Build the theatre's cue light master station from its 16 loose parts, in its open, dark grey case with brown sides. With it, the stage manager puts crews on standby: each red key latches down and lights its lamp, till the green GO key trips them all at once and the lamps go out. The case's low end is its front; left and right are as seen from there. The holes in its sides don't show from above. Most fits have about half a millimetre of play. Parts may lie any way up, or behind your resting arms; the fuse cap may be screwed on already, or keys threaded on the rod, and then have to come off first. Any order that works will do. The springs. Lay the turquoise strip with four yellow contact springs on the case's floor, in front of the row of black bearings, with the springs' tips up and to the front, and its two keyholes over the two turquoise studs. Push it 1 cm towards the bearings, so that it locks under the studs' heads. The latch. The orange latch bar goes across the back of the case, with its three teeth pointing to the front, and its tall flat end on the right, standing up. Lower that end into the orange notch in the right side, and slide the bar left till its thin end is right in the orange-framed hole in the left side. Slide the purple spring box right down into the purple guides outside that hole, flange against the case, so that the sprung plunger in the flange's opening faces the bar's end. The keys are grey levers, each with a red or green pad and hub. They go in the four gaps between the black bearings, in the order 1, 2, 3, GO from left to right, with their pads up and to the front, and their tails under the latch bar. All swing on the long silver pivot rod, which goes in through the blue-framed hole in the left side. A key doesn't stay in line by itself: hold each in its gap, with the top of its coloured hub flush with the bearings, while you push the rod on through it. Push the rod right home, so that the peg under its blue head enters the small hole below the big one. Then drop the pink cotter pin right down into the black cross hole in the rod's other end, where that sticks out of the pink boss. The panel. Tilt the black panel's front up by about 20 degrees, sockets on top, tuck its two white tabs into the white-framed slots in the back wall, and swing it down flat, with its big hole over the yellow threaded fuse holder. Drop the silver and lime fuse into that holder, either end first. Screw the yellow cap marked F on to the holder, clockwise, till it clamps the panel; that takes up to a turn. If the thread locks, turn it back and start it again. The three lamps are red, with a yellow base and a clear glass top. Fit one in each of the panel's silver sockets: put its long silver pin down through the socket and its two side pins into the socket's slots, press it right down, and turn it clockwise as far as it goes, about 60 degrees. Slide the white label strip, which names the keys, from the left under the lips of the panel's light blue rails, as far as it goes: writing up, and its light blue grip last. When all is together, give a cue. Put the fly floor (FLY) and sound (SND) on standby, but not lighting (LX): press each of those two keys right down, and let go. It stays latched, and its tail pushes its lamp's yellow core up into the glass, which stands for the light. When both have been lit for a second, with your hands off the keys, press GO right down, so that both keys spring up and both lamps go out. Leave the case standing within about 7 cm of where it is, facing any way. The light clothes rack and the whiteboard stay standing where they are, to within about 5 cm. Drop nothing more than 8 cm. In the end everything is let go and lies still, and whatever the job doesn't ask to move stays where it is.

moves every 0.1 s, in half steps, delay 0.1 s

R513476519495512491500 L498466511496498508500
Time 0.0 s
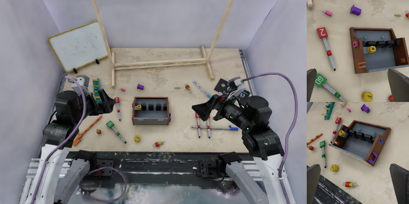C561 R546661341441530574578543545091 L449673349530543585592462487092

R528450537489522481500 L496434523491496516500
R540426551484532468500 L493402532487494528500
R548414557484536457500 L492392537484494538500
R554428549485536446500 L484408527480492545500
R561442540483538440500 L477420519480490552500
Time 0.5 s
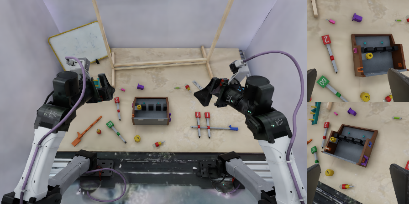C561 R550648351456546577589534530091 L450655356523551583596472490092

R570446534486538437500 L471426513483490553500
R575448530488538436500 L467428510485490552500
R577446525492536443500 L463428509493488545500
R576444521499532451500 L462426507499488539500
R573444520506530468500 L465432504507490525500
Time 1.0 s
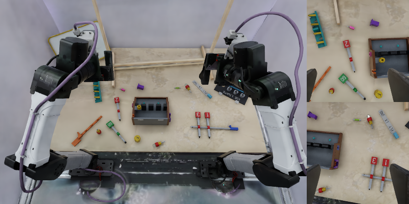C561 R557637361488561579599506511091 L449638363506559581600495496092

R569444520510528481500 L469434507513490512500
R552456509511520490500 L475458501509494507500
R539468501508514493500 L480476499506496506500
R525480493506506494500 L487492498501498508500
R519484493504504494500 L489500500498498507500
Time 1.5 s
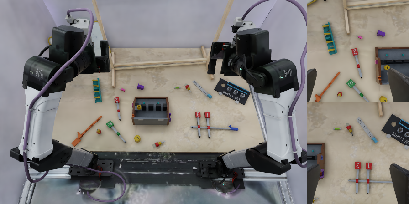C561 R563632364499560580600499501091 L447629364502554584600498498092

R517482494507504495500 L490498502500498506500
R516482496507504495500 L492496501
R514482497506504498500 L492494501
R511486496 L494494500
R508492497 L496496501
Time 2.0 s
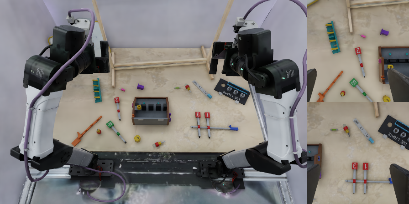C561 R565630363502557582600498500091 L446629364500555584600501499092

hold
hold
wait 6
R470532511492488496500 L489532493492504503500
R443562525485476493500 L477564489485508505500
R412594540480460490460 L464598483481516507500
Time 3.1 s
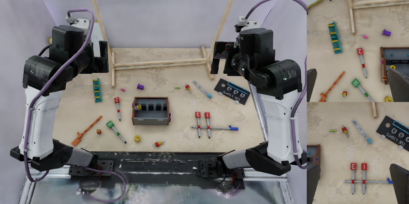C561 R565633364503561579600495501091 L443633363497558582600504501092

R388604555479450495460 L465606479484526504500
R373608567484444497460 L470606481494536500500
R365606574487440500485 L476602487501542497500
R361604576493436505490 L480604492507544495500
R361600574496434508500 L480608499511544494500
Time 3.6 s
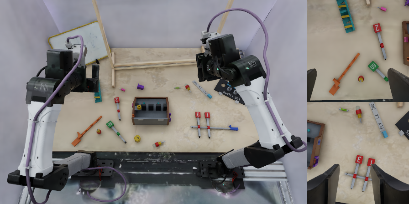C561 R547657372486574566595491530039 L430658356500568574600507493092

R360598572502434512500 L484602502508538493500
R356596571505432513500 L486594503505530492500
R353596570508432516500 L495572508501522491500
R353594570511430519500 L496564508495512491500
R354596568514430521500 L507536508497510492500
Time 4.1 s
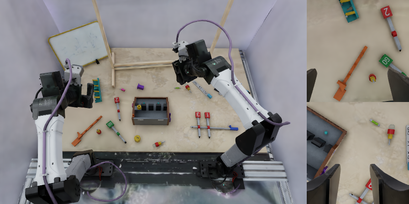C561 R527679384464576553580496560039 L422678354507570571599504486092

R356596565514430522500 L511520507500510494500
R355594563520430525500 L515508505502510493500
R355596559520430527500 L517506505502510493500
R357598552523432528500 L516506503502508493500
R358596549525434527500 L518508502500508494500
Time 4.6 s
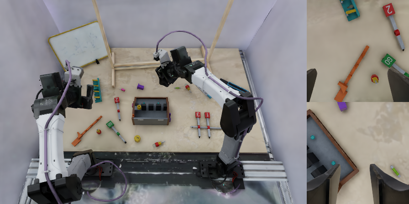C561 R507702396441571539555499584039 L422680355508570571599504485092

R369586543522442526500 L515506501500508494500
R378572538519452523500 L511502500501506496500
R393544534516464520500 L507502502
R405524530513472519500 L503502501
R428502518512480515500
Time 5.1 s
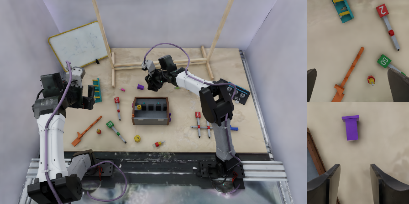C561 R491723403430566528535498594039 L424680355513570570598501481092

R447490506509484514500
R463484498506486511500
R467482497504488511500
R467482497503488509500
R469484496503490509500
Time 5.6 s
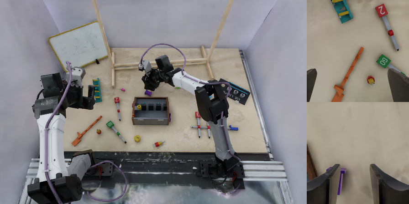C561 R488723405428564527532497595039 L424680355513570570598501481092

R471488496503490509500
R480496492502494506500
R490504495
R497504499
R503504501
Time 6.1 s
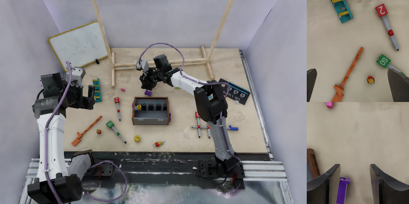C561 R484721404424560525528496596039 L424680355513570570598501481092

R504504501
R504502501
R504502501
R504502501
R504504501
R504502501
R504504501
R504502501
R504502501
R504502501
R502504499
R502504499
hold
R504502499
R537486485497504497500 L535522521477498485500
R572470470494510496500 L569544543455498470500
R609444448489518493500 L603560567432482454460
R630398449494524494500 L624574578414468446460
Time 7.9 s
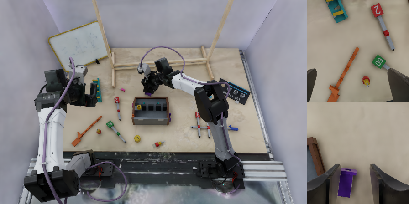C561 R491726398428566522531501595039 L430685361520578559597490480082

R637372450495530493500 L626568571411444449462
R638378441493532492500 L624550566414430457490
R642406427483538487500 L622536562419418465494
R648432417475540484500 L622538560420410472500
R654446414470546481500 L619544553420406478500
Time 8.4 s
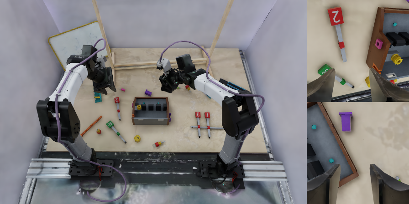C561 R517704389436569535549501587039 L452700380529593522591466524044

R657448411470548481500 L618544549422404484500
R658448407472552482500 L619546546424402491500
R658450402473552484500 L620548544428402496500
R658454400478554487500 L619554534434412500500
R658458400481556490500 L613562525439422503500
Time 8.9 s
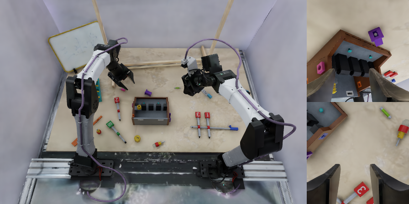C561 R547692376455577545573503568039 L473713396528596502562480575044

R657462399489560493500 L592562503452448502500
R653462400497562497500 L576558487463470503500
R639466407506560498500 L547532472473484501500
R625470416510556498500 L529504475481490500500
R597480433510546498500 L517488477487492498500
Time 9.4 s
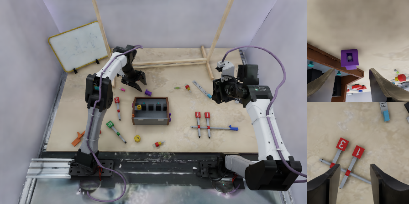C561 R577682361478575562594498535039 L485726399526596492547495588044

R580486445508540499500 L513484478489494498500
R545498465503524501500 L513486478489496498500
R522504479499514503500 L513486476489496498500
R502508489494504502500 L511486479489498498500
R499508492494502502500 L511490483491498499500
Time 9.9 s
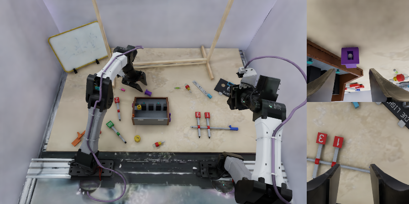C561 R587680355490571570598495519039 L486724397527596489545498589044

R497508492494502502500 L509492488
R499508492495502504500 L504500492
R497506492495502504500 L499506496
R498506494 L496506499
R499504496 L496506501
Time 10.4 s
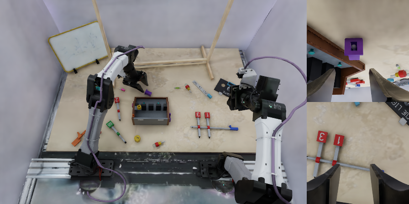C561 R587680354490572568598497518039 L488723396527595487544499590044

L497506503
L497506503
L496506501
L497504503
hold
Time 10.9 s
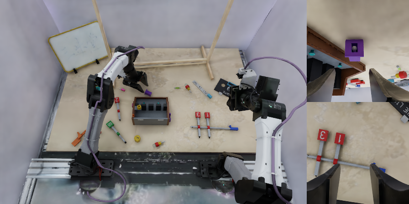C561 R587681354490573568598497518039 L487723396527595487544500590044

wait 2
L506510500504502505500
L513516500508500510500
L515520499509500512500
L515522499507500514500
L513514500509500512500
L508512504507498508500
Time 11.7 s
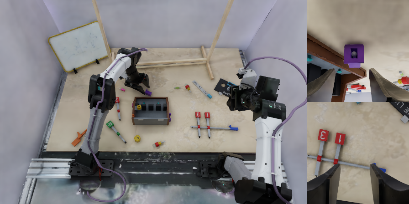C561 R587681354489573568598498518039 L490726395524596488546500589044

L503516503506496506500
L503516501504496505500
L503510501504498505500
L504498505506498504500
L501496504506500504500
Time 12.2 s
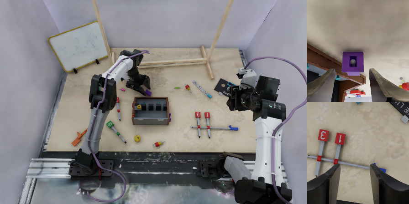C561 R587681354489573568598498518039 L491729395522597488545501589044

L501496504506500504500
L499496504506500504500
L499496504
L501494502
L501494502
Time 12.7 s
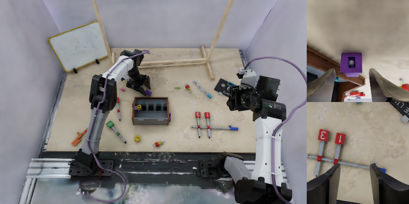C561 R587681354489573568598498518039 L491730395521597490545500589044

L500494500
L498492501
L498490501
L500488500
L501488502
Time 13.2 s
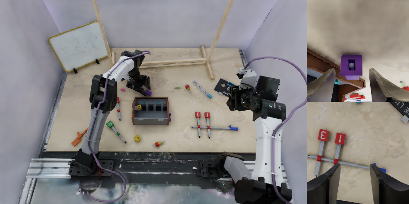C561 R587681354489573568598498518039 L491730395519598490545500589044

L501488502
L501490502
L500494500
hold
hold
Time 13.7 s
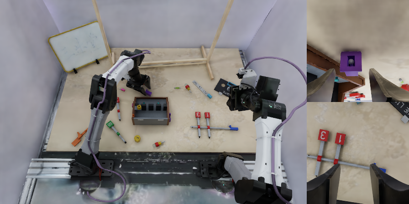C561 R587681354489573568598498518039 L491729395520598491545499589044

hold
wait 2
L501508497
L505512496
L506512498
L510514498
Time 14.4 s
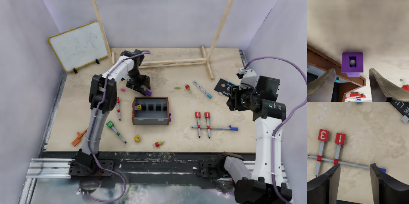C561 R587681354489573568598498518039 L491730394520598490545500589044

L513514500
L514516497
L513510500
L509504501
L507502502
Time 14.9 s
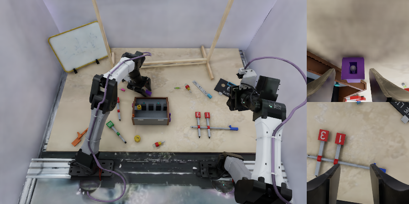C561 R587681354489573568598498518039 L492732394520598490545500589044

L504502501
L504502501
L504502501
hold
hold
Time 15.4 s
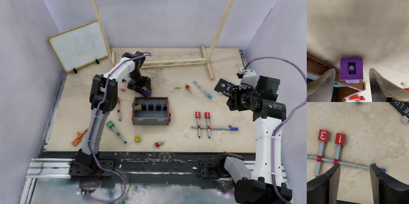C561 R587681354489573568598498518039 L492732394520598491545499589044

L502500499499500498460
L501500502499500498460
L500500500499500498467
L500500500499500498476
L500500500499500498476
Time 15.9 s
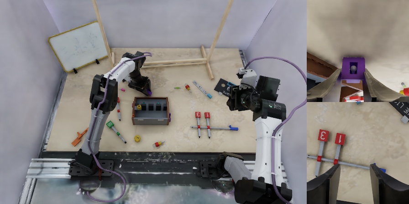C561 R587681354489573568598498518039 L492732394520598491545499589025

L500500500499500498476
hold
hold
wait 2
L500502500498500501520
L499502498498500501520
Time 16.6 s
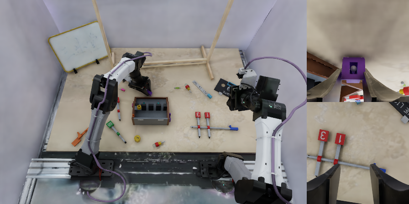C561 R587681354489573568598498518039 L493732394521597491545499589025

L499502498500500500519
hold
hold
hold
hold
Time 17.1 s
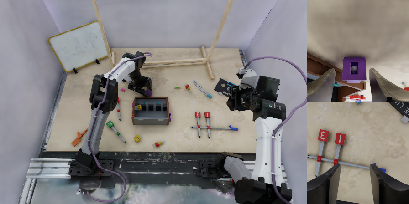C561 R587681354489573568598498518039 L493732394521597490545499589044

L489484506
L480468509500498500500
L474452511
L471438515
L473448514
L481466505
L486482497
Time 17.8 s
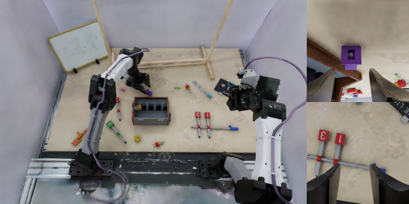C561 R587681354489573568598498518039 L490726396521597492543498590044

L492488495
L493488498
L494488500
L496490501
L497492503
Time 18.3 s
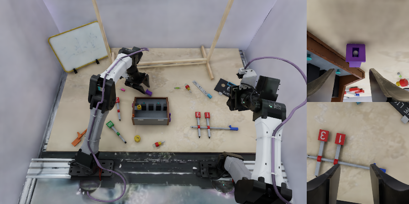C561 R587681354489573568598498518039 L489725395521597490544500590044

L497494503
L497496503
hold
hold
hold
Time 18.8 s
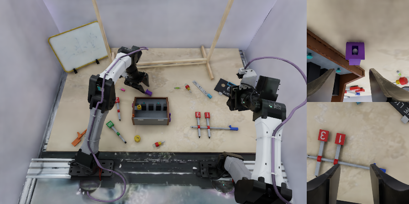C561 R587681354489573568598498518039 L489724396521597490544499590044

hold
R459516517496482499500 L472482480504514499500
R420532533492462501500 L443462461508526497500
R376548551487444500491 L413444442519548495500
R358554560487438500491 L399428439531562491500
R352552566491442499493 L401430444545578488500
R351544571499444498500 L408442446552586490500
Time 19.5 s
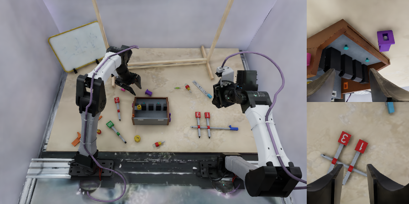C561 R566691362469580552588503548031 L473712385522597494563490577044

R351530575508450499500 L416458450555592493500
R349520582513452502500 L421466452559596498500
R347512589518456504500 L420466456565596502500
R344508593524460506500 L419464459570594506500
R341512589524462508500 L413458459578592514500
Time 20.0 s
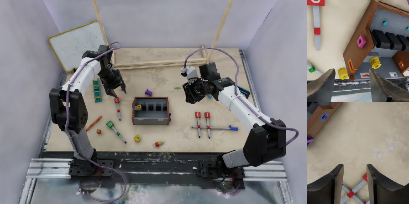C561 R538704373456581538569504572031 L456701372526595514591471529044

R338514588525464510500 L410454462582588521500
R340520588526468512500 L403448461588578532500
R340522586526470514500 L397444461591570539500
R353528576524474513500 L395446463580542539500
R364528571521476511500 L400446470568518535500
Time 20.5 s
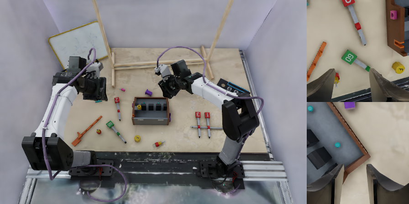C561 R510716387447577534554500584031 L436687358524583551597485479044

R391528557516482509500 L417458483549498525500
R413528547511486507500 L431474491533488516500
R443508529508490505500 L460494506518492508500
R462488518506492506500 L479508518510498503500
R474472510508492505500 L494516525
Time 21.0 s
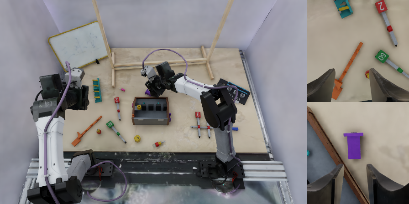C561 R498726394444576533549499587031 L424678351511570570599502483044

R476466509508492505500 L497516527
R476468509508494505500 L497516527
R475468507508494505500 L498516529
R480474503506494504500 L496512525
R485484499503494503500 L497506520
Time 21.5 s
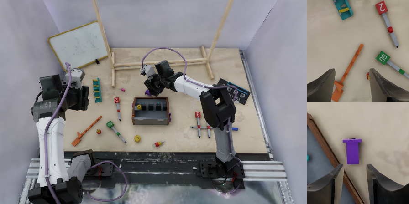C561 R495723395442574534548497588031 L424680353512570570598501482044

R493492498 L498498513
L500496506
L500494500
L501496497
L502498495
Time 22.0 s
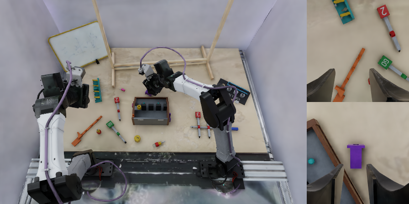C561 R494722395441573533546497589031 L423681356512570571598501481044

L501500496
L501500496
hold
L501502497
L501502497
L501502497
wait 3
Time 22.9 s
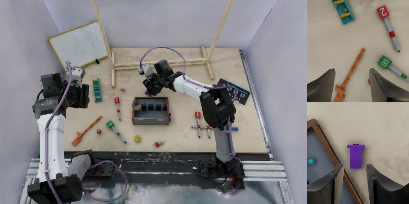C561 R494722395441573533546497589031 L423680355512569571598502481044

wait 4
R501510502
R499520503
R498526505
R495528504
R496532506
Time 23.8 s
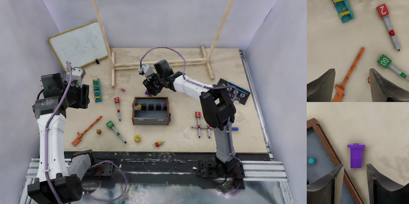C561 R494722395441573533546497589031 L423681355513570570598501481044

R496540506497502499500
R496544506
R495546504
R496542506
R496532508
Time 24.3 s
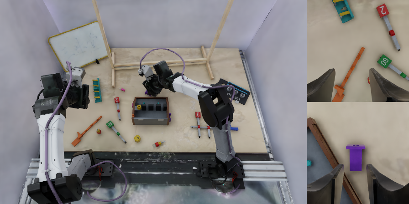C561 R494725395441574533546497589031 L423681355513570570598501481044

R496528506
R498526505
R499526503
R499526503
R499526503
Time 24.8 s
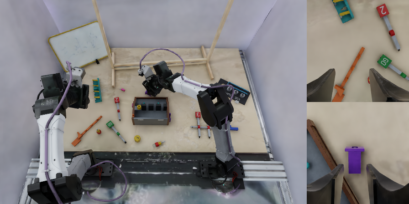C561 R493726396441573533546497589031 L423681355513570570598501481044

R501526502
R502518499
R503510497
R503504497
R503502497
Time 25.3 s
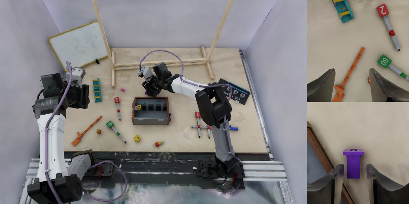C561 R493729396441574533546497589031 L423681355513570570598501481044

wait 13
R498502501
R496508501
R496512501
R494516502
R494516502
R495516504
R497518503
R497516503
R497518503
R497518503
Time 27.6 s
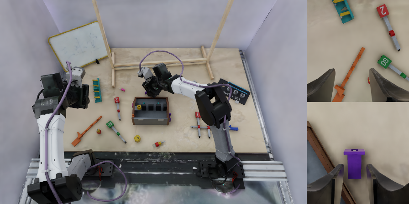C561 R493729396441574533547497588031 L423680355512570571598501481044

R499518503
R498516501
R500508500
hold
hold
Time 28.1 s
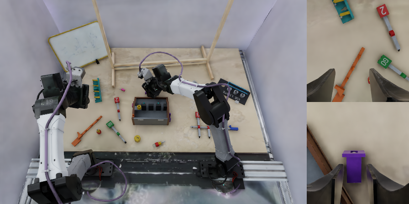C561 R493732396442574533547497588031 L423680355512570571598501481044

hold
R500498500500500500469
R500498500500500500469
R500498500500500500480
R500498500500500500484
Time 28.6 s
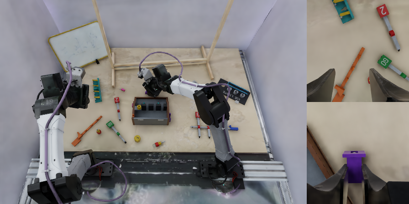C561 R493732396442574533547497588017 L423680355512570571598501481044

R500498500500500500484
R500498500500500500484
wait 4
R500480500
R500462500
R508434493504492501490
R515408484509484501490
R535376455513470500490
R551352430517456500490
R571358398514446497490
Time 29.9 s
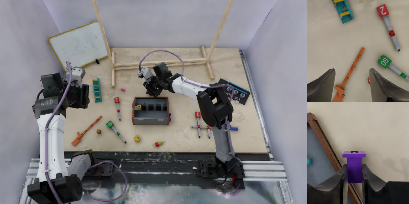C561 R495722391441575530540495592017 L423680355512570571598501481044

R588380379509442497490
R602418365504442494490
R606446353499444492490
R601472355495452493490
R592484360492458496490
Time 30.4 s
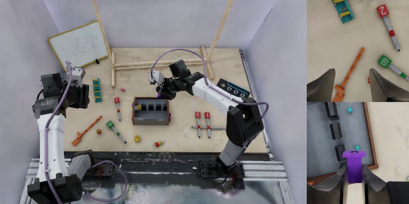C561 R512703370436575517512488599017 L423680355512570571598501481044

R575504384489470498490
R561522404487480498490
R538534435484488497490
R523542453482492496490
R512534474487494498490
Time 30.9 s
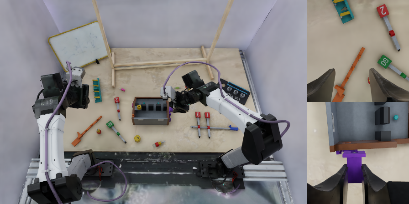C561 R523707355438578507503494600017 L423680355512570571598501481044

R507534483490494502490
R505540485491494503490
R501540491493494505490
R499526496496496506490
R497512499498496507490
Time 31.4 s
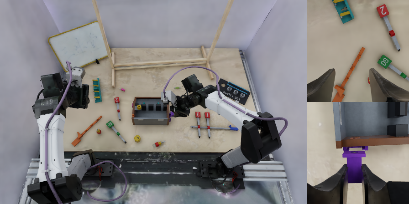C561 R524714353440580503502498600017 L423680355512570571598501481044

R496502499498496507490
R497500499498496505490
R499500496498496505490
R498502494498496505490
R499502496498496505490
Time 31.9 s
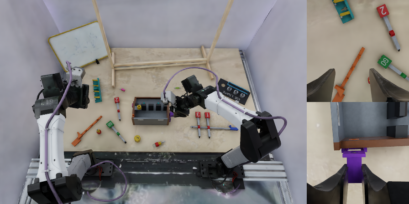C561 R524714353439579504502497600017 L423680355512570571598501481044

R501502496497496503490
R501502496
R499502496
hold
hold
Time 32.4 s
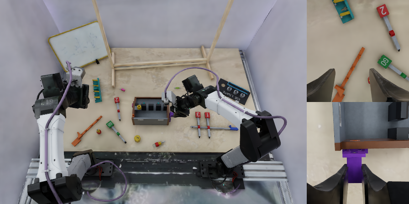C561 R523714353437578502500498600017 L423680355512570571598501481044

hold
R504500499
R504498499
R504500499
R503502501
R503504501
R503508501
R500508500
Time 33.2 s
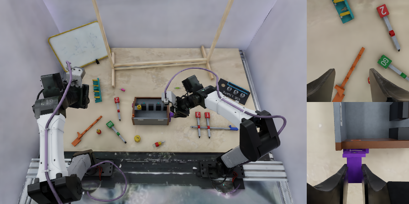C561 R524714353437578501500498600017 L423680355512570571598501481044

R498510501
R498510501
R497508503
R497506503
R499506503
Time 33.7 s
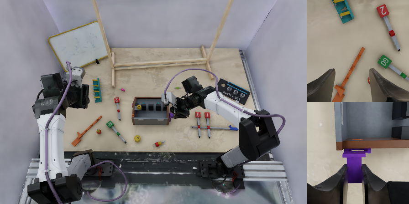C561 R524716352438578500500499600017 L423680355512570571598501481044

R499508503
R501512502
R503512501
R504512501
R505510502
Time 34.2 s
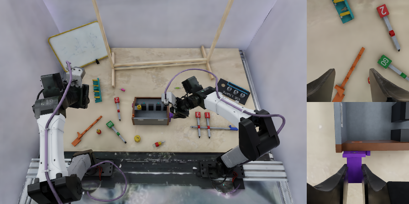C561 R523716352436577500499499600017 L423680355512570571598501481044

R505510502
R504510501
R504510501
R505510502
R505510502
R505510502
R503508503
R504508505
R503506508
R505506509
R506506511
R506508511
R505508509
R505510507504502494490
R506512504504500494490
R506512504504500494490
R506512506504502494490
R506512506504502494490
R506512506504502494490
R506512506504502494490
R506512506504502494490
R506512506504502494490
R507512508504502494490
R507510508504502494490
R506508511504502494490
R503506509504502494490
R504506511504500494490
R505506513504502494490
R506506517504502494490
R506504517504502494490
R507506519504502494490
R505506515504500494490
R505508513504500494490
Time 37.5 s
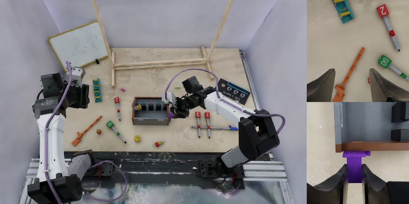C561 R523716352436576500499500600017 L423680355512570571598501481044

R504510511504500492490
R505510509504500492490
R505510509504500492490
R505510509504502492490
R506510511504502492490
R506510511504502492490
R508510510504502492490
R508510510504502492490
R508510510504502492490
R508510510504502492490
R507510512504502492490
R507508512504502492490
R507506514504502492490
R507506512504502492490
R508506516504502492490
R509506518504502492490
R509506520504502492490
R508506523504502492490
R507506519505502492490
R506508517505500492490
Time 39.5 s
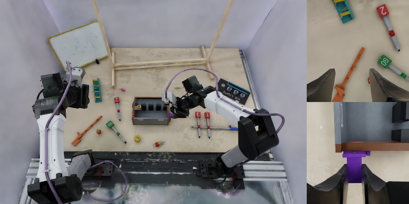C561 R523716352436576499499501600017 L423680355512570571598501481044

R507510514508502493490
R508512510508502493490
R509510512508502493490
R509510512508502493490
R509512512508502493490
R509512512508502493490
R509510512508502493490
R509512512508502493490
R509512512506502494490
R509512512506502494490
R505506509508502493490
R501500504508502493490
R505492507508502493490
R510484509508504493490
R510476509506504494490
R512468509506504494490
R510472509506504494490
R508476510509502495490
R504480511509502497490
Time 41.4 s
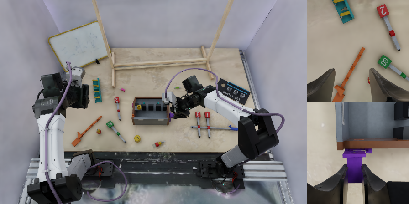C561 R524716352437578498500502600017 L423680355512570571598501481044

R503484514509502497490
R505484513509502497490
R505484513509502497490
R505484513509502497490
R503484514509502497490
R503484514509502497490
R503484514509502497490
R502484512508502497490
R499486509
R497488503
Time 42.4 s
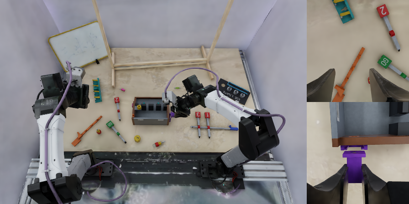C561 R525715354439579502501498600017 L423680355512570571598501481044

R497494499
R498498494
R496500495
R497498497
R497500497
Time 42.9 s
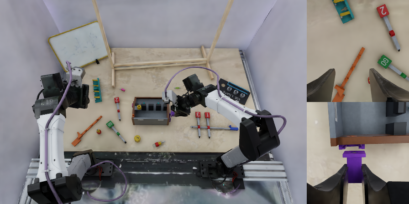C561 R525714354439579502501498600017 L423680355512570571598501481044

R497498497
R497498497
R497498497
R497500499
R494494496
R494490494499498503490
R491486493
R494482494
R494490496
R497500497
R499510496
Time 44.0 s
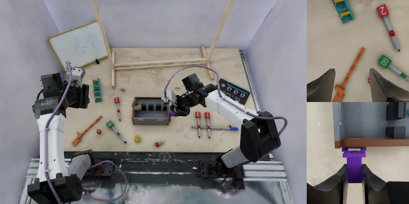C561 R524712353438579502499497600017 L423680355512570571598501481044

R499514496
R499514496
R499514496
R499514496
R499514496
R499514496
R501514496
R501510497
R501508497
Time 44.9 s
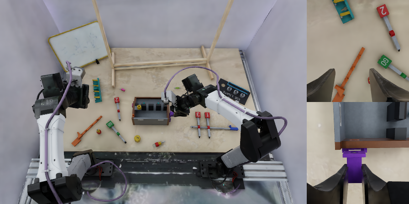C561 R523713353438578502499497600017 L423680355512570571598501481044

R500506500
R502506499
R502506499
R502504499
hold
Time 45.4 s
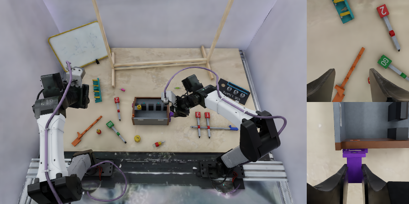C561 R523713353438578502500498600017 L423680355512570571598501481044

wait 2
R503502501
R505502502
R505504502
R503506503
R503506501
R503508501
R499508503
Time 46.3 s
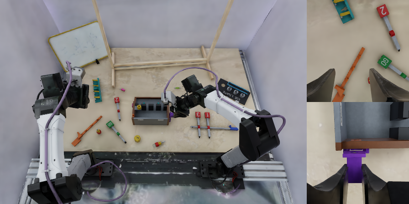C561 R524715352438579500500499600017 L423680355512570571598501481044

R497508503
R495506504
R497504503
R499504504
R503506503
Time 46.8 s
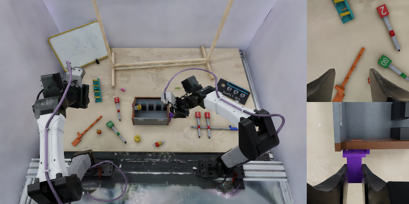C561 R523716353438578501500499600017 L423680355512570571598501481044

R503508503
R504512501
R504510499
R506508498
R506506498
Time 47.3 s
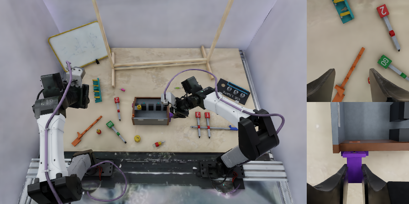C561 R523717353437578502500498600017 L423680355512570571598501481044

R506504498
R506504498
R506504498
R503502497
R505502496
R505502496
R506502498
R506502498
R503502497
R503502497
R503502497
R503502497
R503502497
R503502497
R503502497
R503502497
R503502497
R503502497
R503502497
hold
R502508499498502501507
R503514501
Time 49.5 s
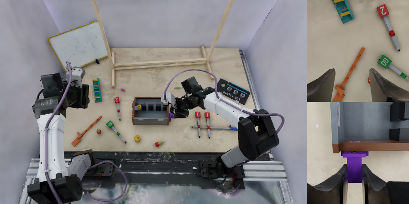C561 R523717353437578502499497600017 L423680355512570571598501481044

R502520499
R502524499
R502520499
R500522500
R500522500
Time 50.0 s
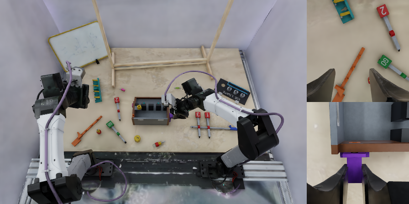C561 R523719353436577502499497600017 L423680355512570571598501481044

R502522499
R502524499
R500524500
R500520500
R500516500
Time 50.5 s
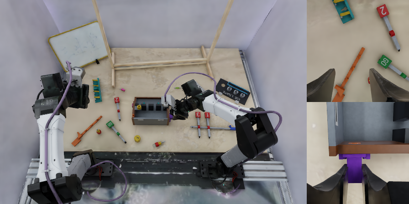C561 R523722353436577502499497600017 L423680355512570571598501481044

R500510500
R502508499
R502508499
R502506499
R502506499
R502506499
R502506499
R502506499499500498514
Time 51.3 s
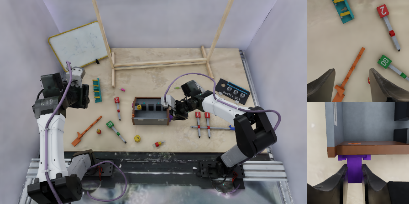C561 R523723353436577501499498600017 L423680355512570571598501481044

R502506499499500498510
R500502500499500498508
R491486512506500504500
R489482510506500504500
R490482512506500506500
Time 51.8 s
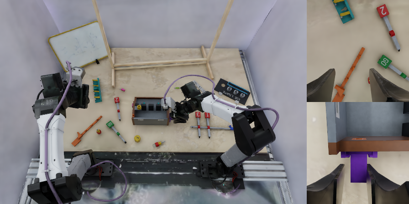C561 R525726351439579499500501600028 L423680355512570571598501481044

R490482512506500504500
R491482512506500504500
R491482512506500504500
R491482512506500504500
R491484512506500504500
R493486509506498504500
R496490506
R497496503
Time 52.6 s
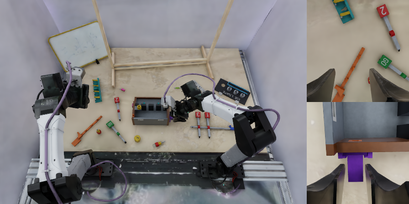C561 R524724353438579501501499600027 L423680355512570571598501481044

hold
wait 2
R507490502 L543518506487522505500
R516480503 L583534512475544507500
R523470500 L628550518461570516492
R529466498 L645558518453582523492
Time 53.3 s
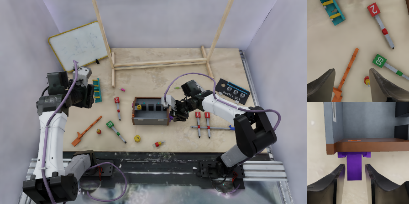C561 R525722353438578502500498600027 L434683358524575562593501464043

R534466494500502500500 L645558513455584535493
R536470489497504499500 L642552510459586540500
R560454489497526497500 L637542508470584545500
R582436492499546496500 L633542509474582546500
R611422494496574495500 L628550507479580548500
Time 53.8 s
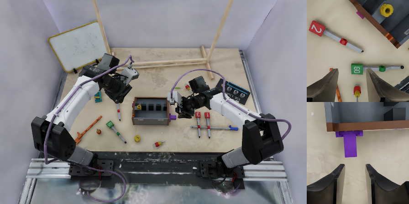C561 R532712355436576510509494599027 L468694364530592524558502419036

R633422492489598493500 L625552506482578549500
R646442487479612495500 L620554508487574547500
R650458484471620498500 L616556509491570546500
R651460488473624501500 L595564504493560541500
R652454492477624506500 L577568502495552538500
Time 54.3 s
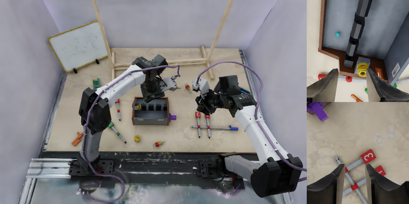C561 R558693355452575546565495576027 L499706370516598508515506401036

R647446496488614507500 L538570495491536533500
R641448496496604506500 L512566493489522527500
R617460494499580503500 L488542490491512522500
R600468494503562501500 L481516488493508515500
R564486496500538500500 L480496490496506512500
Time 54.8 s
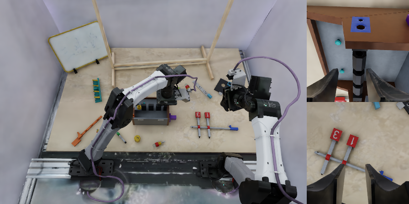C561 R582681354482572567596498528027 L508719371505600504501504400036

R538498499497522499500 L480490492497504510500
R517508500495512498500 L482492492496504508500
R513508502495510498500 L481494490495504508500
R514508503495508498500 L483496489495504508500
R514508503495508498500 L487496492496502506500
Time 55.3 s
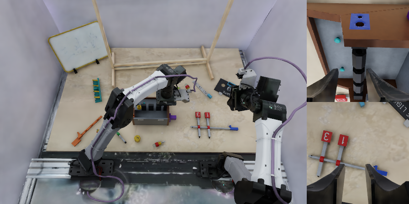C561 R586680354487571569598498520027 L507718371503600503499503400036

R512508504495508498500 L492500496
R508506504495506498500 L495502498
R505504502
hold
L503504501
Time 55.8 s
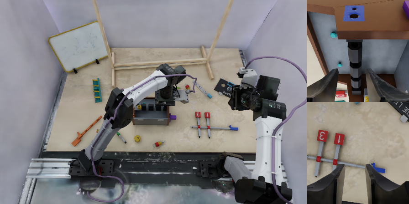C561 R588681354491573568599497516027 L505717370501600502498502400036

L503504501
hold
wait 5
L505512502
L507522502
L505522502
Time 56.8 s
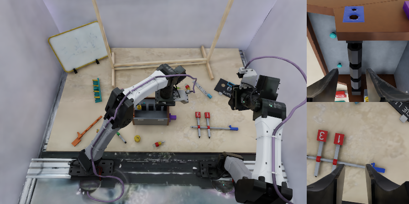C561 R588681354491573568599497517027 L506718370502600502498502400036

L504528499
L501532496
L500534494
L500526494
L500524494
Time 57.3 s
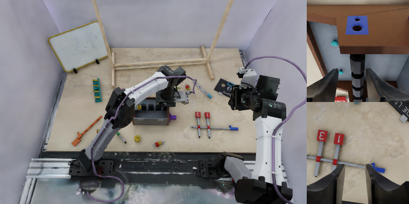C561 R588681354491573568599497517027 L506722371502600502498502400036

L500524494
L499526492
L501526491
L501522491
L499518492
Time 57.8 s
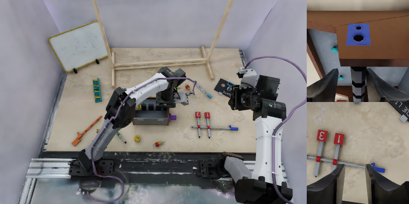C561 R588681354491573568599497517027 L507725371502600502498503400036

L498514490
L498512490
L498510488
L496510489
L497510491
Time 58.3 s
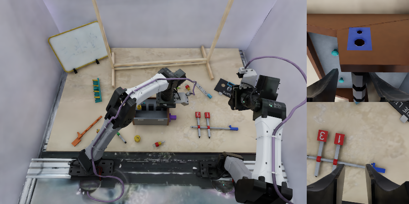C561 R588681354490573568599497517027 L507726371502600502498502400036

L500506494
hold
hold
hold
L500500500500498500464
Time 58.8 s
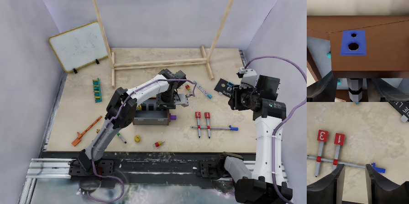C561 R587681354490573568599497517027 L507726370501600502498502400036

L500498500500498500464
L500498500500500500476
L499500503500500500483
L501500502499500498483
L501500502499500498483
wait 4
L499498503499494498490
L499498503497490499490
L498498507497480499490
L499496509499472498490
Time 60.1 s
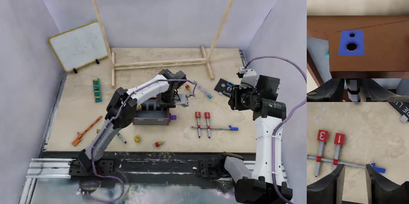C561 R587681354490573568599497517027 L507726370501600501498501400018

L498496513499460498490
L493496517499450498490
L490496520499438498490
L485496523499432498490
L480496522499428498490
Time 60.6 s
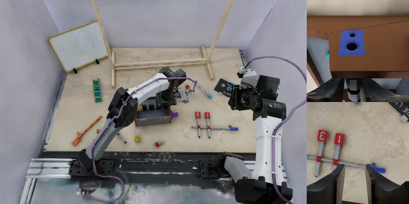C561 R587681354490573568599497517027 L507726372501600502517502401018

L478496521499426498490
L477496519497424499490
L477496519498424501490
L477496519498424501490
L476496515498426501490
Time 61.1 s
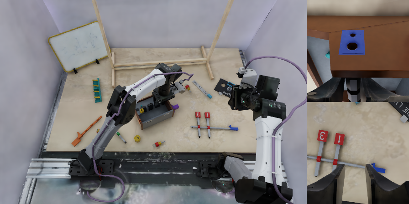C561 R587681354490573568599498517027 L504726375502600503549502413018

L472496512498426501490
L472496512498424501490
L472498510498424501490
L469498509498424501490
L467496508498422501490
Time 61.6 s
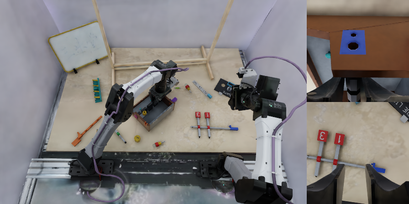C561 R587681354490573568599498517027 L501727377501600503574501433019

L464496507498420501490
L464496507496420501490
L463496505496420501490
L465496502496422501490
L464496500498422501490
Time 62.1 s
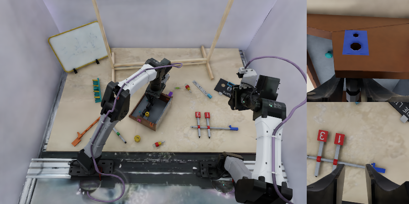C561 R587681354490573568599498517027 L497727378501600503592501462020

L465496498498422501490
L467496497498422501490
L469496496496422501490
L471496496496422501490
L470496494497422499490
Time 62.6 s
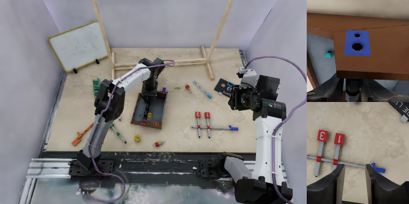C561 R587681354490573568599498517027 L493727377499600503600501495020

L469496492498422501490
L471496491497422499490
L474496492498422501490
L478496491498422501490
L478494491498422501490
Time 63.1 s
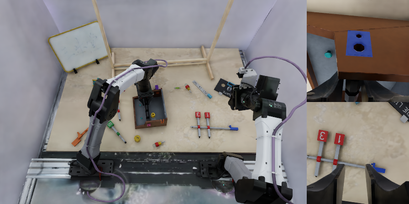C561 R587681354490573568599498517027 L489727374498600502596501529021

L477496489497422499490
L477494489499422498490
L479494489500422500490
L481494488500422500490
L483494489500424500490
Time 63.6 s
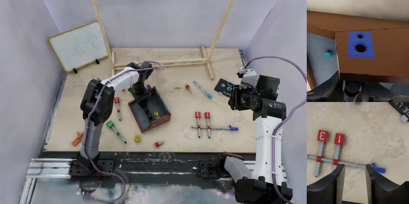C561 R587681354490573568599498517027 L486727371498600501580501560021

L485494488500424500490
L486494490500424500490
L488494490500424500490
L489494487500424500490
L500500500500500500490
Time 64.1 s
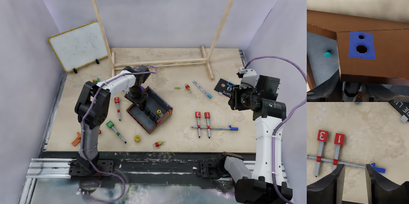C561 R587681354490573568599498517027 L485727368498600500562501578022

hold
L503498508500514500490
L502498506500508500490
L502498506
L503498508
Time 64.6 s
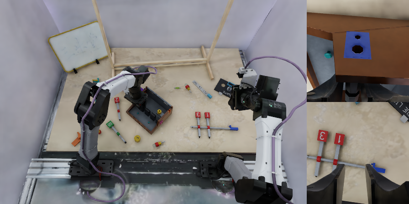C561 R587681354490573568599498517027 L485727367498600500561501579020

L503498508
L503498508
L502498506
L502498506
L501498504
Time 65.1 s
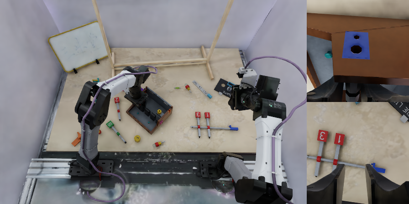C561 R587681354490573568599498517027 L485727367498600499563503578020

L499496504
L499492503
L499490503
L499488503
L499488503502492499490
L501486502502484499490
L501486502504476499490
L500486500504468499490
L499488498504462499490
L497488492503458501490
L495488491504454501490
L494488489503452501490
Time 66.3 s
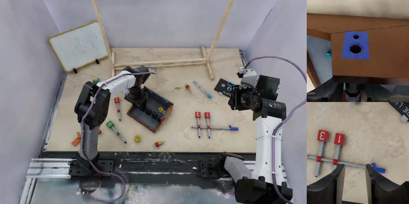C561 R587681354490573568599498517027 L486727367498600498550503587019

L493488488502452499490
L493488488504452501490
L493488488504454501490
L493488488504454501490
L492488490503458501490
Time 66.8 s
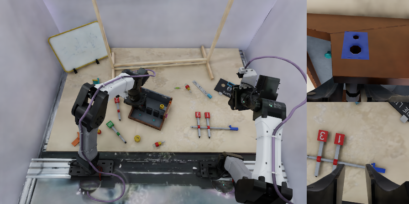C561 R587681354490573568599498517027 L486727366499600498529502596019

L491488493503462501490
L491488493503468501490
L490488491503472501490
L490490491503480503490
L490494491503484503490
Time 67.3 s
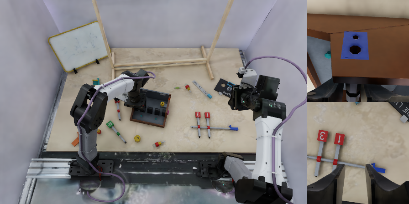C561 R587681354490573568599498517027 L487727366500600498516502599019

L490496491503488503490
L489498493503488503490
L487498492503490503490
L487498492503490503490
L486498490501490504490
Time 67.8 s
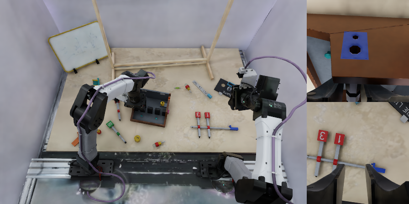C561 R587681354490573568599498517027 L487727366500600498515502599019

L488498490501490504490
L488498490501490504490
L488498491501492504490
L490498495501492504490
L490498497501494504490
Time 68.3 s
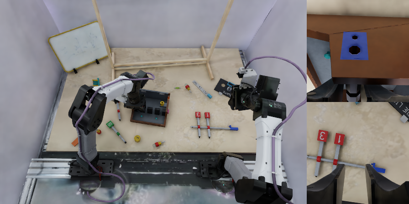C561 R587681354490573568599498517027 L486727365501600499512501599019

L491498499
L491498499
L492498501
L494498500
L494498500
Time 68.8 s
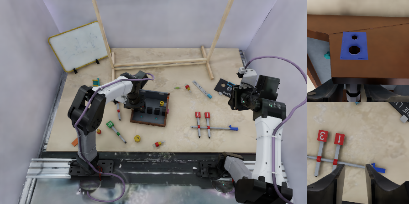C561 R587681354490573568599498517027 L486727365501600499511501599019

L497498503501502502490
L500500506501504502490
L500500506501504502514
L501498504501506502513
L499500504501504502512
L507498502499508498500
L511496500499510496500
L510496498499512496500
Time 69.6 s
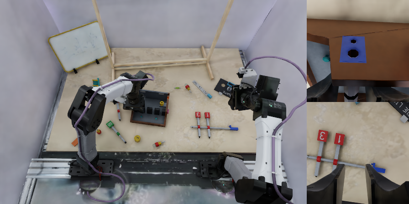C561 R587681354490573568599498517027 L485728366498600501508500600031

L510498498499512496500
L508502497497512497500
L507504495497510497500
L504504494497508497500
L504506494497506497500
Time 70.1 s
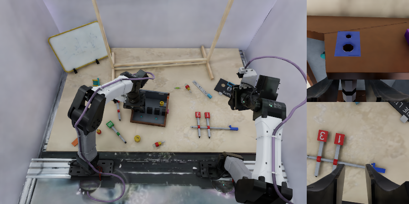C561 R587681354490573568599498517027 L485727366498600501511499599031

L502506495
L503506497
L501504497
hold
hold
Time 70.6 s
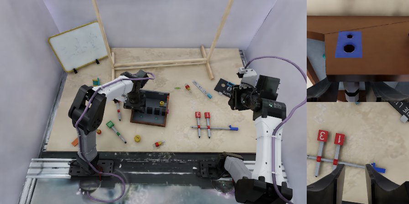C561 R587681354490573568599498517027 L486727365499600500514500599031

hold
L502486499
L504470499
L504454499
L504440501
L503432503502502499500
L501430497503508497500
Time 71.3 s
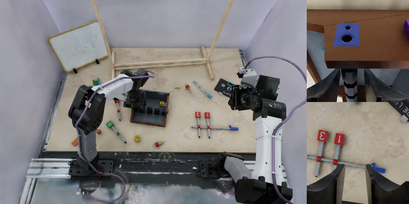C561 R587681354490573568599498517027 L487723366499600500514500599031

L492428501506532494500
L485424505511554490500
L472424512514574486483
L461428521518584485483
L449438525519590487488
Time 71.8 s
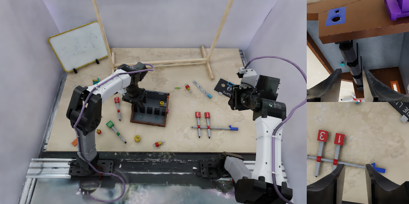C561 R587681354490573568599498517027 L484715368504600502540496591015

L445444524520594491500
L446448526523596492500
L444454527523598492500
L438460529523598494500
L437466531524598496500
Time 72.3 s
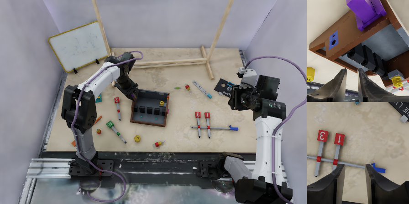C561 R587681354490573568599498517027 L473709373512599507580486558014

L433474533525600497500
L434482535525600497500
L432490535525600499500
L431492538525600499500
L430492540528600501500
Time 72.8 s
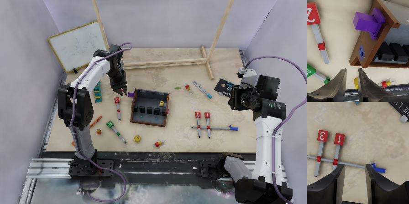C561 R587681354490573568599498517027 L460707379518598511598482506014

L431490544530600500500
L429494545530600500500
L429496545530598500500
L428498547530598500500
L428500547530598502500
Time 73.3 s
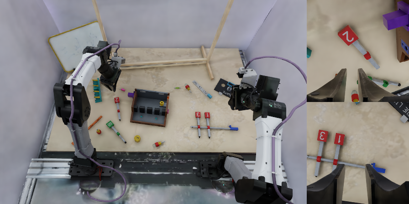C561 R587681354490573568599498517027 L446708386523596513586486452014

L428502549532596501500
L428506549532596501500
L427510552532594499500
L428514554532594499500
L430522553529584498500
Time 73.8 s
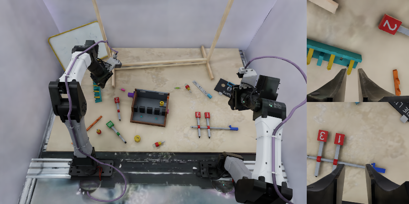C561 R587681354490573568599498517027 L430711395528595514550497414014

L435528549525574497500
L451538541513550495500
L464548534504530494500
L483532523500516494500
L496514512500508494500
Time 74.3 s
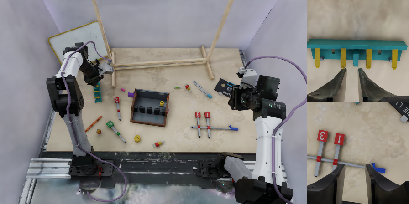C561 R587681354490573568599498517027 L419721401531595509524502403014

L503492508504504492500
L505482507504502494500
L504480505504500494500
L504480505504500494500
L503484503504500494500
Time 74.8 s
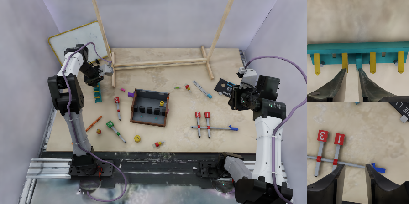C561 R587681354490573568599498517027 L420722402532594509522502402014

L501488502
L500490500
L500492500
L501492502
L501492502
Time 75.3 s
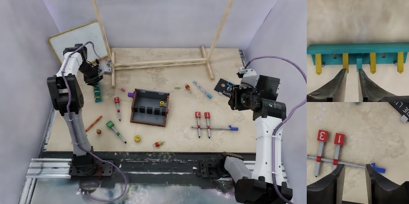C561 R587681354490573568599498517027 L420722402535593509522501402014

L501492502
L501492502
L501492502
L500494500
hold
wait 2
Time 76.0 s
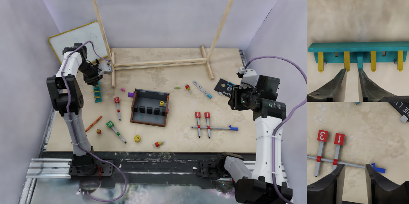C561 R587681354490573568599498517027 L420720402534593511522503402014

L500506500
L500506500
L500506500
L500506500
L500506500
L500506500
L498512494498498501500
L495516491496496501500
L493520488496494501500
L493520486496494501500
L492520490
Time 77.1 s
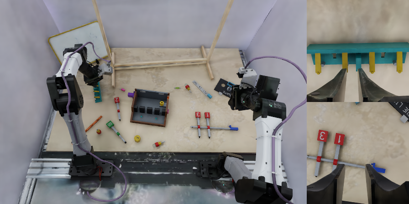C561 R587681354490573568599498517027 L420722401535593509522501402014

L492516495
L491510499
L491506499
L491502499
L491500499
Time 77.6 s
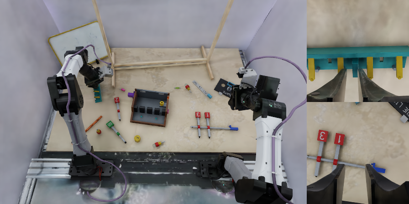C561 R587681354490573568599498517027 L420725401535593509522502402014

L490500497
L492498496
L492498496
L495498498
hold
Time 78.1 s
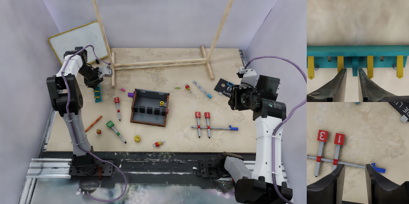C561 R587681354490573568599498517027 L419725401535593510524501403014

hold
hold
hold
L500508500
L500516500
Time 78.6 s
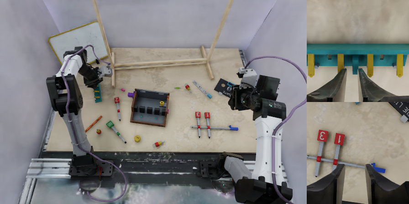C561 R587681354490573568599498517027 L419725400534594510524502403014

L500514500
L500516500
L501516502
L501518502
L503520501
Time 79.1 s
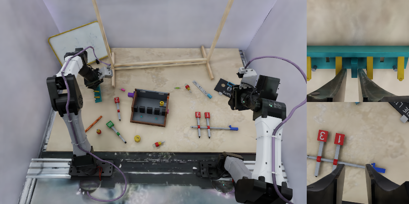C561 R587681354490573568599498517027 L419727400534594510524501403014

L501522504
L503522501
L503516501
L503512501
L503510501
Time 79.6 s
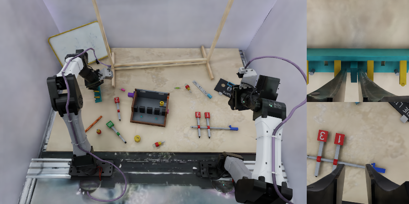C561 R587681354490573568599498517027 L419729400533594511524502403014

L503510501
L502510499
L502510499
L502510499
L502510499
L502510499
L502510499
L502508499
L502508499
L502506499
hold
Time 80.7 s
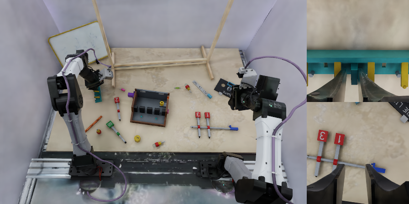C561 R587681354490573568599498517027 L419730400534594510524502403014

hold
hold
L503498501500500500486
L503498501500500500486
L501498502500500500491
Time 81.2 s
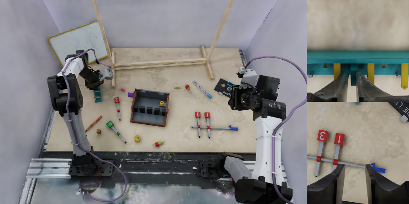C561 R587681354490573568599498517027 L419730400534594510524502403008

L500498500500500500493
L500498500500500500493
L500498500500500500493
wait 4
L498482501
L497466499
L497446486502496499493
L496434472503492501493
L511414441503472508493
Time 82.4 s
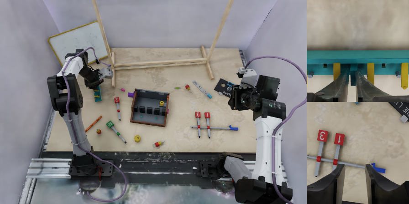C561 R587681354490573568599498517027 L419728400534594509525500403008

L524388415505452513493
L541386407508436516493
L552396421512426517493
L564426434513422512493
L561452440512416509493
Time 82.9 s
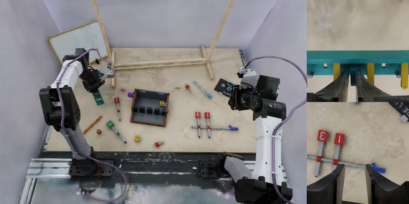C561 R587681354490573568599498517027 L427710382522596519553505415008

L560464442515414505493
L560464448520414501493
L566462453528414496493
L570462458533416490493
L575468460536420483493
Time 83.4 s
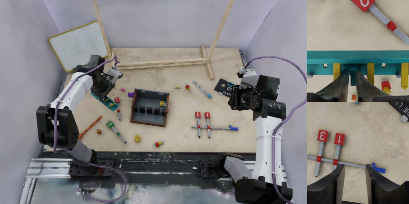C561 R587681354490573568599498517027 L441705368509594532584510446008

L581472464536422476493
L590476465536426470493
L597480469536428464493
L614488467533438461493
L624494468529444458493
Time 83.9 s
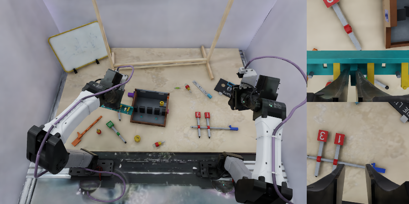C561 R587681354490573568599498517027 L460703355508588547598502478008

L638508476518466468493
L643520484510482480493
L628536507502494495493
L615544524499500504493
L588534545504498505493
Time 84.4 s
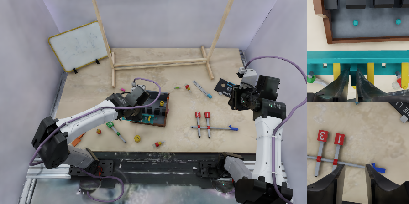C561 R587681354490573568599498517027 L484712347510589544598497483008

L568528552506496504493
L544518552508494504493
L531514550510492503493
L519512542513494500493
L513512536514494497493
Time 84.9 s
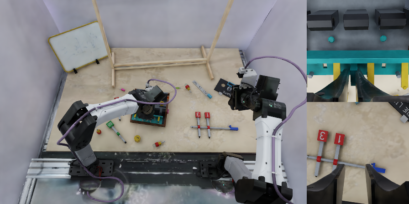C561 R587681354490573568599498517027 L492720351504592539599502484008

L511504530513496495493
L509500524513496495493
L503502520512496498493
L502502516510496498493
L500508517511496500493
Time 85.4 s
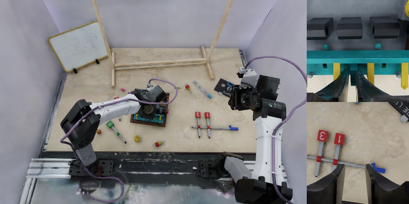C561 R587681354490573568599498517027 L494721353506591541599500484008

L497514516509496501493
L497520514509496501493
L495522515509496501493
L497516514511496500493
L500508517511498500493
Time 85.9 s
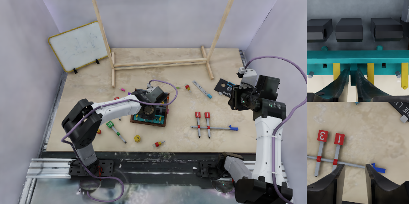C561 R587681354490573568599498517027 L494724353506591541599501484008

L500502517511496500493
L498500518511496500493
L497500516511496500493
L498500518511496500493
L497500514508498499493
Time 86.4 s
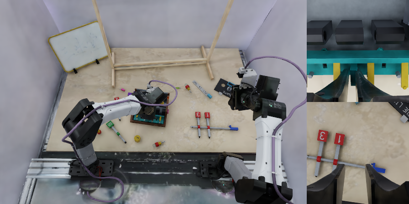C561 R587681354490573568599498517027 L494724354505590543599501485008

L497500510506498500493
L498498505
L501496502
L501496502
hold
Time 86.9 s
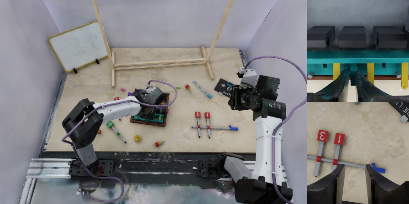C561 R587681354490573568599498517027 L493725355505589545599502486008

hold
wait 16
L501504496
L500508494500502500493
L499510492
L501512496504502499493
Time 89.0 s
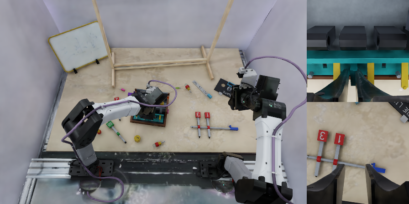C561 R587681354490573568599498517027 L492725354504589545599503486008

L504506501505502496493
L510500503505502496493
L511496507505502496493
L511496507
L510496505
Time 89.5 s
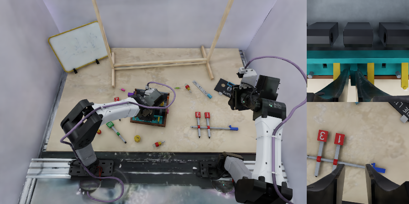C561 R587681354490573568599498517027 L492726354504589545599502486008

L510498505
L508498505
L508498504
L503500503
hold
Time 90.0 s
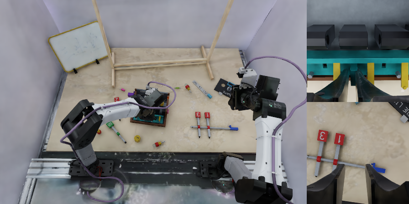C561 R587681354490573568599498517027 L493726354506589546599501485008

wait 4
L496502501
L496504501
L497506503
L499508503
L496512501
L496512499
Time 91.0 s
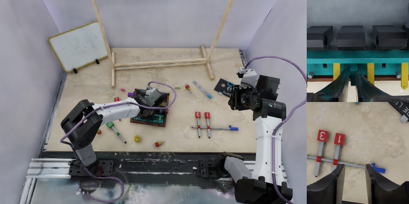C561 R587681354490573568599498517027 L494726355507588547599500485008

L496512499
L491514499
L491516499495498504493
L489520498491498505493
L489522498487498505493
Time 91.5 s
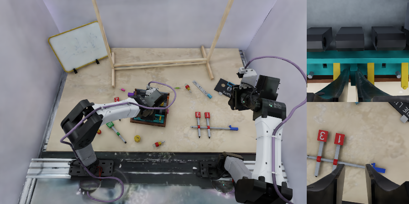C561 R587681354490573568599498517027 L494726355507588547599500485008

L490522497487498505493
L494520494489500504493
L494514496490500502493
L494514496490500502493
L494514496490498502493
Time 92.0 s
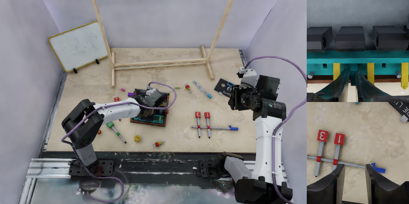C561 R587681354490573568599498517027 L494727355507588546599501484008

L494514496490498502493
L494514496491498503493
L494514496492498503493
L494514496494498502493
L494514496
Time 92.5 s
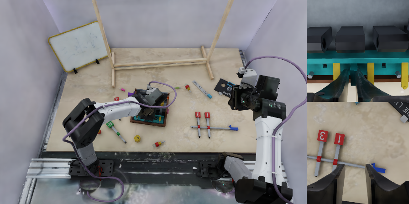C561 R587681354490573568599498517027 L494727355506590544599501484008

L494514496
L495510498499498503493
L493508498503498501493
L493506498504498501493
L493506498506498500493
L491506499506498500493
L489506500506498500493
L489508500503498501493
L489512498499498503493
L490514497497498503493
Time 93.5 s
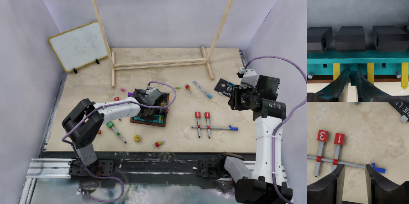C561 R587681354490573568599498517027 L494727355507589545599500484008

L490516497494498502493
L490516497494498502493
L490516497495498504493
L490516497495498504493
L490516497495498504493
L490516497
L490516497
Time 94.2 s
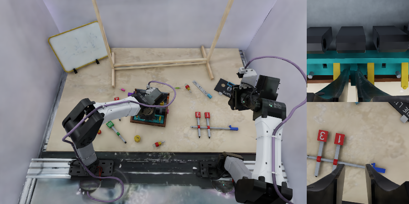C561 R587681354490573568599498517027 L494727355507590543599500484008

L490516497
L490516497
L490514497501500504493
L492510496503500503493
L492508496508500504493
L492506496510500503493
L489506498510500503493
L485506499508498504493
L485510499503498503493
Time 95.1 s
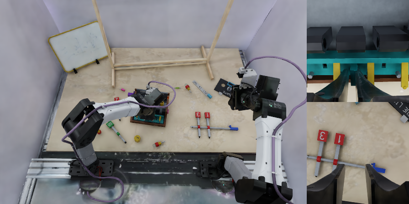C561 R587681354490573568599498517027 L494727355508589544599499484008

L486512497499498504493
L486516497498498505493
L489518498496500506493
L489518498496500506493
L489516498496498506493
L489516498495498504493
L487516498495498504493
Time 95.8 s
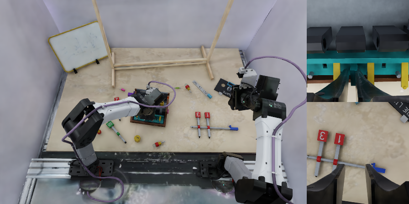C561 R587681354490573568599498517027 L494727355507590544599500484008

L488516496
L488516496
L488516496
L488516496
L489514498501500504493
L490512497504500505493
L490508497506500504493
L490506497510498503493
L489506498510498503493
L485508499508498504493
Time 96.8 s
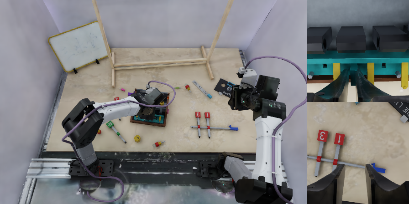C561 R587681354490573568599498517027 L494727355508590544599499484008

L483506500508498504493
L482508498506498504493
L482510498504498505493
L484514497500498506493
L484516497496498508493
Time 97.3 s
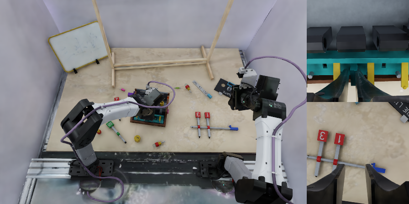C561 R587681354490573568599498517027 L494727355509589544599498484008

L486518497494498506493
L486518497494498506493
L486518497496498506493
L486518497496498506493
L486518497496498508493
L486518497496498506493
L486518497496498506493
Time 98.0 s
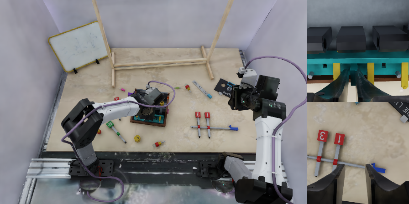C561 R587681354490573568599498517027 L494727355508590543599499484008

L486516497498498505493
L486518497498498505493
L493510498504498505493
L499506498510500505493
L497498499510498505493
L497492499508498505493
L494486500508498504493
L496480499508498504493
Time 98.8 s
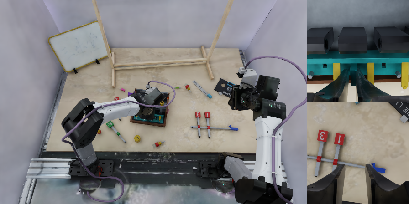C561 R587681354490573568599498517027 L493727355507590544599500485008

L497484499507498502493
L499488503509498501493
L501490504510498498493
L503494503510498498493
L503494503510498498493
L501494504510498498493
L501494504508498499493
L501494504508498499493
L501494504508498499493
L503494503510498498493
L501494504508498499493
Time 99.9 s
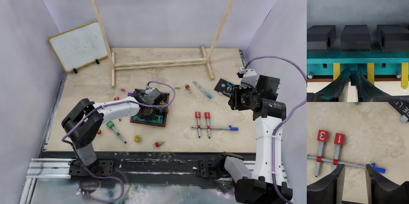C561 R587681354490573568599498517027 L492727354506590544599501485008

L501494504508498499493
L501494504
L501494504
L501494504
L501494504
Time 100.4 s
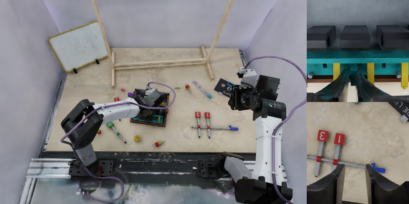C561 R587681354490573568599498517027 L492727354506589546599502485008

L501494502
L501496502
L501496502
L501496497
L501498496
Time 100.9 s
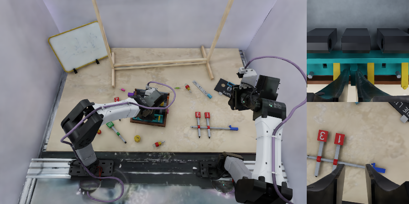C561 R587681354490573568599498517027 L492727355505588548599502486008

L501498496
L501500496
L501502496
L501502496
L501502496
L501502496
L501502496
L501502496
L502498495
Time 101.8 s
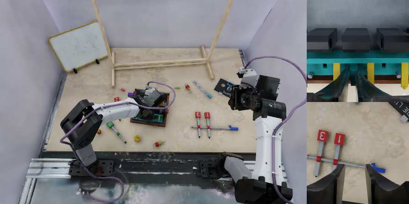C561 R587681354490573568599498517027 L492726355505588548599502486008

L504492494
L506488494498502501493
L507482495
L510486498
L512488504
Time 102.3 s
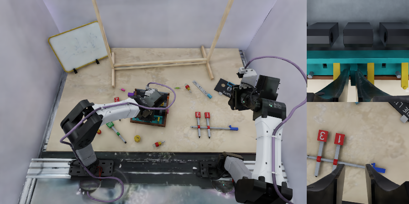C561 R587681354490573568599498517027 L492726354504589546599503485008

L513494506
L513498506
L513498506
L513498506
L513498506
L513498506
L513498506
L510498505
L506498504
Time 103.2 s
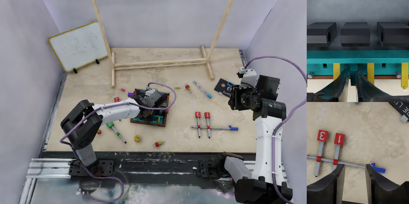C561 R587681354490573568599498517027 L492726354505588546599502485008

L506498504
L503500503
hold
hold
hold
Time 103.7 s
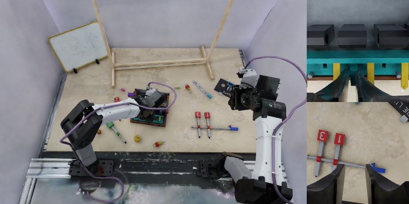C561 R587681354490573568599498517027 L493726354506588547599502485008

hold
L497502503
L495504504
L495504504
L495506504
L494508502
L494512502
L494510500
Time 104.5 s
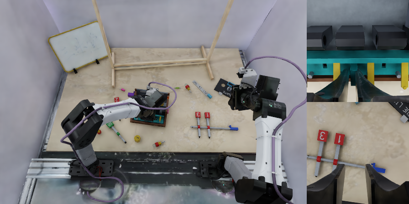C561 R587681354490573568599498517027 L494726354506588547599501485008

L494510500
L490512497
L488516496495500504493
L488518496491500503493
L486520497487500505493
L488516496489500504493
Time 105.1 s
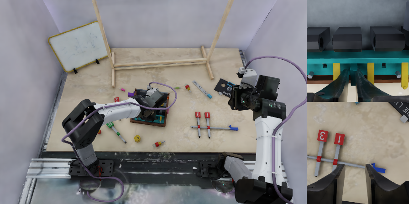C561 R587681354490573568599498517027 L494727355507588547599501485008

L486516497489500504493
L486516497492500503493
L486516497493500505493
L486516497493500505493
L486516497493500505493
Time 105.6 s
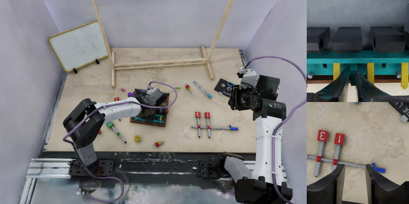C561 R587681354490573568599498517027 L494727355506589545599501485008

L488516496495500504493
L488516496495500504493
L488516496495500504493
L487516494495500504493
L486514497497500503493
L486512497501500504493
L486510497503500503493
L486508497505500502493
L483508495
L480508497
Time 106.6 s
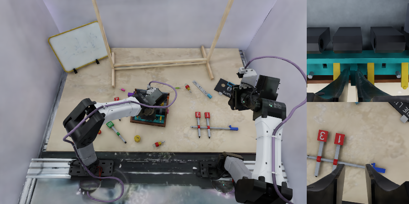C561 R587681354490573568599498517027 L494727355507589545599500485008

L480512497501500502493
L482514496497500503493
L482516496493500505493
L483520495491500505493
L482518496492500507493
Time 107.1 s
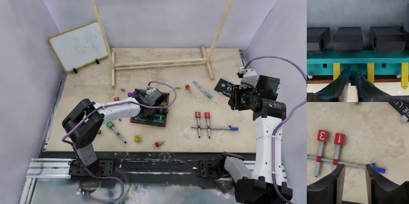C561 R587681354490573568599498517027 L494727355508589545599499485008

L482518496494500506493
L483518495494502506493
L482518496496502508493
L482518496496502508493
L482518496496500508493
L482518496496500508493
L482518496496500508493
L482516496498500507493
L482512496502500506493
L483510495504500505493
L483508495508502505493
L480508497508500505493
L477508496506500506493
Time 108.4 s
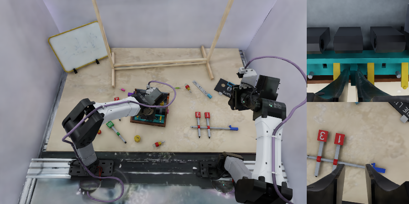C561 R587681354490573568599498517027 L494726355509589544599498485008

L474508499505500507493
L471508498505500507493
L473510495503500508493
L475514494501500508493
L475516496497500510493
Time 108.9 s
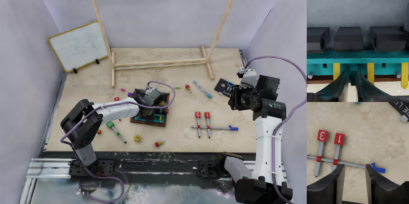C561 R587681354490573568599498517027 L494726355509589545599497485008

L477518496495500510493
L477518496493500511493
L479520495493502511493
L479520495493502509493
L479520495493502509493
L479520495495500508493
L477520496495500508493
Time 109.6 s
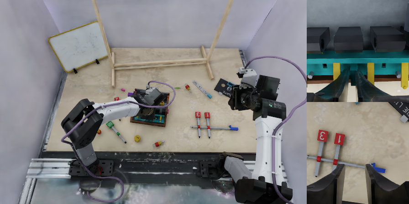C561 R587681354490573568599498517027 L494726355509589544599497485008

L479520495495500510493
L479520495495500510493
L477520496495500510493
L477520496495500508493
L479520495496500508493
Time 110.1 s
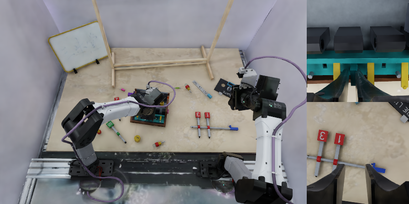C561 R587681354490573568599498517027 L494726355509589544599497485008

L479518495499500509493
L479516495501500508493
L479514495503500508493
L481512494505500507493
L482510496507500508493
L482508496509500507493
L478508497507500508493
L472508499507498508493
L470508498507498508493
L469508496505500509493
L471510496503500509493
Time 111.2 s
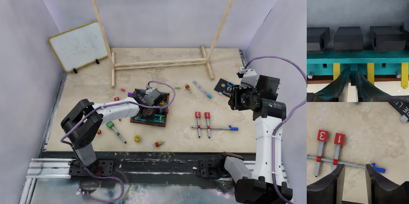C561 R587681354490573568599498517027 L494726355510589545599497485008

L471512496500500511493
L473514497498500511493
L473516497495500510493
L475518496493500511493
L475520496491500512493
L475520496493500511493
L475520496493500511493
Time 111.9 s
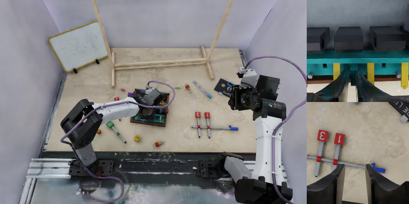C561 R587681354490573568599498517027 L494726355509589544599497485008

L475520496495500510493
L475520496495500510493
L475520496495500510493
L475520496495500510493
L475520496495500510493
L475520496495500510493
L483514495502500510493
L492508496508500510493
L490502497508500510493
L487496498508500510493
L484490502507498508493
L483482500507498508493
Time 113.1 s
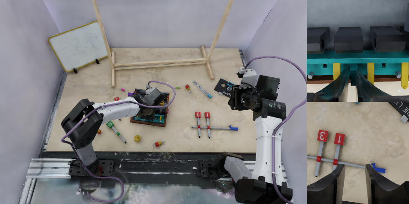C561 R587681354490573568599498517027 L494726355509589544599498485008

L483488500506498506493
L485492501506498506493
L488494502506498506493
L488498502506498506493
L488498502506498506493
L488498502506498506493
L488498502506498506493
L488498502506498506493
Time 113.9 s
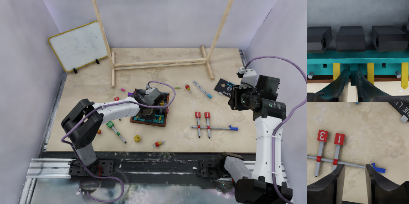C561 R587681354490573568599498517027 L494726355508589544599499485008

L490498502506500504493
L491498499
L494500496
L497496497
L497496497
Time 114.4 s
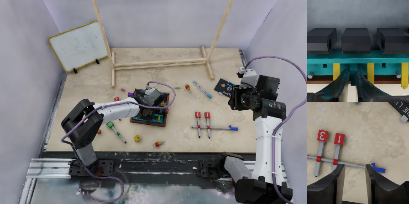C561 R587681354490573568599498517027 L492727355506588547599501486008

L497496499
L499496498
L502496499
L502496499
hold
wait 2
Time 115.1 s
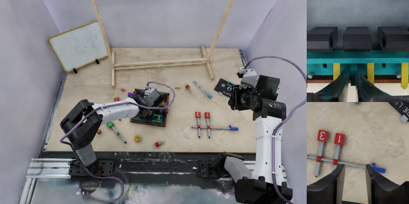C561 R587681354490573568599498517027 L492726355506588547599501486008

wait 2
L501496497
L504490494
L504486494
L506482494
L508488497
L509494501
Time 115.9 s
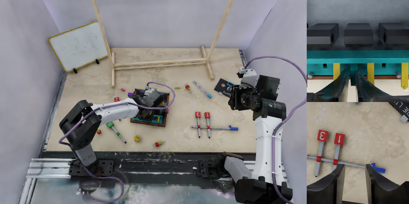C561 R587681354490573568599498517027 L492726354505588546599502485008

L510498505
L510502505
L510502505
L510502505
L510502505
L510502505
L510502505
L510502503
L508502504
L505502502
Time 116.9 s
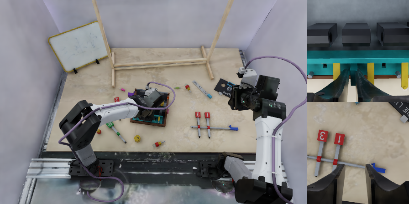C561 R587681354490573568599498517027 L492726354506588547599501484008

L503502503
L503502503
L503498503
hold
hold
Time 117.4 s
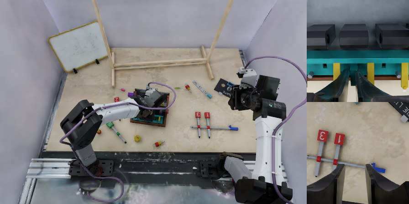C561 R587681354490573568599498517027 L493726354506588547599501485008

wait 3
L498500501
L496502501
L498504501
L498506501
L498508501
L498512501
L496512499
L496512499
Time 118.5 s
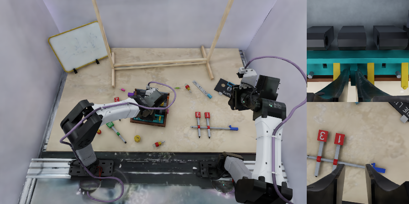C561 R587681354490573568599498517027 L494726355507588547599501485008

L492512496
L490516495495500504493
L490520495491500505493
L489522493487500505493
L491518493489500504493
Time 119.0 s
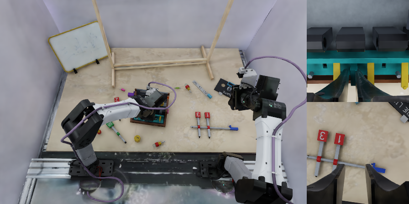C561 R587681354490573568599498517027 L494727355506588547599501485008

L493516492489502504493
L491514493491500503493
L491514493492500503493
L489514493492500503493
L489514493492500503493
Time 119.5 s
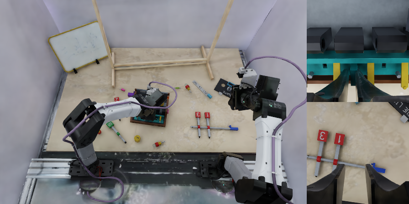C561 R587681354490573568599498517027 L494727355506589546599502485008

L489514493492502503493
L489514493492502503493
L489514493494502502493
L491514493495500504493
L491514493495502504493
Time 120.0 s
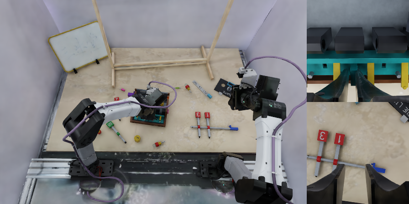C561 R587681354490573568599498517027 L494727355506589545599501485008

L489514493495500504493
L489512493497502503493
L491510493499500503493
L491508493503500501493
L491506493
L487506494
L485506493
L484510491
L487512492496500501493
L487514492492500503493
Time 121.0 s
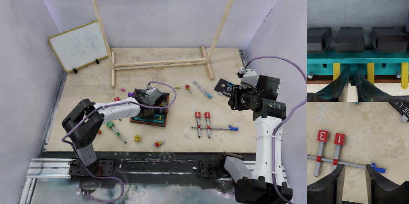C561 R587681354490573568599498517027 L494727355507589546599500485008

L487518492491500505493
L487516492491500505493
L487516492491500505493
L487516492494500506493
L487516492494500506493
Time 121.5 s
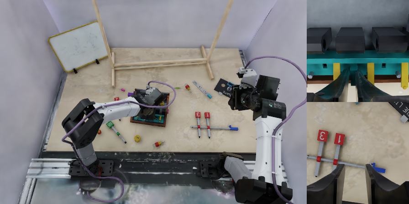C561 R587681354490573568599498517027 L494727355507589545599499485008

L487518492494500506493
L487516492494500506493
L487516492494500506493
L487518492494500506493
L487514492498502505493
L488512491502502506493
L488508491504502505493
L488506491506502504493
L486508490506502504493
L482508492504500505493
L480508492504500505493
L478508491502500506493
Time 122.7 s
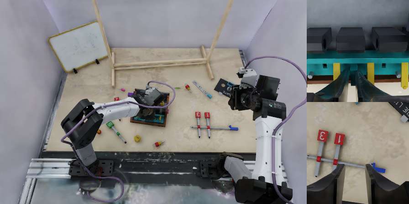C561 R587681354490573568599498517027 L494727355508589545599498485008

L481512490500502506493
L481514490496502508493
L483516489493502509493
L484520491491502510493
L484520491491502510493
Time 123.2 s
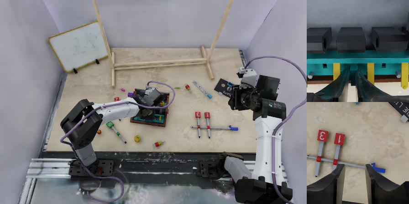C561 R587681354490573568599498517027 L494726355509589545599498485008

L482518492493502509493
L482518492494502506493
L482518492494502506493
L482518492494500506493
L482518492494500506493
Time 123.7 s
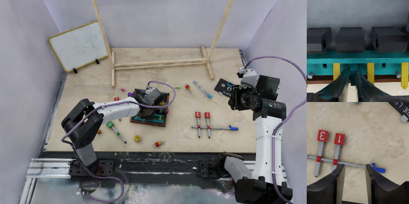C561 R587681354490573568599498517027 L494727355508589545599499485008

L482518492494500506493
L482518492495500508493
L484514491498500507493
L486512490500500506493
L486508490504500505493
L486506490506500504493
L484506491506500504493
L480508492504500505493
L476508492503500508493
L475508490503500508493
L477510489501500508493
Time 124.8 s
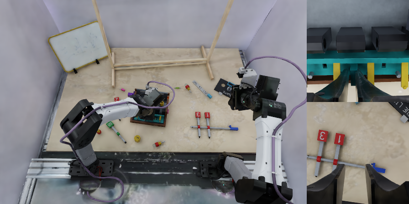C561 R587681354490573568599498517027 L494726355509589546599497485008

L479512489499500509493
L479514489495500510493
L481516490493500509493
L481518490493500509493
L481520490491500510493
L481518490491500510493
L482518492491500510493
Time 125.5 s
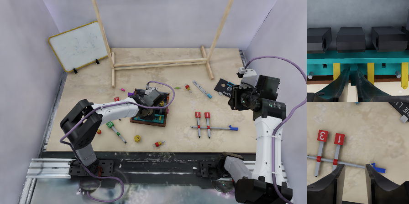C561 R587681354490573568599498517027 L494726355509589545599498485008

L481518490493500509493
L481518490493500509493
L481518490495500508493
L481518490495500508493
L481518490495500508493
L481518490495500508493
L489512493501500508493
L496506495506500506493
L494500494505500507493
L492494495505500507493
L488488496505500507493
L486482497505500507493
L486486497505500507493
L486490497505500507493
L489494498505500507493
L489498498505500507493
L489498498505500507493
L489498498505500507493
L489498498505500507493
L489498498505500507493
L489498498504500505493
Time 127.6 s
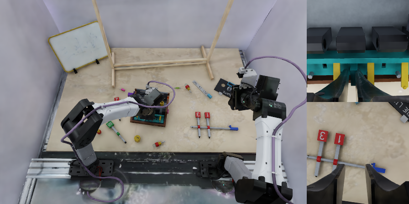C561 R587681354490573568599498517027 L494727355508589545599498485008

L490498497504500505493
L492498496
L496494499
L496494501
L496494501
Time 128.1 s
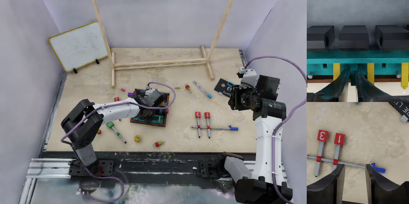C561 R587681354490573568599498517027 L493727354506589546599501485008

L496494501
L496494501
L499496503
L503496503
L505496502
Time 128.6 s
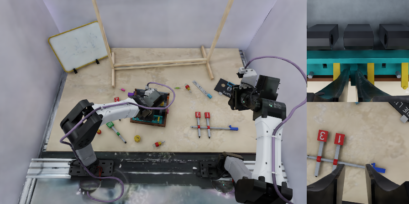C561 R587681354490573568599498517027 L492727354505589546599502485008

L507496502
L507496502
L507496502
L507498502
L507496502
L505498502
L504498501
L505498502
L506498500
L504498501
L506492500
L506488500
L508484499
L506480500
L506488500
L506496498
L503504497
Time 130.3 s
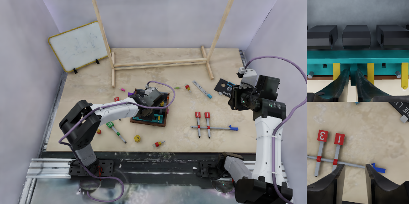C561 R587681354490573568599498517027 L492725355506588547599501485008

L503508497
L503508497
L503508497
L503508497
L503508497
L503508497
L503508497
L503508497
L501508497
L499508498
L497508499
L497506499
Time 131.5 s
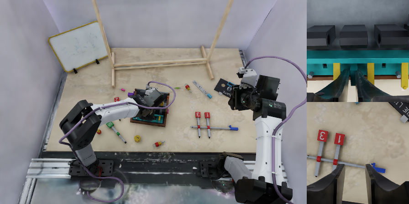C561 R587681354490573568599498517027 L493725354507588547599501484008

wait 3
L497502499503498501493
L497502499
L497506499
L496508499
L494510500
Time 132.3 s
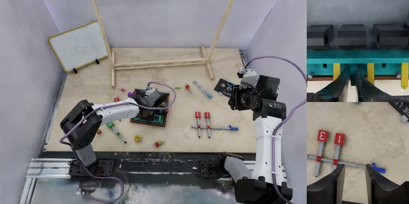C561 R587681354490573568599498517027 L493726354507588547599500485008

L494510502
L496508501
L496504501
L494506502499500503493
L492508503497498503493
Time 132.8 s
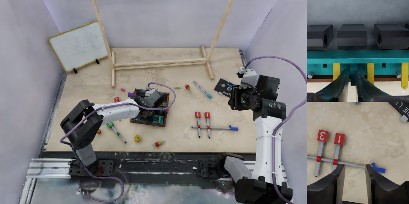C561 R587681354490573568599498517027 L493727354507588547599500485008

L492512501493498505493
L492514501489500504493
L495512498489500504493
L494508496491502503493
L494504496492502503493
L494504496492502503493
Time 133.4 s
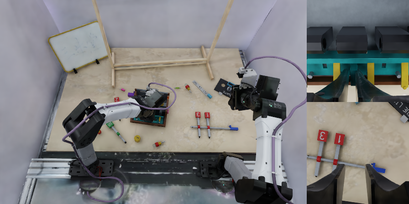C561 R587681354490573568599498517027 L493728354506589546599501485008

L494504496492502503493
L494504496492500503493
L494504496494500502493
L494504494
L494504494
L494502496
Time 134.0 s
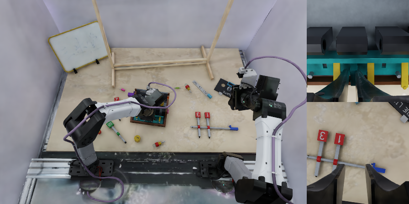C561 R587681354490573568599498517027 L493728355506590544599501485008

L494502496
L494502496
L494502496
L497502497
L498506501492500501493
L501510502484500504493
L501508502486500503493
L499508498491502503493
L499506496
L499506498
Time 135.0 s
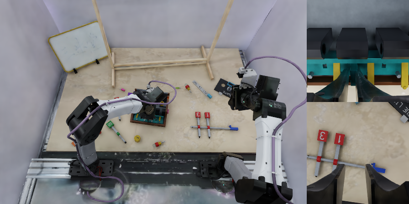C561 R587681354490573568599498517027 L493729355505592538599501485008

L499506498
L500506500
L500506500
L500506500
L500504500
L499502498
L500502500500500500514
L502502499500500500505
hold
L502498506
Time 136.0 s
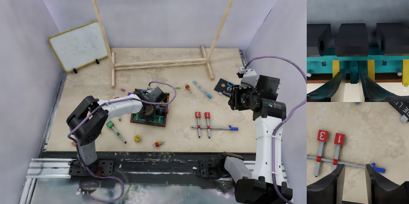C561 R587681354490573568599498517027 L493730353504594534599501484013

L504494511508500499500
L504494511508500499500
L504494511508500499500
L504494511508500497500
L504494511508500497500
L503494508506500500500
L500494506
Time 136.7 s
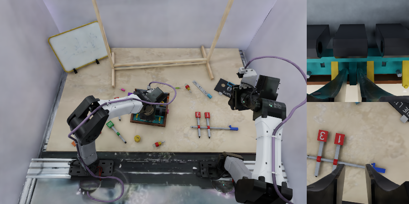C561 R587681354490573568599498517027 L493730354505593536599501484013

L501494502
L501494502
L502494499
L502496499
L502496499
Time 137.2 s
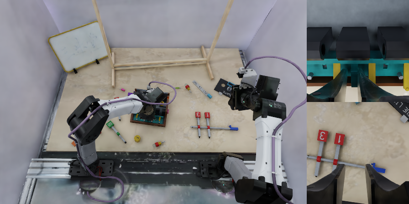C561 R587681354490573568599498517027 L493730354504593537599502485013

L502496499
L501496502
L500496500
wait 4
L500498494504500499500
L500496487510500498500
L498494482514498497500
L499492479518498498500
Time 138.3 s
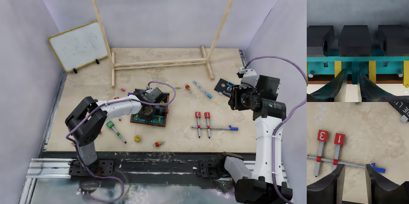C561 R587681354490573568599498517027 L492729353505592540599502484013

L502494489514496497500
L502496495524494496500
L504500499531492493500
L502502493542494491500
L506494498547494489500
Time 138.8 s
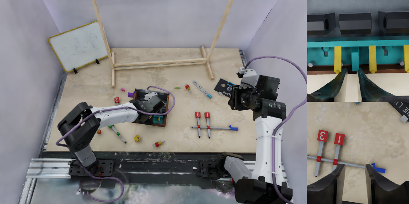C561 R587681354490573568599498517027 L491728349507585552598503482013

L508492504549492489500
L510490509550490486500
L512488515540490488500
L510488516528490488500
L511488519517490489500
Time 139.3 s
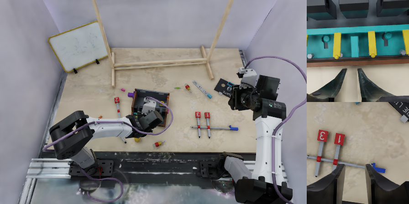C561 R587681354490573568599498517027 L491728347510571570598504482013

L507492514510490492500
L503498508506492494500
L501502504503494497500
L501502504
L500504500
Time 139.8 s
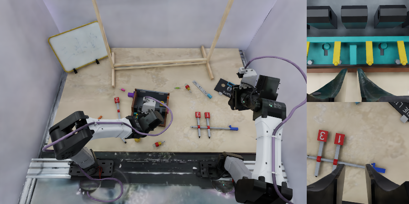C561 R587681354490573568599498517027 L492726349509567573599502486013

L500504500
L499506498
L499506498
L499506498
L499506498
L499506498
L499506498
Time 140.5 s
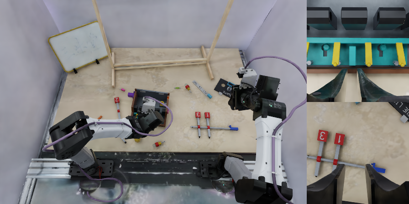C561 R587681354490573568599498517027 L492726349509567574599501486013

hold
hold
hold
hold
L500500500500500500488
L500500500500500500488
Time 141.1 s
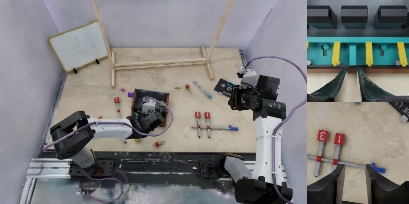C561 R587681354490573568599498517027 L492727349509567573599502486007

L500500500500500500493
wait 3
L497498503
L492498507
L495498508
L497498510
L501498508
L503498509
L504498511
L504498511
L507496512
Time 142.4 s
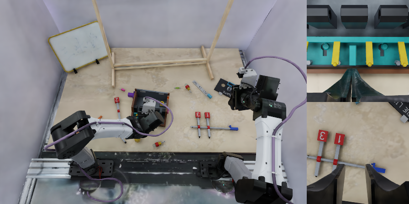C561 R587681354490573568599498517027 L492727349509568573599502486000

L507496514
L507494519
L508494523
L508496527
L508496527
L507496521
L508492516
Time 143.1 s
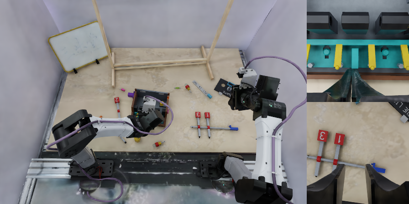C561 R587681354490573568599498517027 L492728352507567574599503487000

L511488513
L512488510
L512488510
L512488510
L512488510
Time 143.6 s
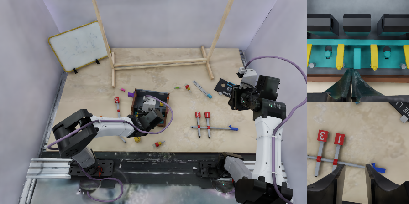C561 R587681354490573568599498517027 L492728352508567573599503487000

L509492507
L505496502
hold
hold
hold
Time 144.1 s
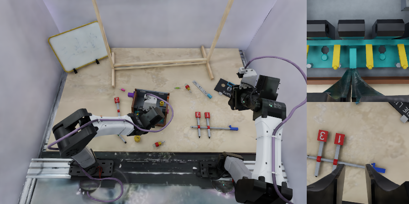C561 R587680354490573568599498517027 L493727353510568573599502485000

hold
R508462493506506500500 L499498498
R517424488511512500500 L499498492
R525380480512518504500 L496490484
R532352476511524507500 L495482474
R529356468504526511500 L493474469
R523374464497526516500 L492466465
R515398460499522515500 L491462463
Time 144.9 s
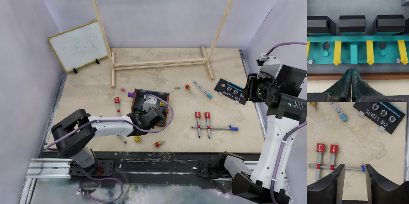C561 R595651352501563577600495503027 L493725351510568572599502484000

R512412462502520512500 L488464462504498501500
R506430464506516506500 L480454456507514508500
R502434470513512502500 L473446450511532513500
R499462479507508502500 L458434456516550526500
R498484488503504503500 L441438460521564541500
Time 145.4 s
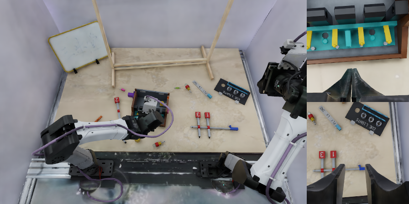C561 R598635348509558581600495492027 L493714345519564574597501474000

R497498492 L425454470523570558500
R499500496 L421468475524572566500
R499500496 L418472485525570570500
R497500497 L417474494526568571500
R497500497 L410470503530562570500
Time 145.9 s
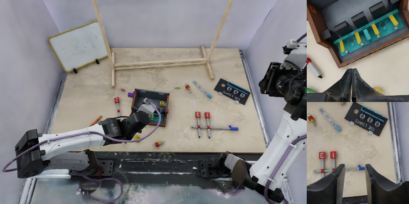C561 R598635347509558581600496492027 L483699343531557576576532444000

L403468509531558569500
L402464510532546559500
L404462511533536550500
L419468506525520529500
L432476501520508514500
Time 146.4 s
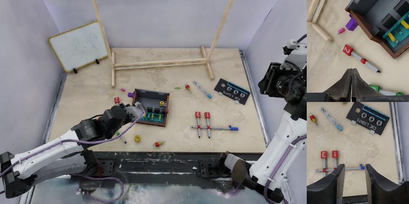C561 R598635347508558581600497492027 L465684348534546582553563443000

L458488532503494520500
L478496568490484531500
L480504599480492563533
L479498612479506582533
L465508581478532593529
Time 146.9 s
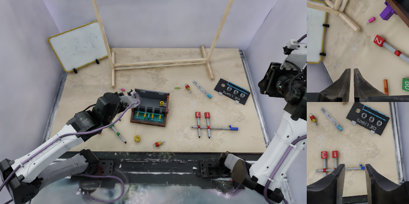C561 R598635347508558581600497492027 L457680363513554583542573446031

L458516547476550598500
L453532511470564598500
L453548494463572598500
L447576470454576595500
L440594452447578594500
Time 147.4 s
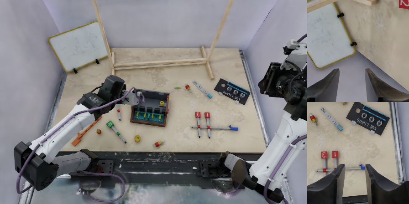C561 R598635347508558581600497492027 L447683370500569572482571432033

L430626423440570581500
L423650400433564573500
L428652388436546553500
L433646386441530538500
L448628398452518526500
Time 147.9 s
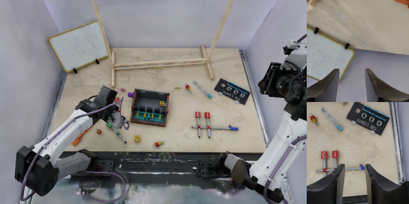C561 R598635347508558581600497492027 L434705357486587548439530427033

L456612407458510519500
L466588423465506515500
L471574432468502512500
L473568437468500512500
L475568437468500512500
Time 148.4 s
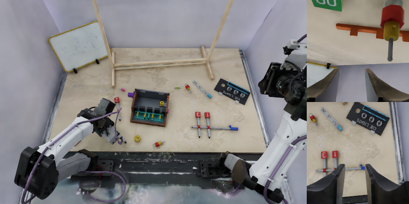C561 R598635347508558581600497492027 L428718347479592534435512425033

L480556445472500510500
L486540454479500506500
L490526465484500504500
L490524467486500503500
L490524467486500503500
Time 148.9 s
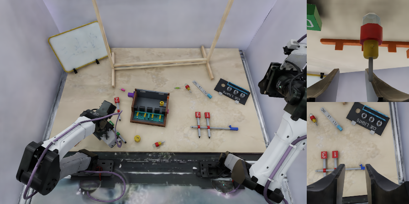C561 R598635347508558581600497492027 L426722345476593528435506424033

L492524467486500503500
L491522469488500502500
L494514477490500502500
L496508484494500500500
L499502492
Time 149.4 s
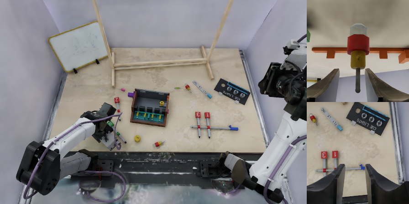C561 R598635347508558581600497492027 L425725341475594523435501424033

hold
hold
hold
hold
hold
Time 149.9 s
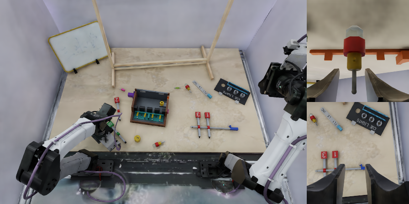C561 R598635347508558581600497492027 L425725341475594522435501424033

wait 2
L495512508
L490522512
L487528517
L492520520
L498514524505504496500
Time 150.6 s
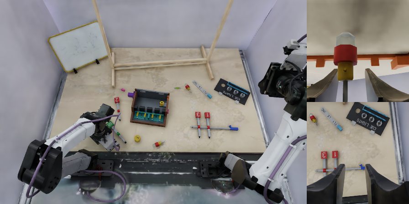C561 R598635347508558581600497492027 L422729340474594519437498423033

L501512525505504496500
L497514522
L497516520
L497516520
L497516520
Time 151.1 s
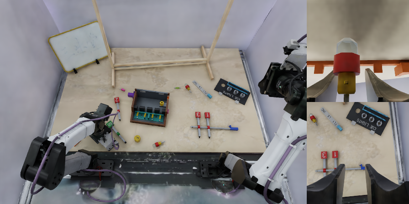C561 R598635347508558581600497492027 L421731342475595520437499423033

L500510519
L502506516
L504502516
L502500512
L502502510
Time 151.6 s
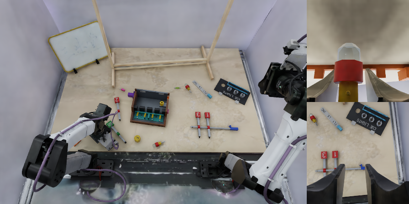C561 R598635347508558581600497492027 L421733343475595521436500423033

L502502510
L501502508
L502500506
L501498504
hold
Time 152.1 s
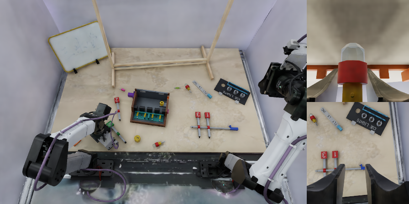C561 R598635347508558581600497492027 L421733344476595522435501424033

hold
hold
L500500500500500500467
L500500500500500500467
L500500500500500500478
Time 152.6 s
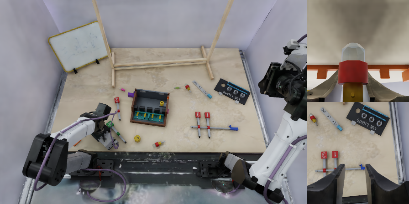C561 R598635347508558581600497492027 L421733344475595522435500424011

L500500500500500500490
L500500500500500500490
L500500500500500500490
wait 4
L499490498
L501480497
L502474499
L501468502
L498466505504498501490
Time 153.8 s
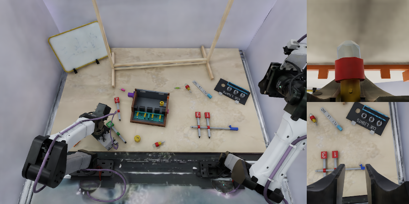C561 R598635347509558581600497492027 L421732343476595521435500424011

L495464508508494499490
L488462509516490496490
L480458509523486494490
L475450513533480492490
L472446510540476492490
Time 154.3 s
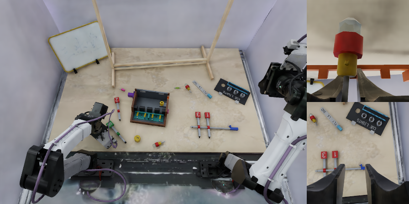C561 R598635347509558581600497492027 L419726344477593528438508422011

L472450506543474491490
L470456500546470487490
L472450506555466482490
L473444514565462479490
L480434522575458471490
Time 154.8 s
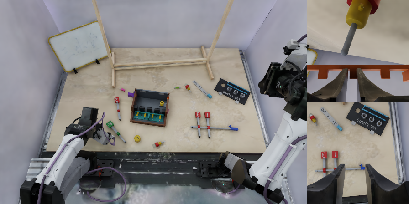C561 R598635347509558581600497492027 L414716345479582554453540421011

L485428529581456464490
L488426532582454457490
L491424533583454453490
L495426534580458450490
L501426533576462447490
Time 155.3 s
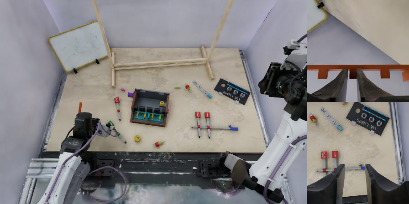C561 R598635347509558581600497492027 L412706348479558579482577439011

L508428533571466444490
L512428534568470441490
L514430533567472438490
L515430531565474434490
L524428532567476427490
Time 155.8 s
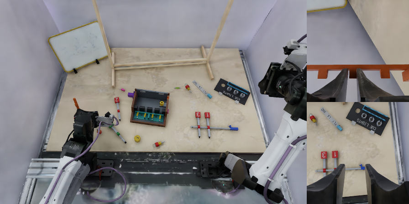C561 R598635347509558581600497492027 L415699352480537591514593465011

L532426535568476418490
L542422540572478404490
L549422542572480393490
L559424545570482381490
L568424546568486376490
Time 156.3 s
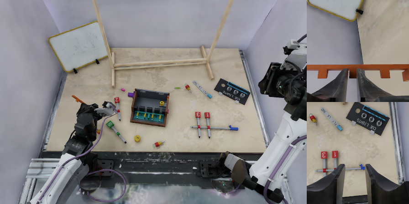C561 R598635347509558581600497492027 L423692357485517597557582495011

L582424549563490369490
L591424552559494364490
L614426557554498361490
L631422561549500359490
L651426565540504375490
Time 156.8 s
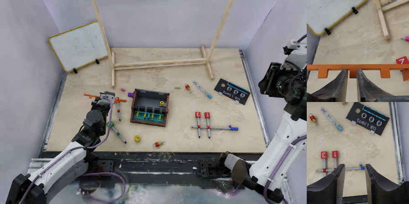C561 R598635347509558581600497492027 L441693366491509599594532505011

L661424567532506388490
L665440562522510420490
L665460555511514447490
L657480545506514470490
L648502538500514483490
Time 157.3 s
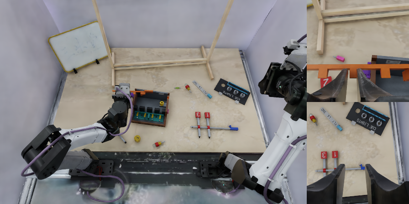C561 R598635347509558581600497492027 L472697377504512599600502495011

L623514528500510489490
L603516520501508491490
L578504514505504490490
L564494513506502487490
L549484512509500484490
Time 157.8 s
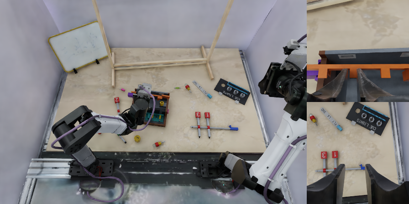C561 R598635347509558581600497492027 L489709379512521597599509486011

L543478512509498484490
L534480511510496481490
L527486509511496483490
L520492508509496484490
L517498505508496487490
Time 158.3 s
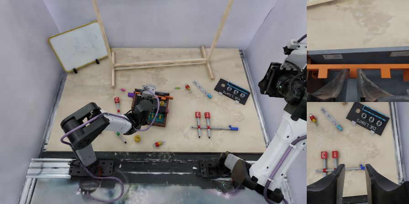C561 R598635347509558581600497492027 L493712380513520597599506485011

L514494503507496489490
L511492500507496489490
L511488500505498492490
L510486498505498492490
L510484498505498492490
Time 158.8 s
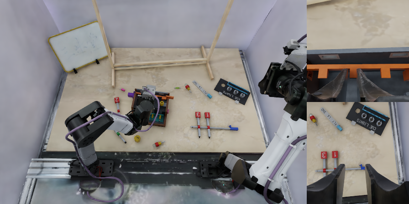C561 R598635347509558581600497492027 L493713381513519597599505486011

L510484498505498492490
L508484499505498492490
L509486501505498492490
L507486502504500492490
L503490503502498495490
L499494504
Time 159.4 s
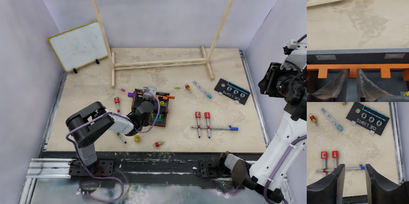C561 R598635347509558581600497492027 L495712380513517598599503486011

L499494504
L499494504
L499496503
L501496502
L501496502
L501496504
L501496504
L501496502
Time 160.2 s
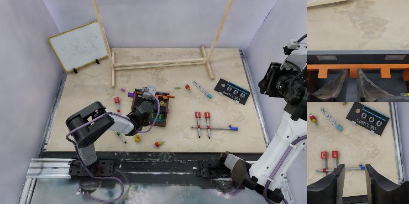C561 R598635347509558581600497492027 L495711380513516598599502487011

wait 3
L499504498
L501508496
L499510496
L499512498
L499514496
L499516496
L497518499484500504490
L498522501468500505490
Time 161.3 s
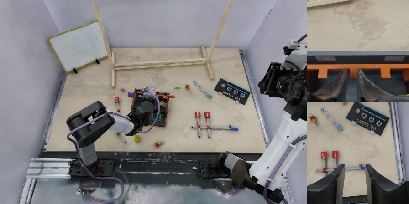C561 R598635347509558581600497492027 L495712381512517598599502487011

L498520501469500507490
L499512496476502504490
L491518493484502504490
L490522491487504505490
L494512494492504503490
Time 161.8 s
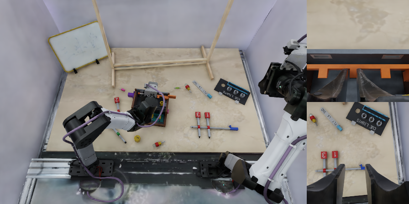C561 R598635347509558581600497492027 L496714381511528595599503487011

L494506496
L497502497
L497502497
L499502496
L499502496
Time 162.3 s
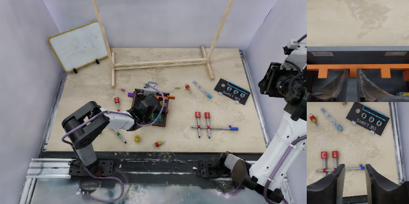C561 R598635347509558581600497492027 L495714381512530595599503487011

L497504497
L497502497
L497504497
L499504496
L499504496
L499504498
L499504498
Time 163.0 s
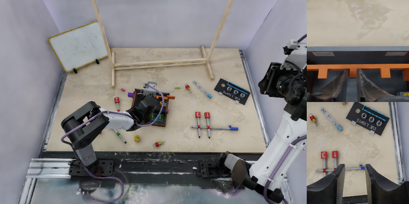C561 R598635347509558581600497492027 L495714381512530595599502487011

L499504498
L499504498
L499504498
L499504498
L499504498
L499504498
hold
L499504498
L500504500496500501490
L501504502494502502490
L499506503494502502490
L498510501494504502490
L496512501495502504490
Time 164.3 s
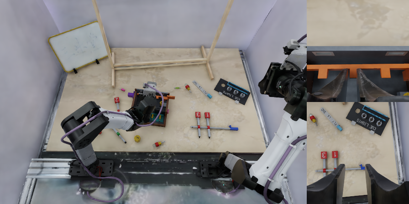C561 R598635347509558581600497492027 L495714381513530595599501486011

L494514500
L496518499
L496522499
L497528499
L499532498
L499532498
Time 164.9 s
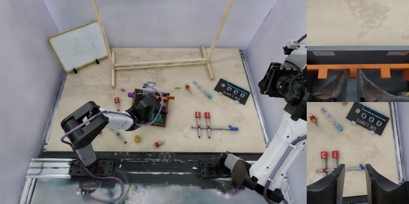C561 R598635347509558581600497492027 L495715381513530594599501486011

L499532498
L499528498
L499524498
L499524498
L499524498
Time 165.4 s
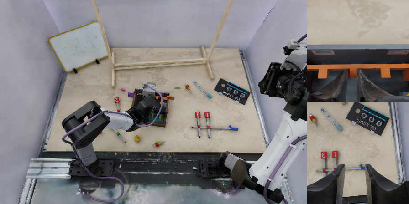C561 R598635347509558581600497492027 L495716381513530594599501486011

L499522498
L499514498
L499510498
L499510498
L499510498
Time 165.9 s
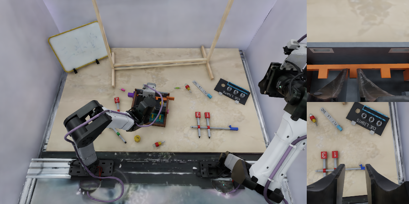C561 R598635347509558581600497492027 L495717381513531594599501486011

L499508498
L499506498
L500494500
L501490502
L501490502
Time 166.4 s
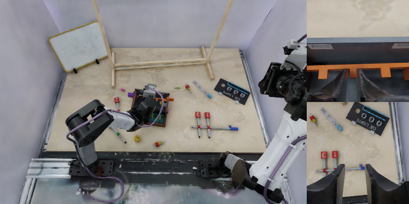C561 R598635347509558581600497492027 L494720380512533594599503486011

L501490502
L501490502
L501490502
L501490502
L502490499
L501492502
L501492502
L501492502
L503492501
L503494501
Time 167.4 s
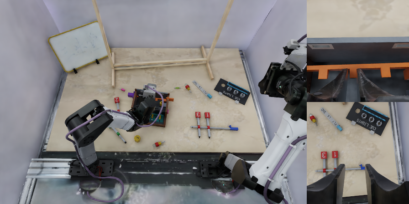C561 R598635347509558581600497492027 L494719380512533594599504486011

L503494503
L503494503
L501496504502502499490
L498496505501504502490
L499496504
L499498503
L501498502
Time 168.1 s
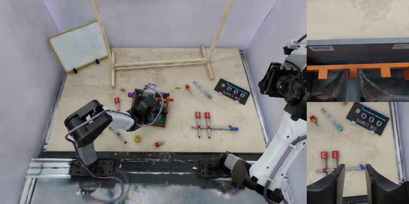C561 R598635347509558581600497492027 L494719381513533593599505484011

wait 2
L498500501
L496498501
L492498503
L490498502502500499490
L492500501
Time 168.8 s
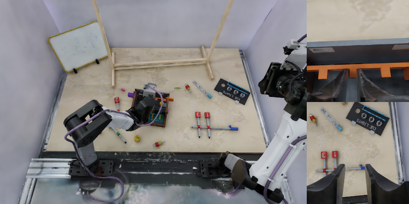C561 R598635347509558581600497492027 L494719381514533593598505483011

L494500500
L494500502
L494500502
L494502502
L494500502
L494500502
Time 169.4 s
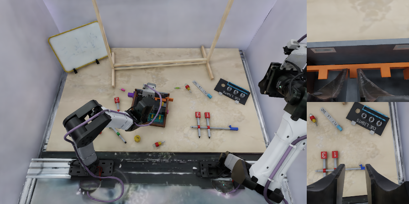C561 R598635347509558581600497492027 L493719381515533593598505482011

L496500501
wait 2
L496502499
L494502500
L494502500
L496502499
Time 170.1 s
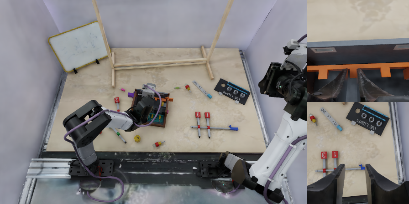C561 R598635347509558581600497492027 L493719381515532593598504482011

L496502499
L496502499
L496502499
L496502499
L496502499
L496502499
L496502499
L496502499
L496502499
L494502500
L489502500
L487502500
L488500502500502500490
L494500502
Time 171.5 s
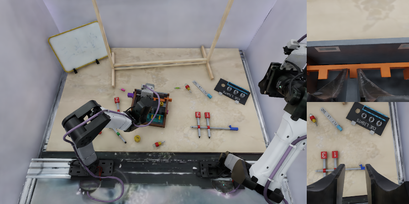C561 R598635347509558581600497492027 L491719381514533593598505483011

hold
L506500500
L506498500
L506500500
L506500500
L506500500
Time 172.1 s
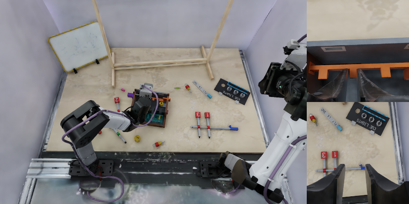C561 R598635347509558581600497492027 L490719381514533593598505483011

L506500500
L506498500
L506500500
L504498501
L504498501
L504498501
L504498501
L504498501
L504498501
L504498501
L504498501
L504498501
L504498501
L504500501
L504498501
L504498501
L504498501
hold
L503498501499500498514
L503498501499500498511
L503498501499500498510
hold
L497498503
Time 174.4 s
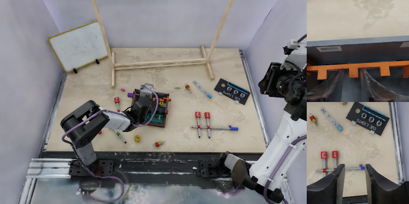C561 R598635347509558581600497492027 L491719381517533593598504481022

L497498503
L497498503
L497498503
L497498503
hold
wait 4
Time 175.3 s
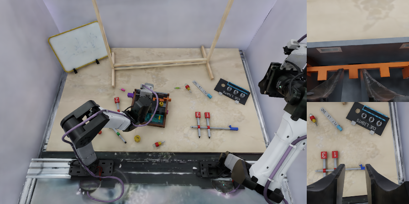C561 R598635347509558581600497492027 L491719381516533593598504481022

hold
hold
hold
R496540499489490493500 L499488492
R489582498478478487500 L500478483
R483628495466460472500 L499466475
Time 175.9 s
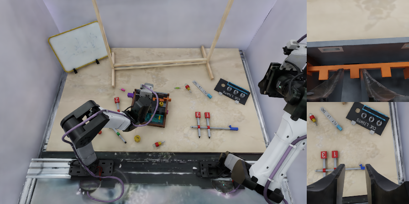C561 R597639347507561579600496494027 L490719381515534593598505482022

R478648493462446460500 L499456473
R482650496468432446500 L499454467502504499500
R484646497471424438500 L496460461499508503500
R489638500476416434500 L480462456493518509508
R492630501481412435500 L465460449486526516508
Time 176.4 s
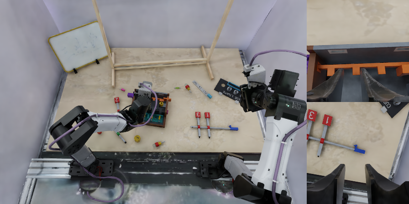C561 R591670344495579561590477537027 L489708377516531594598503482023

R495628504481410437500 L449466446480532522507
R492628503481408437500 L437480444477538530500
R493628505478406440500 L416498445467540538500
R492630503475406443500 L406508440460542542500
R499634503466410448500 L395504440454542538500
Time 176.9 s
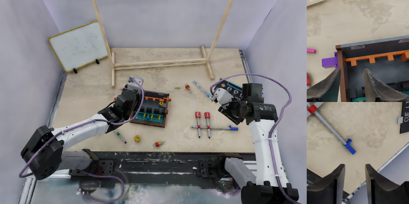C561 R587696343494590544546464581027 L476696372524540588595509470030

R500640500458412454500 L393492439452540532500
R504628501449432465500 L385490435447532523500
R508616497445450477500 L379492431440526517500
R511586496452472485500 L374494427438514505500
R514564491459486492500 L372490423440506494500
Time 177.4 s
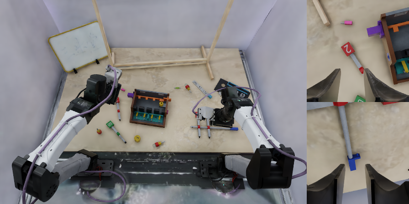C561 R586721344499599511506489599027 L448686367521562576593511466030

R510534488475492494500 L387492424457496488500
R507512491484494497500 L406492428472490487500
R504496494495496498500 L437492438488490490500
R504492494 L453482451502490493500
R504492492 L481482471507498495500
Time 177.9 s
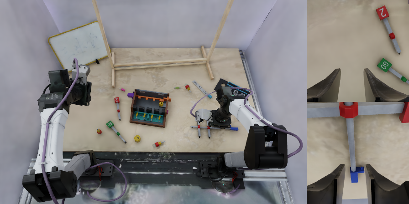C561 R587727344500600503503497600027 L423682357509572569599503484030

R503492490493498498500 L501490485504506494500
R502494489494498500500 L517502494501512496500
R502496489494498500500 L519506500498514494500
R503500484494498500500 L517506500498512494500
R502500489 L517506500498512494500
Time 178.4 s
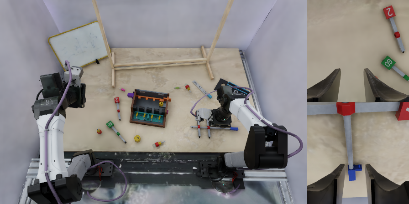C561 R587726344500600502502498600027 L422680355508570571599503486030

R500500494 L513504502499510496500
R499500498 L509504501499508498500
L506502500
hold
hold
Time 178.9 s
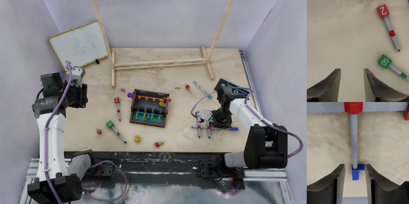C561 R587726343500600500501500600027 L423680355513570570598501481030

hold
R503514501498502501500
R503524501
R504532501496500501500
R504530499
R502532495494500502500
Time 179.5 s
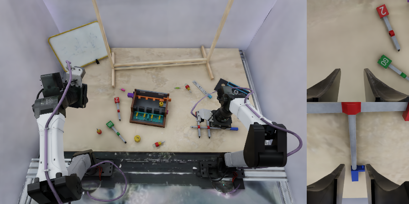C561 R588727343500600500502500600027 L423680355513570570598501481030

R502532493494500502500
R502534493494500502500
R503536490492500503500
R501536491492500503500
R501532491495498504500
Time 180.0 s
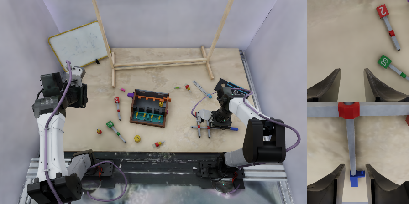C561 R589731343500600497502503600027 L423680355513570570598501481030

R498526490
R497520491
R495516491
R495516491
R494516489
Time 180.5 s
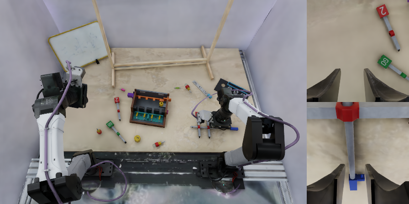C561 R589732343500600497501503600027 L423680355513570570598501481030

R495514491
R496508495
R497504499
hold
hold
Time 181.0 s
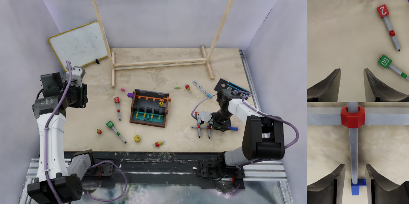C561 R588734342498600496501504600027 L423680355512570571598502481030

hold
R499500498497502499473
R499500498497502499473
R499500498499502498483
R500498500500500500494
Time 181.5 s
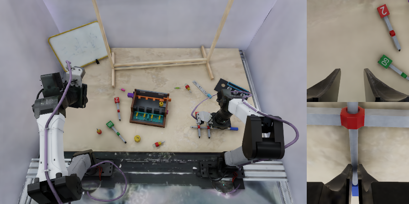C561 R588734342498600496501504600007 L423680355512570571598502481030

R500498500500500500494
R500498500499500498494
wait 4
R503498501501502496494
R505496502502502493494
R511496500502502493494
R515496501500502494494
R526496501
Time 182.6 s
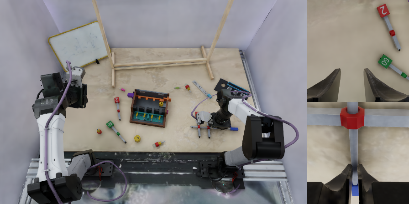C561 R588734342499600496502504600008 L423680355512570570598502481030

R534496500
R541496502
R541496502501496496493
R537496503501494496493
R527496503501492496493
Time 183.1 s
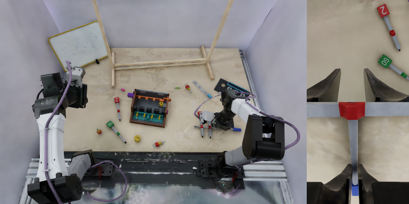C561 R593734342499600496505504600007 L423680355512570570598502481030

R525496504501492496494
R523496504501492496494
R527496505501494496494
R529496504501496496494
R525496506501496496494
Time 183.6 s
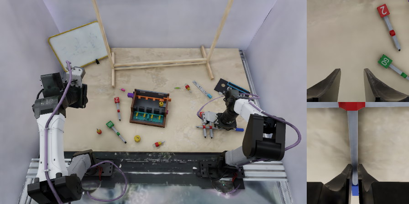C561 R596734342499600496504504600007 L423680355512570570598502481030

R519496506501494496494
R515496505501494497494
R513496506501494497494
R513496506501494497493
R511496507501496497494
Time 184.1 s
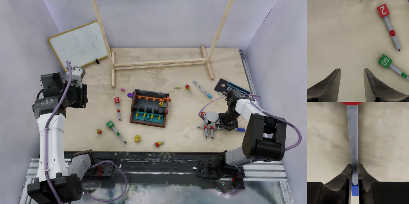C561 R597734342499600496504504600007 L423680355512570570598502481030

R508496505
R506496506
R506496504
R503496503
hold
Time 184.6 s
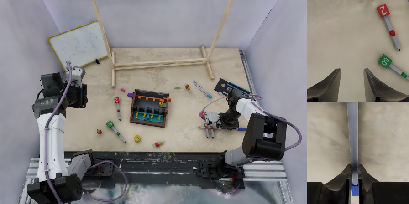C561 R598734342500600496502504600008 L423680355512570570598502481030

hold
hold
hold
L516522514497498499518
L531544527496498499518
L536550534496498499513
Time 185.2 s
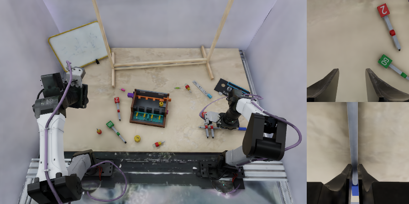C561 R599734342501600496502504600008 L425683355513571569598501481047

L539550548503490501500
L534544558510480503500
L530534555513480502500
L533532561519472500500
L530532566523466498500
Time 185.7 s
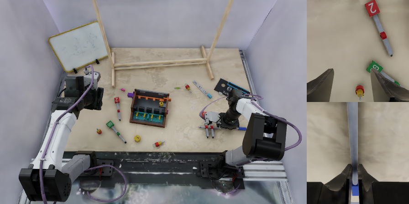C561 R599734342501600496502504600008 L435695360512574566598500482048

L523522558523470498500
L528526560524468496500
L528524566527460492500
L524518560525466493500
L530526559523464494500
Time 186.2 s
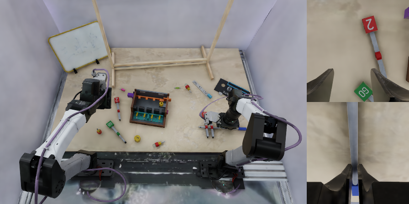C561 R599734342501600496502504600008 L442706366502570571600501497048

L525528563525460493500
L522524560525462493500
L522532554519468495500
L511522554518470496500
L511518554516474496500
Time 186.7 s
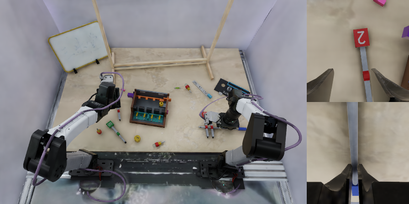C561 R599734342501600496502504600008 L446714372492567574599499511048

L510518545512478498500
L507504536512484498500
L504496535511488500500
L501492533509490501500
L503496533507492502500
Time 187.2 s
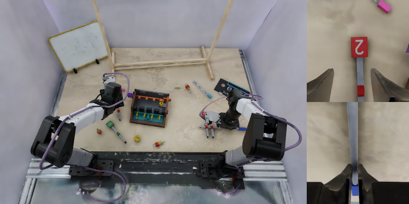C561 R599734342501600496502504600008 L447722376485567572598500520048

L503494533505494502500
L505488537507494502500
L505486538509494501500
L503488537509494501500
L501484532509494501500
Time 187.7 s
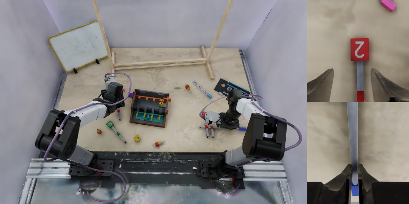C561 R599734342501600496502504600008 L448725377484570570598502521048

L503478531511494500500
L503472531513494500500
L503472531513494500500
L502474529511494500500
L502476529511494500500
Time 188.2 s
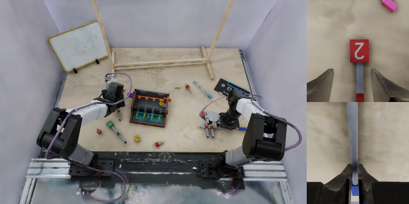C561 R599734342501600496502504600008 L448725377483570570598503521048

L501478525511496500500
L500488513506498500500
L499496504
hold
hold
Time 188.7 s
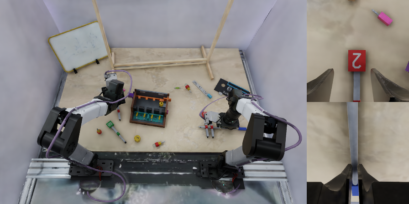C561 R599734342501600496502504600008 L448723381482567572597502523048

hold
L504510505
L506520511502502499500
L506520511
L503522509
L500520506
L498524505
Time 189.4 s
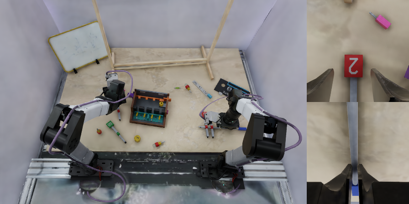C561 R599734342501600496502504600008 L449725383482566573597500523048

L497526499
L497528497
L496528495
L494532494494504502500
L493532492494504502500
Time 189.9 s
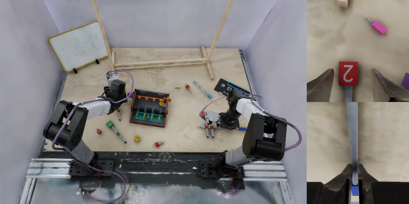C561 R599734342501600496502504600008 L450727385483565574597499523048

L491528488494504502500
L491522486494504502500
L490520484494504502500
L489522483492504503500
L489522481493504505500
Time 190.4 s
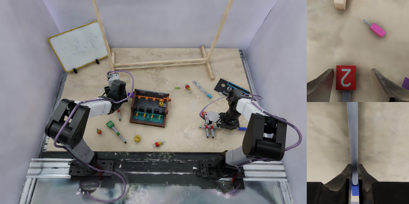C561 R599734342501600496502504600008 L450728386483564575597499523048

L491520482492504503500
L498514488494504502500
L501506497
L502502499
hold
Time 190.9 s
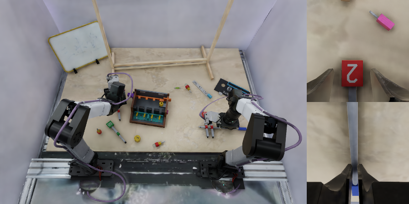C561 R599734342501600496502504600008 L449731384483566573598501522048

L500500500500500500460
L500500500500500500460
L500500500500500500463
L500500500500500500475
L500500500500500500475
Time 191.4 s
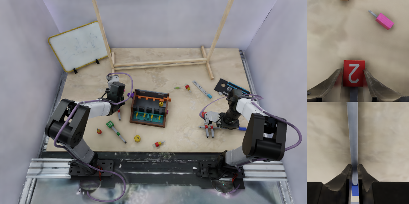C561 R599734342501600496502504600008 L449731384483566573598501521026

L500500500500500500475
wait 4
L500486500
L502474499
L502460499502500499490
L503444501506500498490
L513406508513512495490
L528372518521526493490
L548358527518550498490
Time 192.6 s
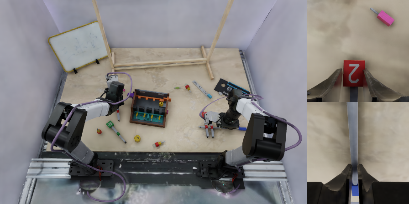C561 R599734342501600496502504600008 L449724382486565574598501518026

L565358532511570502490
L580384528502590512490
L590410520496604518490
L598434511495614521490
L606450511494622524490
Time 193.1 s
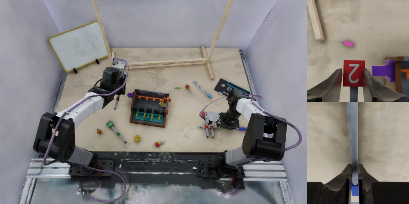C561 R599734342501600496502504600008 L461702390519561577596505472026

L612468510497626520490
L618474508499628515490
L627482505504630505490
L634486505508632497490
L647506506508624487490
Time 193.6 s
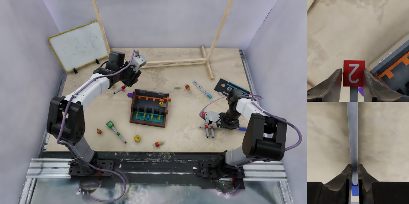C561 R599734342501600496502504600008 L481700398558566548554512417026

L660522506506618481490
L653552500500592483490
L644570493493570488490
L611574479488546491490
L582564479485530495490
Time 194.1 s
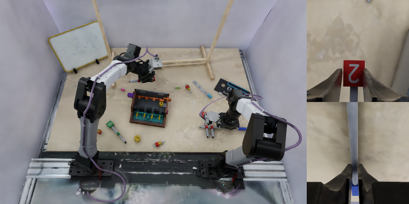C561 R599734342501600496502504600008 L504715405576563513508510401026

L549546482487518494490
L536532487488512496490
L528522488492510495490
L526518489494508494490
L522518486495508493490
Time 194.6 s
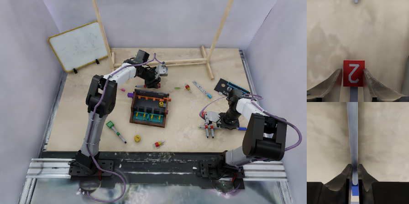C561 R599734342501600496502504600008 L508728404575566505504504400026

L523520487497508491490
L522512486497508491490
L521510482495508493490
L520502480494508494490
L518496481495508493490
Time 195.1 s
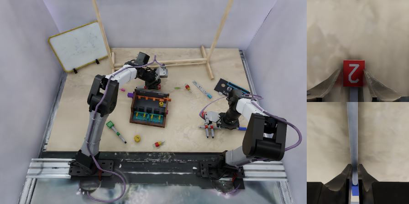C561 R599734342501600496502504600008 L508730405576565506504505400026

L518496481494508494490
L520496480494508494490
L518496481494508494490
L515496484494506496490
L512498487497504497490
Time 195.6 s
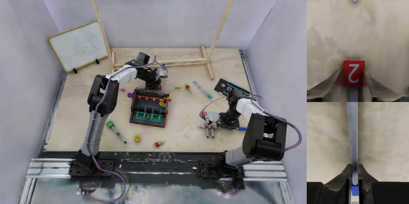C561 R599734342501600496502504600008 L510730404577563503501504400026

L505498492
L501498497
hold
L494500502
L494500502
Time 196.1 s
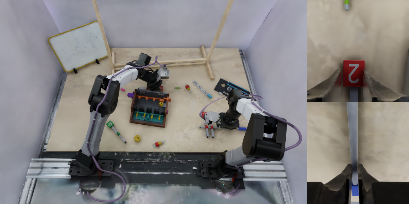C561 R599734342501600496502504600008 L511730403578562501500503400026

L494500502
L494500502
L496500501
L496500501
hold
L496500501
hold
L498500501500498500515
L498500501498498501515
L498500501498500501514
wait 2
L501498504
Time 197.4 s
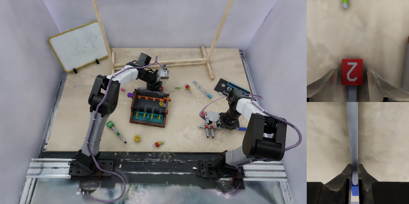C561 R599733342501600496502504600008 L511730402578563501500501400039

L501496504
L504496505
L504496505
L504496505
hold
hold
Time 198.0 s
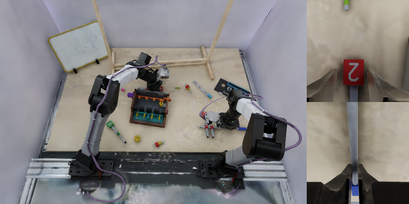C561 R599733342501600496502504600008 L511729403578563501500502400039

hold
hold
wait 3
L500482500
L500464500
L500448500
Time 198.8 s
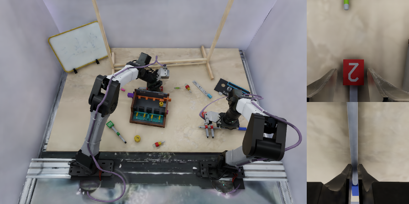C561 R599733342501600496502504600008 L511729403578563501500501400039

L499438498
L496426495504498499500
L491414493508496497500
L475386484502482499512
L461360476498470501512
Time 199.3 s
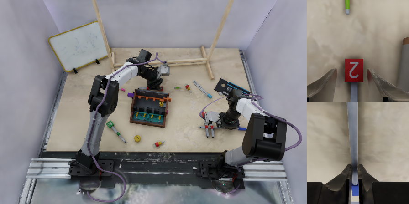C561 R599733342501600496502504600008 L511722402578563501500501400042

L436362457483448506510
L413378448468432512500
L393414439453414517500
L380442439443402519500
L376470432437394521500
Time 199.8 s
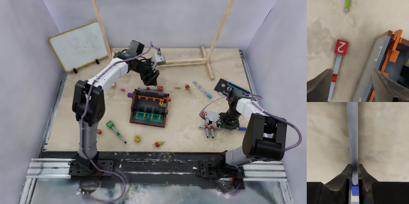C561 R599733342501600496502504600008 L500699393573567517534487407052

L375480430438392518500
L376490428442390517500
L376494428443388514500
L376500428448384515500
L376508428452384513500
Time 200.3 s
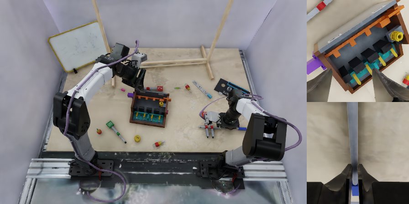C561 R599733342501600496502504600008 L479696379552581528580465452052

L375520424454382514500
L373528420456382514500
L373542418459382515500
L369552415459382517500
L373576412456392520500
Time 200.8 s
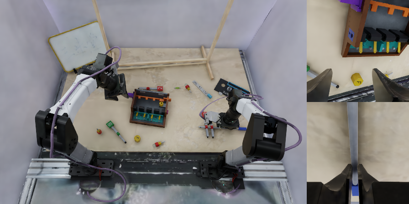C561 R599733342501600496502504600008 L459700364527591531592466521052

L376594409452400521500
L398610418448426521500
L420618425444448520500
L449606446447470519500
L467600457450484516500
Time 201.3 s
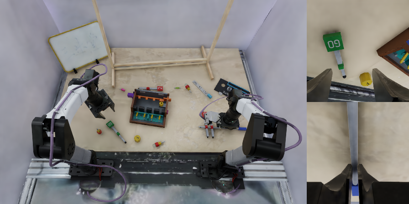C561 R599733342501600496502504600008 L444717351510599508575487565052

L478568468467492514500
L480536475483494511500
L481514483493496511500
L480510486497496510500
L480510486497496510500
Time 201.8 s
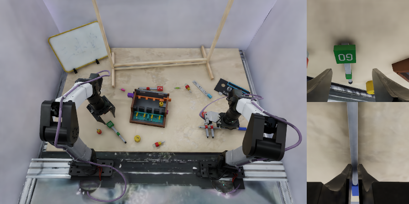C561 R599733342501600496502504600008 L443724349509599495574496567052

L480510486497496510500
L482508485497498510500
L488504490498498507500
L494500494
L497496499
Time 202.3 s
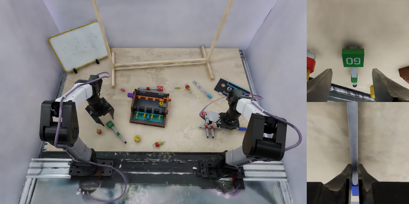C561 R599733342501600496502504600008 L441726347505600493573501568052

hold
hold
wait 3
L505512496
L509524495500502500500
L511532494
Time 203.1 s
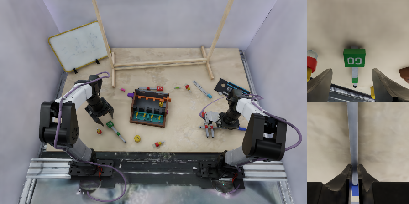C561 R599733342501600496502504600008 L441726347504600494573501568052

L510526498
L510524503
L510524503504504501500
L512528498
L511528496
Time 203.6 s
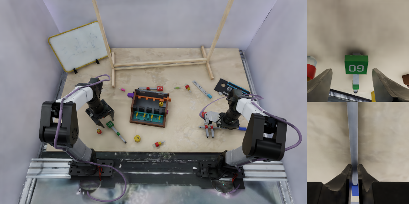C561 R599733342501600496502504600008 L441730346504600495572501569052

L513526500
L510524503
L510520503
L507516502
L506514500
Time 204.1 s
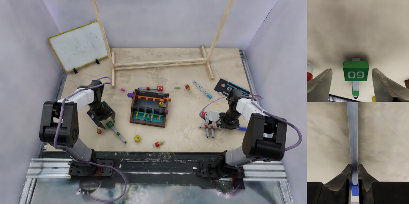C561 R599733342501600496502504600008 L442732346504600496573499569052

L508514497
L507512495
L506512498
L506510498
L502508499
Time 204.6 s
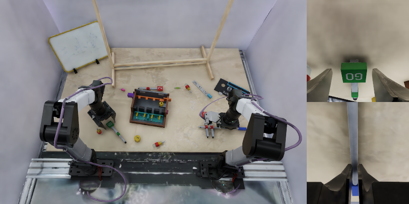C561 R599733342501600496502504600008 L442733346504600496573500568052

L502504499
hold
hold
L499500498500500500460
L499500498500500500460
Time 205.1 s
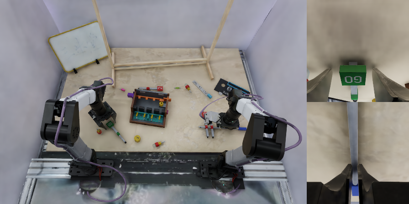C561 R599733342501600496502504600008 L443733346504600496574500568042

L499500498500500500460
L500498500500500500471
L500498500500500500471
L500498500500500500471
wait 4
L499486498
L499472498
L499458498504500501490
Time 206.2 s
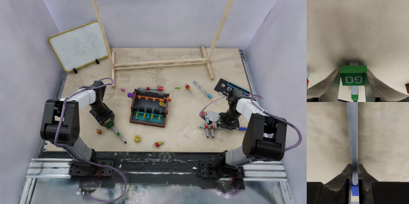C561 R599733342501600496502504600008 L442733345504600495574501568030

L501444502511502500490
L503416509533518499490
L505396513550534497490
L507390508559560500490
L506400500558582507490
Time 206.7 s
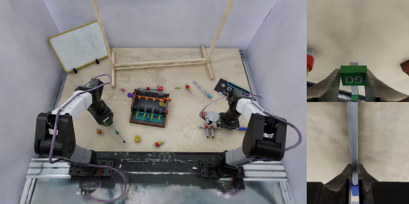C561 R599733342501600496502504600008 L443719346505599516580486559030

L507428489549598518490
L505446485541606526490
L503458486538610533490
L503462490538612535490
L502466493538614540490
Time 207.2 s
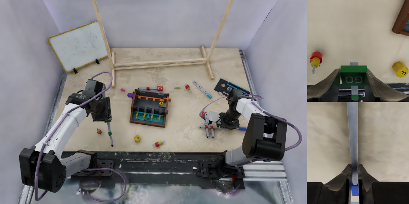C561 R599733342501600496502504600008 L446707343511592538599488501030

L502470495536614540490
L502474495537614544490
L505478496535612545490
L505482496536612547490
L508482499539612548490
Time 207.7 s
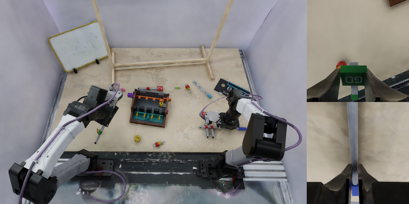C561 R599733342501600496502504600008 L447702341519586546578515440030

L508486499539612548490
L510490498539612548490
L513492500539610550490
L515498499537610550490
L519508495536610553490
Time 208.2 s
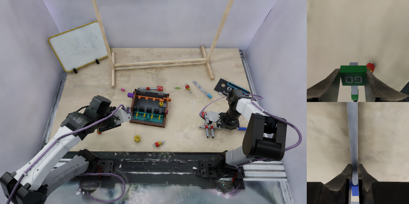C561 R599733342501600496502504600008 L449701338528583548519544412030

L521518493532610554490
L525554487507598555490
L525588482484584561490
L521604486464558560490
L515608488455540559490
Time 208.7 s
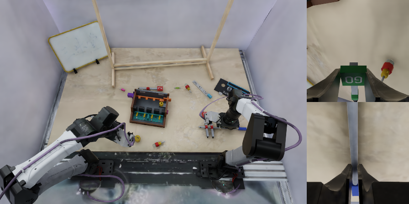C561 R599733342501600496502504600008 L453713334521593531456537418030

L510582498463522545490
L513558506471514532490
L521526516486510516490
L525510521493508505490
L524508519496508501490
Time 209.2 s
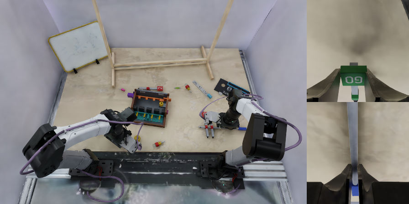C561 R599733342501600496502504600008 L452728331496600506444503417030

L521510516496508501490
L519514517499506498490
L521516516501506496490
L521518516504506494490
L515524512502506495490
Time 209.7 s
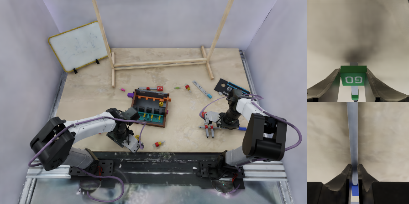C561 R599733342501600496502504600008 L453731332494600504444500417030

L511520507501506497490
L508514504499506498490
L508506504499506498490
L506504504
L505502502
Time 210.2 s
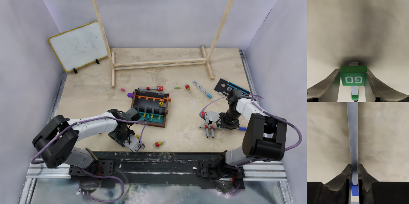C561 R599733342501600496502504600008 L454733333495600505444501417030

L505502502
L503502501
hold
hold
L500500500500500500515
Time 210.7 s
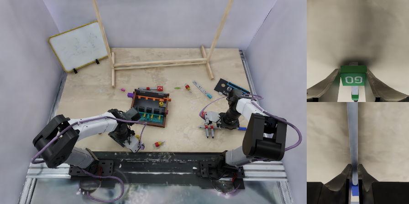C561 R599733342501600496502504600008 L454733333495600505441501419030

L500500500500498500515
L500500500500498500514
hold
hold
hold
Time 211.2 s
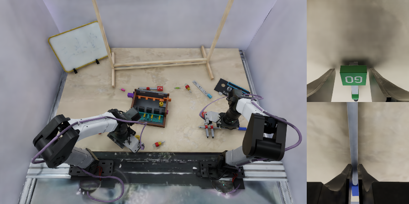C561 R599733342501600496502504600008 L454733333495600505441501419043

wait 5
R497498499
R494494500500504500493
R489494498498512501493
R484494497498520501493
R475492496500530500493
R471492498501538502493
R466490500503546501493
R461488499503552501493
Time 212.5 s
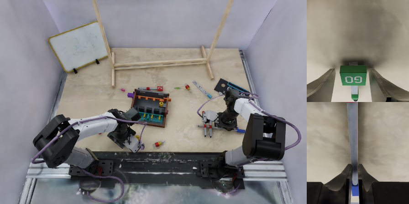C561 R596733340501600494516506599008 L454733333495600505442501419043

R458488500503558503493
R456488501503560503493
R456488501503562503493
R454488502502562506493
R451488501498562507493 L500488500
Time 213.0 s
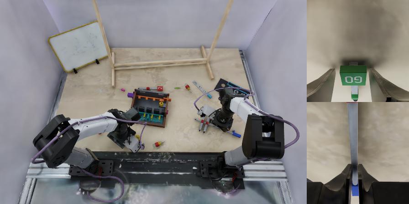C561 R590732339501600494545505589008 L454733333495600505442501419043

R452488502497562510493 L501476497
R451490501493562511493 L501464497
R451494499490562514493 L503452497
R450496497487562517493 L503448497501502497500
R451496499488560519493 L500448494501502497500
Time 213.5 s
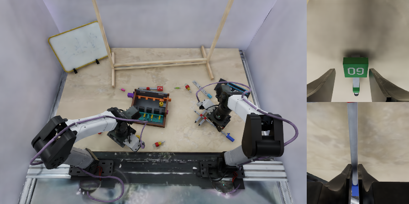C561 R584730339495600493572508569008 L455729334496600506442502418043

R449494501487560522493 L501438491512500485500
R449494501487560524493 L505428492521498471500
R451492505488560526493 L522402496533486445500
R451492507489560527493 L535388498537476427500
R454492508489560529493 L557392499519460419491
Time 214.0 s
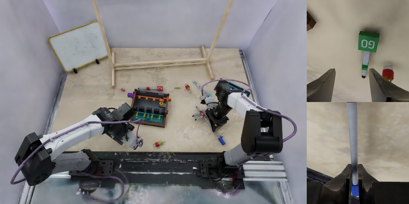C561 R577730338483598491588520543008 L457712335518595525450531419043

R453492511492560531493 L576402498500450413491
R452492513494560532493 L605414507474444411493
R452492515495560534493 L624416519460438408500
R454496514497558533493 L640424522446438409500
R456496514501558533493 L648432521435440413500
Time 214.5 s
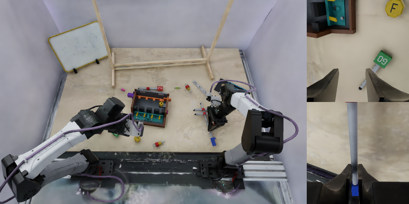C561 R571729338467594494594534510008 L471698336549581530497537407035

R457496518505558532493 L653444517422444420500
R457494522507558531493 L657446516415446424500
R459492528508558529493 L660454514409452431500
R460494531510558528493 L664456513405456437500
R464492534511558526493 L670468511398464448500
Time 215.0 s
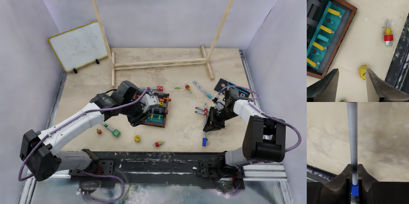C561 R565729338456589508587545481008 L495697339568573511535481408035

R466492536513556523493 L671478508394468453500
R471490538512554521493 L676494504395478463500
R474492539511550517493 L678508497398484471500
R478492538510544516493 L672526489417498481500
R481492535509540514493 L663540479433506486500
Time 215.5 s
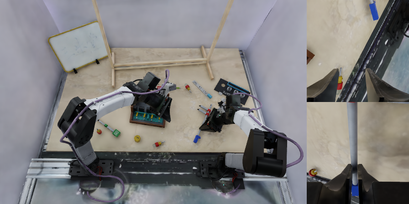C561 R561729340455586525574551457008 L525707342576563483547429448035

R484494531510532509493 L631548474456512490500
R489494527508526505493 L605552473472516493500
R492496526508518504493 L573546473483514493500
R496498523508512504494 L556540478489514493500
R498500518507506502494 L534514483495510491500
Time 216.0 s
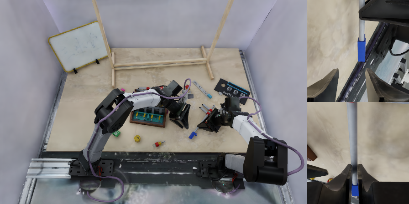C561 R560729343456584532565554447007 L542724337571561466549422462035

R497500514507504502494 L526492490498508488500
R496500512507502502494 L519474495501508485500
R498500511507500502494 L519470500503508484500
R499498509506500500494 L518470498503508484500
R498498507 L518472498501508485500
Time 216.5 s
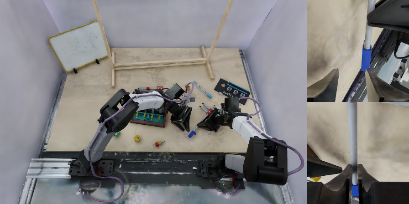C561 R559729344457583534564555447007 L543726337570561464550421463035

L516476496502506487500
L511484496500506489500
L505492496502504493500
L501496497
hold
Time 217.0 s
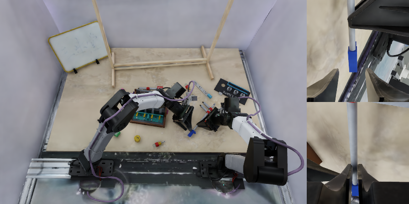C561 R559729345457583536564556448007 L546723336573557462544418462035

hold
hold
hold
hold
L501508496
L505512490501498504500
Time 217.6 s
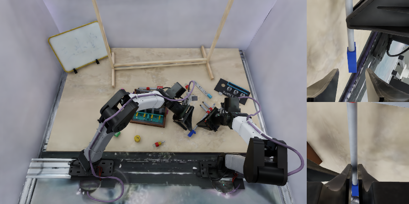C561 R559729345457583536564556448008 L546723336573557462543418461035

L507518485
L508524480500498506500
L506530481499496509500
L505534485498494511500
L502534493498492511500
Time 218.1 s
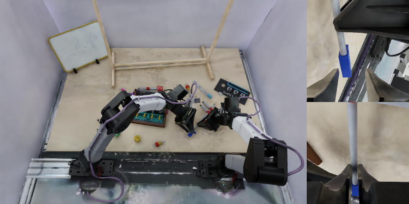C561 R559729345457583536564556448008 L548723333573556461540418458035

L502536493498492511500
L503540490498492511500
L503544486496492512500
R496496501 L507544485496492512500
R496494501 L505544485496494512500
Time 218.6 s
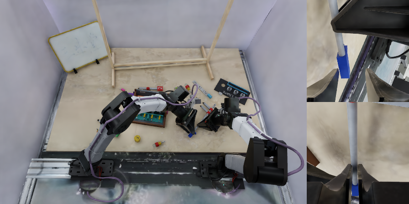C561 R560730344458584535565554447007 L549724332573556461540418458035

R495492504 L504542488498494511500
R494492506502500506494 L503540490497494510500
R494492506502500506494 L501540491498494511500
R494492506502500506494 L501540491498494511500
R494492506502500506494 L501540491497494510500
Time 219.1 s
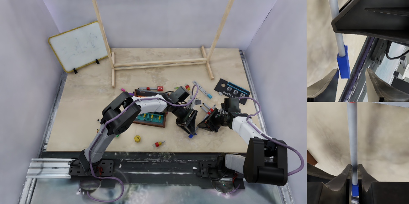C561 R560730344459584534566554448007 L549724332573556461541418459035

R494492506502500506494 L501538491499494509500
R494492506502502506494 L501538491499496509500
R494490506502502506494 L501536491500496511500
R494492506501502508494 L499536492500498511500
R494492506500502506494 L499536492500498511500
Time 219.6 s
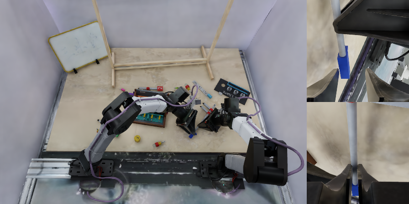C561 R560730344459585534566553448007 L550724332574556462541418461034

R494492506502502506494 L494532496500496511500
R491492505502500506494 L492528501500496511500
R492492507502500506494 L487526505500496511500
R494492506502502506494 L487524505500496511500
R494492506502502506494 L482520509500496511500
R494492506502502506494 L476514515500496511500
R494492506502500506494 L477514513500496511500
R496494506 L480514509501498508500
R515508499500498489494 L484512508501498508500
R524518496500498481494 L484510510500498506500
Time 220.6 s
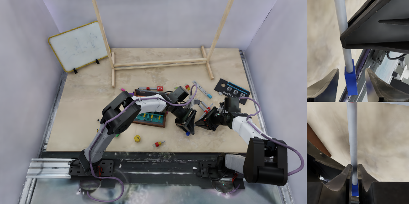C561 R556726345449578536559562448007 L548725332573556462542418461034

R526522495499498479494 L484510510500496506500
R525522493497498480494 L486510509500496506500
R523520494497500480494 L488510507500496506500
R521518493496502484494 L491508503500498506500
R516516492496502489494 L491506503
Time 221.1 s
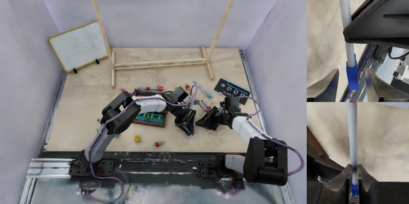C561 R558727345453581536563559449007 L548726332572558462544419461034

R511512496495502493494 L495502504
R505508496 L498498505
R501504497 L500498506
L499498504
L501496504
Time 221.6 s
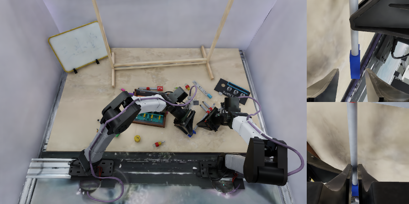C561 R559729344457583535565556448007 L547727332571559462546420461034

L503496501
hold
L502496499
L502496499
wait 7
L507500495
L509504490
L512506487
L515510488
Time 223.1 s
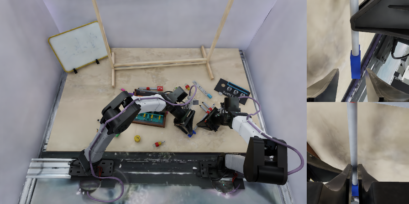C561 R559729344456583535565556448007 L547727333571559462545420461034

L514514486
L515516482
L514520480
L513524478495498504500
L509524484495496504500
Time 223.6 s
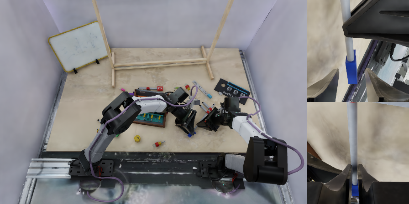C561 R559729344456583535565556448008 L549726332573558463544420459034

L506524487495496504500
L504524488496496506500
L504522488496498506500
L504520488496498506500
L504520488495498504500
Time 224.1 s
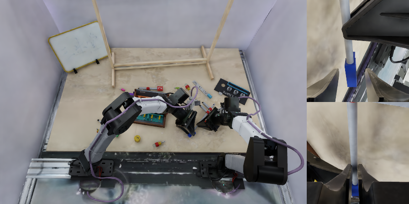C561 R559729344456583535565556448008 L549727332573558464544420460034

L502520489
L500518494
L499512498
hold
L501496502
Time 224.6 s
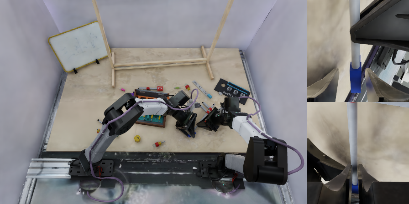C561 R559729344456583535565556448008 L550730330572559463546420462034

L501496502
hold
hold
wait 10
L500498500500502500466
L500498500500502500466
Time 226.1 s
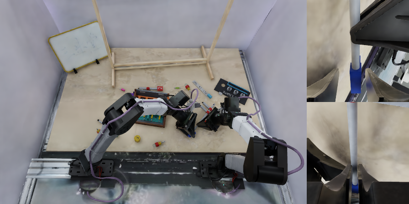C561 R559729344456583535565556448007 L550730330572559463546420462024

L500498500500502500477
L498498501501500502489
L498500501501500502489
L498500501501500502489
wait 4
R500500500502500499516
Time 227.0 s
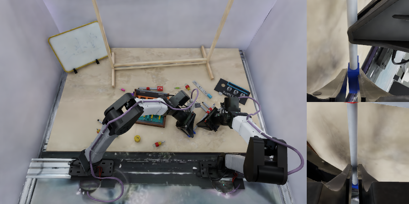C561 R559729344456583534564556448007 L550729330572558463545419462012

R500500500502500499516
R502500499502500499514
L505494502
L510492503502500493490
L510492503504502492490
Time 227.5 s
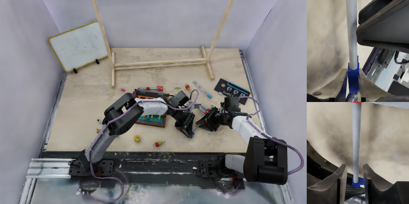C561 R559729345456583535564556448022 L548730329570561463549421463012

L510490505504502492490
R501504496 L508492504502500493490
R501504496 L508492504502500493490
R501506496 L505494502
R501506496 L502496499
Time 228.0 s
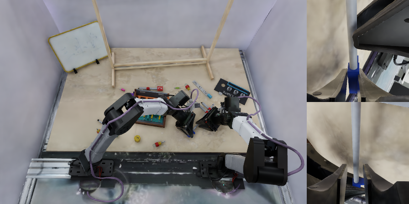C561 R559728345456582536564557449022 L550730330572559464546420461012

R501504496 L499498496
R501504496 L498498494
R501504496 L495500493
R501504496 L496500495
R501504496 L496500495
R501504496 L496498495
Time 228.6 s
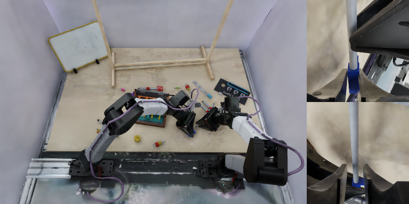C561 R559728345456582536564557449022 L550730330572559464546420461012

R501504497 L496498495
L499498496
L499496498
L500496500
L500496500
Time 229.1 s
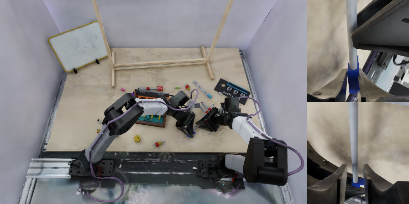C561 R559729344456583535565556449022 L550730330572559463546420462012

hold
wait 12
R503492497
R508484493
R512478491
R513470489
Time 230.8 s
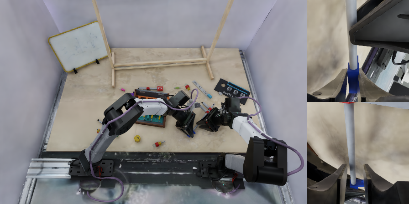C561 R560729344457583535564556448022 L550729330572559463546420462012

R511464490
R510458492
R513452495512494498500
R515448495521492494500
R526440497544478480500
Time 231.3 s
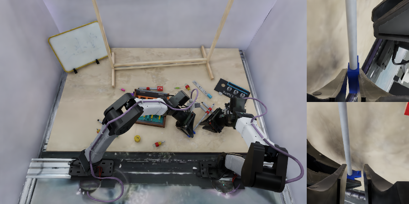C561 R564725342458583538565556449022 L550729330572559463546420462012

R536432500561468469500
R544438503567452455500
R546450505563442445500
R543468508549432442500
R542472517543428438500
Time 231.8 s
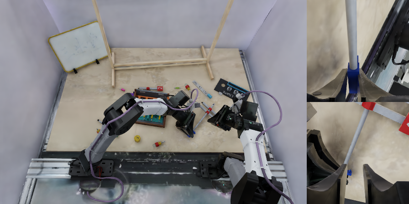C561 R573715344467573560586549487022 L550729330572559463546420462012

R544472529540424439500
R543470537539422437500
R543476542536420440500
R541480543534418441500
R539490548530416447500
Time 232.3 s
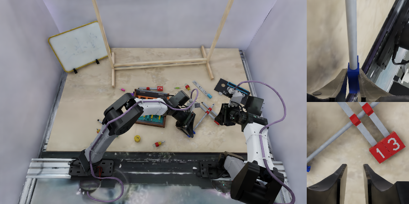C561 R582714350467575558593516533022 L550729330572559463546420462012

R535498549527414450500
R523514553518420462500
R515524552511426473500
R501532544500444487500
R490532538493460498500
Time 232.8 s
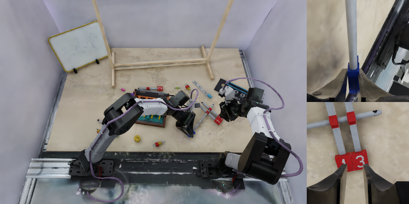C561 R588721359461580546572496569022 L550729330572559463546420462012

R486514526495476504500
R483496517499484504500
R485482512504490505500
R484476510506494504500
R484476510504494505500
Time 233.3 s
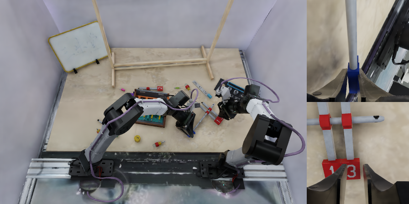C561 R588725361457582539566498575022 L550729330572559463546420462012

R486476509504496505500
R488478509504496505500
R491486503
R493494498
R497496497
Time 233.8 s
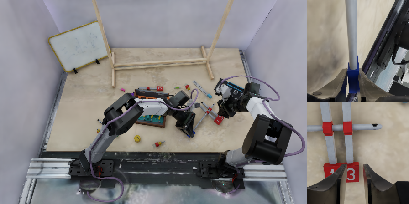C561 R586723362455580539564499577022 L550729330572559463546420462012

hold
hold
hold
hold
hold
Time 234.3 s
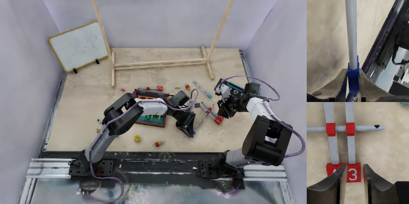C561 R586722362454580540564499577022 L550729330572559463546420462012

R501506502
R497508503
R493512505499500498500
R491514505
R492518507497500497500
R493522505
R494526502495502498500
R494530502493504498500
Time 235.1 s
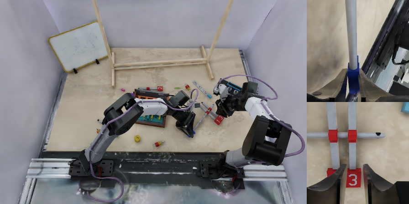C561 R583722364453579540561497579022 L550729330572559463546420462012

R496532499493504498500
R495536498490504497500
R499534496490504497500
R502534493490506497500
R505532490490506497500
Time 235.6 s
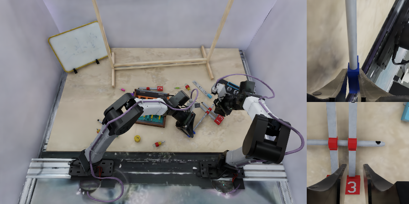C561 R581723365453579539560496580022 L550729330572559463546420462012

R507528489490508497500
R507528489490506497500
R505528490490506497500
R505526490490506497500
R504518492493504498500
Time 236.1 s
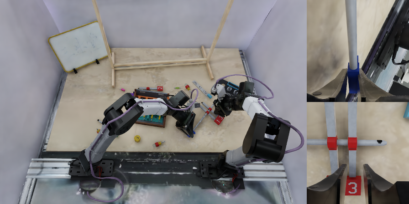C561 R582726364454580538562499579022 L550729330572559463546420462012

R504506499
hold
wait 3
R499502503
R497506503499500498500
R495508504
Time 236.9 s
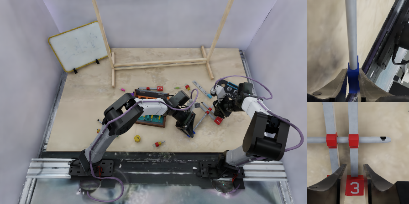C561 R582727364455581537563499578022 L550729330572559463546420462012

R495512504
R495514504499500496500
R496516501
R494516500497500497500
R496516499
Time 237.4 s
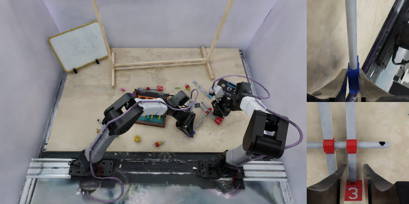C561 R581729365456582536562499578022 L550729330572559463546420462012

R496516499497500497500
R496518499
R495514498
R497510497
R499506496
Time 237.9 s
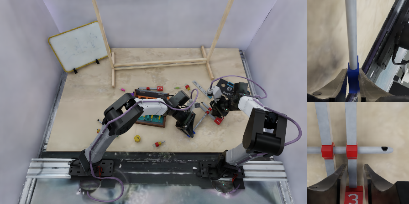C561 R581731365457583535562499578022 L550729330572559463546420462012

R499504498
R499504496
R499504496
R499502496
hold
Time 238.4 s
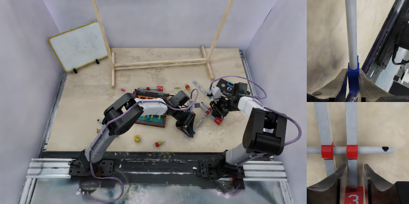C561 R581732365457583535562499578022 L550729330572559463546420462012

hold
hold
R500500500499500498478
R500500500499500498478
R500500500499500498486
R500498500500500500492
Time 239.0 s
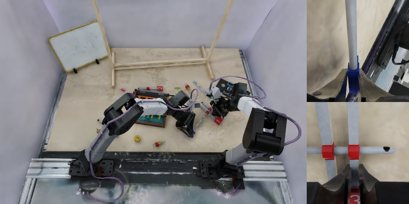C561 R581732365458584535562499578009 L550729330572559463546420462012

R500498500500500500491
R500498500500500500491
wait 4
R503498503
R509498507
R514498514
R518498521
R522498526
R526498531
R527498533
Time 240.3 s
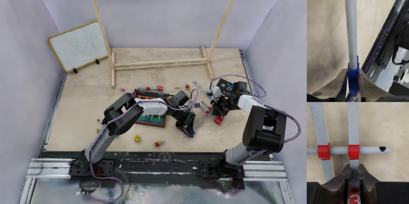C561 R582732367458584533563501578010 L550730330572559463546420462012

R527498533
R526498531
R526498531504496501491
R520496525504496501491
R519496523504496501491
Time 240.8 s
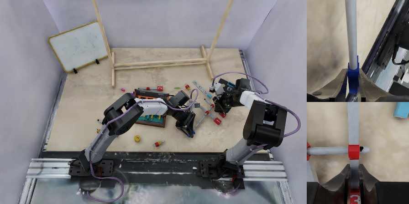C561 R586732371459585534564501577010 L550730330572559463546420462012

R516498520504494501491
R518496521504494501491
R519496523504496501491
R519498523504496501491
R519498523504496501491
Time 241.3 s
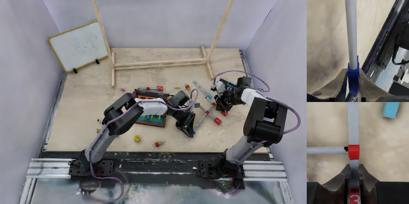C561 R588732373459585534564500577010 L550730330572559463546420462012

R516498520504496501491
R512496515505496502491
R508496510505496502491
R508496510505496502491
R506496511505496502491
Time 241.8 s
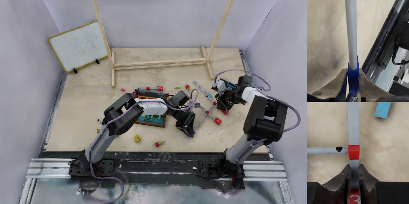C561 R589732374459585534564500577010 L550729330572559463546420462012

R505498509505496502491
R505498509
R502498506
R499498504
hold
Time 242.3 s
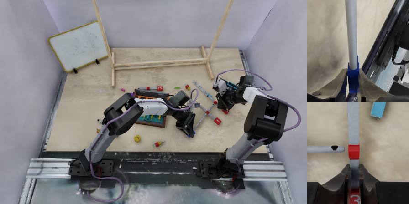C561 R590732375458584535562499578010 L550729330572559463546420462012

hold
hold
R503488509
R510478516
R518466521501504497491
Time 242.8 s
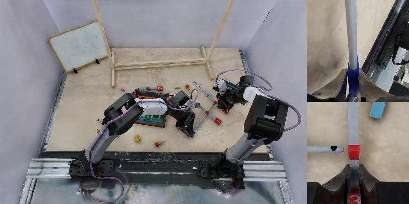C561 R590731377458584535562499579010 L550729330572559463546420462012

R524456519503506497491
R550444497503524490491
R575432479503542484491
R605432443499564479491
R622432415495580474491
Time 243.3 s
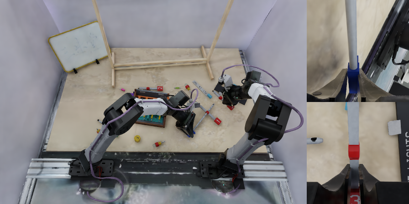C561 R600723379466584543571493570010 L550729330572559463546420462012

R621464388486586479491
R615498371477588485491
R592530379473576495491
R574546392471564502491
R547550419472546506491
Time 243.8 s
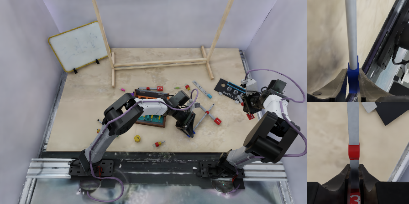C561 R622719360494589546594490532010 L550729330572559463546420462012

R529552440475532507491
R510558458476522509491
R503554467479516507491
R501546474484512504491
R503540478490510502491
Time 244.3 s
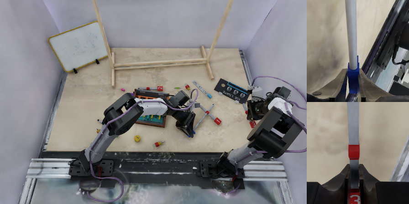C561 R625727355493593537597498523010 L550729330572559463546420462012

R503538480493510498491
R505538483494510496491
R504528488496508495491
R505518490496508495491
R507512489496508495491
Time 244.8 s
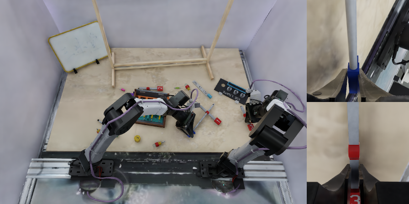C561 R625732354492593536597500523010 L550729330572559463546420462012

R504510488496508495491
R503510486494508496491
R502510487494508496491
R502508487495508498491
R504502492497506497491
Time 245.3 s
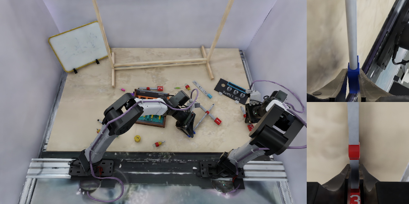C561 R625734352494594535598499521010 L550729330572559463546420462012

R503498497
R502496499
R501496502
R499496503
R499496503
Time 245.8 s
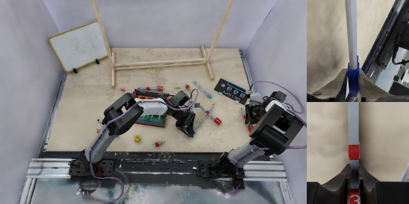C561 R626734352495594534598498518010 L550729330572559463546420462012

R499496503
R499496503
R499496503
R501496502
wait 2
R498498501501500502515
R498498501501498502515
R498498501500500500514
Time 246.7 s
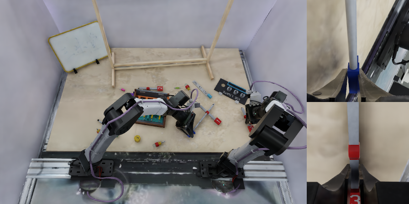C561 R626734352496594534598498518022 L550729330572559463546420462012

hold
hold
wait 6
R499488498
R499474498
R499460498
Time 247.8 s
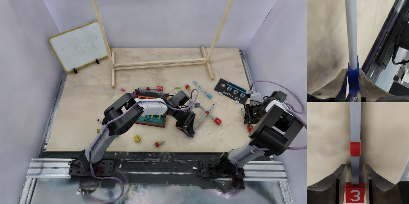C561 R626733351495594534598498518024 L550729330572559463546420462012

R503450501
R504440505508496499500
R501436504513490500500
R480434499527472503524
R467430497539454503524
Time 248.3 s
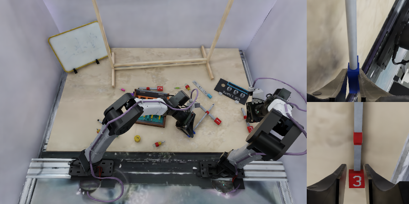C561 R625724351495592538598497520030 L550729330572559463546420462012

R445440496549440506518
R422458490553430511500
R402484487555426516500
R393496488556426520500
R387502492561432527500
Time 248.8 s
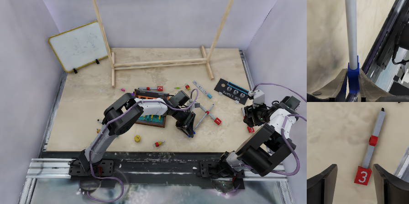C561 R615715349476577559587490548047 L550729330572559463546420462012

R382504498565438532500
R377516506559446545500
R374526510549452554500
R394532517528460554500
R416532520513468546500
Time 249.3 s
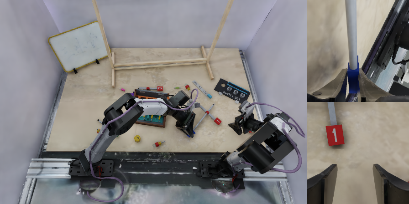C561 R595722348442551563571494570047 L550729330572559463546420462012

R445512518508478529500
R471498513507488519500
R490486512508496510500
R493484511507498508500
R493486509505500509500
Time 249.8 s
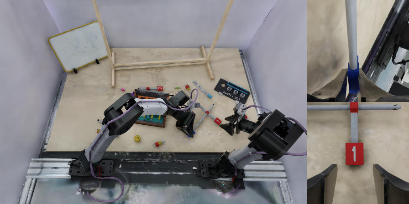C561 R589725349432545558564499576047 L550729330572559463546420462012

R493488509505500509500
R494490506505500509500
R495494504503498508500
R496498501
hold
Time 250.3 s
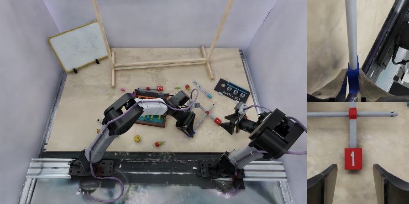C561 R588723351430540559564500577047 L550729330572559463546420462012

hold
hold
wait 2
R495512504499500496500
R490522508498500494500
R486528509495500493500
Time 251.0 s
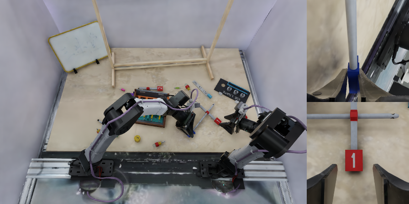C561 R588724351429540558563499578047 L550729330572559463546420462012

R486532507495502493500
R492528507495504493500
R500522506497504492500
R502520506497504492500
R501522504495504491500
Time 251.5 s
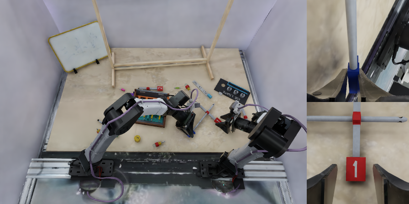C561 R585727353429541557562500578047 L550729330572559463546420462012

R496524501495504491500
R494526502493504492500
R500522500495504491500
R506518500495504491500
R508516499497504491500
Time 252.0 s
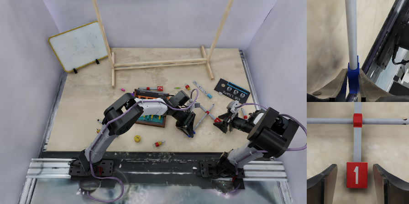C561 R583729354429542556562501578047 L550729330572559463546420462012

R507514495495504491500
R507514495495504493500
R506514494495504493500
R506512494495502493500
R505508496
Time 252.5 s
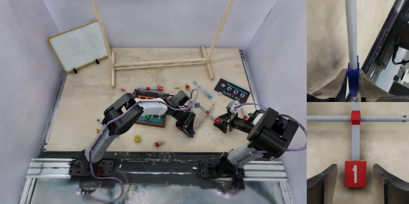C561 R583730353430545556563501578047 L550729330572559463546420462012

R504504501
hold
hold
hold
hold
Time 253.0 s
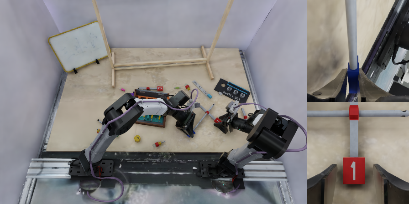C561 R584731354432547556564500577047 L550729330572559463546420462012

hold
R497498499501500502460
R497498499501500502460
R497498499501500502463
R497498499501500502476
R497498499501500502476
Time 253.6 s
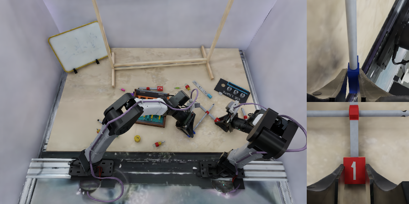C561 R584731353432547556564500577025 L550729330572559463546420462012

R497498499501500502476
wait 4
R504496505499500498490
R508494510498500494490
R512492517495500491490
R518490521493500488490
R526492531494500489490
R534492536497500491490
R538496540497502492490
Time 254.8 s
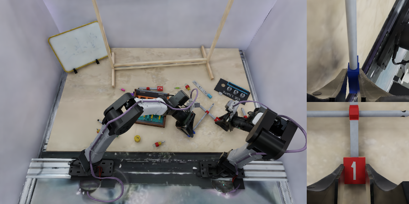C561 R585730355433550555563500578026 L550729330573558464546420462012

R535500538
R534502536
R534502536
R534502536
R534504535
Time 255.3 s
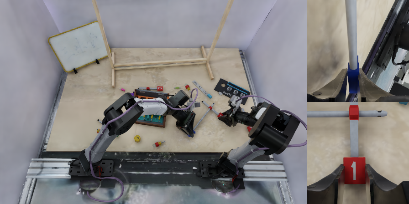C561 R590730361434551555563499577026 L550729330573558464545420462012

R534504536
R534504536
R529502528
R526502525
R525502523
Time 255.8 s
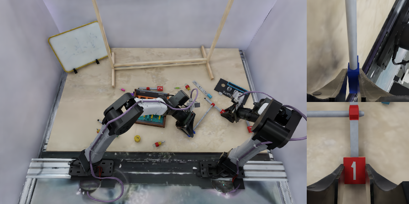C561 R593730365434551555563499577026 L550729330572558464546420462012

R527502527
R523502523
R523500522
R523500522
R527500527
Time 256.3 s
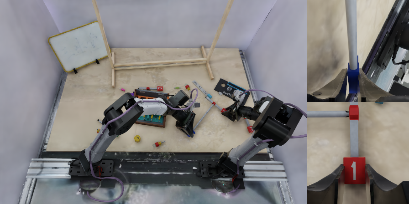C561 R595730367433551554563501577025 L550729330572559464546420462012

R527500527
R521502522
R516504515
R512504510
R512504510
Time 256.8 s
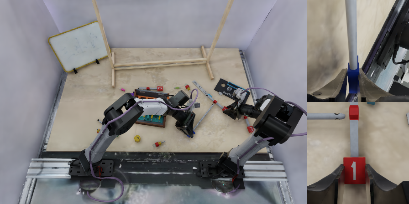C561 R597730370434551554563500577026 L549730330572559463546420462012

R512502510
R512502510
R512504509
R508504505
R504504501
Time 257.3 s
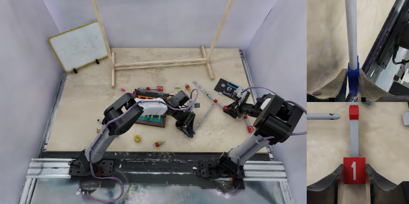C561 R598730371434551555563499577026 L549730330572559463546420462012

hold
hold
hold
hold
hold
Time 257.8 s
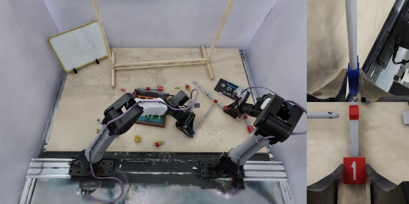C561 R598730371434552554563500577026 L549730330572559463546420462012

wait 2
L496480495
L490462491
L484438486502500499490
L479418482505502496490
L455392488524506489490
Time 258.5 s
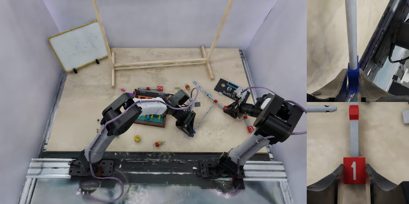C561 R598730371434552554563500577026 L549723330574558464544419461012

L432378495543510482490
R500484500 L399386509568518482490
R500470500 L381398530589524481490
R500456500 L368430548602526487490
R498446501 L358464560605526496490
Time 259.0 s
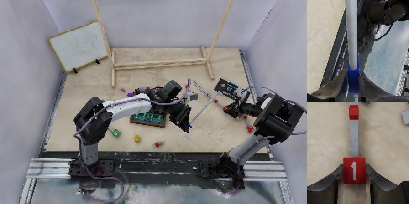C561 R598729371434552553563501578026 L535695329581554476524433430012

R487430498501500491490 L352494562605528509490
R473418497496500484490 L350506561606528517490
R445418490477506478490 L347512564604530524490
R421422486458512477490 L343514565603530531490
R408438482443522478490 L339516567599530539490
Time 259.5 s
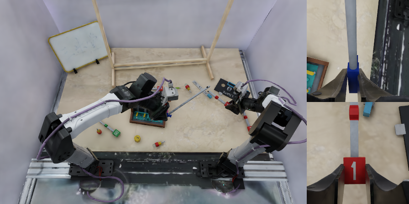C561 R592716371439561550562497579026 L511687339580560499510486401012

R412452479436534476490 L337522567595530544490
R416468475435548474490 L330530566586530554490
R420474472437556472490 L325532568580528563490
R420474474447562470490 L318536568568528571490
R423472477456568467490 L313542565558526577490
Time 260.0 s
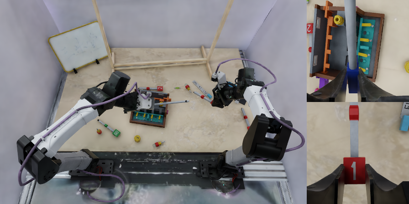C561 R572709367456584531572513569026 L483684351568569525493540409012

R422472479468572465490 L310550562542522581490
R419470482478576463490 L309556559527520582490
R419472487491578463490 L311562554509514578490
R419474493500580464490 L314566550492510573490
R415482495511580466490 L320576548477500559490
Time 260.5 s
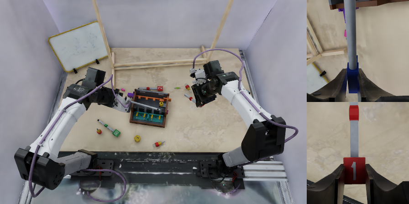C561 R552703362483595527590504543026 L449690364539584538471550418012

R412486498521580469490 L326572548468492548490
R406484498534578475490 L336578547463480533490
R401480502544576480490 L345590541458472519490
R401478508552572485490 L374604528455474512490
R400478511559568492490 L397612516453478506490
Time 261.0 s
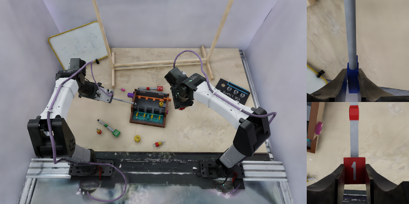C561 R530701357508592538598487513026 L420705376521595525479529407012

R396480512565560498490 L436602504457488505490
R389480510570554505490 L459590498461496504490
R374482510568544512490 L477570489467500503490
R361482510566536517490 L486558486474502503490
R359490511554522519490 L493548479478502504490
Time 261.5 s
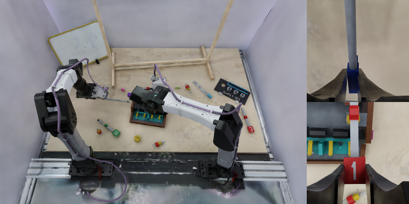C561 R503702354517578560599488488026 L414721380521597508485512402012

R361496510543512519490 L499542479483502506490
R386506509533506514490 L497532480487502505490
R403510509525502510490 L496528476485502505490
R433518509520502503490 L495530470482502504490
R452522509517502500490 L496530465481502505490
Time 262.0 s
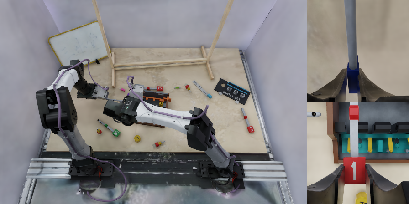C561 R479707353511572568599497487025 L414723382521597510485513402012

R474516510516504498490 L495530463481500505490
R486508509516504498490 L495530463481500505490
R493500511517504500490 L496526465482500504490
R495496510518504502490 L497516474486502503490
R495500510518504502490 L498504482490502502490
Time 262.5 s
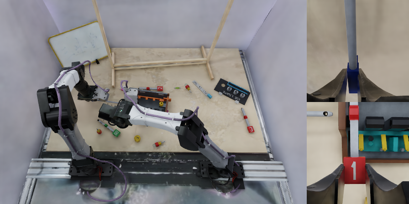C561 R476712352512572568599495488025 L413726378520598504484507401012

R495504510517504500490 L500500489
R495510510517504500490 L501498496
R497514510516504498490
R497514510516504498490 L499496504
R499510509516504498490 L500496506
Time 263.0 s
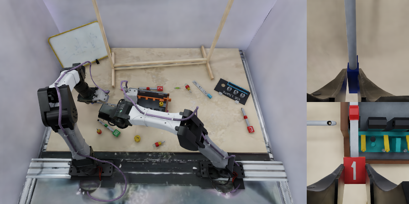C561 R476713353511572568599496488025 L413727376519598500484503401012

R501506508516504498490 L501496508
R501502508516504498490 L501496508
R501500508517504500490 L501496508
R501500508517504500490 L501496508
R501500508515504499490 L500496506
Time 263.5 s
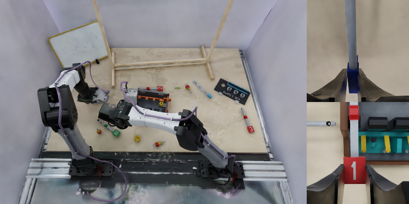C561 R476714353512571569599496487025 L413727376519598500484503401012

R499492509511504502490 L499498504
R497490510509502501490
R501494508
R501496504
hold
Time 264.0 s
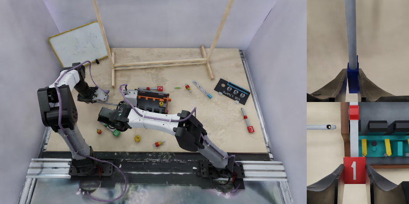C561 R475714354513567574599497486026 L413727377519598500483504401012

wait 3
L506500500
L510502498
L510502498
L508502499
L505502496
L504502494
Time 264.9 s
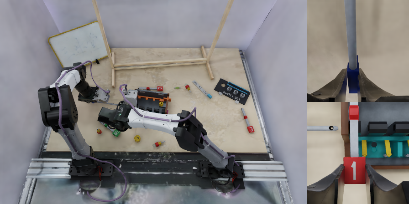C561 R476714354513566574599497486026 L414727377519598501482504402012

L504502494
L504502494
L504502494
L504502492
L502500493
L501498496
L501496497
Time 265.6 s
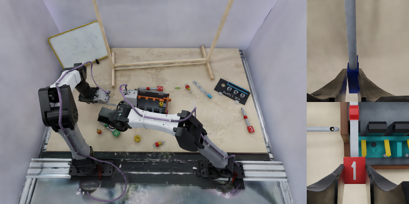C561 R476714354513566574599496486026 L414727377519598500483503402012

L500496500
L500496500
L501494502
L501494502
hold
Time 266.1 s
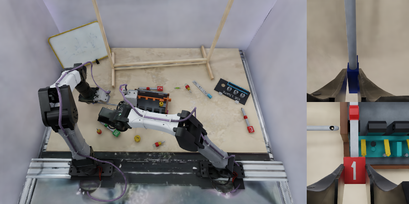C561 R476714354513567573599496486026 L414727376519598500483504401012

hold
hold
hold
L500500500501500502490
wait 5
L500502500
L504502499
L509500497
L514500497
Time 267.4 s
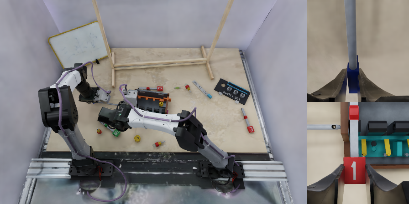C561 R476714354513567573599496486026 L415727376519598501483504401012

L516498496
L515500499
L511500496
L511500496
L511500496
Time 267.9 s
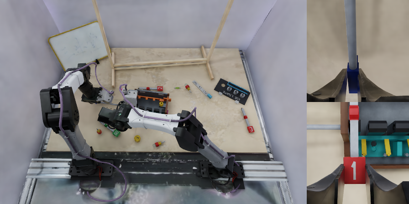C561 R476714354513567573599496486026 L419727376519598501483505402012

L509500497
L506502498
hold
hold
hold
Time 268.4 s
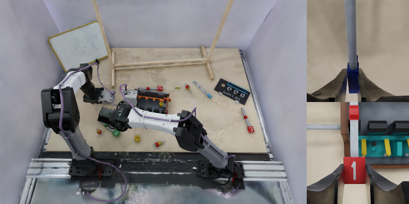C561 R476714354513567573599496486026 L420727376519598501483504402012

hold
R507502491498500501490
R512504485496500501490
R516506479494500500490
R519506476492502503490
R516496475493502505490
R513488476495502508490
R508486476497502510490
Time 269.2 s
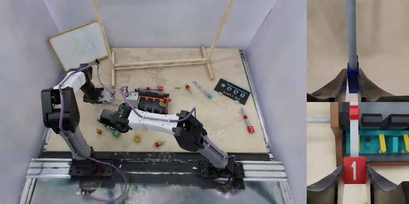C561 R478717352515569571599492486026 L420727376519598501483504401012

R504490477499502509490
R501492480499502509490
R499490485501502508490
R500488489501502508490
R501488491501502508490
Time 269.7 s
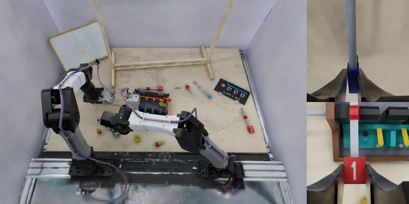C561 R479718350515570570599492487026 L420727376519598501483504401012

R501488491501502508490
R501488491501502508490
R499486492501502508490
R501486496500502506490
R500490500
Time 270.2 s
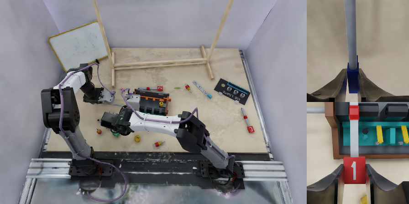C561 R479717348513570570599496486026 L420727376519598501483504401012

hold
R501504502
R501506502
R501504502
R501504502
R501504502
R501504502
R501504502
R500504500
hold
R500504500
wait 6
R501506502
R501510504
R501512504
R503514501
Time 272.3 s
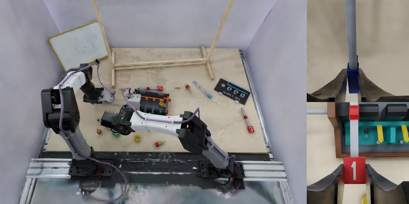C561 R478716348512570570599497486026 L420727376519598501483504401012

R502516499
R504516499
R504518501
R504524501
R504522501
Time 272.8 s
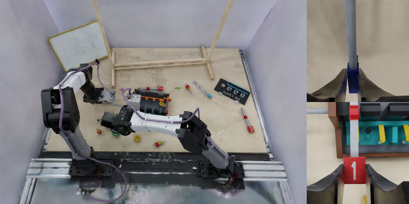C561 R478717348512570570599498486026 L420727376519598501483504401012

R503516501
R503512501
R503512501
R503512501
R503510501
R503508501
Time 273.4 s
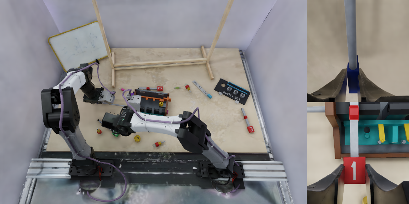C561 R479719348512570570599498486026 L420727376519598501483504401012

R501506502
R501506502
R501504502
hold
hold
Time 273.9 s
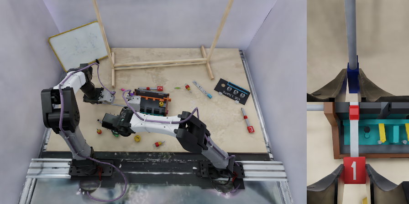C561 R479720348512570570599496486026 L420727376519598501483504401012

R501496502
R501496502
R501496502
R500496500
hold
hold
hold
hold
R500496500
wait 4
R501502502
R499508504
R501510508
R501512515
R501512515
R502512510
R501512504
R500512500
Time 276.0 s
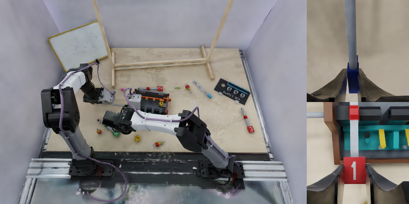C561 R479720351512570570599497486026 L420727376519598501483504401012

R500512500
R500512500
R500512500
R500510500
R500506500
hold
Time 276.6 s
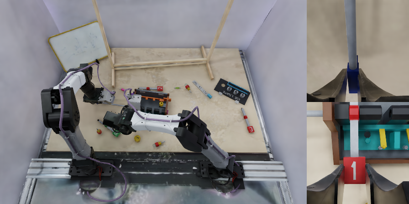C561 R479721351512570570599497486026 L420727376519598501483504401012

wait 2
R498502501501500497507 L506500500499500498507
R497502499 L512500498
L516500498
R496494499 L522500496
R497490499 L526500497
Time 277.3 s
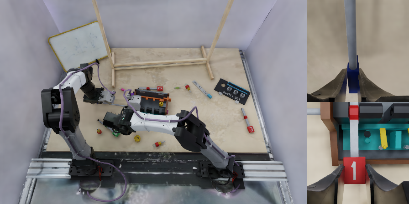C561 R479723350513571570599496486026 L421727376518598501483504402012

R496490499 L526500495
R497490499 L526498495
R498490501 L524498496
R498494501 L526496497
R499494503 L528494496
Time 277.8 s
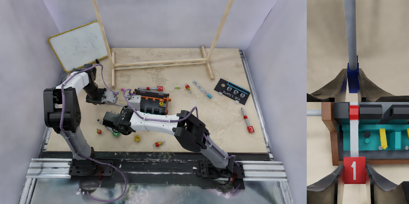C561 R479722351513570570599495486026 L424728375517598500483503401012

R499496503 L530494495
R499496503 L532494495
R500496500 L534492494
L537490495502500493500
L537490495502500493500
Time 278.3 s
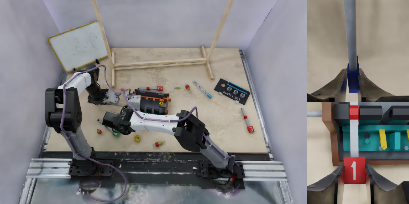C561 R479722351514570570599495486026 L425728375515599500484503401012

L537490495501500491500
L535492496502500489500
L533492497502500487500
L533492497502500487500
L533490497502500487500
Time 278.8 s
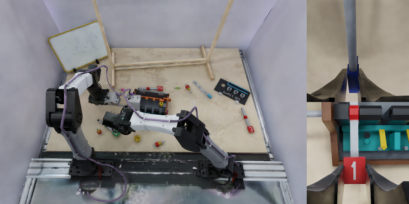C561 R479722351514570570599495486026 L425728375513599500484502401012

L533492497502500487500
L531492497502502487500
L517494500501500491500
L506498500500500494500
L494498502
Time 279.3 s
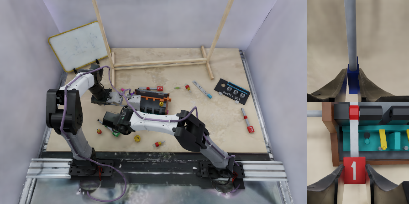C561 R479722351514570570599495486026 L430727374518598501483504401012

L494500500
L494498502
L494498502
L496500501
L496498501
L496498501
L494498502
L494498502
L494500502
L494500502
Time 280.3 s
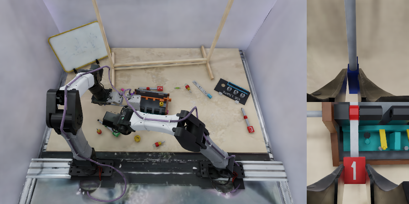C561 R479722351514570570599495486026 L431727374519598500483504401012

L494498502
L494498502
L496498501
L497500503
L497500503
L497500503
R501498502500500500514 L497500503501500502514
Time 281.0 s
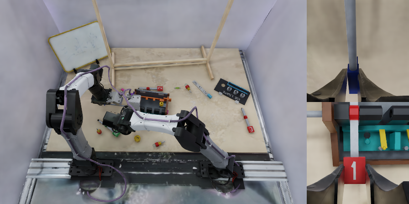C561 R479722351514570570599495486026 L431727374519598500483503401012

R501498502500500500511 L497500503501500502511
R500498500500500500508 L497502503501500502508
R504500499 L498502501
R506502498
R506504498
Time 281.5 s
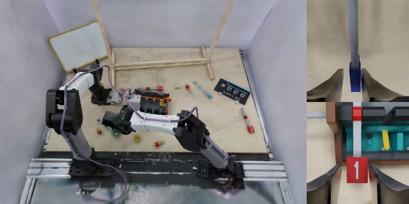C561 R478721351513570570599497486036 L430726374519598501483504402022

R506504498 L497504499
R506504498
R506504498
R506504498
R506504498
R504502499
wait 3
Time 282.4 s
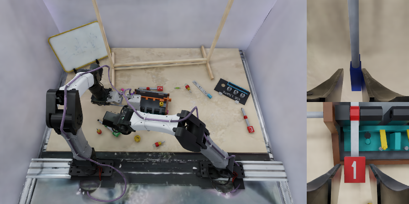C561 R479721351513570570599496486036 L430726375519598501483504402022

L501502497
L501502496
L501502496
L501502496
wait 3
R501486502 L491486499
R501468504 L483472500
R501454504 L477464500499498498500
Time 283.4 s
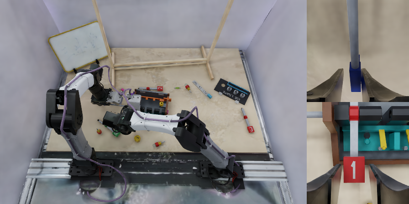C561 R480721351514570570599494486036 L430727374518598500484503401022

R497438503 L476454504
R496414506500498511500 L480454509505498492500
R500396506497494516500 L484456510506496487500
R514380521487480522512 L488462509506494481500
R524370536473466525512 L491464512506492476500
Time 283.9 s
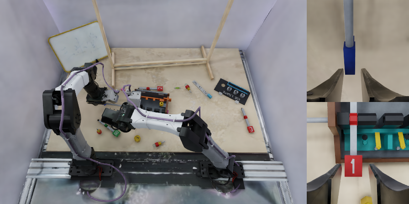C561 R480709351511570570599498487039 L424724373520598499489502401022

R532392546466450523509 L494466513507492472500
R530424549464436517500 L496468512508490469500
R522468537467420510500 L497472514507490466500
R506492530471410508500 L497474514506488464500
R502500529480402509500 L495478517507486459500
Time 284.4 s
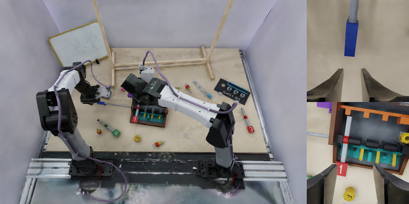C561 R492692363488582556599507511048 L419721374532595503499504400022

R500492534489400517500 L495486515503486456500
R499482539500398523500 L500494511501486455500
R498476541508396529500 L504496511501488455500
R495478544518394532500 L521496511502494463500
R495482546525394534500 L532498512502498471500
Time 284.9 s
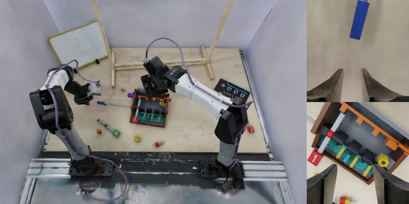C561 R500694373463585538584513553048 L415723374549587507511502401022

R497488550533394537500 L543500512503502480500
R498488552540396539500 L546502509505502483500
R499492556547398542500 L537502508503502486484
R500496559553402547500 L534502505502502489484
R502512563556404550500 L526494508502500489489
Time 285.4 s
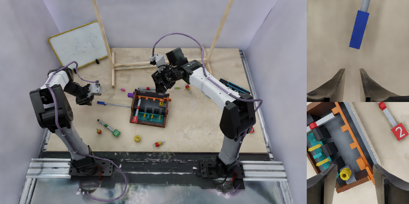C561 R508697384437573525547511587048 L418724374553584507510502401004

R504528569557408552500 L522494509503498490500
R503558573552418549500 L522494507502498489500
R503580573545428548500 L522494507502498489500
R494596560527446539500 L519494506501500491500
R484600548513462531500 L514496503502500493500
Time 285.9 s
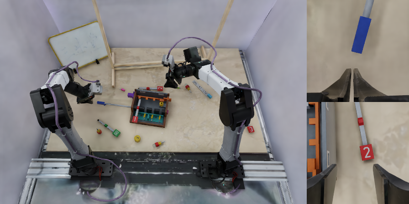C561 R515711399418556513513497599048 L420723375556583508511503401003

R465578534507470525500 L507498502
R457556528504476522500
R460520519507480521500
R465496510507484521500
R468484501507484521500
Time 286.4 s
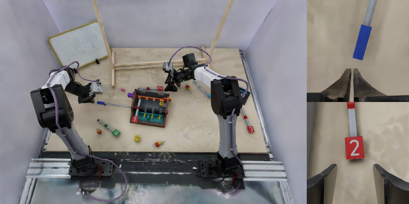C561 R515726403417556506508500600048 L421723375558581509511503401003

R468480501507484521500
R468482501507484521500
R468482501506486521500
R472484499505486519500
R476492494502490516500
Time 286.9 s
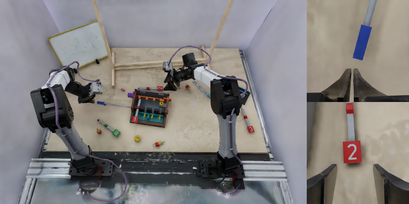C561 R512724404415552506505497600048 L421723375558581509511503401003

R485494493500492511500
R491494493498496507500
R497496492
R501500496
R503502497
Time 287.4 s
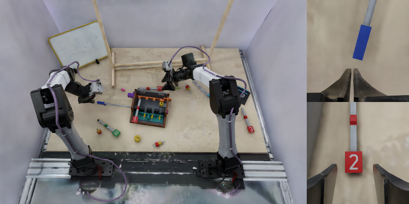C561 R510723404412547503501496600048 L421723375558581509511503401003

R504504499
R504504499
R503504497
R504504499
R504504499
R504504499
R504504499
R504504499
R504504499
R504504499
R504504499
R504504499
R497516499
R490526497
R487534498499500496500
R487530500
R484528504
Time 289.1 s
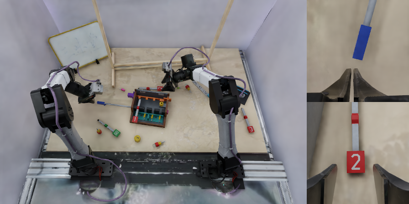C561 R510726403412548502501499600048 L421723375558581509511503401003

R485522505
R486518507
R486520507
R485522505
R486524503
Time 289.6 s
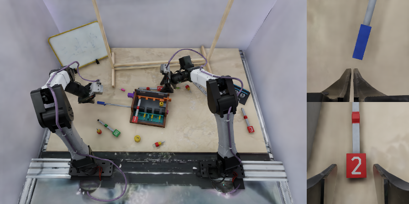C561 R508729403412548502501498600048 L421723375557581509511503401003

R488520502
R491514503
R493508505
R495508504
R495508504
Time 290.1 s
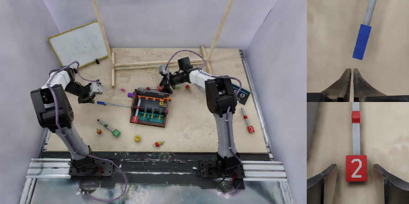C561 R507731403413548502501498600048 L421723375557581509511503401003

R495508504
R494506502
R496506501
hold
hold
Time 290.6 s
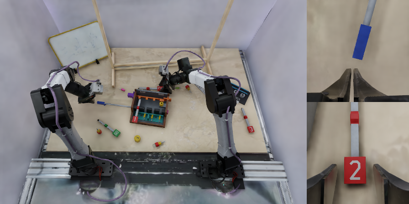C561 R506732403413548502501497600048 L421723375557581509511503401003

hold
hold
R500498500499498498460
R500500500499498498460
R500498500499498498463
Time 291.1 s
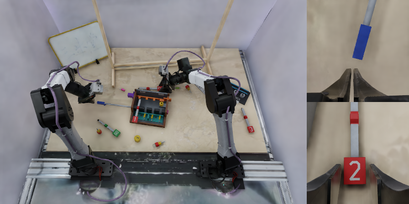C561 R506732403413548502501497600025 L421723375557581509511503401003

R500498500499500498476
R500498500500500500476
R500498500500500500476
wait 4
R501480502
R499460503
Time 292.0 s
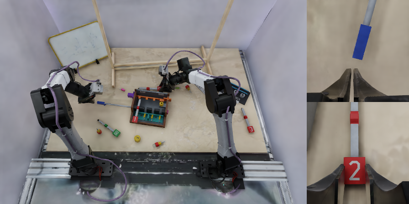C561 R506732403413549502501498600025 L421723375557581509511503401003

R483432512503506497490
R468406522508510493490
R454392521503524486490
R452384515496536482490
R459386504488550479490
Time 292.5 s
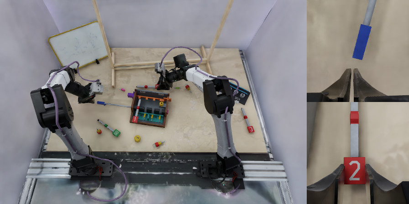C561 R501726404418556505506501600025 L421723375557581509511503401003

R468388505484562478490
R475398503481572477490
R480406499480580480490
R485414495481584483490
R487416494484586486490
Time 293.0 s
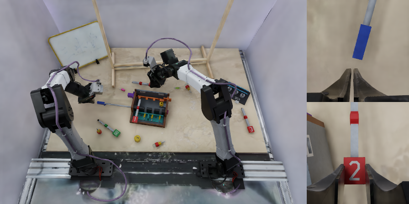C561 R495717400434573521540511591025 L421723375557581509511503401003

R490414495488586491490
R489412498494586494490
R490412495499590498490
R490412491504592501490
R491410486510594503490
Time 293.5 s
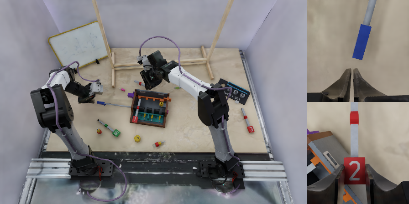C561 R492714394458583537577511563025 L421723375557581509511503401003

R490410484513596506490
R488410479519596510490
R491412480526596512490
R497414480533596516490
R497416475538592516490
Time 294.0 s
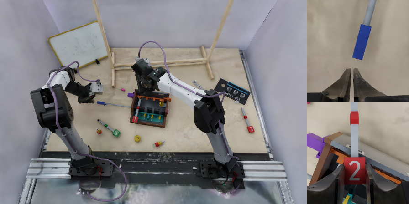C561 R487709385484583554597505522025 L421723375557581509511503401003

R497418469545588520490
R500420466550584520490
R503424454556574520490
R506430447561568521490
R511452417553546513490
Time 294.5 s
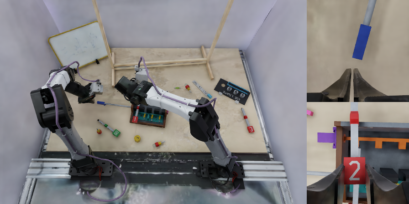C561 R482705372505569572599508485026 L421723375557581509511503401003

R517470394546526503490
R532490399534510494490
R537498414524500489490
R542502446517500489490
R544504469515500488490
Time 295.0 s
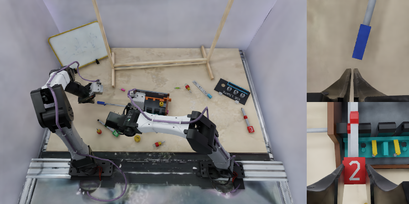C561 R483712349510561579599501486026 L421723375557581509511503401003

R539500490514502493490
R533496497515502495490
R519492506515504501490
R511496507515504505490
R510494509511504507490
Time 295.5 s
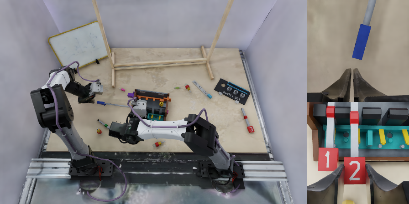C561 R487717346514558580599494487026 L421723375557581509511503401003

R510492509511504507490
R509490507508504505490
R509490507506504506490
R508490505506504506490
R508490505506504506490
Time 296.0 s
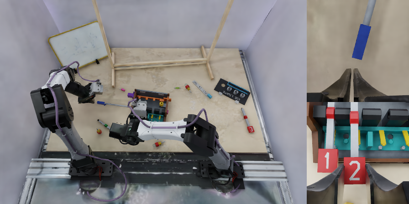C561 R487717347514557581599495487026 L421723375557581509511503401003

R508490505506504506490
R506488504
R504488505
R501488504
R499486504
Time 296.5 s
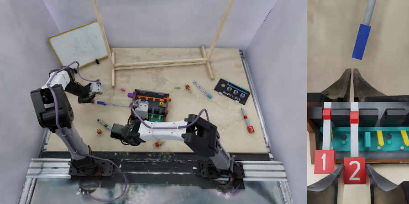C561 R489718347514556582599496485026 L421723375557581509511503401003

R499488504
R499490504
R499494503
R499496503
R499498503
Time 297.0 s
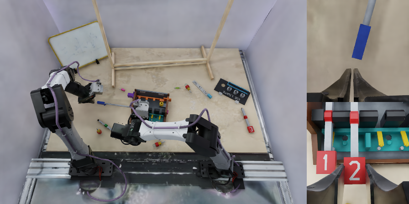C561 R488716347514556582599498485026 L421723375557581509511503401003

hold
hold
hold
hold
hold
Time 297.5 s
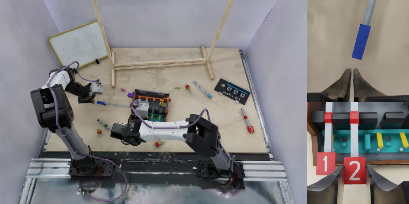C561 R489716347514555583599497485026 L421723375557581509511503401003

hold
R503502501497500497490
R505504502494500496490
R504506501494500496490
R502508499495498498490
R502510499
R500512500
R502518499
R502522499
R504522499494498496490
R506522500494498496490
R506520500494498496490
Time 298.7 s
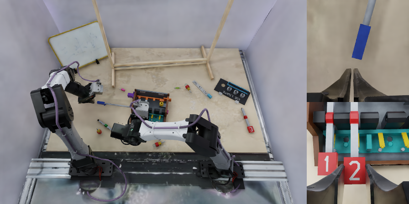C561 R488716347513555583599499485026 L421723375557581509511503401003

R506520500494500494490
R506520498494500494490
R506518498494500494490
R506518498494500494490
R506518498494498496490
R503518497494498496490
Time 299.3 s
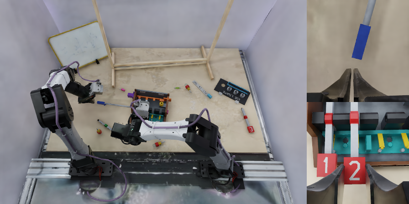C561 R489717348514555582599498485026 L421723375557581509511503401003

R502516495496498495490
R501514496
R501512496
R501506497
hold
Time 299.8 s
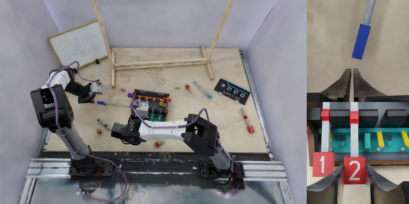C561 R489719347514556581599496485026 L421723375557581509511503401003

hold
hold
R500504500
R501510502
R501510502
R501510508
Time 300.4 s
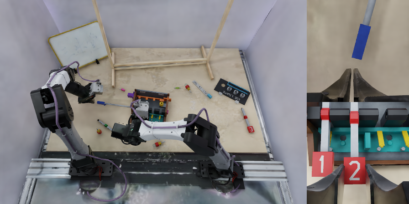C561 R489720347514556582599496485026 L421723375557581509511503401003

R503510514
R501508515
R500506513
R502502510
R501502508
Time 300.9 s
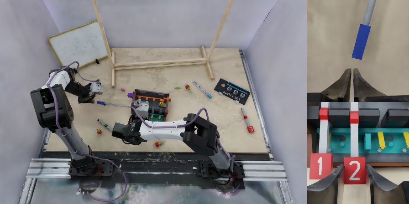C561 R489721348514556582599496486026 L421723375557581509511503401003

R500502506
R500502506
R500502506
R499500504
R499500504
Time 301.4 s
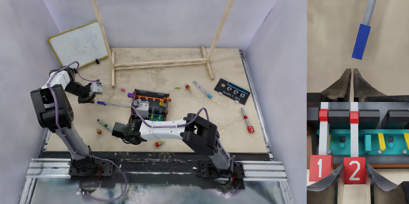C561 R489721349514556582599496486026 L421723375557581509511503401003

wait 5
R501496502
hold
hold
hold
hold
R500498500500500500507 L506500500
L511502500
L517502500
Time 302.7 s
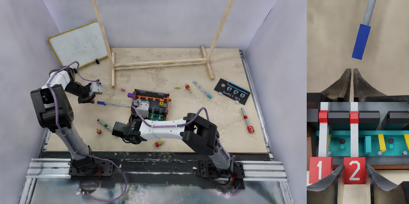C561 R489721349514556582599496486026 L421723375557581509511503401003

L519502500
L519498500
L515494501
L513490502
L513486502
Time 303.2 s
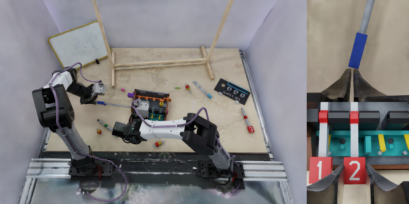C561 R489721349514556582599496486026 L424725374558581507510501401003

L513484502
L515484499
L518484498
R497498499 L523486498
L526488497
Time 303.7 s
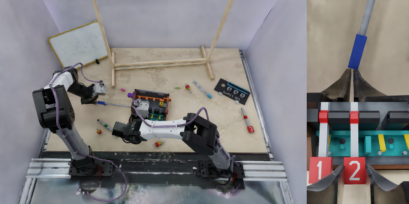C561 R489721349514556582599496486026 L425724374557582508511502401003

L531488497
R496498499 L535488496
R496498499 L539488496
R496498499 L545488494499500492500
L547488494498500490500
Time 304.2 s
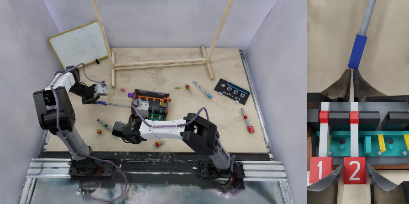C561 R489721349515556581599495486026 L426724374554584509511504401003

L550490492498500490500
R496500501 L552490490498502488500
R496502501 L550488491498502488500
R494500502 L547490489497502486500
R494500500 L537488491497500486500
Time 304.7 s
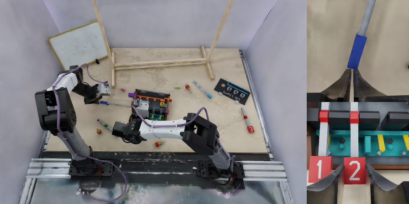C561 R490721349515556581599494486026 L428724374553585509512504401003

R494500500 L537488491499502485500
R494500500 L537488491499502485500
R494500500 L537488491499502485500
R494500500 L535488492499502485500
R494500500 L531490493498502488500
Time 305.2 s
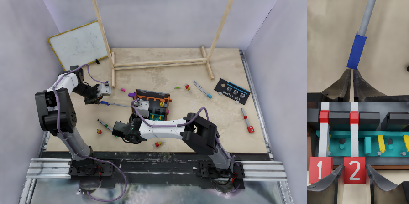C561 R490721350515556581599494485026 L430724374554583509511503401003

R496498499 L516492496499500492500
R496500499 L497494503
R496498499 L483498506
R496500501 L481500505502498506500
L482500504502498506500
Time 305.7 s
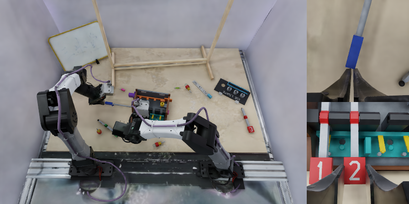C561 R490721350515556581599494485026 L435723373560580507510501400003

L485500505502498506500
R496498499 L485500505502498506500
R496498499 L487500505502500506500
L489500504502500506500
L491500503502500506500
L491500505
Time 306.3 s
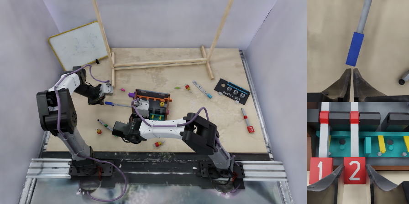C561 R490721350515556581599494485026 L434723373560580507511501401003

L493500505
L495500504
L498500505
L499500504
L499500504
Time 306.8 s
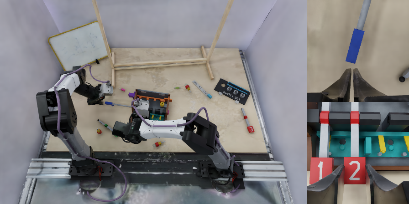C561 R490721350515556581599494485026 L433723373558581507511501401003

L499498504
R498500501500500500514 L501498504
R498500501500500500507 L501498504
L501500504
R510502498
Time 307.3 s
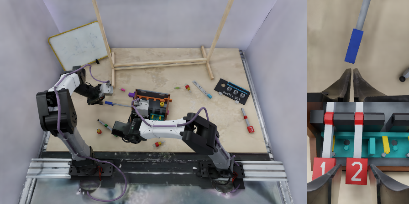C561 R488721350513556582599498485033 L433723373558581508511502401003

R512502498497500492500
R512502498498500494500
R511502496498500494500
R509502497498500494500
R509502497498500494500
R509502497498500494500
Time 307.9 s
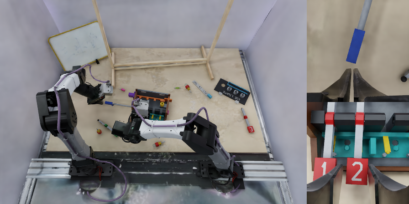C561 R488721350514556582599498485033 L433723373558581508511502401003

R509502497498500494500
R508502497
R506502498
hold
hold
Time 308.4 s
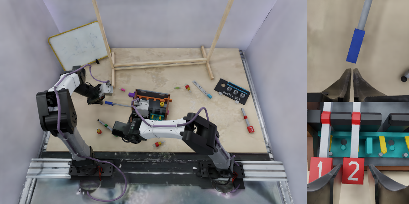C561 R489721350515556581599495485033 L433723373558581508511502401003

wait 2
R498490494
R497480486
R496472482
R496466478
R497464475
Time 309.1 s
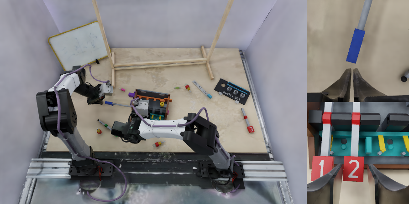C561 R489718348515556581599495485033 L433723373558581508511502401003

R501462478
R513454478490490497500
R525450476479480495500
R566444476463466486500
R604442475452454479500
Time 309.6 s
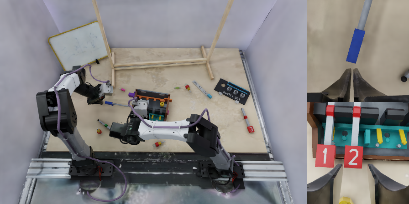C561 R490713344512562577599491492033 L433723373558581508511502401003

R641454483449446476500
R655470488449440478500
R659490487453438483500
R652500485460436489500
R647506489470440498500
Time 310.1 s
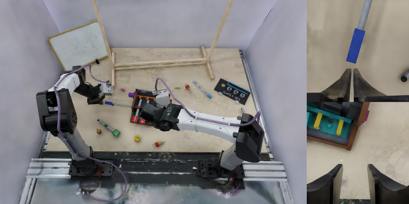C561 R523705343504582558596482520033 L433723373558581508511502401003

R644508493481444505500
R642510498493454511500
R639510503505460515500
R634512507516470514500
R629514511525476510500
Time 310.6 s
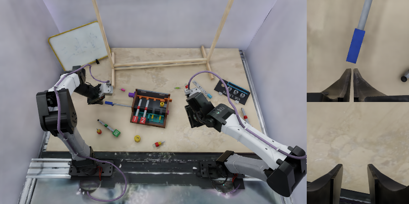C561 R557706342492585551594489533033 L433723373558581508511502401003

R621514516527484503500
R614516521528488496500
R613516525523492492500
R615518529517494489500
R624522532509494490500
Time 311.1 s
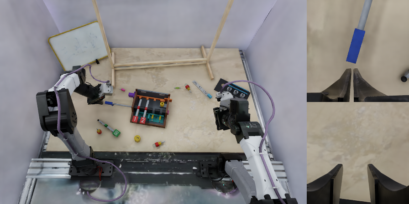C561 R586708342500580561597485520033 L433723373558581508511502401003

R630524536504492492500
R638532540502486499500
R644530546503482503500
R635518555510482505500
R624516561513482506500
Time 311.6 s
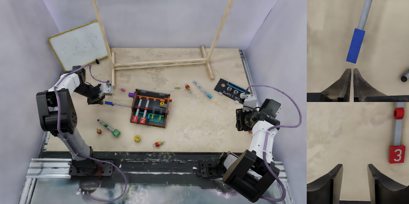C561 R614719342500587549599493512033 L433723373558581508511502401003

R589520557513484506500
R563528550508486510500
R533518537510488505500
R517502530513490500500
R508488527516492496500
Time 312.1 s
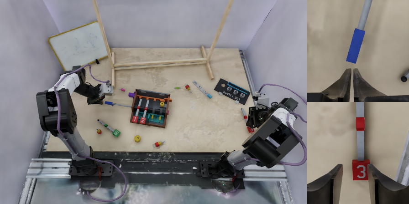C561 R625726346492589546599501515033 L433723373558581508511502401003

R507484525516492496500
R506484523516494496500
R506486523516494496500
R506486521514494497500
R505490515509496497500
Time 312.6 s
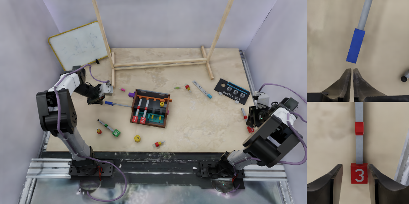C561 R626725349492587549599500517033 L433723373558581508511502401003

R503492509506498498500
R503494503
R503496501
hold
hold
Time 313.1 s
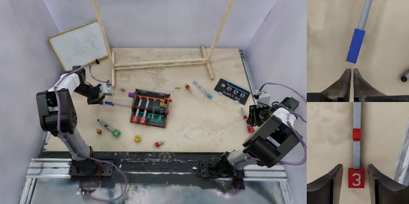C561 R626724350492585552598498518033 L433723373558581508511502401003

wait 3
R500516500
R499528503
R499536503
R495540498
R489548493493502505500
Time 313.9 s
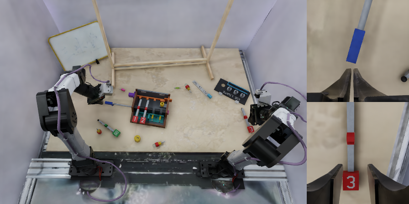C561 R628723352495584554598494518033 L433723373558581508511502401003

R486552490492502507500
R484552491492502507500
R485554488492504507500
R485554488492504507500
R485552488492504507500
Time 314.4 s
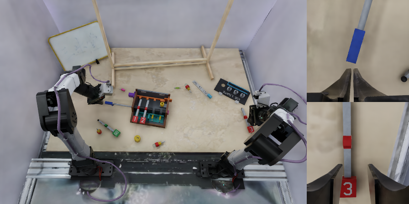C561 R629727352495583555598494518033 L433723373558581508511502401003

R485546488492504507500
R483540487490504508500
R482536485490504508500
R482534485491504510500
R479534484491504510500
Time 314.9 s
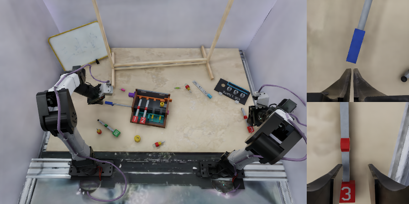C561 R629729353496583556598493517033 L433723373558581508511502401003

R479534484491504510500
R482530485490502508500
R488518490493502505500
R497506497
hold
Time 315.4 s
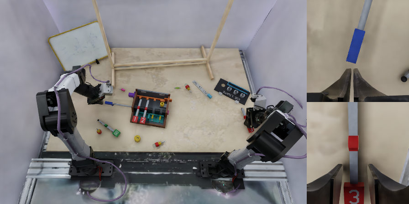C561 R627733351493585552599498516033 L433723373558581508511502401003

hold
hold
R500498500500500500467
R500498500500500500467
R500498500500498500479
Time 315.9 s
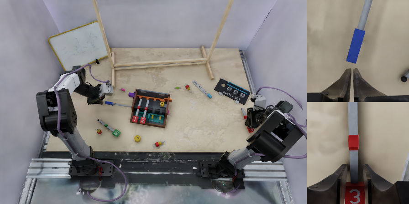C561 R627733351493585552599498516009 L433723373558581508511502401003

R500498500500498500492
R500498500500498500492
R500498500500498500492
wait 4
R500486500
R500472500
R500456500503500497492
R501438504509502490492
R486404509517508483492
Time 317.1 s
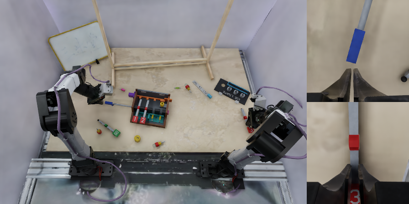C561 R626731350493586551599499516009 L433723373558581508511502401003

R467380510522516479492
R427374509521528488492
R394384500517540500492
R368416493509546518492
R363440486505550530492
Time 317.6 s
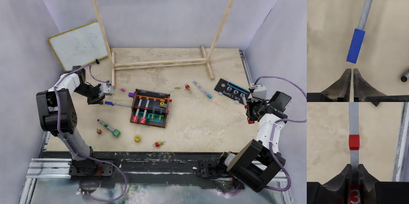C561 R611704354506575565598485509009 L433723373558581508511502401003

R364460483497552539492
R367464486496552542492
R368460493492550541492
R367450501493548539491
R362450507491548533491
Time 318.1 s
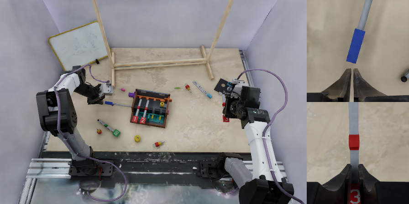C561 R579698352497579561600507497010 L433723373558581508511502401003

R357460509487546528491
R353474511484546521491
R356480514486546516491
R357486516492544507491
R356488520499542503491
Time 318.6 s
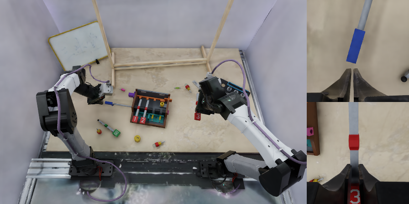C561 R545694350493587550598516487010 L433723373558581508511502401003

R353498523502532499491
R354508525505526496491
R359524528505514492491
R363538526505504490491
R387552524502500487491
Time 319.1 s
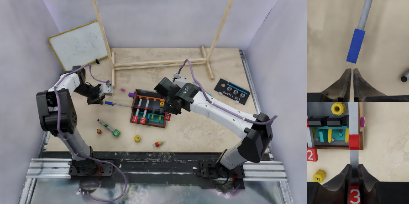C561 R513699351497589545598511484009 L433723373558581508511502401003

R410562522501498485492
R446560522501502485492
R467554520503504484492
R486542520504506488492
R493532522507506491492
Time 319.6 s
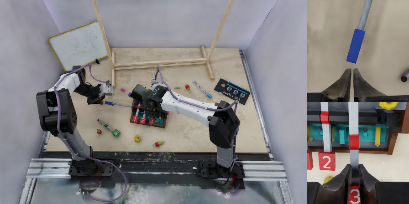C561 R500713351504592539599501488009 L433723373558581508511502401003

R499526520509506495492
R499526520511506496492
R499520520512506498492
R502518518511506496492
R505514515509506497491
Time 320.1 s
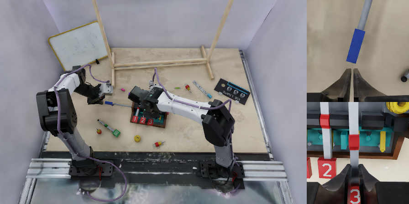C561 R500717352505592538599500488010 L433723373558581508511502401003

R505510515509506497491
R505510515509506497491
R507510514509506495491
R507510512509506495491
R505508509505506496491
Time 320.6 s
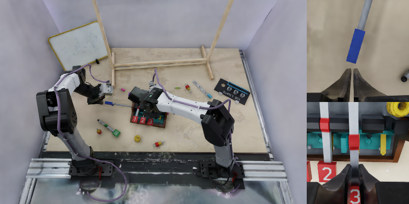C561 R500717353507591541599499487010 L433723373558581508511502401003

R502504506
hold
hold
hold
hold
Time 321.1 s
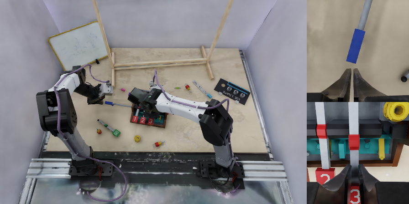C561 R500718354508590542599498485010 L433723373558581508511502401003

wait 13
R501504497
R503506497
R503508497
R503510497
R504512499
R504514499
R504520499502500499491
R506526498
R506526498
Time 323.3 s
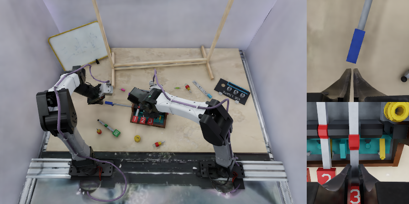C561 R500719354508590542599498485010 L433723373558581508511502401003

R506520500
R504514501
R504514501
R506514500
R506514500
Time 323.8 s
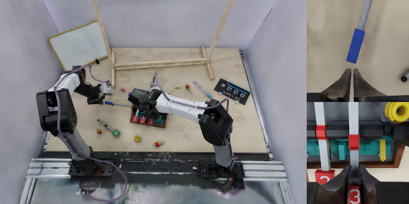C561 R500720354508590542599498485010 L433723373558581508511502401003

R504512501
R504506501
R504502501
R504500501
R504498501
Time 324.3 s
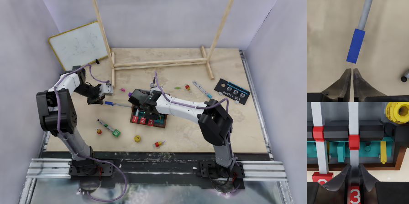C561 R500721354508590542599499484010 L433723373558581508511502401003

R504498501
R504498501
R504498501
R504498501
R504498501
R504498501
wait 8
R503504501
R501510504
R501510504
R501512508
R502512512
R500512513
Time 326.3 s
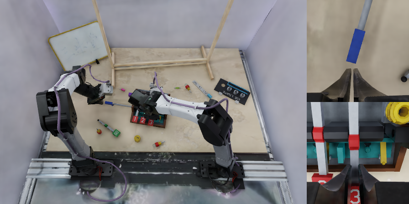C561 R501722354508590544599498485009 L433723373558581508511502401003

R500512513
R500512511
R502512510
R502514510
R501512508
R499512503
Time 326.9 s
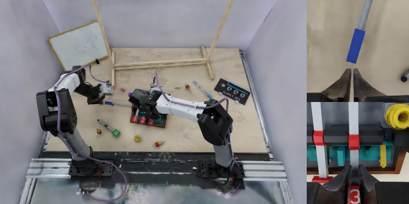C561 R501722356508589544599498485009 L433723373558581508511502401003

R499508498
R498504494
R498500494
R498500494
R498500494
R498500494
R499500496
R499500496
R499500496
R499500496
R497500497
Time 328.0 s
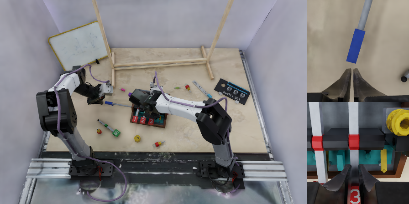C561 R501723356509590543599498485009 L433723373558581508511502401003

hold
hold
hold
hold
R498498501500500500507 L506502504500502500500
L512504509500504500500
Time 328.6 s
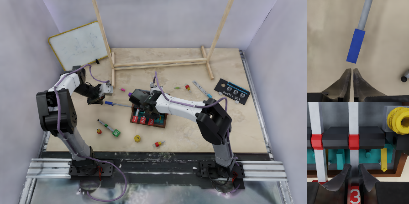C561 R501723355508590543599498485010 L433723373558581508511502401003

L512502509
R496498501 L512500509
R497496503 L513498506
R497496503 L513496506
R497496503 L512494504
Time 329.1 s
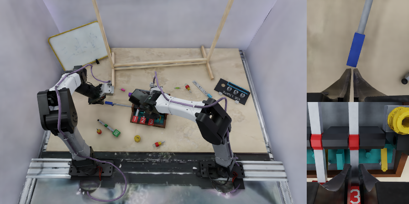C561 R501724355509590542599498485010 L435723373558581507509502400003

R499496503 L512494504
R499496503 L514494503
R498496501 L516494503
R496496501 L520494503
R494496500 L522494503
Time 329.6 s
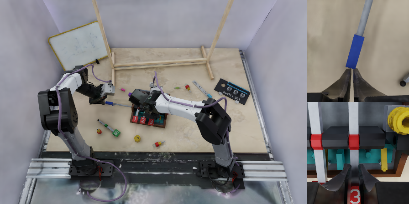C561 R501724355509590542599497485010 L435723373558581506510501401003

R496496499 L528494501
R496500499 L532494501
R496502499 L532494499
R496502499 L529496498
R496502499 L526496497
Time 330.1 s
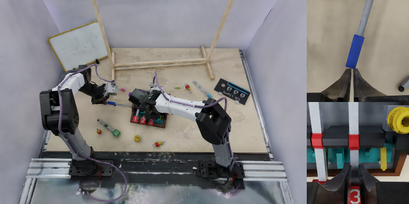C561 R501723355509590542599497485010 L438723373557582506510501400003

R496502499 L531496497
R496502501 L535496496
R499502503 L538496495503504497500
L532496495502504495500
L526494497502502495500
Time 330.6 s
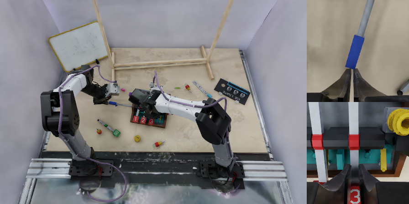C561 R501723355510590543599497485010 L442723373556583506509501400003

L516494498
L513494500
L513494500
L512496498
L512496498
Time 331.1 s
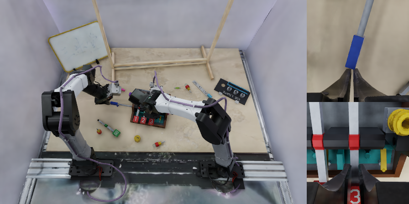C561 R501723356510590543599497485010 L443723373557582506509501400003

L510496498
L504496501
hold
L496500499
L496500499
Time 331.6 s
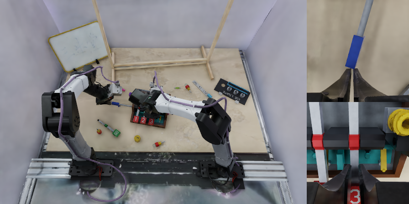C561 R501723356510590543599497485010 L444722372558581507509502400003

hold
hold
hold
hold
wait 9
R497498499498500501514
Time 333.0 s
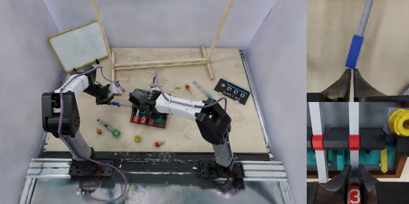C561 R501724356509590543599497485010 L444722372558581507509502400003

R497498499498500501511
R500498500500500500508
R509496501
R510496503502502495500
R511498502502502495500
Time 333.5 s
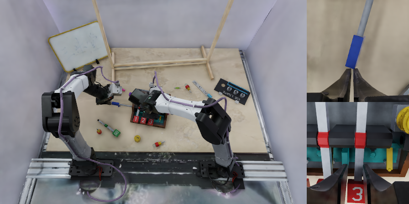C561 R499724355507591541599499485021 L444722372558581507509502400003

R511498502502502495500
R511498502502502495500
R511498502502500495500
R509498501
R507498502
R504498501
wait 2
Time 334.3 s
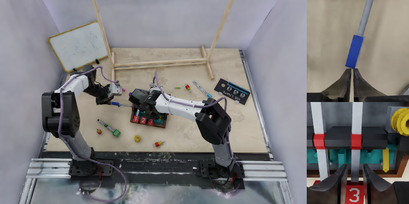C561 R501724355509590542599498485021 L444722372558581507509502400003

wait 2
R500482500
R502468499
R500452500
R494438502
R484418502509492512500
R480410497514482521500
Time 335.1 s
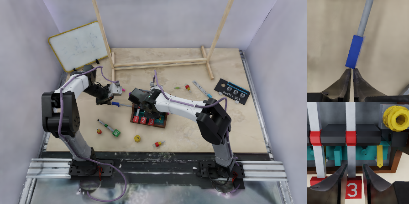C561 R502720355510590541599496485021 L444722372558581507509502400003

R466410487520466527531
R449420476526450531531
R428446465530438530524
R409466461532430529500
R395480462531428527500
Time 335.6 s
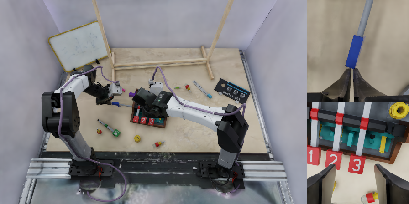C561 R498708350488584553599508510051 L444722372558581507509502400003

R386484462533428526500
R379484461533428526500
R376484456535428526500
R376486456535430526500
R376488458535432526500
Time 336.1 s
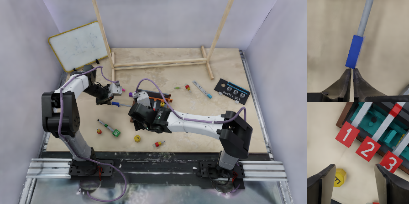C561 R483711342462574555587508549052 L444722373558581507509502400003

R377500459536436523500
R377516459535438519500
R375540460530444513500
R376556462527448509500
R389554476518462508500
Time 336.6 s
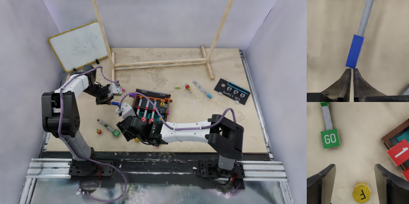C561 R466718335443564552566499575052 L444722373558581507509502400003

R400544489512472509500
R418506498507482514500
R430476500505488519500
R445466494503490520500
R450468492500490519500
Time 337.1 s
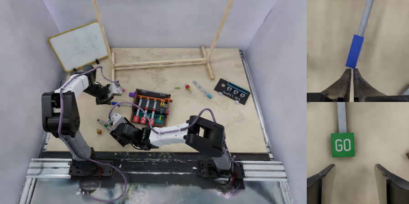C561 R460728334442564550560493579052 L444722373558581507509502400003

R455472493500490517500
R455472493502490516500
R459476493501490515500
R472486493500494511500
R487500494499496504500
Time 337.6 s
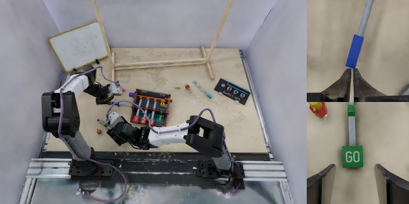C561 R454723334435559548558497582052 L444722373558581507509502400003

R497506497
R502506499
R503504501
R503502501
R503502501
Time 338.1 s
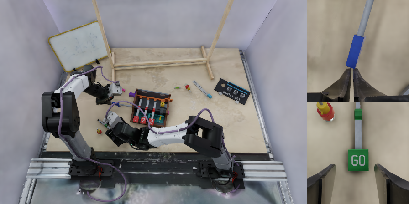C561 R453724333434559547557498582052 L444722373558581507509502400003

hold
hold
hold
R504502501
R503502501
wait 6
R503512508498502494500
R501522515495502491500
R501524515495502491500
R500526513495502493500
R500524513496500495500
R497520514
R495514515
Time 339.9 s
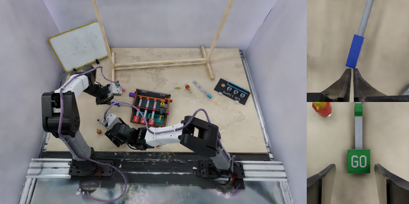C561 R453729334437562547557496582052 L444722373558581507509502400003

R494510513
R491508512
R490508512
R490508512
R490502512
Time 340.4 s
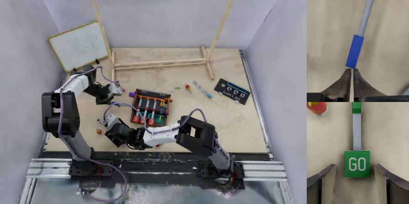C561 R452732335438563546557496582052 L444722373558581507509502400003

R491498512
R495500510
R495500510
R495500510
R496500508
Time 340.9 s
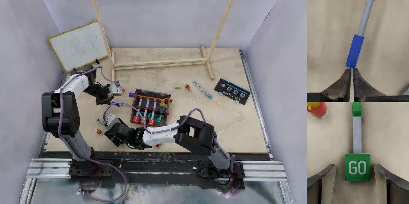C561 R451732335437563546557497582052 L444722373558581507509502400003

R498498505
hold
hold
hold
R499500498500500500460
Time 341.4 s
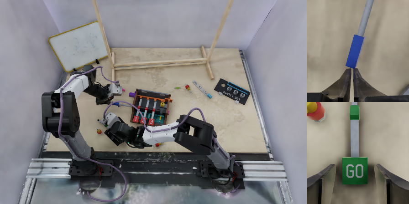C561 R451732336437563546557497582052 L444722373558581507509502400003

R499500498500500500460
R499500498500500500460
R499500498500502500472
R499500498500502500472
R500500500500502500472
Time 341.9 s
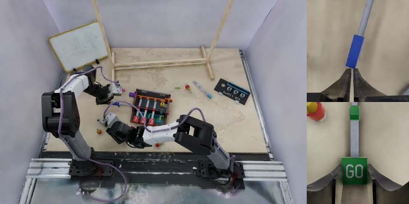C561 R451732336437563546557497582029 L444722373558581507509502400003

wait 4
R502480499
R502462499
R511432500498510505490
R520404501493518511490
R541380502484538514490
R556360501476554517490
R568370501472566517490
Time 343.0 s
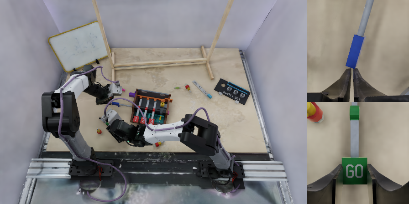C561 R455723336441564549566503575029 L444722373558581507509502400003

R578390499471572513490
R592422495470576506490
R601442491473576501490
R609448490478576497490
R614446491482578498490
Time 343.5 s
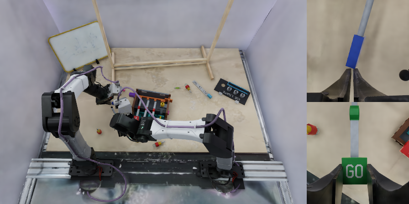C561 R466708336460570558590517541029 L444722373558581507509502400003

R619442493490576497490
R626442495497576497490
R645450494504572492490
R659456493508570487490
R666476495508556482490
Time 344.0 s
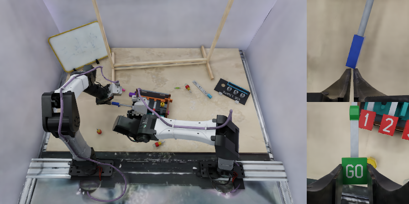C561 R483702334486574565599517501029 L444722373558581507509502400003

R667496497508542476490
R642524498504526471490
R614544499503516467490
R575546501502508471490
R557546505503506473490
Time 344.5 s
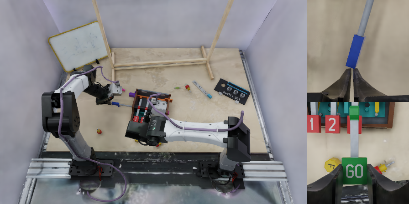C561 R501705331504575566599508486029 L444722373558581507509502400003

R545544507504504477490
R539546507506504481490
R537538508505504483490
R533522509506504487490
R529510509507504489490
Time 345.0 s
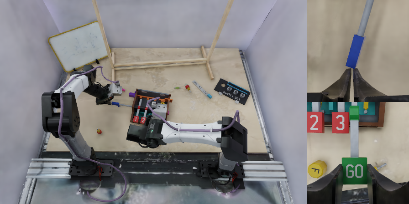C561 R503710331508575565599503485029 L444722373558581507509502400003

R531508508507504489490
R533508509506504487490
R533508509506504487490
R532508507504504488490
R527506505503502490490
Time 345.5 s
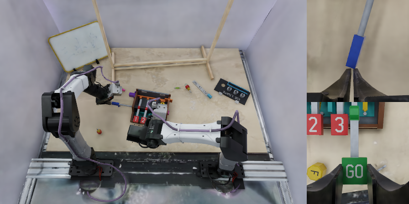C561 R504711332509574567599502484029 L444722373558581507509502400003

R518502502502502493490
R511500500
R504496499
hold
hold
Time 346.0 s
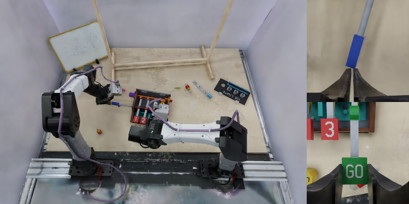C561 R507712332513573568599498483029 L444722373558581507509502400003

R497496499
R496496499
R496498499
R496496499
R496498499
R496496499
R496496499
R496498499
R496498499
R496498499
R497498499
hold
R498504501496500499490
R498510501491500499490
R498514501491500499490
R497518499491500499490
R498524494490498497490
R497530492492496496490
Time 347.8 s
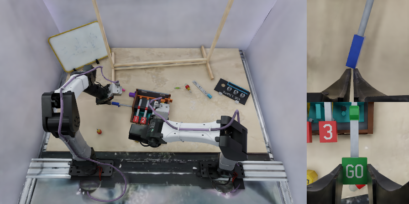C561 R507712333513573567598499482029 L444722373558581507509502400003

R498530494493496498490
R498530494492498496490
R502530493492498496490
R504530494494498494490
R504528494494498494490
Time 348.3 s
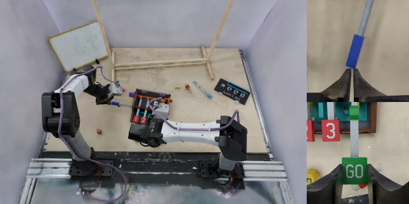C561 R506712333512574566598500482029 L444722373558581507509502400003

R504528494494498494490
R506526494494498494490
R507518495494498496490
R503508497
hold
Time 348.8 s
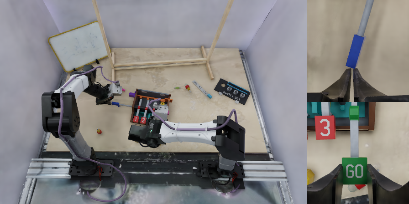C561 R507716332514575564598497483029 L444722373558581507509502400003

hold
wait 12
R500502506
R502506512496500501490
R503508520
R503508526
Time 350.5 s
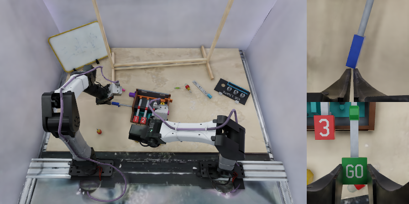C561 R507717333514576563598497483030 L444722373558581507509502400003

R504506528
R504504524
R500504519
R499506515
R498510513
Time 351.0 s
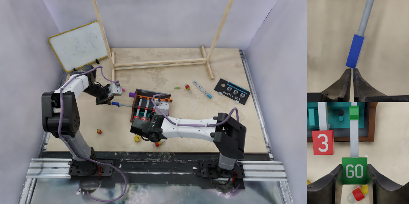C561 R508718338514576563598497482030 L444722373558581507509502400003

R498512513
R498514513
R497510510
R498508505
R496504501
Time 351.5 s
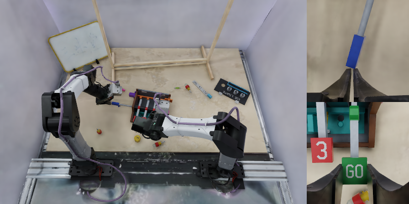C561 R509719340514576563598497483030 L444722373558581507509502400003

R496504501
R496504501
R496504501
R496504501
R498504501
hold
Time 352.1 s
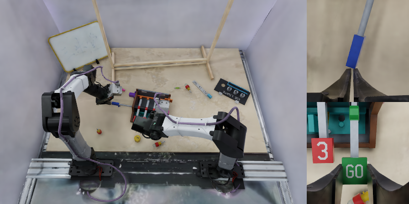C561 R508719340513577563599497483030 L444722373558581507509502400003

hold
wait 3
R501502504
R503502508
R501502508
R501502508
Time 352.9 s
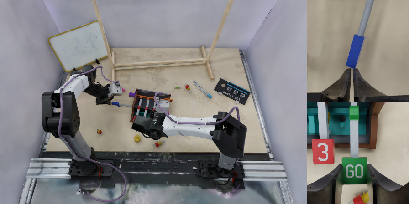C561 R509720341513577563598497483030 L444722373558581507509502400003

R500502506
R499502504
R501504508
R500504513
R502504512
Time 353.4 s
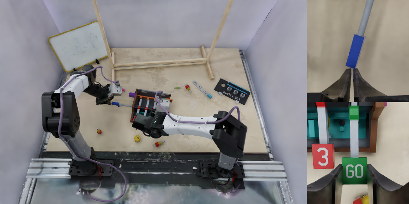C561 R509720342513577563598498483030 L444722373558581507509502400003

R501502508
R501502504
hold
hold
hold
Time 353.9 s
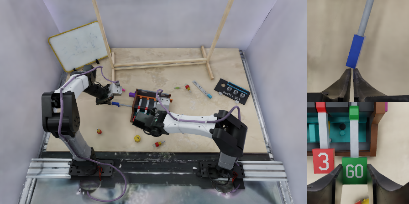C561 R509720343513577563599498483030 L444722373558581507509502400003

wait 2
R499502504
R502502510
R503502514
R504500518
R502500512
R502500506
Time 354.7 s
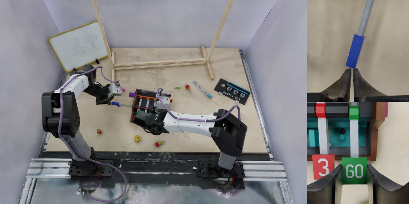C561 R509720346513577562598498483030 L444722373558581507509502400003

hold
hold
hold
R499500498503500497490
R499502496508500497490
R499500498508500497490
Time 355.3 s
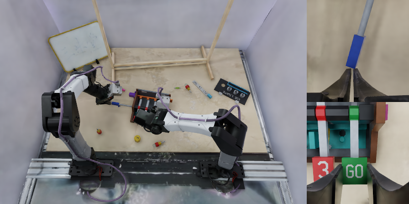C561 R509721346513577562599497483030 L444722373558581507509502400003

R500498500508500497490
R501496502508500497490
R501494502508502497490
R501494502508502497490
R501494502508502497490
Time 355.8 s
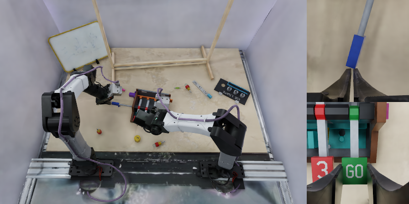C561 R509721346513576563599496484030 L444722373558581507509502400003

R503494501
R503496501
R503496501
hold
hold
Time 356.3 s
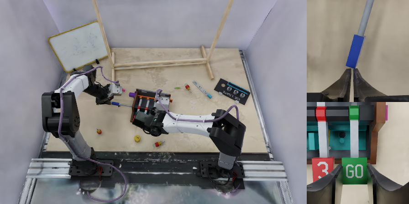C561 R509721346514574565598496483030 L444722373558581507509502400003

R502498499498500501507 L497504503
L495506508500504500500
L498504507
L505504507
L506506500
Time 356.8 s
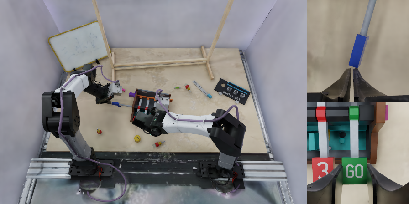C561 R509721346514574565598496482030 L444722374558581507508503400003

L509506495
L509506495
L511504494
L517504494
L523504492
R497498499 L524504491
R496498501 L524504491
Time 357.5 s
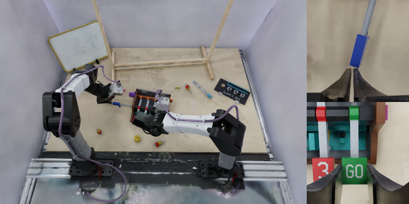C561 R509721346514574565598496482030 L446722373558581506506503400003

R496498501 L523504492
R496498501 L522504490
R496498499 L521504488
R496498499 L521504486
R496498499 L525504487
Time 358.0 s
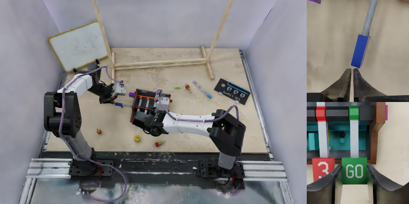C561 R509721346514574565598496482030 L449722373557582506507503400003

R496498499 L531504485
R497498499 L535504485
L541504483497500492500
L538504482497500492500
L532504482495500491500
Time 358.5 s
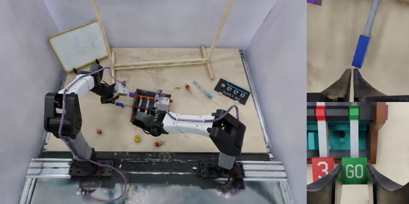C561 R510721345515575565598496483030 L450722374554584508508504400003

R496498501 L530504483495500491500
R496498501 L527504482495500491500
R496498501 L527504482495500491500
R496498501 L527504482495502491500
R496498501 L524502485495502491500
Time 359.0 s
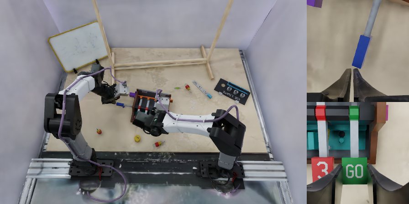C561 R510721345515575565598495483030 L452722372555583507507503400003

R496496501 L510498492497500492500
R496496501
R496498501 L496498501
R496498501 L494498502
R497498503 L497498503
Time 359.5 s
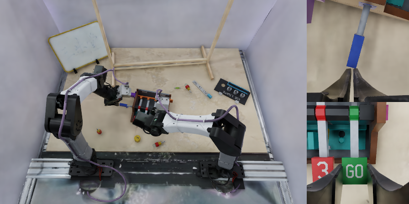C561 R510721345515575564598495483030 L455722371558581505506501400003

R497496503 L497498503
R496496501 L495500504
R496498501 L495500504
R497498503 L495500504
R496498501 L494500502
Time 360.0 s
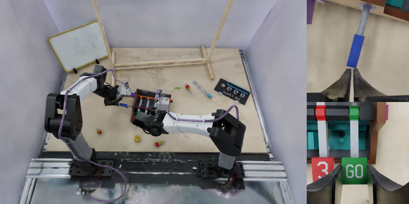C561 R510721345515575564598495483030 L455722371559581505507501400003

R496498501 L494500502
L496500501
L496502501
L496502501
L496502501
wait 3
R499498503503500501514
R499498503503500501507
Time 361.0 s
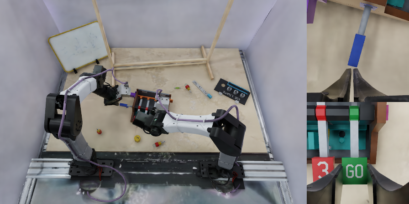C561 R510721346514575565598496483031 L455722371559581505507502400003

hold
R506504498
R509506497498500494500
R510506498498500494500
R510506498498500494500
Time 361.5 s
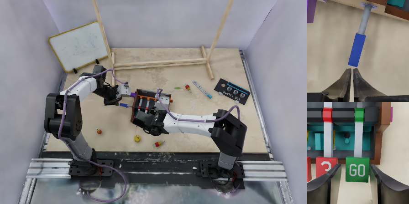C561 R508720346512575565599499483037 L455722371558581505507502400003

R508506497498500494500
R508506497498500494500
R508506497498500494500
R506506498
R504506499
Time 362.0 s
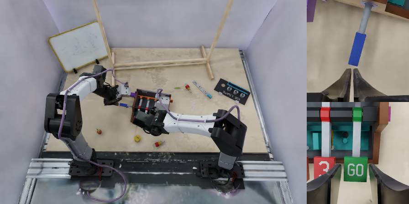C561 R509720346513575565599497483037 L454722371558581506507502400003

R502504499
R500504500
R500504500
R498504501
R500506500
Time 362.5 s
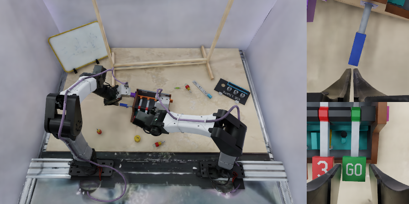C561 R509720346514575565598497483037 L454722371558581506507502400003

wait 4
L503504503
L504508505
L506506504
L508504504
L511502500
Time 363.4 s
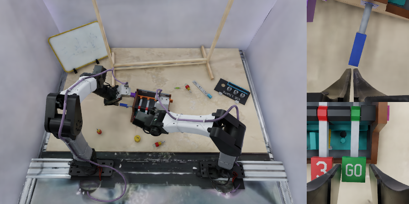C561 R509721346514575565598496483037 L454722371558581505507502400003

L513500500
L515498499
L515498499
L520498497
L526498495
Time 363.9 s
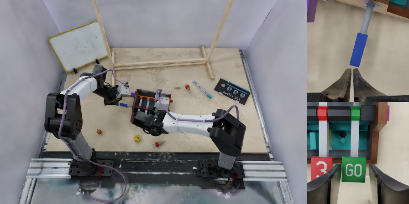C561 R509721346514575565598496483037 L455722372558581506507502400003

L531498493
L531496493
L531496493
L529496492
L526496490
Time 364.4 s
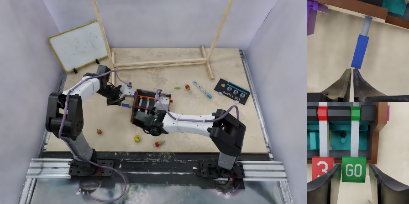C561 R509721346514575565598496483037 L459722371558581505506502400003

L526496490
L526496489
L526496489
L521496488
L515496488
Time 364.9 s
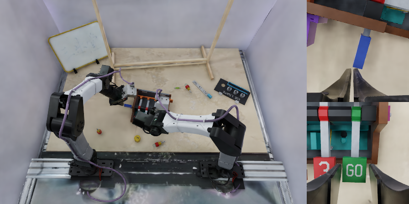C561 R509721346514575565598496483037 L461722371558582505506502400003

L513496489
L510496488
L510496488
L510496488
L509498490
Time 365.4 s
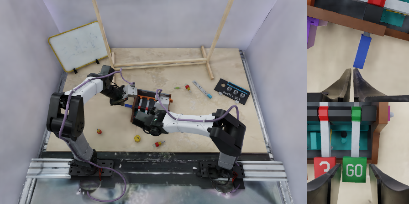C561 R509721346514575565598496483037 L462722371558581506507503400003

L505500492
L502502495
L501502497
hold
hold
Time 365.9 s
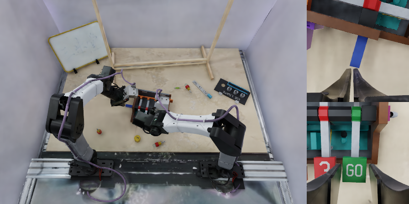C561 R509721346514575565598496483037 L463722370558581506508502400003

hold
R499490492 L486494503
R498482482 L470486505497500499500
R497472474 L455474510500492500500
R494464470 L446462515500488500500
R491452469501500502500 L444450529494464502528
R490446472499498504500 L446440539484444504528
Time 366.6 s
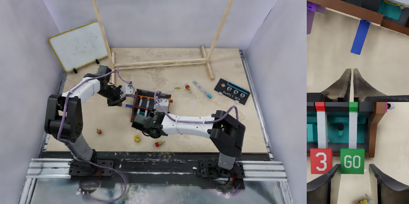C561 R509719342515575564599494484037 L457720371557582508514500401009

R504434471489484506500 L454446542470422506521
R518424468479470506500 L456456542458406509500
R543416472468454505500 L462472537448396510500
R567424474458440502500 L465490532441390508500
R598444484458434496500 L466500529439386509500
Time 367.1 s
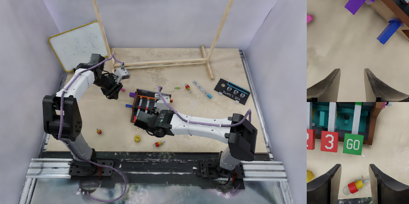C561 R512706339502580560600499499037 L452710379548586519558485420031

R609458488460430495500 L466500529441384508500
R613466489468430501500 L469498532446382509500
R614466493477430506500 L472498535450382509500
R621464499490436512500 L474502535453380511500
R623458504502440516500 L476504534455380510500
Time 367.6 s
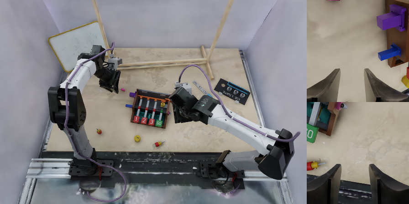C561 R538697344487587547597501525037 L451708385533593519593471478031

R623456511514452514500 L477508536457380511500
R621456516524460513500 L479510537460380512500
R618456519528472507500 L480514539464380513500
R617456524530480502500 L483518540467380514500
R602456525525494499500 L485524541470382517500
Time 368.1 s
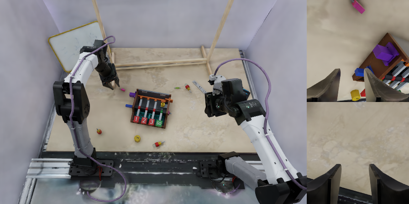C561 R570688349483579558596500528037 L451709391517597515586477546031

R591456527522504501500 L487530545473382518500
R568454524518508502500 L492552548473398520500
R554448527517510505500 L502570546475414520500
R525452523515502505500 L504584535475444520500
R502464518513494506500 L502592518476466517500
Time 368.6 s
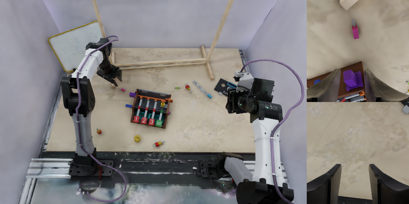C561 R589684352495576565599495513037 L453716400505600508549491587031

R484474514509488507500 L494564506481482513500
R481476513509488507500 L485536501490490512500
R481476513509490507500 L482512502495494510500
R481476513509490507500 L482502504499496509500
R483478511509490507500 L482502504499498509500
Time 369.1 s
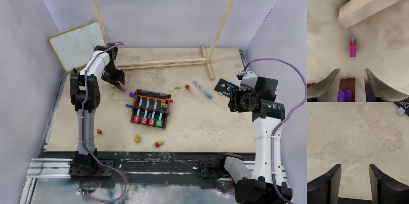C561 R589682353494575566599496514037 L455724401502600501543498590031

R486484509506492506500 L484502504499498509500
R491492505504494505500 L485504501498498507500
R497496503 L487508498496498506500
L490512495
L495510498
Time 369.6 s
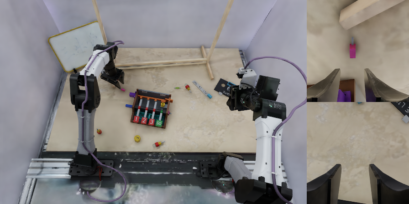C561 R587681354489573567598499518037 L453724401498600501542500591031

L499506496
hold
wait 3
L506512500502502499500
L508524499
L510532498502504499500
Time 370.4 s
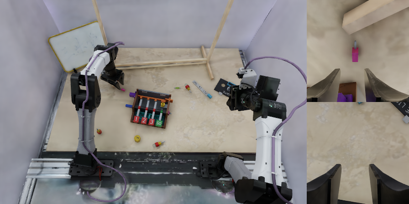C561 R587681354488573567598499518037 L453726401498600500542501591031

L506526500
L510522503504504501500
L511520502504504501500
L513526500504506501500
L511524500
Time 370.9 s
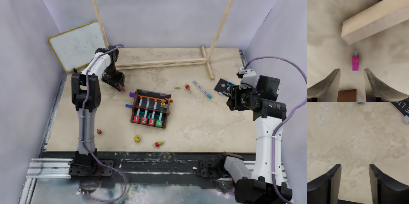C561 R587681354488573567598499518037 L453730400498600500543501590031

L511522500504504501500
L509520501
L509514501
L507510502
L505506502
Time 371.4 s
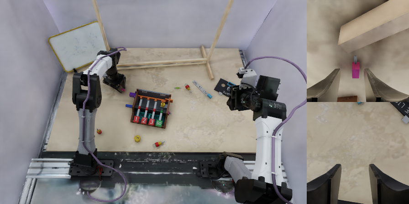C561 R587680354489573568598498518037 L454733400498600501544501590031

L504504501
L504504499
L504504499
L504504499
hold
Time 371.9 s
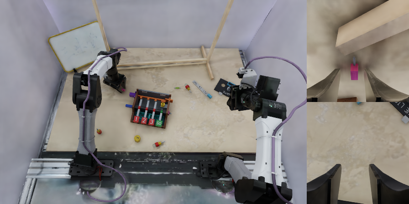C561 R587680354489573568598498518037 L454734400497600501544500590031

hold
hold
hold
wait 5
L500498500500502500469
L500498500500502500469
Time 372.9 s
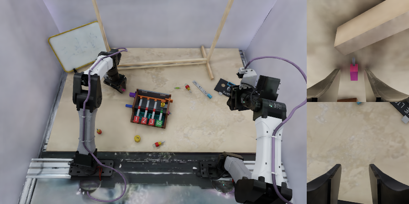C561 R587680354489573568598498518037 L455734400497600501544500590021

L500498500500502500479
L499498498500502500493
L499498498500502500492
L499498498500502500492
hold
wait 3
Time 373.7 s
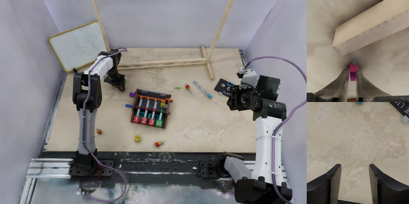C561 R587680354489573568598498518037 L455734400497600502545500589008

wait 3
L500480500
L499464498497498499492
L502438495504500499492
L508414497511502496492
L530382483521518494492
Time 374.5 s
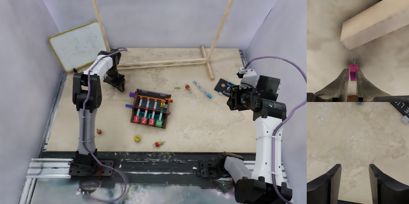C561 R587680354489573568598498518037 L454730399497600501545501589009

L551362465526532495492
L578376433524550496492
L597396414518564498492
L606432400513574500492
L612454398510580503492
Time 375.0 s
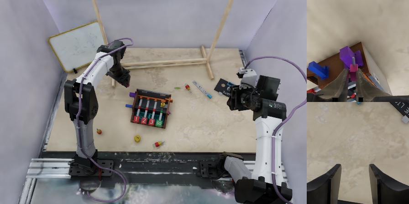C561 R587680354489573568598498518037 L469705387503598518569485571009

L614474393508584504492
L616480392506586504492
L616492392506586504492
L619498393504586505492
L616516392502582506492
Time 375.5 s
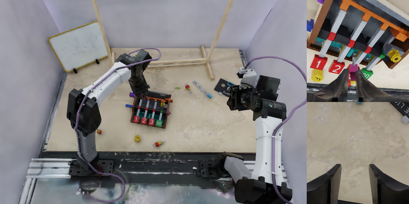C561 R587680354489573568598498518037 L490701367509598518595486528009

L617526394500578506492
L615544401496570508492
L615564407493562511492
L609588420490548514492
L602600429488538515492
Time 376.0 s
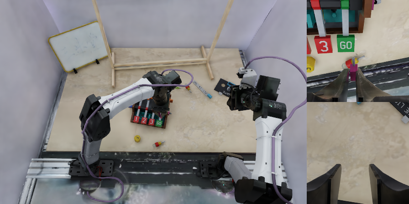C561 R587680354489573568598498518037 L513707342511599511597492476009

L578602451488526515492
L561598469490516514492
L541586489491508512492
L531574497493504509492
L524560506495500504492
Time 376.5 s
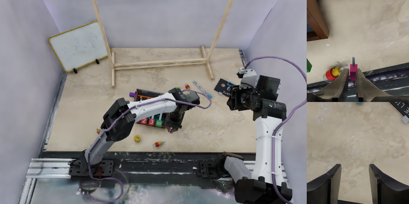C561 R587680354489573568598498518037 L522724334500600503593501464009

L522554507
L522552507
L519556506
L511554502
L506548500
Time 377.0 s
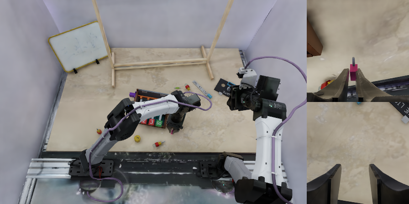C561 R587680354489573568598498518037 L524729335501600504593500464008

L506538500
L506530500
L504530501
L504530499495500504492
L504528499495500504492
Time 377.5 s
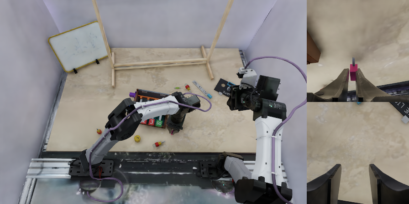C561 R587680354489573568598498518037 L524731335501600503593501464008

L504518499
L507500502
L508496504
L508496504
L507496502
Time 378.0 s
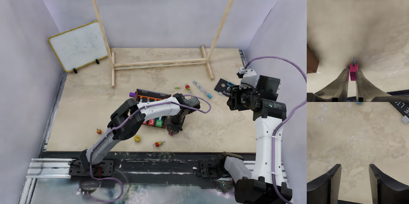C561 R587680354489573568598498518037 L524734335498600502593502464008

L504496501
L503496501
hold
hold
hold
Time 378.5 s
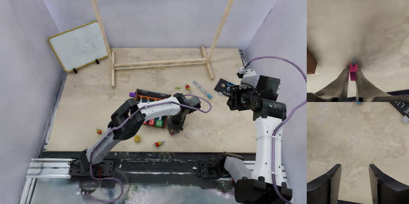C561 R587680354489573568598498518037 L525734335499600502593501464008

hold
L500500500500500500515
L500500500500500500515
L500498500500500500514
hold
hold
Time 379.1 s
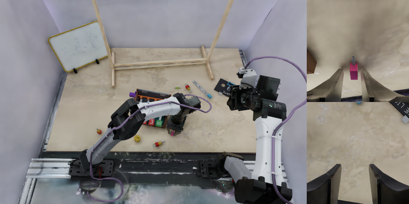C561 R587680354489573568598498518037 L525734335500600502593501464022

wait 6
L500484500
L498466501
L497452499
L492444496
R468520488498476488500 L480422497501502497500
R435540474496454478500 L471400498505504490500
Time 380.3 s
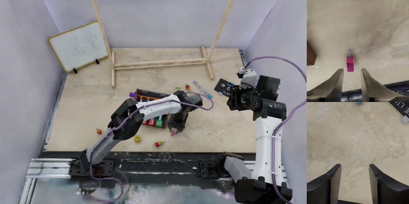C561 R587680354489573568598498518037 L526728336501600503593500464022

R409558461498428465494 L441374502507516478507
R401574451496412455494 L414350508510526469507
R413574453499408449500 L379356518512536464506
R421570458502406446500 L366374529516540462500
R428568460504406445500 L356406531523542464500
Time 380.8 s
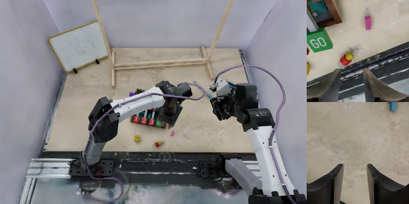C561 R566688346470576558572478566031 L510704337518598507587488453030

R433566461506406445500 L355426529528542465500
R436562464507406444500 L353440530536538466500
R436562466509406443500 L355442533545532465500
R439564467509406443500 L355448535553520470500
R441568466509406442500 L354452536557510475500
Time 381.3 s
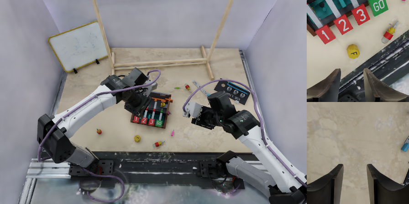C561 R548695339461583541512460591031 L479691343538590523577483438030

R442568468511406441500 L352460539558496483500
R442568470512406440500 L351466541558486490500
R444568469514406440500 L349472542550470497500
R445568471514406438500 L349474542541458502500
R446570473515406435500 L359480540529452502500
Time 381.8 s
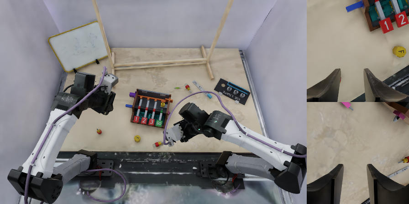C561 R533706331471593524446463576031 L446683349533575558588497452030

R443568478515406435500 L369484539518452502500
R447564487512416440500 L395492532509460501500
R449564495510428445500 L415494529506466500500
R470566506504454452500 L453490523508482499500
R488566513500474458500 L478488521511492500500
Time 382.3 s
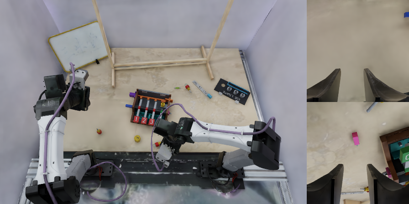C561 R521721327494598518409488539031 L424682353512573567598500481030

R504544511500486470500 L494482519511500500500
R510522505501492480500 L499482515513502500500
R515504501502492489500 L499482515511502500500
R515500499502494489500 L498484513511502500500
R516500498502496489500 L498484513511502500500
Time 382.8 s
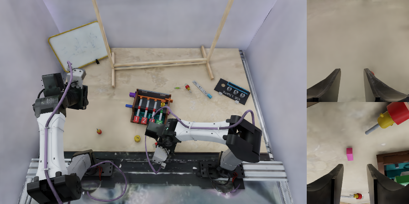C561 R519726328502599517406495535031 L424682354512573568598500482030

R516500498502496489500 L499486509509500501500
R518502498500496489500 L500490506
R518504496498498490500 L501496502
R515504495499498492500
R511504496498500494500
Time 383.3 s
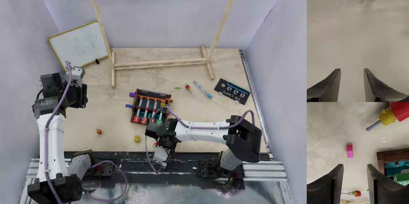C561 R520726329504598518406497534031 L423680355512569571598502482030

R507504495
R503504497 L501504497
R501504497
hold
hold
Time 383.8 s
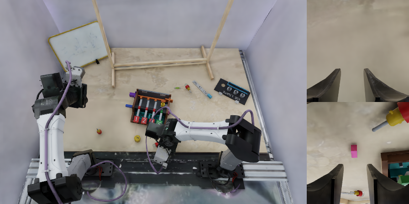C561 R521726328506598518406499534031 L423680355512569571598502482030

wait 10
R506516504499498498500
R507526508
R507534512498496501500
R500526513
R497520516
R495516517
R497520516
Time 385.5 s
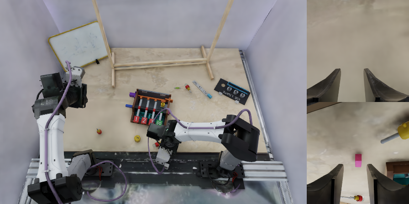C561 R523731329506598517405501532031 L423680355512569571598502482030

R499522515
R499520515499498503500
R497520516
R497514514
R497510510
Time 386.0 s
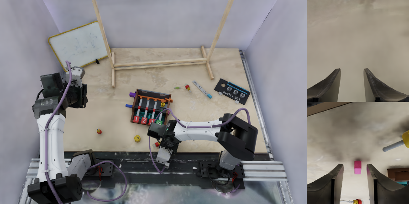C561 R523734330507598517405501531031 L423680355512570571598502482030

R496504508
R498502507
R498502507
R498502507
R500502506
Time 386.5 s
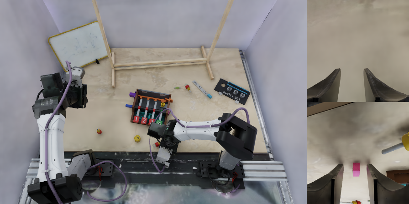C561 R523735331506598517405500531031 L423680355512570571598501482030

hold
hold
hold
hold
R500500500500500500469
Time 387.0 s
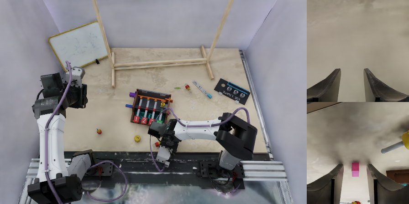C561 R523735331505598517405500531031 L423680355512570571598501482030

R500500500500500500469
R500500500500500500480
R500500500500500500494
R500500500500500500493
R500500500500500500493
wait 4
R502484499
R502470499
R500462500500504506493
R496454501501510515493
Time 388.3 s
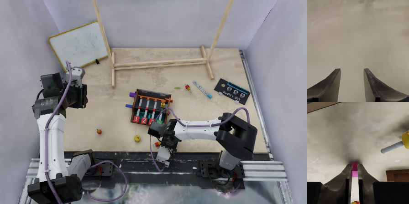C561 R523735331506598516405501531008 L423680355512570571598501482030

R489442506501524538493
R488438509499538556493
R491436510495552574493
R485438512491562588493
R474440516487566598493
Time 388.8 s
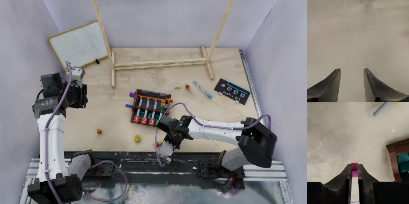C561 R525725333481597517417475549008 L423680355512570571598501482030

R465438521484566604493
R459434528479564607493
R456428531479560612493
R453420536474554616493
R451410541471548619493
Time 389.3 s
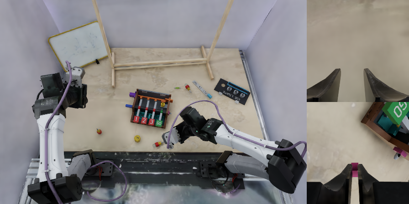C561 R527719338440576526469448580008 L423680355512570571598501482030

R449402548466538617493
R451396552462528614493
R453396547464514600493
R456402542468502588493
R460408536470490575493
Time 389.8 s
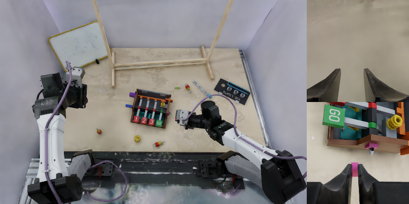C561 R525710348415541532519467592008 L423680355512570571598501482030

R466414536471484568493
R472426540475480556493
R474426546483480547493
R476436545493484532493
R479452542497488522493
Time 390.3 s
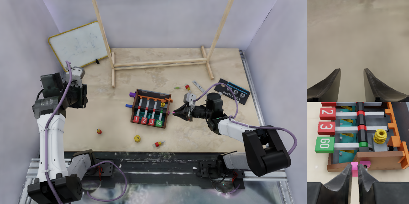C561 R523707356405522523523496597008 L423680355512570571598501482030

R484472527500492513493
R487486517501494508493
R490488514505496507493
R492486513507496508493
R492484513509496507493
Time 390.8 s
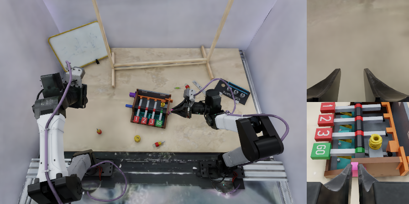C561 R521709358404520520520501598008 L423680355512570571598501482030

R493482511509496507493
R493478509509498507493
R495478508508498505493
R494486506506498506493
R495494504506498504493
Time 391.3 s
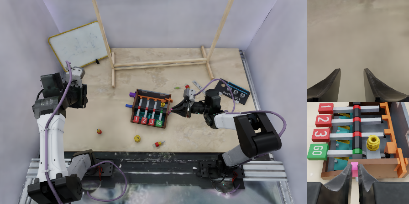C561 R521709359404519520520500598008 L423680355512570571598501482030

R495500504506498504493
R496502501504498505493
R495502504506498504493
R495502504506498504493
R495494504506498504493
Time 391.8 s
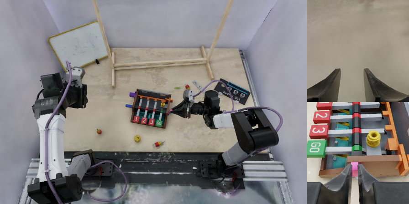C561 R521713359404519520520500598008 L423680355512570571598501482030

R494490502506498504493
R497488503506498504493
R497488503506498504493
R497488503505498502493
R497488503
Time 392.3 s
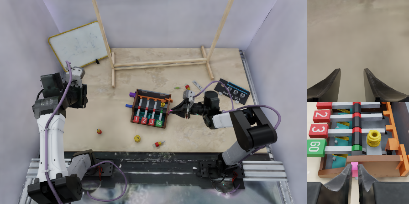C561 R521713359403518519519499598008 L423680355512570571598501482030

R497490503
R497490503
R497490503
R498492501
R498494501
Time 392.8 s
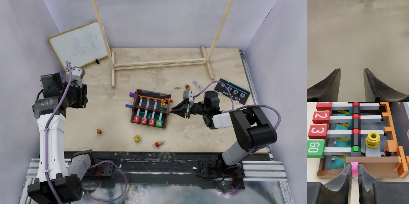C561 R521712359403517519519498598008 L423680355512570571598501482030

R498494501
R498494501
R499494503
R499494503
R499494503
R499494503
R499496503
R499496503
R499496503
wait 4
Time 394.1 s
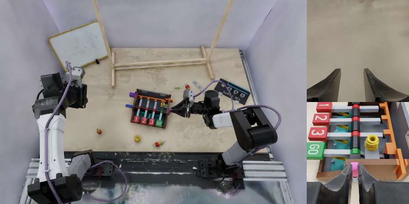C561 R520711360403517519519497598008 L423680355512570571598501482030

hold
R502504499499500504493
R504506499501502508493
R502508499501502508493
R505516496
R506520494
R505520492
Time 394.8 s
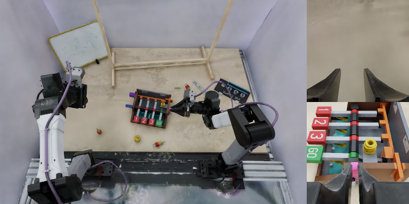C561 R520710360403512519519496598008 L423680355512570571598501482030

R507524491
R507530489493502498493
R507530489493502498493
R509530488493502498493
R509530488493502498493
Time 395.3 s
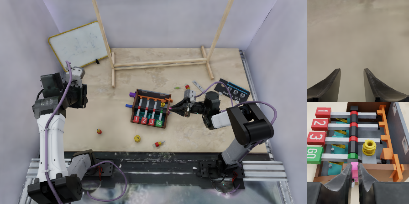C561 R520710361403512519519495598008 L423680355512570571598501482030

R509526488493502498493
R507524491493502498493
R507524491493502498493
R507524491493502498493
R507522491495502498493
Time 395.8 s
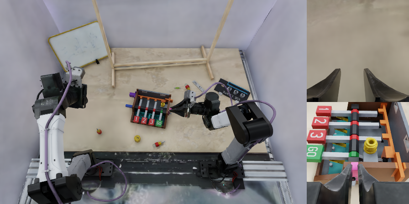C561 R520711360402511519518494598008 L423680355512570571598501482030

R506520494492502496493
R504520494490502497493
R504520494490502497493
R504518494490502497493
R502518495490502497493
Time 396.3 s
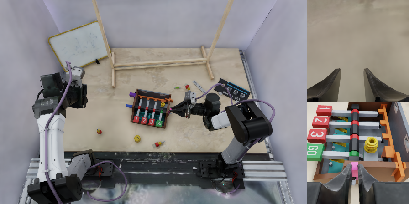C561 R520711360402510519518493598008 L423680355512570571598501482030

R503518497490502497493
R503518497490502497493
R503510497490502497493
R504502499490504495493
R505496496490502495493
R506488494490502497493
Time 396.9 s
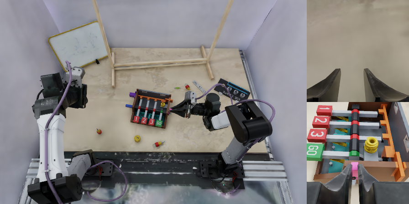C561 R521712359403512519519496598008 L423680355512570571598501482030

R502490495
R499482503506500500493
R497478510513500502493
R496476512516500503493
R497476514518500504493
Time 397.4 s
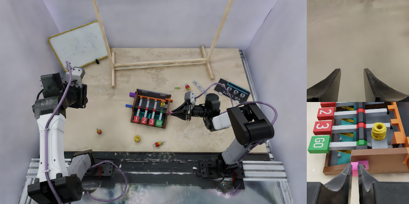C561 R522715357403516518519505598008 L423680355512570571598501482030

R497476514518500504493
R495476517518500504493
R495476517518500504493
R495476517520500503493
R495476515520500503493
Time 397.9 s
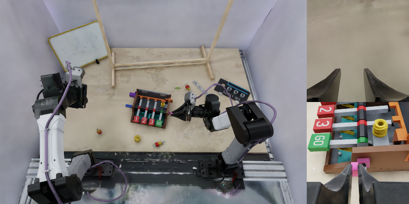C561 R522717357403516518519506598008 L423680355512570571598501482030

R495476515520500503493
R495476517520500503493
R494474519520500503493
R494474519520500503493
R494470519523500504493
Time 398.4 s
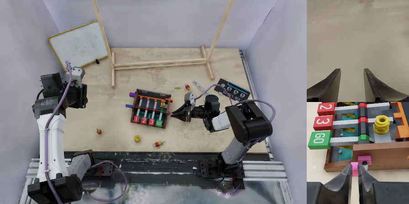C561 R522718356403517518519507598008 L423680355512570571598501482030

R494470519523500504493
R494470519523500504493
R494470519520500503493
R495472517518500504493
R495476515514500503493
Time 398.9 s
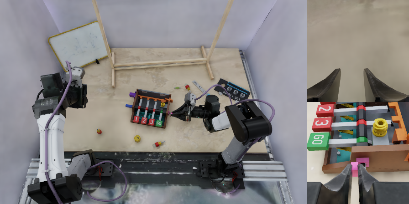C561 R522716357403515519519503598008 L423680355512570571598501482030

R496480512513500502493
R497484510509500501493
R496488508
R498490505
R497492503
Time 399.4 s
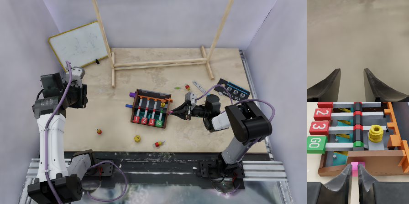C561 R522715358403513519519499598008 L423680355512570571598501482030

R499494504
R499494504
R499496504
hold
hold
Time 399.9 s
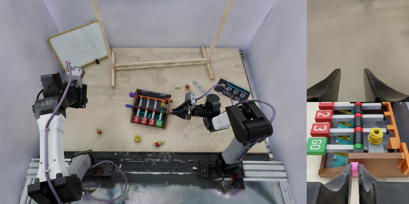C561 R521714358403513519519498598008 L423680355512570571598501482030

hold
R499492504
R499484504
R496478508
R495476510
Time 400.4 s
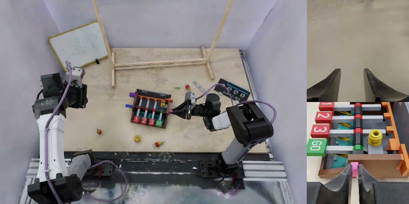C561 R521711360403512521520495598008 L423680355512570571598501482030

R496498499493500498493
R498520490487498498493
R498532484484498497493
R498534484487496498493
R498536484487496498493
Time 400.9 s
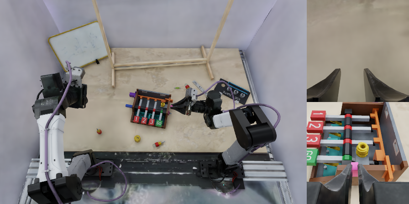C561 R521707362403511522522492597008 L423680355512570571598501482030

R498538482487496498493
R498534482487496498493
R498530482489496498493
R500532481489496498493
R500534481489496498493
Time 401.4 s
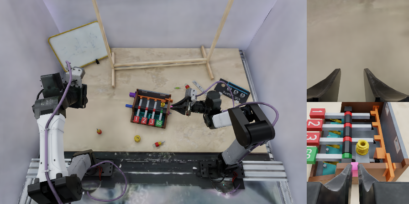C561 R521709363403511522522493597008 L423680355512570571598501482030

R499536479489496498493
R499536479489496498493
R499534479489496500493
R499532479489496500493
R501530478487496498493
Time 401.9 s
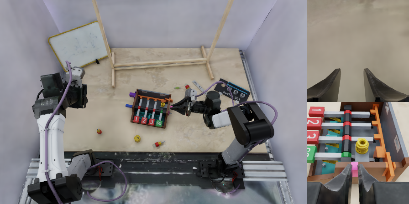C561 R521710363403511522521492597008 L423680355512570571598501482030

R500530477487496498493
R500528477487496498493
R500528477487496498493
R501524478489496498493
R498512484492496501493
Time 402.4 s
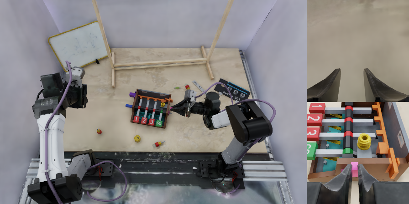C561 R521713361403513522521496598008 L423680355512570571598501482030

R498504490
R499502492
R499500496
R499498496
R499500496
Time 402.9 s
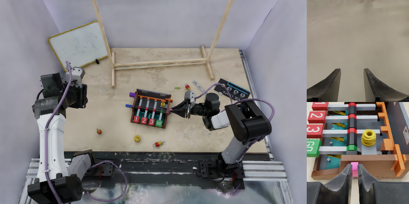C561 R521714361403513521521497598008 L423680355512570571598501482030

R499500496
R499500496
R501500496
R501500496
R501500496
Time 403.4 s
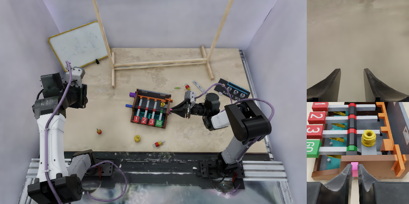C561 R521714361403513521520497598008 L423680355512570571598501482030

R501500496
R501500496
R501500496
R501500496
R501500496
hold
R501500496
R499498496
R499494496
R499492496
R501488497
R501486497
R501484497
R500490500
R502492510503508497493
R501492515505510496493
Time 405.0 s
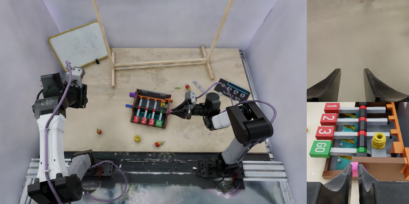C561 R521712357402512514515501599008 L423680355512570571598501482030

R500492517508512497493
R501492521509512497493
R500494523509512497493
R501492527512514498493
R501490527512514498493
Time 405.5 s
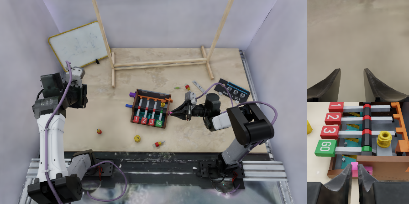C561 R521713355402513513514503599008 L423680355512570571598501482030

R501490527512514498493
R502490529512512498493
R502490529512512498493
R502492523510510498493
R500494519508508499493
R500494513506504500493
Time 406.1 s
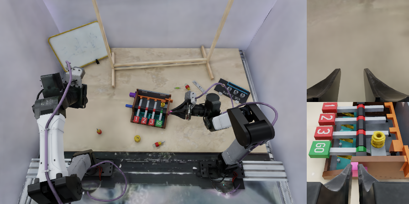C561 R521712358403513519519500598008 L423680355512570571598501482030

R498496507
R499496504
hold
hold
hold
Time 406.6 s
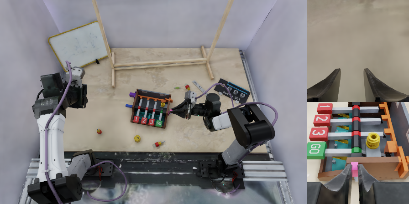C561 R521712359403513520520498598008 L423680355512570571598501482030

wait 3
R501502496
R501502496
R500502500
R501502504
hold
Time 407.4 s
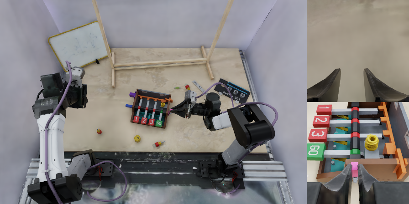C561 R521711360403512520520497598008 L423680355512570571598501482030

R503504501
R501508497
R501508497
R501508497
R501508497
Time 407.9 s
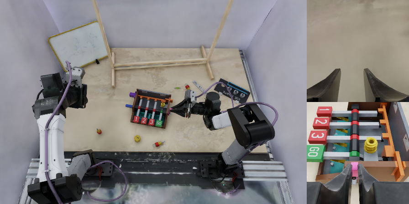C561 R521710360403512519519497598008 L423680355512570571598501482030

R501506497
R502506499
R502504499
R500504500
hold
hold
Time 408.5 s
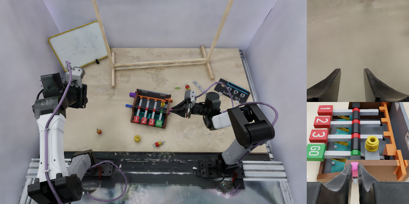C561 R521711359403513519519498598008 L423680355512570571598501482030

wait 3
R503500501
R504500501
R504502501
R504504501
R504504499
R502504499
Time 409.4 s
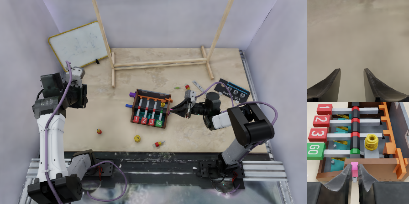C561 R521712360403513519519499598008 L423680355512570571598501482030

hold
hold
hold
hold
hold
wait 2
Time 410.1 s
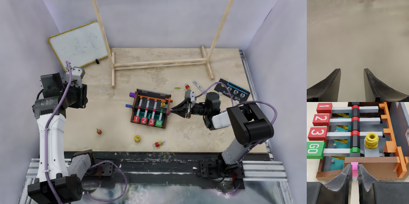C561 R521712360403513519519498598008 L423680355512570571598501482030

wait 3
R501502497
R501502497
R501504497
R501506496
R501506496
R499508498
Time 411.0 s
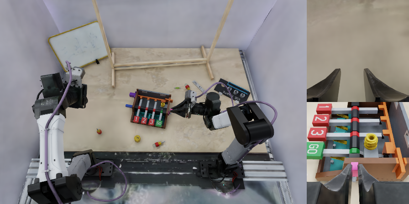C561 R521712360403513519519498598008 L423680355512570571598501482030

R499508498
R499508498
R499508498
R500508500
R500510500
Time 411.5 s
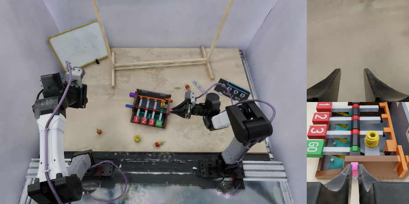C561 R521713359403512519519498598008 L423680355512570571598501482030

R500512500
R500512500
R500508500
R500504500
hold
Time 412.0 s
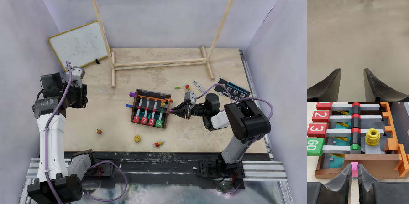C561 R521714359402512519518498598008 L423680355512570571598501482030

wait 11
R499504498
R499508498
R499510498
R500512500
R500510500
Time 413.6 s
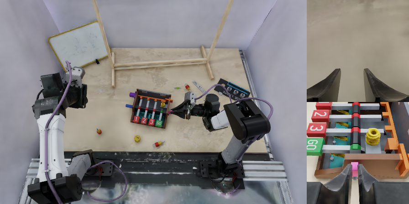C561 R521715359403512519519497598008 L423680355512570571598501482030

R500508500
R500504500
hold
hold
hold
hold
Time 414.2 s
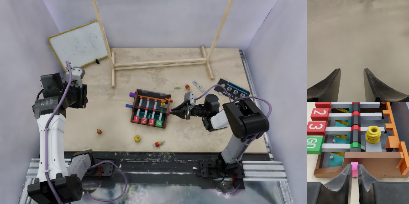C561 R521716359403513519519498598008 L423680355512570571598501482030

hold
R500500500500500500514
R500500500500500500512
R500500500500500500511
hold
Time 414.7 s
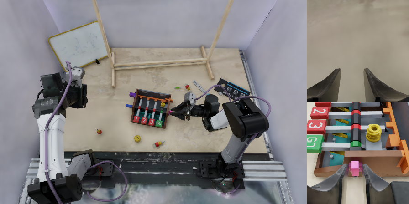C561 R521717359403513519519499598019 L423680355512570571598501482030

R501496502
R501496502
R499496503
R501496502
R499496503
R501496502
R501496502
R501496502
R499496503
R499496503
R498496501
R498496501
R498496501
R498496501
R499496503
R498496501
hold
R499496503
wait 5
R515498495
R531496493
R542496491
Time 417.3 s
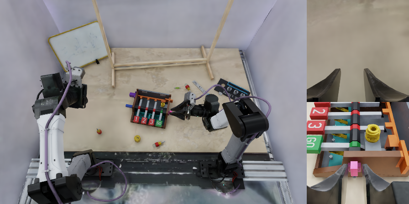C561 R522716360403512520519498598019 L423680355512570571598501482030

R544498486
R536506476
R534512471493498498500
R553512477483522495500
R574510482476546492500
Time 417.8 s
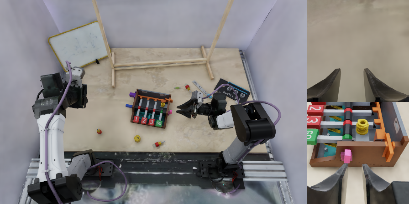C561 R530713361403512523522495597019 L423680355512570571598501482030

R604506501471574489518
R623508522466592489518
R640520541457604492513
R647534547448610498500
R655546552439614501500
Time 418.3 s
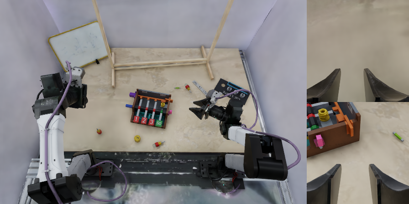C561 R553706366427519565566497575037 L423680355512570571598501482030

R660548555436614504500
R668540565434614505500
R675530573436614504500
R677534572435612502500
R677546566430612500500
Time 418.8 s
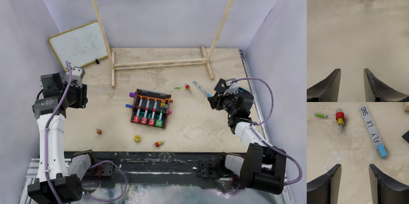C561 R581707380477543587597513520037 L423680355512570571598501482030

R677556561430610495500
R678558557433608490500
R663566545441594489500
R648572534448582487500
R614578516459560492500
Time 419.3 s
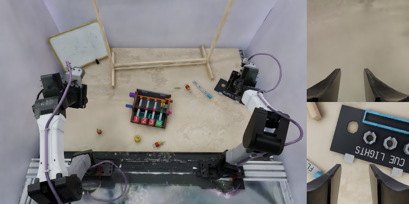C561 R610713396522570567593506463037 L423680355512570571598501482030

R586580509468542494500
R554560495480528497500
R533538492487518498500
R521516493495514498500
R518506498499512496500
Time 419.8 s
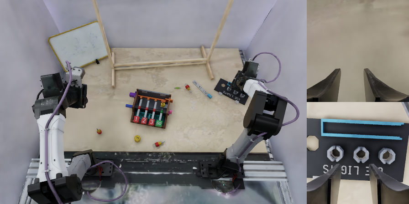C561 R618722397531578554587499451037 L423680355512570571598501482030

R518508498499512496500
R516508498499510496500
R515508499499510498500
R511508500499506498500
R507506502
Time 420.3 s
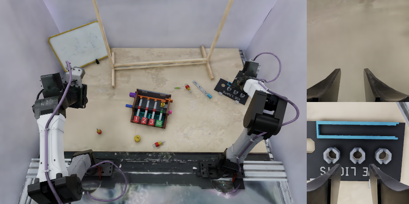C561 R620723396535578552585497447037 L423680355512570571598501482030

R503502503
R501498504
R499496504
R499496504
R499496504
R499496503
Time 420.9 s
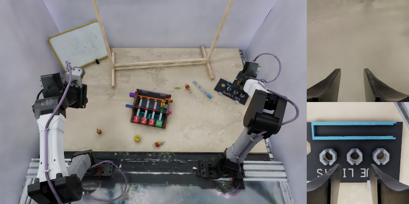C561 R621724396535578551584497446037 L423680355512570571598501482030

hold
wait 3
R499508503
R499516504
R499522504
R501524502
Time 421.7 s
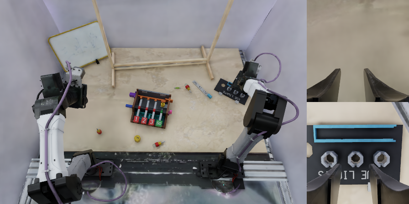C561 R621723397536577553584497446037 L423680355512570571598501482030

R499528498
R499530496
R501532496
R500538494
R499534492
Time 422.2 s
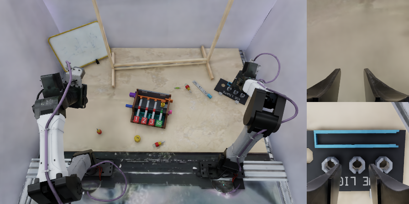C561 R622725399536576553584498446037 L423680355512570571598501482030

R496530489
R495526487494498502500
R495524485494500502500
R495526485494500502500
R494526483492498503500
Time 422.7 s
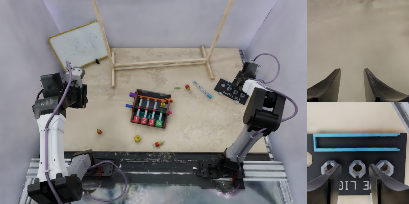C561 R622726399536576554584498446037 L423680355512570571598501482030

R494524483492498503500
R495518487494498502500
R497512492
R499504496
hold
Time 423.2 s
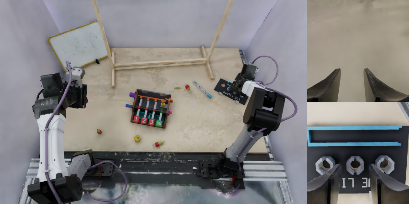C561 R622729397536578552584497446037 L423680355512570571598501482030

hold
R499504503
R499510504
R500514506
R500516506
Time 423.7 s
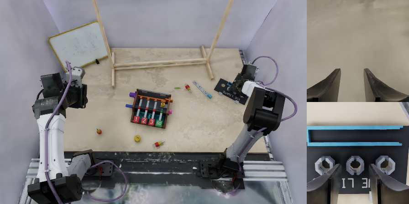C561 R621730397535578551584497447037 L423680355512570571598501482030

R502510506
R502502506
R502498506
R501498504
hold
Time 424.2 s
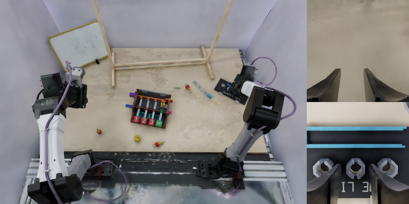C561 R622732398535578551585497447037 L423680355512570571598501482030

hold
hold
hold
R500500500500500500463
R500500500500502500463
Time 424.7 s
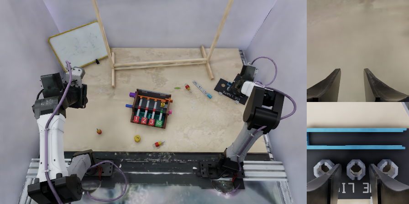C561 R622732398535578552585497447025 L423680355512570571598501482030

R500500500500502500475
R498500501500500500478
R498500501500500500478
R498500501500500500478
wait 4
R498486501
R496470499
R493446498504496501490
R490424497508494497490
R468390482508468493490
R444360475513442489490
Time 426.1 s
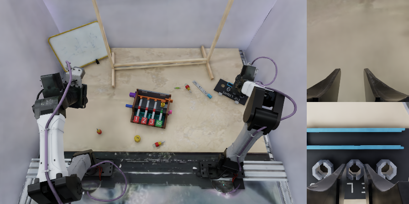C561 R621729396534579552586497448023 L423680355512570571598501482030

R417358460512414485490
R396378448508396482490
R381416441503384480490
R369446432501378478490
R363466426503376478490
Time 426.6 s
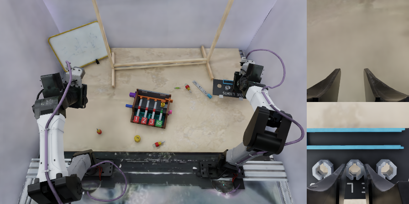C561 R606709389509573568599489498023 L423680355512570571598501482030

R360470423508376480490
R354474419515374484490
R349478417519374487490
R340498409517378494490
R334512405515384499490
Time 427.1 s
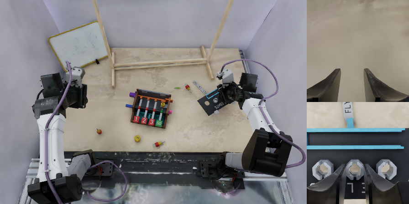C561 R582707375470572563576478561023 L423680355512570571598501482030

R344534405502402506490
R359548411490420508490
R392554431480444509490
R419558446473460508490
R450558463470476506490
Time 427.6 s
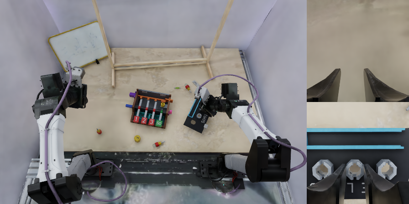C561 R558718362445575538540484590023 L423680355512570571598501482030

R466552472472484506490
R475536479481488507490
R480524486488490507490
R482516492495492508490
R482516496499492509490
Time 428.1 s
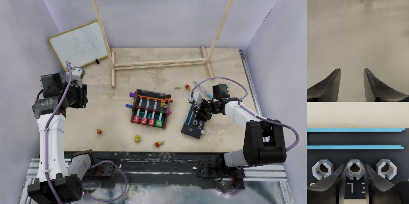C561 R556728358445580525537496593023 L423680355512570571598501482030

R482516496501492508490
R482518496501492508490
R482508496501494508490
R482500496501494508490
R485498495500494506490
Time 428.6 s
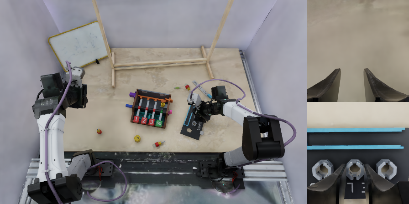C561 R555731358444579524536497593023 L423680355512570571598501482030

R487498494500494506490
R489498493500494506490
R489498493499494504490
R489498493499496504490
R491498493499496504490
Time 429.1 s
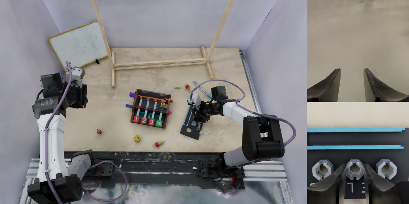C561 R554731358443579524535497594023 L423680355512570571598501482030

R494498494
R496498495
R497498497
R497498497
hold
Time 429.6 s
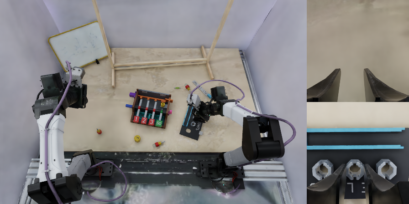C561 R554731358442578523534497594023 L423680355512570571598501482030

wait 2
R499498498498500501515
R499498498498500501515
R499498498498500501514
hold
R504500499
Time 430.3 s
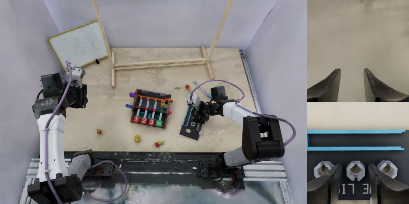C561 R553731358440577523533498594036 L423680355512570571598501482030

R504500501
R504500501
R503500503
R503500503
R504500505
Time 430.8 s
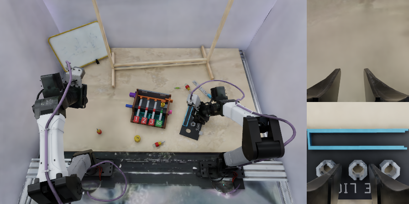C561 R553731357440577522533499594036 L423680355512570571598501482030

R504500505
R504498505
R504498505
R504498505
R502498506
R501498504
R501498504
R499498504
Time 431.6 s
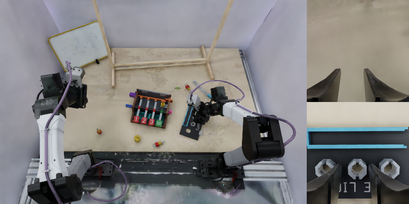C561 R553731357441578522534499594036 L423680355512570571598501482030

R499498504
R499498504
R499498504
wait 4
R506492498 L547508500497522499500
R513484495 L594518502495544498500
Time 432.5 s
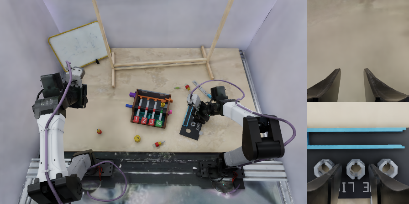C561 R553731358441578522534498594036 L424680355512570571598501482030

R519478493 L645528501491570499507
R522472490 L666538501489582500507
R521468488 L673542501489588500505
R518468485 L673542503491590499500
R521464482501502502500 L674536505495588498500
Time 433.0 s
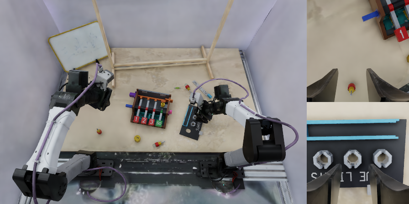C561 R557727358443578524535497594036 L454687355543575549577497436036

R525460480503508501500 L677526508501588496500
R543432478504534501500 L681508513509584488500
R560406478504558499500 L685504516512582485500
R573388478496584499500 L683512512511578483500
R576386481486600503500 L682516511512576481500
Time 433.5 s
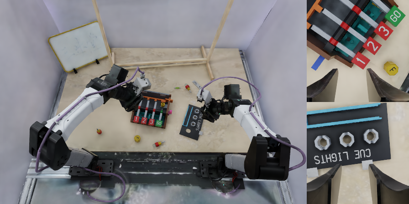C561 R566713356450577541553490584036 L487696356561577517535493407036

R577390483478608510500 L682516509513572476500
R577398483474614516500 L683518506514570474500
R576404481481606518500 L682520502515566471500
R572406482491596516500 L681524500515564471500
R563420481502572512500 L678532497514560469500
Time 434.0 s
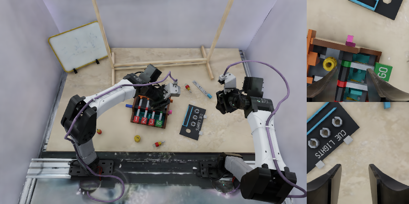C561 R580689356476576561592497540036 L520705358570571494496496400036

R555432482510552505500 L676538498513556472500
R536462487508532504500 L657546494510546475500
R520484491503518501500 L641552491506538481500
R509496497501510502500 L605552485502528487500
R508502499498508501500 L580550486499520492500
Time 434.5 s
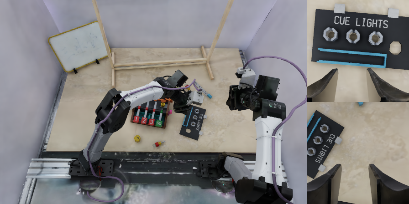C561 R586680354488573568598497521036 L549718358573565479471502404036

R509500501500506500500 L546528486498514494500
R509500501500506500500 L526506490498510494500
R507500502 L516488492499508492500
R505498502 L512482493499508492500
L512486491499508492500
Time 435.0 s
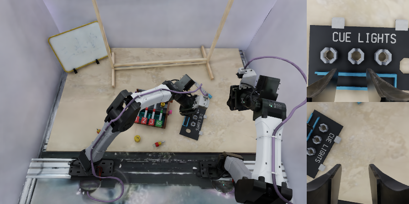C561 R587681354489573567598498518036 L553724358572566477468501405036

L512486491499508492500
L510488492500506494500
L507490495501504496500
L505494496
L503498497
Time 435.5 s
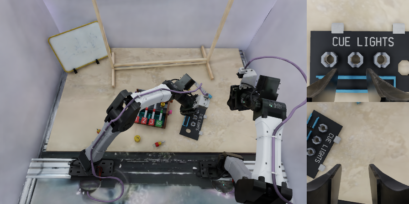C561 R587680354489573568598498518036 L554722357573563474466502406036

hold
hold
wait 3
L502510499
L504518499
L506524498
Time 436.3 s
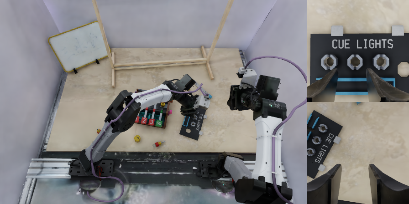C561 R587680354489573568598498518036 L555722357574562474465503406036

L503526497
L501534497
L499540496496498506500
L499542496496498506500
L500542494496498506500
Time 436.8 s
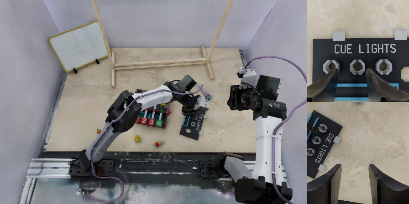C561 R587680354489573568598498518036 L557723357574562475464504407036

L500538494496498506500
L498532494496498506500
L494528496496496506500
L493524498496496506500
L493522498496496506500
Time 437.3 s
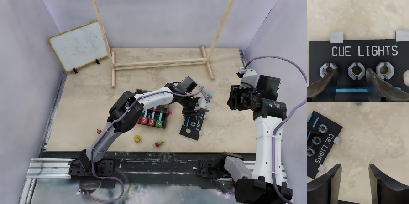C561 R587680354489573568598498518036 L558725356575561474464505407036

L490524497496496506500
L490524497496496506500
L490522497496496506500
L493518498496498506500
L496510501
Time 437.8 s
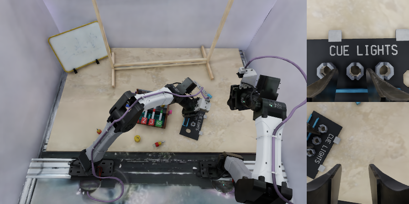C561 R587680354489573568598498518036 L557728356574562474465502406036

L496502501
L499496503
L499492503
L499492503
L499492504
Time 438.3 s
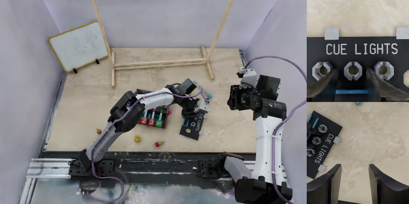C561 R587680354489573568598498518036 L557729355573563473465501406036

L499492504
L501490504
L504490505
L504490505
L504490505
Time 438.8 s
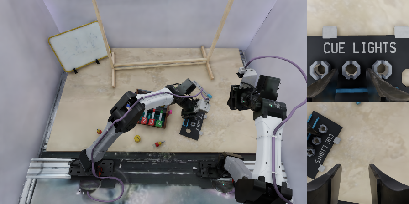C561 R587680354489573568598498518036 L557729355573563473465500406036

L501492504
L501494504
L501494504
L503494501
L502496499
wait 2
L503502501
L504508501
L506512500
L508516499
L508516499
L508516499
L508516499
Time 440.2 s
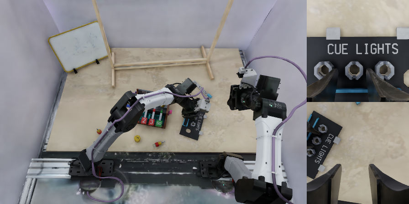C561 R587680354489573568598498518036 L557729356573563474465501406036

L506516498
L506516498
L503516497
L501514496
L501506496
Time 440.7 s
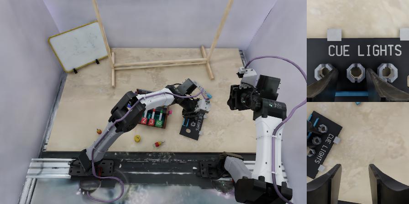C561 R587680354489573568598498518036 L558731356573563474465502406036

hold
hold
L498500501500498500463
L498500501500498500463
L498500501500498500476
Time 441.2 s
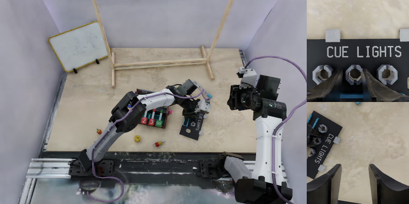C561 R587680354489573568598498518036 L558731356573563474465502406023

L497500499500500500478
L497500499500500500478
L497500497500500500478
hold
hold
L497500497
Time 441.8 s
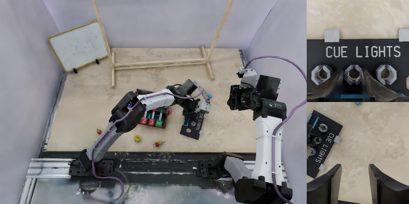C561 R587680354489573568598498518036 L559731356574563475466502406023

L497500497
L497500497
L497500497
L497500497
L497500497
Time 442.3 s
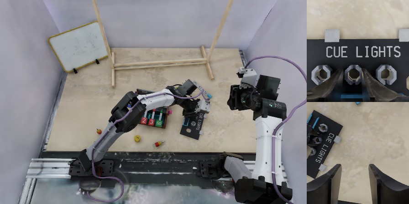C561 R587680354489573568598498518036 L559731356574563475466502406023

L497500497
L497500499
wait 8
L497482499
L496462501
L496444501
L501426502
L492402507499480504490
L488378513499462509490
L465360521499434515490
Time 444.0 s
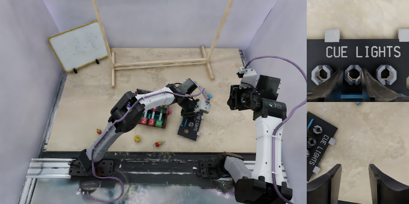C561 R587680354489573568598498518036 L554727354568569474469495405023

L446354526496412518490
L420370533493394522490
L398400537487382524490
L389432540487378522490
L383450542488376519490
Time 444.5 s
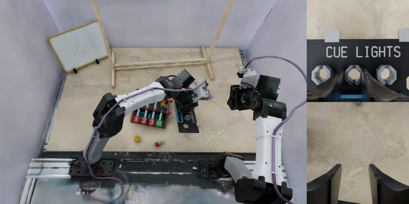C561 R587680354489573568598498518036 L538705355560580506521492402023

L378454544494374513490
L372448551501370508490
L358450560508366504490
L350452567513364500490
L357470569513382500490
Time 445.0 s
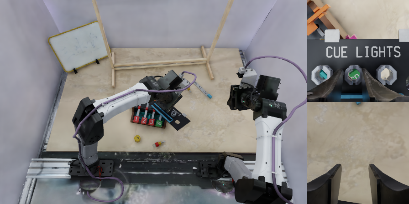C561 R587680354489573568598498518036 L512699357533587536578497437023

L368486569512400498490
L400508566508428499490
L429522562505448502490
L465526555506466500490
L489530551506476498490
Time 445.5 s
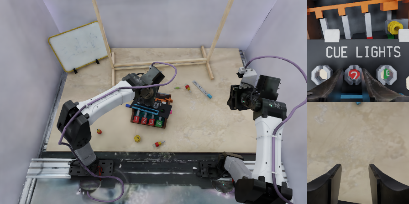C561 R587680354489573568598498518036 L492700363511588546596502472023

L502540548506482498490
L509544550507484495490
L511536549511486494490
L511526549512486491490
L507524544511486494490
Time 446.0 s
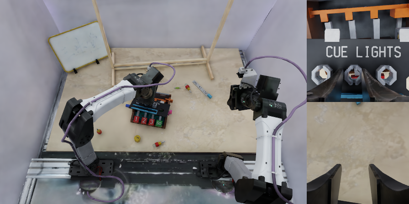C561 R587680354489573568598498518036 L492705365510589545597503474023

L507522542509488495490
L505520543508488497490
L506520545508488497490
L506518545506488498490
L504516547506490498490
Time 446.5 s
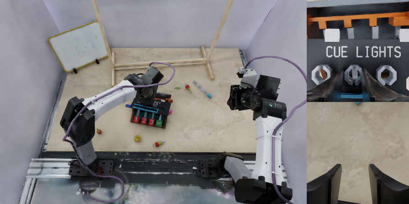C561 R587680354489573568598498518036 L493706367510588546597502476023

L504512541506490498490
L503510537506492500490
L503508533506492500490
L503508531506492500490
L503508531506492500490
L503508531506492500490
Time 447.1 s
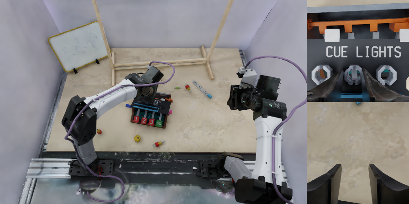C561 R587680354489573568598498518036 L493707369510588547597501477023

L502506529506492498490
L499504522504494499490
L498500513
L499498509
L500496506
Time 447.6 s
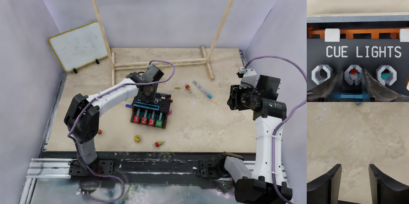C561 R587680354489573568598498518036 L493709372509587548598501479023

L499496504
L499496504
L501496504
L501496502
L503496501
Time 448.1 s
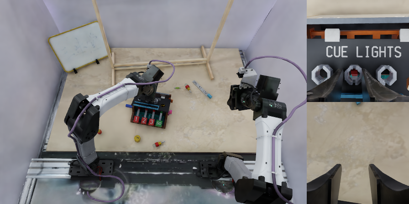C561 R587680354489573568598498518036 L493708373508587548598502480023

L503496501
L503496501
L503496501
L503496501
L503496501
L503496501
L503496501
L503496501
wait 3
L503500501498500501490
L501500504496500501490
L500500506494498502490
L497506503491498505490
L495510498491498505490
L497508497492500503490
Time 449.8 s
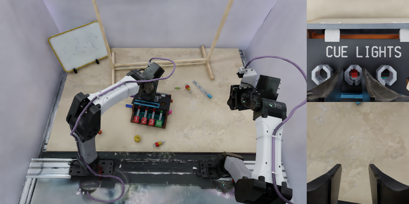C561 R587680354489573568598498518036 L493707374507588547598503480023

L497508497
L499506496
L501506496
L501506496
L501504496
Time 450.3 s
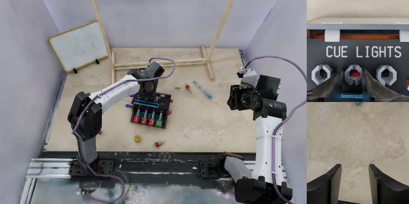C561 R587680354489573568598498518036 L493708374506589546598503481023

L501502496
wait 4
L498502501
L499502503
hold
L499502504
L499502504
L500502506
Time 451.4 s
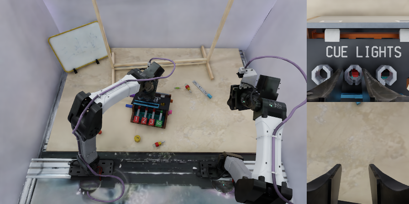C561 R587680354489573568598498518036 L493709374507589545598503480023

L501500508
L503498509
L503498509
L502498506
L501498504
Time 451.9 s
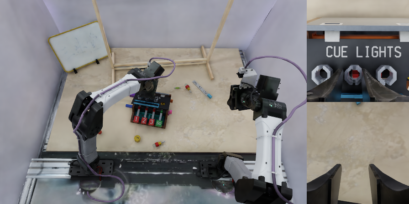C561 R587680354489573568598498518036 L493709375506589545598503481023

L501498504
L501498504
L501498504
L501498504
L501498504
L501498504
hold
L501498504
L501498504
L501498504
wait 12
L503496501
L503494501
L503496503
L501498502
hold
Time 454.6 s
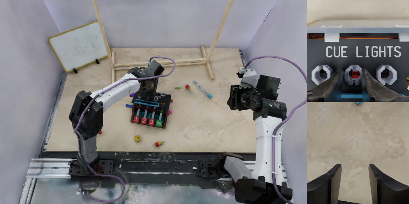C561 R587680354489573568598498518036 L493708376507589545598502480023

hold
L499498496
L499498496
L499498496
L499498496
L499498496
L499498496
L499498496
L499498496
L499498496
L499498496
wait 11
L500500500506500498490
L502504499509502497490
L501506502514502497490
L501508508516500496490
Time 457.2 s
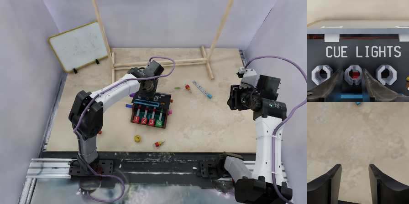C561 R587680354489573568598498518036 L493709375508588546598502480023

L502510512518500498490
L504510516522500496490
L504510516520500497490
L502506516515500499490
L504504516511500500490
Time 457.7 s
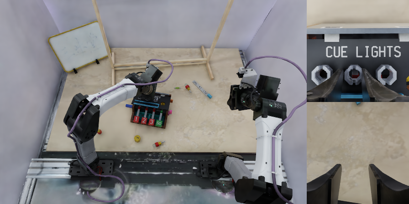C561 R587680354489573568598498518036 L493710375510585552598501480023

L504504516509500501490
L503504514509498501490
L503504514509498501490
L503504514508498499490
L502502512506498500490
L502502510
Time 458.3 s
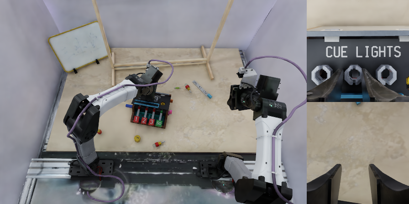C561 R587680354489573568598498518036 L493710376509583555598502480023

L500500506
L500500506
L500500506
L500500506
L500500506
L502500506
L502500506
L502500506
L500500506
L501500504
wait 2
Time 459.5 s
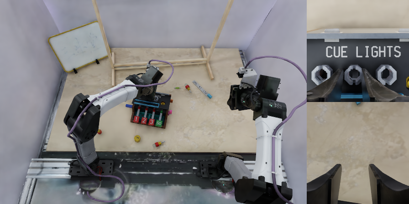C561 R587680354489573568598498518036 L493710377509583555598502480023

hold
L500502500509500497490
L500506500518500496490
L499508496525500493490
L499508496527500492490
L499512496529500492490
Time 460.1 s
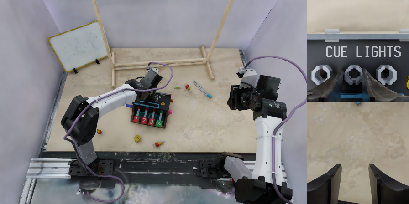C561 R587680354489573568598498518036 L493711377511576564598503481023

L501514496531500491490
L501514496531500491490
L501510497521500494490
L499508498511500496490
L500506500
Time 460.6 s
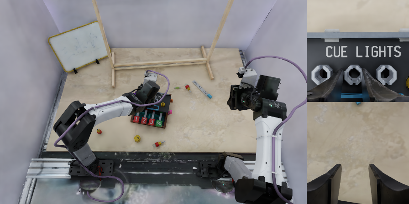C561 R587680354489573568598498518036 L493713376513564576598503481023

L499506498
L501504496
L501506496
L501506496
L501506496
L501506496499502498514
L502506495499502498511
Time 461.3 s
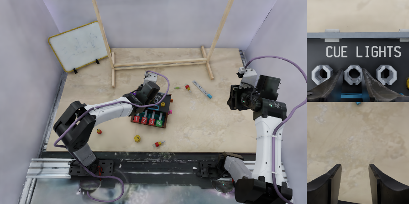C561 R587680354489573568598498518036 L493713376513563576598503481023

L501506496499502498510
L498516484492506501500
L493526475487506505500
L492528473485506505500
L494524477487506505500
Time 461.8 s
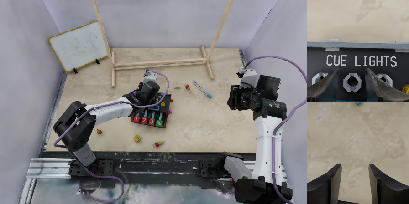C561 R587680354489573568598498518036 L494711379513559580599501483034

L497518480489506504500
L497510486492504503500
L499504492
L498502494
L499502496
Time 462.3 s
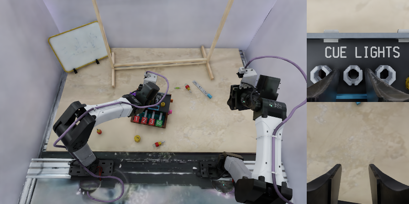C561 R587680354489573568598498518036 L494713376514563577598501481033

hold
hold
hold
L495490487
L492478473
L491468463
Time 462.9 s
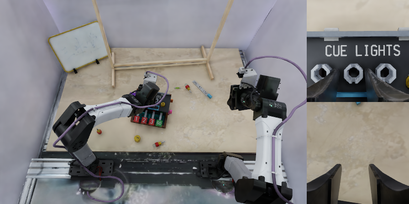C561 R587680354489573568598498518036 L492713375513564576598502481033

L492458460
L517440488505506492500
L534430513507514489500
L556432543505530490495
L580426563503548490495
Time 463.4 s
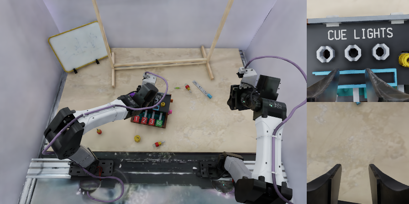C561 R587680354489573568598498518036 L495705370520564574596500474032

L583440576502560495500
L578466576501568502500
L575488566503576503500
L576492564505580502500
L576494564510584498500
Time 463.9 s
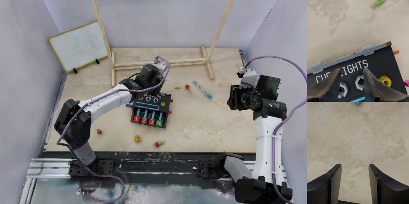C561 R587680354489573568598498518036 L506699384545565562582498443029

L577492566513584495500
L576496564517584489500
L574500563521586486500
L573508561523586481500
L573514561526586478500
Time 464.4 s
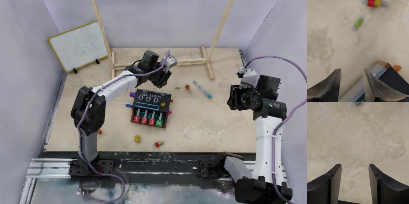C561 R587680354489573568598498518036 L517701396569561538549500413029

L573530561527584473500
L574544558528584471500
L567568539519570476500
L557586518510554481500
L536582489498536490500
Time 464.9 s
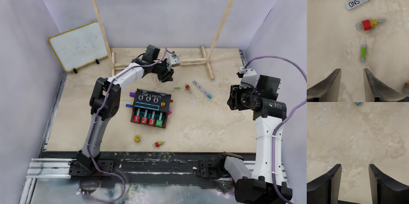C561 R587680354489573568598498518036 L528715407585551512511504401029

L523566477494524494500
L518530485498516494500
L514506493502512493500
L512500498504510492500
L513502500502508493500
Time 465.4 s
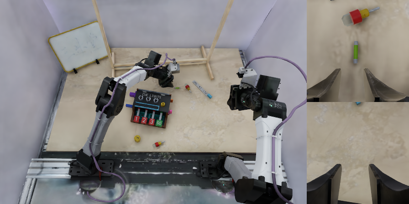C561 R587680354489573568598498518036 L529723405586551504504501400029

L513502500502508493500
L513502500502506493500
L511502500502506493500
L508498504502504495500
L508494505502502495500
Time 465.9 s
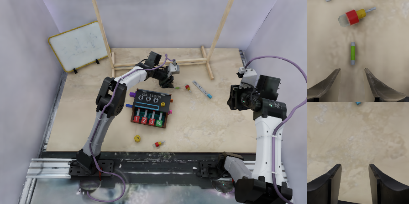C561 R587680354489573568598498518036 L530724404587550501502500400029

L506492506
L505490507
L501494504
L499496503
hold
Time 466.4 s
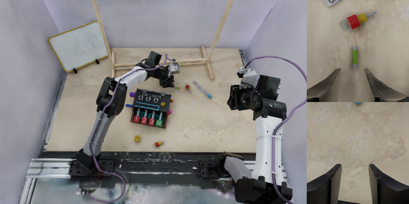C561 R587680354489573568598498518036 L531723405588548502501502400029

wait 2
L506514500
L511524500
L515530501
L513528500
L515524499499496503500
L516516498
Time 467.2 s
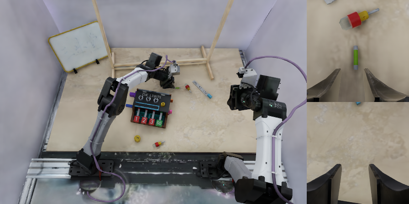C561 R587680354489573568598498518036 L532727405588548501500501400029

L515516501
L513524502
L511530502499494503500
L510530503499494504500
L508522504499494504500
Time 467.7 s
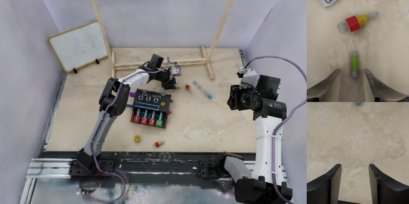C561 R587680354489573568598498518036 L534728405588547501500502400029

L505518502499494504500
L503514503499494504500
L501512504499494504500
L501514504499494504500
L501514502499494504500
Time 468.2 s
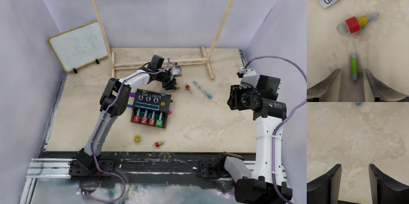C561 R587680354489573568598498518036 L535729405588547501500502400029

L501514502499496504500
L500510500
L497510499
L497506499
hold
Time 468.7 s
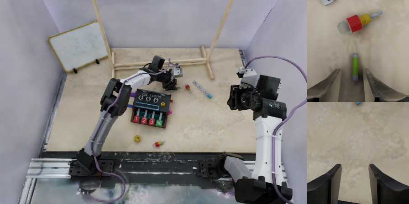C561 R587680354489573568598498518036 L535731406588548503502502400029

hold
hold
L497498499498500501471
L499500498498500501471
L499498498498500501481
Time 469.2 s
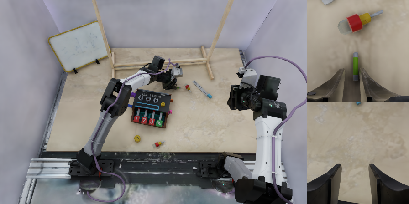C561 R587680354489573568598498518036 L535731406587548503502502400005

L499498498500500500495
L499498498500500500495
L499498498500500500495
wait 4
L498480501
L498460501
L510428511513500502495
L524398519526500501495
L531368521549502512495
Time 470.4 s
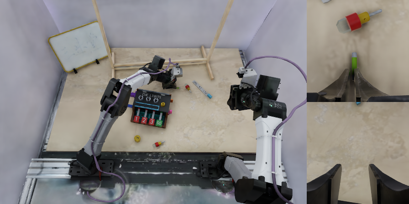C561 R587680354489573568598498518036 L535729406586551504503502400006

L534348517568504524495
L521346505578506538495
L508352499581506547495
L489374493579508554495
L472396493576510562495
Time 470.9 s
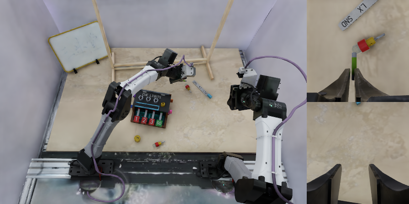C561 R587680354489573568598498518036 L542709404576562520494537407006

L460414489572512570495
L454418485570516575495
L449416476569520579495
L447412470566524582495
L440412464564528588495
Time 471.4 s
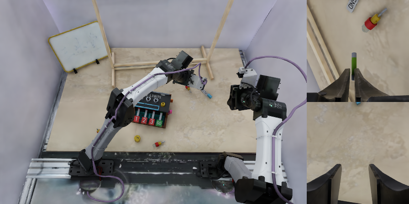C561 R587680354489573568598498518036 L539701397548579537463557427006

L434410460561532591495
L424418449552536598495
L416424437546538604495
L405436420532538595495
L396446406521536586495
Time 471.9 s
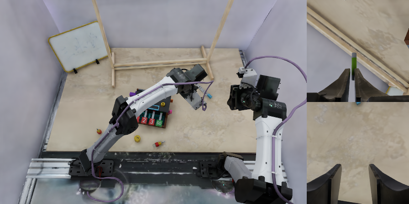C561 R587680354489573568598498518036 L532694384514585550421540454006

L393474409506528570495
L403490425501522555495
L424510449498516541495
L438524463498512535495
L457520475499510526495
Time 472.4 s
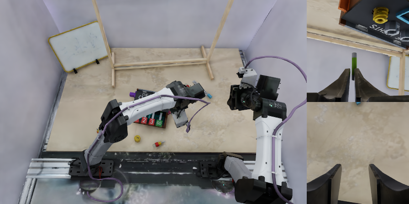C561 R587680354489573568598498518036 L517697368491588547407510465006

L466512483499508522495
L480502492503506514495
L487500500506506506495
L489496504506506506495
L491492505508506504495
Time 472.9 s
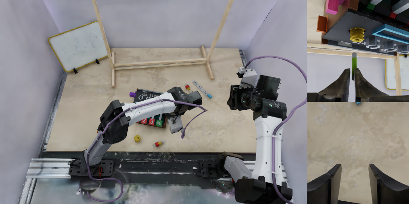C561 R587680354489573568598498518036 L514704365485589544406501466006

L496480508509506501495
L496480508507506502495
L494484506508506504495
L494488506508504504495
L492492507508504504495
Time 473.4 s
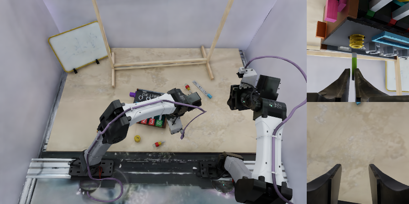C561 R587680354489573568598498518036 L514705365486589544406502466006

L492494507508504504495
L494496506508504504495
L494496506508504504495
L494490506508504504495
L494488506508504504495
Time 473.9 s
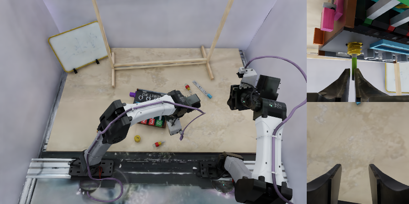C561 R587680354489573568598498518036 L514708365485588544406501466006

L495484508507504502495
L495482508505504502495
L495482508507504502495
L494480506505504502495
L494482506505504502495
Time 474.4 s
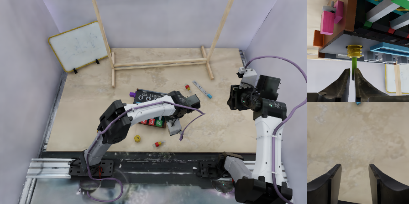C561 R587680354489573568598498518036 L514708365485588545406501467006

L496482506505504502495
L496484508505502502495
L496490506
L497498503
hold
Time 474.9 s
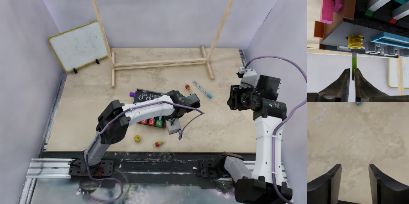C561 R587680354489573568598498518036 L514705366486587548405502468006

L499506498
L501506497
L501506497
L501506497
L501504497
L501504497
L501504497
L501504497
L501504497
L501504497
L501504497
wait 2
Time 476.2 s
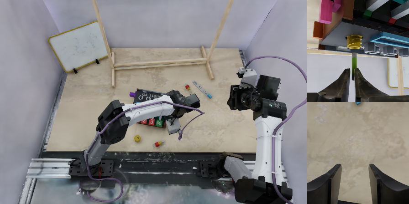C561 R587680354489573568598498518036 L513706366486587547405501468006

hold
L502504499
L501506497
L502508495
L502510493
L502510493
L502508493
L502510493
L502510493
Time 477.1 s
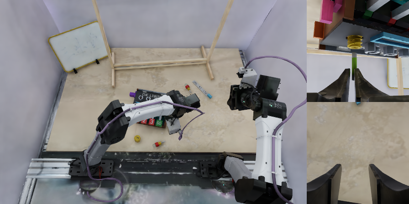C561 R587680354489573568598498518036 L514705365486587547405502468006

L501510496
L499508496
L497508499
L498508501
L498506501
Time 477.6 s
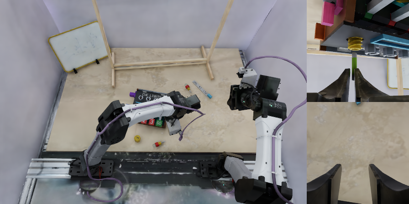C561 R587680354489573568598498518036 L514706365486587547405502468006

L500504500
hold
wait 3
L499502503
L499504503
L499506503
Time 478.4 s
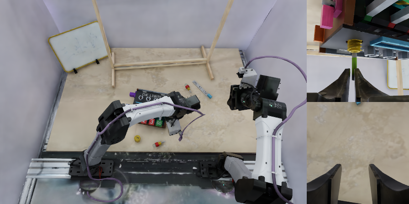C561 R587680354489573568598498518036 L514707365486587547405502468006

L499508503
L499508503
L499508503
L499506503
hold
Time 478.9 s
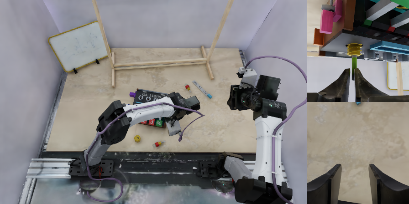C561 R587680354489573568598498518036 L514708365486587547405502468006

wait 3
L497504503
L495508504
L495512504
L497512503
L499512503
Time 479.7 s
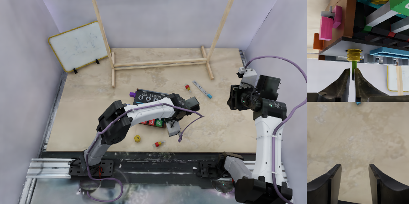C561 R587680354489573568598498518036 L514710365486587547405502468006

L499512503
L499508503
L499506503
hold
hold
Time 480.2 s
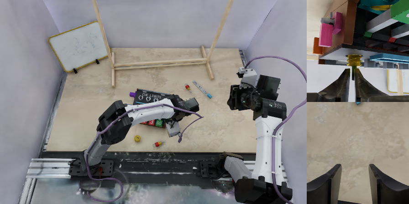C561 R587680354489573568598498518036 L514712365486587547405502468006

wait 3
L500500500501500502514
L500500500501500502512
L500500500501500502510
L499496503
L499492503
L501492502
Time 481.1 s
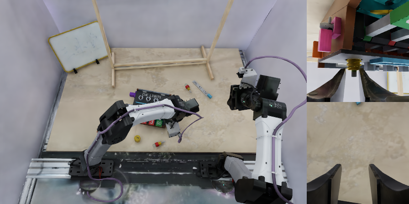C561 R587680354489573568598498518036 L514713364485587547405501468017

L500492500
L500492500
L501492502
L499492503
L501492502
L503492501
L503494501
L503494501
hold
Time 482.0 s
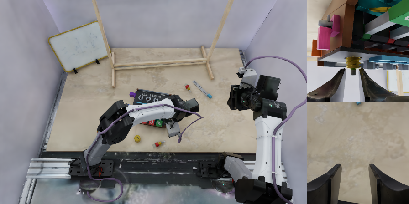C561 R587680354489573568598498518036 L514712365485587547405501468017

hold
L503482501
L501466502
L500452500
L497448499
L490444495498490488500
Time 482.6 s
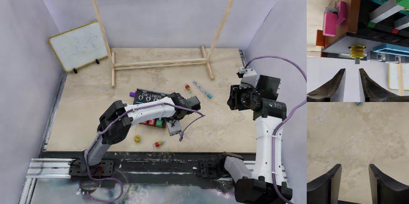C561 R587680354489573568598498518036 L515707365486587548405502468017

L483440495497480474500
L462436490492458450513
L445428488487438428513
R457516488497476492500 L420436484481422418510
R417530477495452487500 L412454481475414413500
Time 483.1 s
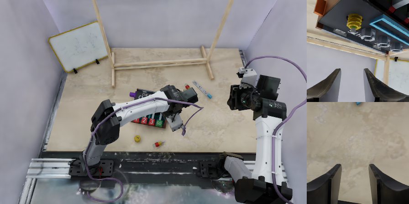C561 R587680354489573568598498518036 L507694365497589545418523448029

R378546463492422477515 L410476475471410415500
R366552453490406472515 L416490473468408416500
R373550450490402465511 L416496473468406416500
R380552450488400462500 L416496475468406416500
R387554452487400458500 L414494474472404417500
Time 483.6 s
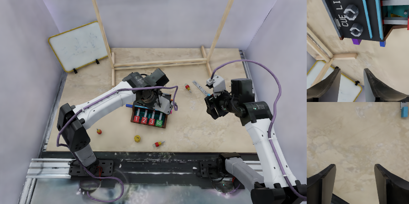C561 R559687348463578551570488570051 L483688363514592537474539412029

R392554454488400455500 L416492475475404418500
R394548455493400456500 L417492477477404419500
R392532460500398458500 L419492481481406418500
R389526464505398460500 L415494484486406420500
R385526463507396459500 L414492486490406421500
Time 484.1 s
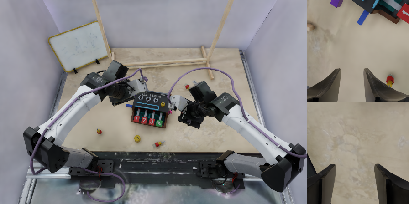C561 R534697338462591517507485599051 L457686359526587542546527416029

R382532462510396458500 L409486490500406423500
R379534461512394457500 L404482494506406428500
R375538460515394460500 L403480497513416442500
R373540461516394462500 L404478501519428457500
R371548462517396466500 L424480506518446472500
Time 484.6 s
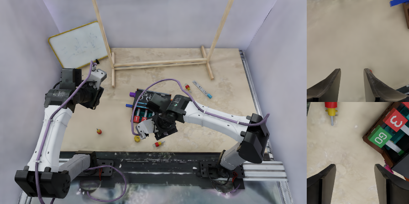C561 R505706329478598501442486580051 L431682354518576562593508464029

R372552463518398468500 L436484510517460481500
R387558469517412470500 L469492515514480484500
R402562476516424473500 L493498517510492488500
R438564488510448475500 L511500519510502488500
R466562500504468475500 L516500520509506488500
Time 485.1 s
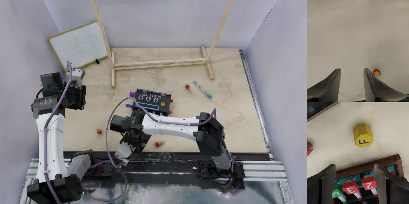C561 R480718322490600500410491542051 L421680353507573568598506483029

R495540504501484480500 L516502520509506490500
R505516502502490487500 L516502520509506490500
R515498499503494490500 L512500517507504491500
R515490499502494493500 L509496514506502494500
R515490499502496493500 L504492511505502496500
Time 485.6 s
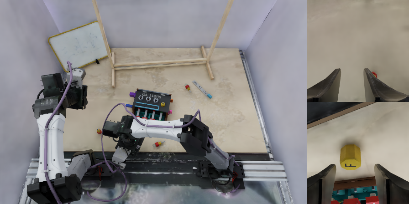C561 R476726322496600501406496534051 L423681354512571569598502481029

R515490499502496493500 L500496506
R512490498502496493500
R508492499
R504492501
hold
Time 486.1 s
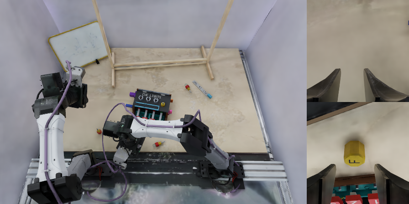C561 R477725323499600502405499532051 L424680355513570570598501481029

hold
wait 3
R498512505499502503500
R499524509
R500532511497502503500
R500532506
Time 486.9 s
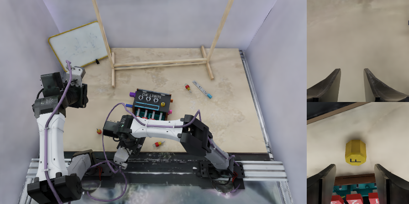C561 R477725323499600502405498532051 L424680355513570570598501481029

R505536509
R505536509
R506540506496502499500
R506540506
R506542506495502498500
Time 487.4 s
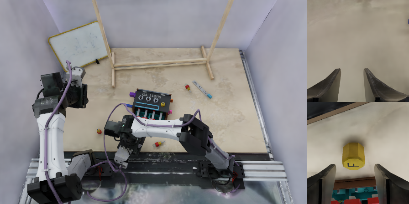C561 R477728324498600502405497532051 L424680355513570570598500481029

R506544506495502498500
R507542502494502496500
R508540499494502496500
R509538497494502496500
R509534497494502496500
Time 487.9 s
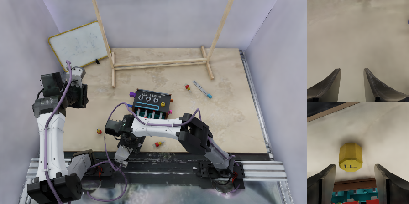C561 R477729325497600502405496532051 L424680355513571570598500481029

R511534496494502496500
R509532497494502496500
R509530497494502496500
R506522498
R501510497
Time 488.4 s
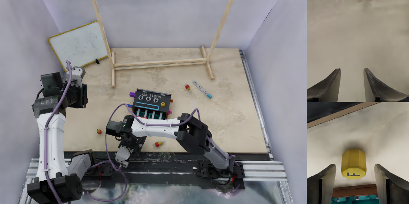C561 R478733325499600500406499533051 L424680355513570570598501481029

hold
R497496499
R499496498
R500496500
R500496500
R500496500
R500496500
R500496500
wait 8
R500496500500500500460
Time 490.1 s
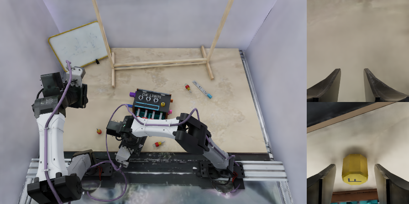C561 R478734325499600499406499533051 L424680355513570570598501481029

R500496500500500500460
R500496500500500500460
R498496501500500500472
R498496501501500502472
R498496501501500502472
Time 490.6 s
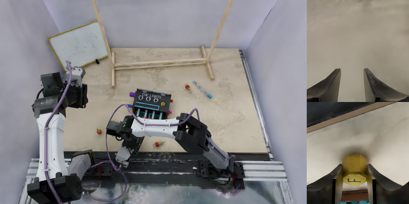C561 R478734325499600499406499533029 L424680355513570570598501481029

R498496501
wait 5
R500482500
R499466498
R503442503501498504490
R503422509502500506490
R519396534505504509490
R535378555505508509490
R562378582506514504490
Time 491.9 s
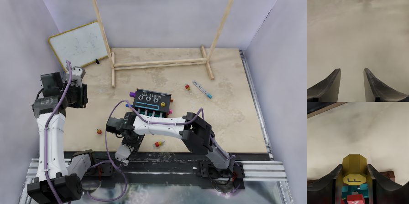C561 R480721327495600501406495535029 L424680355513570570598501481029

R575382596505518502490
R586396603504520499490
R592410603504520494490
R595426604504522492490
R595438604503524490490
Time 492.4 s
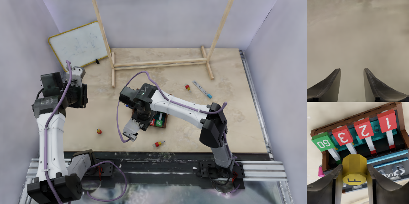C561 R494701348492600504414491550029 L424680355513570570598501481029

R587460594501522491490
R579476582499522492490
R560512559496516489490
R543534544493512486490
R524550530490504484490
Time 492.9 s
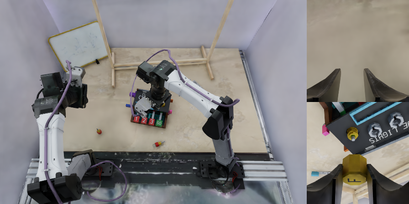C561 R509694363494600506423492564030 L424680355513570570598501481029

R510558522490502484490
R504558516493500488490
R500552513497498491490
R502542510497498492490
R502540510498498494490
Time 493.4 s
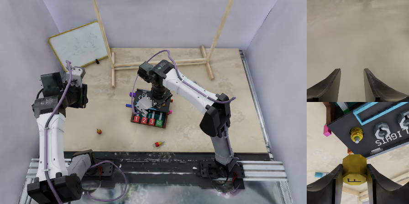C561 R510700364499600502424498565030 L424680355513570570598501481029

R500532511
R500532511
R500534511
R502538510
R502542510
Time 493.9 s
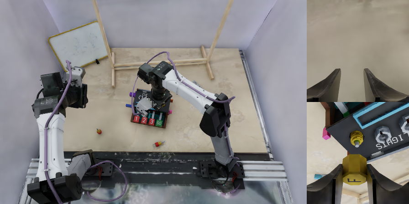C561 R510702364499600502424498565030 L424680355513570570598501481029

R502540510
R500536513
R500536513
R500530513
R500522513
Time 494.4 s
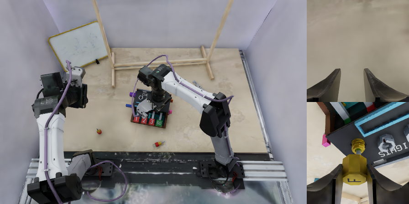C561 R510706364500600501424499565030 L424680355513570570598501481029

R502520510
R503518509
R503518509
R503516509
R503516508
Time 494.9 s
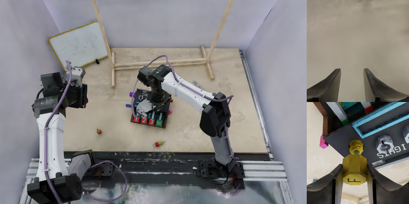C561 R510706365499600502423498564030 L424680355513570570598501481029

R504516505
R503516503
R501514502
R500510500
R500506500
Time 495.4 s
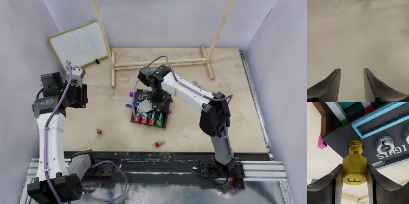C561 R510708366500600502423499564030 L424680355513570570598501481029

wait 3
R500500500
R501502502
R499502503
R499504504
R499506504
R499508504
R499510503
R501512502
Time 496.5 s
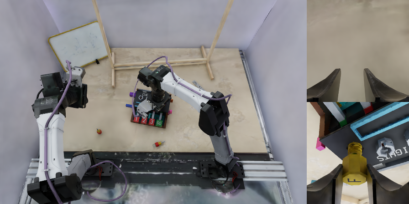C561 R510709366500600502423499564030 L424680355513570570598501481029

R500512500
R500508500
hold
hold
hold
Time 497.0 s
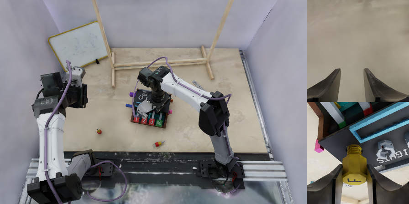C561 R510710366500600502423499564030 L424680355513570570598501481029

hold
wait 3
R502502499
R503504501
R503504501
R501502502
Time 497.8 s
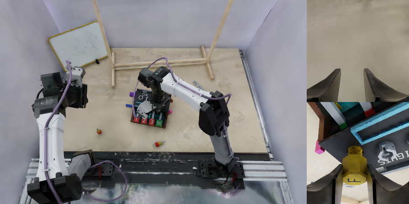C561 R510711366501600501423500564030 L424680355513570570598501481030

R500504500
R500506500
R500506500
R496502501
R497504503
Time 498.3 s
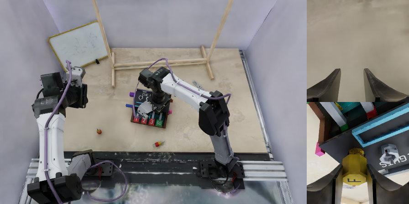C561 R511712366501600501423500564030 L424680355513570570598501481030

R497508503
R496512501
R496514501
R497514503
R497514503
R496514501
R496514501
R496514501
R496514501
R496514501
R496514501
R497510503
R499508503
R498504501
R498502501
R496502501
R494500500
R494500500
R494500500
R494500500
R494500500
R494500500
R494500500
R494500502
R496500501
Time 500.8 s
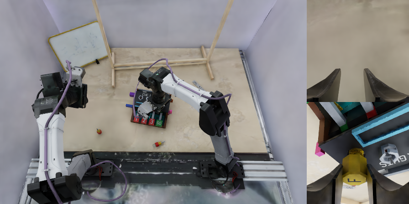C561 R511712366500600501423500564030 L424680355513570570598501481030

hold
R500492500
R500488500
R500488500
R500488500
R500488500
R500488500
R500490500
R500490500
R498490501
R498490501
R500490500
R500490500
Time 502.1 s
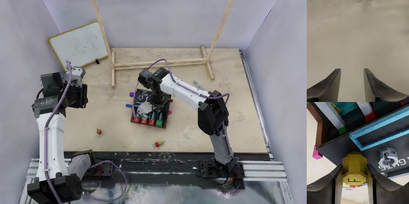C561 R510713367501600501423500564030 L424680355513570570598501481030

R498492501
hold
hold
R502506499
R502506499
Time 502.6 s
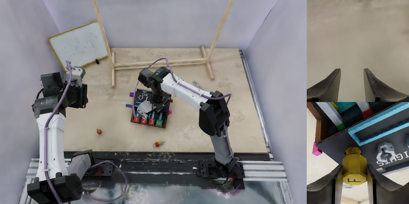C561 R510712367499600502423498564030 L424680355513570570598501481030

R502508499
R502510499
R501512497
R501514497
R501516497
R501518497
R501518497
R503518497
R503518497
R505518496
R503516497
R501512497
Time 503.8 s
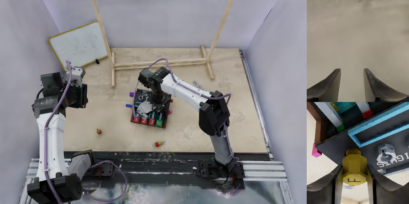C561 R510712367500600502423498564030 L424680355513570570598501481030

R501512497
R501512497
R502512499
R502512499
R502512499
R504510499
R506506498
R505506496
R504504494
R502506495
R505508496
R505510496
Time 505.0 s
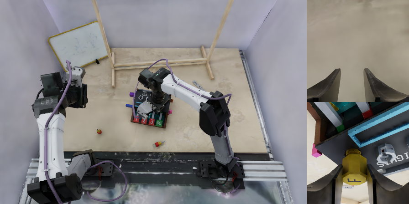C561 R510712367500600503423498564030 L424680355513570570598501481030

R505512496
R505512496
R505512496
R505512496
R505512496
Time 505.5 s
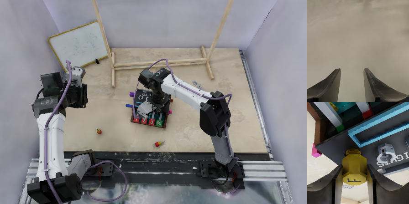C561 R510712367499600503423497564030 L424680355513570570598501481030

R505512496
R503512497
R503512497
R505512496496500495490
R506512498496516495490
R506512498496534495490
R506512498494548496490
R503508501494554496490
R499500503497558499490
R498500501497560499490
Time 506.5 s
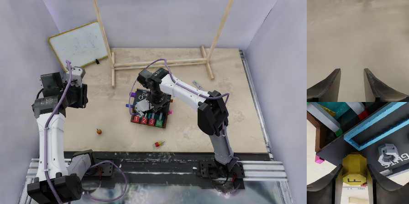C561 R510714367501600503439499579030 L424680355513570570598501481030

R498500501496560499490
R499498503496562499490
R499498503496562499490
R500498500496562499490
R500498500496562501490
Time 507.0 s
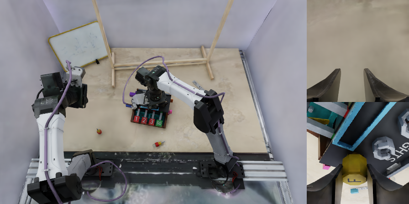C561 R511714368502600502469498595030 L424680355513570570598501481030

R500498500496562501490
R500498500496546501490
R498498501496532501490
R498498501496518501490
R500498500496510501490
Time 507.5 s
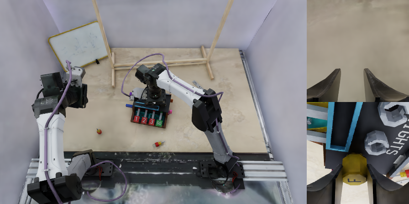C561 R511714368502600502494498600030 L424680355513570570598501481030

R500498500496506499490
R500498500496504499490
hold
hold
hold
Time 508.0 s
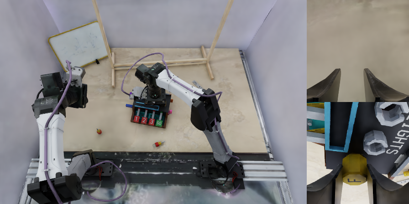C561 R511714368503600501496499600030 L424680355513570570598501481030

hold
hold
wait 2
R498500501501528502490
R497502503501556502490
R498504505500584500490
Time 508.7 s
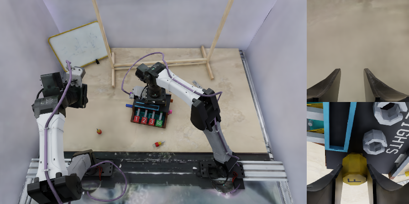C561 R511714368502600500504500600030 L424680355513570570598501481030

R500504506500600500490
R502506506500610500490
R503504503500614500490
R502504506502616499490
R503506508502618499490
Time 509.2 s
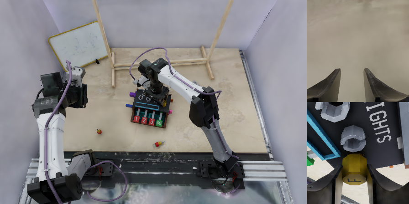C561 R512714369501600498561501579030 L424680355513570570598501481030

R502506506501618497490
R504506505501618497490
R505506502501618497490
R507506502501618497490
R506506500503618497490
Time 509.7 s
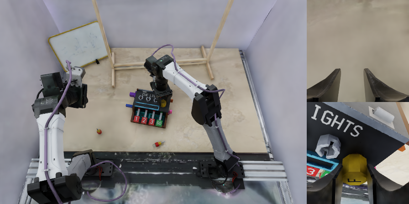C561 R514715368500600496597501523030 L424680355513570570598501481030

R506506500503618497490
R506506498503618497490
R506506498503618497490
R504506499503618497490
R504506499503618497490
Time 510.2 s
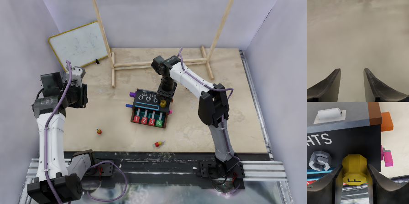C561 R514715367499600496593500462030 L424680355513570570598501481030

R502506499503598497490
R502504499503578497490
R502504499503560497490
R504504499503552497490
R503504497505546496490
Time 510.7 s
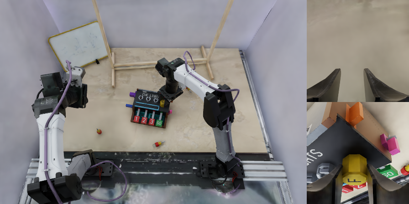C561 R514715366498600495559497419030 L424680355513570570598501481030

R503504497505544496490
R503504497506544498490
R504504499506544498490
R504504499505544496490
R504504499505542496490
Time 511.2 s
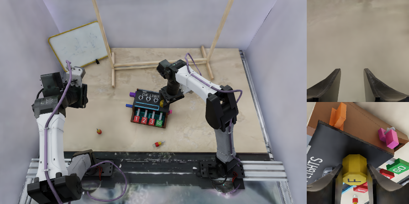C561 R514715366497600495536496407030 L424680355513570570598501481030

R504504499505532496490
R500500500500500500490
R500500500500500500490
hold
hold
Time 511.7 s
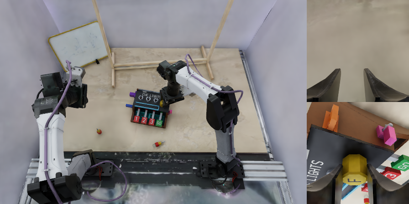C561 R514715365498600495529496404030 L424680355513570570598501481030

hold
R496500501502498499517
R496500501502498499517
R498500501502498499516
hold
hold
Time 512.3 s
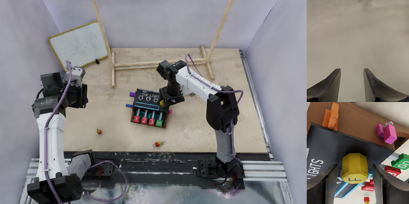C561 R514715365497600495529496404045 L424680355513570570598501481030

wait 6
R501502504508470497500
R499500504511440496500
R498500507511398496500
R494500506508370497500
R493500505506348498500
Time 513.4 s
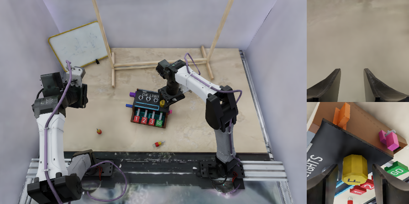C561 R514715367499600499559499419045 L424680355513570570598501481030

R497500497502336495500
R492498490499340498500
R489498487497346497500
R490496484496366499500
R493496486496382499500
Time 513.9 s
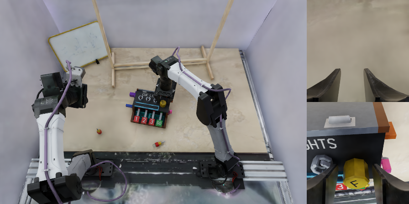C561 R514715370504600501600496494045 L424680355513570570598501481030

R493496488496418501500
R493496488496448501500
R494496489497474503500
R497498492495486504500
R495498493495492504500
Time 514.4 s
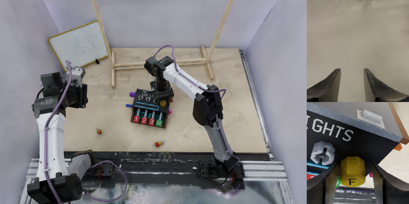C561 R514715369503600501596496527045 L424680355513570570598501481030

R495498491495496504500
R495498493
R496498495
R496498495
hold
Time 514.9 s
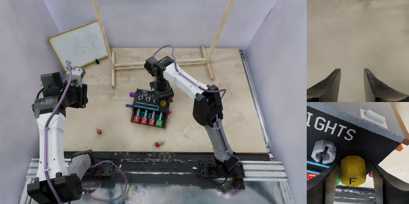C561 R514715368502600499596498530045 L424680355513570570598501481030

hold
hold
hold
R499500503502500499460
R499500503502500499460
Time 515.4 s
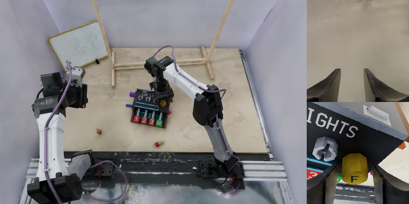C561 R514715368502600499596499530034 L424680355513570570598501481030

R499500503502500499466
R499500503502500499471
R499500503502500499471
R501500502502500499471
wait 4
R499500503500486500490
R499500503500470500490
R496500501500456500490
R496500501500448500490
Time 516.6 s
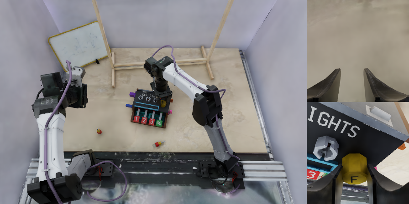C561 R513715368502600499593498537030 L424680355513570570598501481030

R496500501500460500490
R498500501501474502490
R499500503501486502490
R499500503501492502490
R499500503501494502490
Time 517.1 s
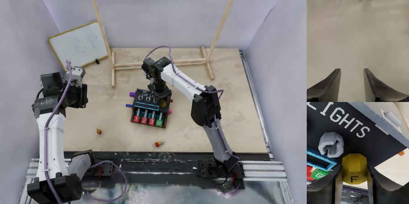C561 R513715368503600499586498551030 L424680355513570570598501481030

hold
R499500504501506502490
R499500504501516504490
R499500504501526504490
R499500504501534504490
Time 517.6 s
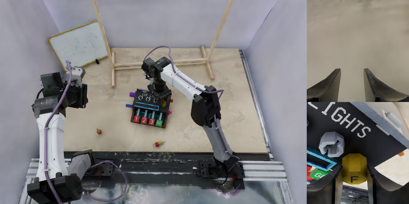C561 R513715368503600500586497551030 L424680355513570570598501481030

R497500503499538504490
R499500503499542504490
R499500503499542504490
R499500503499544504490
R498500501500544506490
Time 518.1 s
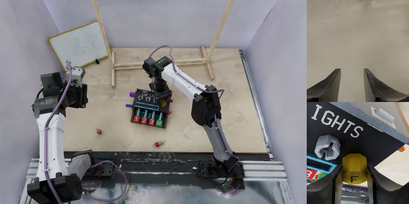C561 R513715368504600499593497536030 L424680355513570570598501481030

R498500501502544506490
R499500503502544506490
R499500503501544504490
R499500503499544504490
R498500501499546504490
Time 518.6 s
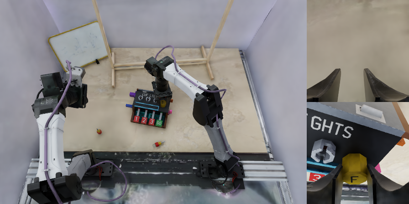C561 R514715368503600499598497517030 L424680355513570570598501481030

R498500501502546506490
R498500501502546506490
R499498503502544506490
R499498503499544504490
R499500503499544504490
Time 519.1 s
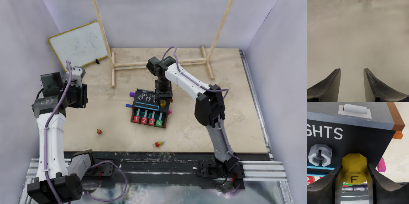C561 R514715368503600499600497499030 L424680355513570570598501481030

R499500503501544504490
R498500501501546504490
R499500503501546504490
R499498503501546504490
R498498501501546504490
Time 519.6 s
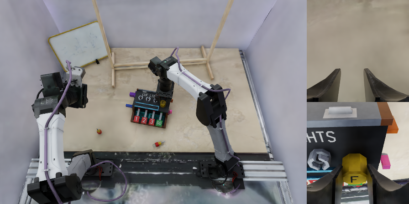C561 R514715367503600498598497479030 L424680355513570570598501481030

R498498501501538504490
R498498501501528504490
R500500500500500500490
R500500500500500500490
hold
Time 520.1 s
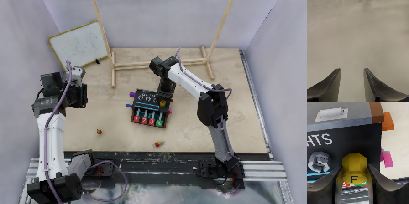C561 R514715367502600498596497471030 L424680355513570570598501481030

hold
R503500501500508500490
R503500501500514500490
R503500501500520500490
R503500501500524500490
R502500499500530500490
R500500500500500500490
R500500500500500500490
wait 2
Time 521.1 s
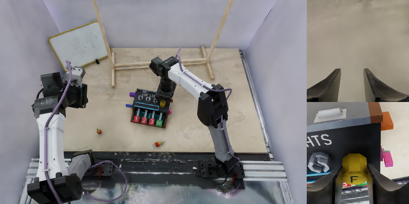C561 R514715367502600498595497469030 L424680355513570570598501481030

R503500501500500500517
R503500501500500500517
R503500501500500500516
hold
hold
hold
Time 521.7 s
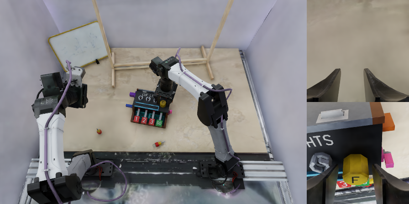C561 R514715367502600499595498470045 L424680355513570570598501481030

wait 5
R501486496 L545506501503518501500
R500470494 L588512502504536501500
R499458496 L637522495515554501513
R499450498 L658530485525560499513
R503446497501496504500 L659536474538554493510
R508446493502490506500 L655528476548550487500
R535434485510468516500 L650528473551542475500
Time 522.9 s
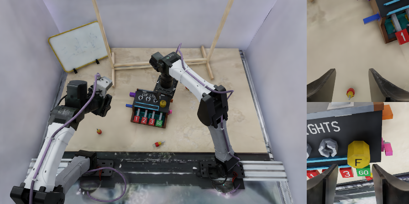C561 R513708368500600501596500470045 L451687350540563566583505445042

R557412481520448527500 L648524474550538467500
R597400474531432533500 L646524468543532459500
R617396481543424537500 L643526465535528455500
R632416484555424535500 L634526458522524456500
R636440487561424529500 L626524454513522459500
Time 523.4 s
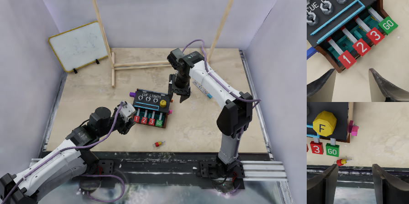C561 R533694362486598511599514502045 L482700337573539557559508419042

R640460488568434518500 L613534448502520471500
R640462494576442511500 L605548438496520482500
R643460495583460500500 L581560437490520497500
R644456499586472492500 L560568438490518508500
R635456502574494486500 L534562452491512512500
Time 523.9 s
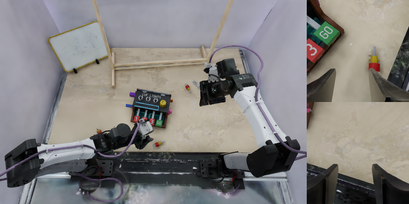C561 R566688354476587542595512529045 L500717323582543538542502409042

R625456506560508485500 L517556460492510513500
R598462511542516487500 L508532476496504508500
R583472511531520491500 L503516490
R545482513520510497500
R519488517515502499500 L503496501
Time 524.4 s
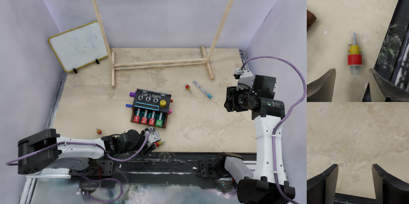C561 R586682352490576564599498517045 L502724318580551532536502407042

R501490521513496500500
R495492521511494500500
R497492520511494500500
R496492518509494501500
R497494516509496501500
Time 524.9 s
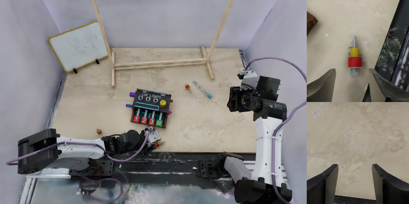C561 R588681352492574566599497515045 L502723319580549534538502407042

R496496512507496502500 L497504499
R498498507 L497506497
L497504499
hold
hold
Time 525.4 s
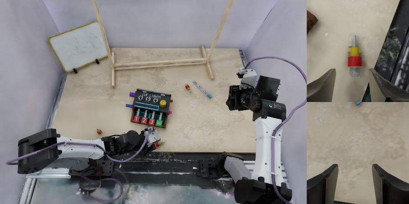C561 R587680354489572569598498518045 L502723318580549534538502408042

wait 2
L505512502
L510522505
L515528507499498498500
L513518506
L517504507502500493500
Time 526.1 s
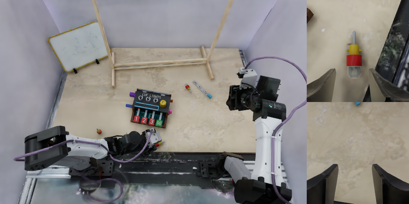C561 R587680354490572569598498517045 L502729319578553533538502408042

L520496508503498490500
L520500508504498492500
L517504507502500493500
L515504507502498493500
L515502505502498493500
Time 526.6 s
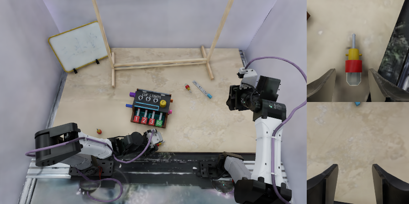C561 R587680354490572569598497517045 L505731319579551534538502408042

L512498504
L508496504
L503496503
L503496501
hold
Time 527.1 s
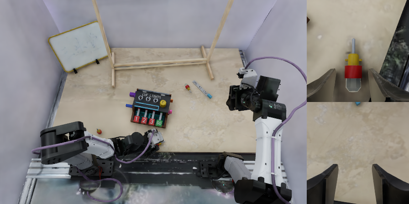C561 R587681354490572568598498517045 L506731320580549534539502408042

hold
L501498502500500500460
L500500500500500500460
L500500500500500500470
L500500500500500500481
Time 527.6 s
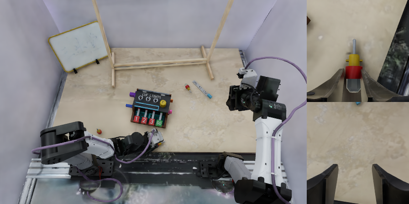C561 R587681354490572568598498517045 L506731320580548535539501408020

L500500500500500500481
L500500500500500500481
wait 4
L501492502
L501486502
L501478502
L501472502
L503462503495498498490
L504458505490494495490
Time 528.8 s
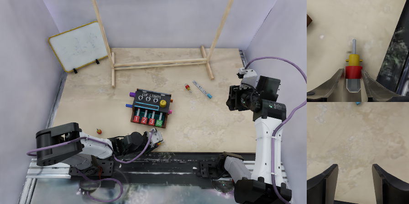C561 R587681354490572568598498517045 L505729320580548535539501408020

L503444514473484491490
L502432523459474485490
L493430534444464486490
L489434534434460488490
L483448530430460494490
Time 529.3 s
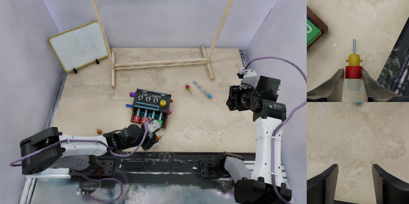C561 R587681354490572568598498517045 L505717326578547540554480418020

L479458525427460497490
L475464526423458500490
L473462527421456499490
L473458531417452500490
L470462530413448500490
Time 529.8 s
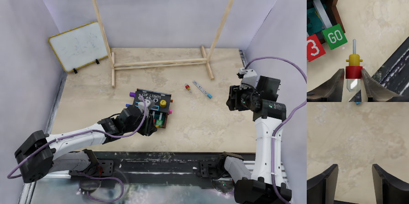C561 R587681354490572568598498517045 L502707336568560542572451452020

L469464531409444501490
L466464529404440501490
L466462529403438501490
L465462527402436499490
L463462526400432500490
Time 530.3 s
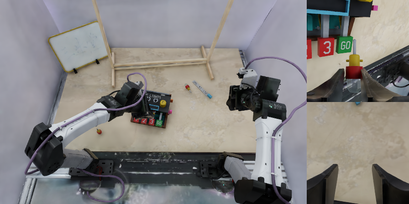C561 R587680354490572568598498517045 L497700348554577532579440511020

L462462524399430498490
L462460529399428496490
L462458529399426496490
L460458531397424497490
L460458531397422497490
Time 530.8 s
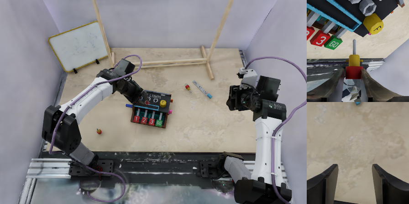C561 R587680354490572568598498517045 L491693362545588513559460570021

L461462533409430495490
L460466531421438493490
L465478526442456493490
L469488526459468493490
L479504512468482494490
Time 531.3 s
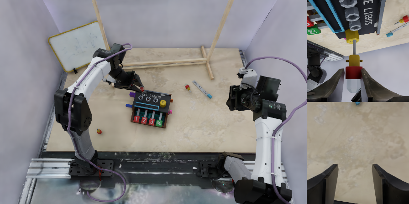C561 R587680354490572568598498517045 L485691375545589499527488596020

L487514500471488496490
L494516489475494496490
L499514485481496494490
L498504484485498493490
L498500484487498494490
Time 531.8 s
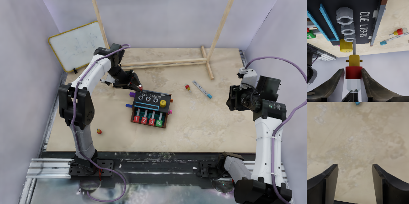C561 R587680354490572568598498517045 L483695377544590494523495597020

L498500482487498494490
L498500482487498494490
L497508480485498495490
L497512480485498495490
L497516480485498495490
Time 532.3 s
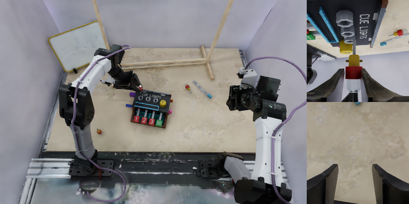C561 R587680354490572568598498517045 L483697377544590494523495597021

L498518482487498494490
L498518484487498494490
L498518484487498494490
L498510484489498493490
L498504484487498494490
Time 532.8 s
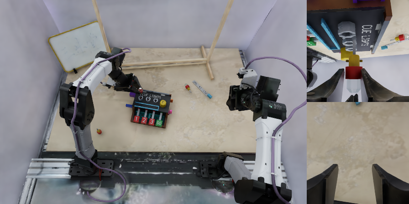C561 R587680354490572568598498517045 L483701377544590494523495597021

L498498484487498494490
L498494484487498494490
L498494484487498494490
L498494484487498494490
L498494484487498494490
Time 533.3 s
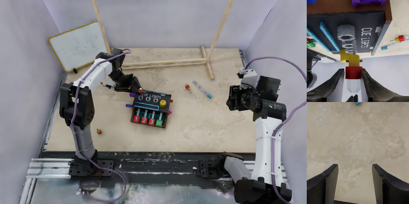C561 R587680354490572568598498517045 L484702377545589494522495597021

L497496486490498495490
L498500488491500499490
L499500492
L500502494
hold
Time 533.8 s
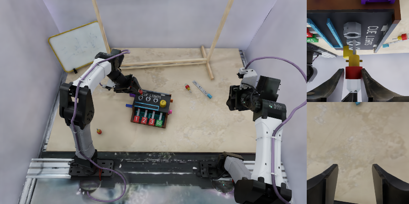C561 R587680354490572568598498517045 L483701375547588490522500598021

hold
L501496502
L501496502
L501496502
L501496502
L501496502
L501496502
L501496502
L501496502
L501496502
L501496502
L499496503
L499496504
L499504503
L501510502
L500518500
L500524500
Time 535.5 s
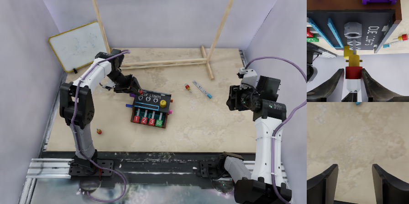C561 R587680354490572568598498517045 L483701376547588490522500598021

L499524498
L498530494
L496532495
L495532493
L496530495
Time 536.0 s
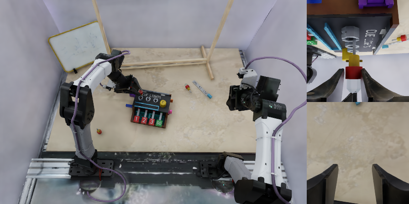C561 R587680354490572568598498517045 L483703376547588491522499598021

L498530494
L498526494
L498524494
L496522495
L495522493
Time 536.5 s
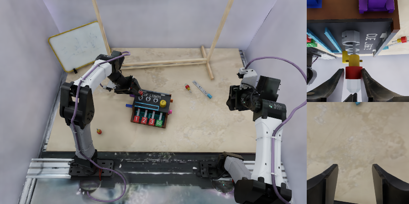C561 R587680354490572568598498517045 L483704376547588491522498598021

L495522493
L497522492
L497518492
L499512496
L497508499
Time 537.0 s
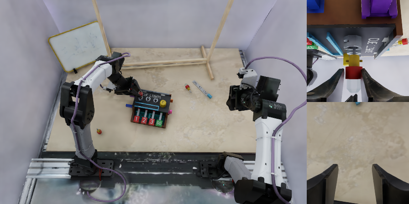C561 R587680354490572568598498517045 L483706375547588490522500598021

L498506501
L498506501
L499504498
L499504498
hold
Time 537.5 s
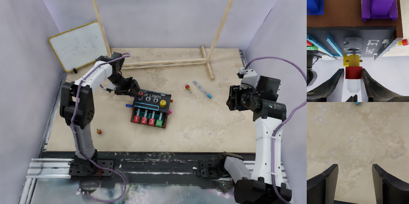C561 R587680354490572568598498517045 L483706376547588490522500598021

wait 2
L499502498
L499504498
L501506497
L501506497
L502506499
L501506502
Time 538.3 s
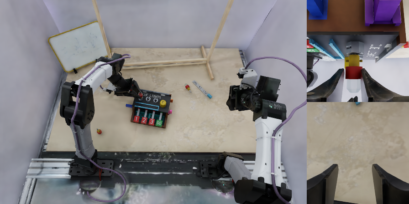C561 R587680354490572568598498517045 L483708375546588489522501598021

L501506502
L501506502
L501510502
L500512500
L500510500
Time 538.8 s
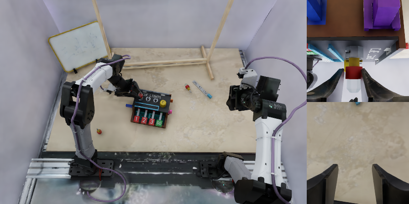C561 R587680354490572568598498517045 L483710375547588490522500598021

L500506500
hold
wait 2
L500502500
L498504501
L498506501
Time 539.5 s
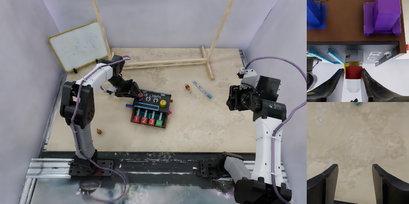C561 R587680354490572568598498517045 L483710375547588490522500598021

L500508500
L500506500
L500504500
hold
hold
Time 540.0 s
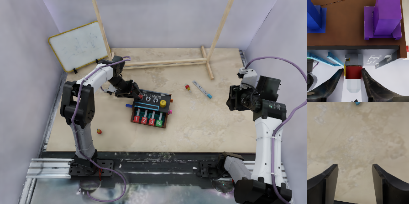C561 R587680354490572568598498517045 L483712375547588490522500598021

hold
L502500499500500500514
L502500499500500500511
L500500500500500500510
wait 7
L494486500
L485472501
L479460501
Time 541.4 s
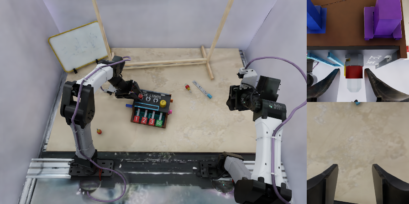C561 R587680354490572568598498517045 L483712375546588489522500598031

L474448505
L474438510506498506512
L475436507509498514512
L480440503512498532509
L484440502515498548500
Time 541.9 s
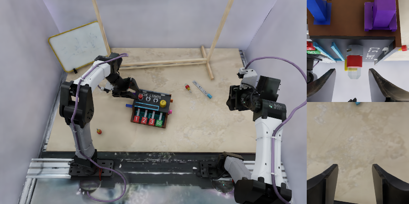C561 R587680354490572568598498517045 L479707376542590489521502598043

L491446499520498561500
L500456494518496568500
L498480490513496565500
L492498495508494559500
L483510500503492544500
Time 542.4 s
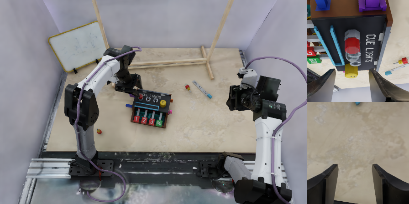C561 R587680354490572568598498517045 L483701376511599499525498597043

L477514500500492530500
L477500502502492516500
L484488504503494509500
L489484504505494507500
L490484502504494505500
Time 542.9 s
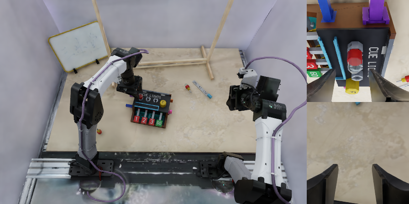C561 R587680354490572568598498517045 L481704375500600498523502597043

L492484503503496503500
L497486503
L499488503
L501492502
hold
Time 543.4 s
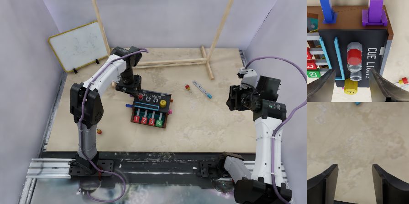C561 R587680354490572568598498517045 L480703376498600499521502598043

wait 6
L504510501
L508522499
L511530500
L510530498
L513530500
L513530500
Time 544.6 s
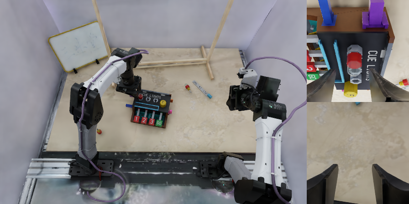C561 R587680354490572568598498517045 L480705376498600499521501598043

L512532498
L512532498
L512532498502500499500
L512532498
L510526498
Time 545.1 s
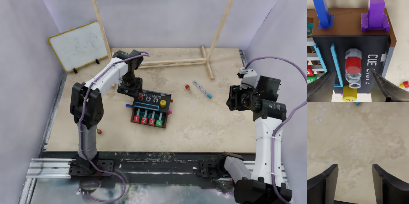C561 R587680354490572568598498517045 L481709375498600499521501598043

L509516501
L507512502
L504512499
L503512497
L503512497
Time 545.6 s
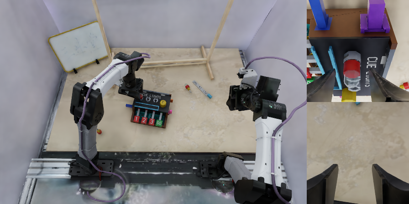C561 R587680354490572568598498517045 L482710376499600500521500598043

L503510497
L504506499
hold
hold
hold
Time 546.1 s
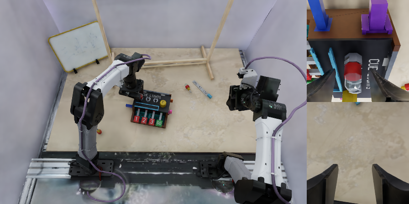C561 R587680354490572568598498517045 L483711376499600500521500598043

hold
L497500499500500500460
L497500499500500500460
L498500501500500500469
L500500500500500500481
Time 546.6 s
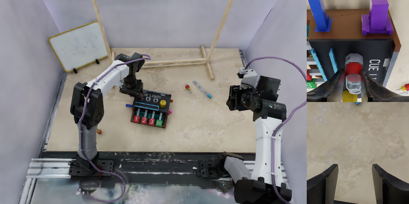C561 R587680354490572568598498517045 L482711375499600500521500598020

L498500501500500500481
L498498501500500500481
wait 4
L501502502500516500490
L501506502500530500490
L501506504500546500490
L501506504500556500490
L503506503498562501490
L508506504498564501490
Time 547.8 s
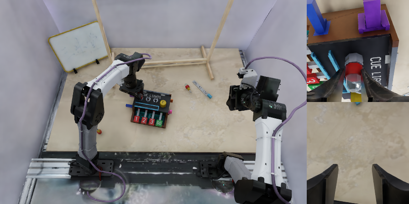C561 R587680354490572568598498517045 L482711375499600502541499591021

L507506502496564501490
L507506502496566501490
L508506504497566499490
L506506504497566499490
L506506504498566501490
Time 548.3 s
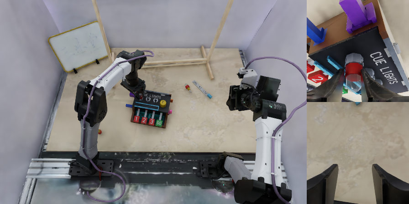C561 R587680354490572568598498517045 L482711376499600502569499573021

L506506504498566501490
L506506504498562501490
L506506504498558501490
L505506502498552501490
L505506502498548501490
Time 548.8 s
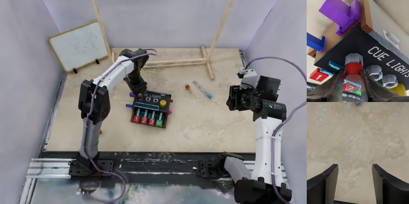C561 R587680354490572568598498517045 L482711376499600502588500547020

L505506502498544501490
L505506502498542501490
L505506502497540499490
L505506502497538499490
L505506502497538499490
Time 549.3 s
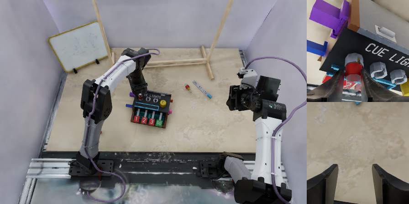C561 R587680354490572568598498517045 L483711376500600503596500528020

L505506502498536501490
L500500500500500500490
L500500500500500500490
hold
hold
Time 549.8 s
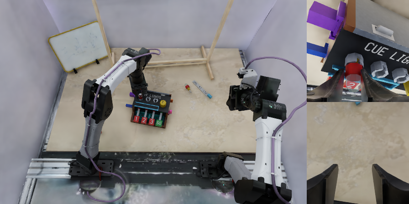C561 R587680354490572568598498517045 L483711377499600503597500525020

hold
L500500500500502500514
L500500500500502500512
L500500500500502500511
hold
hold
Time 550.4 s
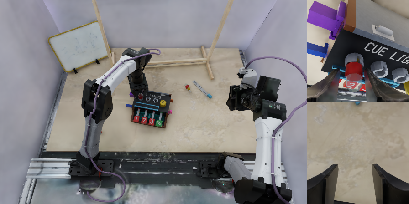C561 R587680354490572568598498517045 L483711377499600503597500525032

hold
hold
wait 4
R479522529492490501500 L500486500
R457544558485480501500 L500472500
R434566594484474502500 L500460500
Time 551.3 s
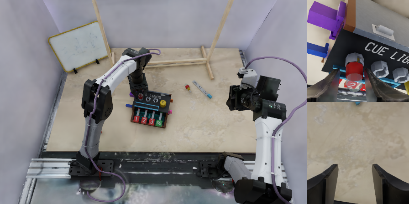C561 R586682356487573567598498521045 L482711376499600502597500524032

R423578617487472500500 L501452502
R424570630499478498500 L497448499503504497500
R423556634509484497500 L494446494504508494500
R423550639518488496500 L466432483515530484500
R420552644520492497500 L442410474530550472500
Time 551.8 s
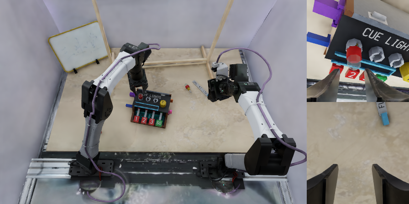C561 R569701376476581553592501540045 L482703376501600505598498520032

R423554645523496498500 L406404464543566467500
R423556647523498500500 L387410471555570463500
R433558633520502501500 L375438477566568472500
R440558617515502501500 L373464478572566480500
R456552590509502501500 L371476479578552491500
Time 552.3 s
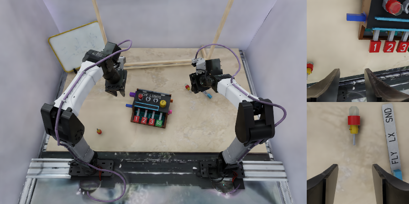C561 R556718398474579555590499544045 L456688363519594528598484485032

R466548570504502501500 L369472484583540500500
R478526546 L378466491579520506500
R487508528 L386462497570504511500
R489494517 L408464505550492509500
R490488514506502500500 L424470508536486506500
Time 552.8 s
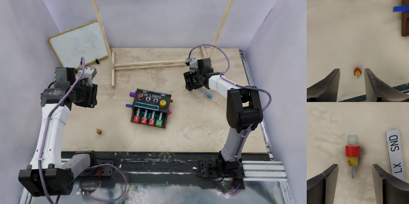C561 R553725405474580555590499544045 L428682353515576563598499478032

R490488512 L460482519522492501500
R489490510 L485492523514500497500
R491490510 L503498526509506495500
R494494506 L507498525506506494500
L507498525506506494500
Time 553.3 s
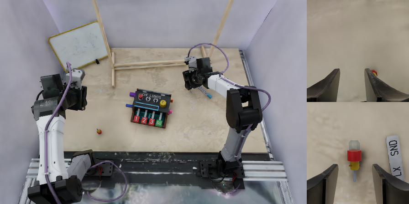C561 R551723406474578557590497544045 L423680352510572569598503483032

L505498526506506494500
L504498522507504495500
L502498516505502496500
L501500508
L501500502
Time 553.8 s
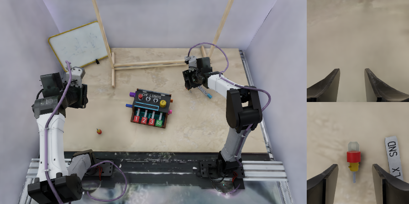C561 R552723406475578557590497543045 L423680356513570570598501481032

hold
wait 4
R499518503
R498528505
R496536508
R497528503
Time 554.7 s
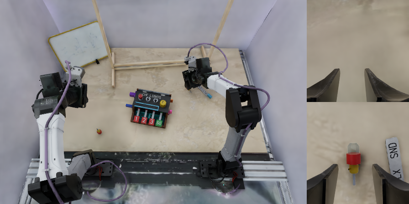C561 R551726407475578557590497543045 L423680356513569571598501481032

R497522503
R497518503
R498522501
R497528499
R499528498
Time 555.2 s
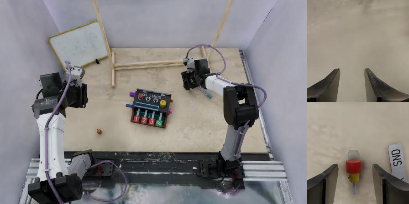C561 R550729409474578558590497544045 L423680356513569571598501481032

R499528496496500501500
R502524495
R502518493
R504510492
R504508494
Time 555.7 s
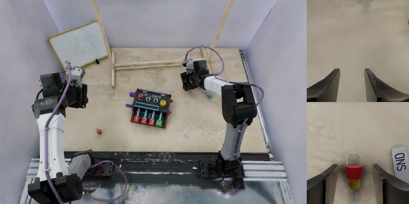C561 R550732409474578557590497544045 L423680355513570571598501481032

R504508494
R504508494
R504508494
R504508492
R504508492
R504508492
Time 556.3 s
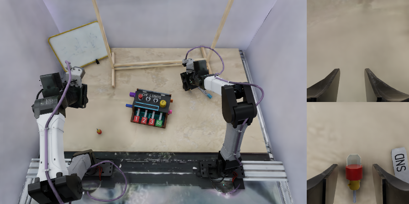C561 R550732409474578557590498544045 L423680355513570570598501481032

R501504496
hold
hold
hold
R500500500500500500460
R500500500500500500460
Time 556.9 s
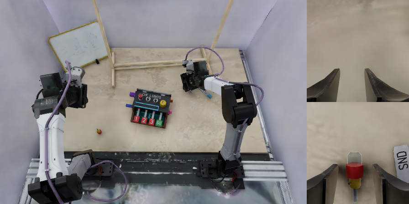C561 R550733408474579556590498544034 L423680355513570570598501481032

R500500500500500500466
R500500500500500500481
R500500500500500500481
R500500500500500500481
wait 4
R502482499
R502466499
R502452495503486497490
R503436490504472494490
R506426475507444489490
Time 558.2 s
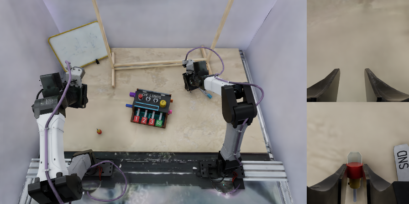C561 R550733407474579555589498545020 L423680355513570570598501481032

R509414465510422488490
R512414455515406488490
R511422443514398493490
R507440431515398499490
R506456423510402505490
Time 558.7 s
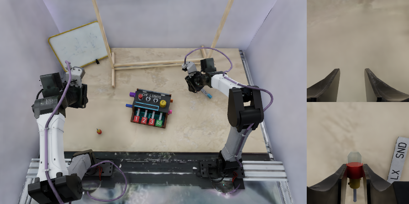C561 R553726399457581539559493580020 L423680355513570570598501481032

R504472422507420508490
R500486419502434512490
R496500431496456512490
R495514440491470510490
R494516460493482509490
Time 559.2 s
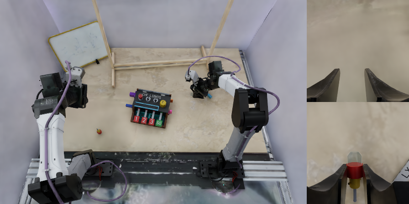C561 R555727389444580522530495595020 L423680355513570570598501481032

R492522473494488506490
R493528479494492506490
R495534485496494506490
R494524489498494507490
R493512492498494507490
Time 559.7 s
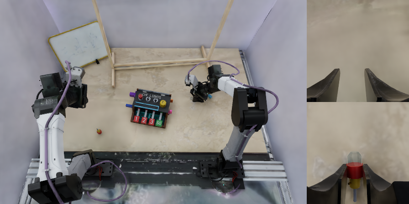C561 R555733385443580519528498596020 L423680355513570570598501481032

R492500496500494506490
R494500494498494507490
R494500494498494507490
R493500492498494507490
R495500493498496505490
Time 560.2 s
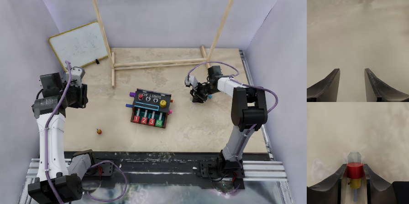C561 R555733386442579519527497596020 L423680355513570570598501481032

R497500492
R498500494
R500500494
R500500494
R501500496
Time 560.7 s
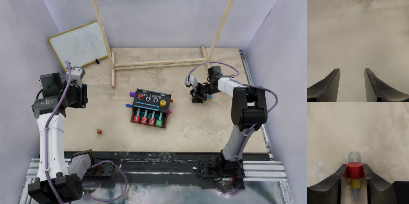C561 R554733385440578518525497597021 L423680355513570570598501481032

hold
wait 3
R501500497499500498515
R501500497499500498515
R501500497499500498514
R501498504
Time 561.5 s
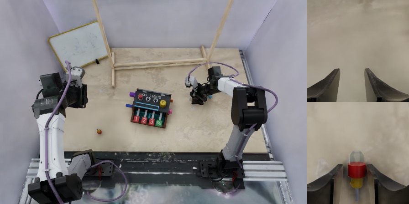C561 R554733384440579516525500597034 L423680355513570570598501481032

R503498508
R501498508
R501498508
R501498508
R501498508
R501498508
R501498508
R500498506
R499498504
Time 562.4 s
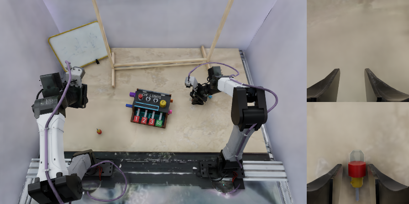C561 R554733385441579517526499597034 L423680355513570570598501481032

hold
hold
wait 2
R509486497 L539494520498518501500
R519474495 L579488542496536499500
R526464490 L623480564497554497500
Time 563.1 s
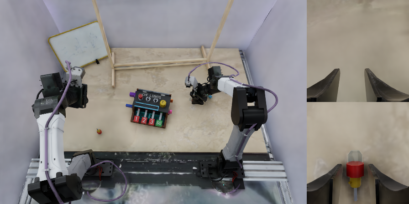C561 R555733385441579517525498597034 L427681356518571569597501475032

R533454490 L643470578501562496500
R536438487500508500500 L650466580506560494511
R539424484500514500500 L658460579512560491511
R554398466494542496500 L666452578517560488509
R571378449487570492500 L671456579520560484500
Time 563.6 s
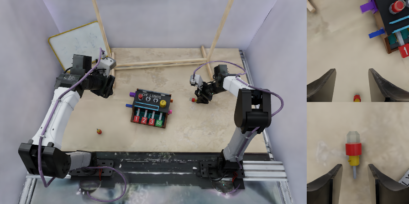C561 R562725384443579521531498595034 L456680371543574552580496440042

R575366426480596492500 L671464574521560482500
R575372403473612497500 L674466569522560479500
R570390383472620506500 L677466566525560476500
R570402377476626511500 L681464564528560473500
R567414380490614514500 L681468560530562470500
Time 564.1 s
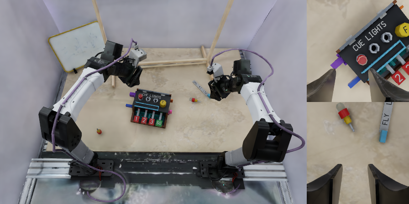C561 R576696372466581548579497562034 L487681384564566538556494417042

R564416388503600514500 L682470555531562468500
R554434408512574510500 L683476548534562464500
R546450426515554507500 L683480542535564462500
R528484454506532506500 L685486535538564459500
R516508475498518505500 L686488531540566458500
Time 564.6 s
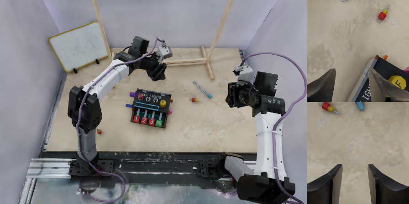C561 R586678355488570570597495522034 L520686395583551520525497403042

R507522489491510505500 L681498519541566455500
R504524494491508503500 L678506510541566455500
R504522494492506503500 L662528490538564459500
R504518494492506503500 L651546477535560462500
R503516497494504502500 L613572453520550474500
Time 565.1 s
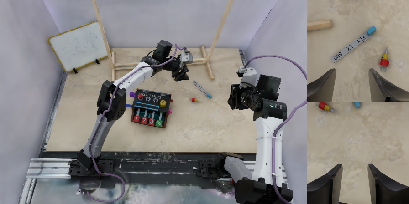C561 R587679354489572569598496519034 L551698399595532497493511401042

R504508499 L581586437507542485500
R502504499 L539580431495530498500
L512568432491522503500
L491562439486516509500
L480558445486512509500
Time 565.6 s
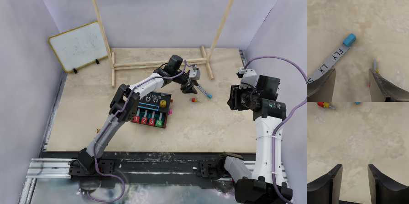C561 R587680354490573568598497518034 L560718388593532481479504402042

L488522460492510503500
L495496470499510498500
L507464483505510492500
L512450487509510488500
L511450490509510488500
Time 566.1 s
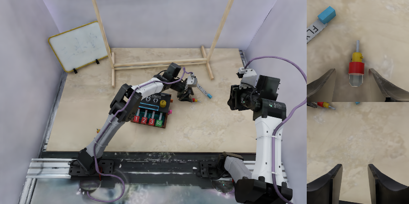C561 R587680354490573568598497518034 L557727385591536479478497402042

L510450488509510488500
L510452488507510491500
L508456493507506491500
L507466495504504494500
L503482501
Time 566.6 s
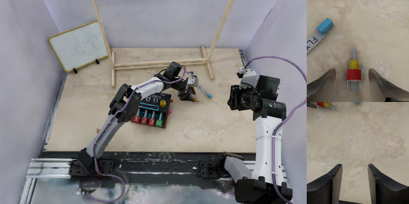C561 R587680354490573568598497518034 L558721383591533476474501403042

hold
L499510503
L498510505
L499510504
L499510503
L499510503
L496516501
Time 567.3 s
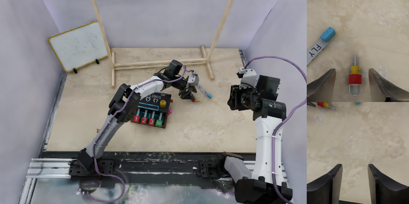C561 R587680354490573568598497518034 L559719383592532476473503404042

L496516501
L496514501
L496514501
L498514501
L498512501
L498512501
L498512501
L498512501
L499524503
L496538506
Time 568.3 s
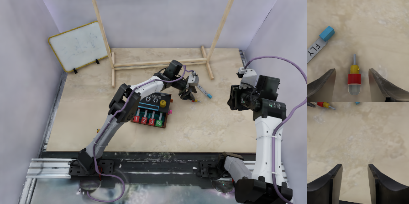C561 R587680354490573568598497518034 L558720383591532475473502404042

L498532505
L498532505501500502500
L499524504
L499522504
L500514506
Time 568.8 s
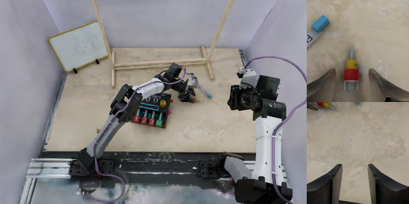C561 R587680354490573568598497518034 L558727382590534474473498404042

L500512506506500498500
L500514506508500497500
L500516506508500497500
L500522506506500500500
L498526507
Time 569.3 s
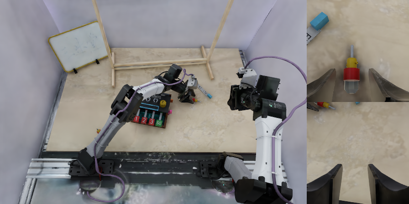C561 R587680354490573568598497518034 L558728383591534474473499404042

L498522505
L498512507
L500504506506498498500
L500504506
L500504506506498498500
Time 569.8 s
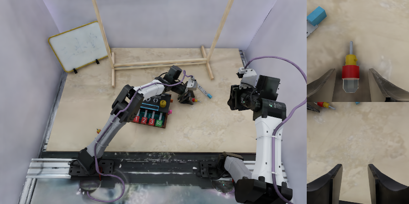C561 R587680354490573568598497518034 L558731383590534474473499404042

L498504505
L497504503
L499502503
L496502501
L496502499
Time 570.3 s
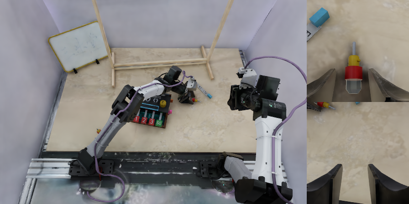C561 R587680354490573568598497518034 L558731383591533475473501404042

L496502499
L496502499
L496502499
L496502499499500503460
L496502499499500503460
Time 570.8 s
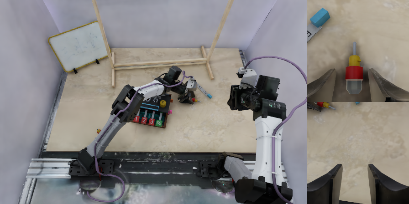C561 R587680354490573568598497518034 L559731383591533475473502404031

L496502499499500503469
L496502499497500503480
L496502499497500503480
L497502499497500503480
hold
hold
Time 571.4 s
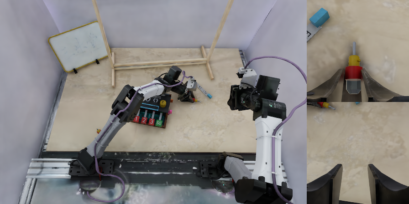C561 R587680354490573568598497518034 L558731383591534475473502404021

hold
hold
hold
hold
L503480501
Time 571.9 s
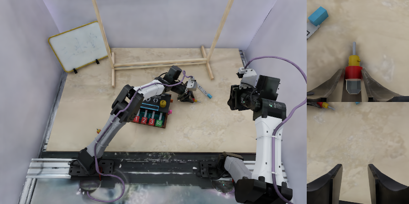C561 R587680354490573568598497518034 L558731383590535475473501404021

L503460501502500499490
L512440509509498497490
L521420518518498491490
L522398526531496493490
L524374532543494495490
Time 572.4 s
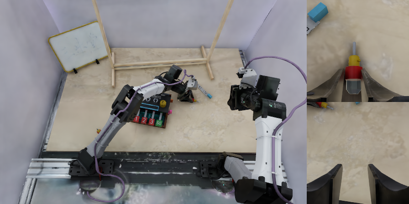C561 R587680354490573568598497518034 L557731384589539477476498403021

L516352532558492502490
L507332531569492509490
L496326525576494517490
L489332517582498526490
L476356509581502535490
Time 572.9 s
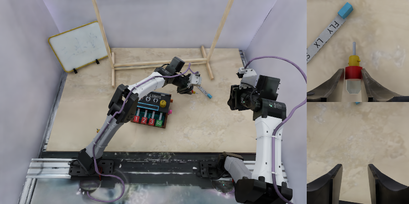C561 R587680354490573568598497518034 L553714390583556497480523405021

L463378505580504544490
L448394504576508551490
L441396502575510556490
L432394499573516561490
L424390496572520563490
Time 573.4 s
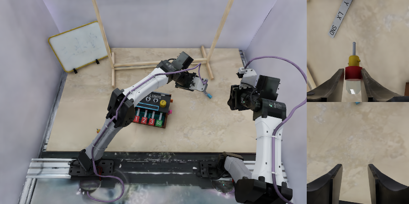C561 R587680354490573568598497518034 L543703390558579519463546420021

L414388493568524569490
L404390488563528575490
L384396480553532583490
L366404472543532589490
L353422459523526577490
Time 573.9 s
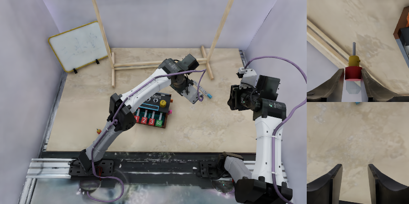C561 R587680354490573568598497518034 L524692386518591536428538441021

L347442453509516565490
L365474451496508548490
L395494457493504532490
L427514469491502522490
L447524477493502517490
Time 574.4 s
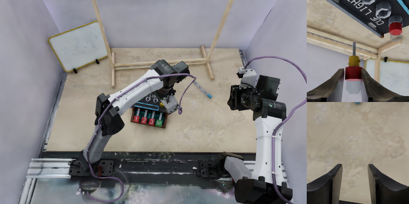C561 R587680354490573568598497518034 L499690376487594531416506446021

L471520485497502510490
L485512488499504504490
L499504498503504497490
L506504504508504493490
L511498507509504490490
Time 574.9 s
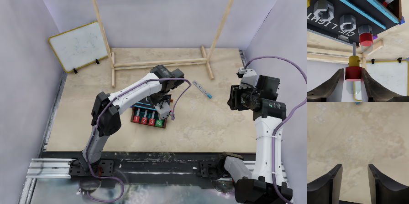C561 R587680354490573568598497518034 L493697372477594524416494445021

L514492510511502490490
L517484513512502487490
L517484511510502488490
L515492512511502490490
L514498510511502490490
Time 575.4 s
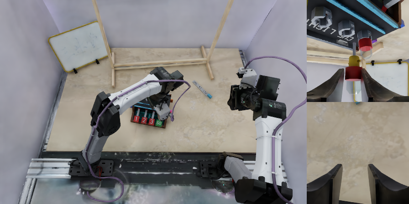C561 R587680354490573568598497518034 L493699372477594524416494446021

L512506510509502490490
L514506510510502488490
L517504511510502488490
L517504513512502487490
L517494513512502487490
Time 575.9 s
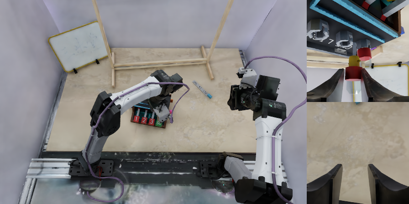C561 R587680354490573568598497518034 L492704372476594523416492446021

L517490513512502487490
L520482514512502487490
L517480513512502487490
L517480513512502487490
L517480513512502487490
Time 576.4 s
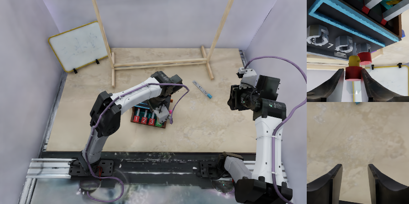C561 R587680354490573568598497518034 L492705372476594524416493446021

L517482513510502488490
L517486511509502490490
L517492511505502492490
L508500504
L499504496
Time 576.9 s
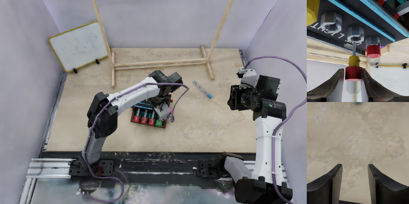C561 R587680354490573568598497518034 L495702374483594530416502446021

L496504495
L496504495
L496504495
L496504495
L496504495
L499504496
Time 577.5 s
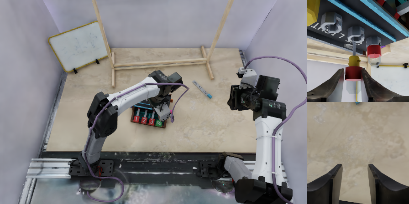C561 R587680354490573568598497518034 L494702374483594529416501446021

L501504497
L502504499
L503504501
L504504501
L504504501
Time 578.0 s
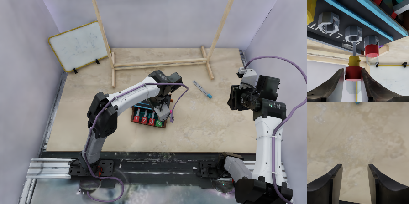C561 R587680354490573568598497518034 L494702373482594529416500446021

L502506499
L502506499
L500506500
L500506500
hold
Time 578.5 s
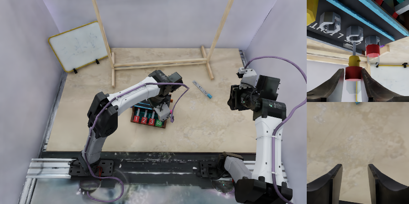C561 R587680354490573568598497518034 L494702374482594528416500446021

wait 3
L498508501
L496514501
L496518501
L496522501
L496522501
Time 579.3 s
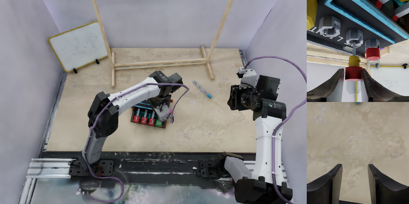C561 R587680354490573568598497518034 L494704374482594528416500446021

L497524503
L497520503
L497516503
L497514503
L496514501
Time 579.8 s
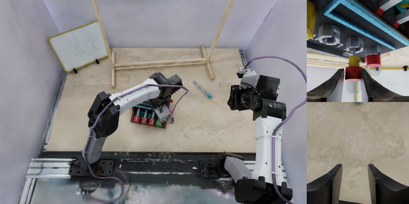C561 R587680354490573568598497518034 L495706374482594528416500446021

L494512502
L496508501
L494506502
L494506500
L494508500
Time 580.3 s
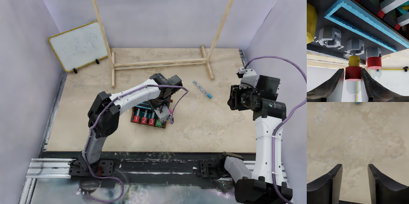C561 R587680354490573568598497518034 L495707374482594528416500446021

L496506499
hold
L501496502
L501496502
L500496500
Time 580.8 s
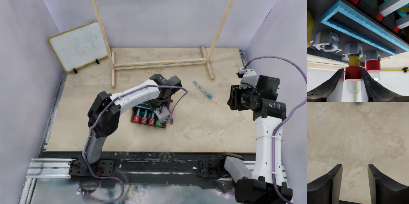C561 R587680354490573568598497518034 L494708374482594528416500446021

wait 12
L500500500503500501490
L502502499
L501504497
L504506499
L504510499
L504512499
L502516499
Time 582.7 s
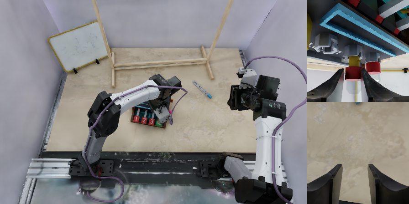C561 R587680354490573568598497518034 L494709374482594528416500446021

L501518497
L502514499
L502510499
L502506499
L501506497
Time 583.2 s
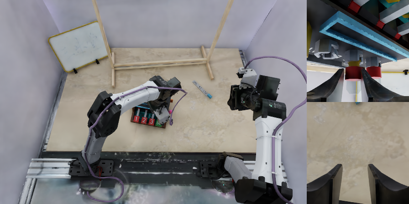C561 R587680354490573568598497518034 L494711374482594528416500446021

L501506497
L502506499
L500504500
L500504500
L498504501
L498504501
L498504501
L498504501
hold
L498504501
L498504501
L498502501
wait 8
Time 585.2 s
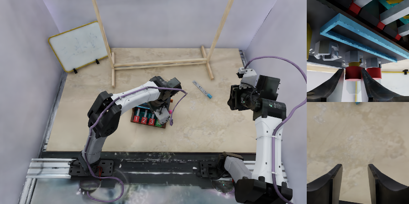C561 R587680354490573568598497518034 L494711374482594529416500446021

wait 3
L498502501
L498506501
L498508501
L499510498
L501510497
L501508497
L499506498498502501514
L500504500498500501511
L499506498498502501510
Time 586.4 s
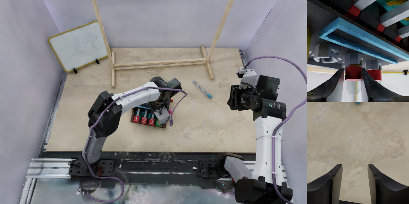C561 R587680354490573568598497518034 L494712374481594529416500446031

L501506497
L503502497
L504498499
L506498500
L506498500
L506498500
L506498500
L506498500
L506498500
L504496501
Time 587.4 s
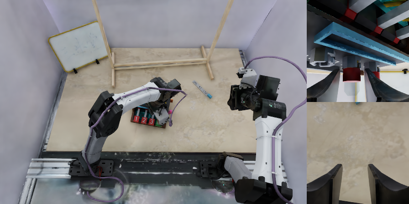C561 R587680354490573568598497518034 L493713374480594529416498446031

L504496501
L503496501
L503496501
L501496502
L501496502
L501496502
L500496500
L500496500
L500496500
L500496500
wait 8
L502484495
L505470492
L506458487
L507450485
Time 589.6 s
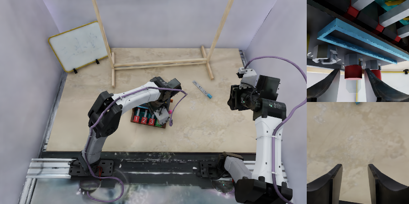C561 R587680354490573568598497518034 L494710374482594529415500447031

L507450478501492496500
L506452476501484491500
L503452480501460474512
L503450484501440461512
L505452490499420449509
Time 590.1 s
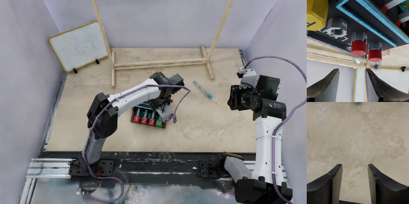C561 R587680354490573568598497518034 L497700372488595530421509439042

L504458494497408444500
L498472501490398444500
L495484504487392445500
L498494505481390447500
L502506506475388449500
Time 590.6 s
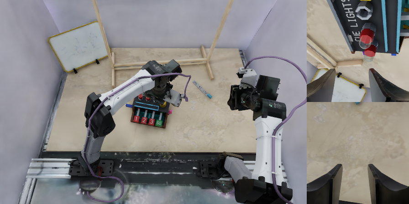C561 R587680354490573568598497518034 L497691373506596528471529409043

L505524507468388454500
L505538509464388458500
L506554506461396467500
L506558504460406472500
L507570502463428486500
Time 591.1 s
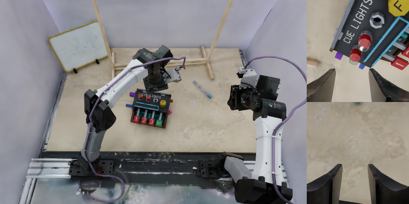C561 R587680354490573568598497518034 L495692376515596522534516407043

L506582500466448495500
L508570499475468501500
L508554497481480500500
L506534498487486500500
L504524499491490499500
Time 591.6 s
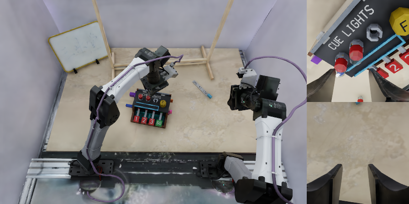C561 R587680354490573568598497518034 L496699376514598514551505414043

L503524501492492501500
L503524501492492501500
L501522502494494500500
L501518502494496500500
L501508502
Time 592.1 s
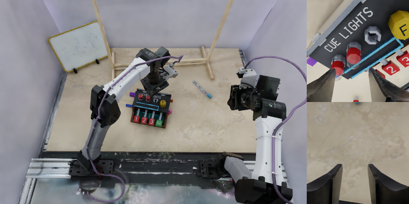C561 R587680354490573568598497518034 L496702376513598511555502416043

hold
hold
hold
L501496502
hold
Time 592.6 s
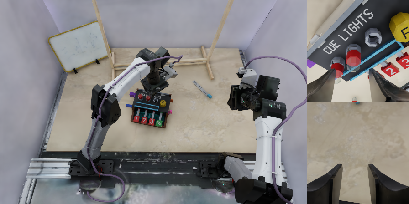C561 R587680354490573568598497518034 L496702376514599510555501417043

hold
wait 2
L497514499503500501500
L498526501
L496536501
L499522503
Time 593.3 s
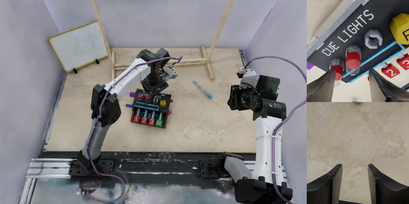C561 R587680354490573568598497518034 L495706375512599508555500417043

L500510506509500497500
L501502508511500496500
L500502506509500497500
L498498507511500496500
L498496507511500496500
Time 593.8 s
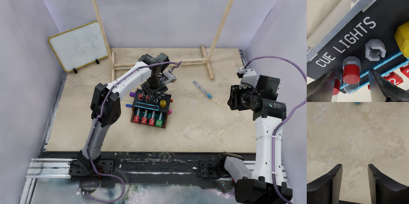C561 R587680354490573568598497518034 L495712375512599508555500417043

L498498505511500496500
L498490505511500496500
L498484507511500496500
L498478507511500496500
L498478507509500497500
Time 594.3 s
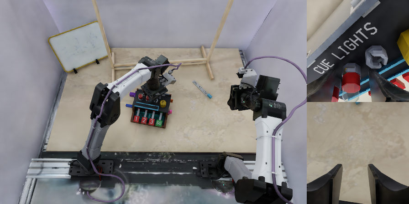C561 R587680354490573568598497518034 L495714375512599508555500417043

L496478506509500497500
L495478504508500497500
L495480504508498499500
L497486503506498500500
L497498503
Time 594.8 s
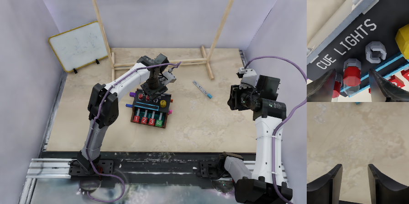C561 R587680354490573568598497518034 L495711375514598511555502417043

L496506501
L498510501
L500508500
L500506500
L499506498
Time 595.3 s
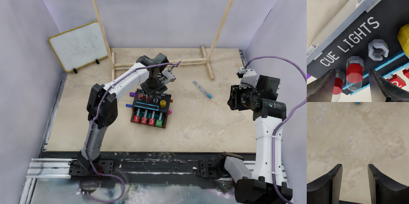C561 R587680354490573568598497518034 L495711376513598513556503417043

L499506498
L499506498
L501506497
L499506498
L500506500
L500506500
L502504499
L502504499
L502504499
L502504499
L500504500
L500502500500502500460
L502500499500502500460
L500500500500500500469
L500500500500500500480
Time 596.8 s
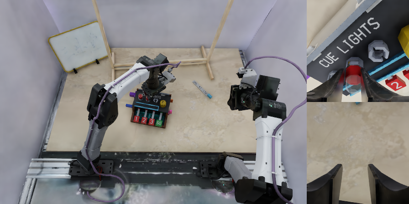C561 R587680354490573568598497518034 L495711376513598512556503417020

L500500500500500500480
L500500500500500500480
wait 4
L501506497500518500490
L503512497498536501490
L504512494498550501490
L504510492498560501490
L504510492499564503490
L502510493501568502490
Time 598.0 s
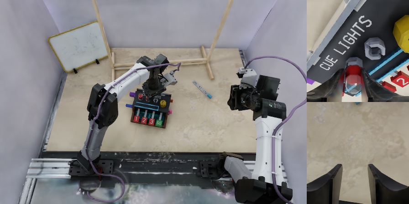C561 R587680354490573568598497518034 L495711375515598509538502408020

L502510493501568502490
L502510493501568502490
L499510492501568502490
L499510492501570502490
L499510492500570500490
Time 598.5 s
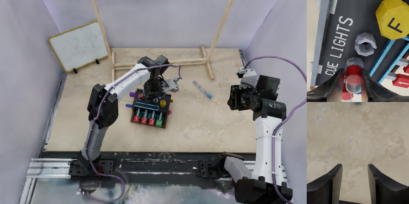C561 R587680354490573568598497518034 L496711375517598503505502400020

L499510492501570502490
L499510492498566501490
L499510492499562503490
L499510492500556500490
L499510492500552500490
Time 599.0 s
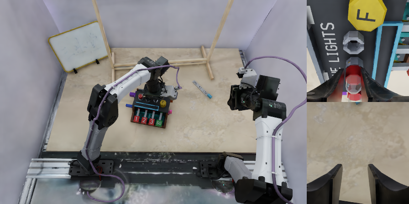C561 R587680354490573568598497518034 L496711374517599497473502404020

L499510492500548500490
L499510492498544501490
L499510492498542501490
L499510492498540501490
L499510492498540501490
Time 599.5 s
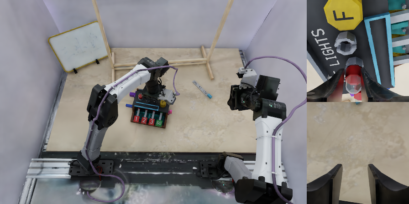C561 R587680354490573568598497518034 L496711373516598494453502411020

L499510492498540501490
L497510492501542502490
L500500500500500500490
L500500500500500500490
hold
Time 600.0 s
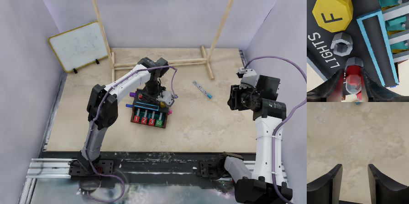C561 R587680354490573568598497518034 L496711373516598492447502415021

hold
hold
L500500500500500500514
L500500500500500500511
L500500500500500500510
hold
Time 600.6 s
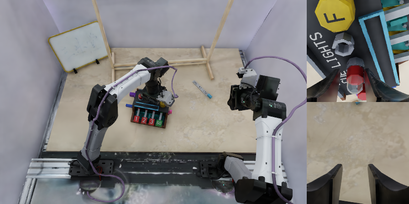C561 R587680354490573568598497518034 L496711374517598493447503415031

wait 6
L495486498
L491472499
R459512493504484499500 L490460502
R417522488508468497500 L491450505
R369534479513450495500 L488444507503494497500
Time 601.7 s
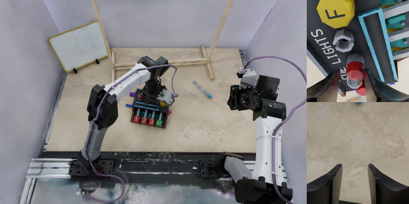C561 R583681354486572568597496524034 L496708374516598493448503415031

R350540473518444496500 L484442504503490497500
R349540478518446498509 L463432498506464487500
R352540484517450500509 L443414495509438478500
R352538490515456501506 L415410484511414471500
R350534492515460501500 L404402482512398462500
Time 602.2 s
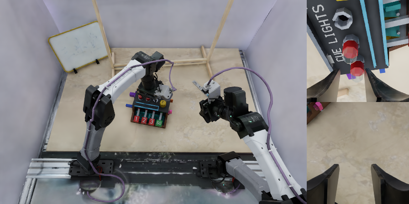C561 R550688346456567560575492565043 L487700373519598498468504405031

R349534493513468502500 L405416477512392457500
R347534496511474502500 L409436478511390454500
R346534496510484505500 L409456478510392452500
R346532496511490507500 L409462478511392449500
R344526497514496510500 L407460483517392447500
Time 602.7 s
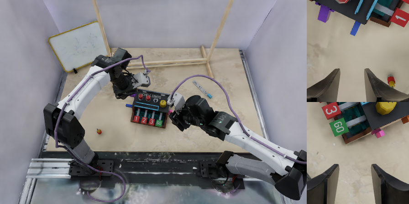C561 R518698340443568546553489584043 L461691365530593520536509407031

R340516498516502515500 L405456485521394448500
R335506502518508521500 L401456485528396449500
R327494505518512527500 L397456486533400450500
R326490506519516534500 L398456488534412460500
R325492504517520536500 L399454492536424470500
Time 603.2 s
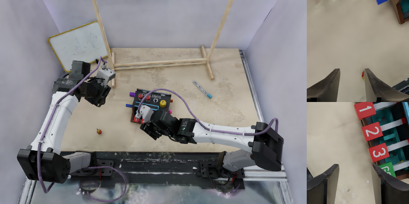C561 R488708334439565545548486587043 L436686356525582552588503453031

R327496503517524541500 L416456498534444481500
R327498503516526543500 L430464500530458489500
R332500506513530548500 L462472507523478494500
R337500508511532549500 L488478515518492496500
R355498512509530548500 L505482519514500497500
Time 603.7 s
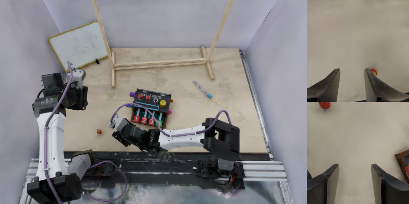C561 R456716330433552553556488582043 L422682353510574567598502482031

R374498516507528544500 L507484519514502497500
R405496519506522534500 L507484519514504497500
R425496521505518526500 L505484519512504498500
R446498522504514518500 L506486517512504498500
R457502522503512514500 L505488513508502499500
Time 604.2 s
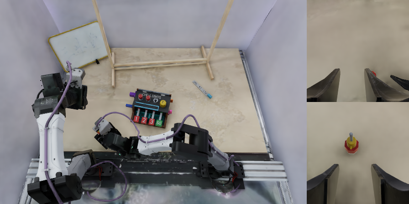C561 R437721332430540559563495577043 L423681354512572569598501482031

R475500518502510510500 L503492508506502500500
R488498513501510508500 L501496502
R496492512501510508500
R497486510503508508500
R496486512503508508500
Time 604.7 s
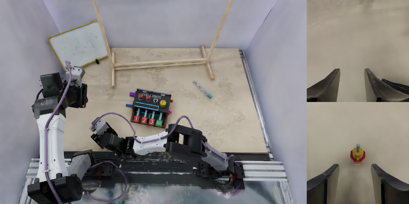C561 R434723332430539560564496577043 L423680355512569571598501482031

R498488511503508508500 L499504498
R498490511502508506500
R498494507501506504500
R499498504
hold
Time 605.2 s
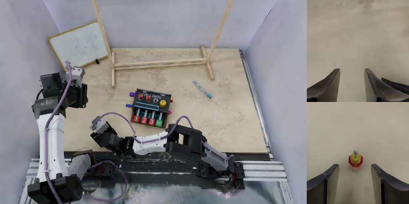C561 R434721334431536563567497574043 L423680355512569571598501481031

hold
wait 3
R495514504
R490524508
R486530509500502500500
R489522504
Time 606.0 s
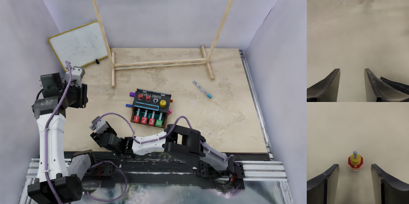C561 R433724334432537563567497574043 L423680355512569571598501481031

R489514506
R490504508
R486500509
R489506510
R492510513500502500500
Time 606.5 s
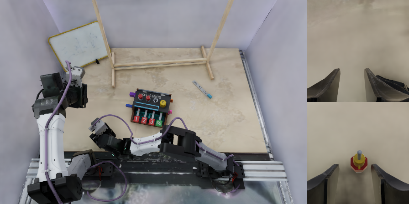C561 R431727335432537563567497574043 L423680355512570571598501481031

R494512513
R497506514
R500502513
R502498510
R502498510
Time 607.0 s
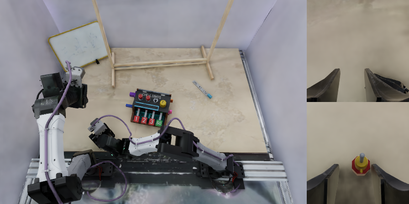C561 R430729335432537564567497574043 L423680355512570571598501481031

R501498508
R503500508
R502500506
hold
hold
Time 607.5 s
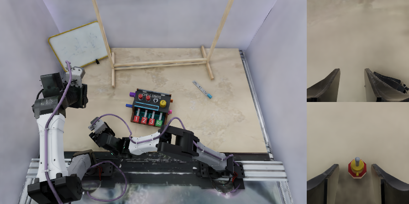C561 R430728337433536564568497573043 L423680355512570571598501481031

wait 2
R509488488
R516474479
R524460472
R533446469
R529442475
R517442477
R509458484
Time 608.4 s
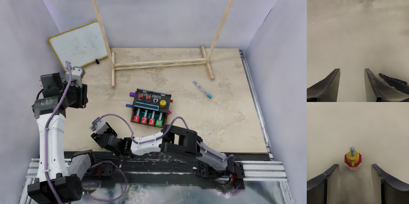C561 R433724335433537564568497573043 L423680355512570571598501482031

R512478487
R513484489
R513484489
R510482488
R505478492
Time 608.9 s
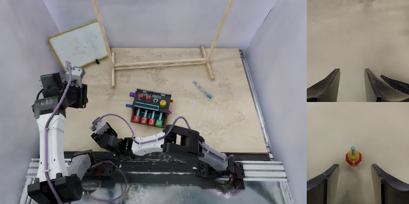C561 R434724334434538564568496573043 L423680355512570571598501482031

R501480496
R500492500
R501506502
R501512502
R501510502
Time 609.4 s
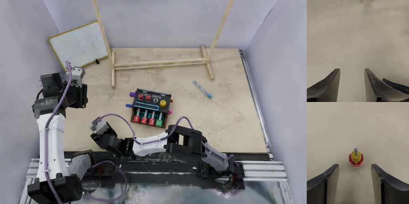C561 R434720333433536564568497573043 L423680355512570571598501482031

R501510502
R501510502
R501510502
R501510502
R501510502
R500510500
R500510500
R500510500
R500510500
R500508500
R500508500
R500508500
R494518506
R488524513
R485526516
R480508516
R475486518502498510500
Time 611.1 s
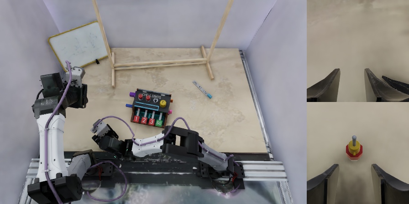C561 R436730333435541564568493573043 L423680355512570571598501482031

R468470518501498515500
R466468517501498515500
R466476517502496512500
R468482516502496510500
R472484517502496510500
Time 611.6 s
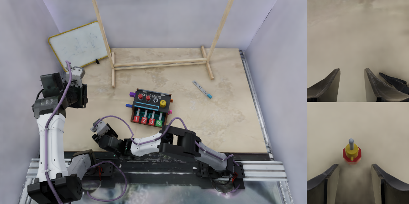C561 R434731335435540564569495573043 L423680355512570571598501482031

R473478514502496510500
R478478510503496508500
R482478509503496508500
R481478507502496506500
R483478506502496506500
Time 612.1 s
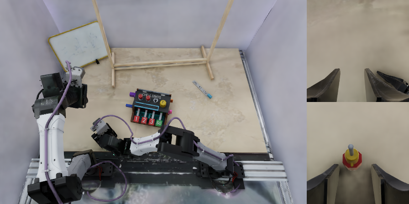C561 R432731336434539564569496573043 L423680355512570571598501482031

R483478506502496506500
R486478507502498506500
R489482506
R492486503
R496494499
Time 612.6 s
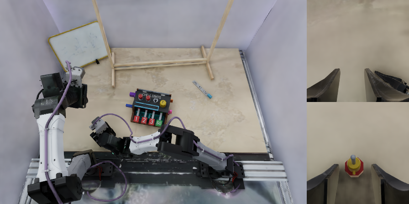C561 R430729337432537564568498573043 L423680355512570571598501482031

hold
hold
R500500500500500500460
R500500500500500500460
R500500500500500500470
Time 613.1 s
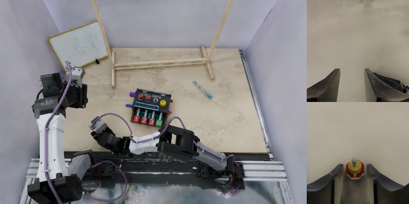C561 R430729337432536564568498573020 L423680355512570571598501482031

R500500500500500500481
R500500500500500500481
R500500500500500500481
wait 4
R499484498
R501468497
R508458499
R516450498
R536432500501500497490
R556414501
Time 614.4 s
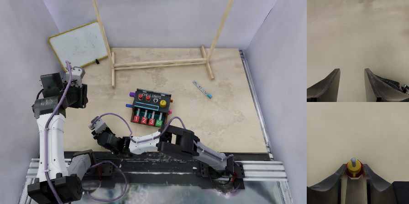C561 R431728337432537564568497574020 L423680355512570571598501482031

R594394506504498488490
R618386515508498482490
R644392522510496469490
R658404526513494459490
R669430526513492447490
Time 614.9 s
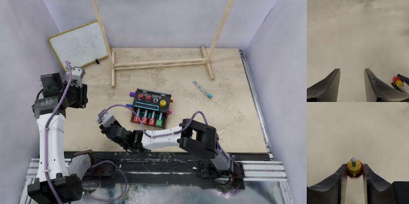C561 R449707340435539565566488574020 L423680355512570571598501482031

R680454526512490438490
R686478526509488431490
R692492524505486426490
R692500524502486423490
R691506522499486422490
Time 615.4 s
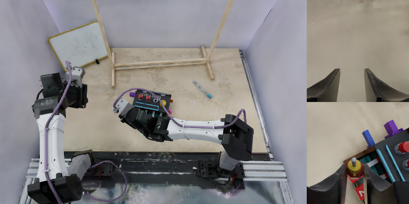C561 R478694349446552566556464574020 L423680355512570571598501482031

R692514520495488421490
R693520517490488421490
R693524517482490421490
R693524517476492422490
R692520518468494424490
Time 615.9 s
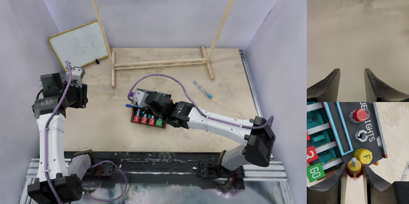C561 R509694358470572563537447577020 L423680355512570571598501482031

R690512519463496426490
R689514517454500432490
R688524515444504433490
R686544514433510437490
R682556509425514444490
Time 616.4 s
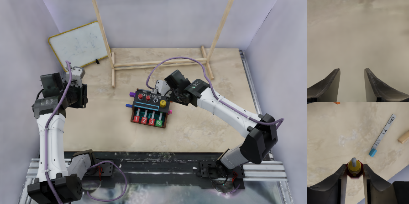C561 R542695370503588547525454585020 L423680355512570571598501482031

R674566505427520456490
R663570505431526468490
R633590503436526476490
R602606506440524481490
R547610494446510486490
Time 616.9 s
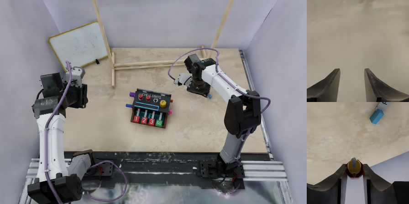C561 R572712380526596510538480590020 L423680355512570571598501482031

R507604483450498486490
R480574473462490490490
R466548472469486492490
R474532469476490494490
R483526472481492494490
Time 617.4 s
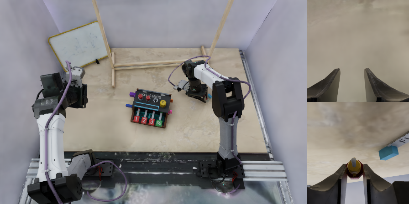C561 R570730382531595494535494594020 L423680355512570571598501482031

R497528469483496495490
R504532469485498495490
R504524469486498497490
R506516464485498495490
R508510457483498493490
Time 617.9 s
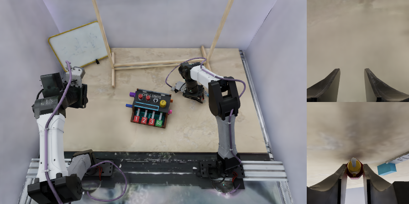C561 R568734384531595495534494594020 L423680355512570571598501482031

R510506456481498494490
R509506454481498494490
R509504454481498494490
R508504457483498493490
R508502463485500495490
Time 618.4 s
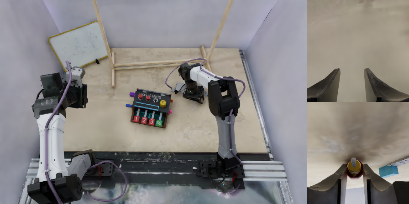C561 R569735382533594494533495594021 L423680355512570571598501482031

R506500470488500496490
R503500480491502499490
R500500489
R499500496
hold
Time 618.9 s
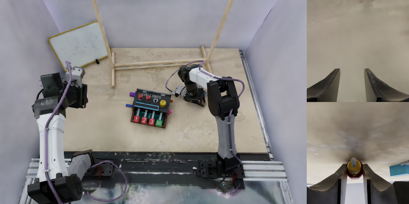C561 R570735378535593488532500595021 L423680355512570571598501482031

hold
R499500504
R499500504
R499500504
R498500505
R499500504
R498500505
R499500504
R498500505
R499500504
R498500505
R498500505
R498500505503500501515
R499500504503500501515
R499500504503500501514
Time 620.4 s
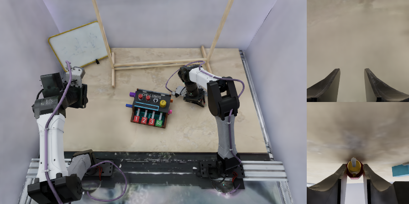C561 R569735377533593487533501594033 L423680355512570571598501482031

R501498504
R501498504
R503498503
R503498501
R503498501
R503496501
R503496501
R503496501
hold
R503498501
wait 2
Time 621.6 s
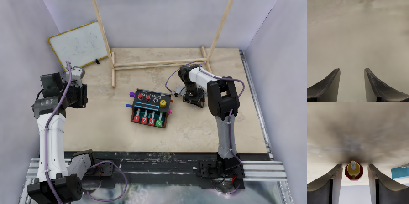C561 R569735378533594488533500594034 L423680355512570571598501482031

R496484501
R492470503
R489458504
R486450503
R485446505501500502500
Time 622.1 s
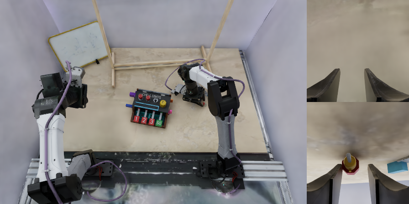C561 R568732380533594489533499594034 L423680355512570571598501482031

R484442510506502504500
R483426534519504523509
R483412553530504542509
R484408557536502564506
R488404560541498577500
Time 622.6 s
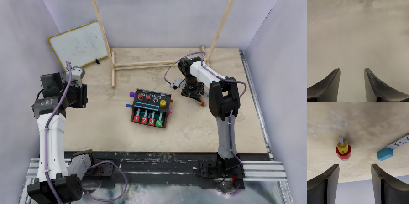C561 R566723385522597496535496593043 L423680355512570571598501482031

R491418552541492585500
R487440541538482588500
R484464525538472593500
R481470524544466597500
R483474517552464598500
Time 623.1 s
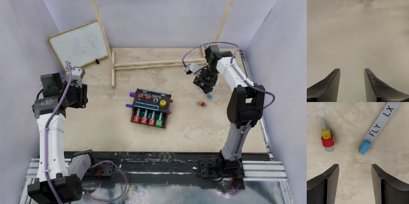C561 R571714390477596515538495592043 L423680355512570571598501482031

R482468515561464599500
R482478498567468597500
R484488485567472597500
R481510466550482580500
R478520461531490561500
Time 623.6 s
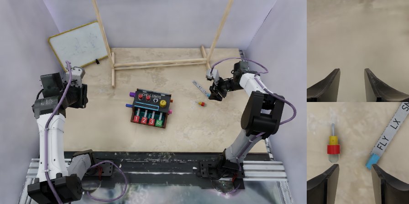C561 R576719383433568530536495593043 L423680355512570571598501482031

R471518466518492543500
R466518470509494531500
R473508484509496524500
R478502493507496521500
R484492502509496518500
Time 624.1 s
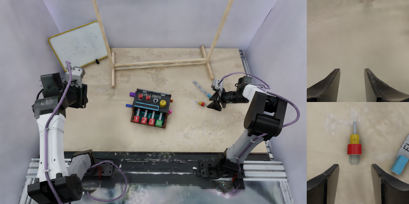C561 R573725376424558529536499593043 L423680355512570571598501482031

R487490505510498516500
R487488505509498514500
R487486505509498514500
R486488503507498514500
R487492500506498511500
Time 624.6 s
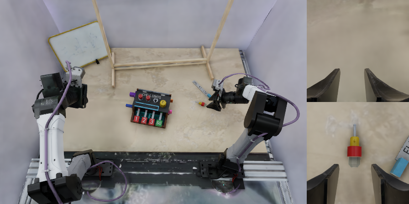C561 R572724377422555530535498594043 L423680355512570571598501482031

R491494499503498508500
R495498498
hold
hold
hold
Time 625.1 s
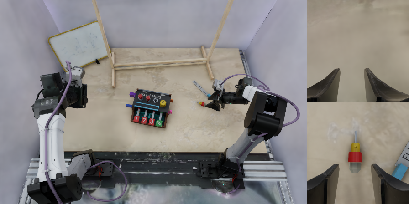C561 R571723377420551531534497594043 L423680355512570571598501482031

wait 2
R492514503500502500500
R487524505
R484530508
R486524509
R486518514
R487514511502504499500
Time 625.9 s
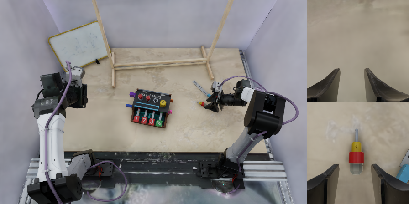C561 R570727377420551532535497594043 L423680355512570571598501482031

R487516511
R486518507
R485516512
R485516512
R489512510
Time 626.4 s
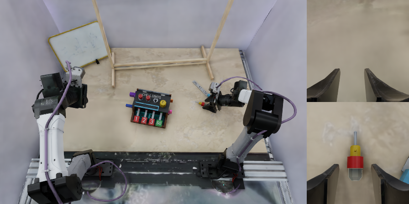C561 R568730378420551533536496593043 L423680355512570571598501482031

R492508507
R496504506
R495504504
R494504502
R494504502
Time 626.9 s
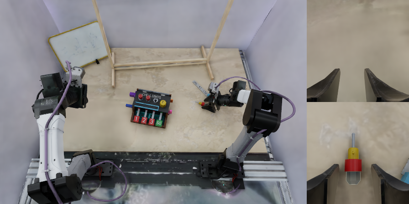C561 R568731379420551533537496593043 L423680355512570571598501482031

R496504501
hold
hold
hold
hold
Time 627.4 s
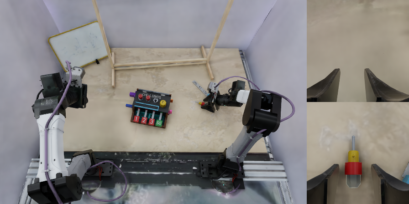C561 R567731379420550533537497593043 L423680355512570571598501482031

hold
R502502499500500500460
R502502499500500500460
R500500500500500500470
R500500500500500500481
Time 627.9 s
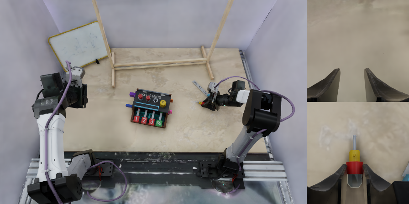C561 R567731379421551533537497593020 L423680355512570571598501482031

R500500500500500500481
R500500500502500499481
hold
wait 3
R501486497
R501472497
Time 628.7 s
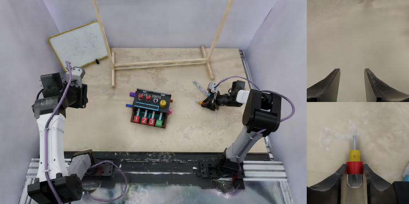C561 R567731379420550534537496593020 L423680355512570571598501482031

R499458496503498490490
R497444497508494482490
R483422500522482460490
R468408501532470442490
R452400502541456426490
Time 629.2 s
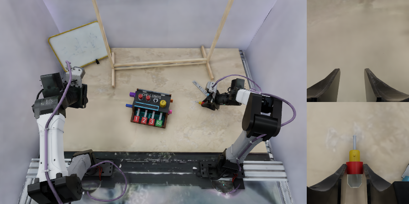C561 R564725377426559531530488595020 L423680355512570571598501482031

R446398505545450418490
R444406503545444413490
R444416499542442410490
R443422495539440409490
R443422495541440408490
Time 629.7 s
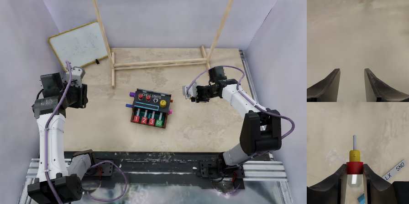C561 R546710376449583524479461589020 L423680355512570571598501482031

R442420498542438410490
R442420500544438410490
R437426503543438408490
R436434504543438406490
R431438504543440406490
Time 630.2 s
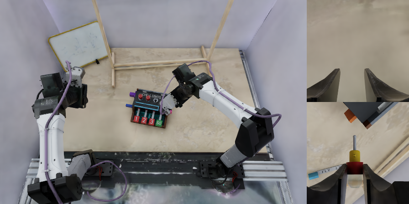C561 R525698373481593531426465557020 L423680355512570571598501482031

R427434505544440410490
R429438509540450424490
R429444511537458438490
R443460512527472458490
R453474511520480472490
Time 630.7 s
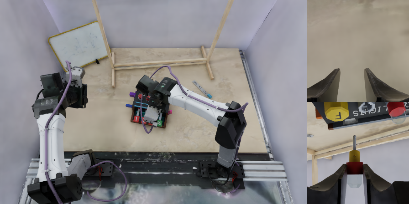C561 R507694370502589545404490525020 L423680355512570571598501482031

R474490511512488481490
R485498512507492483490
R496504512506496487490
R500504513507498491490
R502496512509498495490
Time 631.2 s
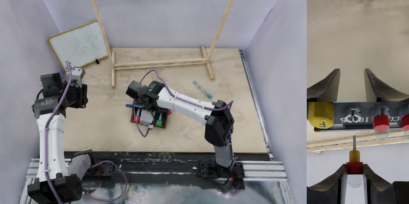C561 R501698370508588547402499518020 L423680355512570571598501482031

R502490512509498497490
R503490509509498495490
R502488510509498497490
R503494509509498495490
R503502509509498495490
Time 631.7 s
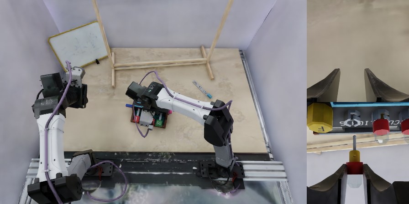C561 R501699371508588548402499518020 L423680355512570571598501482031

R503506509507498495490
R502508510508498497490
R502508510508498497490
R500508511508498497490
R500500513509498497490
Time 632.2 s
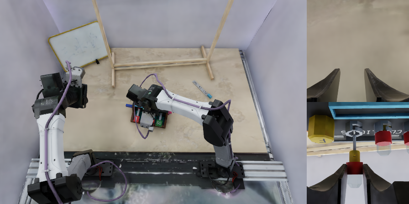C561 R501704370509588547402500518020 L423680355512570571598501482031

R498492513509498497490
R500490513508498497490
R502488510507498495490
R503488509507498495490
R503488509507498495490
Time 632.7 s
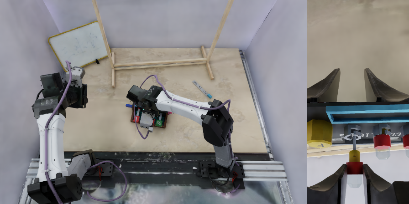C561 R501704371508587548402499518020 L423680355512570571598501482031

R503490509507498495490
R503490508505498496490
R499494504
R499496503
R498496501
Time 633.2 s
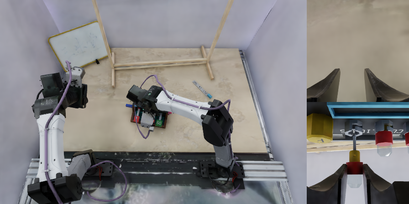C561 R501703372510586551401501517020 L423680355512570571598501482031

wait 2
R497506499
R499512498
R499516498
R499522498
R501528496
R502530495
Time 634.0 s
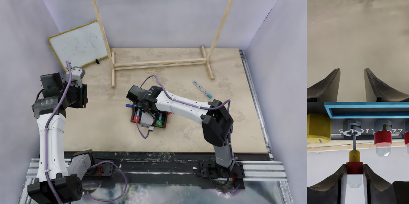C561 R501704372509585551401500517020 L423680355512570571598501482031

R502528495
R503526497
R501520497
R501516497
R503514497
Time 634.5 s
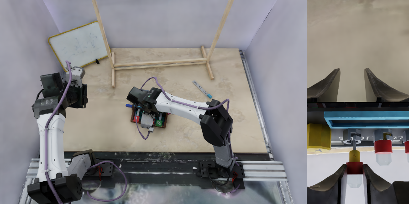C561 R501707372509585551401500517020 L423680355512570571598501482031

R503512497
R505512496
R503510497
R503508497
hold
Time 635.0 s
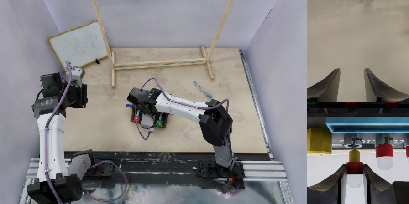C561 R501708372510586551401501517020 L423680355512570571598501482031

hold
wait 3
R499502498
R501504497
R501506497
R501508497
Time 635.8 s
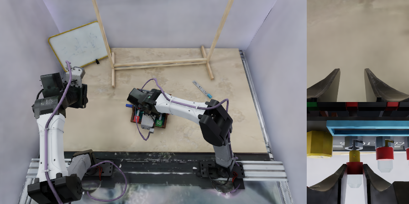C561 R501709371510586551401501517020 L423680355512570571598501482031

R499506498
R498504501
R498506501
R500506500
R500506500
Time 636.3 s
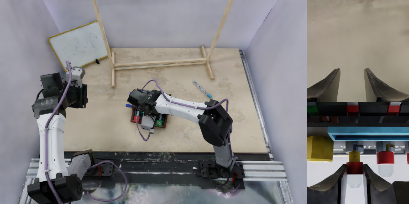C561 R501710371510585551401501517020 L423680355512570571598501482031

R500504500
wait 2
R500506500
R500512500
R500516500
R500518500
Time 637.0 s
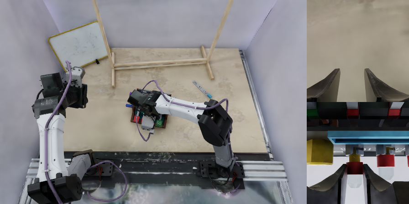C561 R501711371509585551401501517020 L423680355512570571598501482031

R500514500
R500510500
R500506500
hold
hold
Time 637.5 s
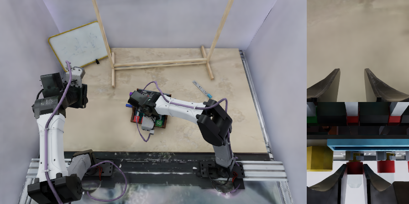C561 R501713371509585551401501517020 L423680355512570571598501482031

R500502500498500501514
R500502500498500501512
R500502500498500501511
hold
hold
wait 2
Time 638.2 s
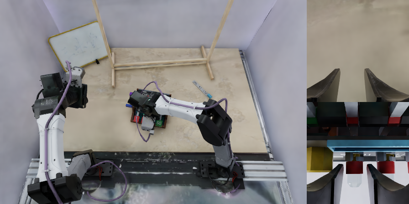C561 R501713371509586551401501517032 L423680355512570571598501482031

hold
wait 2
R498486490
R496472482
R496458476
R494446472
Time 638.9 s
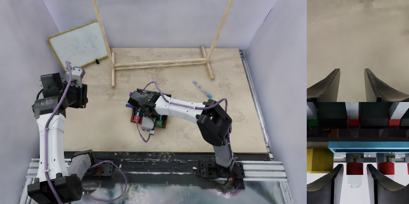C561 R501713370510586550401502516032 L423680355512570571598501482031

R495430470501510515500
R502420470502520529500
R523412468497540550500 L541508508488512496500
R539402467493558569500 L583518517474522492500
R561410467486574578500 L625522529458528490500
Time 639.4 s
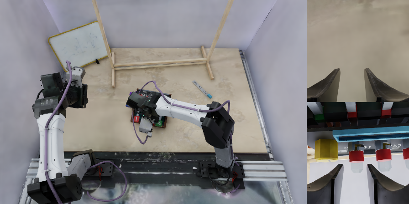C561 R501704365503588548404488527032 L428681356517571568597500476031

R580430467480582580500 L642524534448524491500
R592452473472590576500 L641522532446512498500
R592464473470592575500 L639520524446502505500
R586466473472594574500 L637508521455492512500
R586468473472594574500 L636508523459486517500
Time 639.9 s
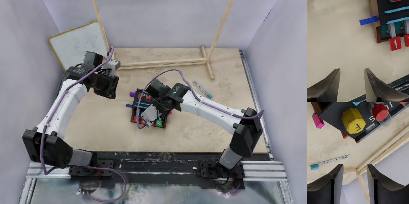C561 R519695362487591539442461572032 L459686365529588537590488459031

R587468475473594573500 L632516523465478521500
R586468479475596573500 L626520520468472524500
R585468482477596572500 L619526518477466525500
R581468483479596571500 L617528517484462525500
R582468485483596570500 L598540511487464524500
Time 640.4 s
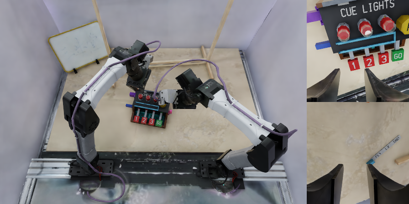C561 R541691359476590538509463593032 L490691373518595524594490467031

R583468487487596569500 L579546507489466523500
R585468488491596569500 L544556499487474524500
R588466490495596568500 L519560493487482524500
R593464492500596564500 L495540487490488519500
R596462495505596560500 L485518488495492515500
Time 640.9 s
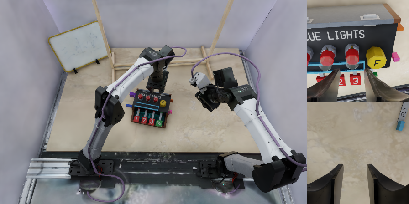C561 R564688356474584548573484567032 L504702375507598518597498477031

R597462497513584546500 L484496491499494509500
R599462496519574534500 L487492492501496508500
R582460498520556520500 L487494492498496507500
R572462499521544511500 L487492492500496506500
R540470505517524507500 L488492491500496506500
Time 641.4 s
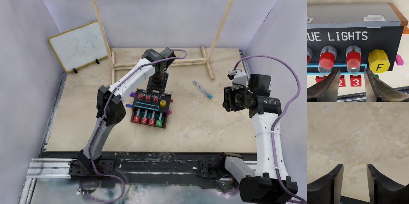C561 R585683353488577563597496523032 L503703375504598518598500479031

R516478509515512505500 L494494496
R500482511512502504500 L497494497
R496482512512500504500 L499494498
R496482512511500502500 L501496502
R496482512511500502500
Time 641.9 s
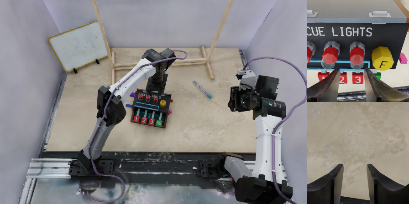C561 R588682353490576565598497518032 L502702374501598518598502480031

R498484511511500500500
R496488508509500501500
R498494505
hold
hold
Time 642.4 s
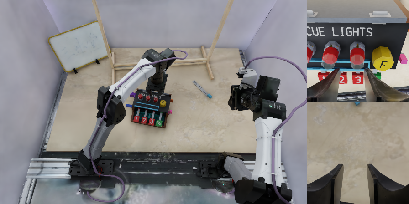C561 R587680354490572569598497517032 L502702374501598518598502480031

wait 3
L504508499
L505516496499500496500
L507522495
L506518494
L508512497
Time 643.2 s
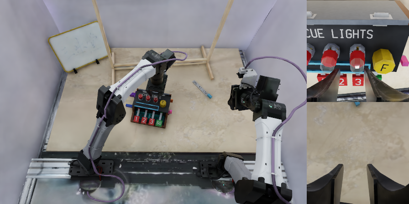C561 R587680354490572569598497517032 L502705374501599517598503480031

L508510499502500495500
L508516497
L505518496
L506512498
L505506496
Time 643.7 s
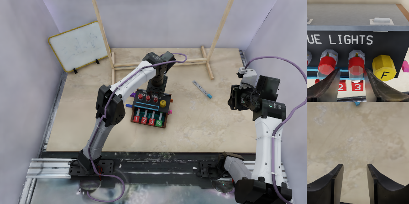C561 R587680354490572569598497517032 L502708374501598518598502480031

L505500496
L505498496
L504498494
L504498492
L502500493
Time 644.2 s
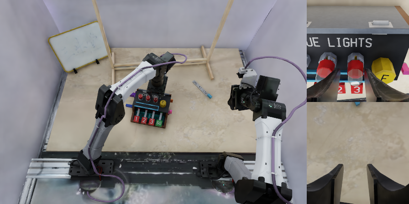C561 R587680354490572569598497517032 L503708374502598518598502480031

L502498495
L503500497
hold
hold
hold
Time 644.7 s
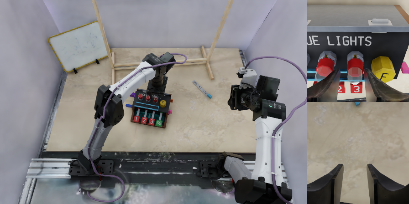C561 R587680354490572569598497517032 L503708374503598519598501480031

L500506500
L500512500
L500516500
L501518502
L501510504
L503502503
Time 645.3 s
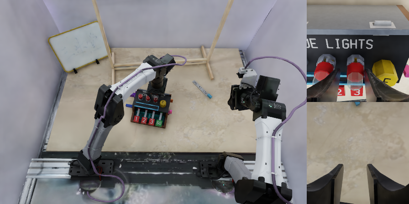C561 R587680354490572568598497517032 L503711374502598518598502480031

hold
hold
hold
L500500500499500498469
L500500500499500498469
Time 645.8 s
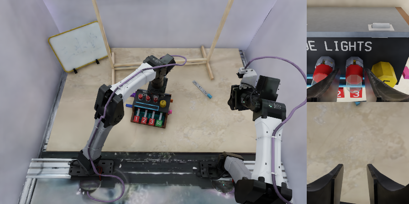C561 R587680354490572568598497517032 L503711374502598519598501480021

L500500500500500500480
L500500500500500500480
L498500501500500500480
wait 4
L502502499500516500490
L504506499500532500490
L506506498500548500490
L508506497500558500490
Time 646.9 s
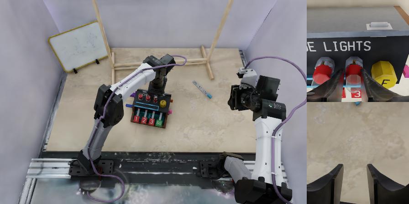C561 R587680354490572568598497517032 L503711374505598519596500473021

L508506497501562502490
L507506495501564502490
L507506495501566502490
L507506495501566502490
L507506495501568502490
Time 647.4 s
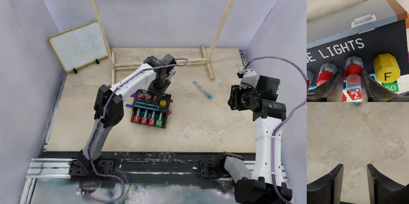C561 R587680354490572568598497517032 L504711374511598516583500444021

L506506494501568502490
L506506494501568502490
L506506494501568502490
L504506494501564502490
L504506494499558503490
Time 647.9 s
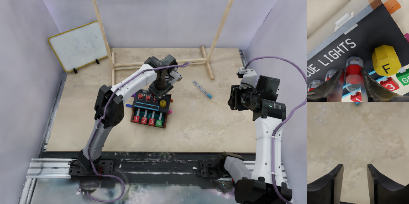C561 R587680354490572568598497517032 L505711374516598512558501419021

L504506494499554503490
L504506494499550503490
L502506495499546503490
L502506495499542503490
L502506495499540503490
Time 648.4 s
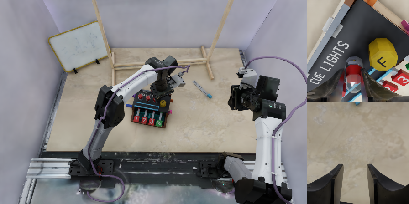C561 R587680354490572568598497517032 L505711373518598508536501407021

L502506495499538503490
L502506495499538503490
L502506495498538501490
L500500500500500500490
L500500500500500500490
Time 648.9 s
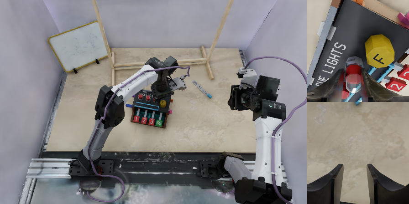C561 R587680354490572568598497517032 L505711373519598506525501403021

hold
hold
hold
L500500500500502500514
L500500500500502500511
L500500500500502500510
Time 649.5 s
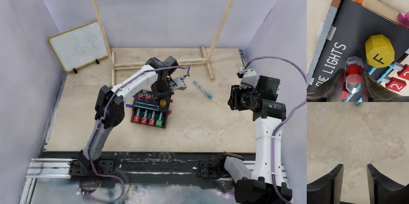C561 R587680354490572568598497517032 L505711373519598506525501403031

hold
hold
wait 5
R492526526480490499500 L496486499
R487552553463482497500 L491470499
R480574586445472490500 L491458499
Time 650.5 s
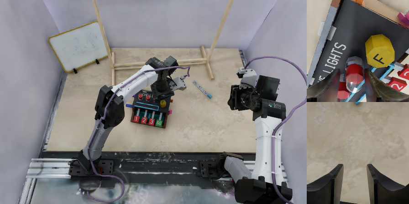C561 R587683356488576564598499520032 L505711373518598506525501403031

R479582606439466484500 L491444499
R479578612446460475500 L487434498504496494500
R479564612457458469500 L478432493504492492500
R481566613462454465500 L441424483503480484500
R483580612462452460500 L408418480504466477500
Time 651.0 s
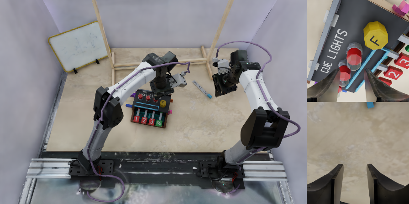C561 R580703380487596526590500543032 L504700372522597509525503403031

R492592590462456465500 L368430476502452471500
R497596569464462466500 L358436483509442465500
R509582531468476477500 L357456486514436461500
R516566509473486484500 L359472487514432461500
R515532495482492492500 L361482491520430461500
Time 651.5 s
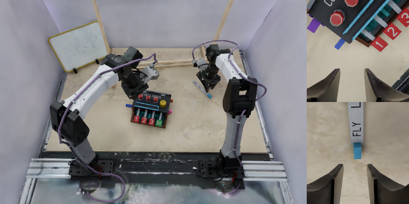C561 R578724395499600504580499560032 L474688364532593520551501414031

R512504493492494495500 L360482495524428461500
R508486497497496497500 L358482496530424466500
R506480498 L354478497535422468500
R504480499 L364476500532426478500
R504482499 L373478501528432483500
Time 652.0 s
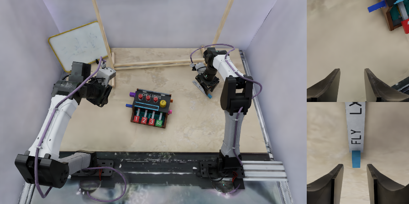C561 R579728394501600499579500561032 L439683355528578556588502453031

R502484499 L399478509522446490500
R501490497 L414488510514454493500
R501494497 L448494515508472493500
R501496497 L475500518504484492500
L493504522502494493500
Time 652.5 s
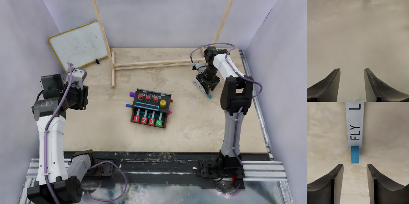C561 R579726394502600498578500562032 L423679353512570570598505479031

L499506522500496494500
L497506520500494494500
L497506520500494494500
L498506518500496494500
L498504513
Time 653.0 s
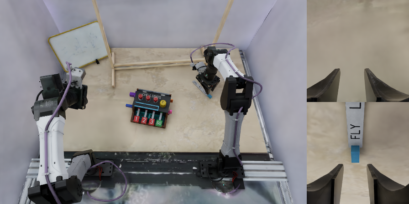C561 R579726394502600498578500562032 L424679355513569571598503480031

L498502507
hold
hold
hold
hold
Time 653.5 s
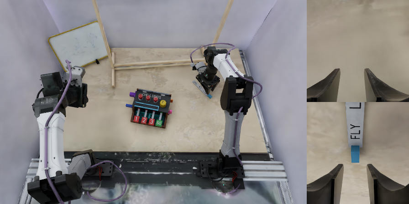C561 R579726394502600498578500562032 L423680356513570570598501481031

hold
hold
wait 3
R503512497
R506524494
R507534491
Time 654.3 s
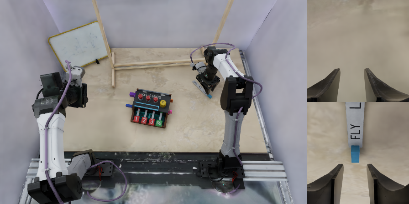C561 R579727394502600497578500562032 L423680356513569571598501481031

R507528495
R507524502
R508520505506500500500
R510522503506500500500
R511522502
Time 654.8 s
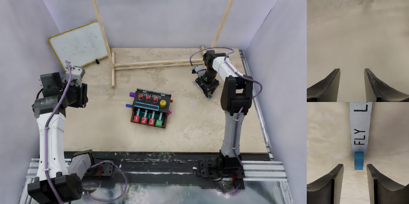C561 R579732391502600496578501562032 L423680356513569571598501481031

R512520504
R512520504
R510516505
R508510505
R506506506
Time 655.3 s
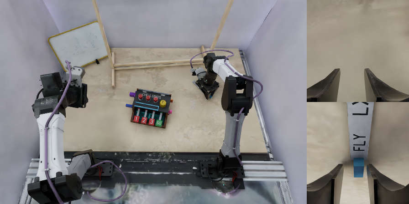C561 R580735391502600497578500562032 L423680356513570571598501481031

R508504504
R508504504
R507504502
R507502502
R505502502
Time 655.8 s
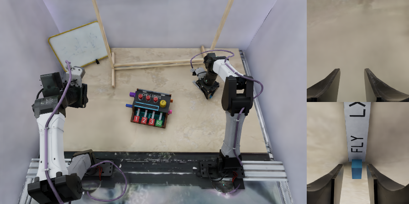C561 R581735391502600498578500562032 L423680356513570570598501481031

hold
hold
hold
hold
R499500498500502500469
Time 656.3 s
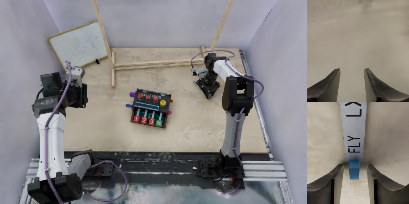C561 R581735392502600499578499562032 L423680356513570570598501481031

R499500498500502500469
R500500500500502500479
R499500498500502500490
R500500500500502500490
R499500498500500500490
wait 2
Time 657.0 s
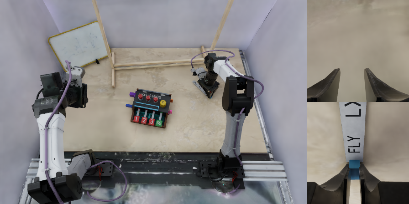C561 R581735392502600499578499562011 L423680356513570570598501481031

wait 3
R498484501
R497466499
R497450497503516503490
R495438498510532503490
R487428492515560505490
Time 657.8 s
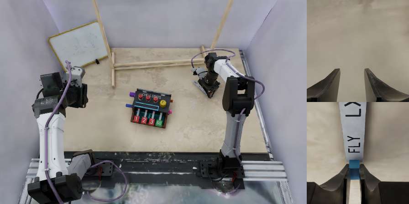C561 R581731391502600500580499560011 L423680356513570570598501481031

R480428486518582508490
R472442470515598512490
R464460460509606514490
R460476459506610517490
R455486463507612519490
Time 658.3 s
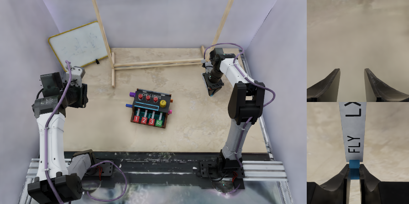C561 R578719384501600509599498513011 L423680356513570570598501481031

R450492463505612519490
R447492464506610521490
R445494467506610521490
R440498464504606522490
R434506460501604521490
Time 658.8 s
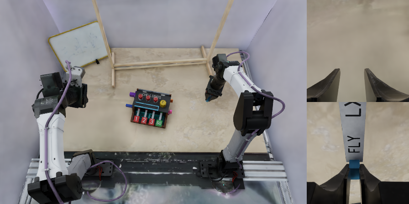C561 R571716373499599512587507451012 L423680356513570570598501481031

R432512459499602522490
R431526457494588519490
R432536454489574517490
R442552464482548509490
R450562467478524504490
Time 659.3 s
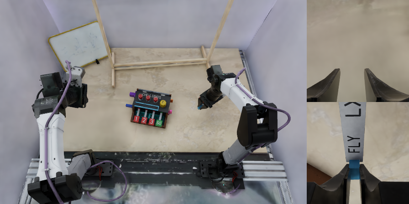C561 R560720361497600509555510417012 L423680356513570570598501481031

R463564481477510500490
R476572487474504499490
R486570490478504499490
R489562493485504499490
R490554495492502501490
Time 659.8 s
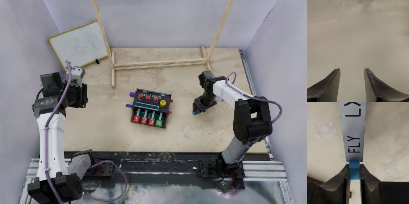C561 R557728359498600501552502414012 L423680356513570570598501481031

R490554495492502501490
R490548495492500501490
R490538495492500501490
R490528495492500501490
R491524493492500501490
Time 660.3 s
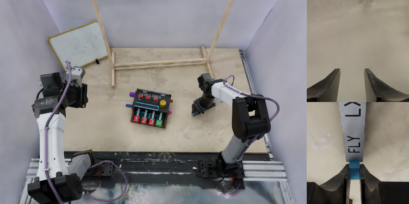C561 R557732360497600502551503414012 L423680356513570570598501481031

R492524490489500500490
R491524488489500500490
R491522488489500500490
R494512494494500500490
R497502499
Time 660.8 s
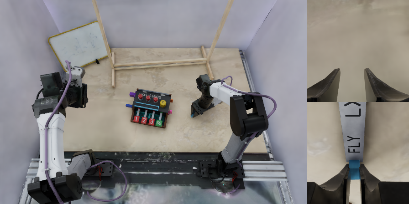C561 R556735358498600498552499414012 L423680356513570570598501481031

hold
R500498500498500501516
R500498500498500501516
R500498500498500501515
hold
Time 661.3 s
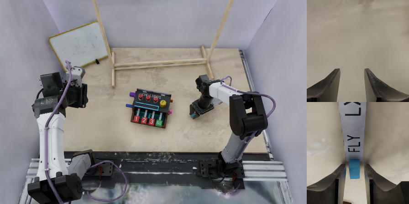C561 R555735358497600497551499414026 L423680356513570570598501481031

R501496504
R501496504
R501496504
R501496504
hold
hold
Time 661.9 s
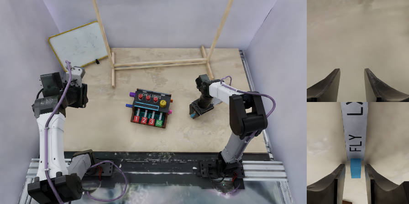C561 R555735359497600497552499414026 L423680356513570570598501481031

hold
hold
R502486499 L543504501498518501500
R500472500 L585508501498536501500
R500458500 L632512501496554501500
R501448502 L656516501496562501500
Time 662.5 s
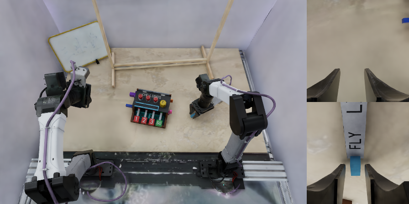C561 R555733359497600496552498414026 L433681356524570567594501466031

R504434499510490503500 L658520502497556503500
R506422498517482507500 L657522505499552503500
R513406495529456511500 L656522507499542503500
R521396494539436514500 L655518512501536502500
R533400492545420512500 L655516516502528499500
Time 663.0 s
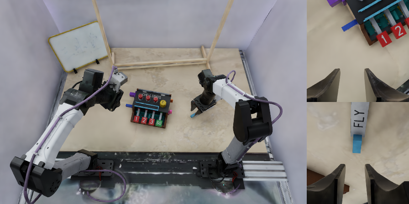C561 R556722359495600503559505420026 L463686354546574549573500432031

R543410489547410506500 L657514518504524499500
R547424483546404498500 L657518518506518498500
R549436478546402492500 L659518517508514497500
R553442475550402484500 L659522517509508495500
R556444473552404479500 L659524517508504493500
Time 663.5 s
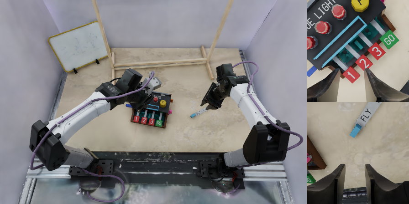C561 R566704359485595529590525464026 L496693355554576536555500416031

R561438476557408471500 L657528518510500492500
R567432480564412464500 L657530518509498490500
R572428480562428460500 L657536516509496490500
R574426482562442459500 L654540514509494488500
R565430487551468465500 L650550514507494491500
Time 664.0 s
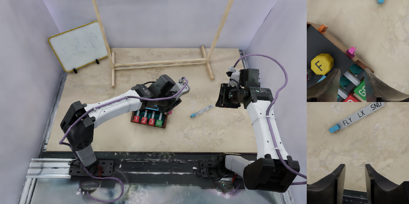C561 R580688355485582555599511510026 L526703357557575533549501413031

R554438491542486474500 L645560513505494492500
R530466500526492484500 L626568514502496495500
R515484505514492493500 L607574512501496497500
R502494510509490497500 L573570508501496502500
R500498511508492497500 L551562505499496504500
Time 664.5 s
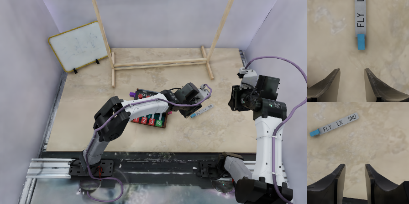C561 R587681353491575566599499515026 L549719359557576532548501412031

R498498511508494497500 L530536500
R498498513508494499500 L519512500
R498498511506496500500 L511498496503494497500
R500498511506496500500 L511492496503494497500
R501498508 L509492495503494497500
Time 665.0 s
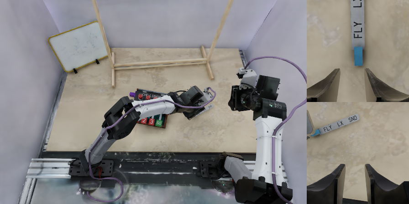C561 R587681353490574567598498517026 L551724360556577531547501412031

R502498506 L509494495
R501498504 L509492495
L507494495
L502496499
hold
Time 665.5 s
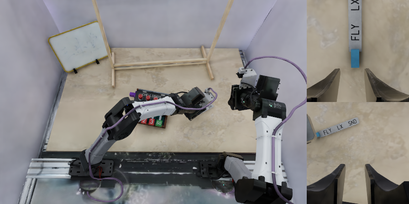C561 R587680354489573568598498518026 L553724359556576533549502413031

hold
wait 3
L501512502
L504522505498502501500
L506530506
L504532505
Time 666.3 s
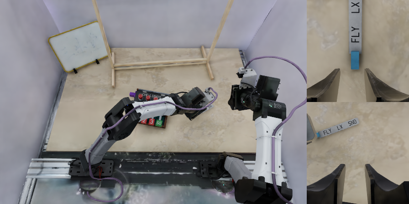C561 R587680354489572568598497518026 L553723360557575534550502413031

L505538502
L505540502496502501500
L508538504
L507540502
L507542502
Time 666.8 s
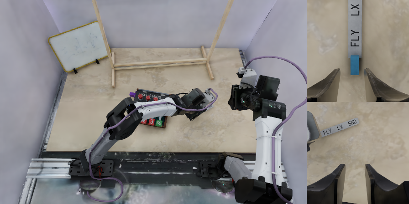C561 R587680354489572568598497518026 L554727360557575534550502413031

L506540500
L504534499
L504526499
L502520499
L502520499
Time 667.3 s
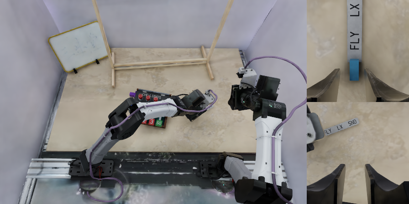C561 R587680354489572568598497518026 L555729361557575534550502413031

L501520497
L501520497
L501518497
L501514497
L502504499
L503496501
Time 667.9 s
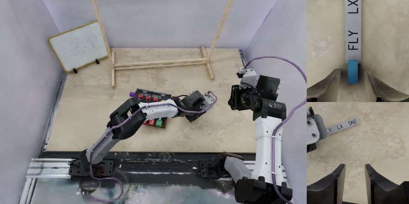C561 R587680354489573568598498518026 L555732360556576533549501413031

L503494501
L501496504
L499496504
hold
hold
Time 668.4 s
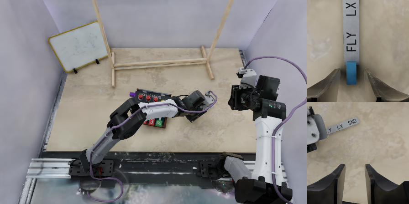C561 R587680354489573568598497518026 L555732360557576532549500413031

hold
L498500501500500500469
L498500501500500500469
L499500498500500500479
L499500498500500500490
L499500498500500500490
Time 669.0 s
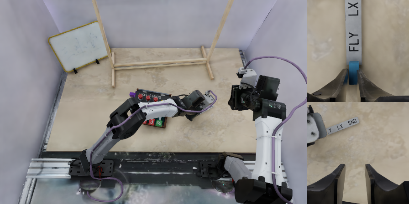C561 R587680354489573568598498518026 L555732360557576532549500413011

L499500498500500500490
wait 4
L499482498
L499464498
L489434500504506501490
L477404500509512501490
L442370504516534509490
L410342511525554516490
L378346516528570526490
L354368514527578535490
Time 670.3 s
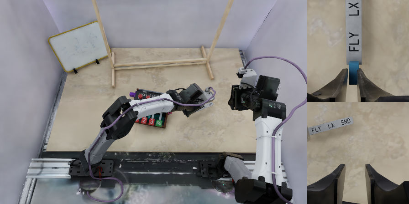C561 R587680354489573568598498518026 L546713363558576529534510406012

R456504507507480502500 L342406504521584541490
R413510512514458503500 L337430495516588543490
R364518519525436510493 L333436492512588538490
R337520525533422516493 L329430492509586531490
R328516535539416520495 L326426490504580522490
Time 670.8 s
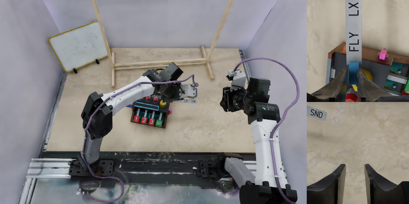C561 R572684354472569567592499540021 L517700369549586514489523403012

R323508541543412525500 L327428486499574515490
R322502543542412527500 L328438483495564508490
R321500541540414528500 L329448479491556505490
R322498537537416527500 L330458476487540500490
R322494532535418528500 L334462475485528495490
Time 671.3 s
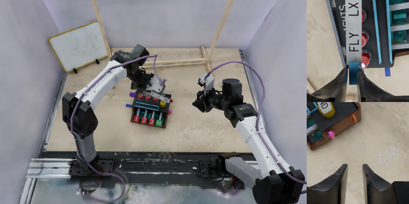C561 R540690360433553551562503579020 L483690375545589502461521410012

R324494530534422528500 L337472474485508493490
R322494526529424528500 L342482474484494491490
R332486524525436523500 L365500472480484492490
R343468525525444521500 L386520467475478494490
R370460522523458517500 L423540464468482494490
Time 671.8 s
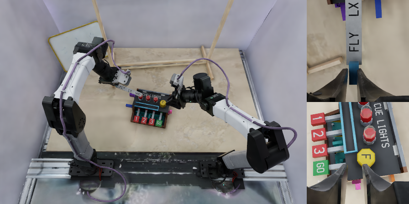C561 R509697364413543522527504596020 L451688379546589504472519406011

R391466516518466515500 L450550463466486495490
R431476508514476510500 L478554463466494493490
R458482500512484509500 L495558463464498494490
R478484497511488507500 L505554466470502494490
R483482495511490507500 L507546466476502494490
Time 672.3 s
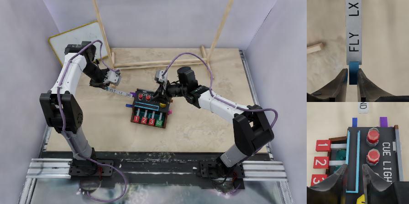C561 R497695367409539515516501599020 L443696379546589498479509403012

R483484495510490505500 L509532467482502492490
R485484495508490505500 L509522471487502492490
R485484495508490505500 L508512476488502491490
R489488498506492504500 L508512476489502493490
R494492500505496502500 L508514474487502494490
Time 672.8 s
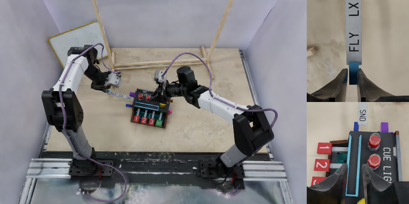C561 R496693366408537512513498599020 L443700378546589496479507402012

L509518471487502492490
R500504500 L509518471487502492490
R502506499 L509520471487502492490
R502506499 L509514473487502494490
R502506499 L509512473487502494490
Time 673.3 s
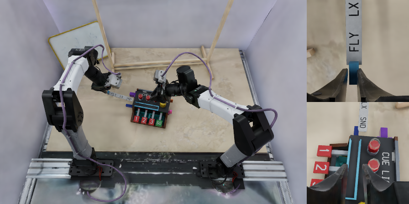C561 R495692367407536512511497599020 L443702378546589496479506402012

R502506499 L509508473487502494490
R502504499 L509508471487502494490
R502504499 L509508471487502494490
R502504499 L508508469485502495490
R502504499 L507504472487502494490
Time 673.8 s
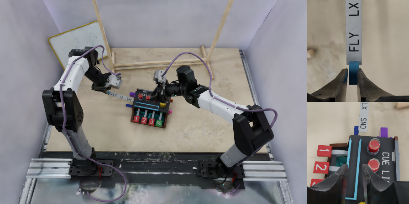C561 R495692367407536512511497599020 L443703378547588495479506402012

R502504499 L506502476490502495490
R502504499 L504502482492502496490
R502504499 L502502489495500498490
R502504499 L501500496
R502504499
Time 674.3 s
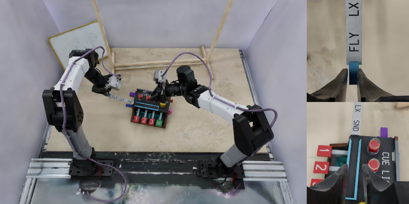C561 R495692367407536512511497599020 L444703375549587491478502403012

R502504499
hold
R502504499
R502504499
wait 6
L497504503
L497506503
L497510503
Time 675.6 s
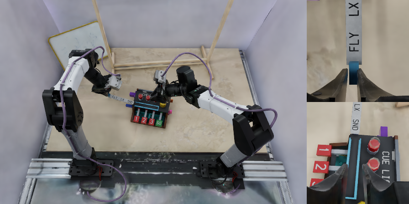C561 R495692367408536512512497599020 L444703375549587491478502402012

L499512504
L499514504
L500514506
L500516506
L500514506
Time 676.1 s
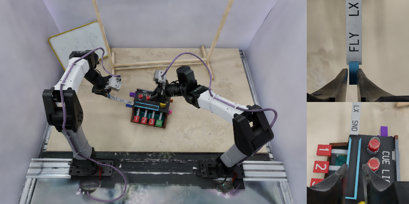C561 R495692367408536512512497599020 L444705374549587490478501402012

L500512506
L500508506
L501504508
L500504506
L500504506
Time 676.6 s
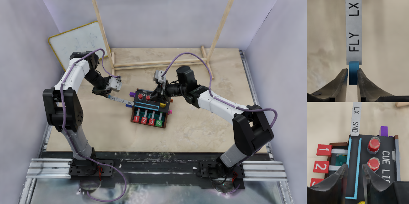C561 R495693367408536512512497599020 L444706374549587491478502402012

L500502506
hold
hold
hold
hold
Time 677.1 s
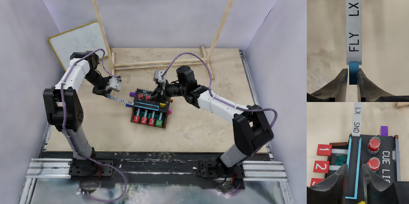C561 R495693366408536512512497599020 L444707375549587491478502402012

hold
L502502499
L504504499501502502490
L506506498
L508508497
L508510497
L508510497
L509510497
L509510497
L513510495
L515510495
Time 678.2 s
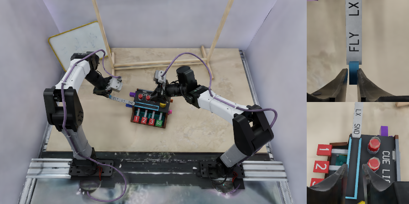C561 R495693366408536512512497599020 L445708375550586491478502402012

L515508495
L514506493
L512506493
L515504495
L515504495
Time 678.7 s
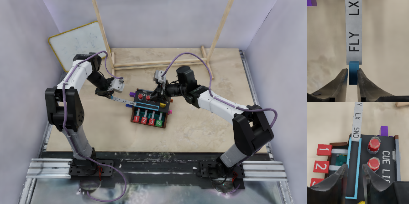C561 R495693366408536512512497599020 L447710375550586490478502402012

L515502495
L511500496
L507498495
L507498495
L507498495
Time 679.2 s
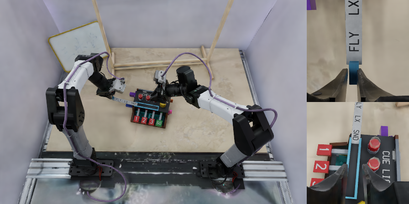C561 R495693366408536512512497599020 L448710374550586490478501402012

L508496497
L508496497
L508496497
L506498498
L506498498
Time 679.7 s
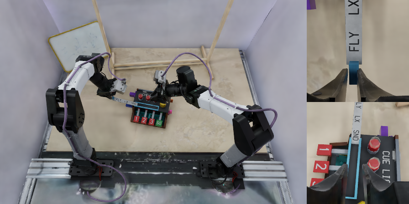C561 R495693366408536512512497599020 L448710374547588491479502402012

L506498498
L506498498
L506504498
L504508499
L506512498
L508512499
L510512498
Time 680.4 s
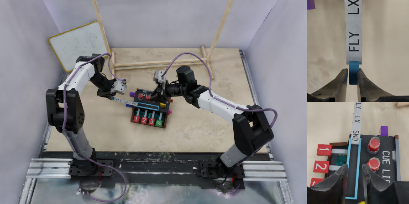C561 R495693366408536512512497599020 L448711374547588492479502402012

L512512498
L514510497
L516508496
L512504498
L510502498
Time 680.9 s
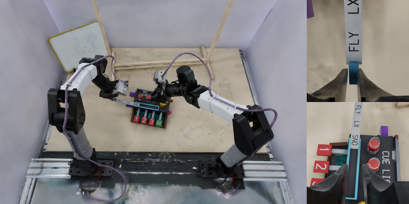C561 R495693366408536512512497599020 L451713374547588491477502403012

hold
hold
hold
hold
L496498501
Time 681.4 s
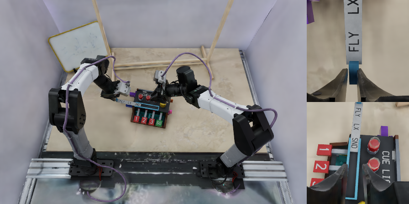C561 R495693366408536512512497599020 L452713373548587491478502403012

L496498501
L496498501
L496498501
L496498501
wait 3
L500498500499500498519
L500498500499500498519
L500498500499500498517
hold
L496500499
L496500499
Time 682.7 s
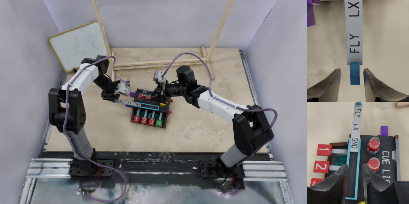C561 R495693366408536512512497599020 L453713373549587490478502402030

L496500499
L496500499
L496500499
L496500499
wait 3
L481500505
L467500508
L460500508
L464500511499500496500
L472502510499502492500
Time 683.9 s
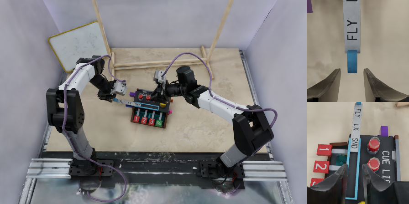C561 R495693366408536512512497599020 L447712374549586492479502402030

L477506508498502488500
L487508505495502485500
L497512503493500475500
L505514502492500467500
L510514503492500467500
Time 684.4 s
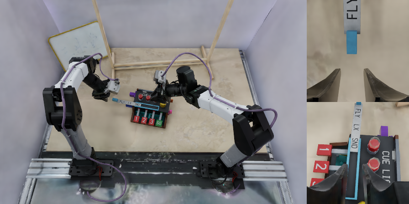C561 R495693366408536512512497599020 L442713375556582491480502402030

L515510501495500474478
L523504500496502484478
L523500500498502488484
L521500499499502492500
L517502500497502492500
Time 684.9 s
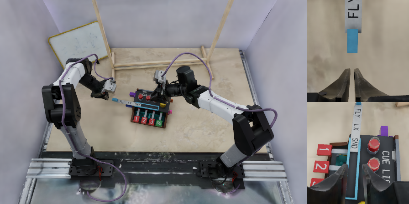C561 R495693366408536512512497599020 L442714375562577490481503402005

L516502498498502494500
L515502499498502494500
L515502499498500494500
L513504500
L510504498
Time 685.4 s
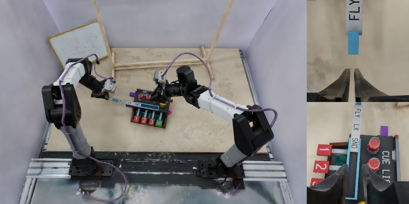C561 R495693366408536512512497599020 L443714375564576491481503402005

L508506497
L506506498
L502506499
L499506498
L499504498
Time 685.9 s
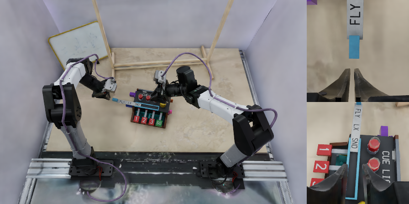C561 R495693366408536512512497599020 L444714375565576490481503402005

hold
hold
L506502498
L511502496
L518502496
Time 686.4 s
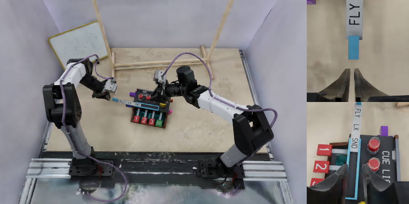C561 R495693366408536512512497599020 L445715374565575489481503402005

L519498495
L518492498
L517488500
L519484500
L521480499
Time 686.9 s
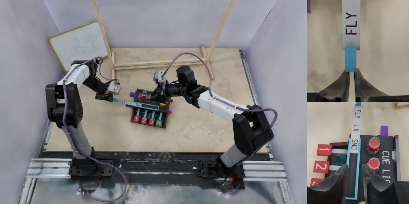C561 R495693366408536512512497599020 L448717373564576487481500402005

L522480496
L526478497
L525480497
L523480498
L533480497
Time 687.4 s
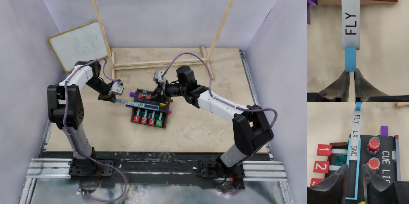C561 R495693366408536512512497599020 L452717372564576487480500402005

L543478495
L554478495506498498500
L554478497506498498500
L537480502506496498500
L530482502506494498500
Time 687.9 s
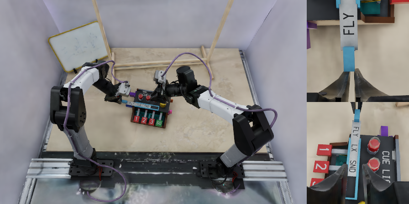C561 R495693366408536512512497599020 L461716370564576485478499402005

L525480504506494498500
L527480503508496497500
L527478503508498497500
L518480504508496497500
L515480505508496497500
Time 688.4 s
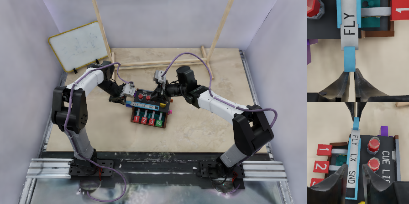C561 R495693366408536512512497599020 L465717369564576486479499402005

L517480505508496497500
L518480504508498497500
L522478503508498497500
L517478505508498497500
L508478505508498497500
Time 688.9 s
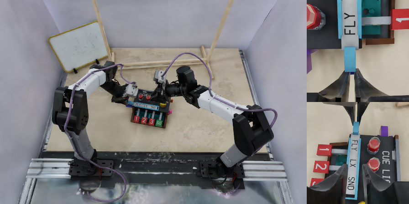C561 R495693366408536512512497599020 L468717368564576486480499402005

L505480507508498497500
L503480508508498497500
L503480508508498497500
L503480508508498497500
L503482508508498497500
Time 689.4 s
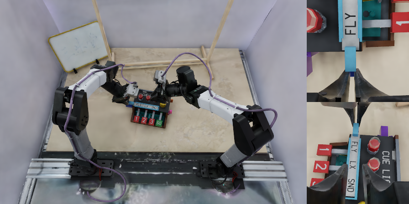C561 R495693366408536512512497599020 L468716369564576487480500402005

L502486506506498498500
L501494504
hold
L499504498
L499504498
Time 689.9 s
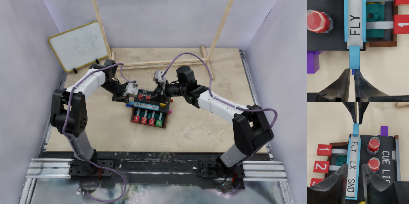C561 R495693366408536512512497599020 L469714370565575490481503402005

L499504498
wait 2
L504500499
L509500497
L509500497
L508500497
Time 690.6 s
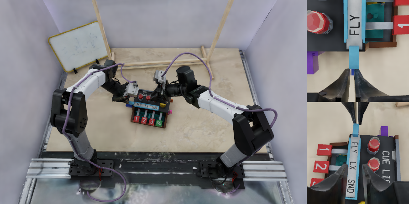C561 R495693366408536512512497599020 L469714369565576490482502402005

L505500496
L505500496
L505500496
L506500498
L506500498
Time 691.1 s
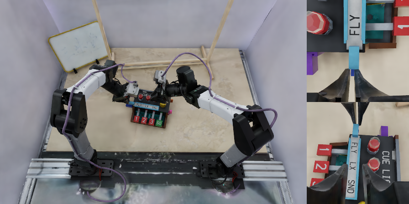C561 R495693366408536512512497599020 L469714369565576490482502402005

L506500498
L504500499
L503500497
L504500499
L504500499
L494490500
L484480502
L474470503499498498500
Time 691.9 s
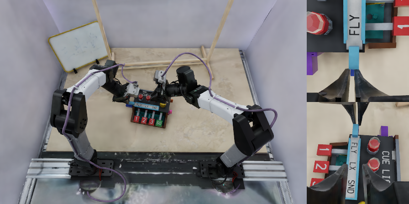C561 R495693366408536512512497599020 L469714369564576490482502402005

L465460508501492497500
R489506493480514490500 L454440519507472495525
R480514486460528483500 L444426529514450493525
R472516480441548472480 L441412536514426486519
R469512484433562467480 L446414539510412480500
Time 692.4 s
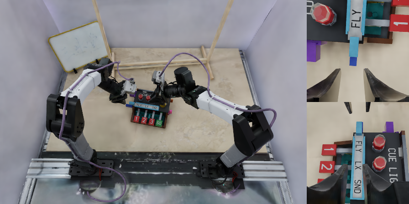C561 R493694363411543513518509598013 L464705369567574502496506400030

R476516492431576463488 L455420546502406470500
R483528493432584459500 L463424556499404462500
R492538495436590457500 L464424560500412458500
R495540493442594457500 L467416561501418455500
R498536494453596458500 L466410564510438462500
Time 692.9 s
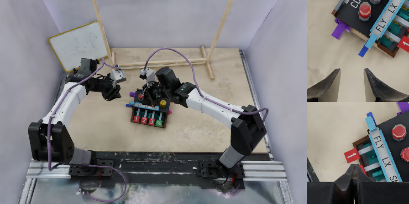C561 R486694358430566526558533574000 L460691372570561538546502411030

R501530496462596459500 L463410562515452471500
R504528499472598459500 L465436551514468484500
R506530500483598459500 L470458541512478491500
R511532500494596460500 L472472535509486497500
R513534500505594460500 L474474533511488500500
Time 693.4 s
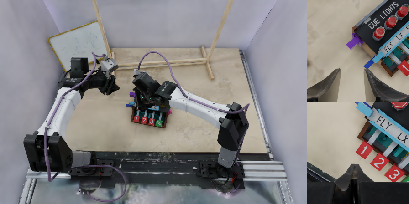C561 R481697353461583540591528532000 L459683376570551550560497420030

R517536500515588460500 L473476531511490500500
R520536503526586461500 L471476532511490502500
R524542506531572461500 L475478530511490502500
R527546509533562462500 L485484523509494501500
R533550514528542466500 L492494513
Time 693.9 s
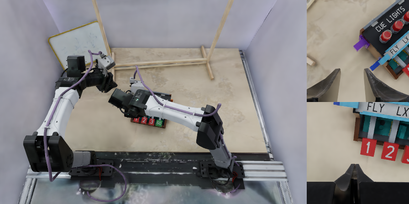C561 R477704349495583555599510493000 L456679379568548555563501422030

R534548517521528469500 L496502506
R531540521515516477500 L497506503
R525532521513510483500 L499506503
R519530518512508487500 L498506501
R519536518510506488500 L498506501
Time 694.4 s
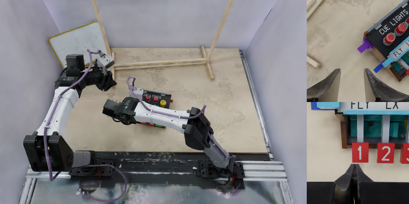C561 R479711349508581558599502484000 L455679380568548556563501422030

R519536517510504486500
R516528515510504488500
R514518516510504488500
R516516515510504488500
R516516515508504487500
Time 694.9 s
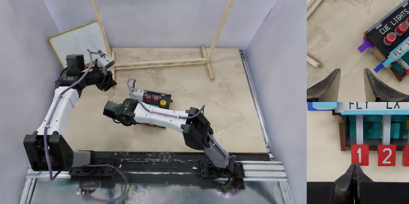C561 R479713349508581559599502483000 L455679380567548556563501423030

R518516515508502487500
R516514514509502488500
R514504510505502492500
R511498507504502494500
R510498503
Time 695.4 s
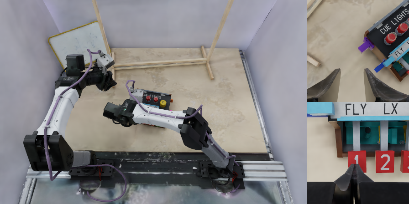C561 R480715351513578562598498482000 L455679380567549556563501423030

R506500500
hold
hold
hold
hold
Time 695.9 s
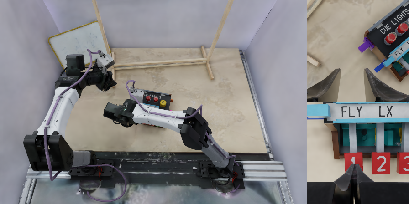C561 R481715351514577562598497482000 L455679380567549556563501423030

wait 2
R496508501
R497518503
R495526504
R492534503
R492540501
R492542501
R492540501
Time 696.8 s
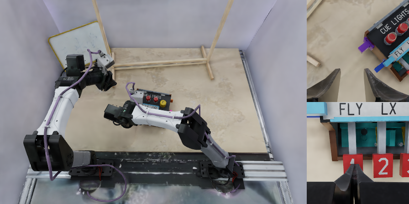C561 R481720351515577562598495482000 L455679380567549556563501423030

R492540503
R492544501
R494548500
R494540502
R494530500
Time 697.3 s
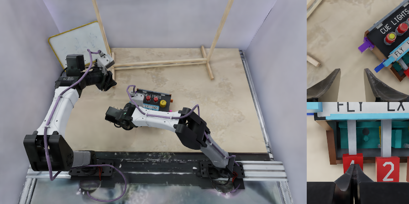C561 R481724351514577562598496482000 L455679380567549556563501423030

R496510499
R496494499
R496478499
R497460499
R496446499
R497440499
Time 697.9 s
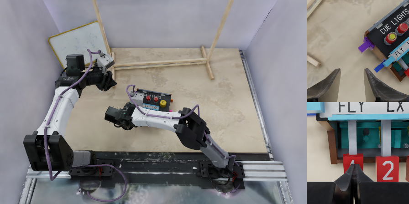C561 R481721351515577562598496482000 L455679380567549556563501423030

R525452493
R553468487
R579478482
R580466486499498509500
R576458492500498513500
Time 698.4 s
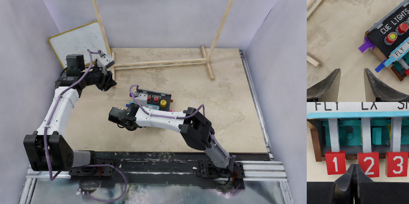C561 R488720349515577562598496481000 L455679380567549556563501423030

R592466490
R572486493
R529500498
R494508500501496508500
R488514502501496508500
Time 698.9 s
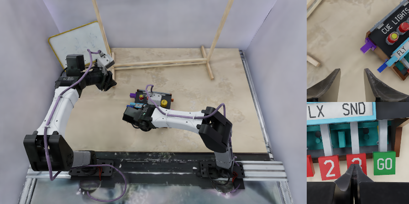C561 R501719347517577561598494480000 L455679380567549556563501423030

R490520502501496508500
R492528501500496506500
R493534498499496504500
R493534498499496504500
R493540498
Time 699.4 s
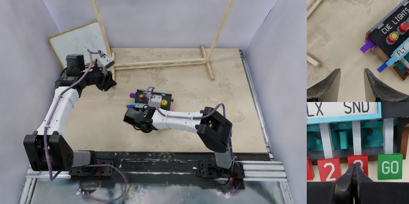C561 R501722347515577562598497480000 L455680380567549556563501423030

R494544500
R494538500
R495528498
R495512498
R497494499
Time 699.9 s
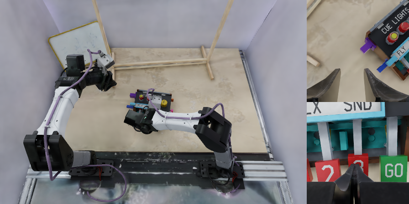C561 R500724347515577562598497480000 L455680380567549556563501423030

R497478499
R497462497
R497446499
R496434499
R511434496
R527434492497496503500
R527446492498496505500
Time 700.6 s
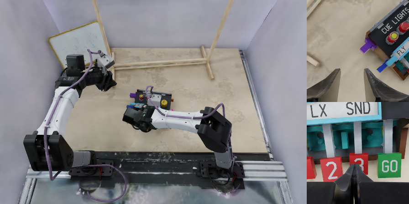C561 R501718347516577562598495480000 L455680380567549556563501423030

R521458493498496505500
R514478493497496503500
R510490492496496499500
R511492494496496499500
R507490495496496501500
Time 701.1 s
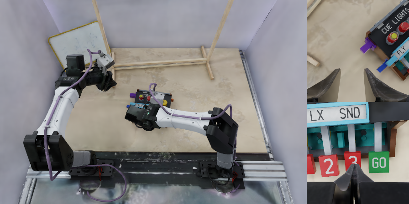C561 R503714347515577562598497480000 L455680380567549556563501423030

R504490494496496501500
R503490497
R499492498
hold
hold
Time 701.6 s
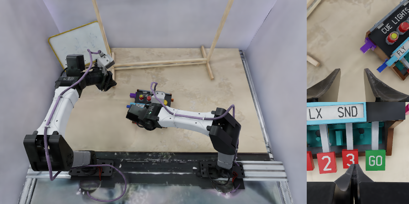C561 R504712347513578562598497482000 L455680380567549556563501423030

hold
hold
R516508498500498500500
R533512499500496500500
R545516496501492502500
R541506502503490508500
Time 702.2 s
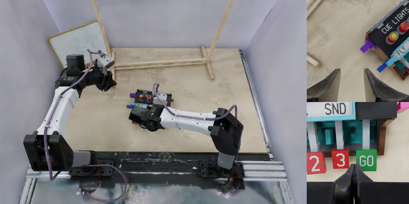C561 R510716345516579560598493484000 L455680380567549556563501423030

R515506505504492511500
R493512509505494509500
R476522511505496509500
R477530508504498505500
R483538506
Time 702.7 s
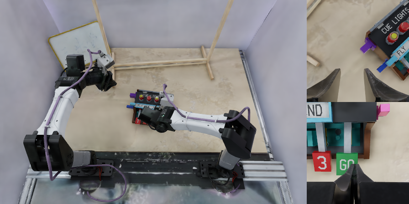C561 R514717345511578561599496486000 L455680380567549556563501423030

R483540506
R484544504
R484546504
R486546503
R486550503
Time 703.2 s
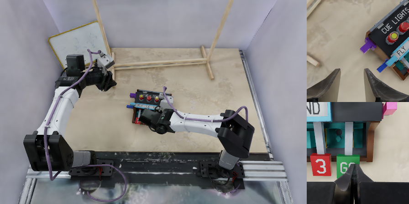C561 R513721346510578562599498486000 L455680380567549556563501423030

R488556502
R488558502
R488548502
R490538502
R490538502
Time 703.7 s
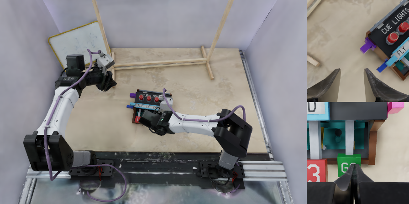C561 R513724346510578562599498487000 L455680380567549556563501423030

R490538502
R490520502
R490502502
R492484501
R492466501
R492448501
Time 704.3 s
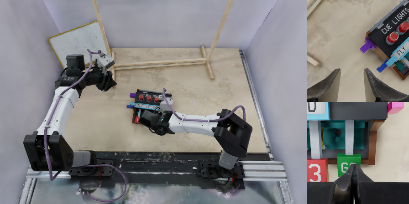C561 R513724346511578562599497487000 L455680380567549556563501423030

R490436502
R478428504
R467428503
R460430500
R461438493
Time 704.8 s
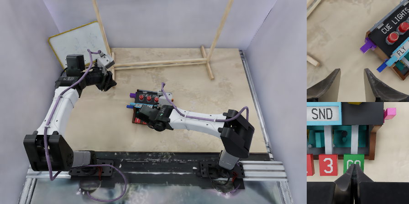C561 R510711347510578562599498487000 L455680380567549556563501423030

R465450485
R465458481
R474476486
R485490493
R494502496
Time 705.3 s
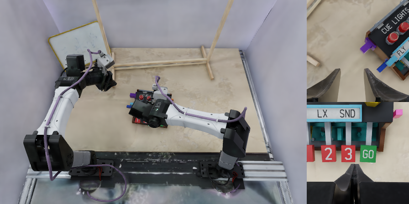C561 R505702345509578562599498488000 L455680380567549556563501423030

R493506498
R487504500
R485504501
R484504502
R488500502
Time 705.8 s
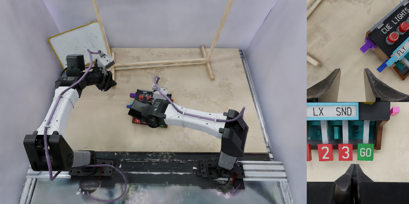C561 R505703344511579561599496487000 L455680380567549556563501423030

R492496503
R499494504
R501496504
R503498503
hold
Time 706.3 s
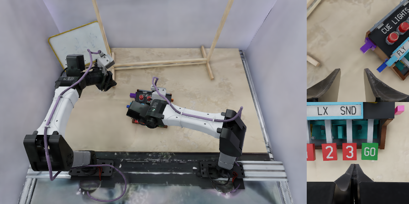C561 R504703345511578561599497486000 L455680380567549556563501423030

hold
hold
hold
R544490505489492500500
R588478509480488499500
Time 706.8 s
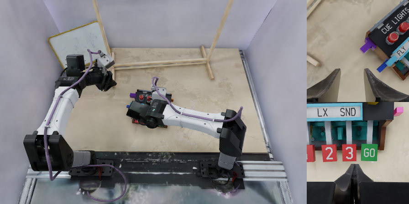C561 R505703345511578562599497486000 L455680380567549556563501423030

R631468510470474500530
R649454512464464507530
R639456503466448512525
R621468494469436515500
R605480492479428514500
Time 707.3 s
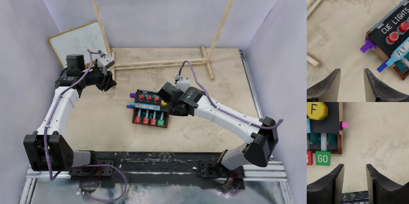C561 R535694350504586551600497496030 L455680380567549556563501423030

R597482492489426517500
R595478498506426517500
R597472503519430518500
R605464509533440514500
R612458517543450508500
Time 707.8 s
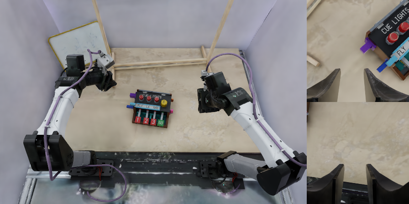C561 R562689350487586550598503520030 L455680380567549556563501423030

R607458521541470502500
R600462523537486497500
R575468526527496499500
R561472527522502501500
R528478526518498502500
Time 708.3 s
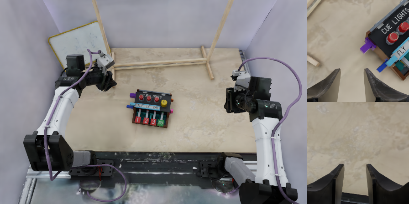C561 R586683351493577563599497514030 L455680380567549556563501423030

R506478528517492505500
R489478527517486505500
R486480526515486505500
R484480527515486505500
R484480525515486505500
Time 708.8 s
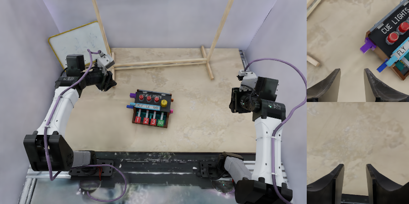C561 R589683351495577564599496513030 L455680380567549556563501423030

R487480522514488503500
R489484517510492503500
R493488511507494502500
R496492506
hold
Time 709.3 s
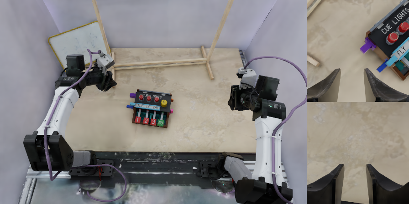C561 R587680354490572568598497518030 L455680380567549556563501423030

hold
R501502497
R501502497
R501502497
R501502497
R501502497
R501502497
R503502497
R501502497
R501502497
R501502497
R501502497
R501502497
R501504497
R501502497
hold
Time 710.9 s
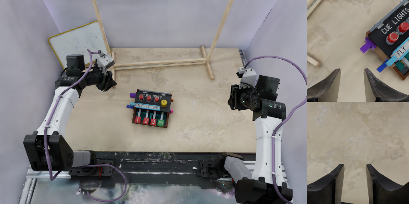C561 R587680354490572568598497518030 L455680380567549556563501423030

hold
hold
hold
hold
hold
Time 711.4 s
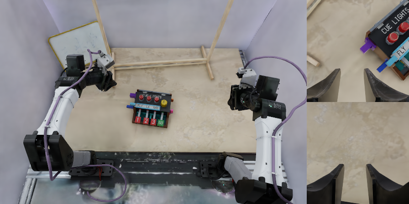C561 R587680354490573568598497518030 L455680380567549556563501423030

hold
hold
hold
hold
hold
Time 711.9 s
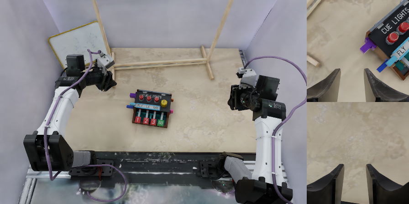C561 R587680354490573568598497518030 L455680380567549556563501423030

done
